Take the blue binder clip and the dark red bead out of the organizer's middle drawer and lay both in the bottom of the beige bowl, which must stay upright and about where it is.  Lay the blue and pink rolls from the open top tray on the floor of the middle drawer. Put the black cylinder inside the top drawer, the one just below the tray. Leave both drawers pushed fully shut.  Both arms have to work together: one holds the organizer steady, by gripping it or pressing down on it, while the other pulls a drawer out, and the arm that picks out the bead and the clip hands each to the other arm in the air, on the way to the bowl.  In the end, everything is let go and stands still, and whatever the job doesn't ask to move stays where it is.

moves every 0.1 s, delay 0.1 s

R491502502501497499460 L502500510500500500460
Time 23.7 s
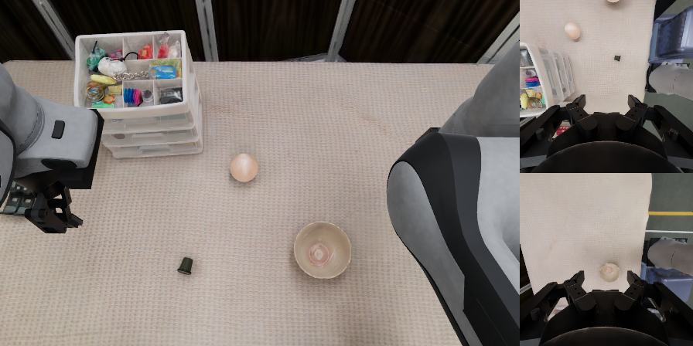C569 R559637291501600497500497400085e558551174 L434639294502600497499497400085e432551178

R482503504502493498460 L504500521500499500460
R470506507503489497460 L507501535500499500460
R462509507503486497463 L510503546499499500460
R460512507503485497478 L512506551498498500460
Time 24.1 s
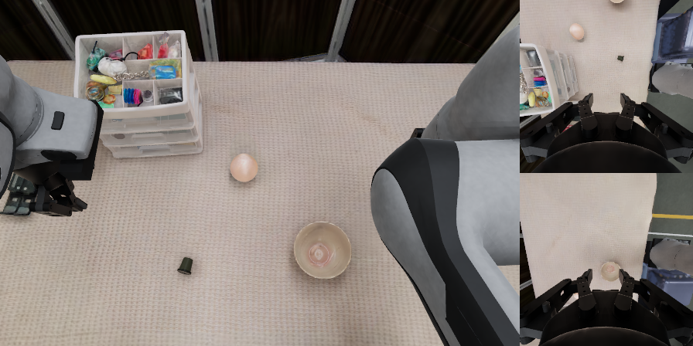C569 R556637292502600499504499400054e558551174 L434638297502600499499499400055e432550179

R458514507503485497488 L513507554497498500460
R458516508503484497500 L515508555497498499464
R457516509502484497500 L515507556498497499479
R467515507501487498500 L513506544498497499494
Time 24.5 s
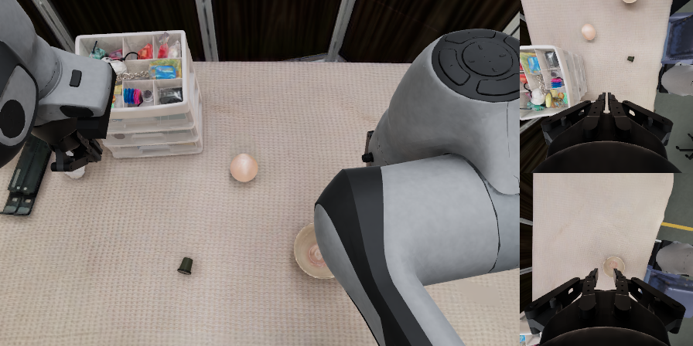C569 R544638294506600505519504402032e560551175 L436638310501600499499499400006e433545194

R467514507501487498500 L514505543498497499500
R466514508501486498500 L514505545499498499500
R461514509502484497500 L515504550
R468512507501487498500 L513504540
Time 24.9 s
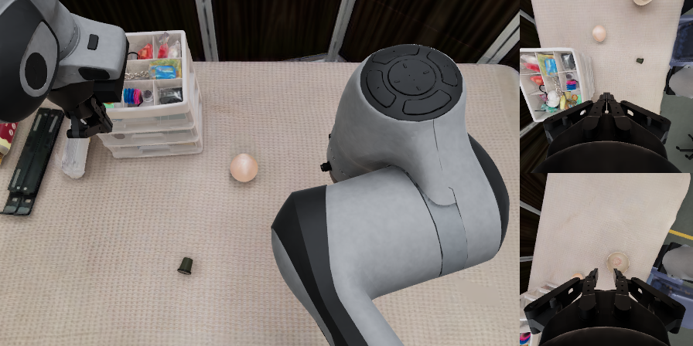C569 R533641297509599510533507406032e560549178 L439638324500600499501499400001e434543208

R467512508501487497500 L513506542499497499499
R466511510501486497500 L513506545499497499499
R461511513502484496500 L514505550499497499499
R469510511501487496500 L512505542
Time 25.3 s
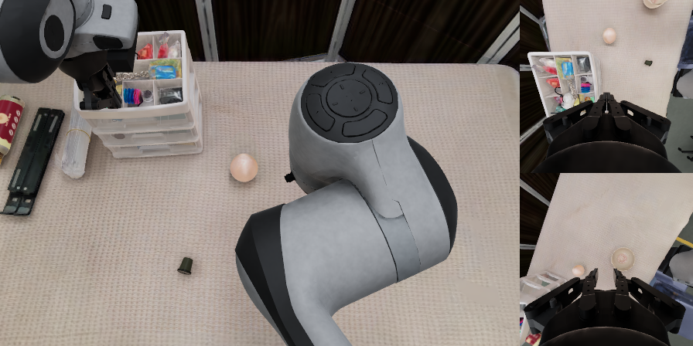C569 R522643298509598515544510411032e559548182 L441638335500600500502500400001e434544219

R468511512501486495500 L512506544499497499499
R466512513502485495500 L512506545498497499499
R461512514502484495500 L513505549499497499499
R468511511501487496500 L511505539
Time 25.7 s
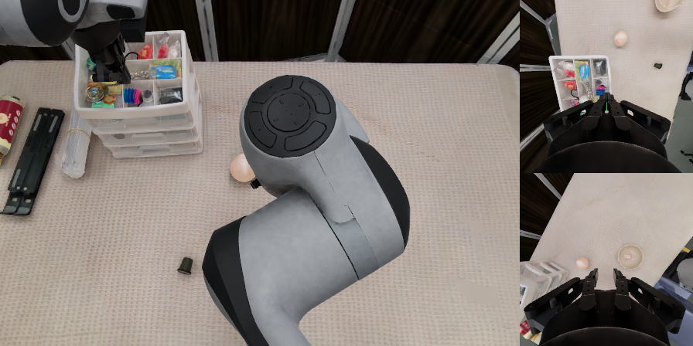C569 R512645300510598520556511418032e557546187 L443639347501600501503501400001e435545230

R466512512501486495500 L512506540498498500499
R463512514502484495500 L512506542497498500499
R459512514503483495500 L512505543497498500499
R454514514503482495500 L510512538497498500499
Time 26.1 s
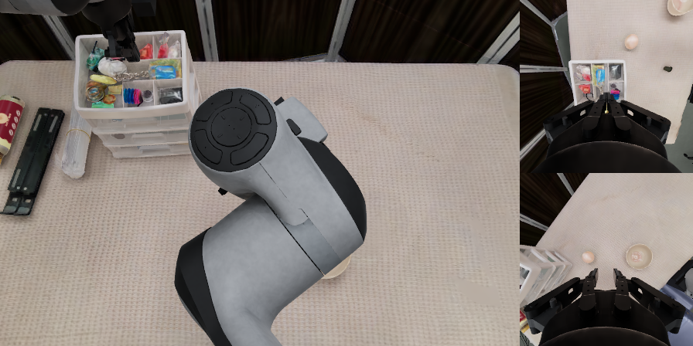C569 R502646303510596524566512426032e555545193 L446639359501600502504502400001e435548241

R452515514503482494500 L508519530497498500499
R454515514503483495500 L506523522497498501499
R452516515503483495500 L504524513497498501499
R452517516503483495500 L503523508
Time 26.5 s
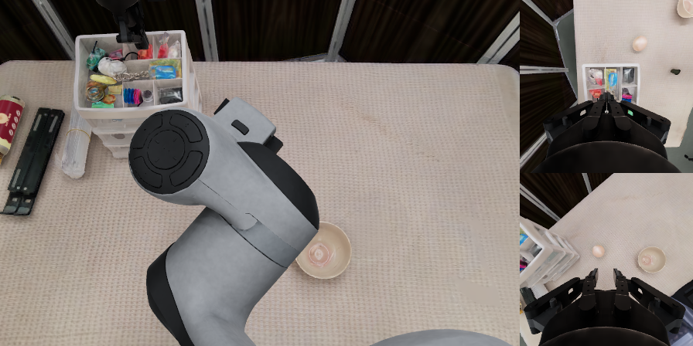C569 R489649305510595531579511440032e551544201 L447643367502600501505501400001e436552250

R454518516503484495500 L502520505
R454520516503484496500 L502517505
R454522517503484496500 L501515504
R457522517503485496500 L501513503
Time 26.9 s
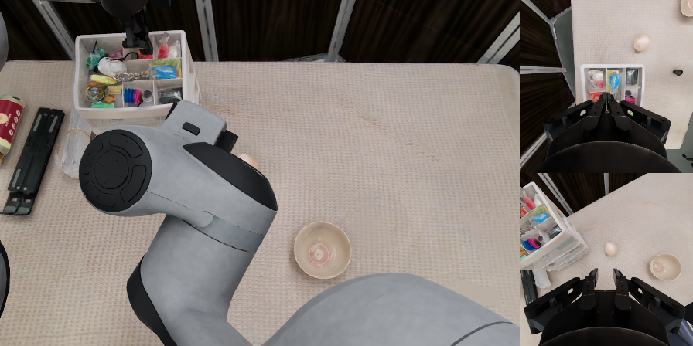C569 R478652308509593536588510454032e548544210 L448648368502600499505499400001e436554253

R456525518503485496500 L501514502
R455527518503485497500 L501515502
R457527517502485497500 L501515501
R457530517502485497500 L501516500
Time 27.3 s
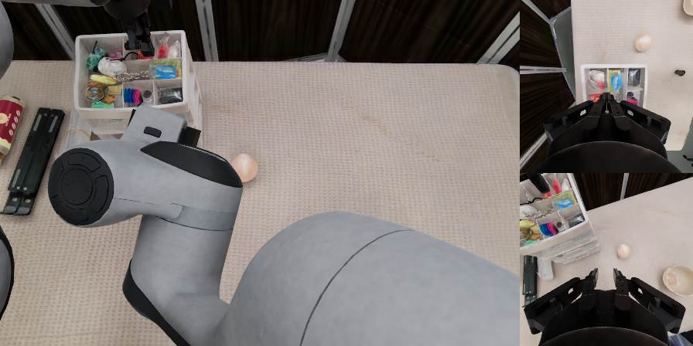C569 R465657312506590543596507472032e543546223 L448650369502600499505499400001e436555254

R456532517503484497500 L501516499
R457531516503485497500 L501515498
R461531514503486497500 L500514496
R467528514502488498500 L500515495
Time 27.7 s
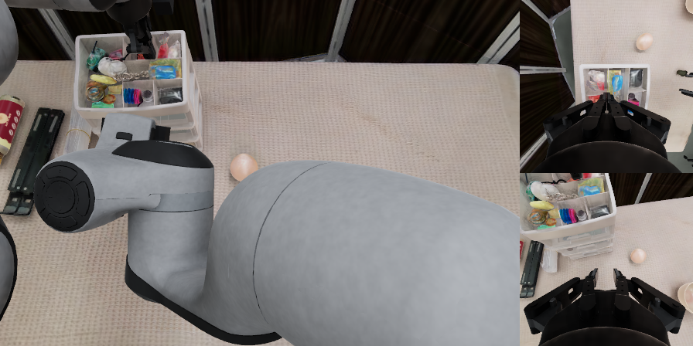C569 R454664316502588547599503488032e539550235 L448652369502600499506499400001e436555255

R473525513502491498500 L500516494
R477521512502492499500 L500517493
R480517510502494499500 L500518492
R485513508502495499500 L500518492
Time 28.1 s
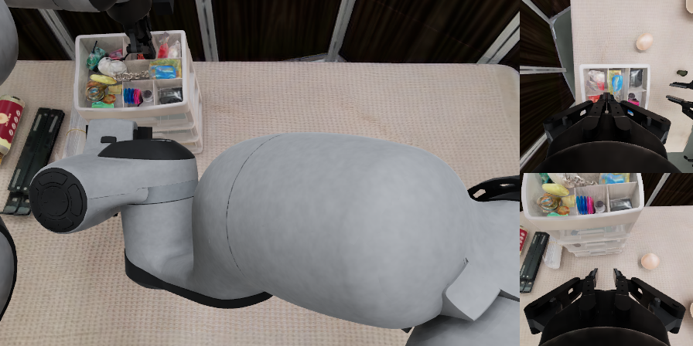C569 R447670318500587548600501499032e535554243 L448652369502600499506499400001e436555255

R487512506502496500500 L500518492
R488511506502496500500 L500518492
R488511506501496500500 L500518492
R488512506501497500500 L500518492
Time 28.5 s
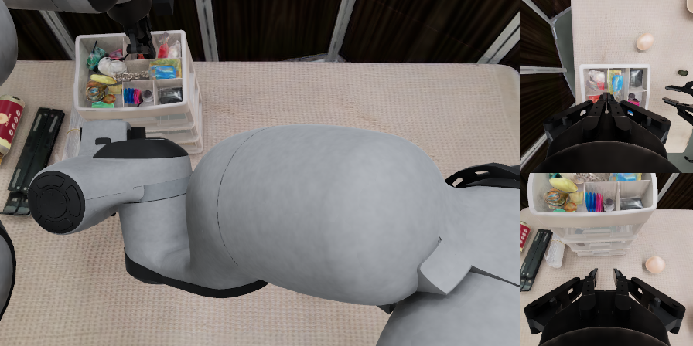C569 R445672319498587549600500503032e534556246 L448652369502600500506500400001e436555254

R487513506501496499500 L500518492
R489512506501497499500 L500518492
R492510505 L500518492
R494508505 L500518492
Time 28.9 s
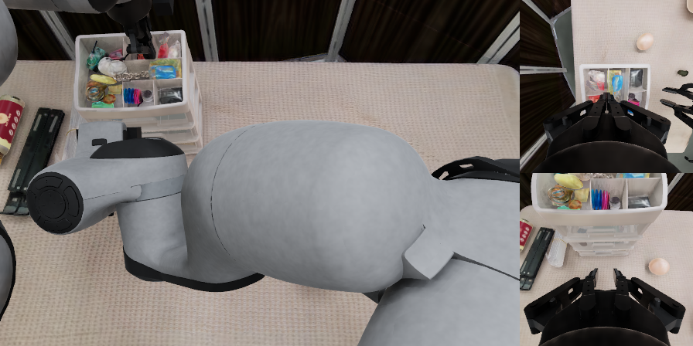C569 R443673320497587550600500505032e533557247 L448652369502600500506500400001e436555254

R496506504 L500518492
R496506504 L500518492
R496506503 L500518492
R496506503 L500518492
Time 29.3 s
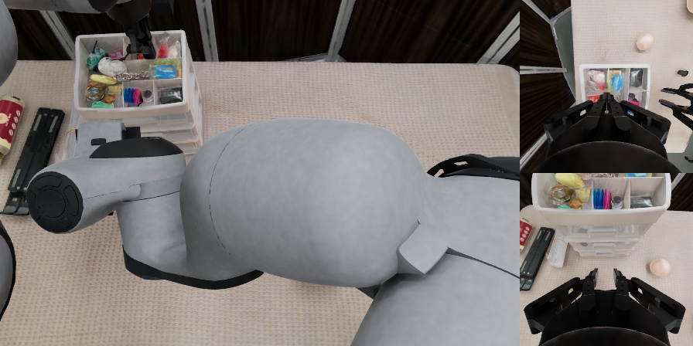C569 R442674320497587550600500505032e532558248 L448652369502600500506500400001e436555254

R497505502 L500518492
R498503501 L500518492
L500518492
L500518492
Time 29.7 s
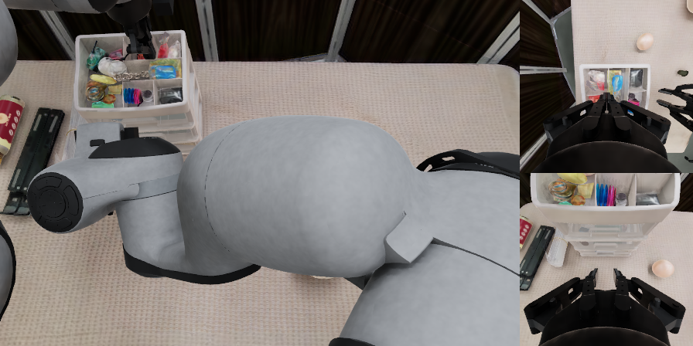C569 R441676321497587550600499507032e531559250 L448652369502600500506500400001e436555254

R501498500 L500518492
R502498500 L500518492
R502498500 L500518492
R502498499 L500518492
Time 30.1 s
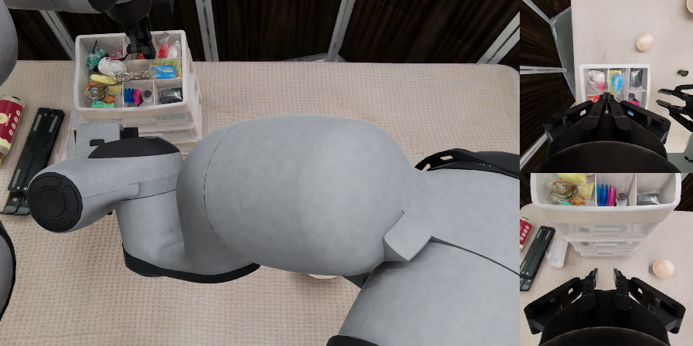C569 R441676321497587550600500507032e531559250 L448652369502600500506500400001e436555254

R502498499 L500518492
R502498499 L500518492
R501498499 L500518492
R501498499 L500518492
R501498499 L500518492
R501498499 L500518492
R501498499 L500518492
R501498499 L500518492
R501498499 L500518492
R502499499 L500518492
L500518492
R502501499 L500518492
R502501499 L500518492
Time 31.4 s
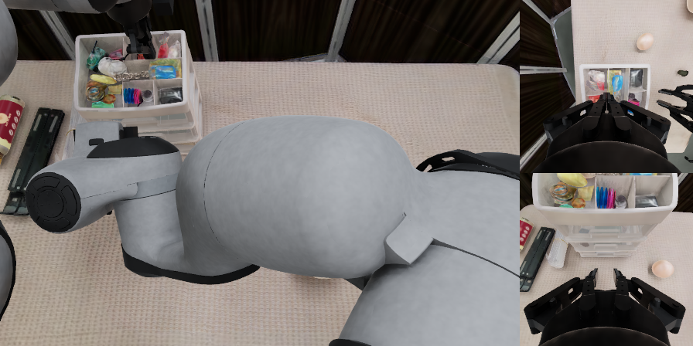C569 R441675321497586551600499506032e531559250 L448652369502600500506500400001e436555254

R502501499 L500518492
R501509503 L500518492
R501517508 L500518492
R500528514500499500500 L500518492
R497538519 L500518492
R493544522 L500518492
R488545525498498502500 L500518492
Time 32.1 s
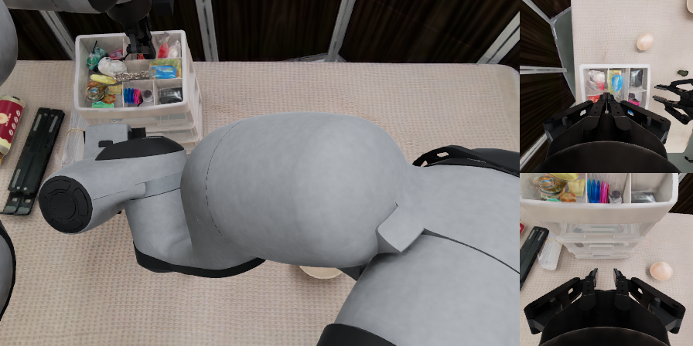C569 R444680324499585552600497506032e530561252 L448652369502600500506500400001e436555254

R484536527498498503500 L500518492
R483526527498498503500 L500518492
R484517527499498503500 L500518492
R485510527499498502500 L500518492
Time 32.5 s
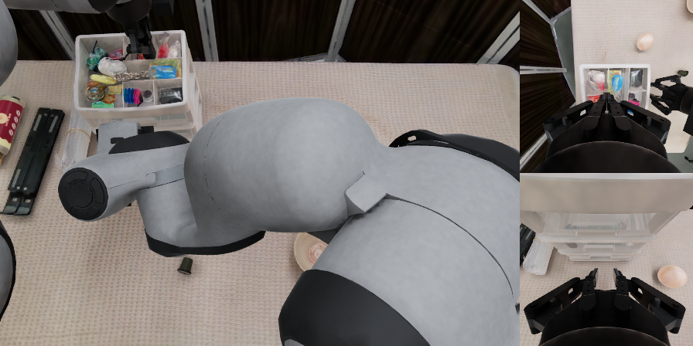C569 R444688329499586551600498506032e528567258 L448652369502600500506500400001e436555254

R486508521499497502500 L500518492
R488508520499497501500 L500518492
R489509518498497501500 L500518492
R490509518498497501500 L500518492
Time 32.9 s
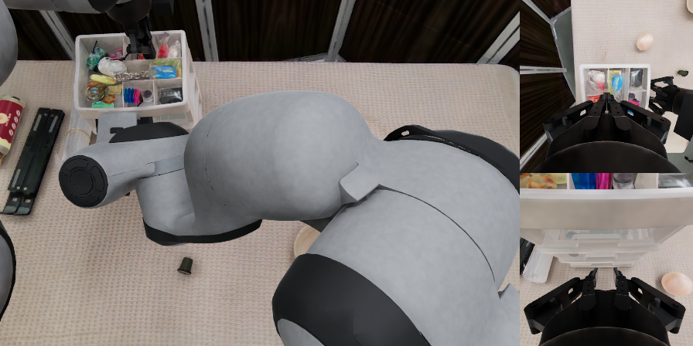C569 R442688334498585552600499505032e527569260 L448652369502600500506500400001e436555254

R490510516498497501500 L500518492
R491510515497497501500 L500518492
R491511515497497501500 L500518492
R491511516497497501500 L500518492
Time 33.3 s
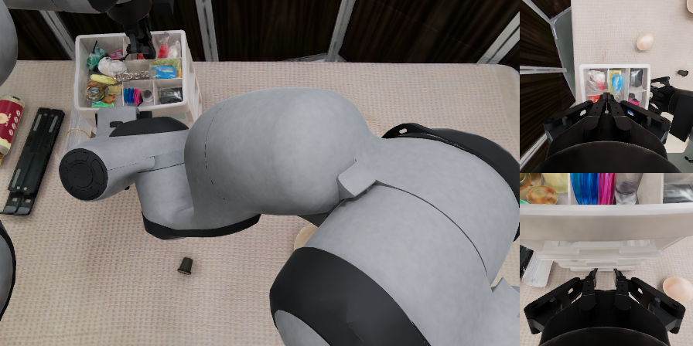C569 R442688337498585553600499505032e527570261 L448652369502600500506500400001e436555254

R492511516497497501500 L500518492
R492511513497498501500 L500518492
R492511510497498501500 L500518492
R492510508497498501500 L500518492
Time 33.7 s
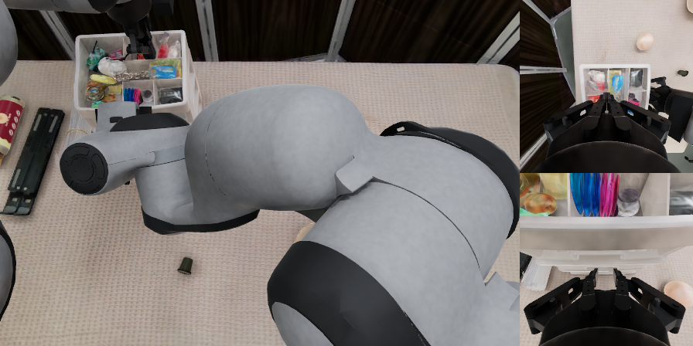C569 R441688339498585553600499506032e527571262 L448652369502600500506500400001e436555254

R493510507497498501500 L500518492
R493510507497497501500 L500518492
R493510507497497501500 L500518492
R494509506497498501500 L500518492
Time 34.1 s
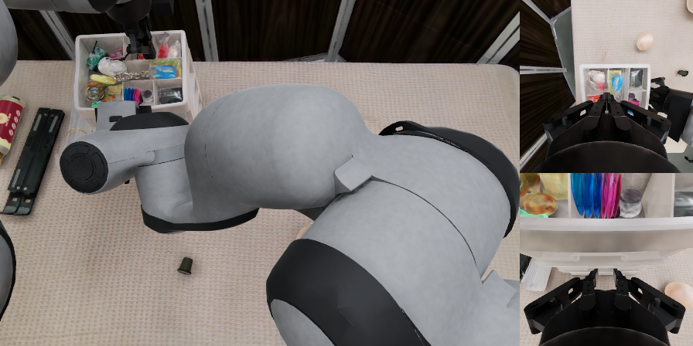C569 R441688340498585553600499506032e527571262 L448652369502600500506500400001e436555254

R495508504497499501500 L500518492
R497504502 L500518492
L500518492
L500518491
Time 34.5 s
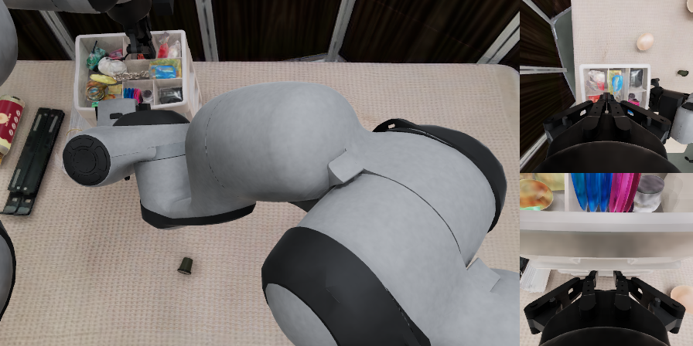C569 R440691341497586551600499508032e526574264 L448652369502600500506500400001e436555254

L500518491
R501498500500500500516 L500518491
R501498500500500500516 L500518491
R501498500500500500515 L500518491
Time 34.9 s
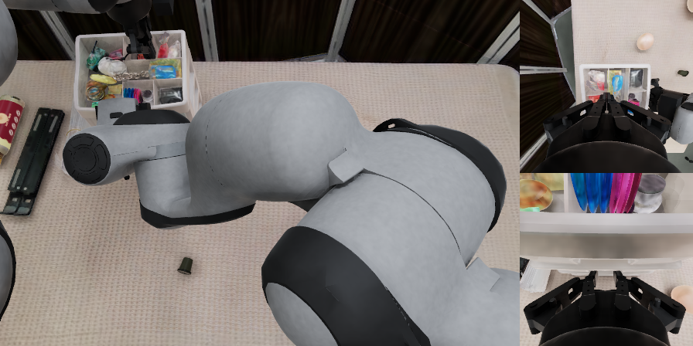C569 R439691341496586550600500508038e526574264 L448652369502600500506500400001e436555254

R501498500 L500518490
R502498500 L500518490
R503499500 L500518490
R502499500 L500518490
R502499500 L500518490
R502499500 L500518490
R502499500 L500518490
R502499500 L500518490
R502500499500500499514 L500518490
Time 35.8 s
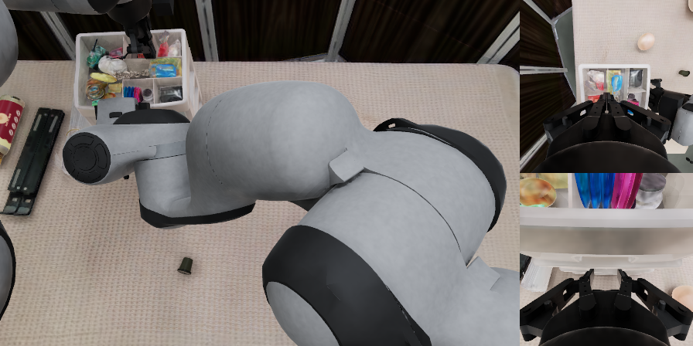C569 R439691341496586550600500508047e526574265 L448652369502600501506501400001e436555254

R502501499500500499514 L500518490
R502501499500500499514 L500518490
R500500498500500500509 L500518490
R500499488500500500509 L500518490
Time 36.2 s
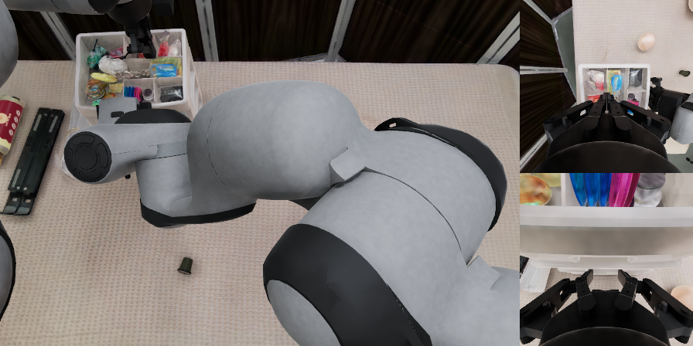C569 R440691342496586550600500508053e526574265 L448652369502600501506501400001e436555254

R501499478500500500509 L500518490
R502500463500500500509 L500518490
R503500450500500500509 L500518490
R503500441501500500509 L500518490
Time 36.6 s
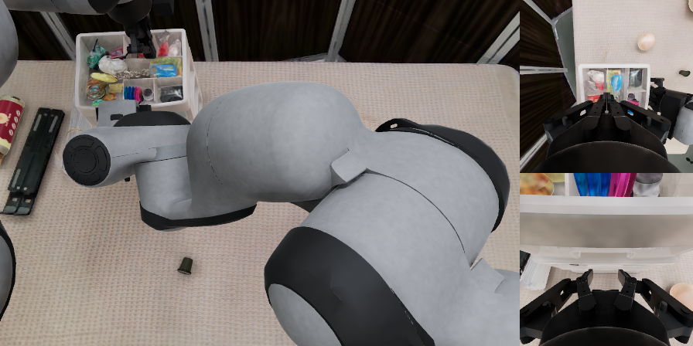C569 R440691339497587550600499508053e526573263 L448652369502600501506501400001e436555254

R503500438502500500509 L500518490
R503500451502500501509 L500518490
R502500455502500501509 L500518490
R502500461502499501509 L500518490
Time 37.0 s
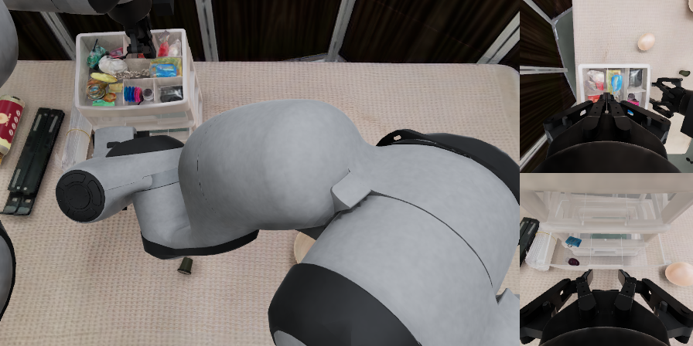C569 R441691325497587549600499507053e527568258 L448652369502600501506501400001e436555254

R502500467502499501509 L500518490
R502499468502499501509 L500518490
R502499471502499501509 L500518490
R502499473503499501509 L500518490
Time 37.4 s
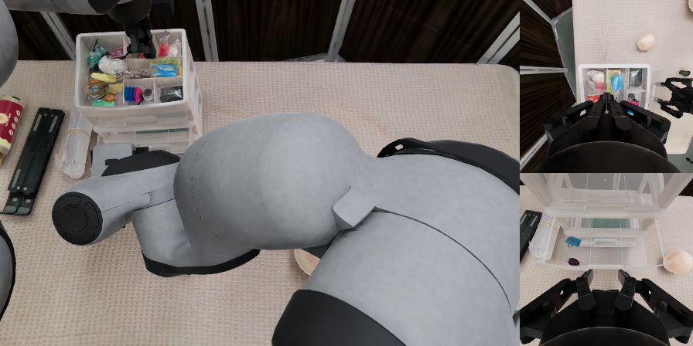C569 R441691319497587548600499507053e527565255 L448652369502600501506501400001e436555254

R501499477503499501509 L500518490
R501499479503499501509 L500518490
R501499481503499501509 L500518490
R501499481503499501509 L500518490
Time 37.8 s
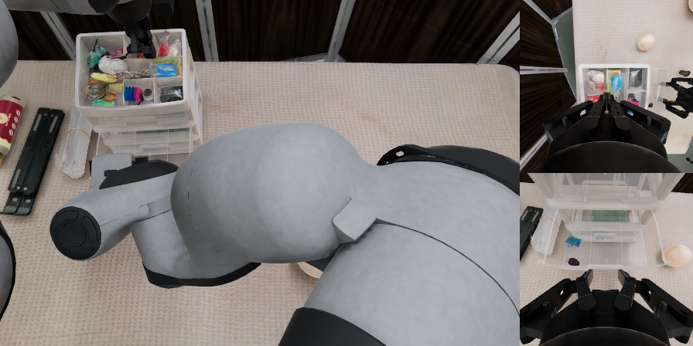C569 R442691314497587548600499507053e527564253 L448652369502600501506501400001e436555254

R501499481503499501509 L500518490
R501499481503499501509 L500518490
R501499484503500501509 L500518490
R501499486503500501509 L500518490
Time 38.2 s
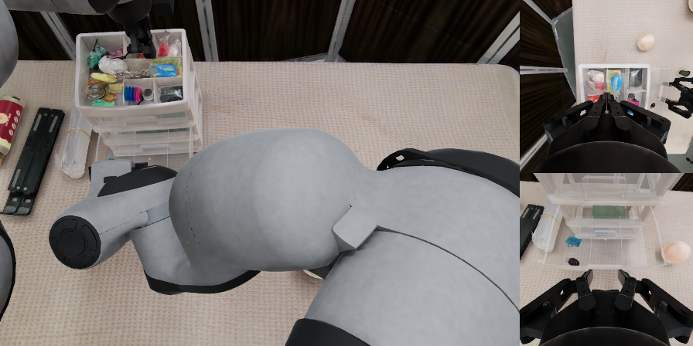C569 R442691311497587549600499507053e527563252 L448652369502600501506501400001e436555254

R501499489503500501509 L500518490
R501499490503500501509 L500518490
R501499491503500501509 L500518490
R501499491503500501509 L500518490
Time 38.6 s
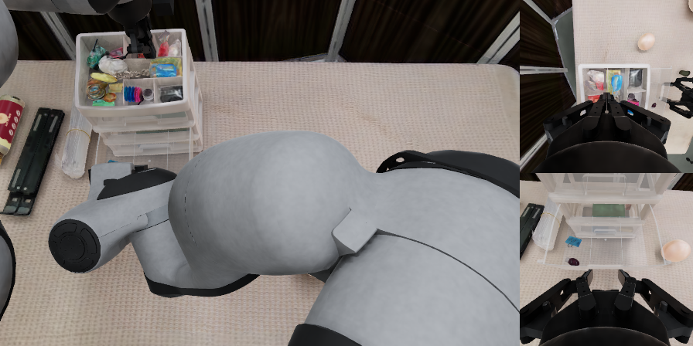C569 R442691310497587549600499507053e527563252 L448652369502600501506501400001e436555254

R501499492502500501479 L500518490
R500499494501500501479 L500518490
R500499496500500501479 L499518490
R500499497500500501486 L500518490
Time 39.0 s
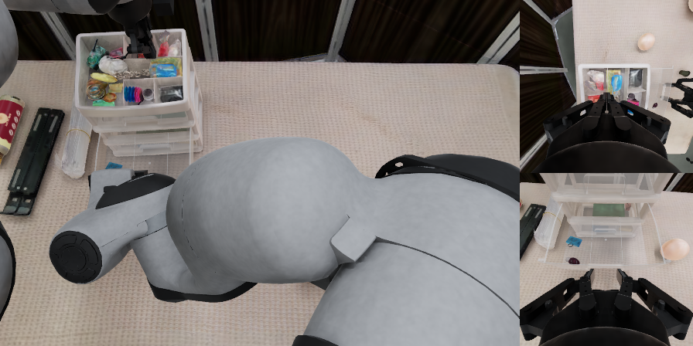C569 R442691309497586550600499508046e526562250 L448652369502600501506501400001e436555254

R500498502 L500518490
R500498505 L500518490
R500500500500500500500 L500500500500500500499
R500500500
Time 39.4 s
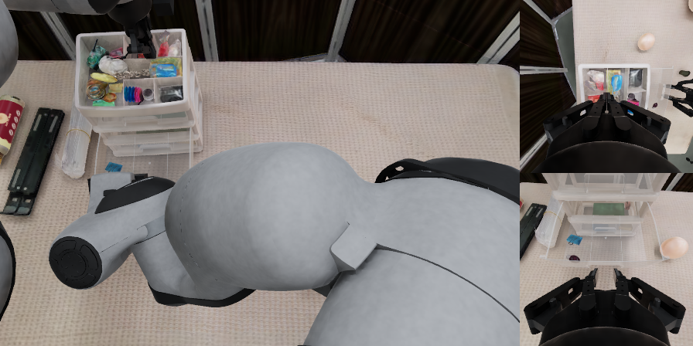C569 R442690307497586551600499508032e526561249 L448652369502600501506501400001e436555254

hold
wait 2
R500500489
R500499480
R503495474497502502500 L500491500
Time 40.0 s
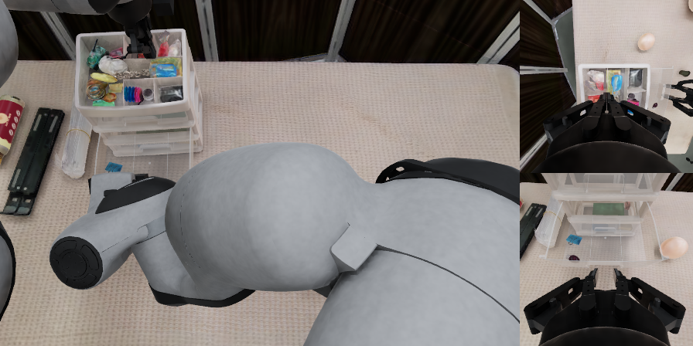C569 R442691306497586551600499508032e527561249 L448652369502600501506501400001e436555254

R506490473495504503500 L500481500
R514481480490508506500 L500467499
R521475487485512508500 L499456496
R527470493482514510500 L494456482499501501539
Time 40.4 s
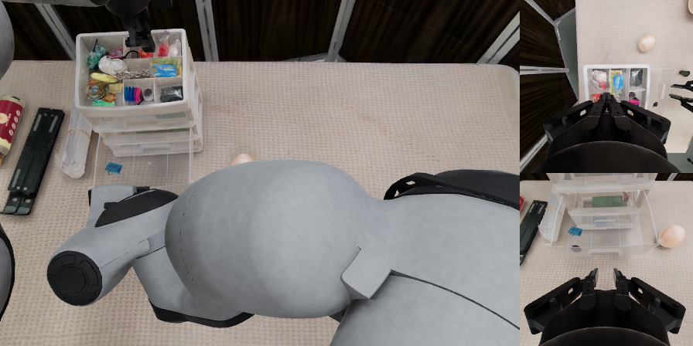C569 R443688299495588546600504503032e529558245 L448648371502600502506502400001e436554253

R530467497481514511500 L489461469499501502539
R524477498487509508500 L489476469499501502539
R520480496488508506500 L484490460498502503527
R517484492488508506500 L480500453498503504515
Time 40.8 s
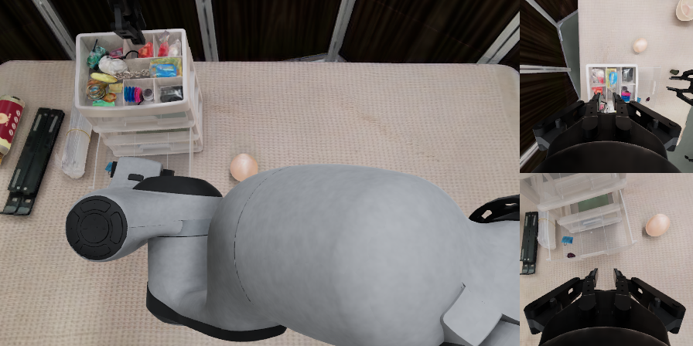C569 R451679300491594533598513488032e537552239 L447637367502600503506503400031e436551247

R515483491486508507500 L477506446498504504500
R515481495486508508500 L474506443499504505500
R517480498487509508500 L473504442501504505500
R517479499488509508500 L474503443502505505500
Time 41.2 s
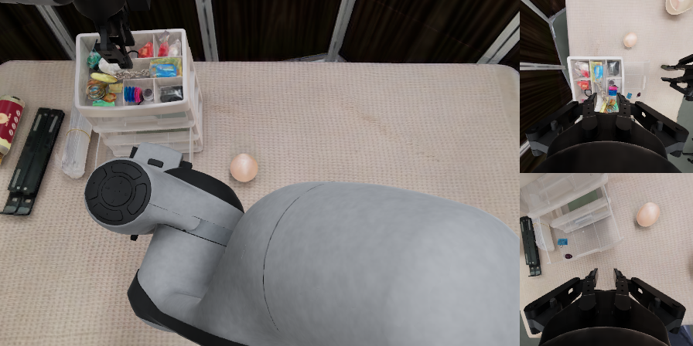C569 R454675298488597522596517478032e540549235 L443637357500600500505500400040e435548240

R516480500488509508500 L474503442502505505500
R515480499487508508500 L474503442502505505500
R514480500486508508500 L474504443502505505500
R513479501486508508500 L475506444502505505500
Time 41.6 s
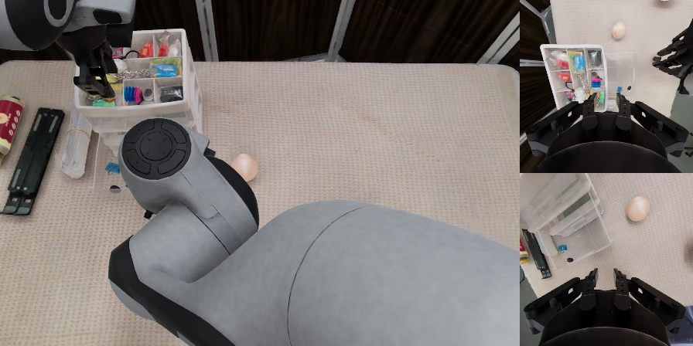C569 R459670299482598512591522465032e543547228 L437638343497600500503500400040e434545227

R511478502486508508500 L475508445503505506500
R507478503486508509500 L476509447503505506500
R504476506485508510528 L479521455503505506500
R503475509485508511528 L483533464502505505500
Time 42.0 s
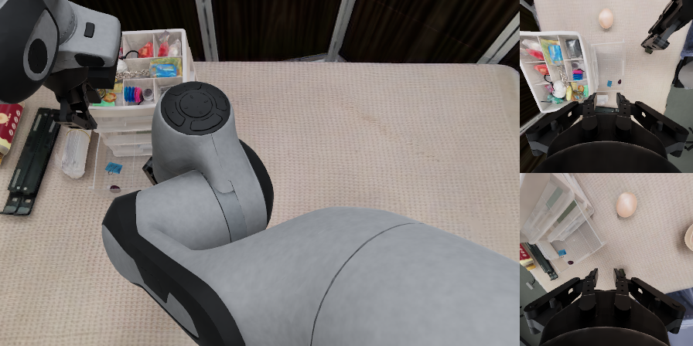C569 R465665300477597503585522452032e544546222 L432640330493600500501500400040e434543214

R501476510485508511527 L486540472502506505500
R500476512485508512515 L489546482501505505500
R499476512485507512500 L491548489501505505500
R498475513486507513500 L493549495501504505500
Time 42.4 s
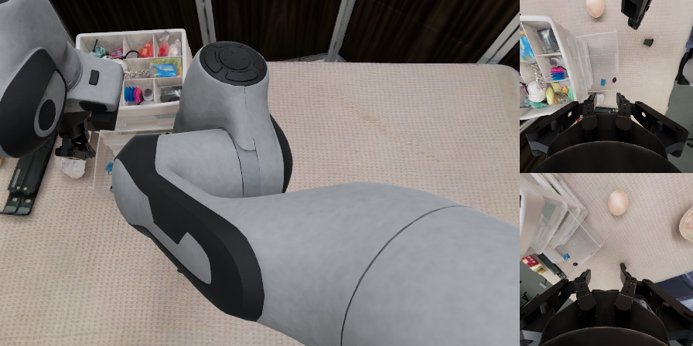C569 R469659304470595493577520440060e545545221 L428650321489599502498502400040e434543209

R497474516485508514500 L494552500501503505500
R496472519484509515500 L496555504500502504500
R494476517485507514500 L497548504500501504500
R493475522484509515500 L497541505
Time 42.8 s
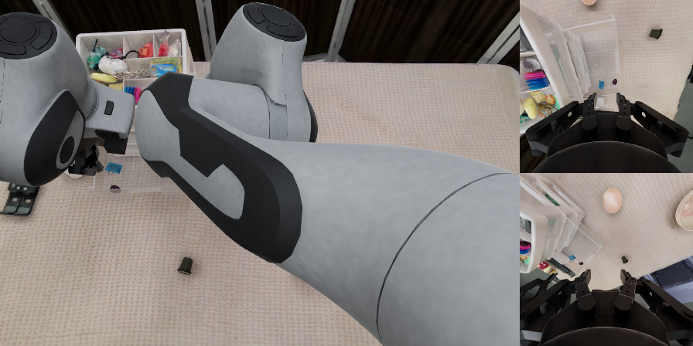C569 R473652308461591485568517428060e547545223 L427664320486599504493503400040e434543215

R491474526482511517500 L497534505
R490473529480513518500 L497523504
R490474530480513518500 L497515502
R490478527483510516500 L497508501
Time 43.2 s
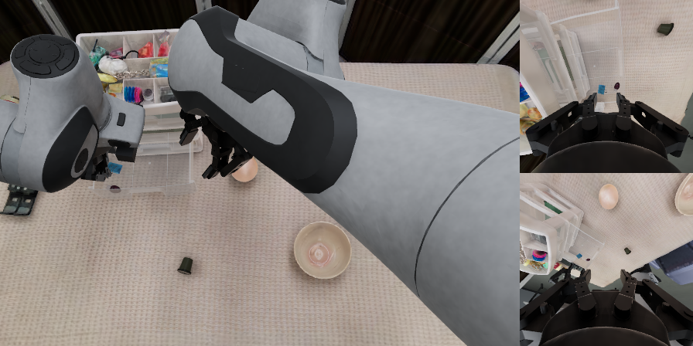C569 R475646314450584478556513418060e549546226 L427673321485599503493502400040e434544223

R488481524485508514500 L497504501
R487483521487507513500 L497504501
R486483518488506512500 L497504501
R487484516490505512500 L498504501
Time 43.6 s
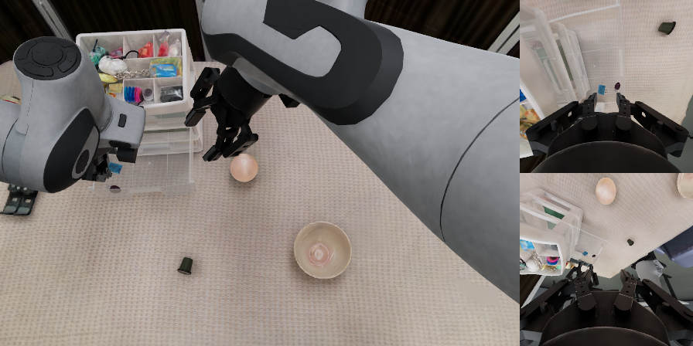C569 R476642319441577474547506412060e551547232 L427674322484599504493502400040e434544223

R488485515491504512500 L499504500
R488487512493503510500 L500504499
R489487512493502510500 L500503499
R489487513493503510500
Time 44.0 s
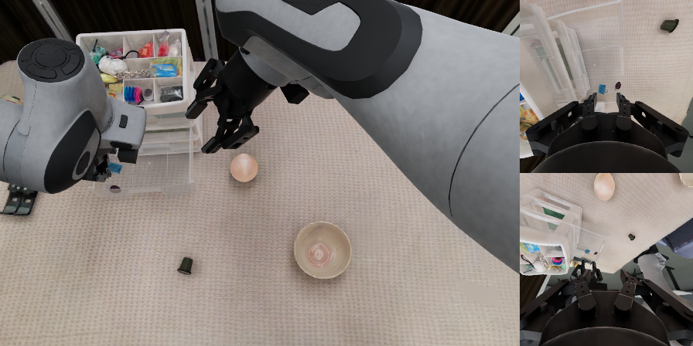C569 R477640321438573472543503410060e552547234 L427674322483599504493503400040e434544224

R489485514493503511500
R489487513494502510500
R489489511495501509500
R488491510496501509500
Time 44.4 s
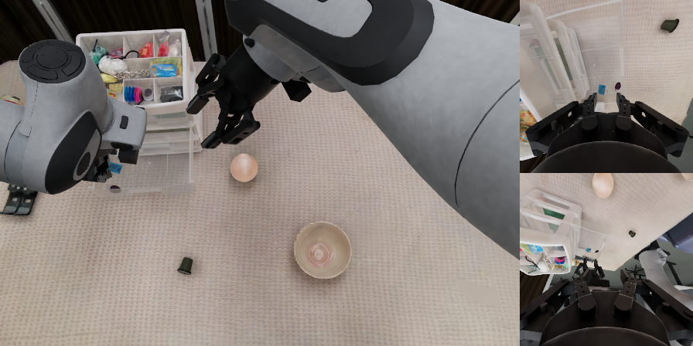C569 R477639323436571472541500409060e553548235 L427675322483599504493502400040e434544225

R488491509497500509500
R488492508497500508500
R489492508497500508500
R491493508498500507500
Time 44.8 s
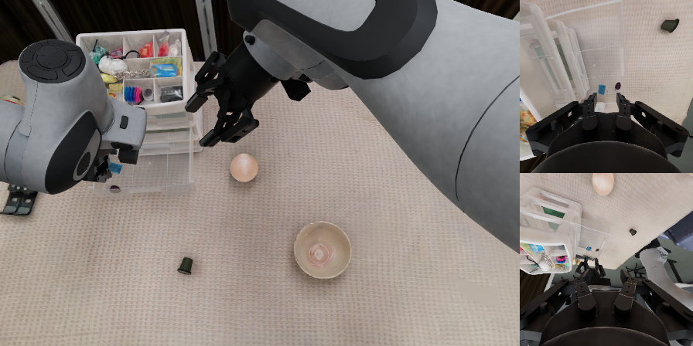C569 R476638323434569471540500408060e553548237 L427675322483599504493503400040e434544225

R494496506499499505500
R496499503500499503500
R498500500
R499500498
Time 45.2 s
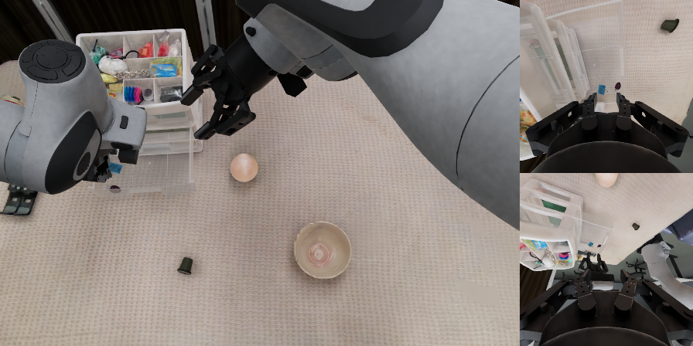C569 R474637326430565470539499408060e554549240 L427675322483599504493503400040e434544225

R500499497
R501499497
R501499498
R502499498
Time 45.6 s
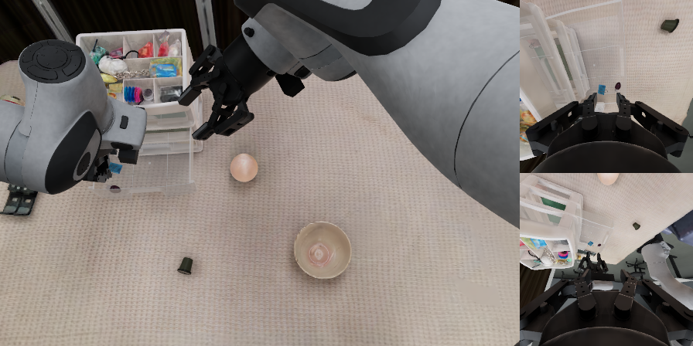C569 R473637325430564469540500408060e554549240 L427675322483599504493503400040e434544225

R502499498
R502499498
R502499498
R502500498
R502500498
R502501498
R502502498
R502502498
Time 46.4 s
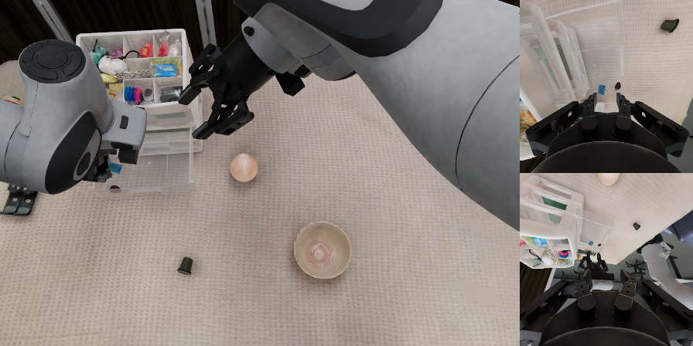C569 R474636325430565470540501408060e554549239 L427675322483599504493502400040e434544225

R501502499
hold
hold
hold
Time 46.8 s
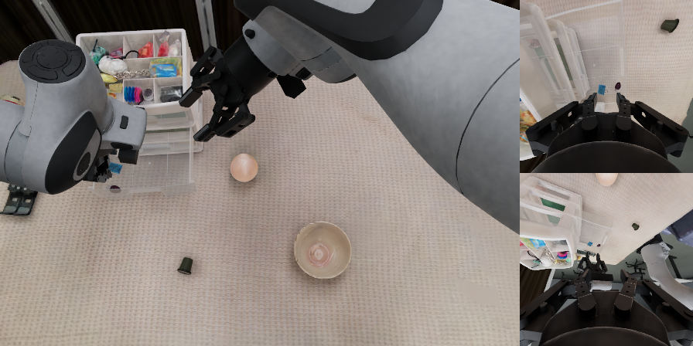C569 R474636325430565469540500408060e554549239 L427675322483599504493503400040e434544225

hold
L498507502
L497515505500500501500
L495524508500500502500
L495531511
L497531511498500501500
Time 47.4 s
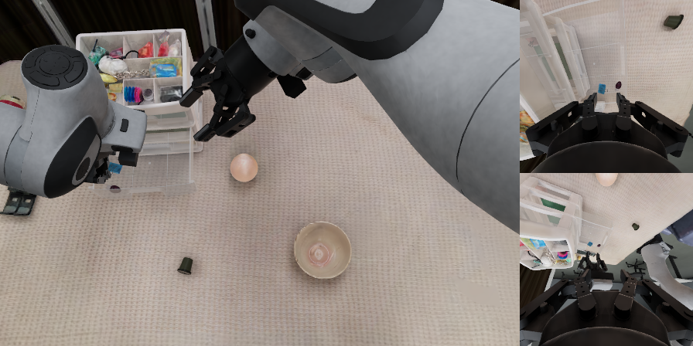C569 R474636325430565470540500408060e554549239 L426676322482598505493504400040e433544226

L497532511
L497529511498500501500
L497522512
L497520512
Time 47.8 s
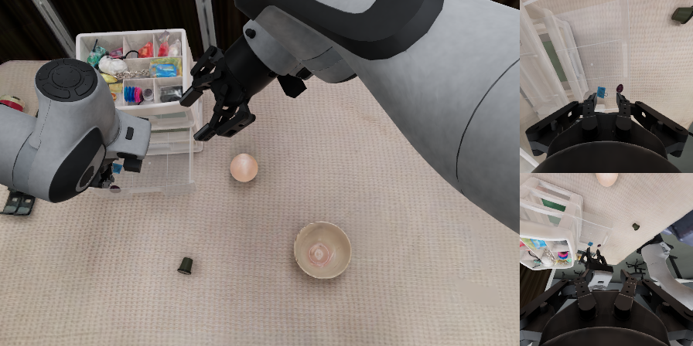C569 R474636325430565470540500408060e554549239 L425683322481598505492504400040e433545231

L497518512
L496518512
L496519512
L496520512
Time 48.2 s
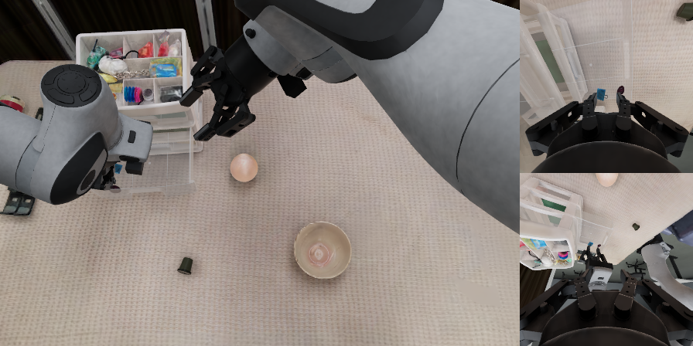C569 R474636325430565470540500408060e554549239 L425685322480598505492504400040e433546233

L496520511
L496518511
L497515511
L497514510
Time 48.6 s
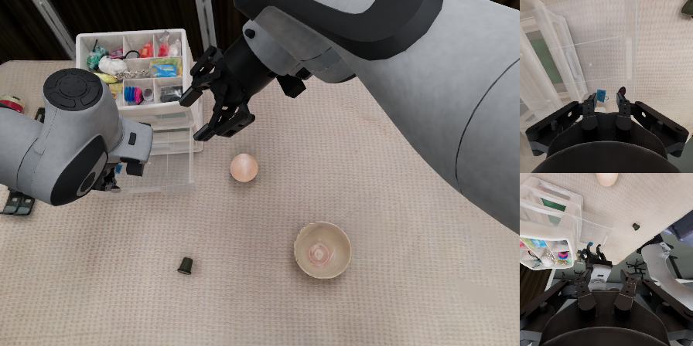C569 R474636325430565470540500408060e553549239 L424688323481598506492504400040e432547236

L497513509
L497513509
L497512509
L498512509
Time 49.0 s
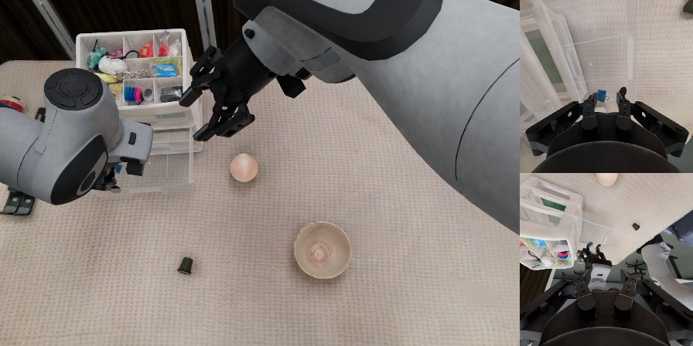C569 R474636325430565470540500408060e553549239 L424688323480598505492504400040e432547237

L499510507
L500507504
L500502501
hold
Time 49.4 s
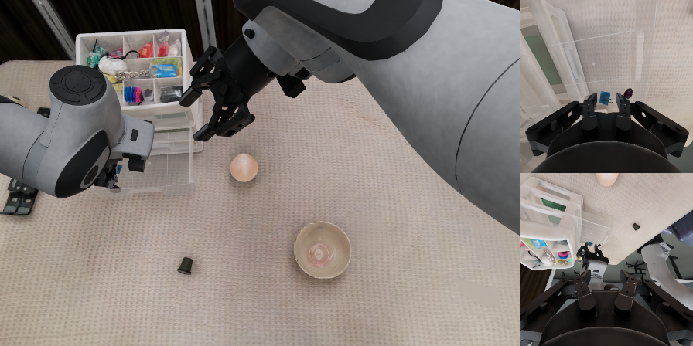C569 R474636325430565470540500408060e553549239 L424691326480598504492502400040e432549241

L500498497
L500499495
L501499495
L500499495
L500499495
L500499495
L500499495
L500499495
L500499496
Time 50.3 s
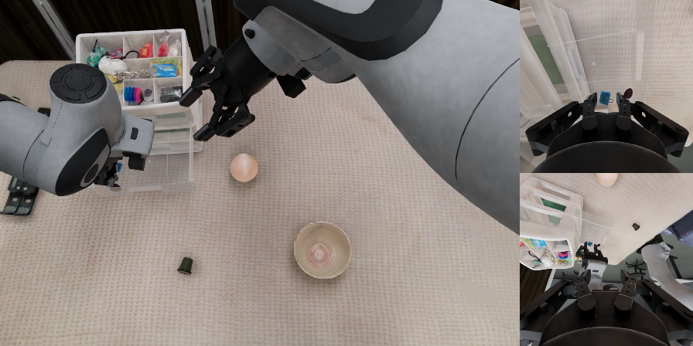C569 R474637325430565470540500408060e553549239 L424691326480598504492502400040e432549242

L500498497
L500497498
L500497499
L500498500
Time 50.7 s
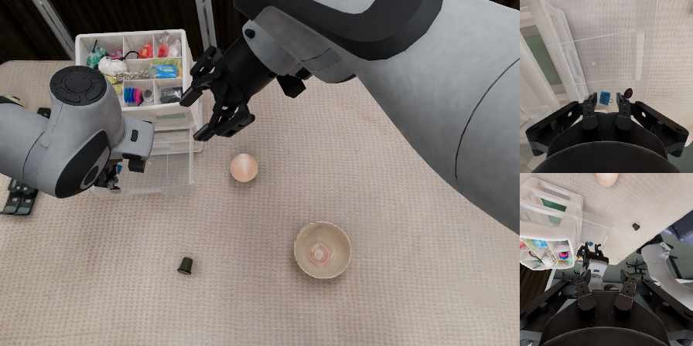C569 R474637325430565470540500408060e553549239 L424692325480598504492502400040e432549241

hold
hold
hold
L500500500500500500460
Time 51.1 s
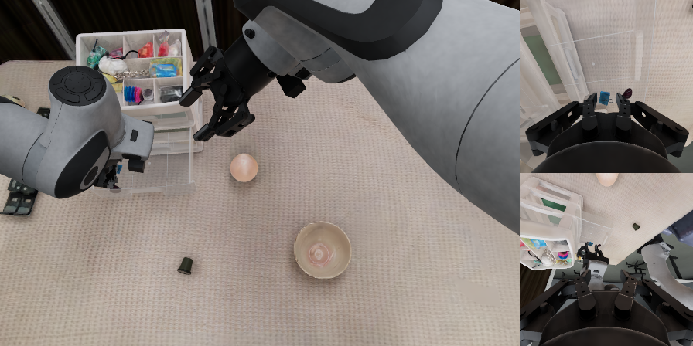C569 R474637325430565470540500408060e553549239 L424691325480598504492502400040e432548241

L500501500500500500460
L500501500500500500460
L501502500500500500475
L502503501500500500485
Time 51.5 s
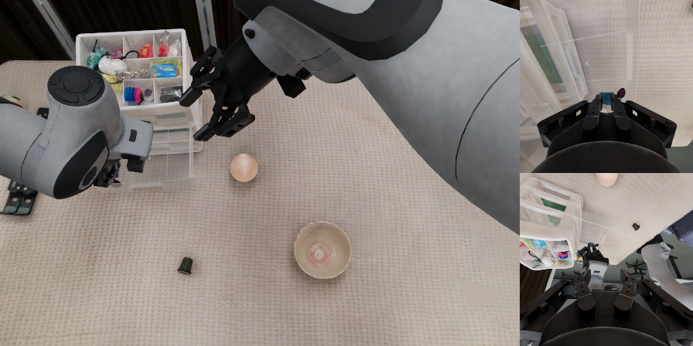C569 R474637325430565470540500408060e553549239 L423691325480598504493503400015e432548240

L502503501500500500485
L504493500500500500485
L506484499
L510472498
L513460496
L518451494500501499490
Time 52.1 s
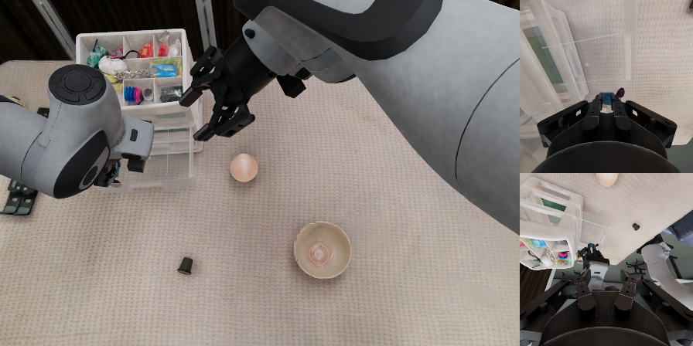C569 R474637325430565470540500408060e553549239 L424689325480598504492502400015e432548238

L522446491501502497490
L520453490501503497490
L518464489503509493490
L516474490504516490490
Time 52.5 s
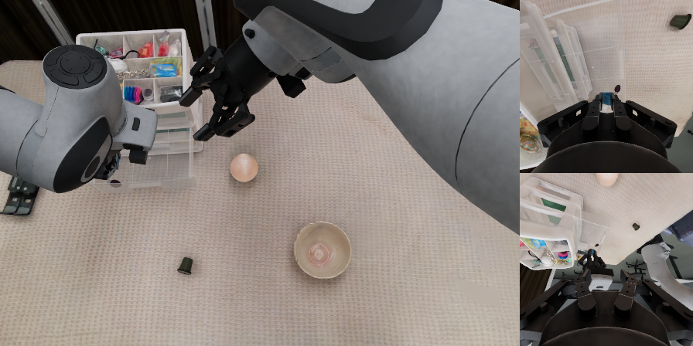C569 R474636325430565470540500408060e553549239 L428676324479598506491504400015e434545227

L516480490506521487490
L516482493508523486490
L518481494510523486490
L520480494511523486490
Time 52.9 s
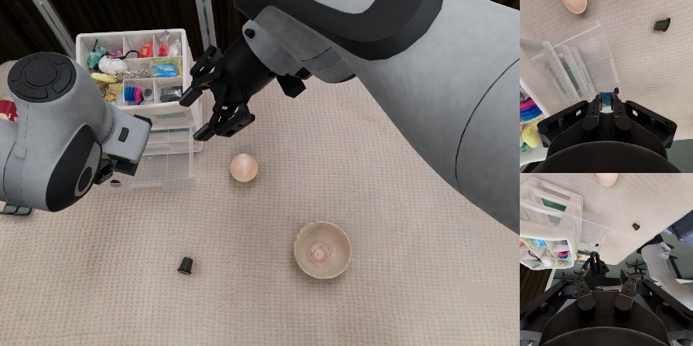C569 R474636325430565470540500408060e553549239 L432672321491599513473510404015e433543218

L521480494511523486490
L520480495511524486490
L520480495511524485490
L519480496512524485490
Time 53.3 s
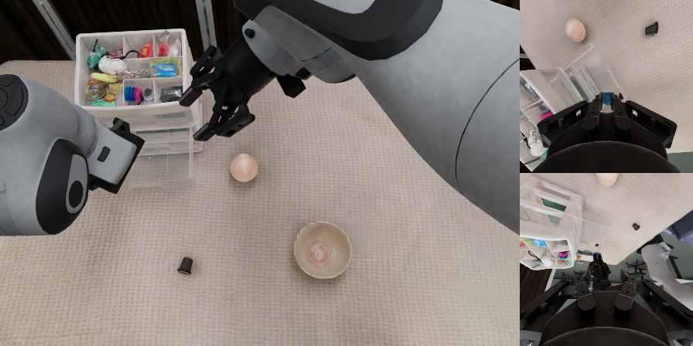C569 R474636325430565470540500408060e553549239 L437669319508597522454523414015e429543210

L520479497512524485490
L520479497512523485490
L521479497512523485490
L521478497512523485490
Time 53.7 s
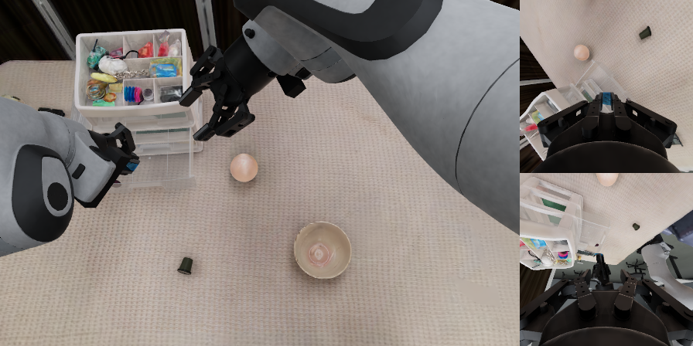C569 R474636325430565470540500408060e553549239 L441666317525593526439536429015e420545205

R493507498 L521478496512524484490
R485513495 L522477496512524484490
R475523491 L521477496511523483490
R469532488 L521476497511521484490
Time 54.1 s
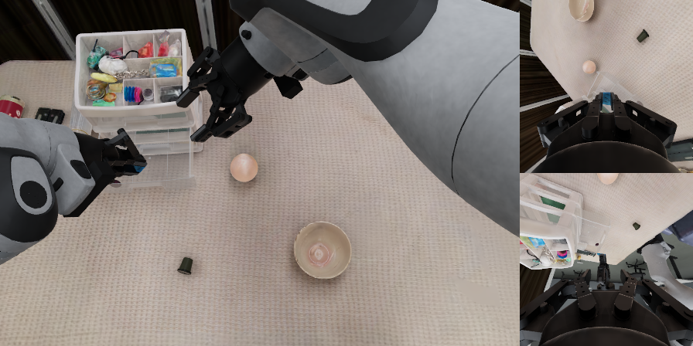C569 R472637324430565470540501408060e553549240 L445663315541587526430549449015e411547201

R475528490 L516479500509515487490
R475530489 L513480503508511489490
R476529490 L511481504507509490490
R481524493 L508483505506507492490
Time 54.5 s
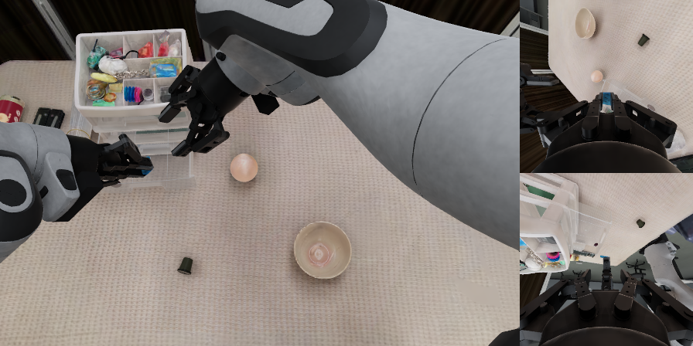C569 R463645321431565469540500408060e551551243 L449661313553582524427558463015e403550199

R481523492 L506485506505505493490e495502498
R482521492 L504485508504503494490e498501498
R486517494 L503486508503502495490
R488516494 L502486509503501496490
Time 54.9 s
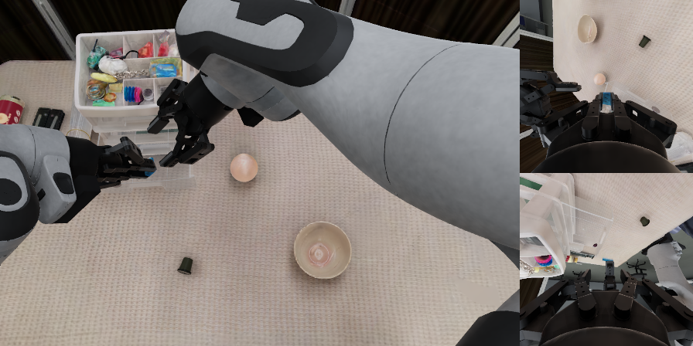C569 R458650319431565469540499408060e550552245 L450660312556580523428560466015e402551199

R489515495 L501486509503501496490
R490514495 L501487509503501496490
R492512496 L501491506502501497490
R493511496 L501495503
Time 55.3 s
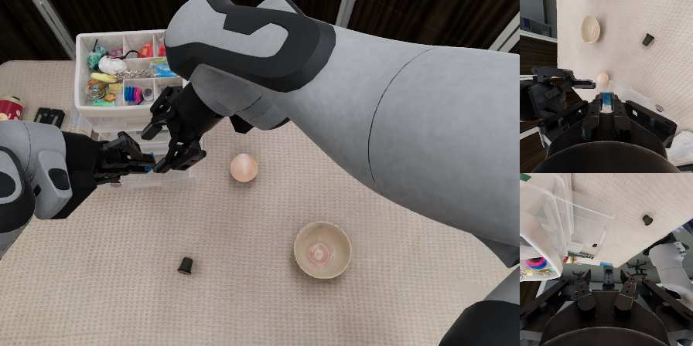C569 R454653318431565469540499408060e549553247 L451658314558578524429563468015e402551199

R493510496
R493511496
R493511495
R494510496
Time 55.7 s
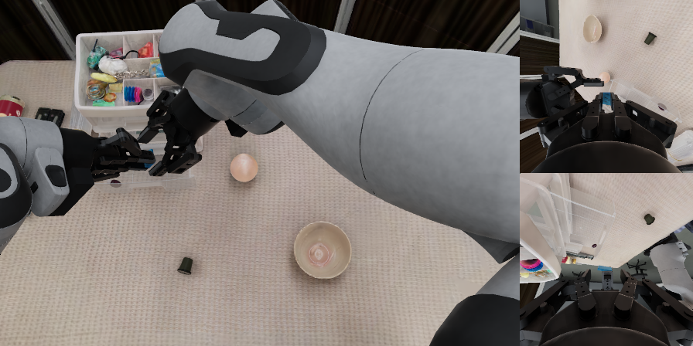C569 R452655317431565469540499408060e548554248 L451657315559577525430564469015e401551199

R496508497
R497507498
R498505498
R499505498
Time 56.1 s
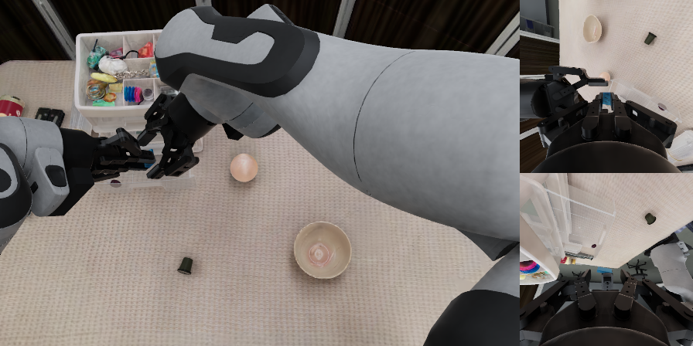C569 R451656316431565469540499408060e548554249 L451657315559577525430564469015e401551199

R499504498
R499504498
R499504498
R500503499
hold
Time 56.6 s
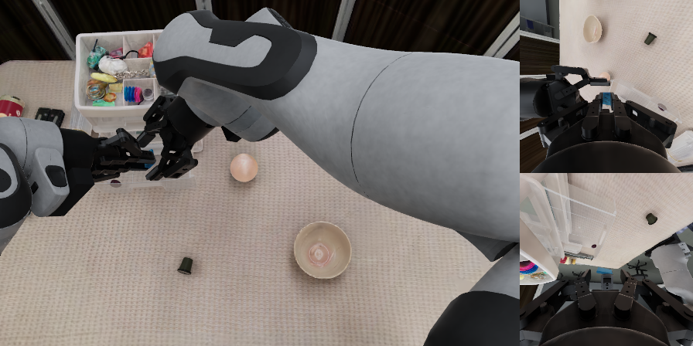C569 R451657316430565470540500408060e548554249 L451657315559577524430564469015e401551199

hold
R502499501
R501499501
hold
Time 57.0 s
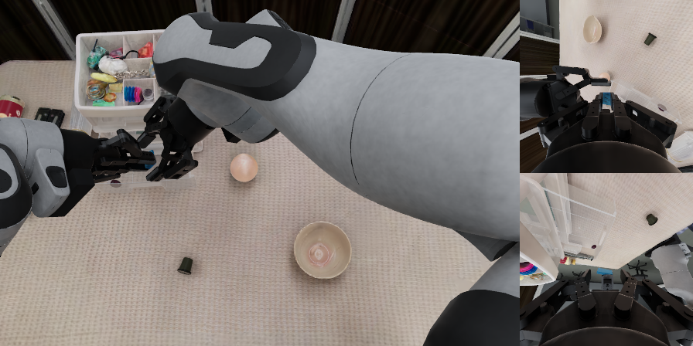C569 R451657316430565470540500408060e548554249 L451657315559577524430564469015e401551199

hold
hold
hold
R500500500500500500460
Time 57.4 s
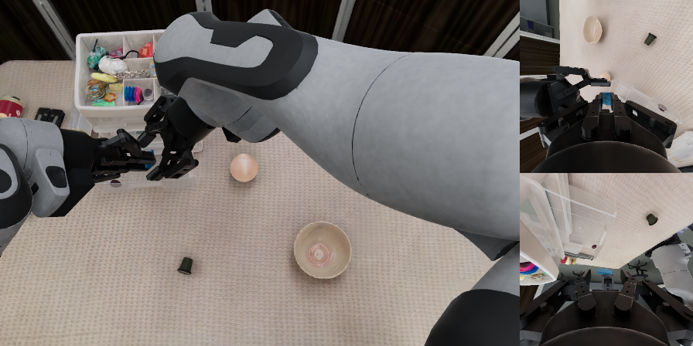C569 R451657316430565470540500408060e548554249 L451657315560577524430564469015e401551199

R501500500500500500460
R501500500500500500460
R500500500500500500460
R500500499500500500471
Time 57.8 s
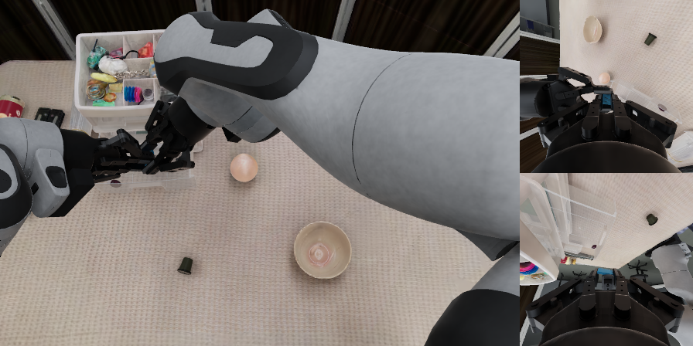C569 R451657316430565470540500408029e548554249 L451657315560577524430564469015e401551199

R500500500500500500472
R500500500500500500472
hold
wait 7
L499500500500500501515
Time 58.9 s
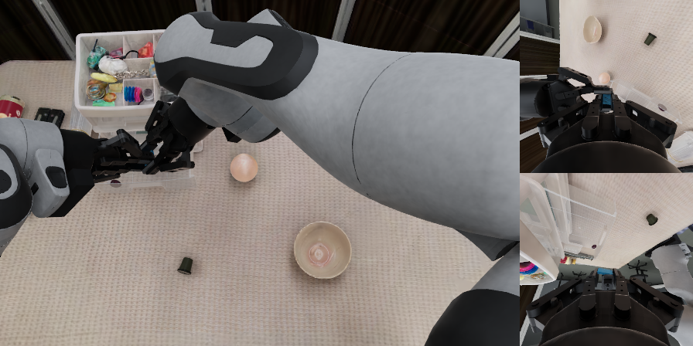C569 R451657316430565470540501408028e548554249 L451657315560577524430564469015e401551199

L499500500500500501515
L499500500500500501515
R501500501500500500475 L499500499500500500508
R501499502500500500475 L500501499
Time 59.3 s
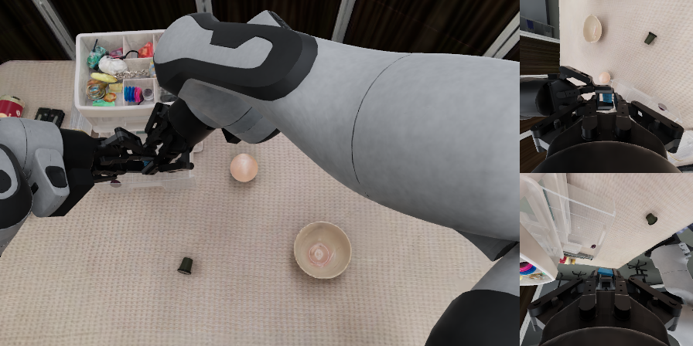C569 R451657315430565470540500408025e548554249 L451657315559577525430564469030e401551199

R501499502500500500475
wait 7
L494492497
L488485495
L481478492
R499500498 L477473489499500501500
R499501497 L480479490496494502528
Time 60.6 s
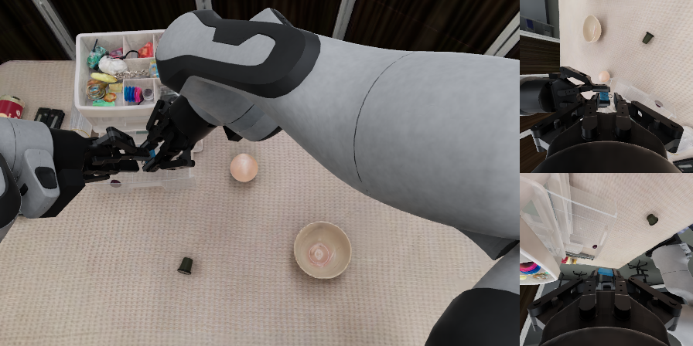C569 R451657317430565470539501408025e548554249 L448654314559576526430564470030e402552195

R499501497 L485487493493489504528
R506495501 L489498495489484507528
R514488504 L491508495487481509516
R527481506 L490514496486478511500
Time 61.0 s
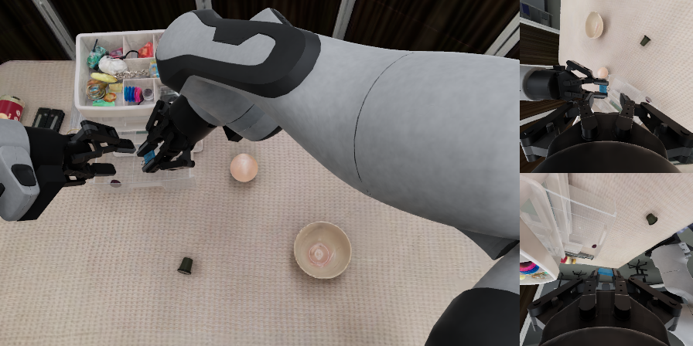C569 R451657316430564470540500408025e549554249 L443649313554579529433561459056e405553187

R538475507 L487518498486477512500
R534479504 L488518500489483510500
R539485495503500494490 L488519501489485509500
R542493485505499491490 L487520503489485509500
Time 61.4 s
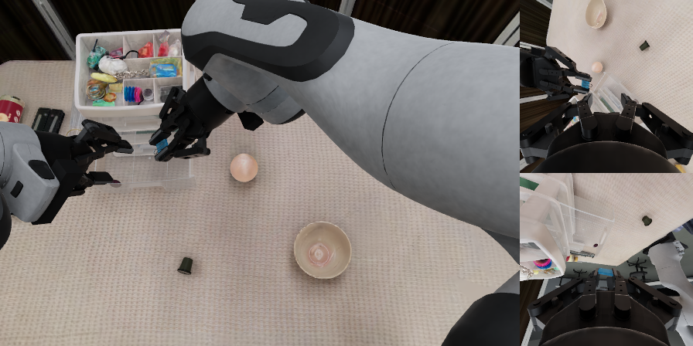C569 R459651320428563469539500408025e550553246 L441651311543585531439552441058e413551184

R546498477505499489490 L487520504488485510500
R552502472505499488490 L487520504488484510500
R557503469506499487490 L487520504488484510500
R559504469506499487490 L487520504488484510500
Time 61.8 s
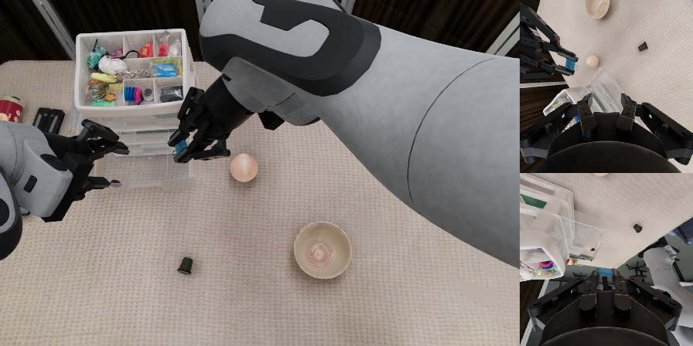C569 R468649317432567471539500408025e551549239 L439653311534589529446544428058e418549186

R547504474505499489490 L490517505491488508500
R547504474505499489490 L490517505491488508500
R549504474505499488490 L490517506490487508500
R554505472505499487490 L489517506489485509500
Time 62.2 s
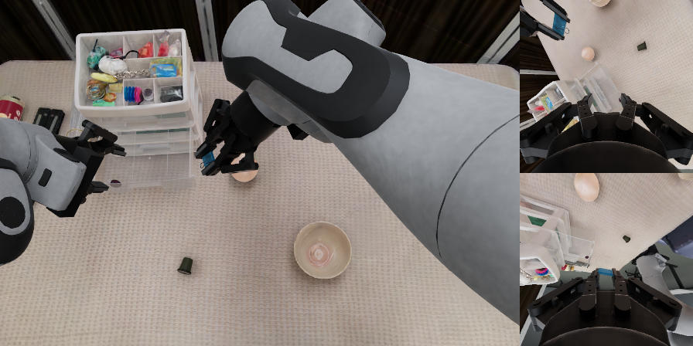C569 R480650311437573473540501408025e551546228 L437656311526593527454537419058e423548187

R545504477504500489490 L491515506491489507500
R546503475504500489490 L491515507490489507500
R549504474505499489490 L490515507489487507500
R554505472505499488490 L490516507488485508500
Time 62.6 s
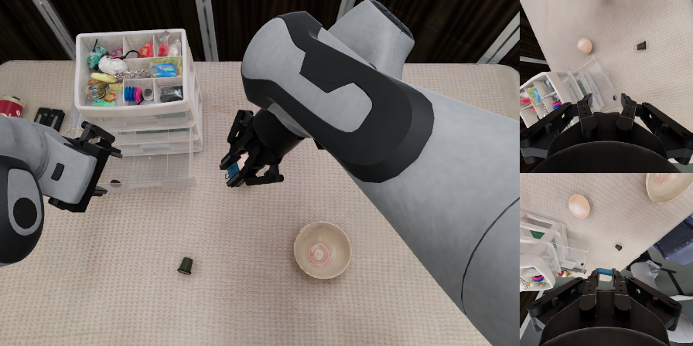C569 R490650307443578475540500408025e550544219 L435658310518595525463530412058e427547190

R545504477504499490490 L492514507490489507500
R546503476504500490490 L493515506489489507500
R548503475505500489490 L492515506488488507500
R554504472505500488490 L492516505487486507500
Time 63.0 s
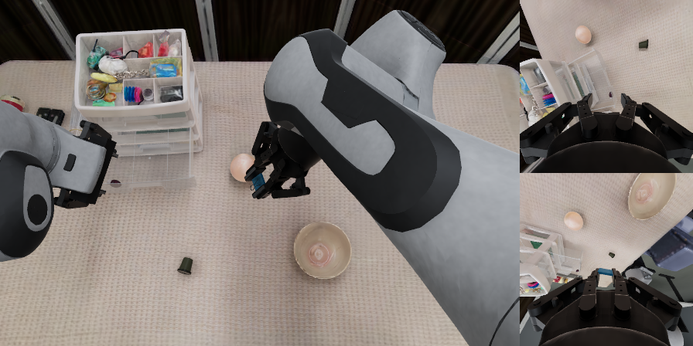C569 R501651302448582477540500408025e550544211 L433660311510597522473524407058e430546193

R545503476504500489490 L494514506489489506500
R546505475505500489490 L494515506488488506500
R548508474505499488490 L494516505488487507500
R553511472505499487490 L493516505487485507500
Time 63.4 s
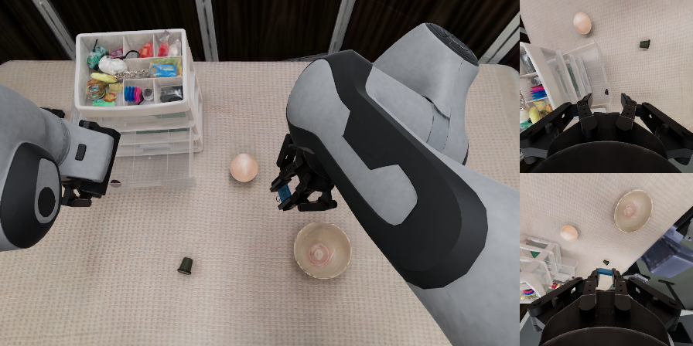C569 R511651297454586480540500408025e549544202 L431662311504599516484517403058e433545197

R544509477504500489490 L495514506489489506500
R543515478505500488490 L495515506489489506500
R543522479506500487490 L495515505488488506500
R547529479507500485490 L495516505488486507500
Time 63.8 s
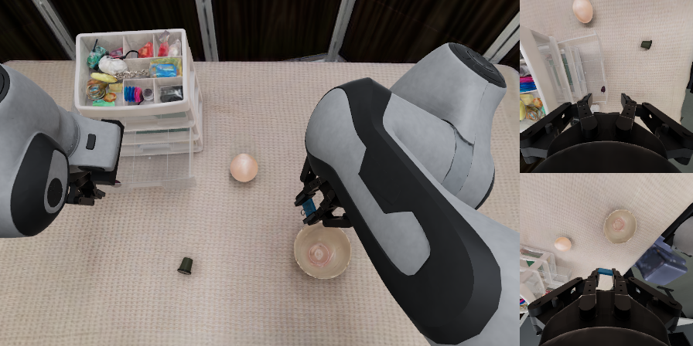C569 R520654293460590482541500409025e548545196 L430664311499599511494511401058e435544201

R539524483506500487490 L497514506490490506500
R534530485506500487490 L496520506491493504500
R530535488507500486490 L495527506493496503500
R530543489507500485490 L494533505493497503500
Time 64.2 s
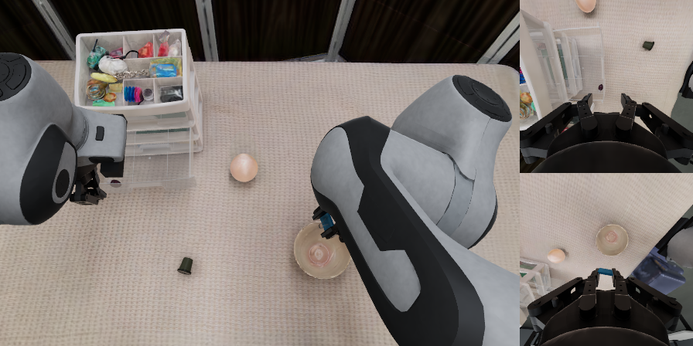C569 R529662288468594486540500408025e546546192 L428666310494600505504505400058e436544206

R525534489505499487490 L495529506494498503500
R521537491505499488490 L497534507495498502500
R517539496505499488490 L499538507496499502500
R514542498504499489490 L499540507497499502500
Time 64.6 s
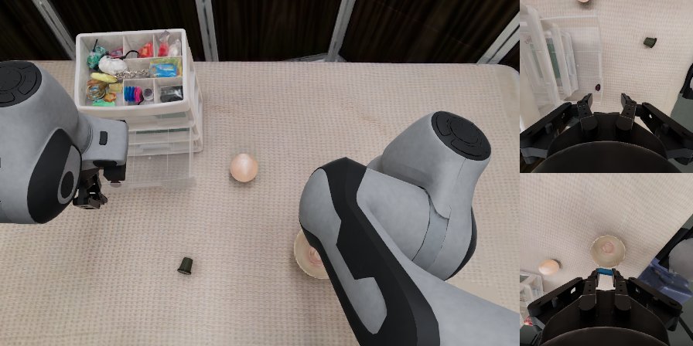C569 R533670286476597490540501408025e545546192 L427672310493600502506502400058e435543211

R511542498502500490490 L499541502497499502500
R508538498501501492490 L499539497497499501500
R506528500501501494490 L500531496497499501500
R506518500501501495490 L500523493497499501500
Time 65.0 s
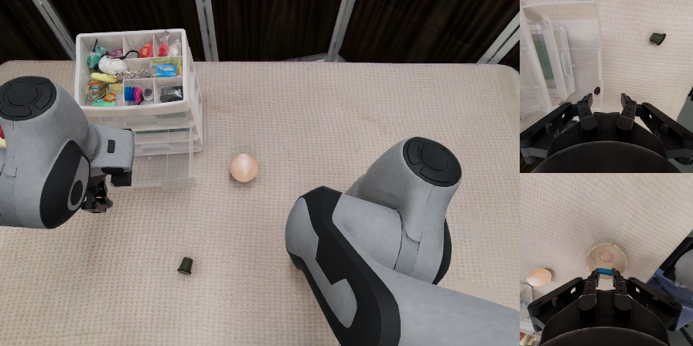C569 R535680285484599494542501409025e545545198 L427680310493600502506502400058e434544219

R506510500501502496490 L499516491497499501500
R507505501501502496490 L499513490498499502500
R507503501501502496490 L499511491
R507503501501502496490 L499509491
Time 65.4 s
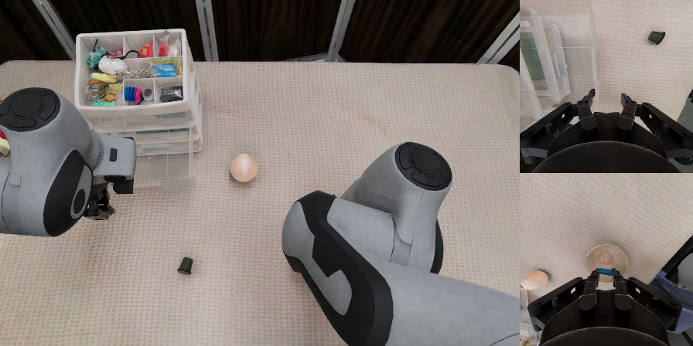C569 R534684285485599494542501409025e546544203 L427684308493600501506501400058e434544221

R507503500501501497490 L499508490
R506503499 L499506489
R505503499e493501500 L498505488
R503502499e493501499 L498504489
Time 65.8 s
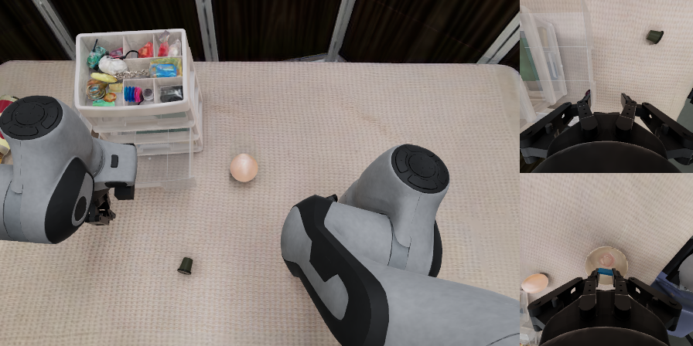C569 R535685286487599495541501409025e546545203 L427685306493600500506501400058e434544221

L498503491
L498502493
R498498501 L498502495
R497498501 L498502496
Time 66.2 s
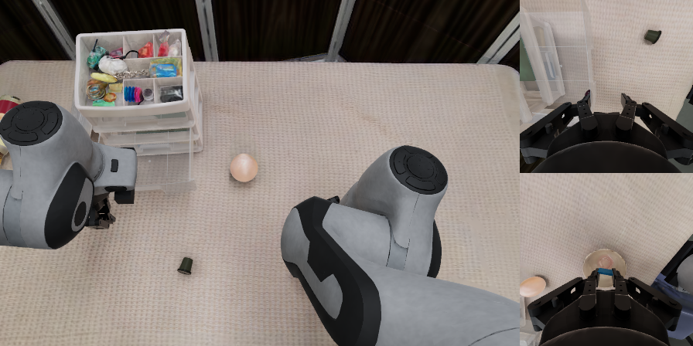C569 R537686285489599495541499409025e544545203 L427686304493600500506501400058e434544220

R497498501 L498502497
R497498501 L499501498
R498498501
R498498501
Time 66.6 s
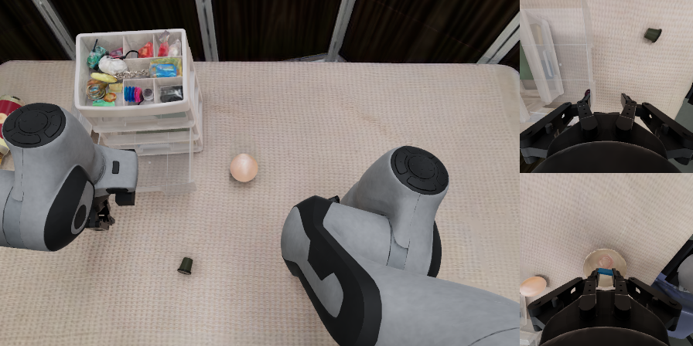C569 R536686285488599495540500408025e544545203 L426686304492600500507501400058e434544220

R499498501
R499498500
hold
hold
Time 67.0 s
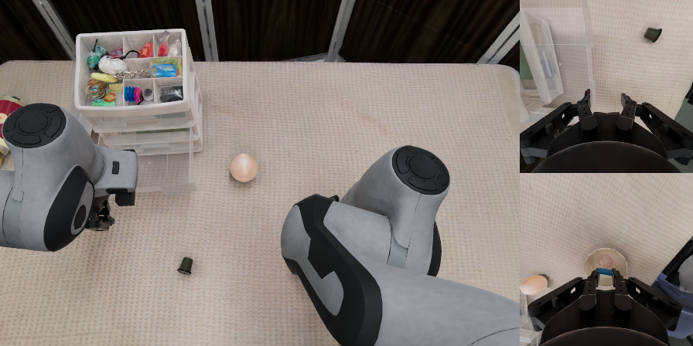C569 R536685286488599495541501409025e544545203 L426686303492600500507501400058e434544220

hold
hold
hold
hold
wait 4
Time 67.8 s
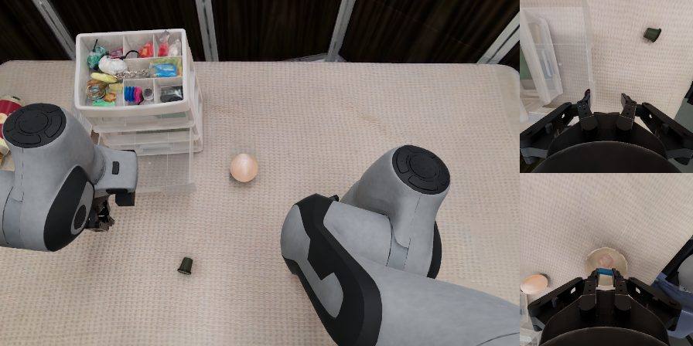C569 R536685286488599495541501409025e544545203 L426686303492600500507500400058e434544220

hold
R500510500
R499520501
R499530502
R499539501
R498545501
R498547500
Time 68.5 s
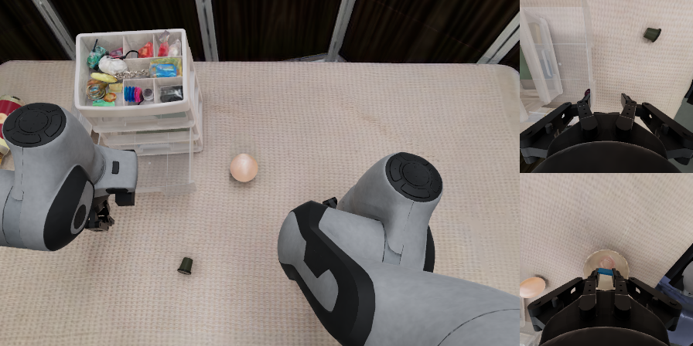C569 R536689286489599497541502409025e545545209 L426686303492600499507500400058e434544220

R497546501
R497543501
R497532502
R495522503
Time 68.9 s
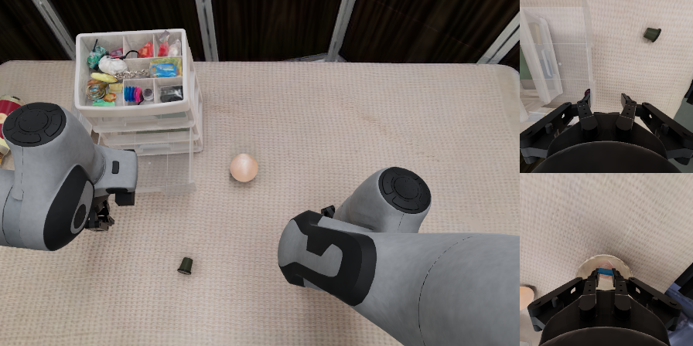C569 R537700285489599496540501408025e550545224 L426686303492600499507500400058e434544220

R495513505499500501514
R496508506499499500508
R498507506500499500508
R498507505
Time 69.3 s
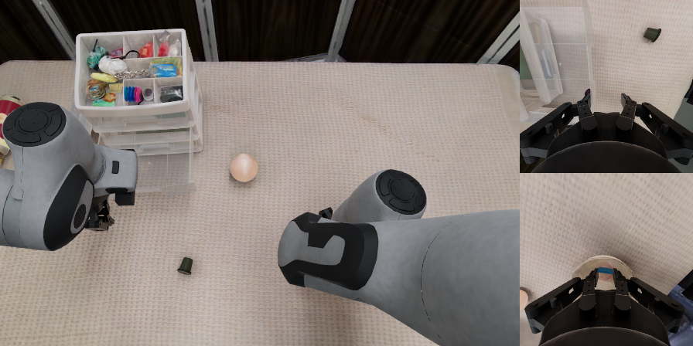C569 R536702285488599495541500409030e552546229 L426686303492600499507500400058e434544220

R498507504
R498507502
R498505501
R499503501
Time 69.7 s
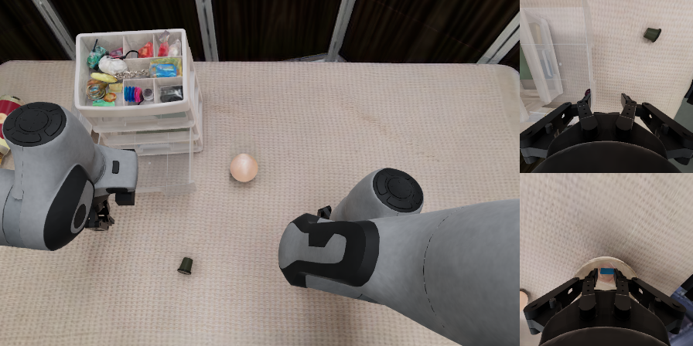C569 R536704286488599495541500409033e553547232 L426686303492600499507500400058e434544220

hold
hold
R501498500
R501498499
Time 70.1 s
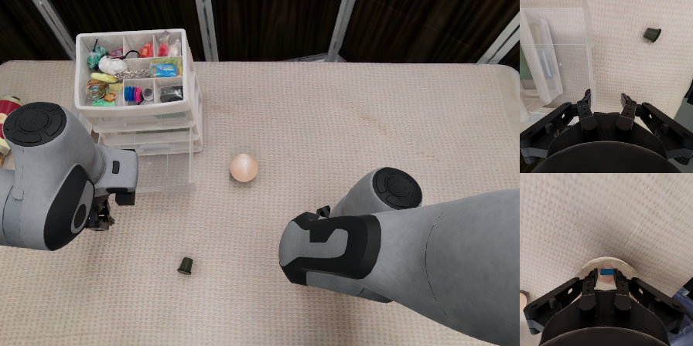C569 R535705286487599494541500409033e554547234 L426686303492600499507500400058e434544220

R501498499
R501498499
R501487499
R501477499
R501462499
R501450499
R500452499
R497448499
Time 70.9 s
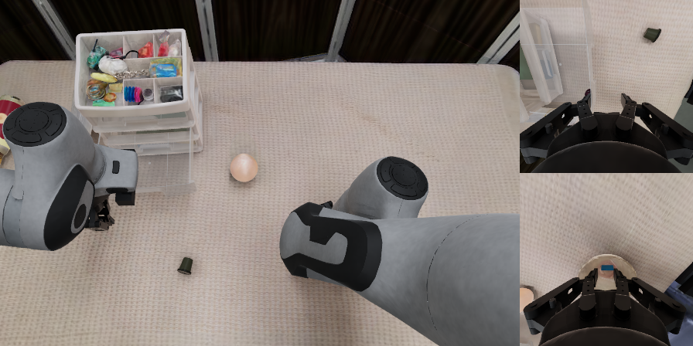C569 R536697287488599493540498408033e550545224 L426686303492600499507500400058e434544220

R493448497
R490457496
R478461500501501503527
R466466504500504506527
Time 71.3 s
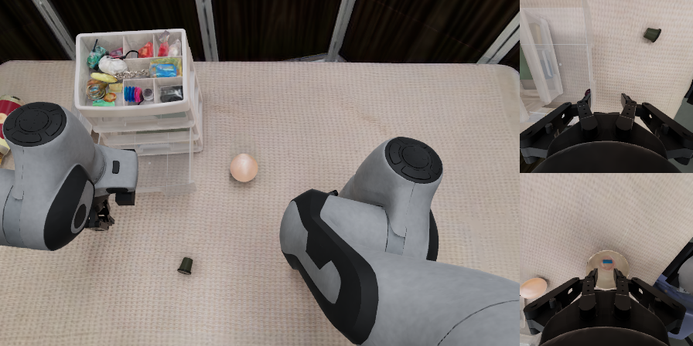C569 R536685288490599494541498409033e544545206 L426686303492600499507500400058e434544220

R458470506499505508526
R451473508499505510514
R448475509499505511500
R445476509498506511500
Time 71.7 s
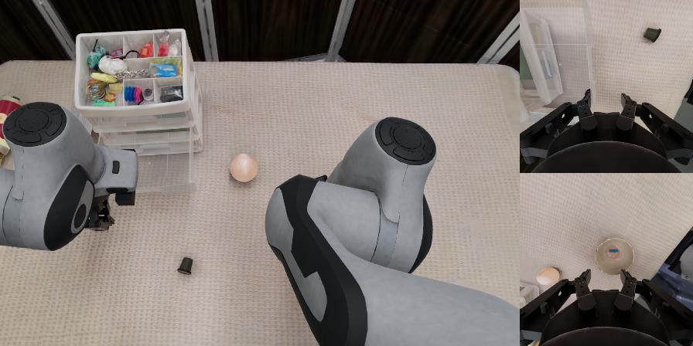C569 R529678290487599494538499408060e542545200 L426686303492600499507500400058e434544220

R456482506498504509500
R454483506498504509500
R451484507498504509500
R445484508497504510500
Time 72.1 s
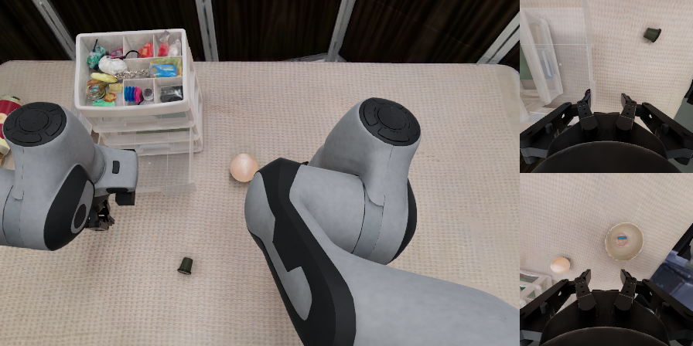C569 R519672294481598495534501406060e542545199 L426686303492600499507500400058e434544220

R452488505497503509500
R449489506496503510500 L500503499
R447490507496504511500 L500506498
R442489509495504512500 L500509497
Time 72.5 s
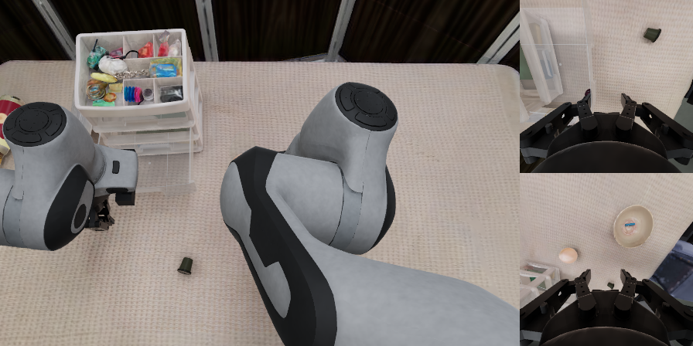C569 R508667298477597496530503405060e543545201 L426686303492600499507500400058e434544220

R450492506496503511500 L500509497
R448494507496504511500 L500511497
R446497509496504511500 L500512497
R441497511496505512500 L500513497
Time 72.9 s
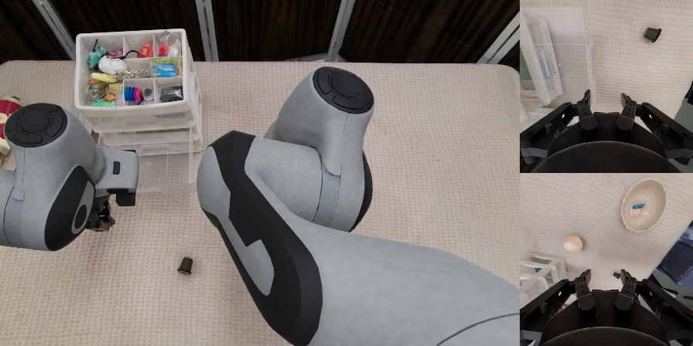C569 R497664301471596495526503403060e543545207 L426687303492600499507500400058e434544220

R449498508497504511500 L499512497
R447502509496504511500 L499512497
R446506510496505512500 L499513497
R441509511496506513500 L499513497
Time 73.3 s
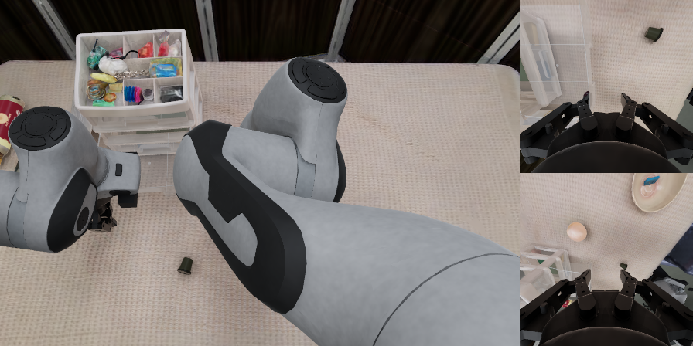C569 R486664304465594495522503402060e545545215 L427689303492600499506500400058e434544222

R450508507496504511500 L498512497
R449510507496504511500 L498510497
R448512509496505511500 L498508497
R444514511496505511500 L497507497
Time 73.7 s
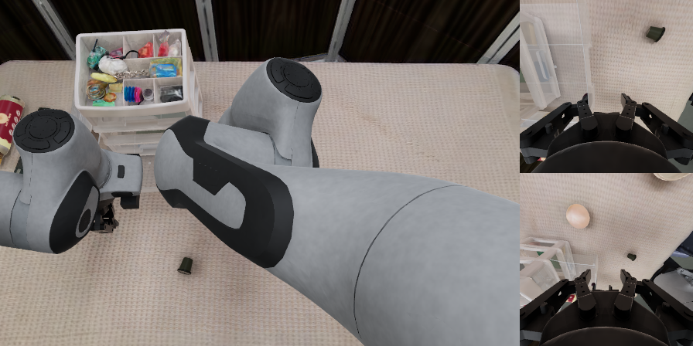C569 R475667308458591495517503402060e546546226 L427690303492600499506500400058e434544224

R453512507496504509500 L497506497
R456519505496503508500 L497506497
R461524505497502507500 L498504497
R468521502498501506500 L498503497
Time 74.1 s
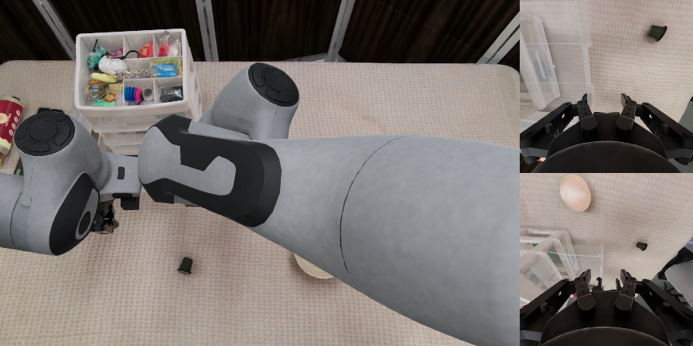C569 R464670311452587496512502401060e548549237 L427691303492600500506501400058e433544225

R476525499498500504500 L499502497
R483526496498500503500 L499501497
R488526495 L499501497
R490520495 L499501497
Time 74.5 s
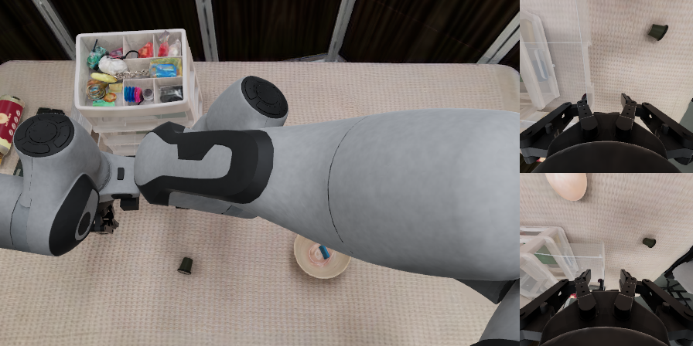C569 R460676312449586496510501400060e548553246 L426692303492600500507501400058e433544226

R491516492 L499501497
R492512490500497501500 L499501497
R493510489501497501500 L500501497
R493508489501497501500 L500500498
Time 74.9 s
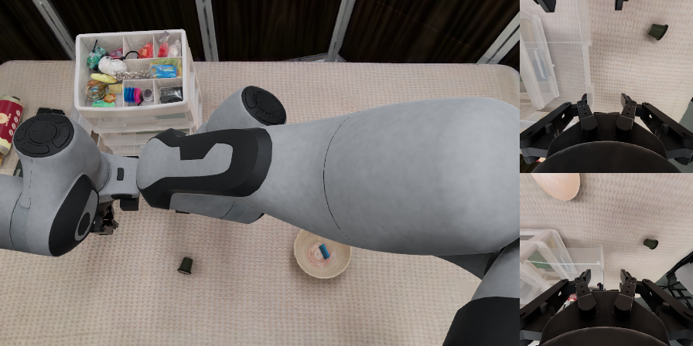C569 R459681311448585495508499400060e548555250 L426692303492600500507500400058e433544226

R494507487501497501500
R494506484501497501500
R495506482501497501500
R495505482
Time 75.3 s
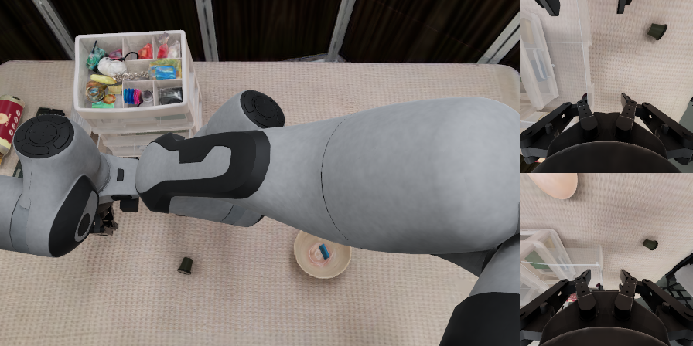C569 R458682310449586495509500400060e548555251 L426692302492600500507500400058e433544226

R496504485e494498495
R497503488
R497502491
R497501491
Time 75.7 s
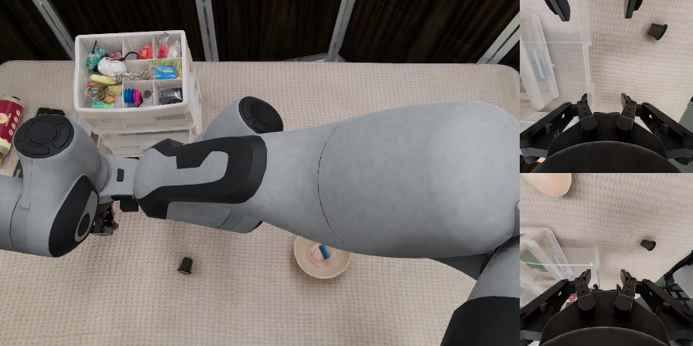C569 R458683308448585494510500401060e548555251 L426692302492600500507500400058e433544226

R497501491
R497501491
R498501492
R500500495
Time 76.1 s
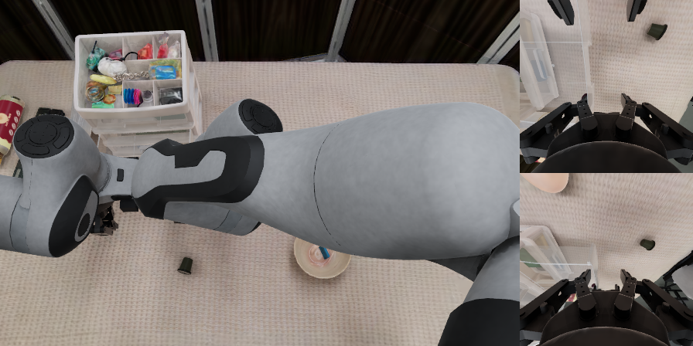C569 R457683307448585494511500401060e548555251 L426692302492600500507500400058e433544226

R502499498
R503498500
R503498501
R502498500
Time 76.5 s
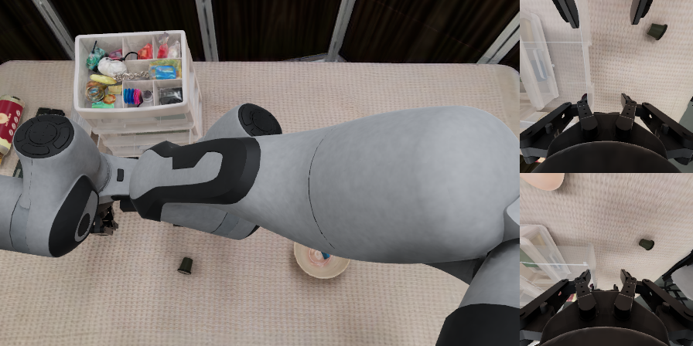C569 R457684305448585494512500401060e547555250 L426692302492600500507500400058e433544226

hold
hold
hold
hold
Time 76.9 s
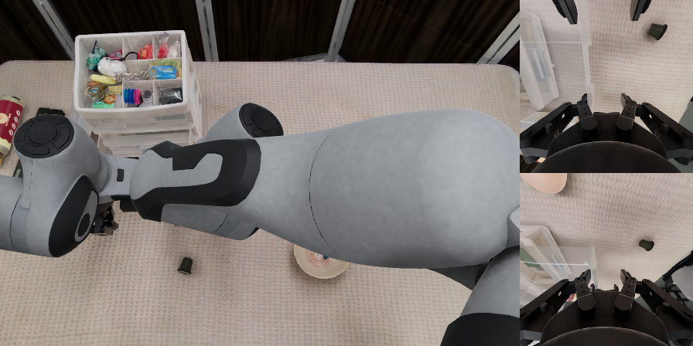C569 R458683306448585495511501401060e547555249 L426692302492600500507500400058e433544226

hold
L500501502
L500503505
L500505509
L500506512
L500506517
L501506521
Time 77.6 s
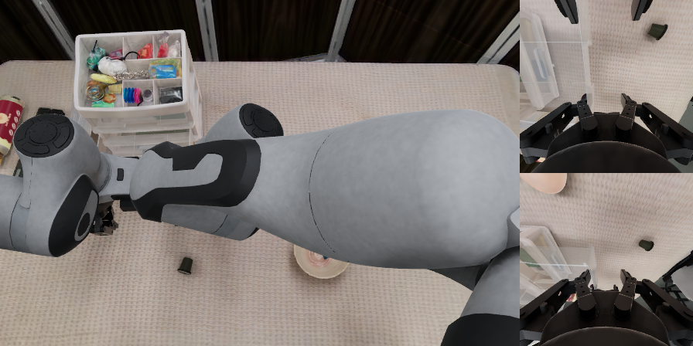C569 R458684305448585495511501401059e547555249 L426692303492600500507500400058e433544226

L502505528
L503504534
L504503537
L505503537
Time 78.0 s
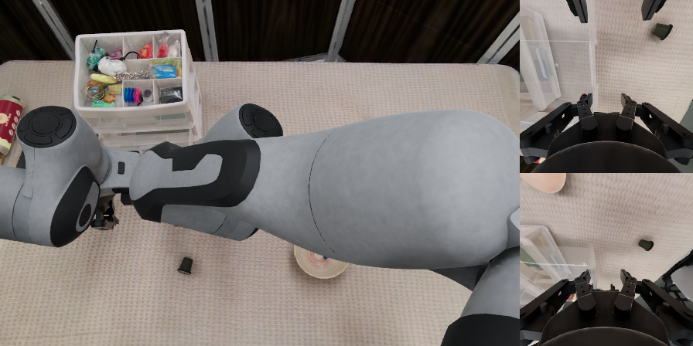C569 R458683305448585494511501401059e547555249 L426692306491600498508499400058e433545229

L505503531
L505504524
L505494517
L505483513
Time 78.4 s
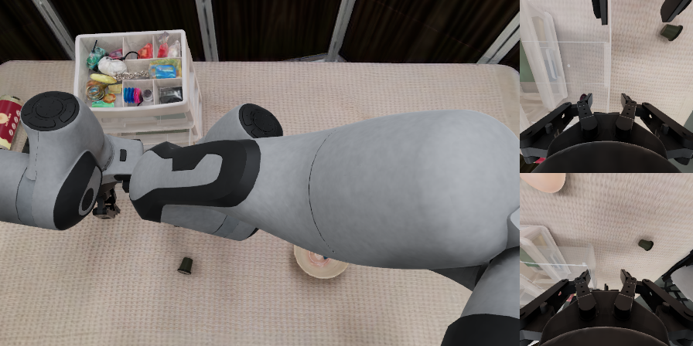C569 R458683305448585494512501401059e547555249 L426692310491600498508499400058e432546233

L505468511
L506454510
L507452508503501498500
L508446509504502497500
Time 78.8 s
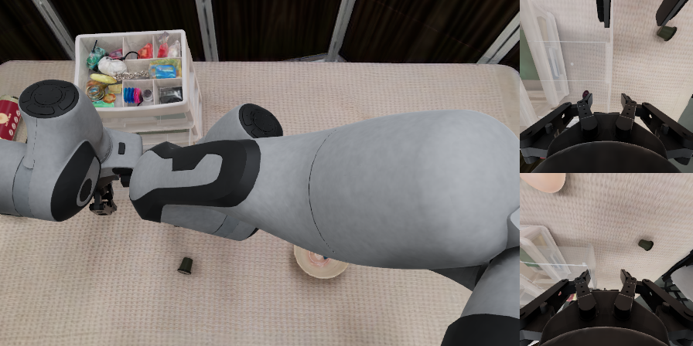C569 R458683305448585494512500401059e547555249 L425689311490599496508497400058e433545230

L508447509504504497500
L507456510504504496500
L507473517503506495473
L507489523503507494473
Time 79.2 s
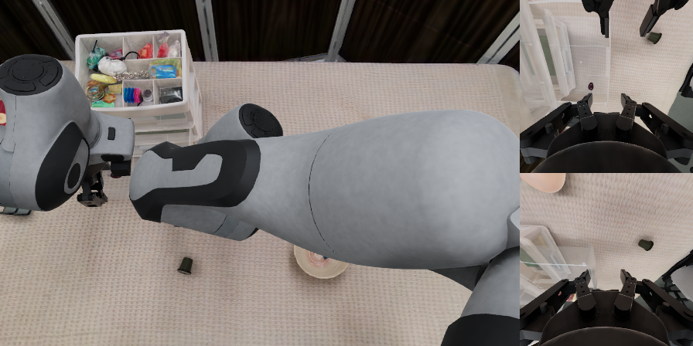C569 R458683305448585494512500401059e547555249 L425675311489599497508498400058e434543218

L507500527502508494473
L508505528502507494488
L508507528501506495500
L508508528502506495500
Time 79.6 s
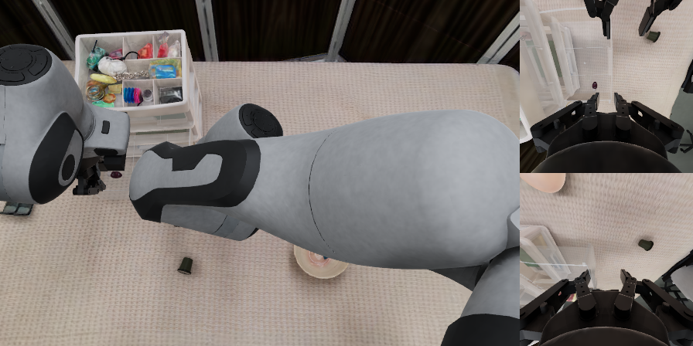C569 R458683305448585494512500401059e547555249 L425673314490599498503498400031e434543218

L508508528502506495500
L508507528503506494500
L508506529503505494500
L508506529503505495500
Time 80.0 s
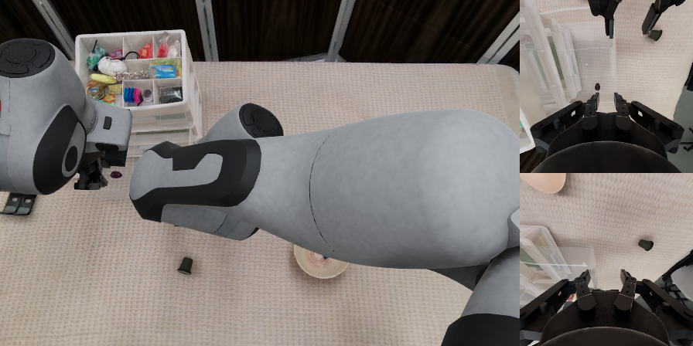C569 R458683305448585494511500401059e547555249 L425674316491600497500497400031e434544221

L507506527503504495500
L508505524504504495500
L508504522504503495500
L507503520504503496500
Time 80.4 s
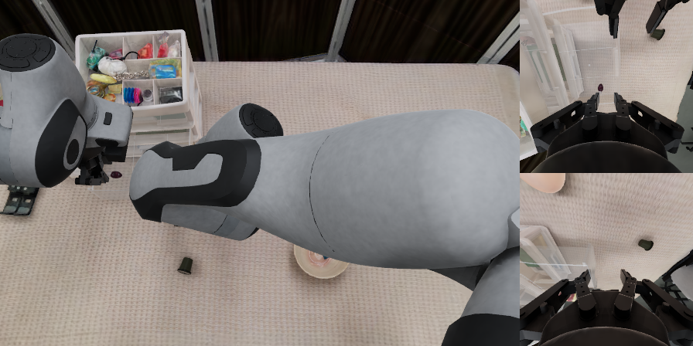C569 R458683305448585494511500401059e547555249 L425675318492600496498496400031e433544224

L507502519504503496500
L507501519504503496500
L506502516503502497500
L504502511
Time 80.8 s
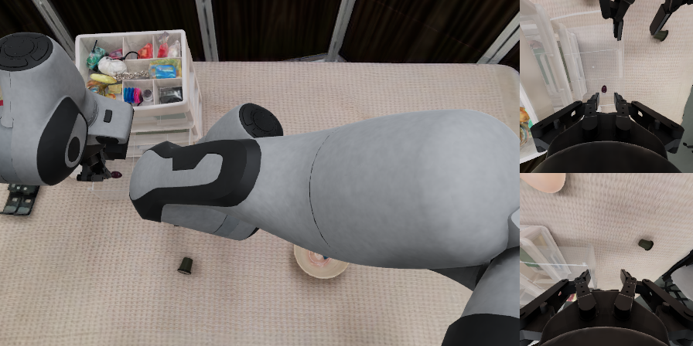C569 R458683305448585494511500401059e547555249 L426676321494600499496499400031e433544226

L502502506
L501501502
hold
L500498498
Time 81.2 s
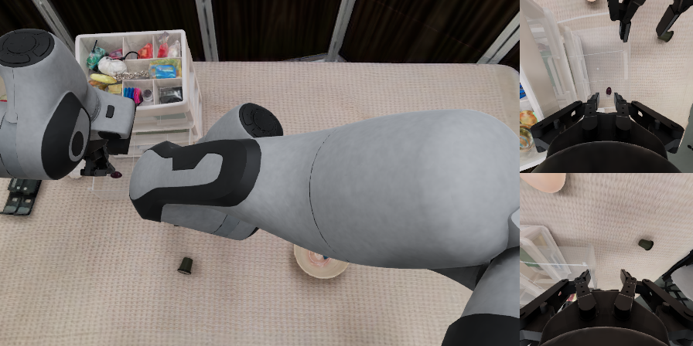C569 R457683305448585494511500401059e547555249 L427677324495600500496500400031e433545228

L500498498
L500498498
L500498498
L500498498
L500498498
L500498498
L500498498
L500498498
L500498498
L500498498
L500498498
L500498498
L500498498
L500499498
L500500497
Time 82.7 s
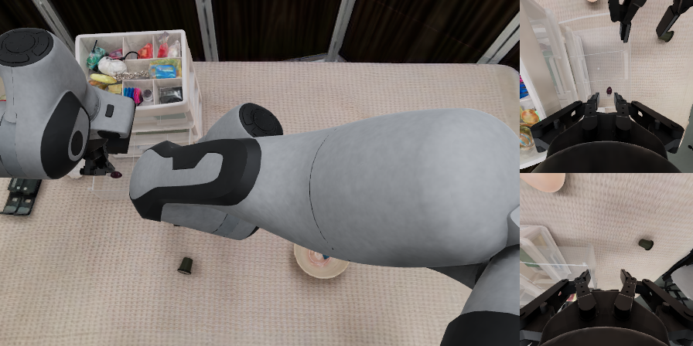C569 R457683305448585494511500401059e547555250 L427676324495600500496500400031e433545228

L500501497
L500501498
hold
hold
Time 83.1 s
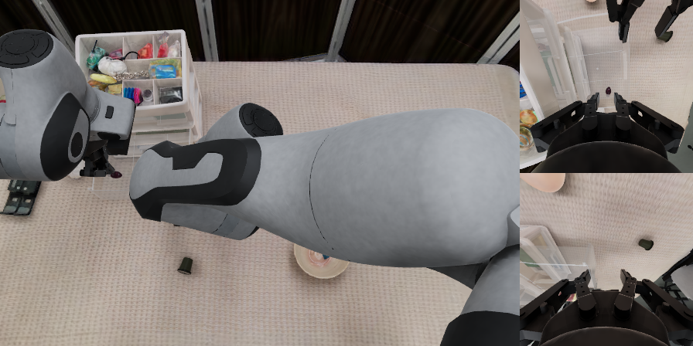C569 R457683305448585494511500401059e547555250 L427676323495600500496500400031e433545228

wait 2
L498507500500498501500
L496515499500495502500
L493524499500492504500
L491530501500490505500
L491528504500492505500
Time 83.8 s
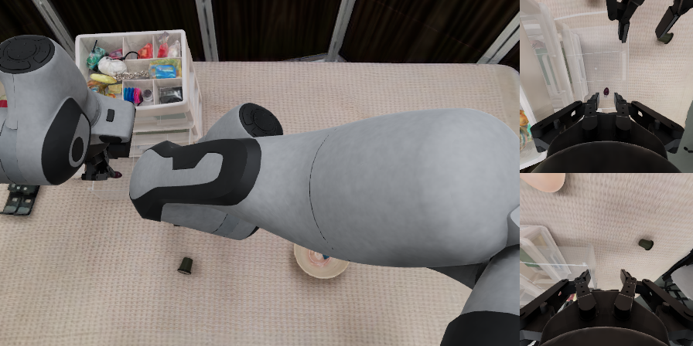C569 R457683305448585494511500401059e547555250 L427677322495600500499500400031e433545228

L491528506500495505500
L492527508500497504500
L493522508500498504500
L493521508500499503500
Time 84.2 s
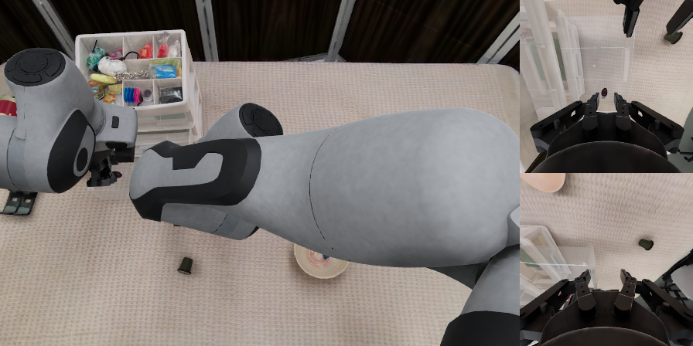C569 R457683305448585494511500401059e547555250 L426683321493600499506499400031e433545231

L493520508
L493520508
L493521508
L493521508
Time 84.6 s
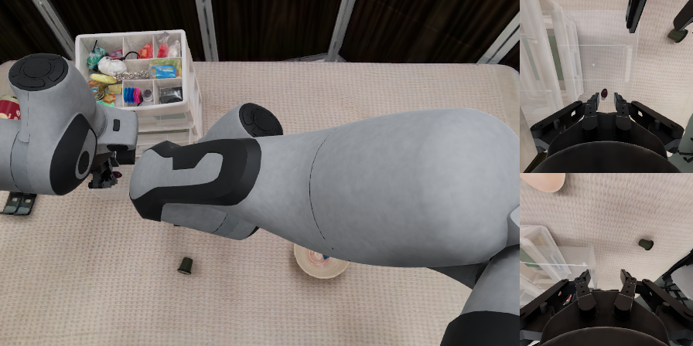C569 R457683305448585494511500401059e547555250 L425685321493600499506499400031e432546234

L494522507
L494519507
L495516507
L496513507
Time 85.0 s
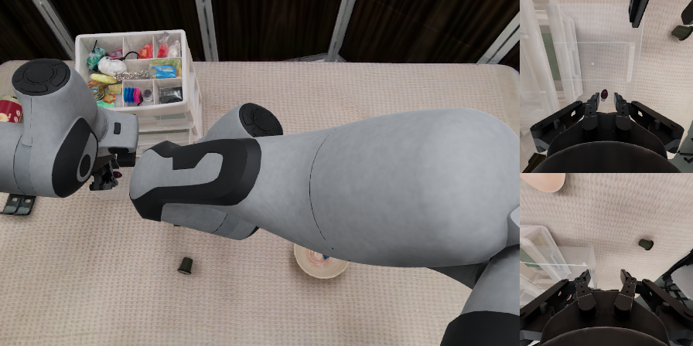C569 R457683305448585494511500401059e547555250 L424688321493600499506499400031e432547236

L496511508
L496511508
L497510507
L497508506
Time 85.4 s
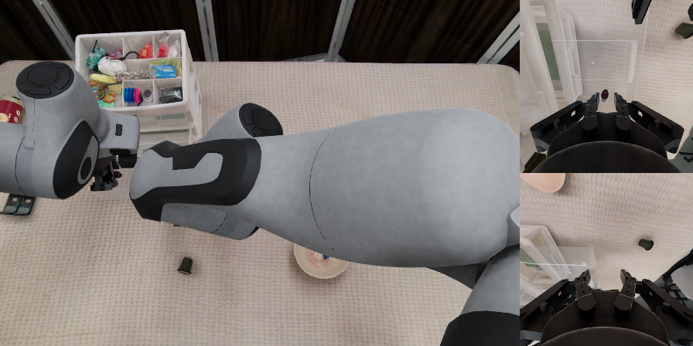C569 R457683305448585494511500401059e547555250 L424690321491600499506500400031e432547238

L498504506
L498502504
L499500502
hold
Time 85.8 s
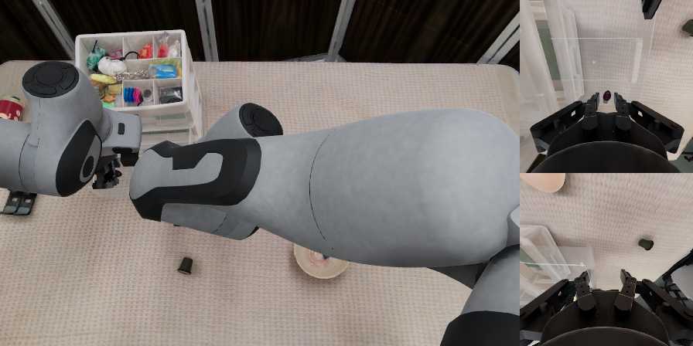C569 R457683305448585494511500401059e547555250 L423691323491600499506500400031e432548240

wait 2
L498501498
L497501498
L497501498499500500469
L497501498499500500469
L497501498500500500470
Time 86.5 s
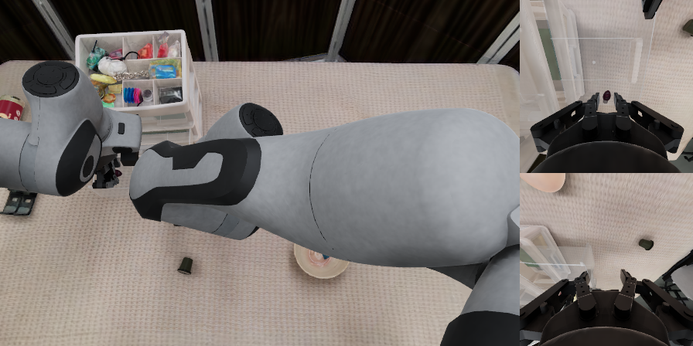C569 R457683305448585494511500401059e547555250 L423691323491600499506500400023e432548240

L498501498500500500484
L498502497499500500488
L499502497499500500488
L499502497499500500488
L499502497
L499502497
L499502497
L499502497
L499502497
L499502497
L499502497
L499502497
R500497501 L502493497
R500494502 L505484497
R500488504 L509472497
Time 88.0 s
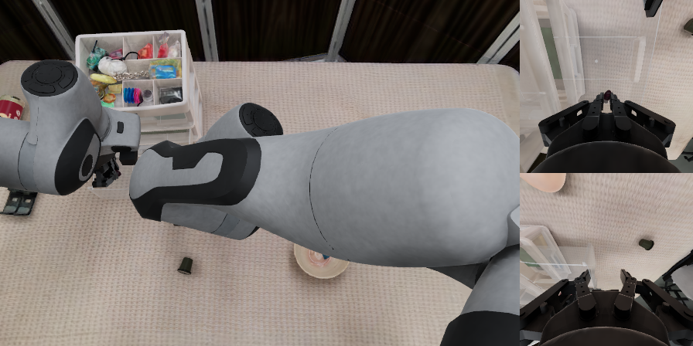C569 R457683305448585494511500401059e547555250 L423691324490600500507500400012e431548241

R499483506 L513461496
R500478508 L520448496501501499490
R502475509 L526440494502502498490
R503477508 L527445492503502498490
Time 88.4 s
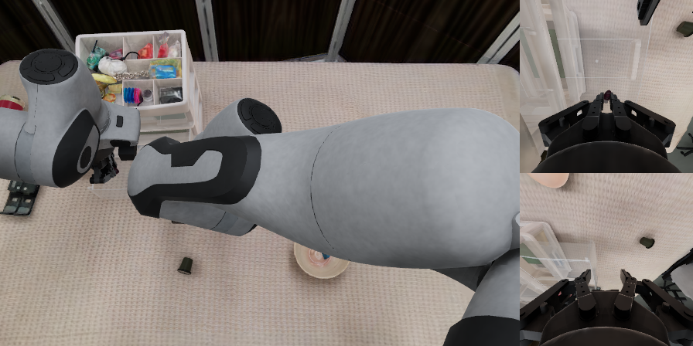C569 R456681306447585494513501401059e547554249 L424686324489599498506498400012e432547237

R505475508499501500500 L526454490506508494490
R506474508498499501500 L525465488508514491490
R508470511498497503500 L523473485509519489490
R510466513498495505500 L522476484511522488490
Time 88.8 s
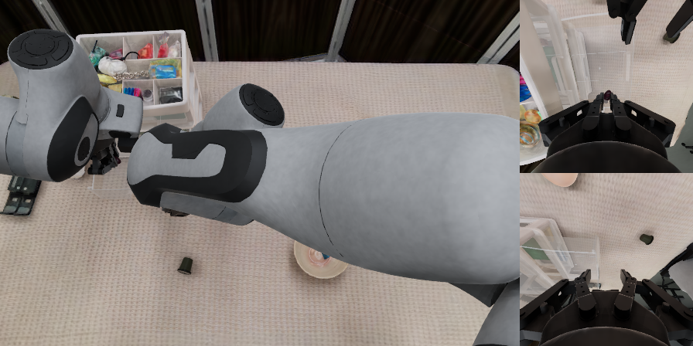C569 R457676308446584492514500401059e548553246 L428675324491600502498502400012e433545227

R511463515499493507500 L522476485513523487490
R511461515499493508500 L524475485513523487490
R509460514498493509500 L525475485514523487490
R507459513498493510500 L525475485514524487490
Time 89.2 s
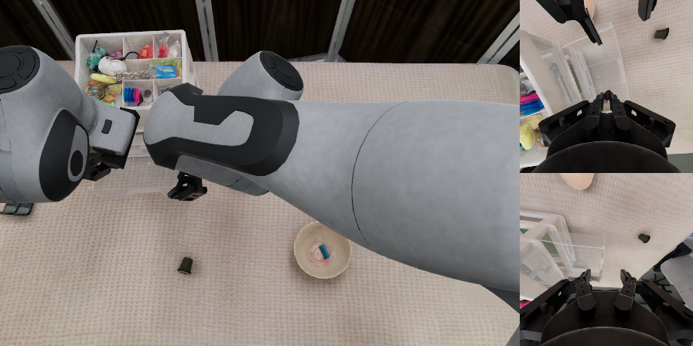C569 R460668313442581486521499402059e550551243 L432672323502599512477512403012e432544220

R505459512498493511500 L525476485514524487490
R505459512498493511500 L525476485514524487490
R504459512498493511500 L526476486515524487490
R504460513498493511500 L526476486515524487490
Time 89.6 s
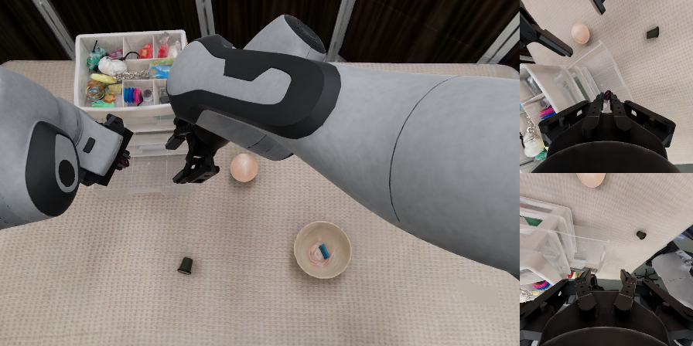C569 R463659316438575479530498405059e553550242 L436669321515597519457524413012e428543213

R504463512499494510500 L527476486515524486490
R503466511499495509500 L528476486515524486490
R502471509499496508500 L528476486515524485490e469508465
R501474508499496508500 L529476486515524485490e468509468
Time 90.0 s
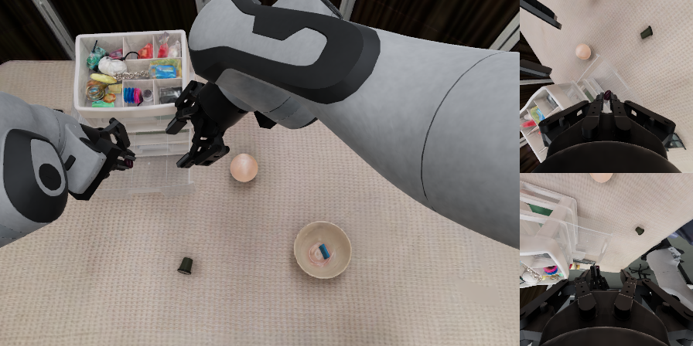C569 R466650320434570473536499407059e555550243 L439666319528593524441537428012e422544208

R500478507499497507500 L530476486514524485490
R499481506499497506500 L531476485513524484490
R491492502499498505500 L532475486513523484490
R484501498499499504500 L532475487513523483490
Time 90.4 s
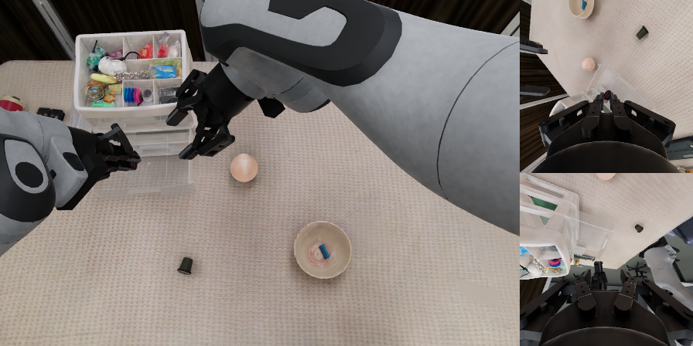C569 R467646321432568471539500408059e556551243 L442663318541588525430548447012e417545204

R474511494499499504500 L530476488511519485490
R468518492499500504500 L527477490510515486490
R471517494500500503500 L524479493508510488490
R474516494500501503500 L522480495506507489490
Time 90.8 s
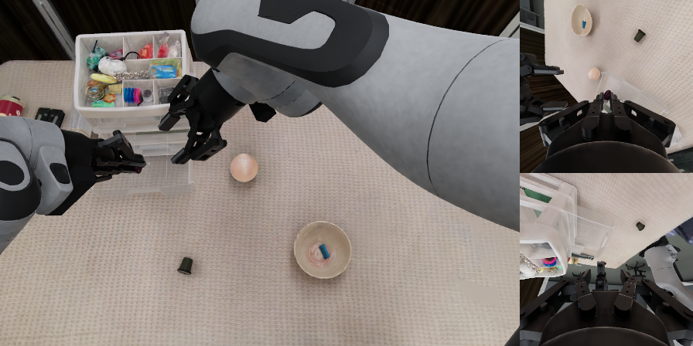C569 R462649319432567469541500409059e555552245 L445662315551583524426556463012e411547202

R478514495 L520482495505505490490
R483509497 L519482496505504491490
R484508497 L519482497505503491490
R484507498 L519482497504503491490
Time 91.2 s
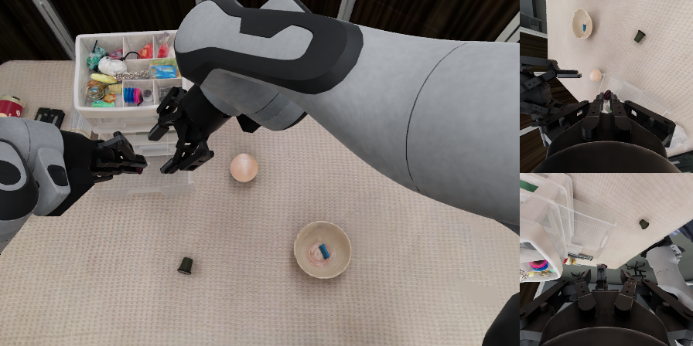C569 R458653317432566469541499409059e555553249 L446661315553582523426558465012e410547202

R484507498 L516484497504502492490
R486505498 L511488497503501494490
R486505498 L505493497502500497490
R487505499 L502498497
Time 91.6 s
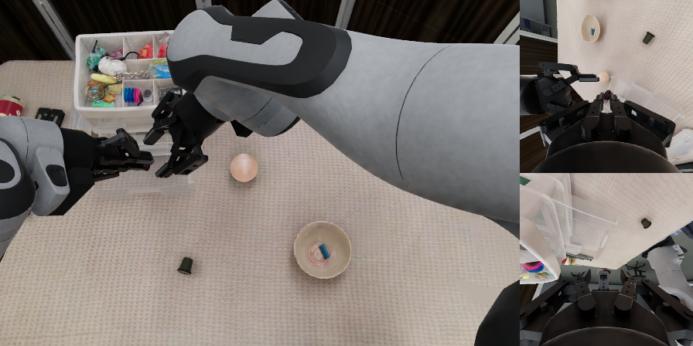C569 R455655316432566469541500409059e555554250 L450657315559577524429563469012e408548200

R486506499 L500501497
R486506498 L499503499
R488504499 L497503500
R490502499 L497503501
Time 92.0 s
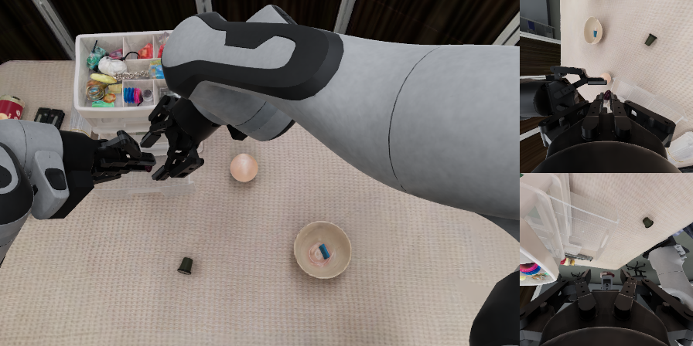C569 R453657316432566469541500409059e554555251 L451656314560576525430565470012e407549198

R492501500 L497502502
R493500501 L497502502
R493500501 L497502502
R493500501 L497502502
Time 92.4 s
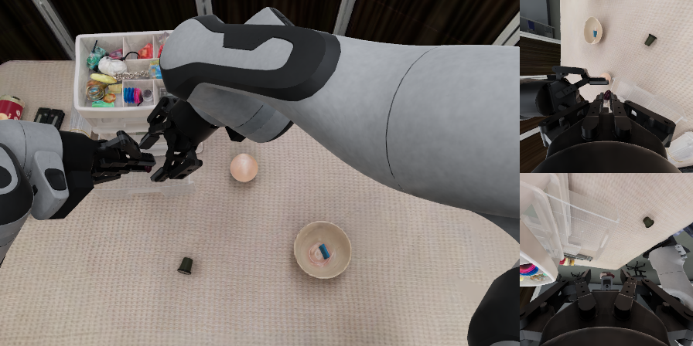C569 R453657315432566469541500409059e554555252 L451656314560576525430565469012e407549198

R493499500 L498502502
R495500500 L499502502
R498500500 L500502501
L500502501
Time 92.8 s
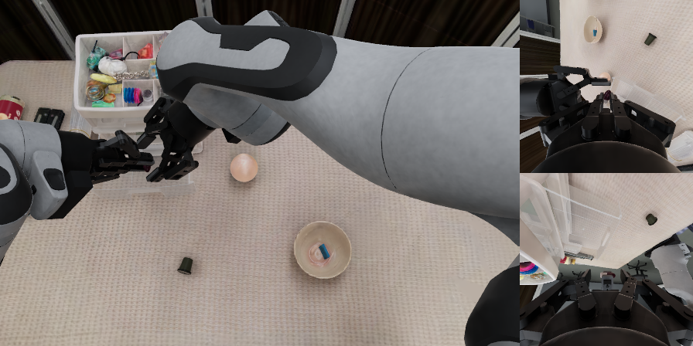C569 R451657315430565470540501408059e554555252 L451656314560576525430565469012e407549198

L499503501
L499503500
L499503500
L499503500
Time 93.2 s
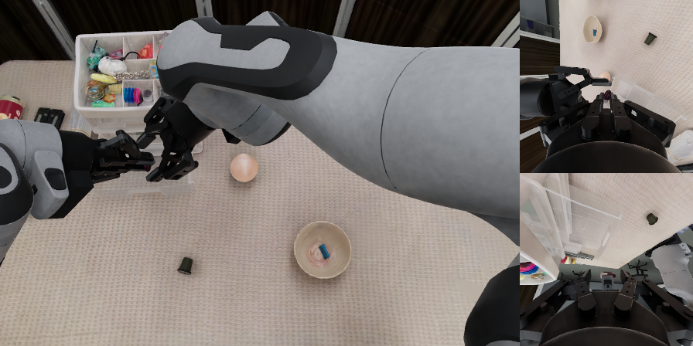C569 R451657315430565470540501408059e554555252 L451656314559576525430565470012e407549198

L499502500
hold
hold
hold
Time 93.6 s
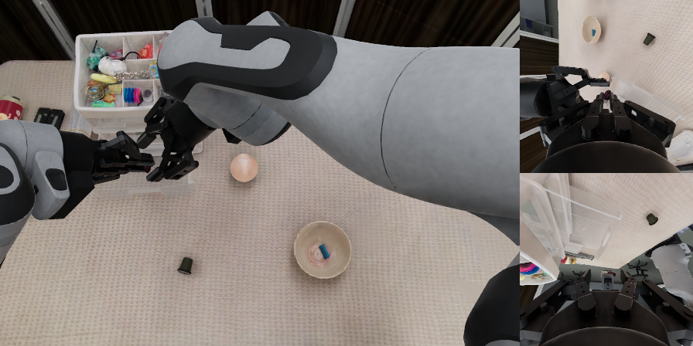C569 R451657316430565470540501408059e554555252 L451657314559577525430564469012e407549198

hold
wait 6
R500499500500500500460
R500499500500500500460
R500499500500500500460
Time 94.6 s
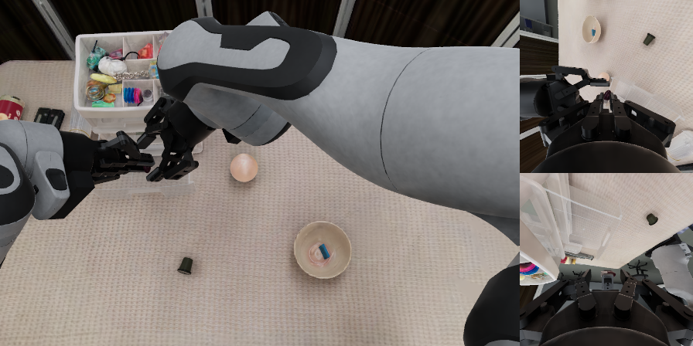C569 R451658316430565470540501408051e554555252 L451657314559577525430564469012e407549198

R500499500500500500460
R500500502500500500471 L503499499
R500500502500500500472 L503499499
R500500502500500500472 L503499499
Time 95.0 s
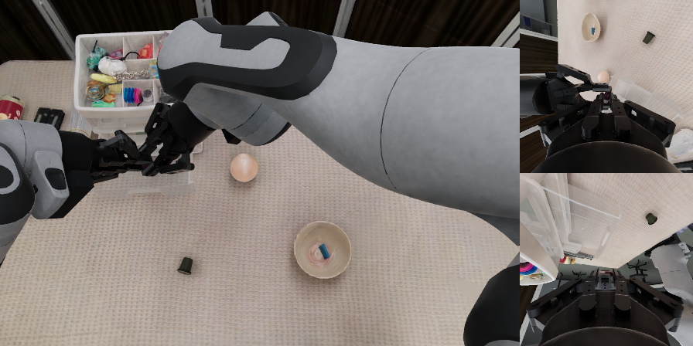C569 R451657315430565469540500408028e554555252 L450657315558577526429563468012e408549198

R500500502 L503499499
R500500502 L503499499
R500500502 L503499499
R500500502 L503499499
L503499499
L503499499
L503499498
L503499498
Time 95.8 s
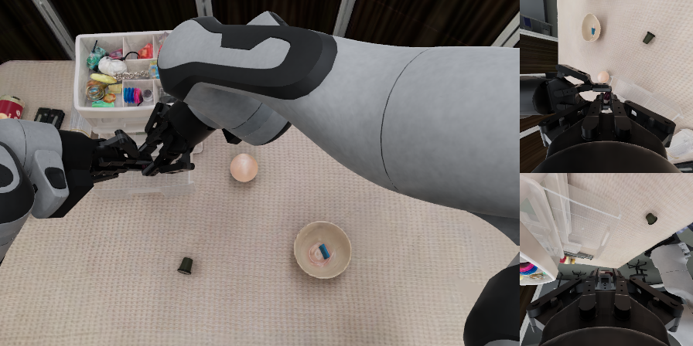C569 R451657315430565469540500408028e554555252 L450657315558577525429563468012e408549199

L503499498
L503499499
L503499499
L503499499
L503499499500501499515
L503499499500501499515
L502499499500501499515
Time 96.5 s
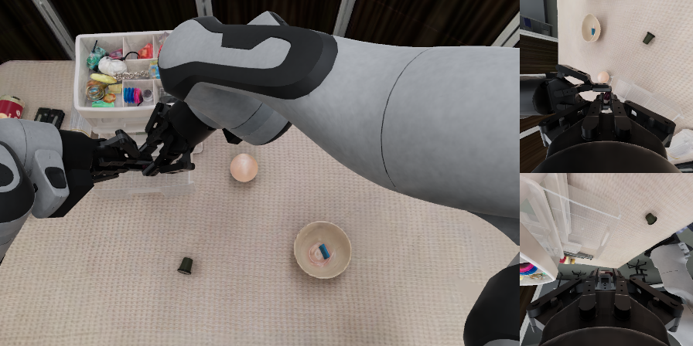C569 R451657315430565469540500408028e554555252 L450657314558577525429563469016e408549199

L500499500501500500508
L497500501
L497500501
L497500500
L497500500
L497500500
L497500500
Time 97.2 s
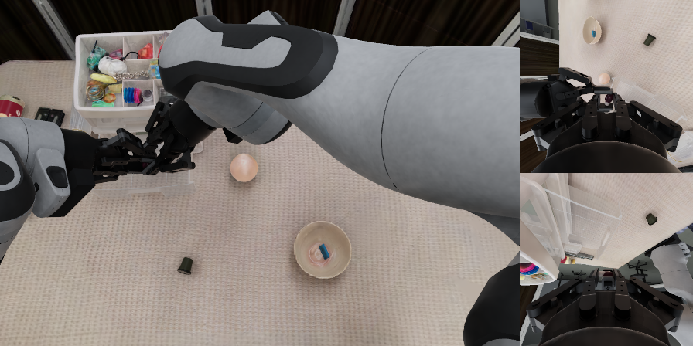C569 R451657316430565470540500408028e554555252 L451657314559577524429564469027e408549199

L498500500
L498500499
L498501499
L493494496
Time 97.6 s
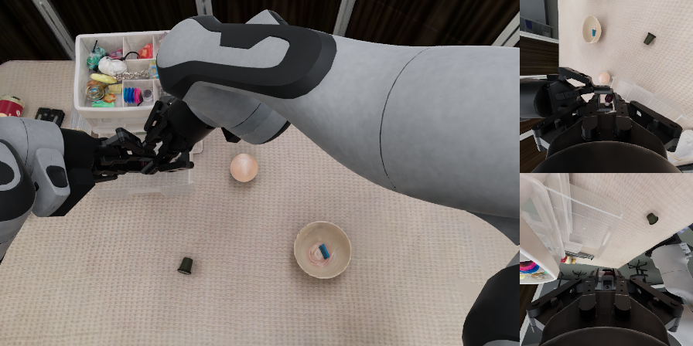C569 R451657316430565470540501408028e554556252 L451657315559577524429564469027e408549199

L488487494
L483478491
L481471489
L483468495500503503500
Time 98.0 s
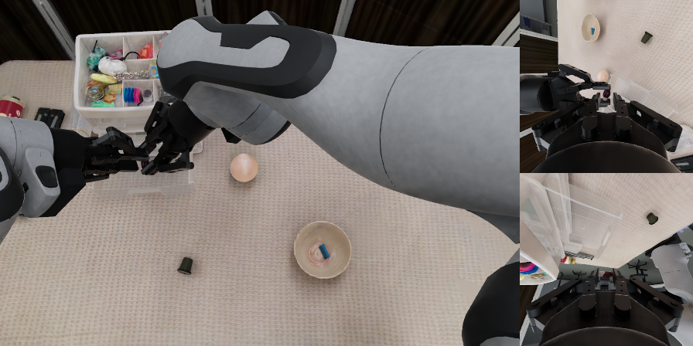C569 R451657316430564470540500408028e554556252 L447654314558577526429563469027e408549196

L485468503500504507500
R508493503 L486468517500506514500
R515487506 L486470527499508520500
R528479507 L487477536498509523500
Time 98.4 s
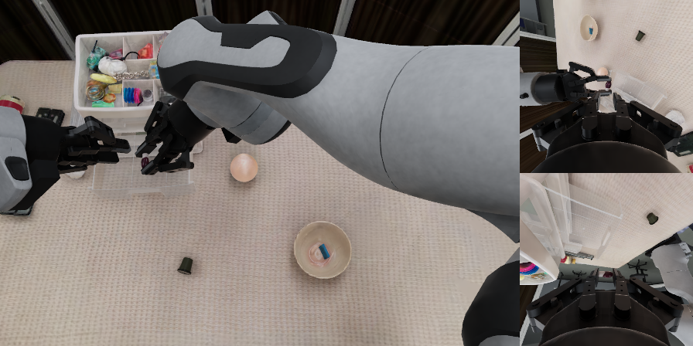C569 R451657316430564470540501408028e554556252 L442645316553580527424559473027e409550189

R539474505 L487486542497509526500
R549477496502499495490 L489502544496509526500
R553483486504499491490 L492513545494508525500
R550490478505499489490 L495519541494507522500
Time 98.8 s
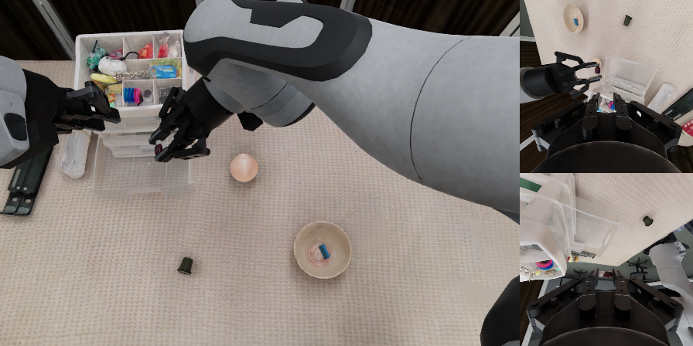C569 R459652320429563470539500408028e556554249 L439637325537589527411543481027e414548195

R551497469505499488490 L496521541494506521500
R553501465506499487490 L497521541496505520500
R556503464506499487490 L499520542497505520500
R558502465505500488490 L500519540498505519500
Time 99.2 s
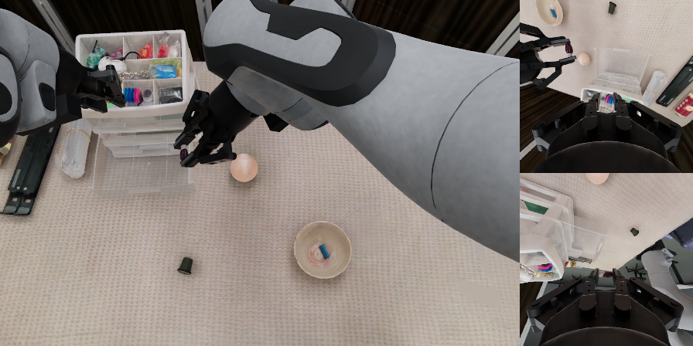C569 R471650315435570471540500408028e554549238 L439640335522595523404525486027e421544207

R558502466505500488490 L500519539497505518500
R557501466505501489490 L500519538498505517500
R555501466506501489490 L500517533498504515500
R555501466506501489490 L500516529498503513500
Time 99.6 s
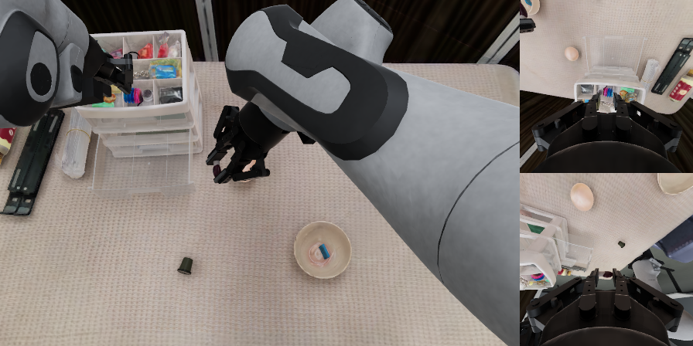C569 R485651309442577473541500409028e549545224 L439643344509597523401511491027e427544217

R555501466506501489490 L500515524498502511500
R555501466506501489490 L500512518498501508500
R556501466505501488490 L500511514498501506500
R556502466505501488490 L499510511498500504500
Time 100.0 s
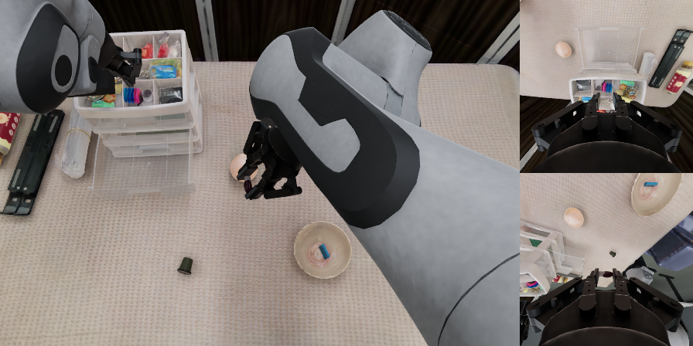C569 R498651302448583477541500409028e544545211 L439644348502597523400503493027e430544222

R556505467505500487490 L499509509498500504500
R556508467506500487490 L499510508498500504500
R555510467506500487490 L499510508498500504500
R552517468506500487490e482514452 L500509507498500503500
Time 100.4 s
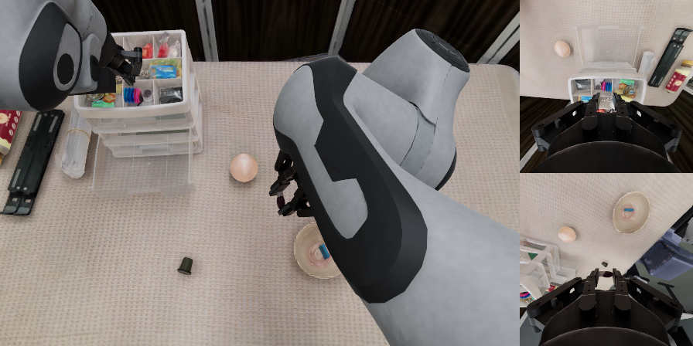C569 R510653296456588480541500409028e541546200 L439644349501597523400503494027e430544223

R550523470506501486490e482514457 L500507506498500502500
R546528473507501486490 L500504504
R538536477507500486490
R532542480507500486490 L499498499
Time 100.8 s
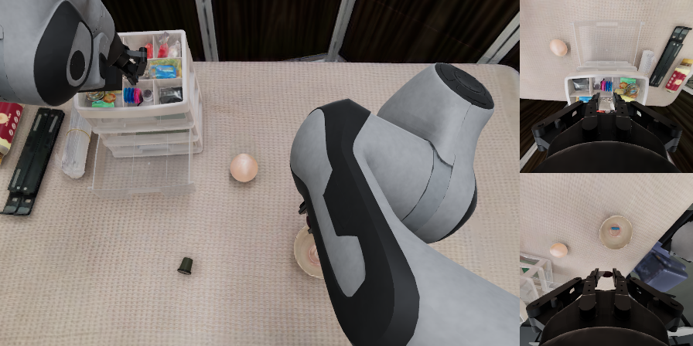C569 R523659289467593485540499408028e537548192 L439647351498598521400500494027e432545227

R526545482507500486490 L499497497
R519533485505500489490 L500497496
R513530488504500491490 L501498495
R509527493504500493490 L501498495
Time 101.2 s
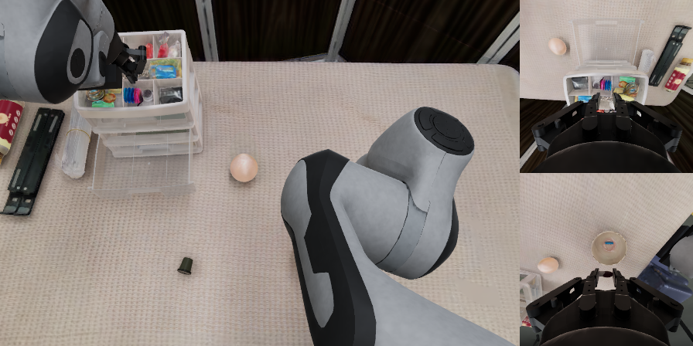C569 R530671286478597489541499409028e535549191 L439647352498598521400499493027e432545228

R506527495504501494490 L501498495
R504526495503502496490 L501497496
R503524495502503498490 L501497496
R502519496501504499490 L501497497
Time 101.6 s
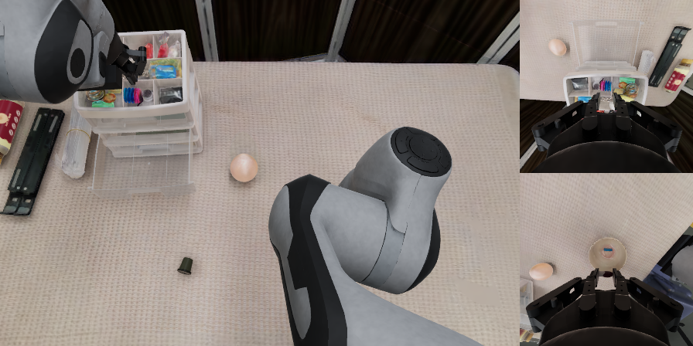C569 R531677285486599493544500410028e535549192 L439648351498598521400499493027e432545228

R502516496500504499490 L501498497
R502515496500505499490 L501499497
R503514496501505499490 L501500498
R504515496501505499490 L501501498
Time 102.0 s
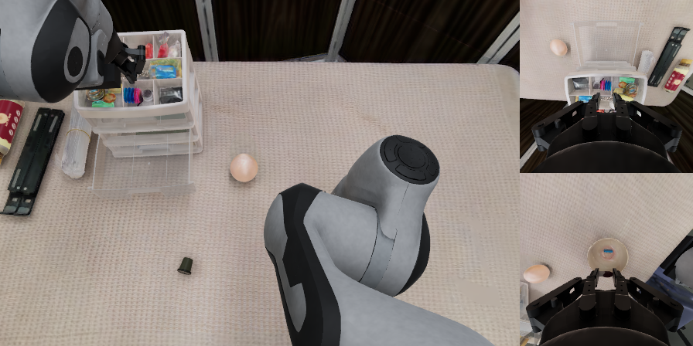C569 R530681285487599493544500410028e536548196 L439646351498598521400500493027e432545227

R505515496501505499490 L501502498
R505513496501505499490 L501502498
R505510497500505500490 L501502499
R505507497500505500490 L500501500
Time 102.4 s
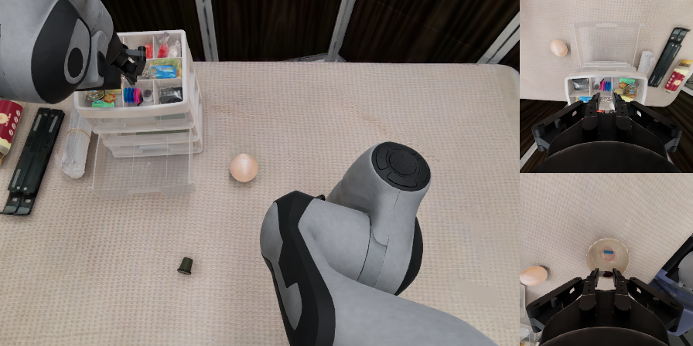C569 R530683285488599494545500411028e536547198 L439647351498598520400500493027e432545227

R506505497500505500490e493502500 L500500500
R506504498500505500490
R506504498501505500490
R506503498501504500490
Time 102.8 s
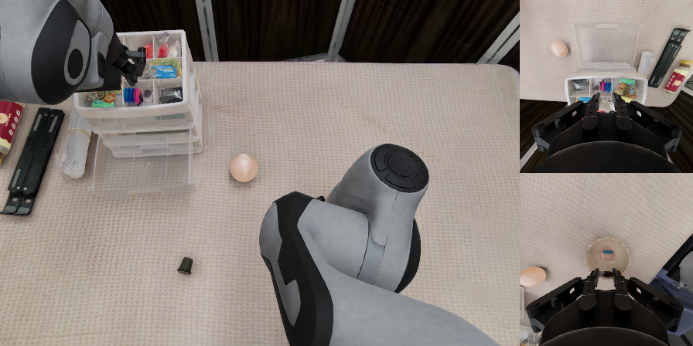C569 R530684285488599494543500410028e536547199 L439647350498598520400500493027e432545226

R505502498
R504501498
R502499499
R501498500
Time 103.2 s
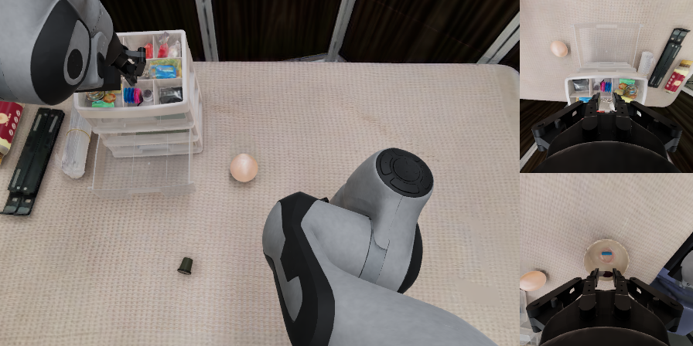C569 R531685284487599494540500408028e536547200 L439647350499598520400500493027e432544226

R501498500
R501498500
R501498500
R501498500
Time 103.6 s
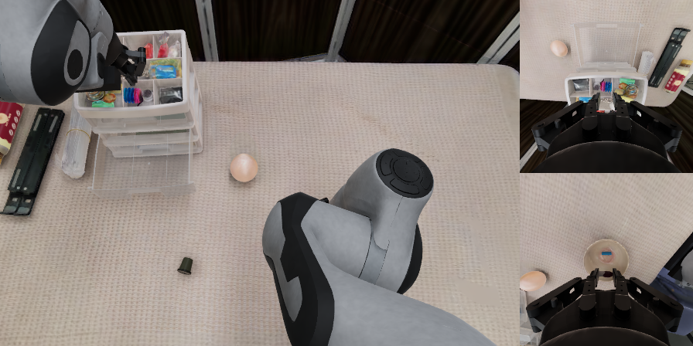C569 R531685284488599495540500408028e535547200 L439647350499598521400500493027e432544226

hold
hold
hold
hold
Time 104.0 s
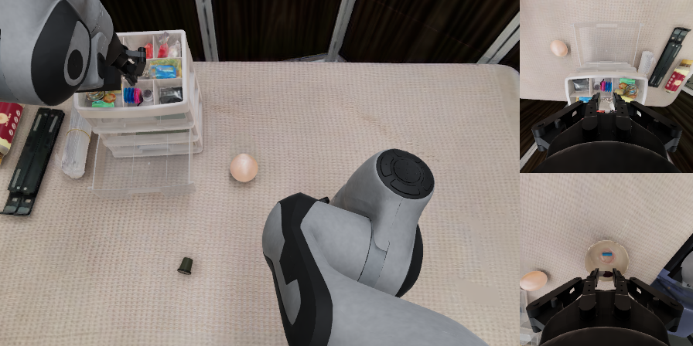C569 R532685285488599495540501409028e535547199 L439647350499598521400500493027e432544226

hold
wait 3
R499510499 L499508500
R499520500 L497516500
R499529500 L497522500
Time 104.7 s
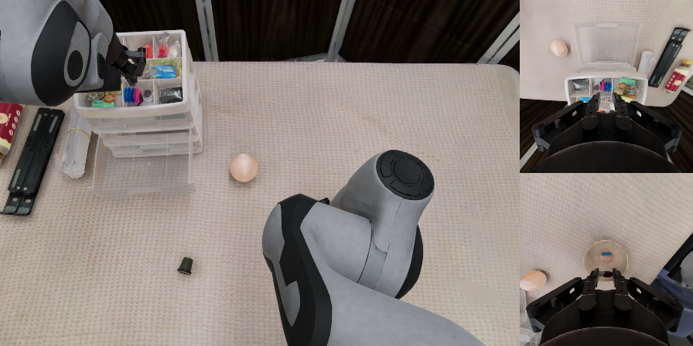C569 R532685284488599495541500409028e535548199 L439647350499598521400500493027e432544226

R498536501 L497524501
R496531502498501503490 L498520503
R494530503497502504490 L499518505
R493527504498501504490 L500516507
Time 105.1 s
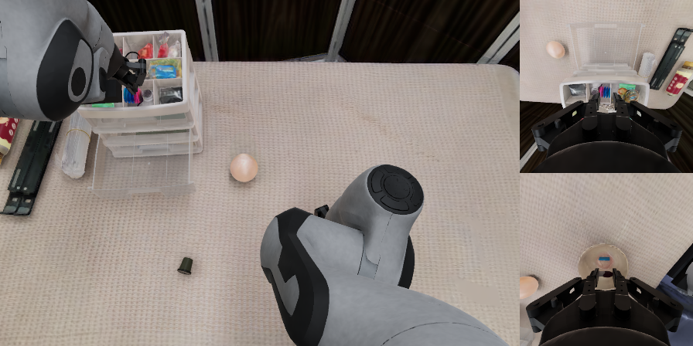C569 R533692283491600497541501409028e537546207 L438652349499598521400500493027e432545227

R494525505498500503490 L500515507
R493522505498500503490 L500514507
R493519505498501502490 L500512507
R492517505499501502490 L500509507
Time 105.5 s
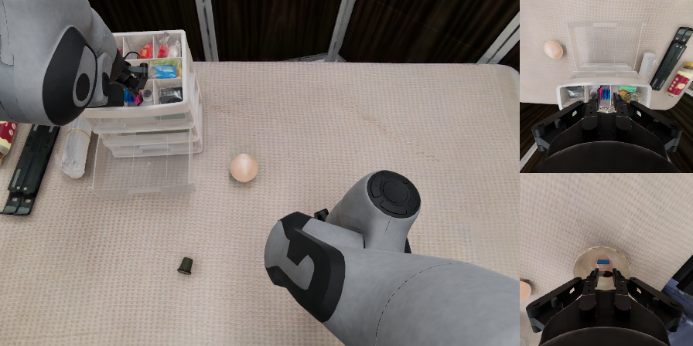C569 R534697283490599496541500409028e542545217 L438654349498598522400500494027e432545228

R491516506 L501508507
R491516505499501503490 L501507506
R491516504499501503490 L501507506
R491514504499502503490 L501506506
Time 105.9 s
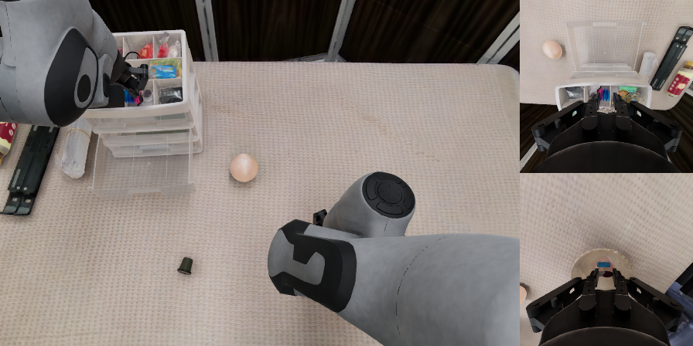C569 R534701283491599495542500409028e548545225 L438655349498598521400499494027e432545229

R492512503499502503490 L501504506
R492509503499502503490 L500501506
R493507504500502503490 L500499505
R493506504500501503490 L500498503
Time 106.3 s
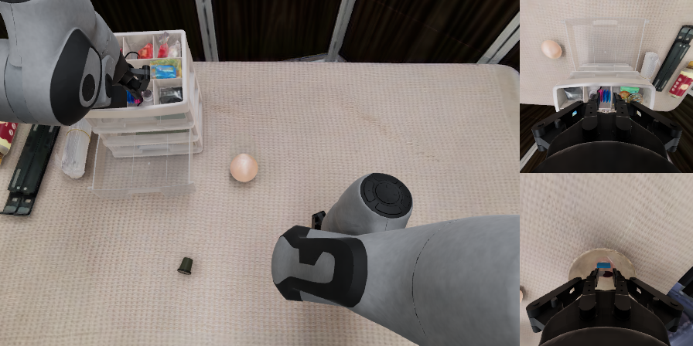C569 R533703283490599495541499409028e551546229 L438657350499598521400500494027e433545231

R493505504 L500498501
R493506503
R494505502 L500499498
R495503502 L500500497
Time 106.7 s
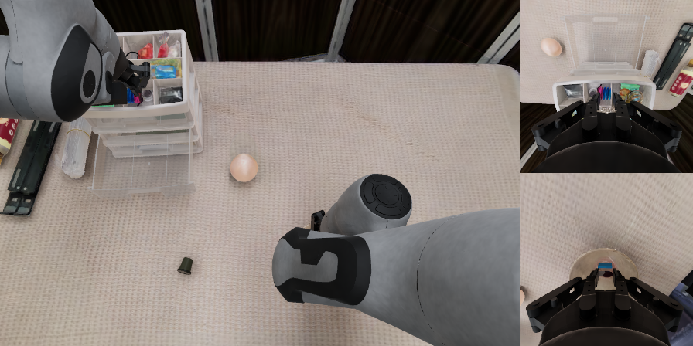C569 R533703284490599496540500408028e553546231 L438657351499598521400500494027e434546231

R496501502 L500500497
R498499502 L500500497
R500498502 L500500497
L500500497
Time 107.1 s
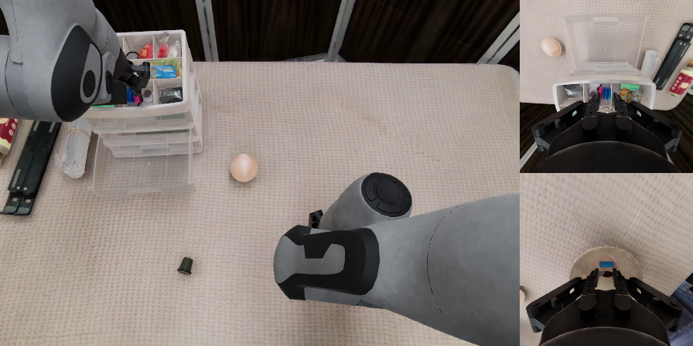C569 R531704284487599495539500408028e556547234 L438657351499598521400500494027e434546231

L500500498
R502499499 L500499498
R502499499
R502499499
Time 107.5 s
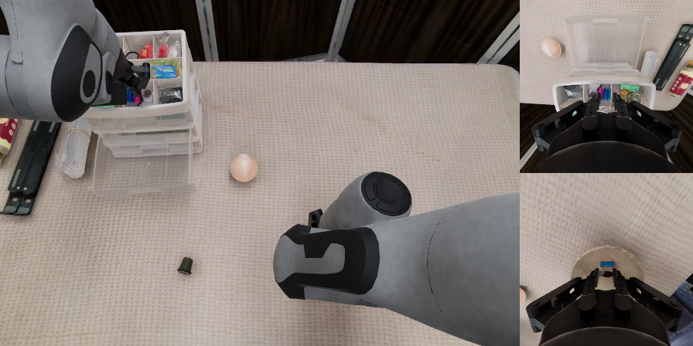C569 R531704285487599495540500408028e556547234 L438657351498598521400500494027e434546231

R502499499
R502499499
R502499499
R502499499
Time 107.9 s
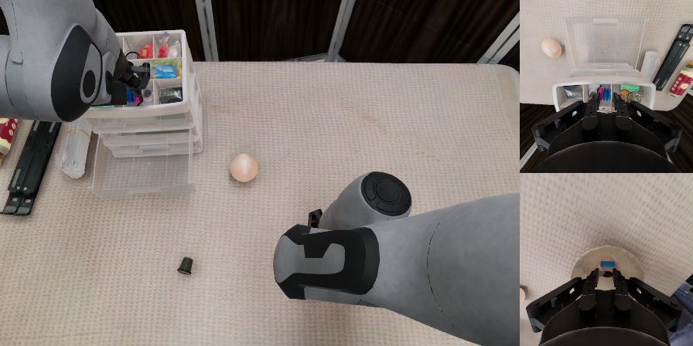C569 R531704285487599495540500409028e555547234 L438657351498598521400500494027e434546231

R502499499
R502499499
R502499499
R502499499
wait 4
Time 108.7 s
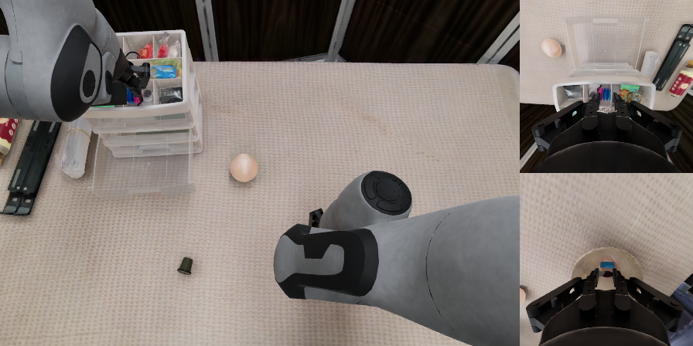C569 R532704285488599495541500409028e555547233 L438657351499598521400500494027e433545231

hold
hold
hold
hold
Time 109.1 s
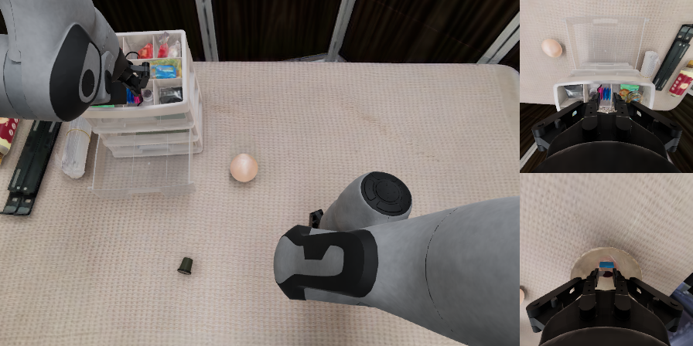C569 R532704284488599494541500409028e555547233 L438656351499598521400500494027e433545231

hold
L500501499500500500483
L500501499500500500483
L500501499500500500484
L500502499500500500494
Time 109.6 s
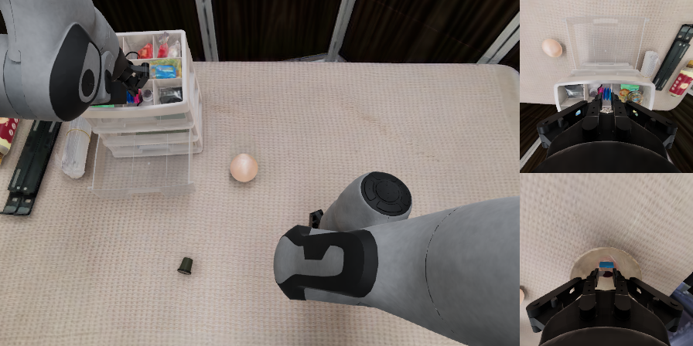C569 R532704284488599494541500409028e555547233 L438656351499598521400500494017e433545231

L500502499500500500494
L500501500500500500494
L500501500
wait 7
R499500500500501500514 L500493500
R499500500500501500508 L501485500
R499500500500501500508 L501475501
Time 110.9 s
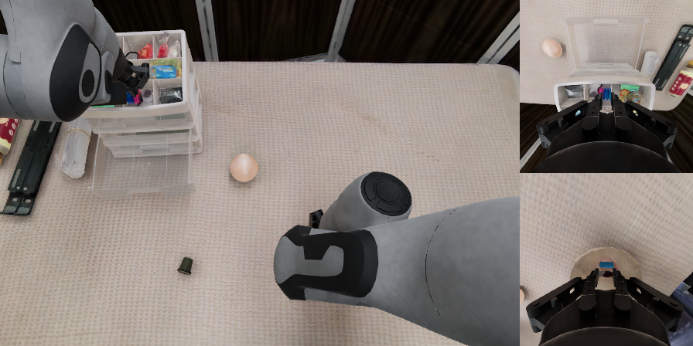C569 R532704284488599494541500409030e555547233 L438656350499598521400500494017e433545230

L502466501
R499490500 L501457501
R499481500 L500451501
R501466500 L500460487
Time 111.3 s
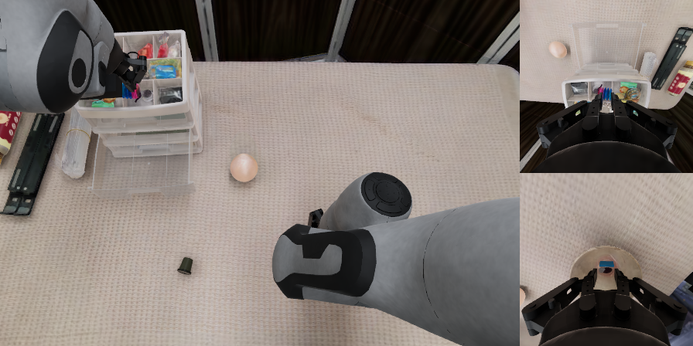C569 R531703284487599495539500408036e553547231 L439649350500598520400502494017e432545227

R504454503 L500470473
R505457506502498498500 L499481472501499503490
R502457507503497498500 L499490464501498503490
R498460505503498499500 L499495457501498503490
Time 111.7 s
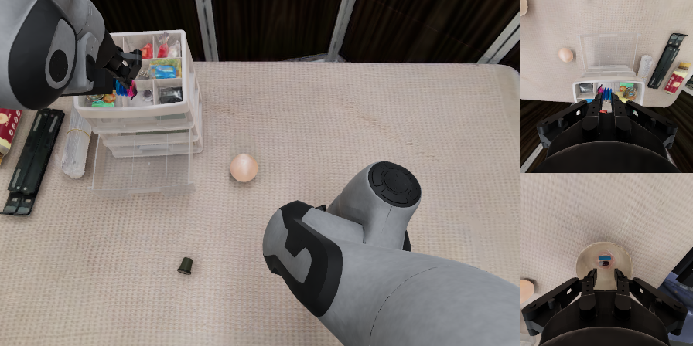C569 R532696283487599493538498408036e541545215 L440642345502598520400502496017e429544220

R495461503 L499497452501497503490
R495471503 L498496463501497503490
R490476505502496502500 L497504466502497503490
R485479507503493502500 L496514468502497503490
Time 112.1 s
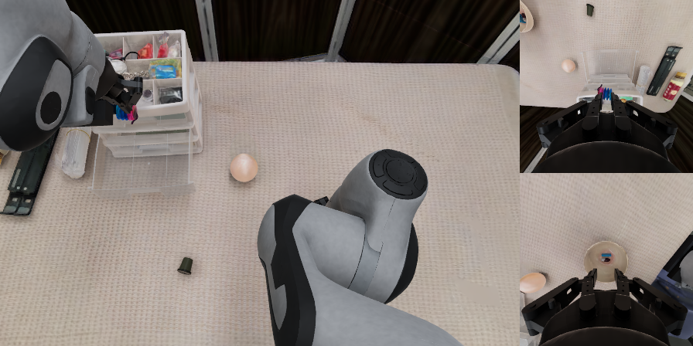C569 R532684285491600496540500408036e532549197 L442642332501598519400502496017e425544209

R481481507504491502500 L496521470502497503490
R477483509505488502500 L497531481503497502490
R475485510506486501500 L497536491504497502490
R473487512507484501500 L496541499504497502490
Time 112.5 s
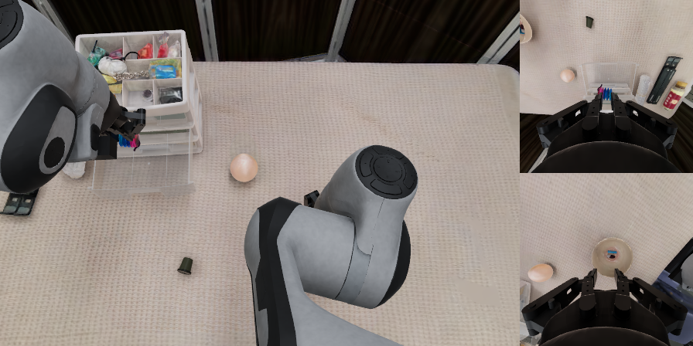C569 R527680287492600500547504412036e530550191 L442650323501598518400502496017e423544204

R480491510505488501500 L495529505503497503490
R480493511506488501500 L495533509502497503490
R478493512507487500500 L494537513502497503490
R475492514508485500500e497502498 L494545515502497503490
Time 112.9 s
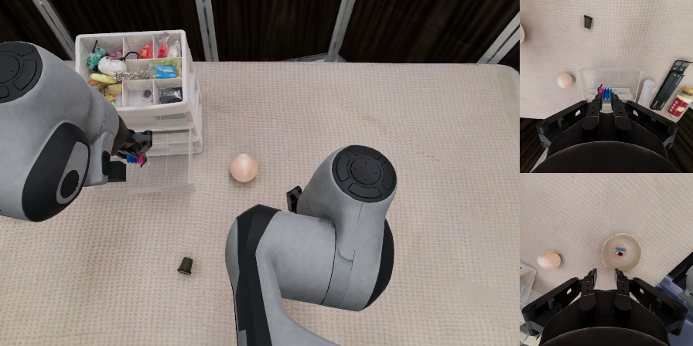C569 R522677289493600506557508418036e530551189 L442660320502598519400503496017e425544206

R467491516509482499500 L495551514501498503490
R462490519510479499500 L496554514501498503490
R470492515508484500500 L497540514501498503490
R468492515508483500500 L499532514501499503490
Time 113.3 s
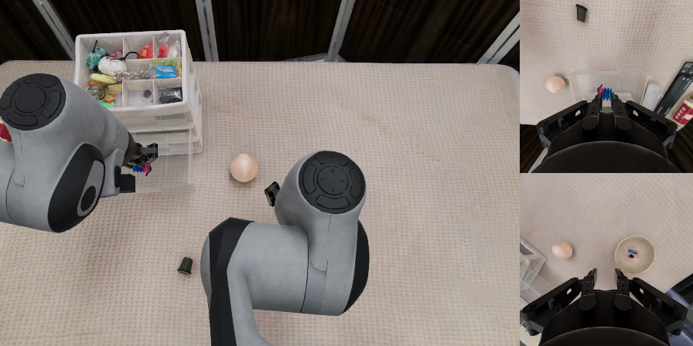C569 R514675294495599515570514430036e530552187 L441673321501598520400502495017e428544216

R467492517508482500500 L500526514
R463492519509480500500 L501522514
R462493518508480500500 L501520514
R466496515506482500500 L501518513
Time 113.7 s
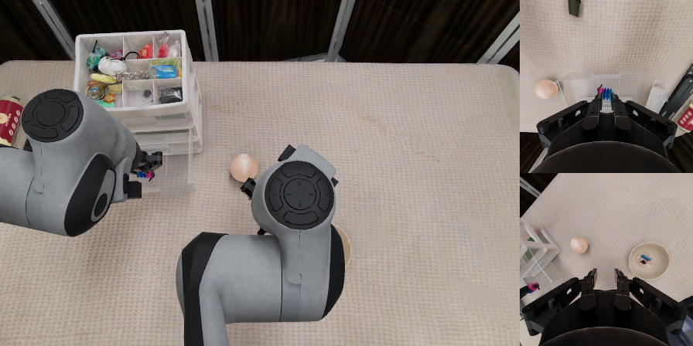C569 R507672298496597524580518442036e529552186 L441680321499598519400500495017e431544224

R471498513504485501500 L502513513
R476499513503487501500 L502508513
R480500512502488501500 L502505513
R483501511501489501500 L502503513
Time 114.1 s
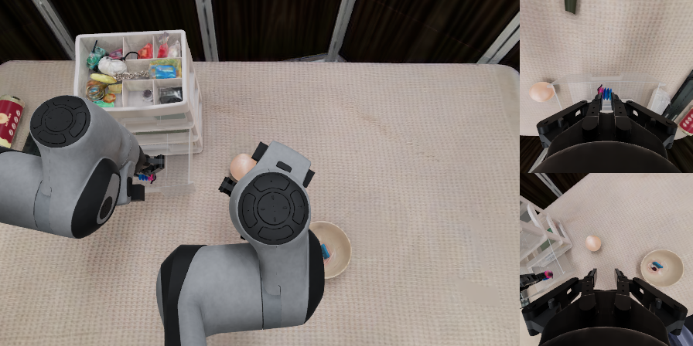C569 R498669301493594532588521457036e529552187 L440684321499598519400499496017e433545228

R485502510500491501500 L502502513
R488502509499493501500 L502502513
R488502509499493501500 L501503512
R488502510499493500500 L501503510
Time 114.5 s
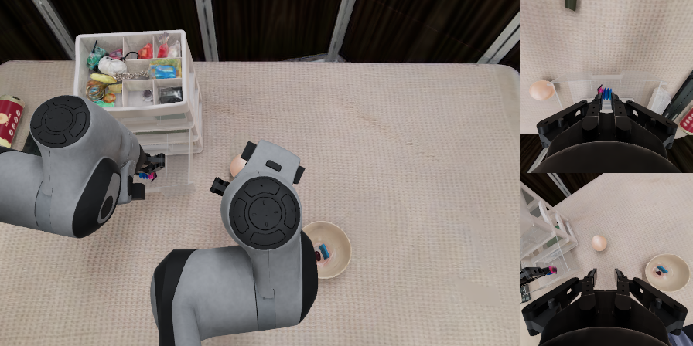C569 R495669302492593535590522463036e529551189 L441684322499598520400500495017e433545229

R488502511500492500500 L500503507
R489502511499493501500 L500502503
R492502510498495501500
R494503509497496501500 L500499498
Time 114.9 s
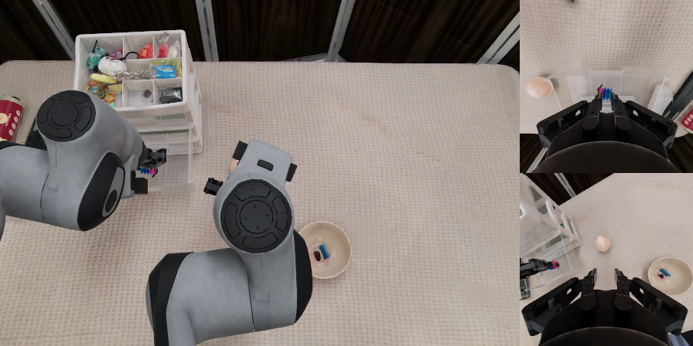C569 R493668303492593537592521467036e529551190 L441685325498598521400499495017e434546232

R495503508497497501500 L500499497
R496503507497497502500 L500499497
R496503507497497502500 L500499497
R496504506497497502500 L500499497
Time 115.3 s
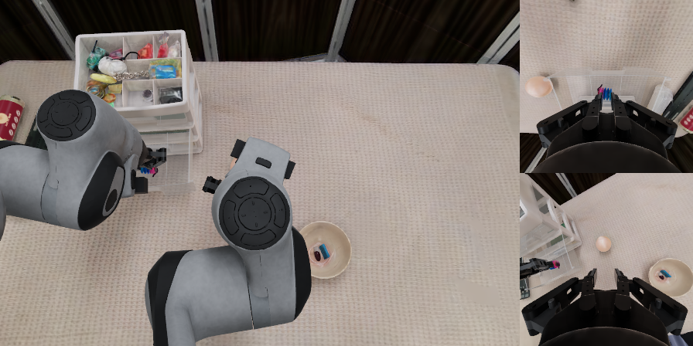C569 R492668303491593536593521469036e529551191 L441685325498598521400499494017e434546232

R497504504498498502500 L500499497
R497503502 L500499497
R498502499 L500499497
L500499497
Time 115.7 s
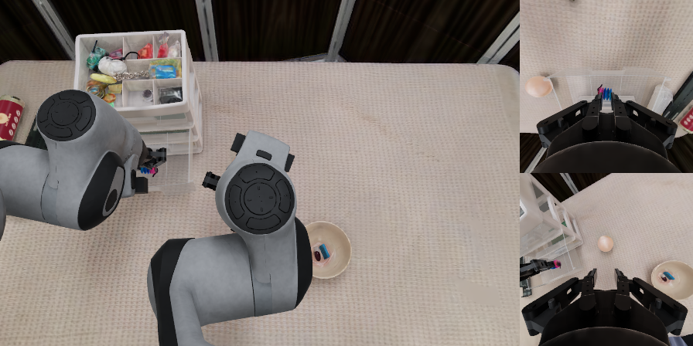C569 R491669305489593534593522470036e530549196 L441685325498598521400499494017e434546232

R501499498 L500499497
R502498499 L500499497
R502498499 L500499497
R502498499 L500499497
R502498499 L500499497
R502498499 L500499497
R502498499 L500499497
R502498499 L500499497
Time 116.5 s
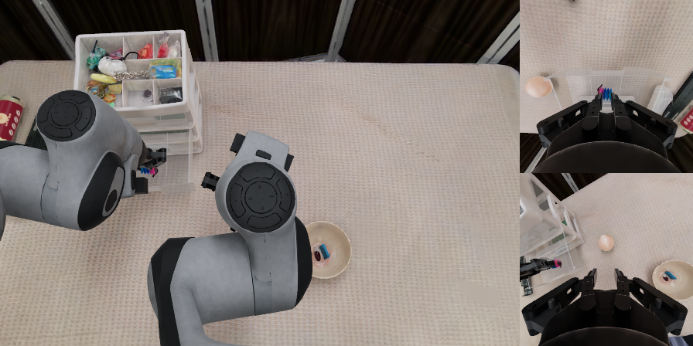C569 R491669305488593534593523470036e531549197 L441685325498598521400499494017e434546232

R503498499 L500499498
R503499499
R503500499
R503501498
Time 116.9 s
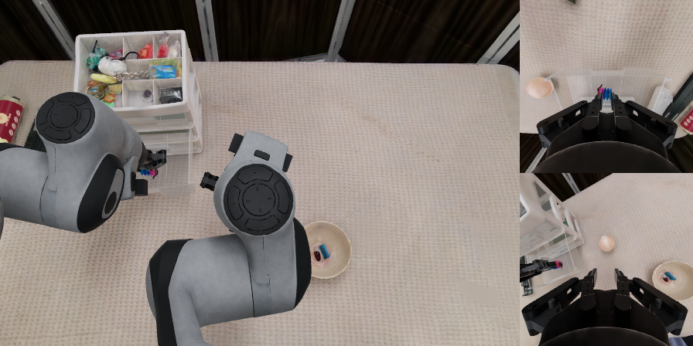C569 R491669305489593535593522471036e530549196 L441685324498598521400500494017e434545231

R502501498
R501501498
hold
hold
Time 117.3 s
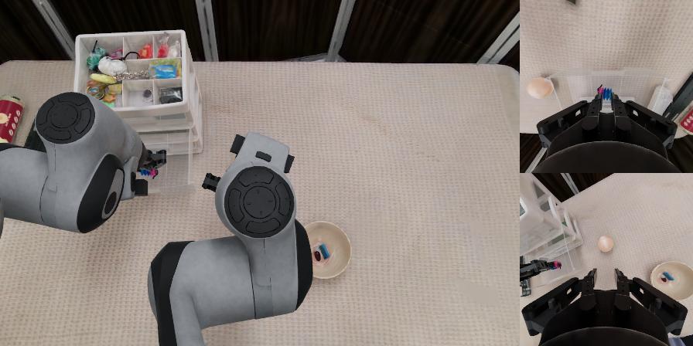C569 R491669305489593535593522471036e530550195 L441685324498598521400500494017e434545231

hold
hold
hold
hold
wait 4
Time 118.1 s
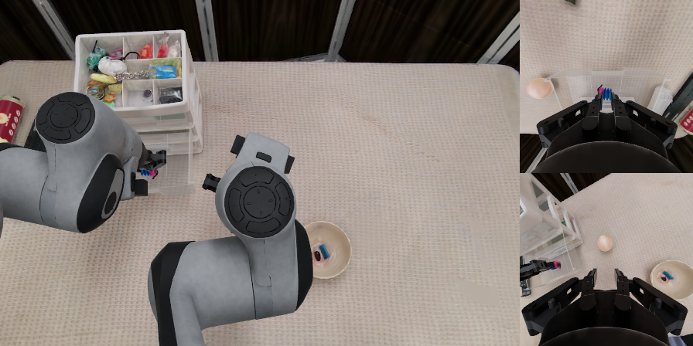C569 R492669305489593534593522470036e530550195 L441685324498598521400499494017e434545231

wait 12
Re510495509
Re521490518
Re532486527
R500506498e540484537
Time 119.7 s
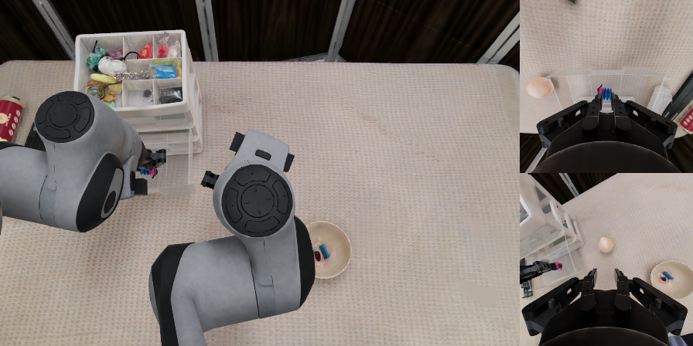C569 R491666305490593536593521469036e533549196 L441685324498598521400499494017e434545231

R498512497498499502500e543484546
R497514497497499502500e543487549
R497512498497499502500
R497506501
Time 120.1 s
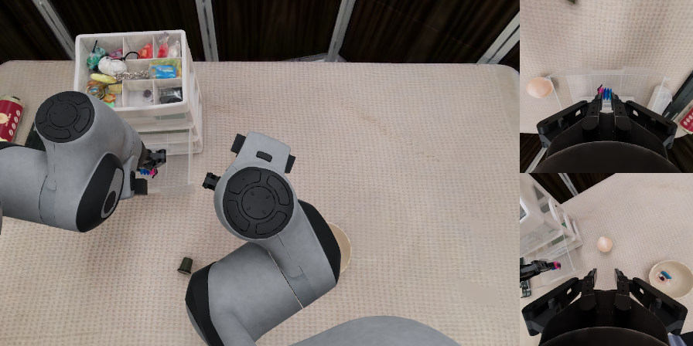C569 R492667304490593535593521469036e543545203 L441685324498598521400499494017e434545231

R498497503
R499490505503500498500
R500487505504500498500
R502489503503500498500
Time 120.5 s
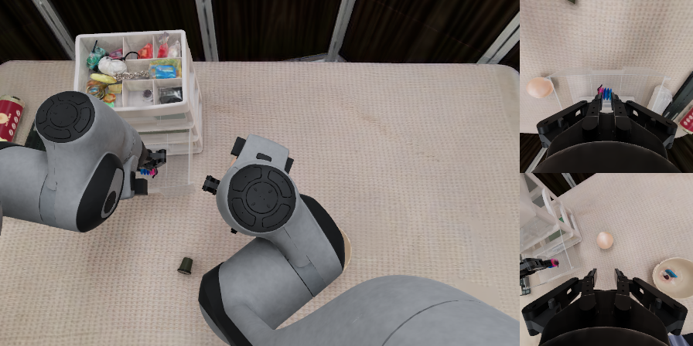C569 R491672304488594532593522469036e546544211 L441685324498598521400499494017e434545231

R505492501
R505495499
R505498497
R504500497
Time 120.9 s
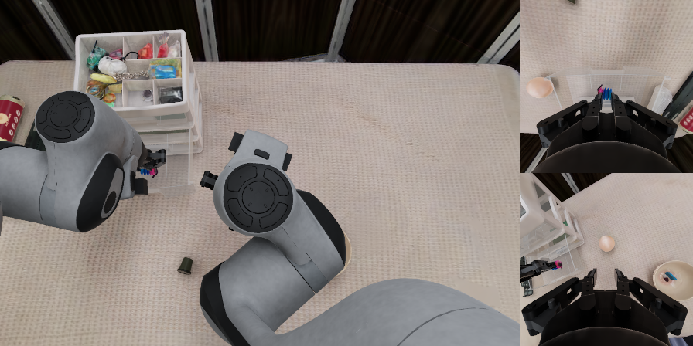C569 R490669305488593534593523470036e547544210 L441685324498598521400499494017e434545231

R503502497
R502503497
R502503498
R501502499
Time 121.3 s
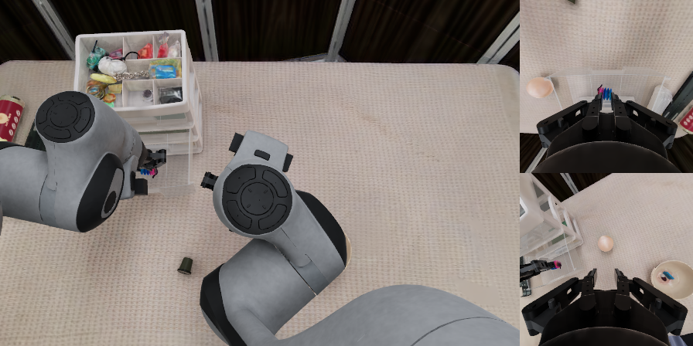C569 R491668305490593534593521470036e547544209 L441685324498598521400499494017e434545231

hold
hold
hold
R499500501500500501490 L500501500500500500515
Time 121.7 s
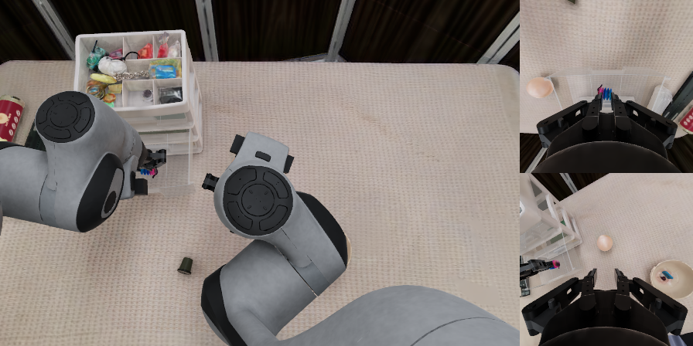C569 R492669304490594534593521470036e547544209 L441685324498598521400499494017e434545231

R499500501500500501490 L500501500500500500515
R499500501500500501490 L500501500500500500515
L500501500500500500508
hold
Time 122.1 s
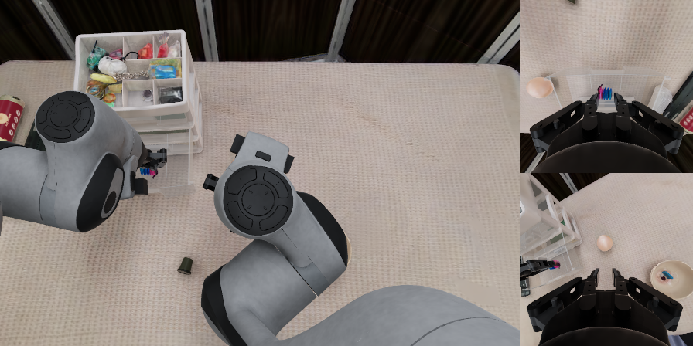C569 R492669305490594534593521470026e547544209 L441685324498598521400499494032e434545231

hold
hold
hold
hold
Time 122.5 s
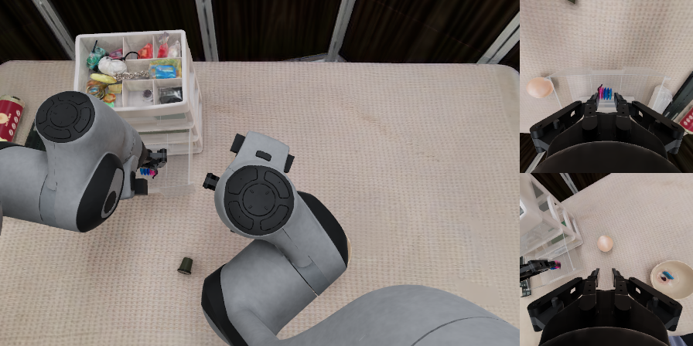C569 R491669305489593534593522470025e547544209 L441685324498598521400499494032e433545231

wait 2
L500490500
L500480500
L500466500500498499500
L499453499500496499500
L499444497500489498500
L498441494500483497500
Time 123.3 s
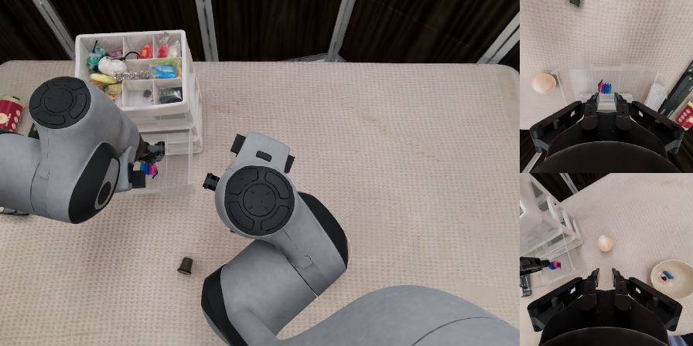C569 R491669305489593534593522469025e547544209 L441678325497598519400499491032e431544225

L498441492499478497500
L497443491499476497500
L498460493499483498500
L498461494499483498500
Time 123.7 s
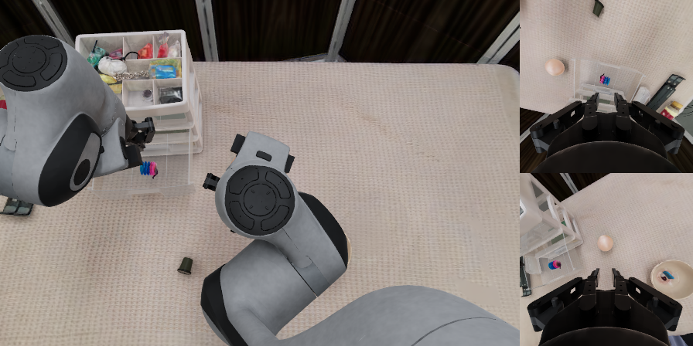C569 R491669305489593534593522470025e547544209 L440662324496598517405501469032e427544212

L497461493499481497500
L499470494499485498500
L500465496499483497500
L501462497498480496500
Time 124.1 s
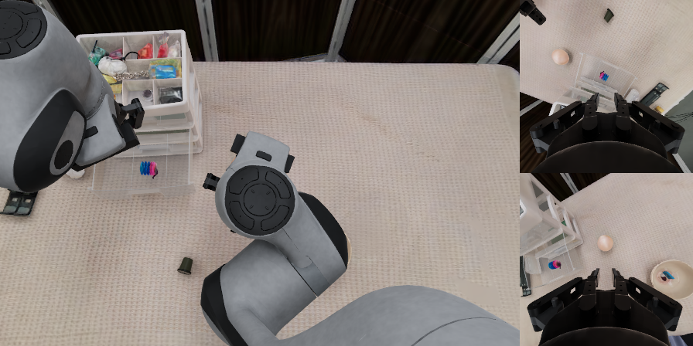C569 R491669305489593534593522470025e547544209 L438652323494599515412502453032e426544206

L504463504498477495500
L507465511498475494500
L513476522498474494468
L516486531497474493468
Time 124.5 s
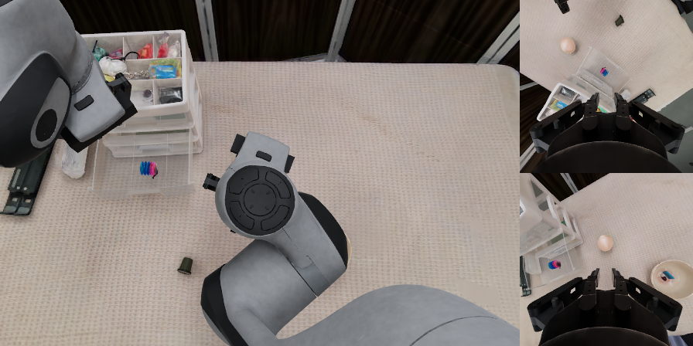C569 R491669305489593534593522470025e547544209 L437641325492599513426503433032e427544204

L519497542496474493469
L520505550494474494483
L516510542494482495500
R494502499502497498506 L517511544495482495500
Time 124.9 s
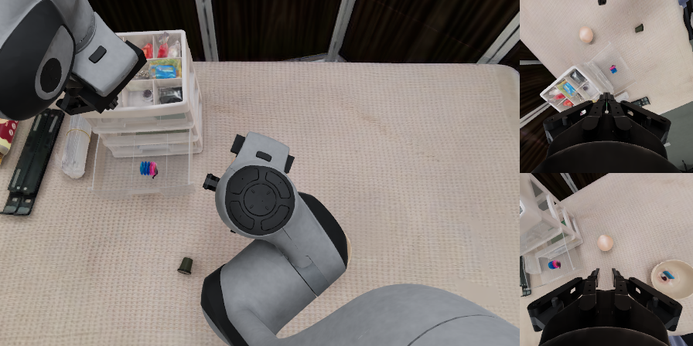C569 R491669305489593534593522470025e547544209 L440636332493599511444505417001e429543210

R489506497503495496506 L518510545495480494500
R490506498503495496506 L516506535496484495500
R483512497506492493500 L517504539496483494499
R476516497508489491500 L518504543496480494499
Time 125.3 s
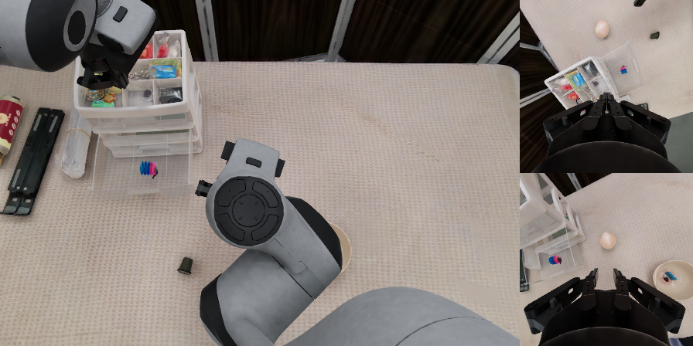C569 R489670303489593535594521475032e546544209 L442638344493600507461504408001e433544224

R479513499506492493500 L516504535497484494499
R474516498506491492500 L517505539497483494499
R476517498505490491500 L518506542496481494499
R477513502507491492500 L516505533497486495499
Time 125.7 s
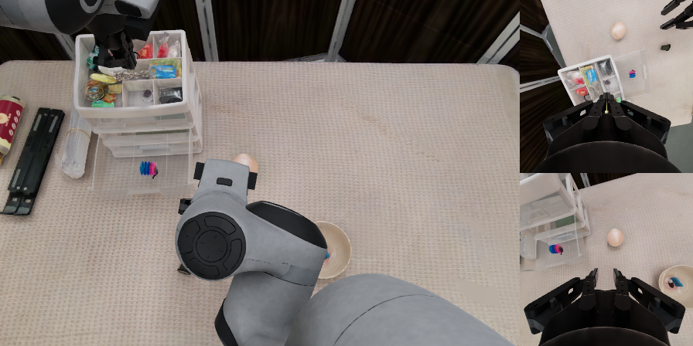C569 R481675299493591541599513489032e542545214 L445638354495600504480503402001e436547235

R482508505505494495500e524504552 L514505526497491495499
R475507508506492495500 L515507527497489495499
R469511508508489492500 L516508531497484494499
R472512505507491494500 L515507529498486495499
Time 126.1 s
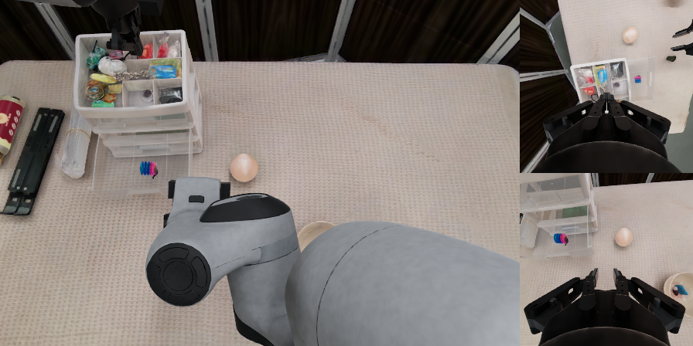C569 R476678298495589545600506499032e545546225 L446639361496600502492502400001e438549242

R464516504504495497494 L513513525498491495499
R462518508503498499494 L512519520498494495499
R464515513504500500495 L510521515498496495499
R467512522504501501500 L509524512499497496499
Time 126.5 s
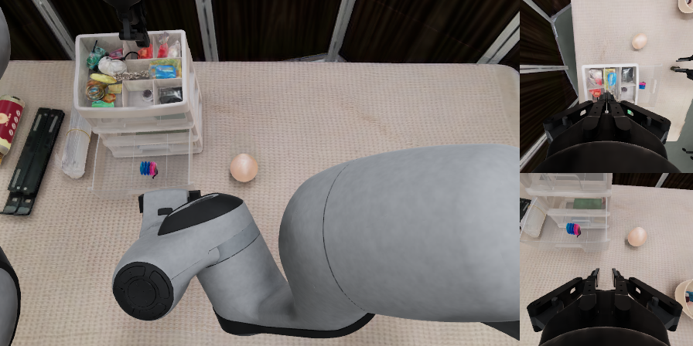C569 R465683296496588548600499508026e550552245 L448642367497600500504501400001e440552249

R472509530504502501500 L509526510499498496499
R482504540504502501500 L509524509500499496499
R489501545505502501500 L509522509501499496499
R494498551505501500500 L508519508502499496499
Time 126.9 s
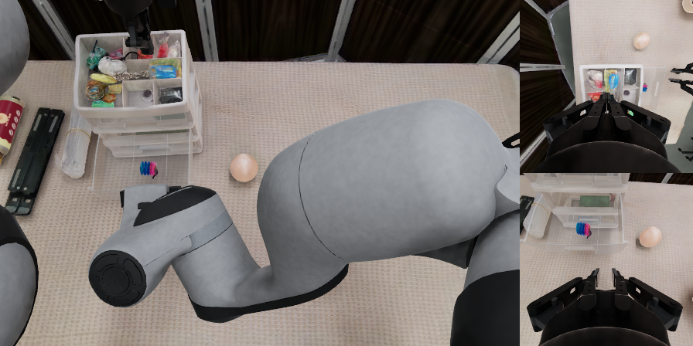C569 R457687298496588547600500508026e549558256 L448647368497600498506498400001e440554253

R496497554506500500500 L508518507502500496499
R495496558506500500500 L508518504502500496499
R494497561506500500500e499518520 L508519502501500496499
R494497563505500499500e497519521 L507519498501500496499
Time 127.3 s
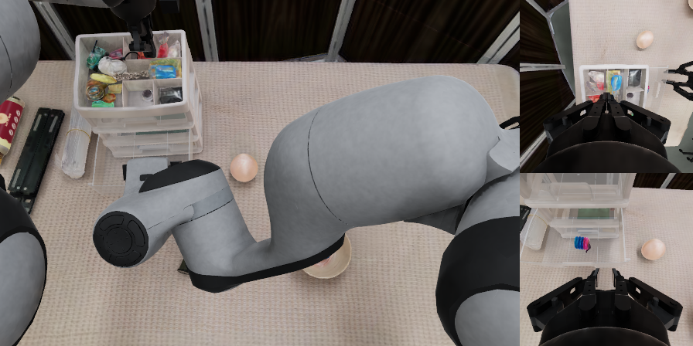C569 R456687311496589546600501507026e550563262 L448651369497600498506499400001e441555254

R494497562505500499500 L507518496501500496499
R494496549505500500500 L507517496502500495499
R495496542504500500500 L507517496502500496499
R495496538504500500500 L507517496501500496499
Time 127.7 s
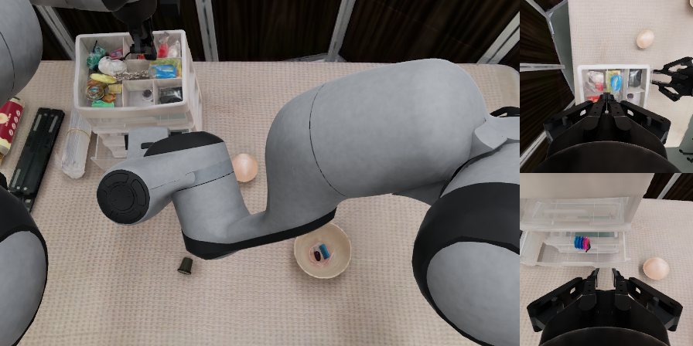C569 R456687324497588547600500507026e549567266 L448652369497600498506499400001e441555255

R496495536504500500500 L507517496501500496499
R497494531504500500500 L507517496501500496499
R497494529504501500500 L507517496501500496499
R497494527505501500500 L507517496501500496499
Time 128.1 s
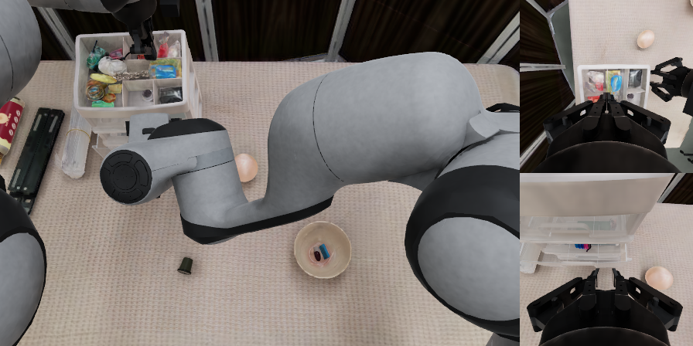C569 R455688331496588547600501508026e549570269 L448652369497600499506499400001e441555254

R498494526505501499500 L507517496501500496499
R498494523505501499500 L507517496501500496499
R498493523505501499500 L507517496500500496499
R499493524505501499500 L507517496500500496499
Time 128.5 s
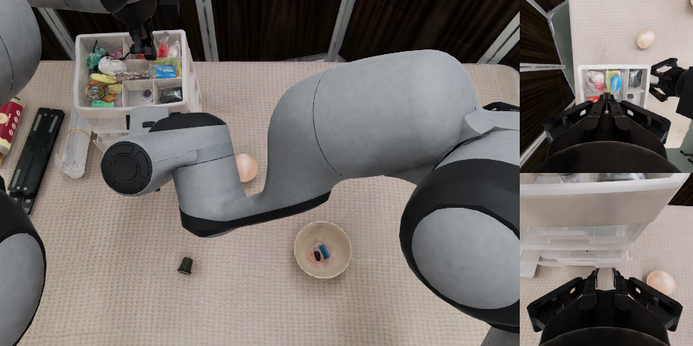C569 R454688334495588547600501508026e549572271 L448652369497600499506499400001e441555254

R499492525505501499500 L507517496500500496499
R500492525505501499500 L507517496500500496499
R500492522504501499500 L507517496500500496499
R500492520504501499500 L507517496500500496499
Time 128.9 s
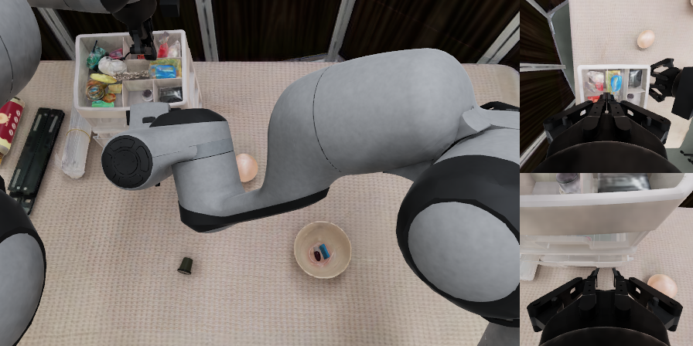C569 R454688336495588547600501508026e549573272 L448652369497600499506499400001e441555254

R500492517504501499500 L507517496500500496499
R501492516504501499500 L507517496500500496499
R501492515504501499500 L507517496500500496499
R501492515504501499500 L507517496500500496499
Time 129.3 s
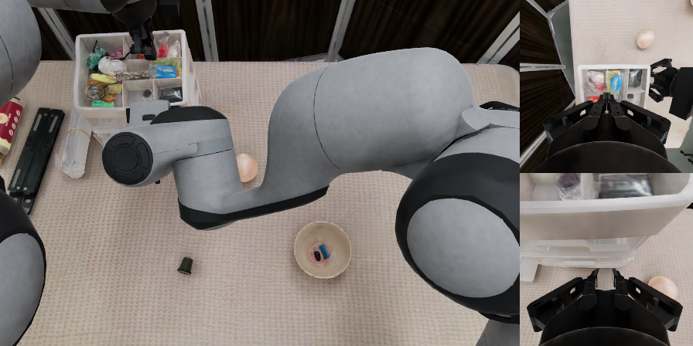C569 R454688337495588547600501508026e549574272 L448652369497600499506499400001e441555254

R501493514504501499500 L507517496500500496499
R501495511504501499500 L507517496500500496499
R500497506503500499500 L507517496500500496499
R499499503 L507517496500500496499
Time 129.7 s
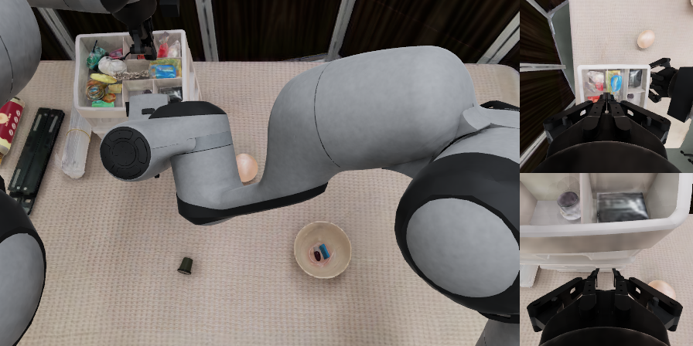C569 R454687340496587549600500507026e549574272 L448652369497600499506499400001e441555254

R499499503 L507517496500500496499
R499499503 L507517496500500496499
R499499503 L507517496500500496499
R499499503 L507517496500500496499
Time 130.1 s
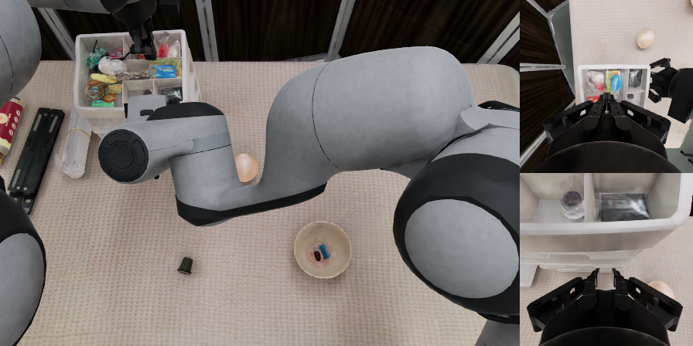C569 R454687340497587550600499508026e549574272 L448652369497600499506499400001e441555254

R500498495501501501506 L507517496500500496499
R501496487501500501506 L507517496500500496499
R493490481501500501505 L507517496500500496499
R487485476 L507517496500500496499
R478479477 L507517496500500496499
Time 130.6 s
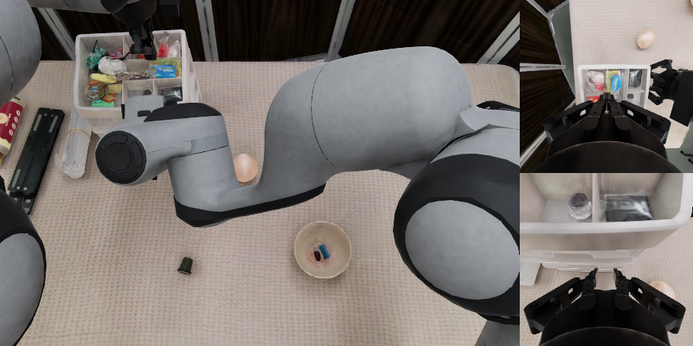C569 R452685339496586550600499509032e548573272 L448652369497600499506500400001e441555254

R474475479 L507517496500500496499
R481479485 L507517496500500496499
R482480490499503500500 L507517496500500496499
R485482494498503500500 L507517496500500496499
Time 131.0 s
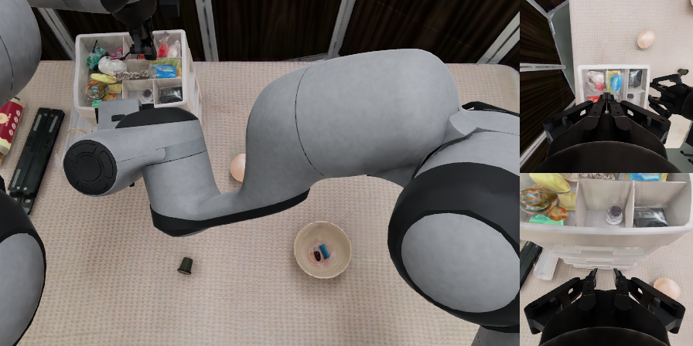C569 R444680335494585552599500511032e546573271 L448652369497600499506500400001e441555254

R491486495498503500500 L507517496500500496499
R495490499498502499500 L507517496500500496499
R498495503497502499500 L507517496500500496499
R501498502497501499500 L507517496500500496499
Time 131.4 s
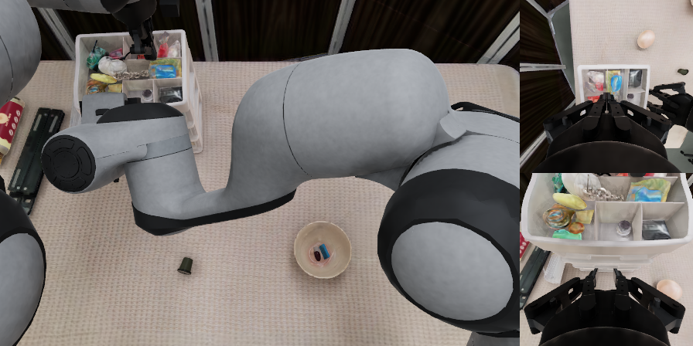C569 R440676336495585553600500509032e544573271 L448652369497600499506500400001e441555254

R501501503496501499500 L507517496500500496499
R501503503496501499500 L507517496500500496499
R500504503495501499500 L507517496500500496499
R499504500495500500500 L507517496500500496499
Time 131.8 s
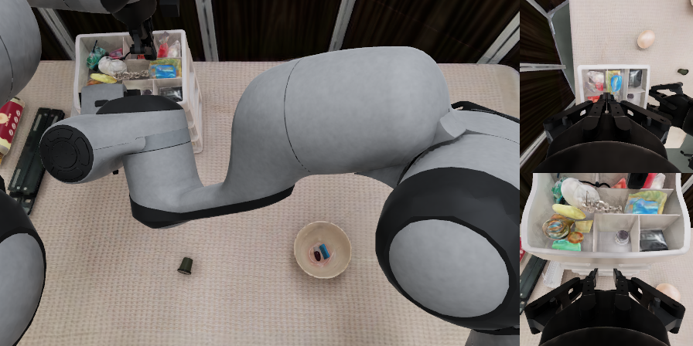C569 R440674339496584554600500508032e544573271 L448652369497600499506500400001e441555254

R498503500496500500500e495500499 L507517496500500496499
R498503500496500500500e495500498 L507517496500500496499
R498502501496500500500 L507517496500500496499
R498501501496500500500 L507517496500500496499
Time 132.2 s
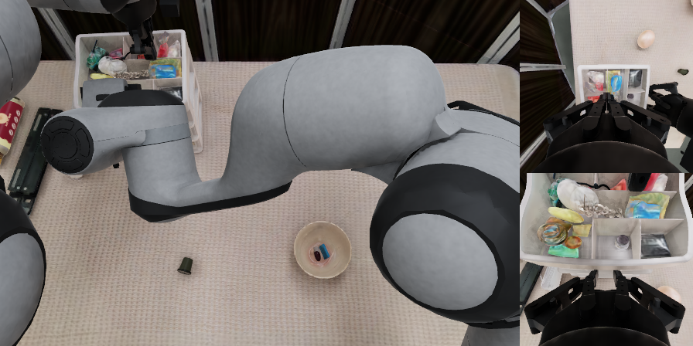C569 R440675342496585553600499508032e543575272 L448652369497600499506500400001e441555254

R499501501497500500500 L508517496500500496499
L508517495500500496499
L508517495500500496499
L508517495500500496499
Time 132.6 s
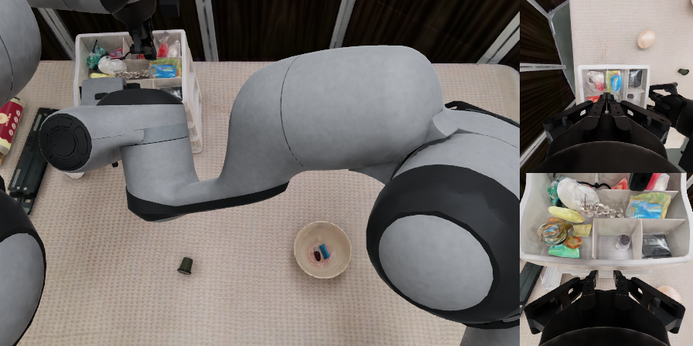C569 R440675342497585552600499508032e542575272 L448652369497600500506500400001e441555254

L508517495500500496499
L508517495500500496499
L508517495500500496499
L508517495500500496499
R499501500497500501516 L508517495500500496499
R499501500497500501516 L508517495500500496499
R499501500497500501516 L508517495500500496499
R500501500497500500506 L507516495500500496499
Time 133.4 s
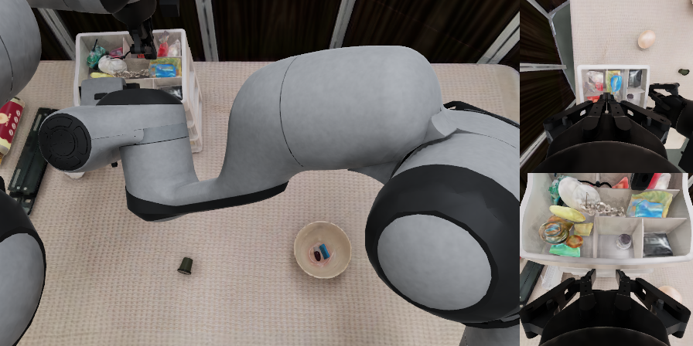C569 R439675342496585552600499508045e542575272 L448652369498600500506500400001e441555254

R501500500 L507516494499501497499
L507516494499501497499
R502501500 L507516494
R502501500 L507516494
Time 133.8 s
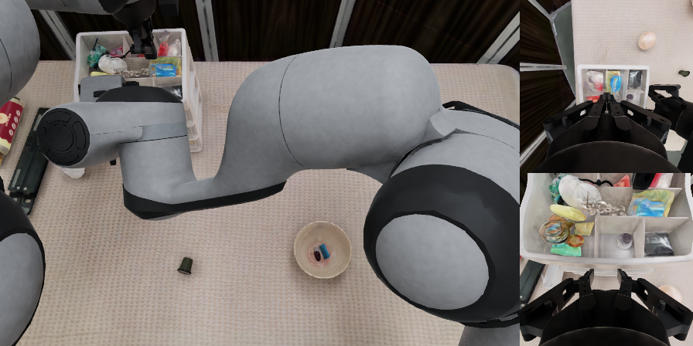C569 R439675342496586551600500508048e542575272 L448653369499600500507500400001e441555254

R502501501 L507516494
R502501501 L507516494
R502501501 L507516494
R502501500500500500514 L507516494
R502500499500500500514 L507516494
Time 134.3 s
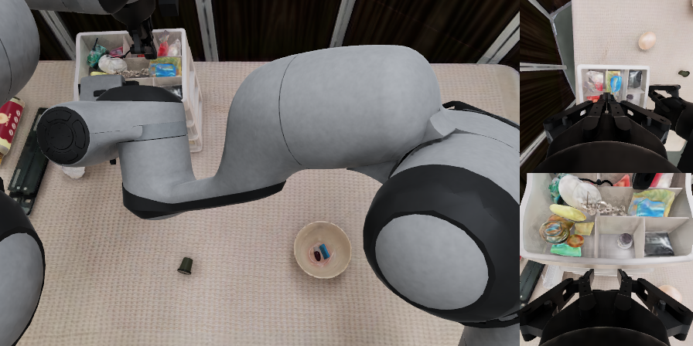C569 R439675342496586550600500508048e542575272 L448653369499600500507500400001e441555254

R502500499500500500514 L507516494
R501499499500500500512 L507516494
R500497488500500500508 L507516494
R501497480500500500508 L507516494
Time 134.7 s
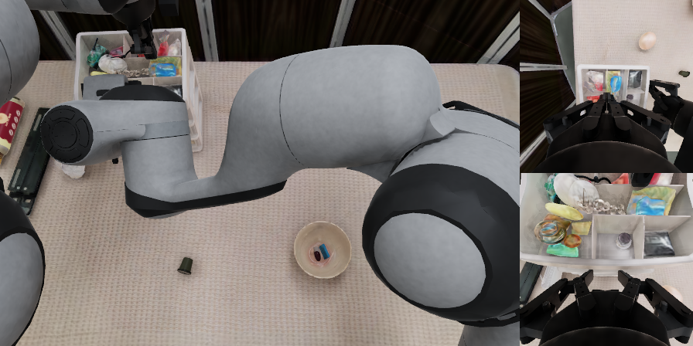C569 R439676342496586550600500508053e542575272 L448653369499600500508501400001e441555254

R502497467500500500508 L507516494
R503497455500500500508 L507516494
R503498455500500500508 L507516494
R503499451500500500509 L507516494
R503499452500499501509 L507516494
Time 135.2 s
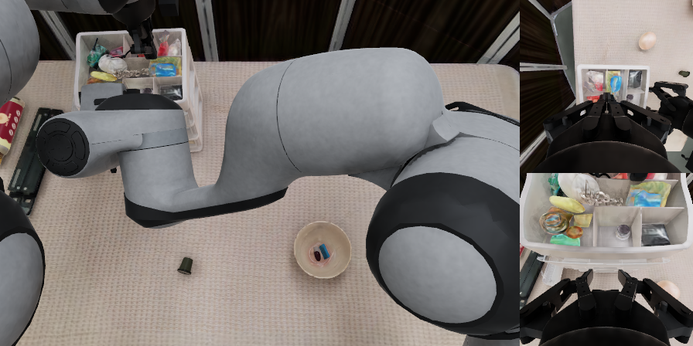C569 R440675337497586551600499507053e542573270 L448653369499600500508501400001e441555254

R503499458500499501509 L507516494
R503499460499499501509 L507516494
R502498463499499501509 L507516494
R502498465499499501509 L507516494
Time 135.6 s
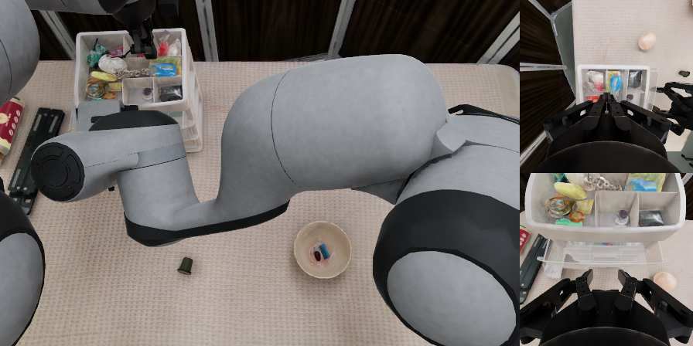C569 R440675330498586551600499507053e542569267 L448653369499600500508501400001e441555254

R502498468499499501509 L507516494
R502498469499499501509 L507516494
R502498470499499501509 L507516494
R502498470499499501509 L507516494
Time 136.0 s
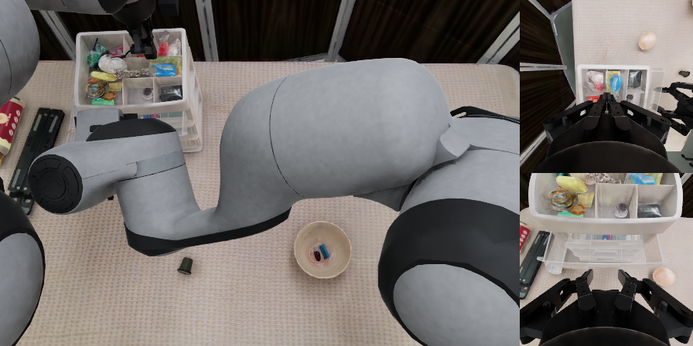C569 R440675327498586551600499507053e542568266 L448653369499600500508501400001e441555254

R503498469499499501509 L507516494
R502498471499499501509e501485484 L507516494
R502498474499499501509e501486485 L507516494
R502498478499499501509 L507516494
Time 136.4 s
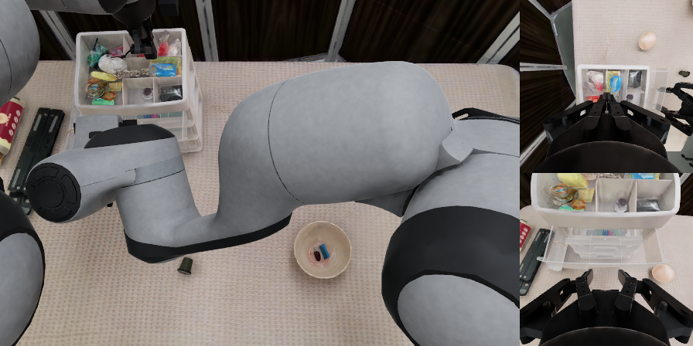C569 R441675324498586551600498507053e542567264 L448653369499600500508501400001e441555254

R502498480500499501479 L507516494
R502498481500499501479 L507516494
R502498483500499501479 L507516494
R503498489500500501486 L507516494
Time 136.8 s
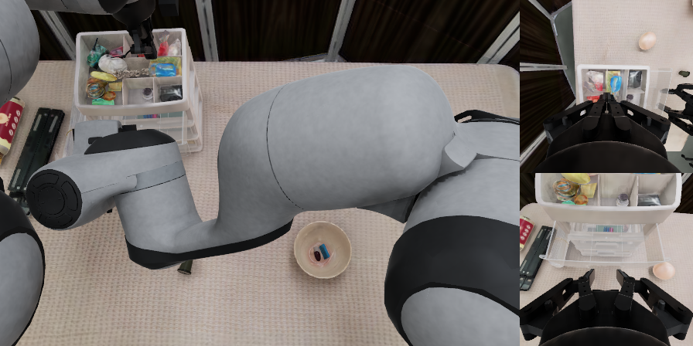C569 R440675321496587550600500509039e542566263 L448653369499600500508501400001e441555254

R507498497 L507516494
R507498503 L507516494
R500500500500500500500 L500500500500500500499
R500500500
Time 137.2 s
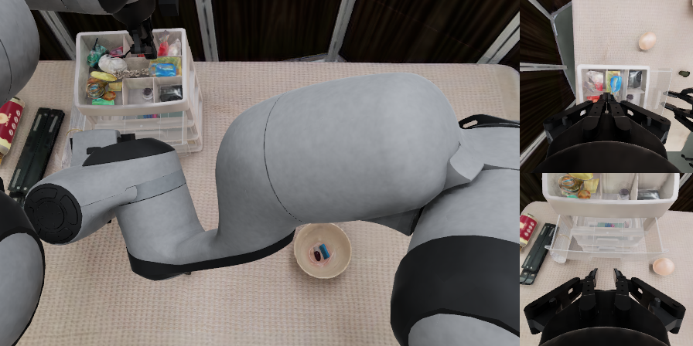C569 R440675317495586550600500509032e542564261 L448653369499600500508501400001e441555254

hold
hold
hold
hold
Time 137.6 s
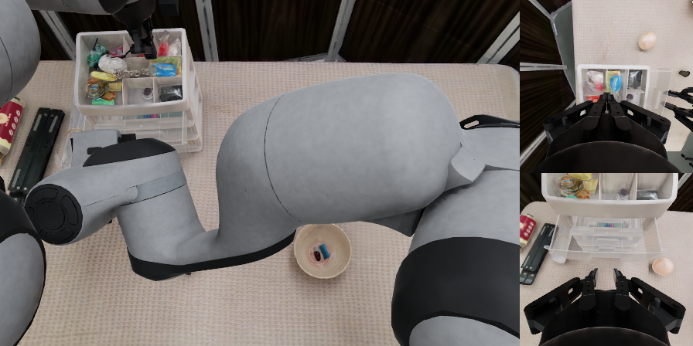C569 R440675317495586550600500509032e542563261 L448653369499600500508501400001e441555254

hold
hold
R501501491500500500500 L502504498
R503502481 L502508496
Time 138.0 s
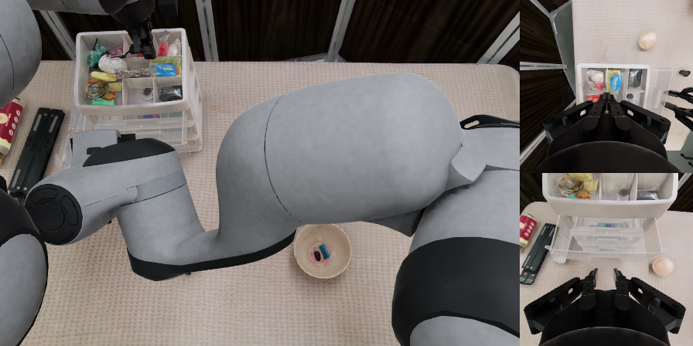C569 R440674317495586550600500509032e542563261 L448653369498600501508501400001e441555254

R508501470498502500500 L501512494
R514499463497504500500 L501515492
R521496460494505500518 L501515492
R527493460493506500518 L501515492
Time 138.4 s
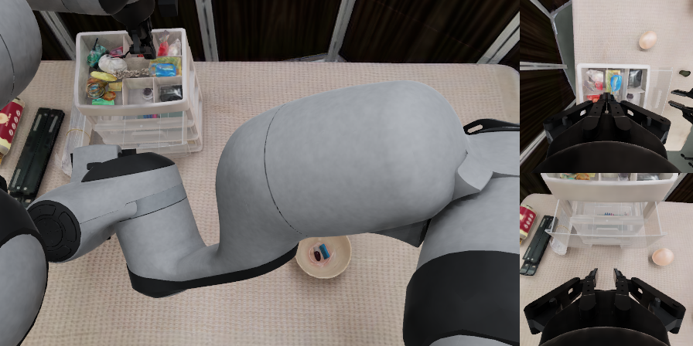C569 R441676308496589546600501508032e543561258 L448653369498600501508501400001e441555254

R531492461491506500517 L501515492
R532493462491506500505 L501515492
R532494462490505500500e510474455 L501515492
R532495462490505500500e508475453 L501515492
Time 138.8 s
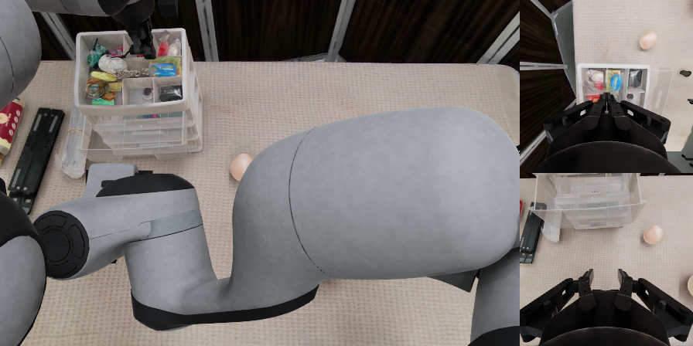C569 R449674295498594535600502500050e547555250 L448653369498600501508501400001e441555254

R525496474494503499500 L501515492
R524503476493504499500 L501515492
R522511474490505499500 L501515492
R519514473488505500500 L501515492
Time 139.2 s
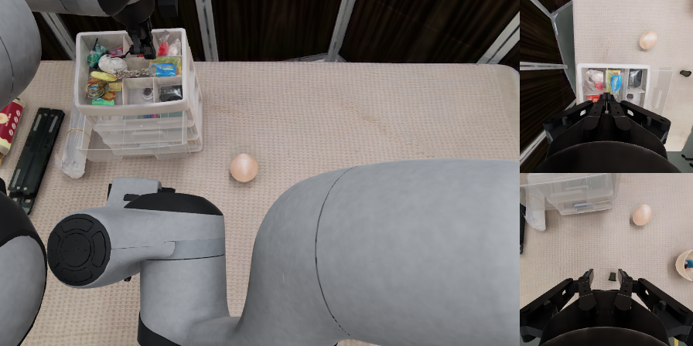C569 R456674286500597526600502494050e550550241 L448653369498600501508501400001e441555254

R513521478487504502500 L501515492
R506523485488503503500 L501515492
R500524488488502503500 L501515492
R495523489488502503500 L501515492
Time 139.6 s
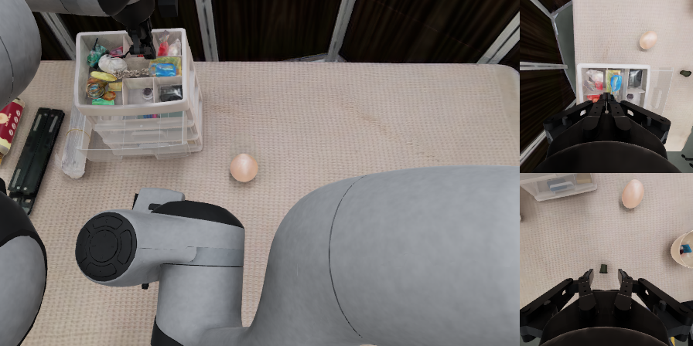C569 R464680280503599517599500487050e552550241 L448653369498600501508501400001e441555254

R491520488489501503500 L501515492
R488514489491500503500 L501515492
R487511492493500503500 L501515492
R487510496494500503500 L501515492
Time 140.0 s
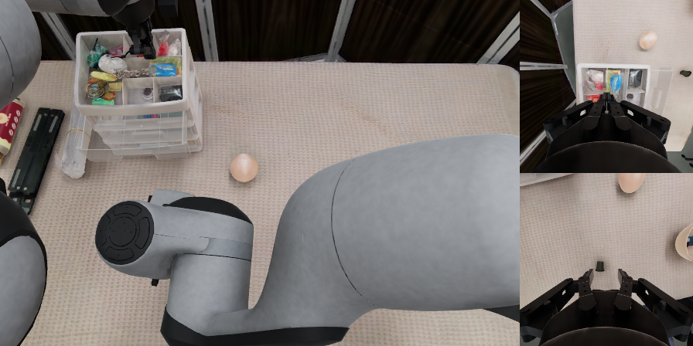C569 R466686278502600508599499484050e553553247 L448653369498600501508501400001e441555254

R487510498495500503500 L501515492
R487510499495500503500e497513521 L501515492
R486511499495500502500 L501515492
R486510500495500502500 L501515492
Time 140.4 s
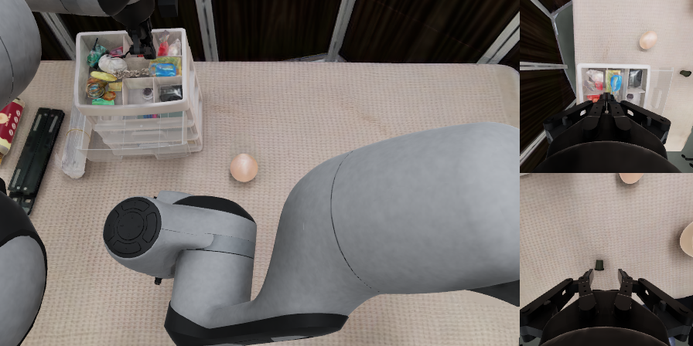C569 R466689277502600504598499483050e553554250 L448653369498600501508501400001e441555254

R485507499496499502500 L501515492
R485504499497499502500 L501515492
R486503500497499502500 L501515492
R487502500498499502500 L501515492
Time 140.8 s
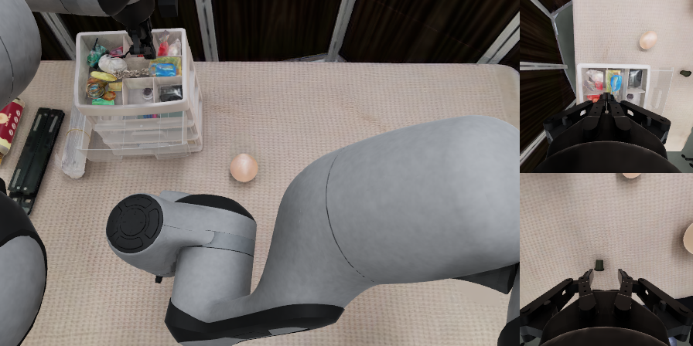C569 R466691277501600502598499482050e553555252 L448653369498600501508501400001e441555254

R487502500 L501515492
R489502500 L501515492
R492502500 L501515492
R496502501 L501515492
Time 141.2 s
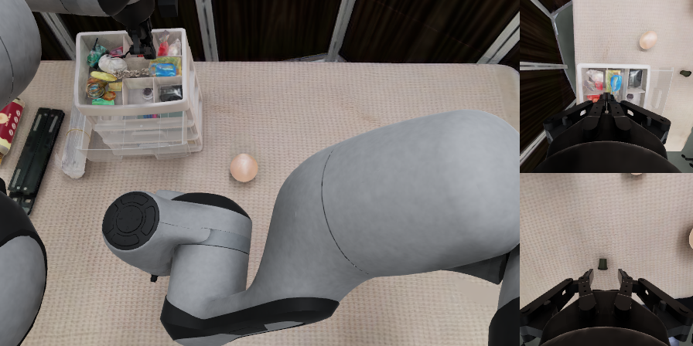C569 R463691276500600501598500482050e552557254 L448653369498600501508501400001e441555254

R500501502 L501515492
R502500502 L501515492
R503500502 L501515492
R503499502 L501515492
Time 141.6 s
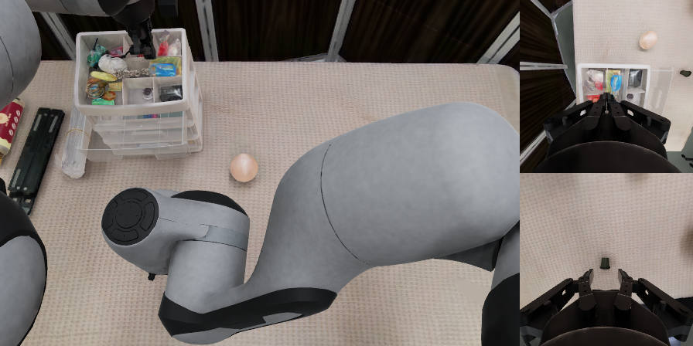C569 R462692276499600499598501482050e552558256 L448653369498600501508501400001e441555254

R502499501 L501515492
R502499501 L501515492
R501499501 L501515492
R501499501 L501515492
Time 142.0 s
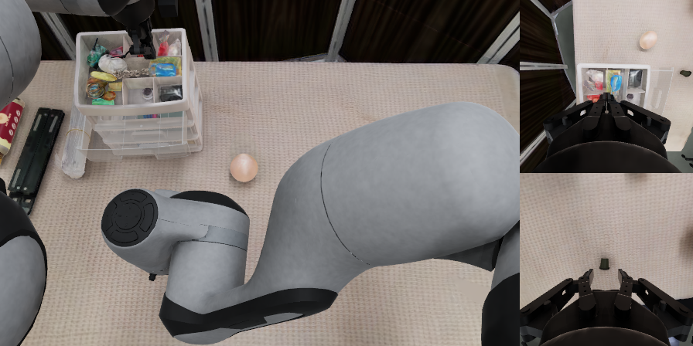C569 R463692277499600500599501483050e552558256 L448653369498600501508501400001e441555254

R501499501 L501515492
L501515492
L501515492
L501515492
L501515492
L501515492
L501515492
L501515492
L501515492
R500506502500502500500 L501515492
R499512504500505500500 L501515492
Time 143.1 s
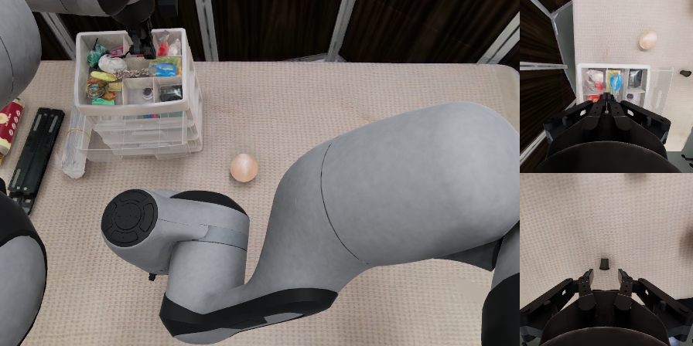C569 R463692277499600500598501483050e552558256 L448653369498600501508501400001e441555254

R499520504500506500500 L501515492
R496524503500505500500 L501515492
R493521499499503501500 L501515492
R491520496497502502500 L501515492
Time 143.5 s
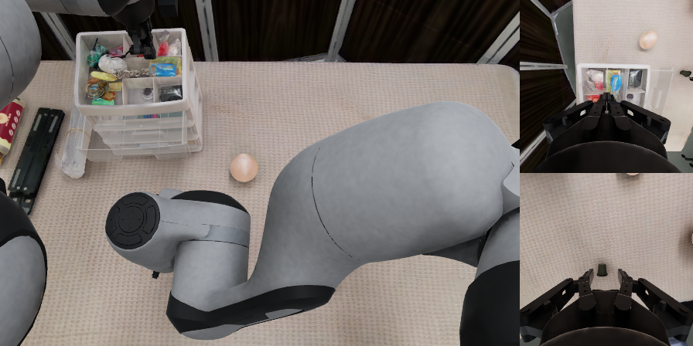C569 R464695279502600503597499478050e551559256 L448653369498600501508501400001e441555254

R490519495496501503500 L501515492
R490520496496501503500 L501515492
R491519496496500503500 L501515492
R491519495496500503500 L501515492
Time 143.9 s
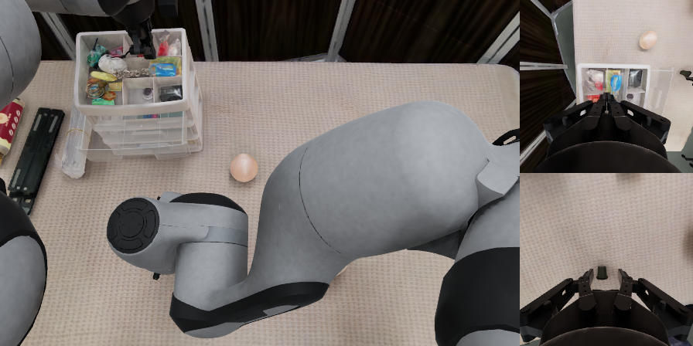C569 R465699279503600504597498476050e548560258 L448653369498600501508501400001e441555254

R490518494496500503500 L501515492
R490518494496500503500 L501515492
R491517494496500503500 L501515492
R491515495496500503500 L501515492
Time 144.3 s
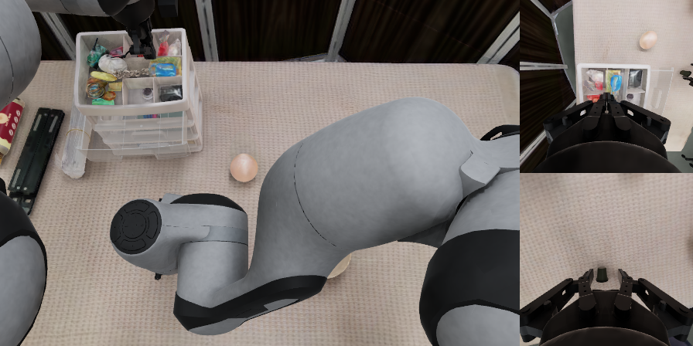C569 R464701279503600504597498476050e547562260 L448653369498600501508501400001e441555254

R491512495496500503500 L501515492
R491510495497500503500 L501515492
R491509495497500503500 L501515492
R492509495497500503500 L501515492
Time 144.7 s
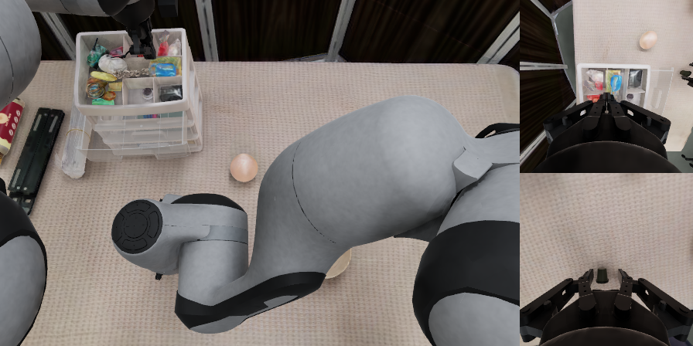C569 R464703279503600503597498476050e547563261 L448653369498600501508501400001e441555254

R492509495497500503500 L501515492
R493508495497500503500 L501515492
R495507496497500502500 L501515492
R497504498 L501515492
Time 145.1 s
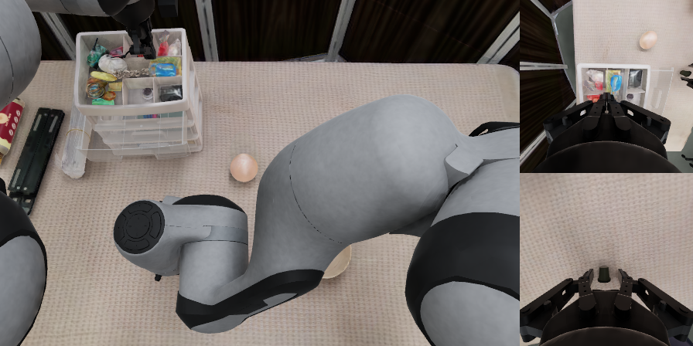C569 R463704278501600502597500476050e546564263 L448653369498600501508501400001e441555254

L501515492
L501515492
R501497502 L501515492
R501497501 L501515492
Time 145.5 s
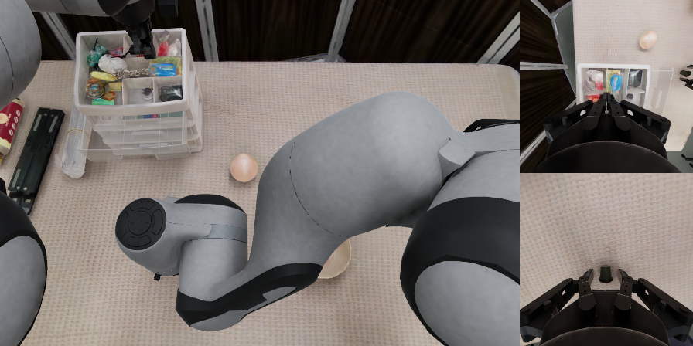C569 R462705278500600500597500476050e547566264 L448653369498600501508501400001e441555254

R502498501 L501515492
R502498500 L501515492
R502498500 L501515492
R502498500 L501515492
R502498500 L501515492
R502498500 L501515492
R502498500 L501515492
R502498500 L501515492
R502498501 L501515492
R503498501 L501515492
R503499500 L501515492
R503499500 L501515492
R503500499 L501515492
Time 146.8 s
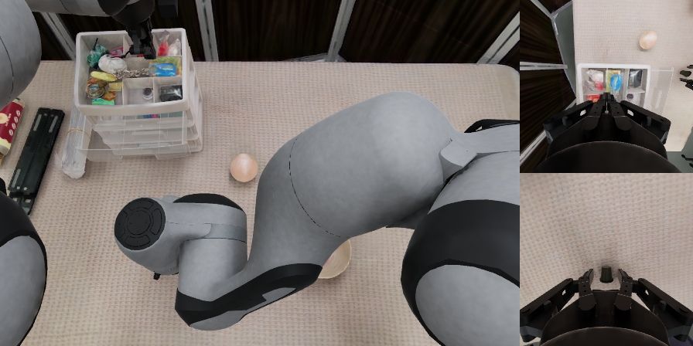C569 R462705278499600500597501476049e546566264 L448653369498600501508501400001e441555254

R502500498 L501515492
R502500499 L501515492
L501515492
L501515492
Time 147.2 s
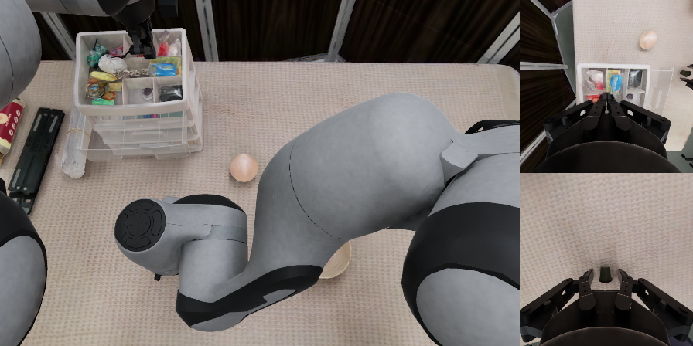C569 R462705278500600501597500477049e546565264 L448653369498600501508501400001e441555254

L501515492
R500500500500501500460 L501515492
R500500499500501500460 L501515492
R500500499500500500460 L501515492
R500500499500500500466 L501515492
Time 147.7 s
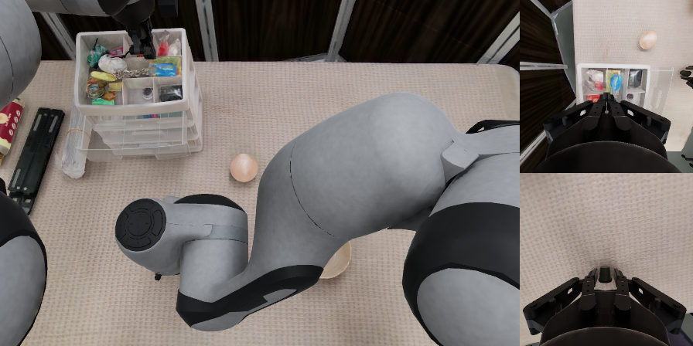C569 R462705278500600501597500476028e547565264 L448653369498600501508501400001e441555254

R500500500500500500478 L501515492
R499500500500501500478 L501515492
R500500500500501500478 L501515492
L501515492
L501515492
L501515492
L501515492
L501515492
L501515492
L501515492
L501515492
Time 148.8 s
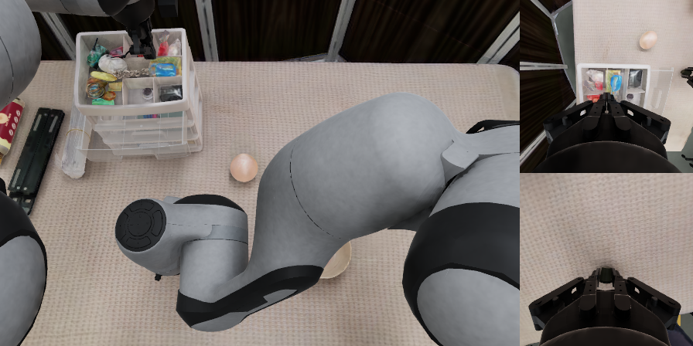C569 R462705278500600501597500476022e547565264 L448653369498600501508501400001e441555254

R499489500 L501515492
R499478500 L501515492
R500464500 L501515492
R502455501 L501515492
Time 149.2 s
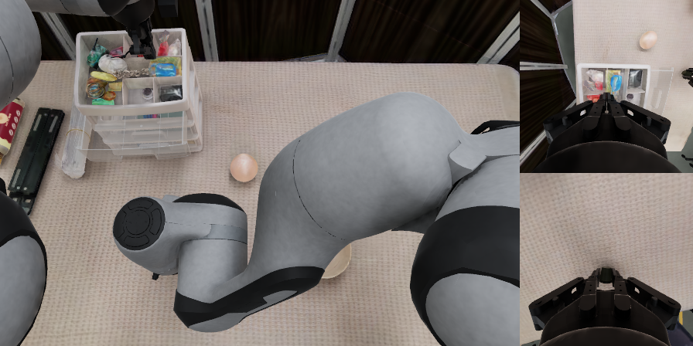C569 R461702278499600500597501474022e548564262 L448653369498600501508501400001e441555254

R505459502501497498490 L501515492
R504459507502495500490 L501515492
R502459510503493501490 L501515492
R500457513504492503490e511477463 L501515492
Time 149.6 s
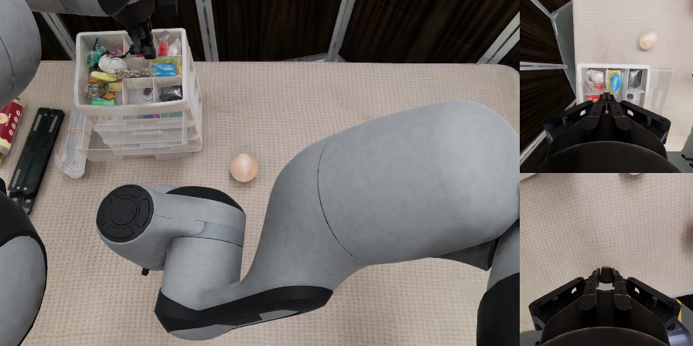C569 R461689279498600502597502475022e552557254 L448653369498600501508501400001e441555254

R498456518505492504490e510480465 L501515492
R496456522506492504490 L501515492
R494457524506492504490 L501515492
R494467519504493503490 L501515492
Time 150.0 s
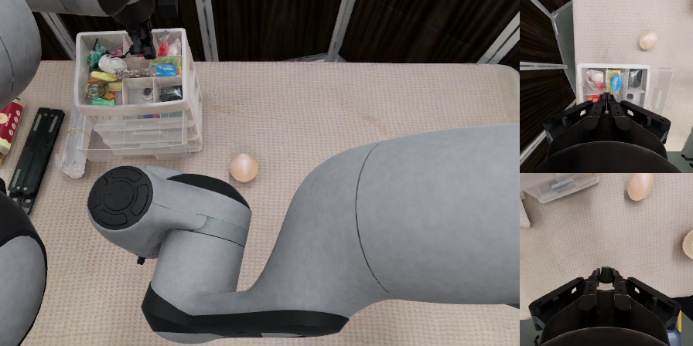C569 R460676284494600507598508481022e556552246 L448653369498600501508501400001e441555254

R491467522503493503490 L501515492
R488463526503493504490 L501515492
R484457531504492505490 L501515492
R485462526503493505490 L501515492
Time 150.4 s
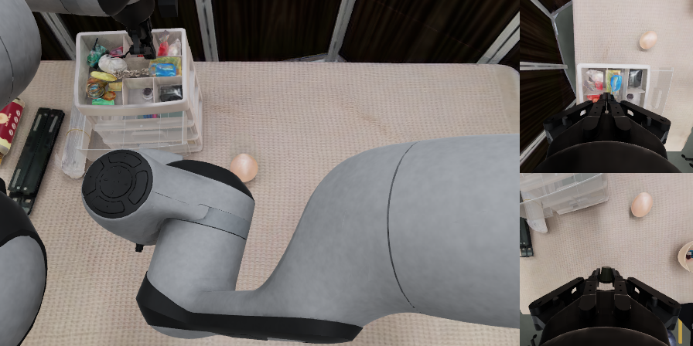C569 R459668289490599511599511487022e559550243 L448653369498600501508501400001e441555254

R485463528502493505490 L501515492
R484463530502492506490 L501515492
R483460535502492506490 L501515492
R485465529501493506490 L501515492
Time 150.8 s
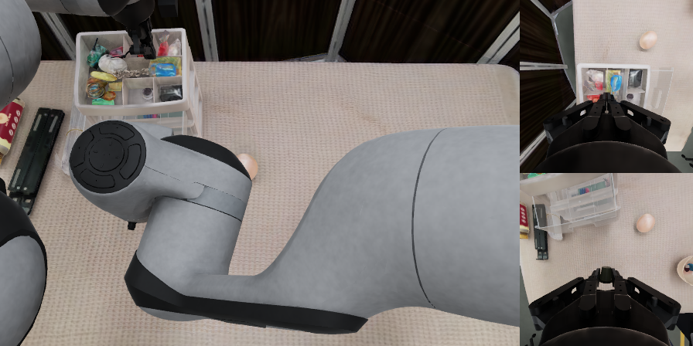C569 R456661296487598516599514492022e560550242 L448653369498600501508501400001e441555254

R486470533501492507490 L501515492
R486476538502491508490 L501515492
R486479546502490508490e509513526 L501515492
R485483538501491508490e508513526 L501515492
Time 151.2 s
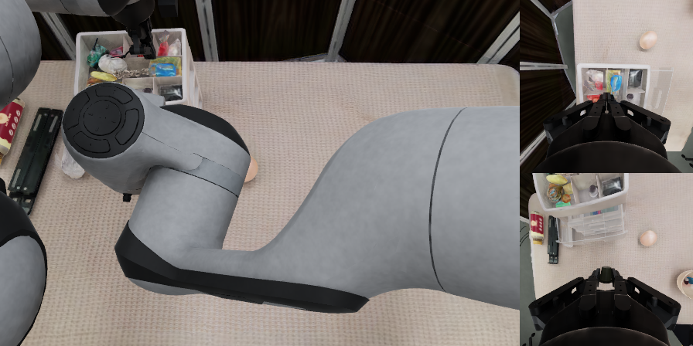C569 R453652306483596520598518498022e561550243 L448653369498600501508501400001e441555254

R484490539502491508490 L501515492
R483495541502491508490 L501515492
R482499547503490508490 L501515492
R484500538502491507490 L501515492
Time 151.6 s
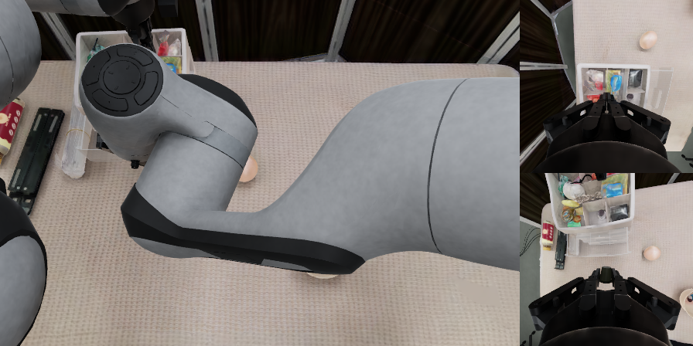C569 R452650318477595523597522504022e561552247 L448653369498600501508501400001e441555254

R483508537501491507490 L501515492
R482516537501491508490 L501515492
R481527531501492507490 L501515492
R481534524499494505490 L501515492
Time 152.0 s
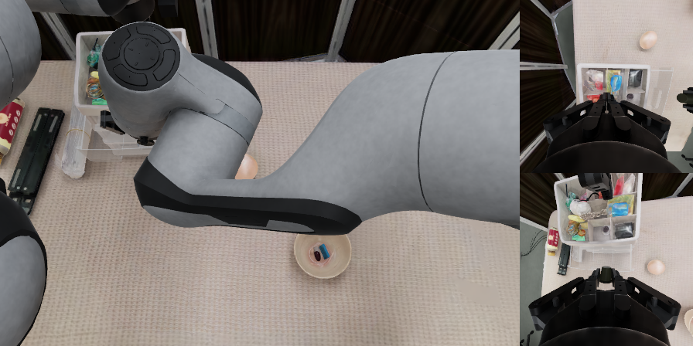C569 R451652328472593526596526510022e560556253 L448653369498600501508501400001e441555254

R482530514498495504490 L501515492
R482528510498496503490 L501515492
R483524509499497503490 L501515492
R485522510500498503490 L501515492
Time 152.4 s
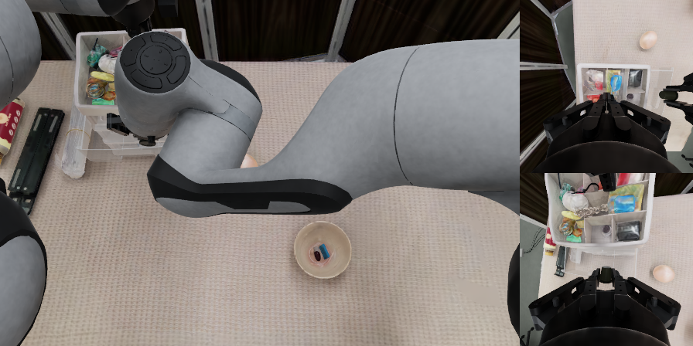C569 R449659330470592524595528513022e560561260 L448653369498600501508501400001e441555254

R486521510500498503490 L501515492
R487519509 L501515492
R488521507e493516518 L501515492
R488524504e493517519 L501515492
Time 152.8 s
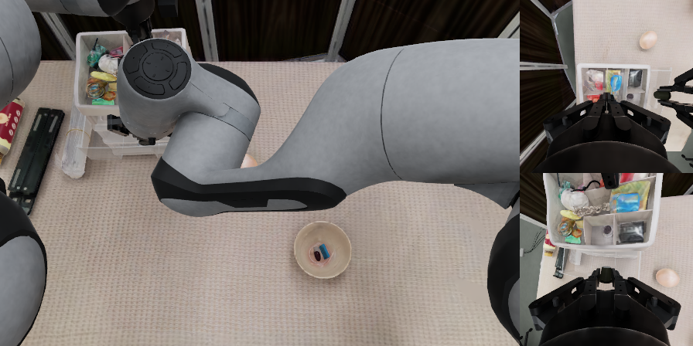C569 R447662332469592525595528514022e558562262 L448653369498600501508501400001e441555254

R489527502 L501515492
R490530500497499500490 L501515492
R491531497497499500490 L501515492
R491531495496498500490 L501515492
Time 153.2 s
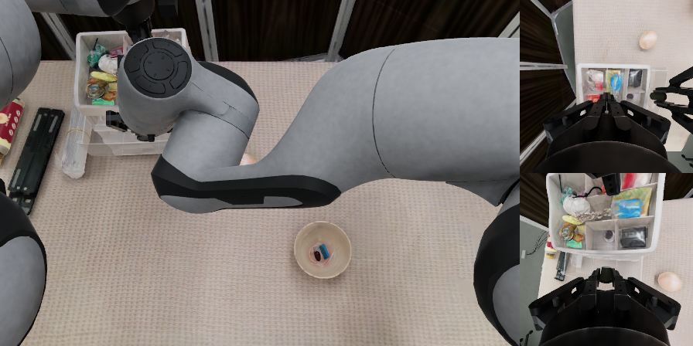C569 R446662334468591527594529514022e557563262 L448653369498600501508501400001e441555254

R492531493496498500490 L501515493
R493531492495498500490 L501515493
R493531492495498500490 L501515493
R493531492495498500490 L501515493
R493531492495498500490 L501515493
R493531492495498500490 L501515493
R493531492495498500490 L501515493
R494523494496498500490 L501515493
R496514496497498500490 L501515493
R497506499498498499490 L501515493
R498498502499498499490 L501515493
R497498506500499497490 L501515493
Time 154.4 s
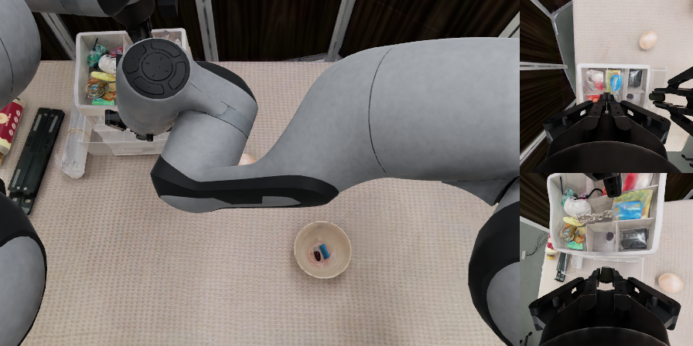C569 R446662335468591527595529514022e556563262 L448653369498600501508501400001e441555253

R496498512500500496490 L501515493
R496501516500500495490 L501515492
R493505517501500494490 L501515492
R492512514500500496490 L501515492
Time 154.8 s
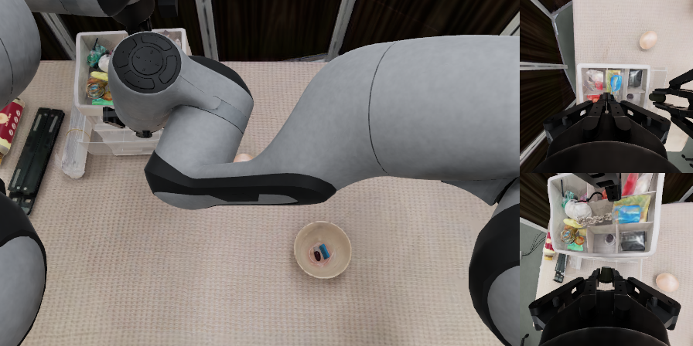C569 R446661336471591528596526514022e556563262 L448653369498600501508501400001e441555253

R492519511500500497490 L501515492
R494519509 L501515492
R494520508 L501515492
R493520508 L501515492
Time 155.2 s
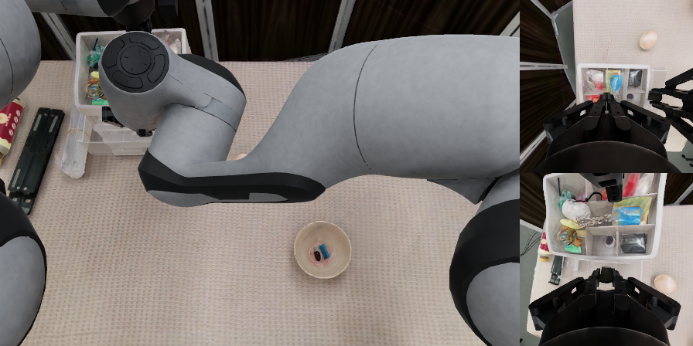C569 R446663337474592529596523513022e553563263 L448653369498600501508502400001e441555253

R493520508 L501515492
R492518507 L501515492
R491518507 L501515492
R490518508 L501515492
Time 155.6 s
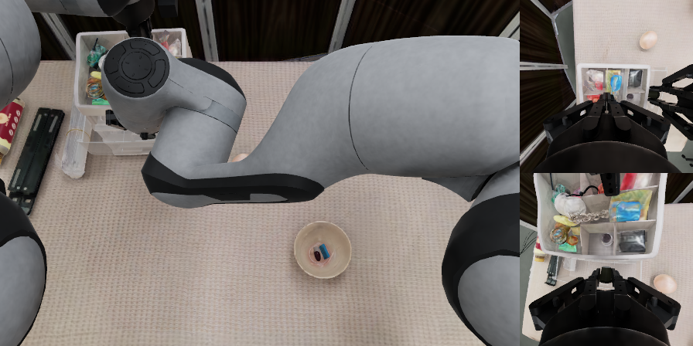C569 R446665337475593529597522513022e553564264 L448653369498600501508502400001e441555253

R490519508 L501515492
R490518508 L501515492
R490515508 L501515492
R490513508 L501515492
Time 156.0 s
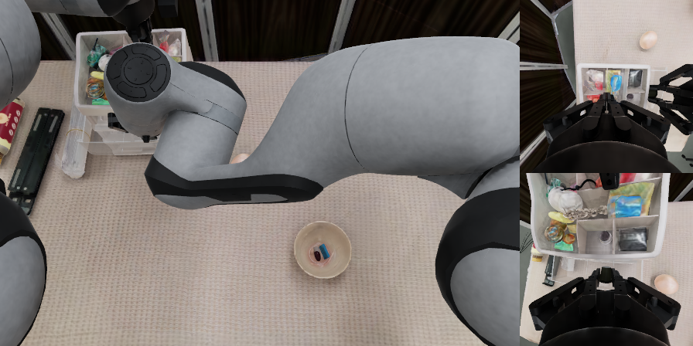C569 R447668337476593528597522513022e552565265 L448653369498600501508502400001e441555253

R490511508 L501515492
R490510508 L501515492
R490510506 L501515492
R493509504 L501515492
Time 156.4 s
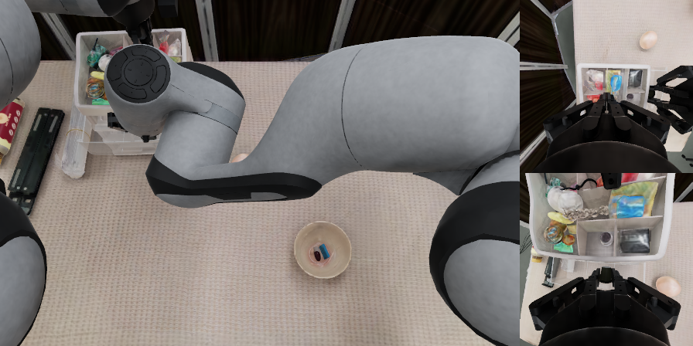C569 R445669338475592529597522513022e552566266 L448653369498600501508502400001e441555253

R496506502 L501515492
R499502501 L501515492
L501515492
R502499497 L501515492
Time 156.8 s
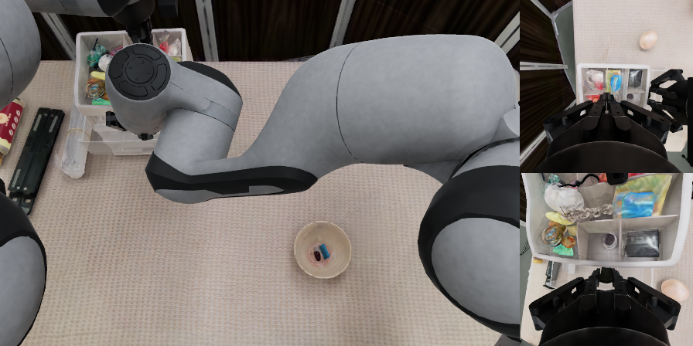C569 R444671339473592528596524513022e552569269 L448653369498600501508502400001e441555253

R502499497 L501515492
R502499497 L501515492
R502499497 L501515492
R502499497 L501515492
R502499497 L501515492
R502499498 L501515492
R503499498 L501515492
R503499498 L501515492
R503499498 L501515492
R503499498 L501515492
R503499499 L501515492
R503499500 L501515492
R503499500 L501515492
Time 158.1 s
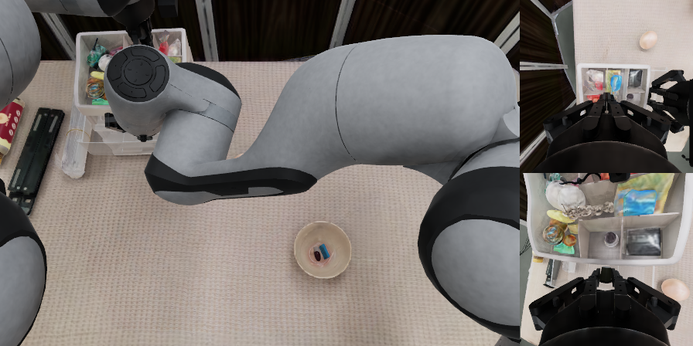C569 R443671339473592528596523514022e552569268 L448653369498600501508502400001e441555253

R503499501 L501515492
R503499501 L501515492
R502499502 L501515492
R501499502 L501515492
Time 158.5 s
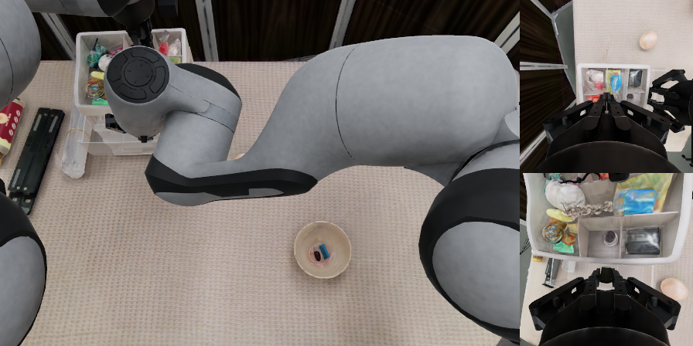C569 R444671338474592528596523514022e552569268 L448653369498600501508502400001e441555253

R500499501 L501515492
L501515492
L501515492
L501515492
R499500500500500500514 L501515492
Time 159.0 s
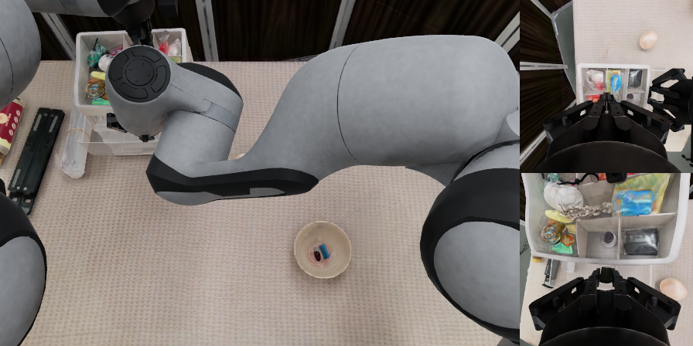C569 R444671339474592528596523514022e552568268 L448653369498600501508502400001e441555253

R499500500500500500513 L501515492
R499500500500500500513 L501515492
R499500500500500500507 L501515492
L501515492
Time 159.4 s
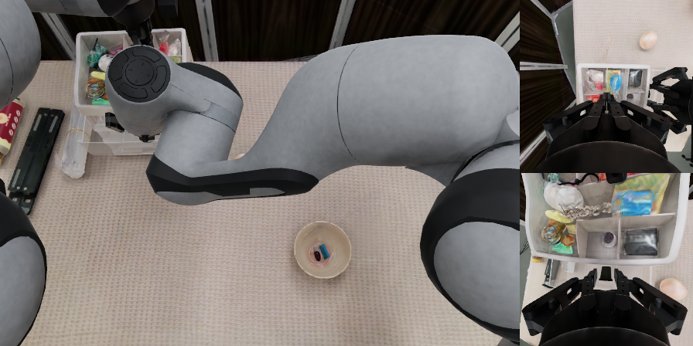C569 R444671339474592528596523514035e552568268 L448653369498600501508502400001e441555253

L501515492
L501515492
L501515492
L501515492
L501515492
L501515492
L501515492
L501515492
R501489499 L501515492
R502479499 L501515492
R504465498 L501515492
R507455498 L501515492
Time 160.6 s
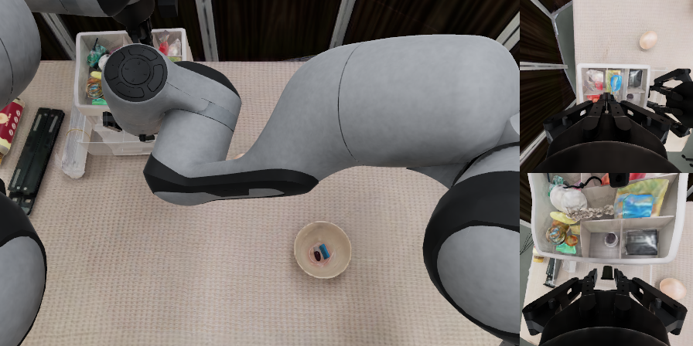C569 R444668338474592529596523514035e552567267 L448653369498600501508502400001e441555253

R508464498 L501515492
R512469490502499498500 L501515492
R514475482503500496500 L501515492
R518486468506501492500 L501515492
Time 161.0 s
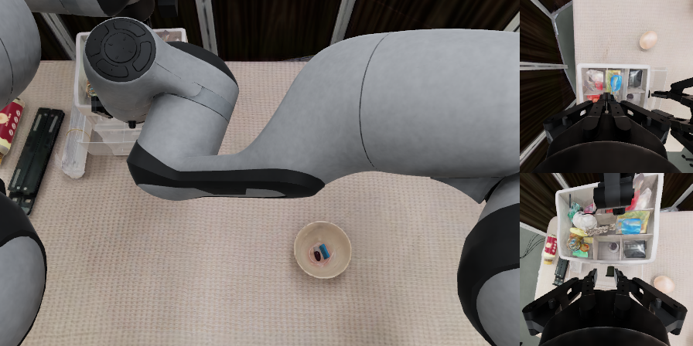C569 R444656338475592531597522513035e554562261 L448653369498600501508502400001e441555253

R522493458509504489500 L501515492
R523498456511505488500 L501515492
R526502455513506487500 L501515492
R527504458516507486500 L501515492
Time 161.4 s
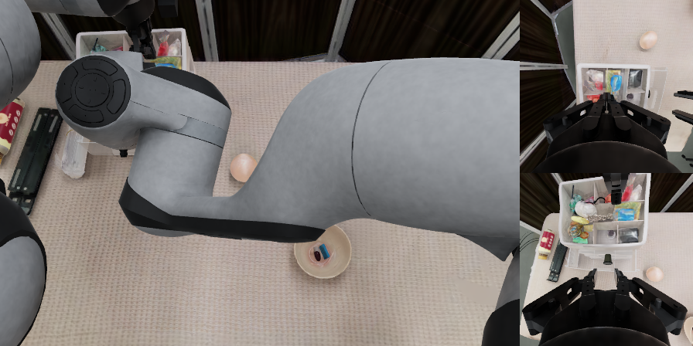C569 R447654326483591537598513512035e551555250 L448653369498600501508502400001e441555253

R523504467515506488500 L501515492
R519517481511504492491 L501515492
R516529495507501495491 L501515492
R513540504503500498491 L501515492
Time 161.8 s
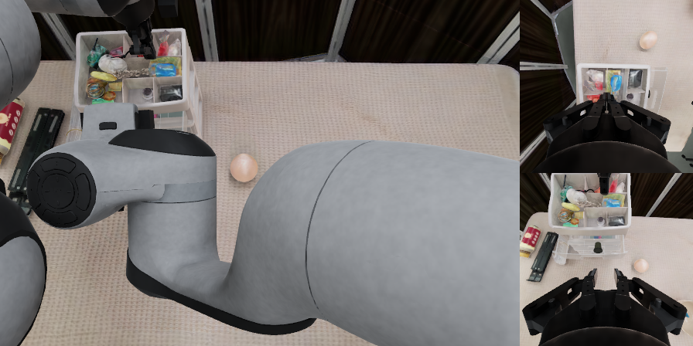C569 R452656316496587550600501507030e546549237 L448653369498600501508502400001e441555253

R509545511 L501515492
R503546514497499502500e501520544 L501515492
R496536520496498503500e501521544 L501515492
R490525526496498503500 L501515492
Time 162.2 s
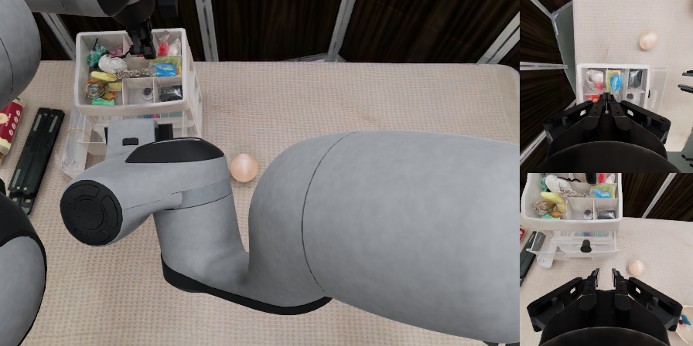C569 R459666319500585553600497505026e546551242 L448653369498600501508502400001e441555253

R485514533497498503500 L501515492
R483509538498497503500 L501515492
R485508538498497502500 L501515492
R487510535498496501500 L501515492
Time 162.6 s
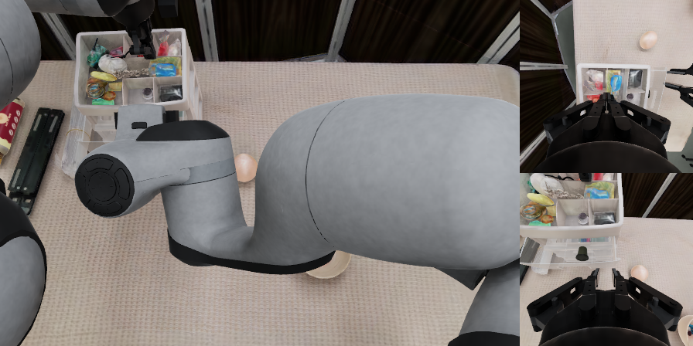C569 R458669327499585552600499504026e546555249 L448653369498600501508502400001e441555253

R487510531498496501500 L501515492
R488510523498496501500 L501515492
R488510519498496500500 L501515492
R489510517498496500500 L501515492
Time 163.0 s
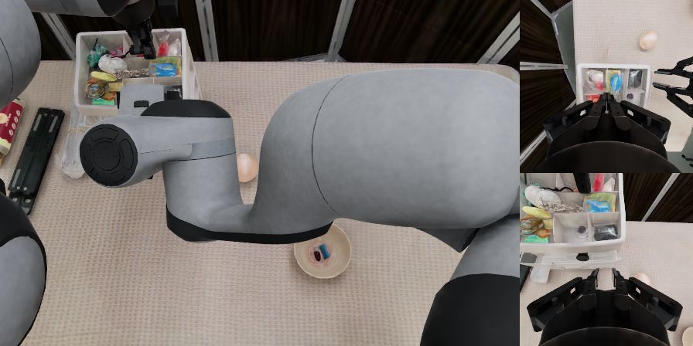C569 R458669334498586551600500503026e547558254 L448653369498600501508502400001e441555253

R489510516499496500500 L501515492
R490510514499496500500 L501515492
R490510514499496500500 L501515492
R491509514499496500500 L501515492
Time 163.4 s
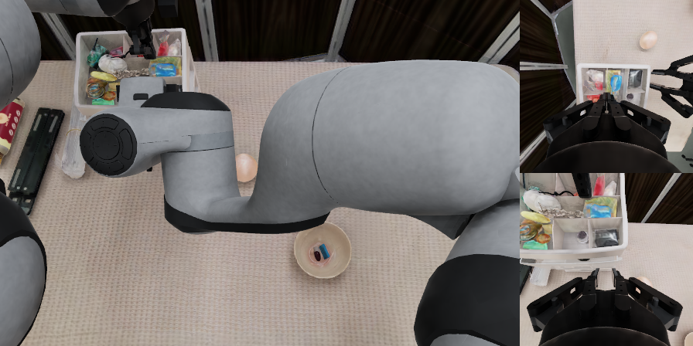C569 R457669337498586551600500503026e547559256 L448653369498600501508502400001e441555253

R491509515499496500500 L501515492
R491509515499496500500 L501515492
R491509513499496500500 L501515492
R491509510499496500500 L501515492
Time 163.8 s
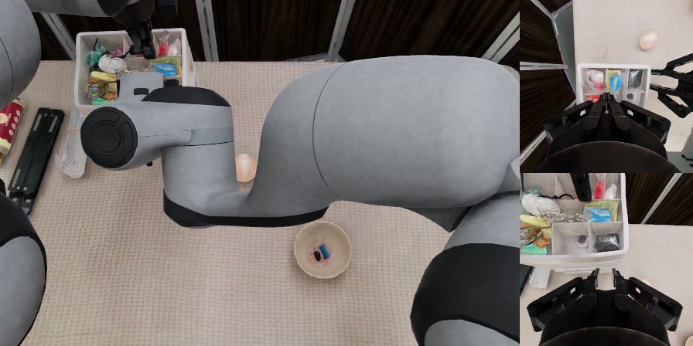C569 R457669339498586551600500504026e547560258 L448653369498600501508502400001e441555253

R491509508499496500500 L501515492
R491509507499496500500 L501515492
R492509507499496500500 L501515492
R492510507499496499500 L501515492
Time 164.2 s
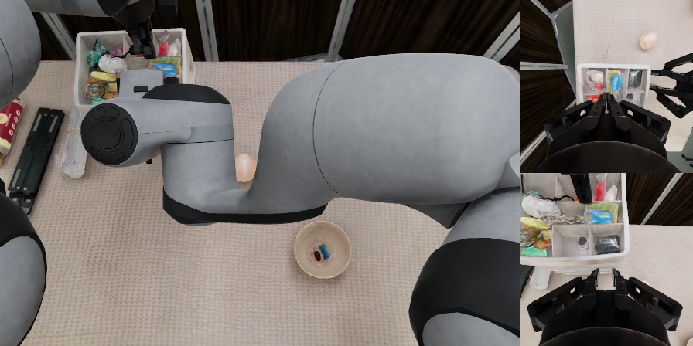C569 R456669340498586551600500504026e547560258 L448653369498600501508502400001e441555253

R493509506499497500500 L501515492
R495508504 L501515492
R497505503 L501515492
R500502503 L501515492
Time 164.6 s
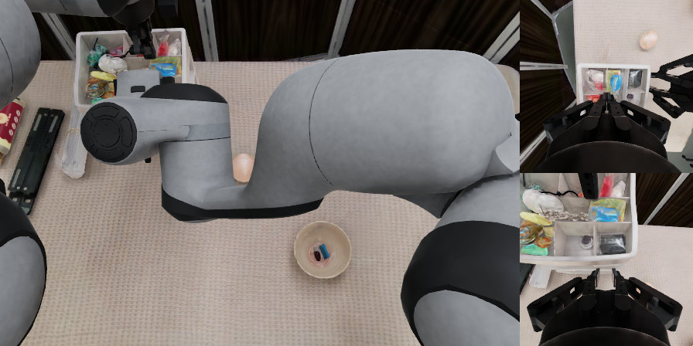C569 R455671341497586551600500507026e546562261 L448653369498600502508502400001e441555253

R501500503 L501515492
R502499503 L501515492
R502499503 L501515492
R502499503 L501515492
R504498493 L501507495
R506497483 L500500498
R516493472498501500524 L500490499
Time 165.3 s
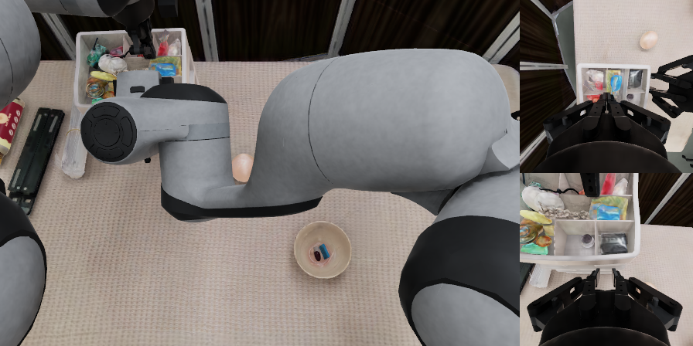C569 R454671341496586550600500507026e546563261 L448653369498600502508502400001e441555253

R526489462496501500524 L500480500
R531485460496501500523 L500475500
R543479460495501499511 L500465501
R551477461495502498500 L500459500
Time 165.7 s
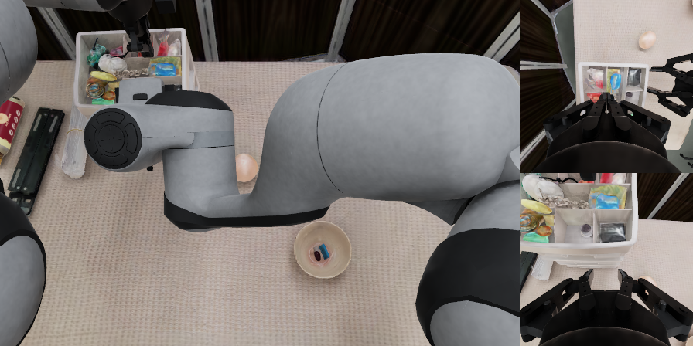C569 R455671336495588548600501508049e548561259 L447651369498600500508501400001e441555253

R552478463496502498500 L500458499
R548482467497502498500 L487460497500501499540
R544487470498503497500 L475463495500501499540
R537492474499503497500 L473470494500502500540
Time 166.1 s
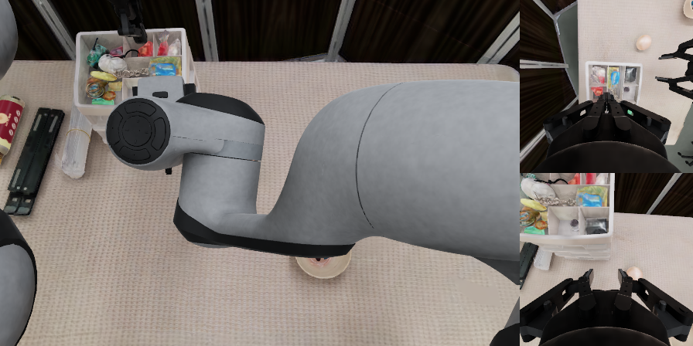C569 R464665329494590542600503509049e552553248 L447642370499600500509501400001e440554252

R529497480500503497500 L469476493500503500537
R523500484500503498500 L471481493500503499525
R519503487500503498500 L474484493500503499513
R517503488499503499500 L477486493
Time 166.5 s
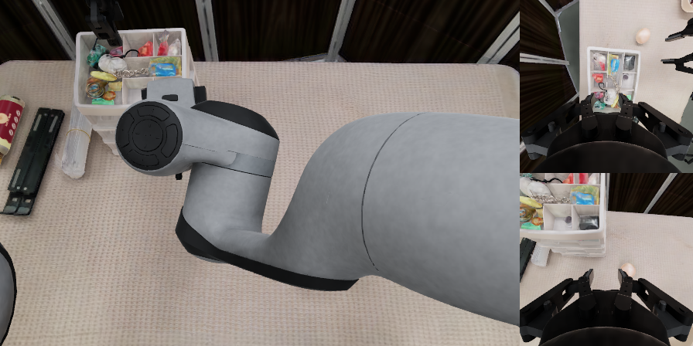C569 R469662326495591541600501509049e551549239 L437636369498600501510501400049e438552249

R516503489500503499500 L482487493
R516503490500503499500 L488489493
R515502491501503498500 L491489493
R512500493501502498500 L492489493
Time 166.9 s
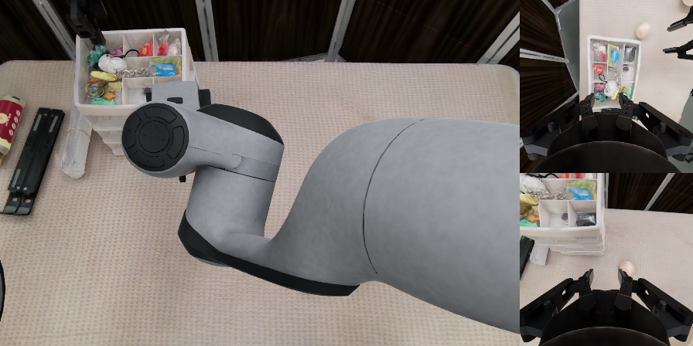C569 R470663325495591540600502509049e551549238 L431634368498600501510501401050e437552249

R507497496 L491489493
R503495499 L490489493
R500496501 L490489493
R498498502 L492489493
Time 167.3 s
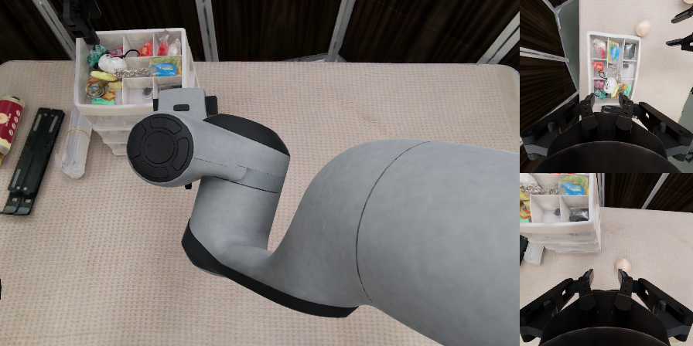C569 R473663323497591541600500507049e549547233 L428634368498600501510501400050e436552249

R498500502 L495490493
R497501501 L498491493
R497502501 L499491494
R497502501 L499492494
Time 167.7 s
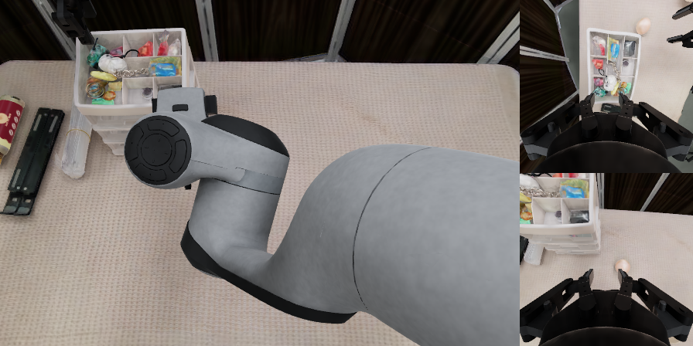C569 R474663323498591542600499507049e549547232 L427633368498600501510501400050e436552248

R497502501 L499492494
R497502501 L500492494
R497502501 L501494496
R497502501 L502498497
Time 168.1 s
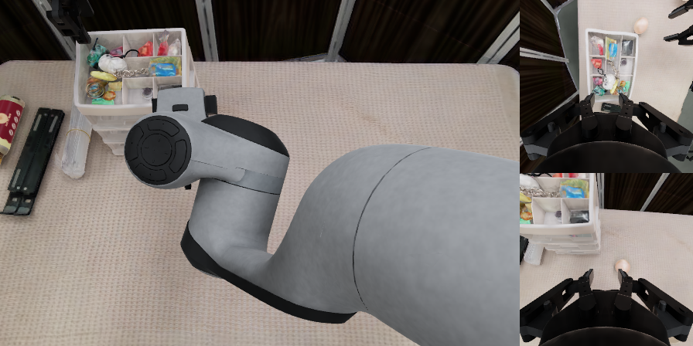C569 R474663323498591542600499507049e549547232 L426632367499600501508501400050e436551247

R498501501 L502501498
R498501501 L501503499
R498500502 L500503501
L500501502
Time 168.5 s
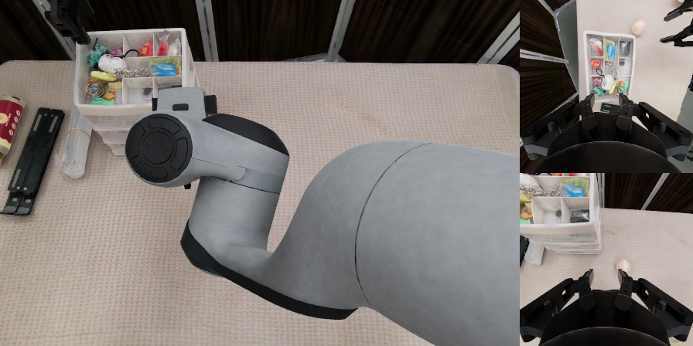C569 R473663323497591541600500507049e549547233 L427631366499600500507500400050e435551246

L499500502
L500500503
L500500503
L500500503
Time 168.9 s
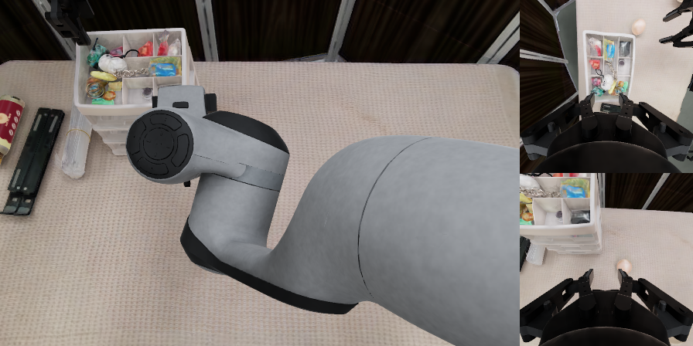C569 R473663323496591541600501507049e550548234 L427631365499600500507500400050e435551246

L500500503
L500500503
L500500503
L500500503
L500500502
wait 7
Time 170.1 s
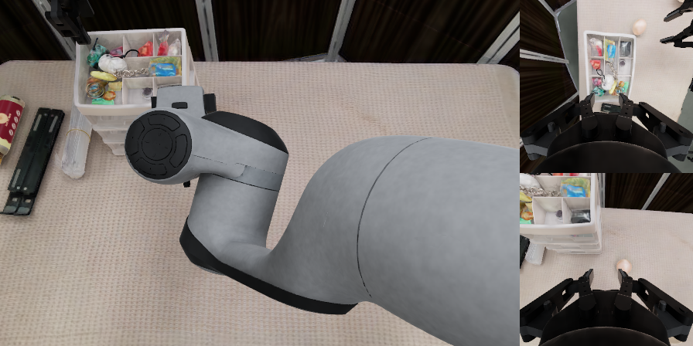C569 R473663323497591541600500507049e549548234 L427631366499600501507501400050e435551246

hold
hold
hold
hold
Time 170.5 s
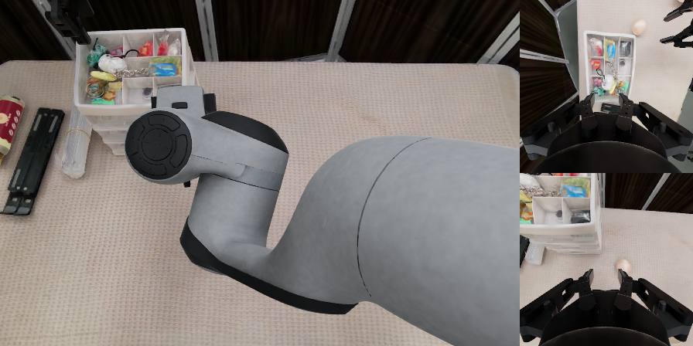C569 R473663323497591541600500507049e549548234 L427631366499600501507501400050e435551246

hold
hold
hold
hold
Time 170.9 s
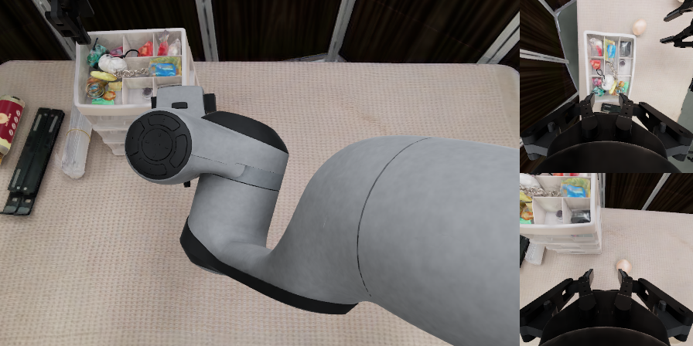C569 R473663323497591541600500508049e549548234 L427631366499600501507501400050e435551246

done
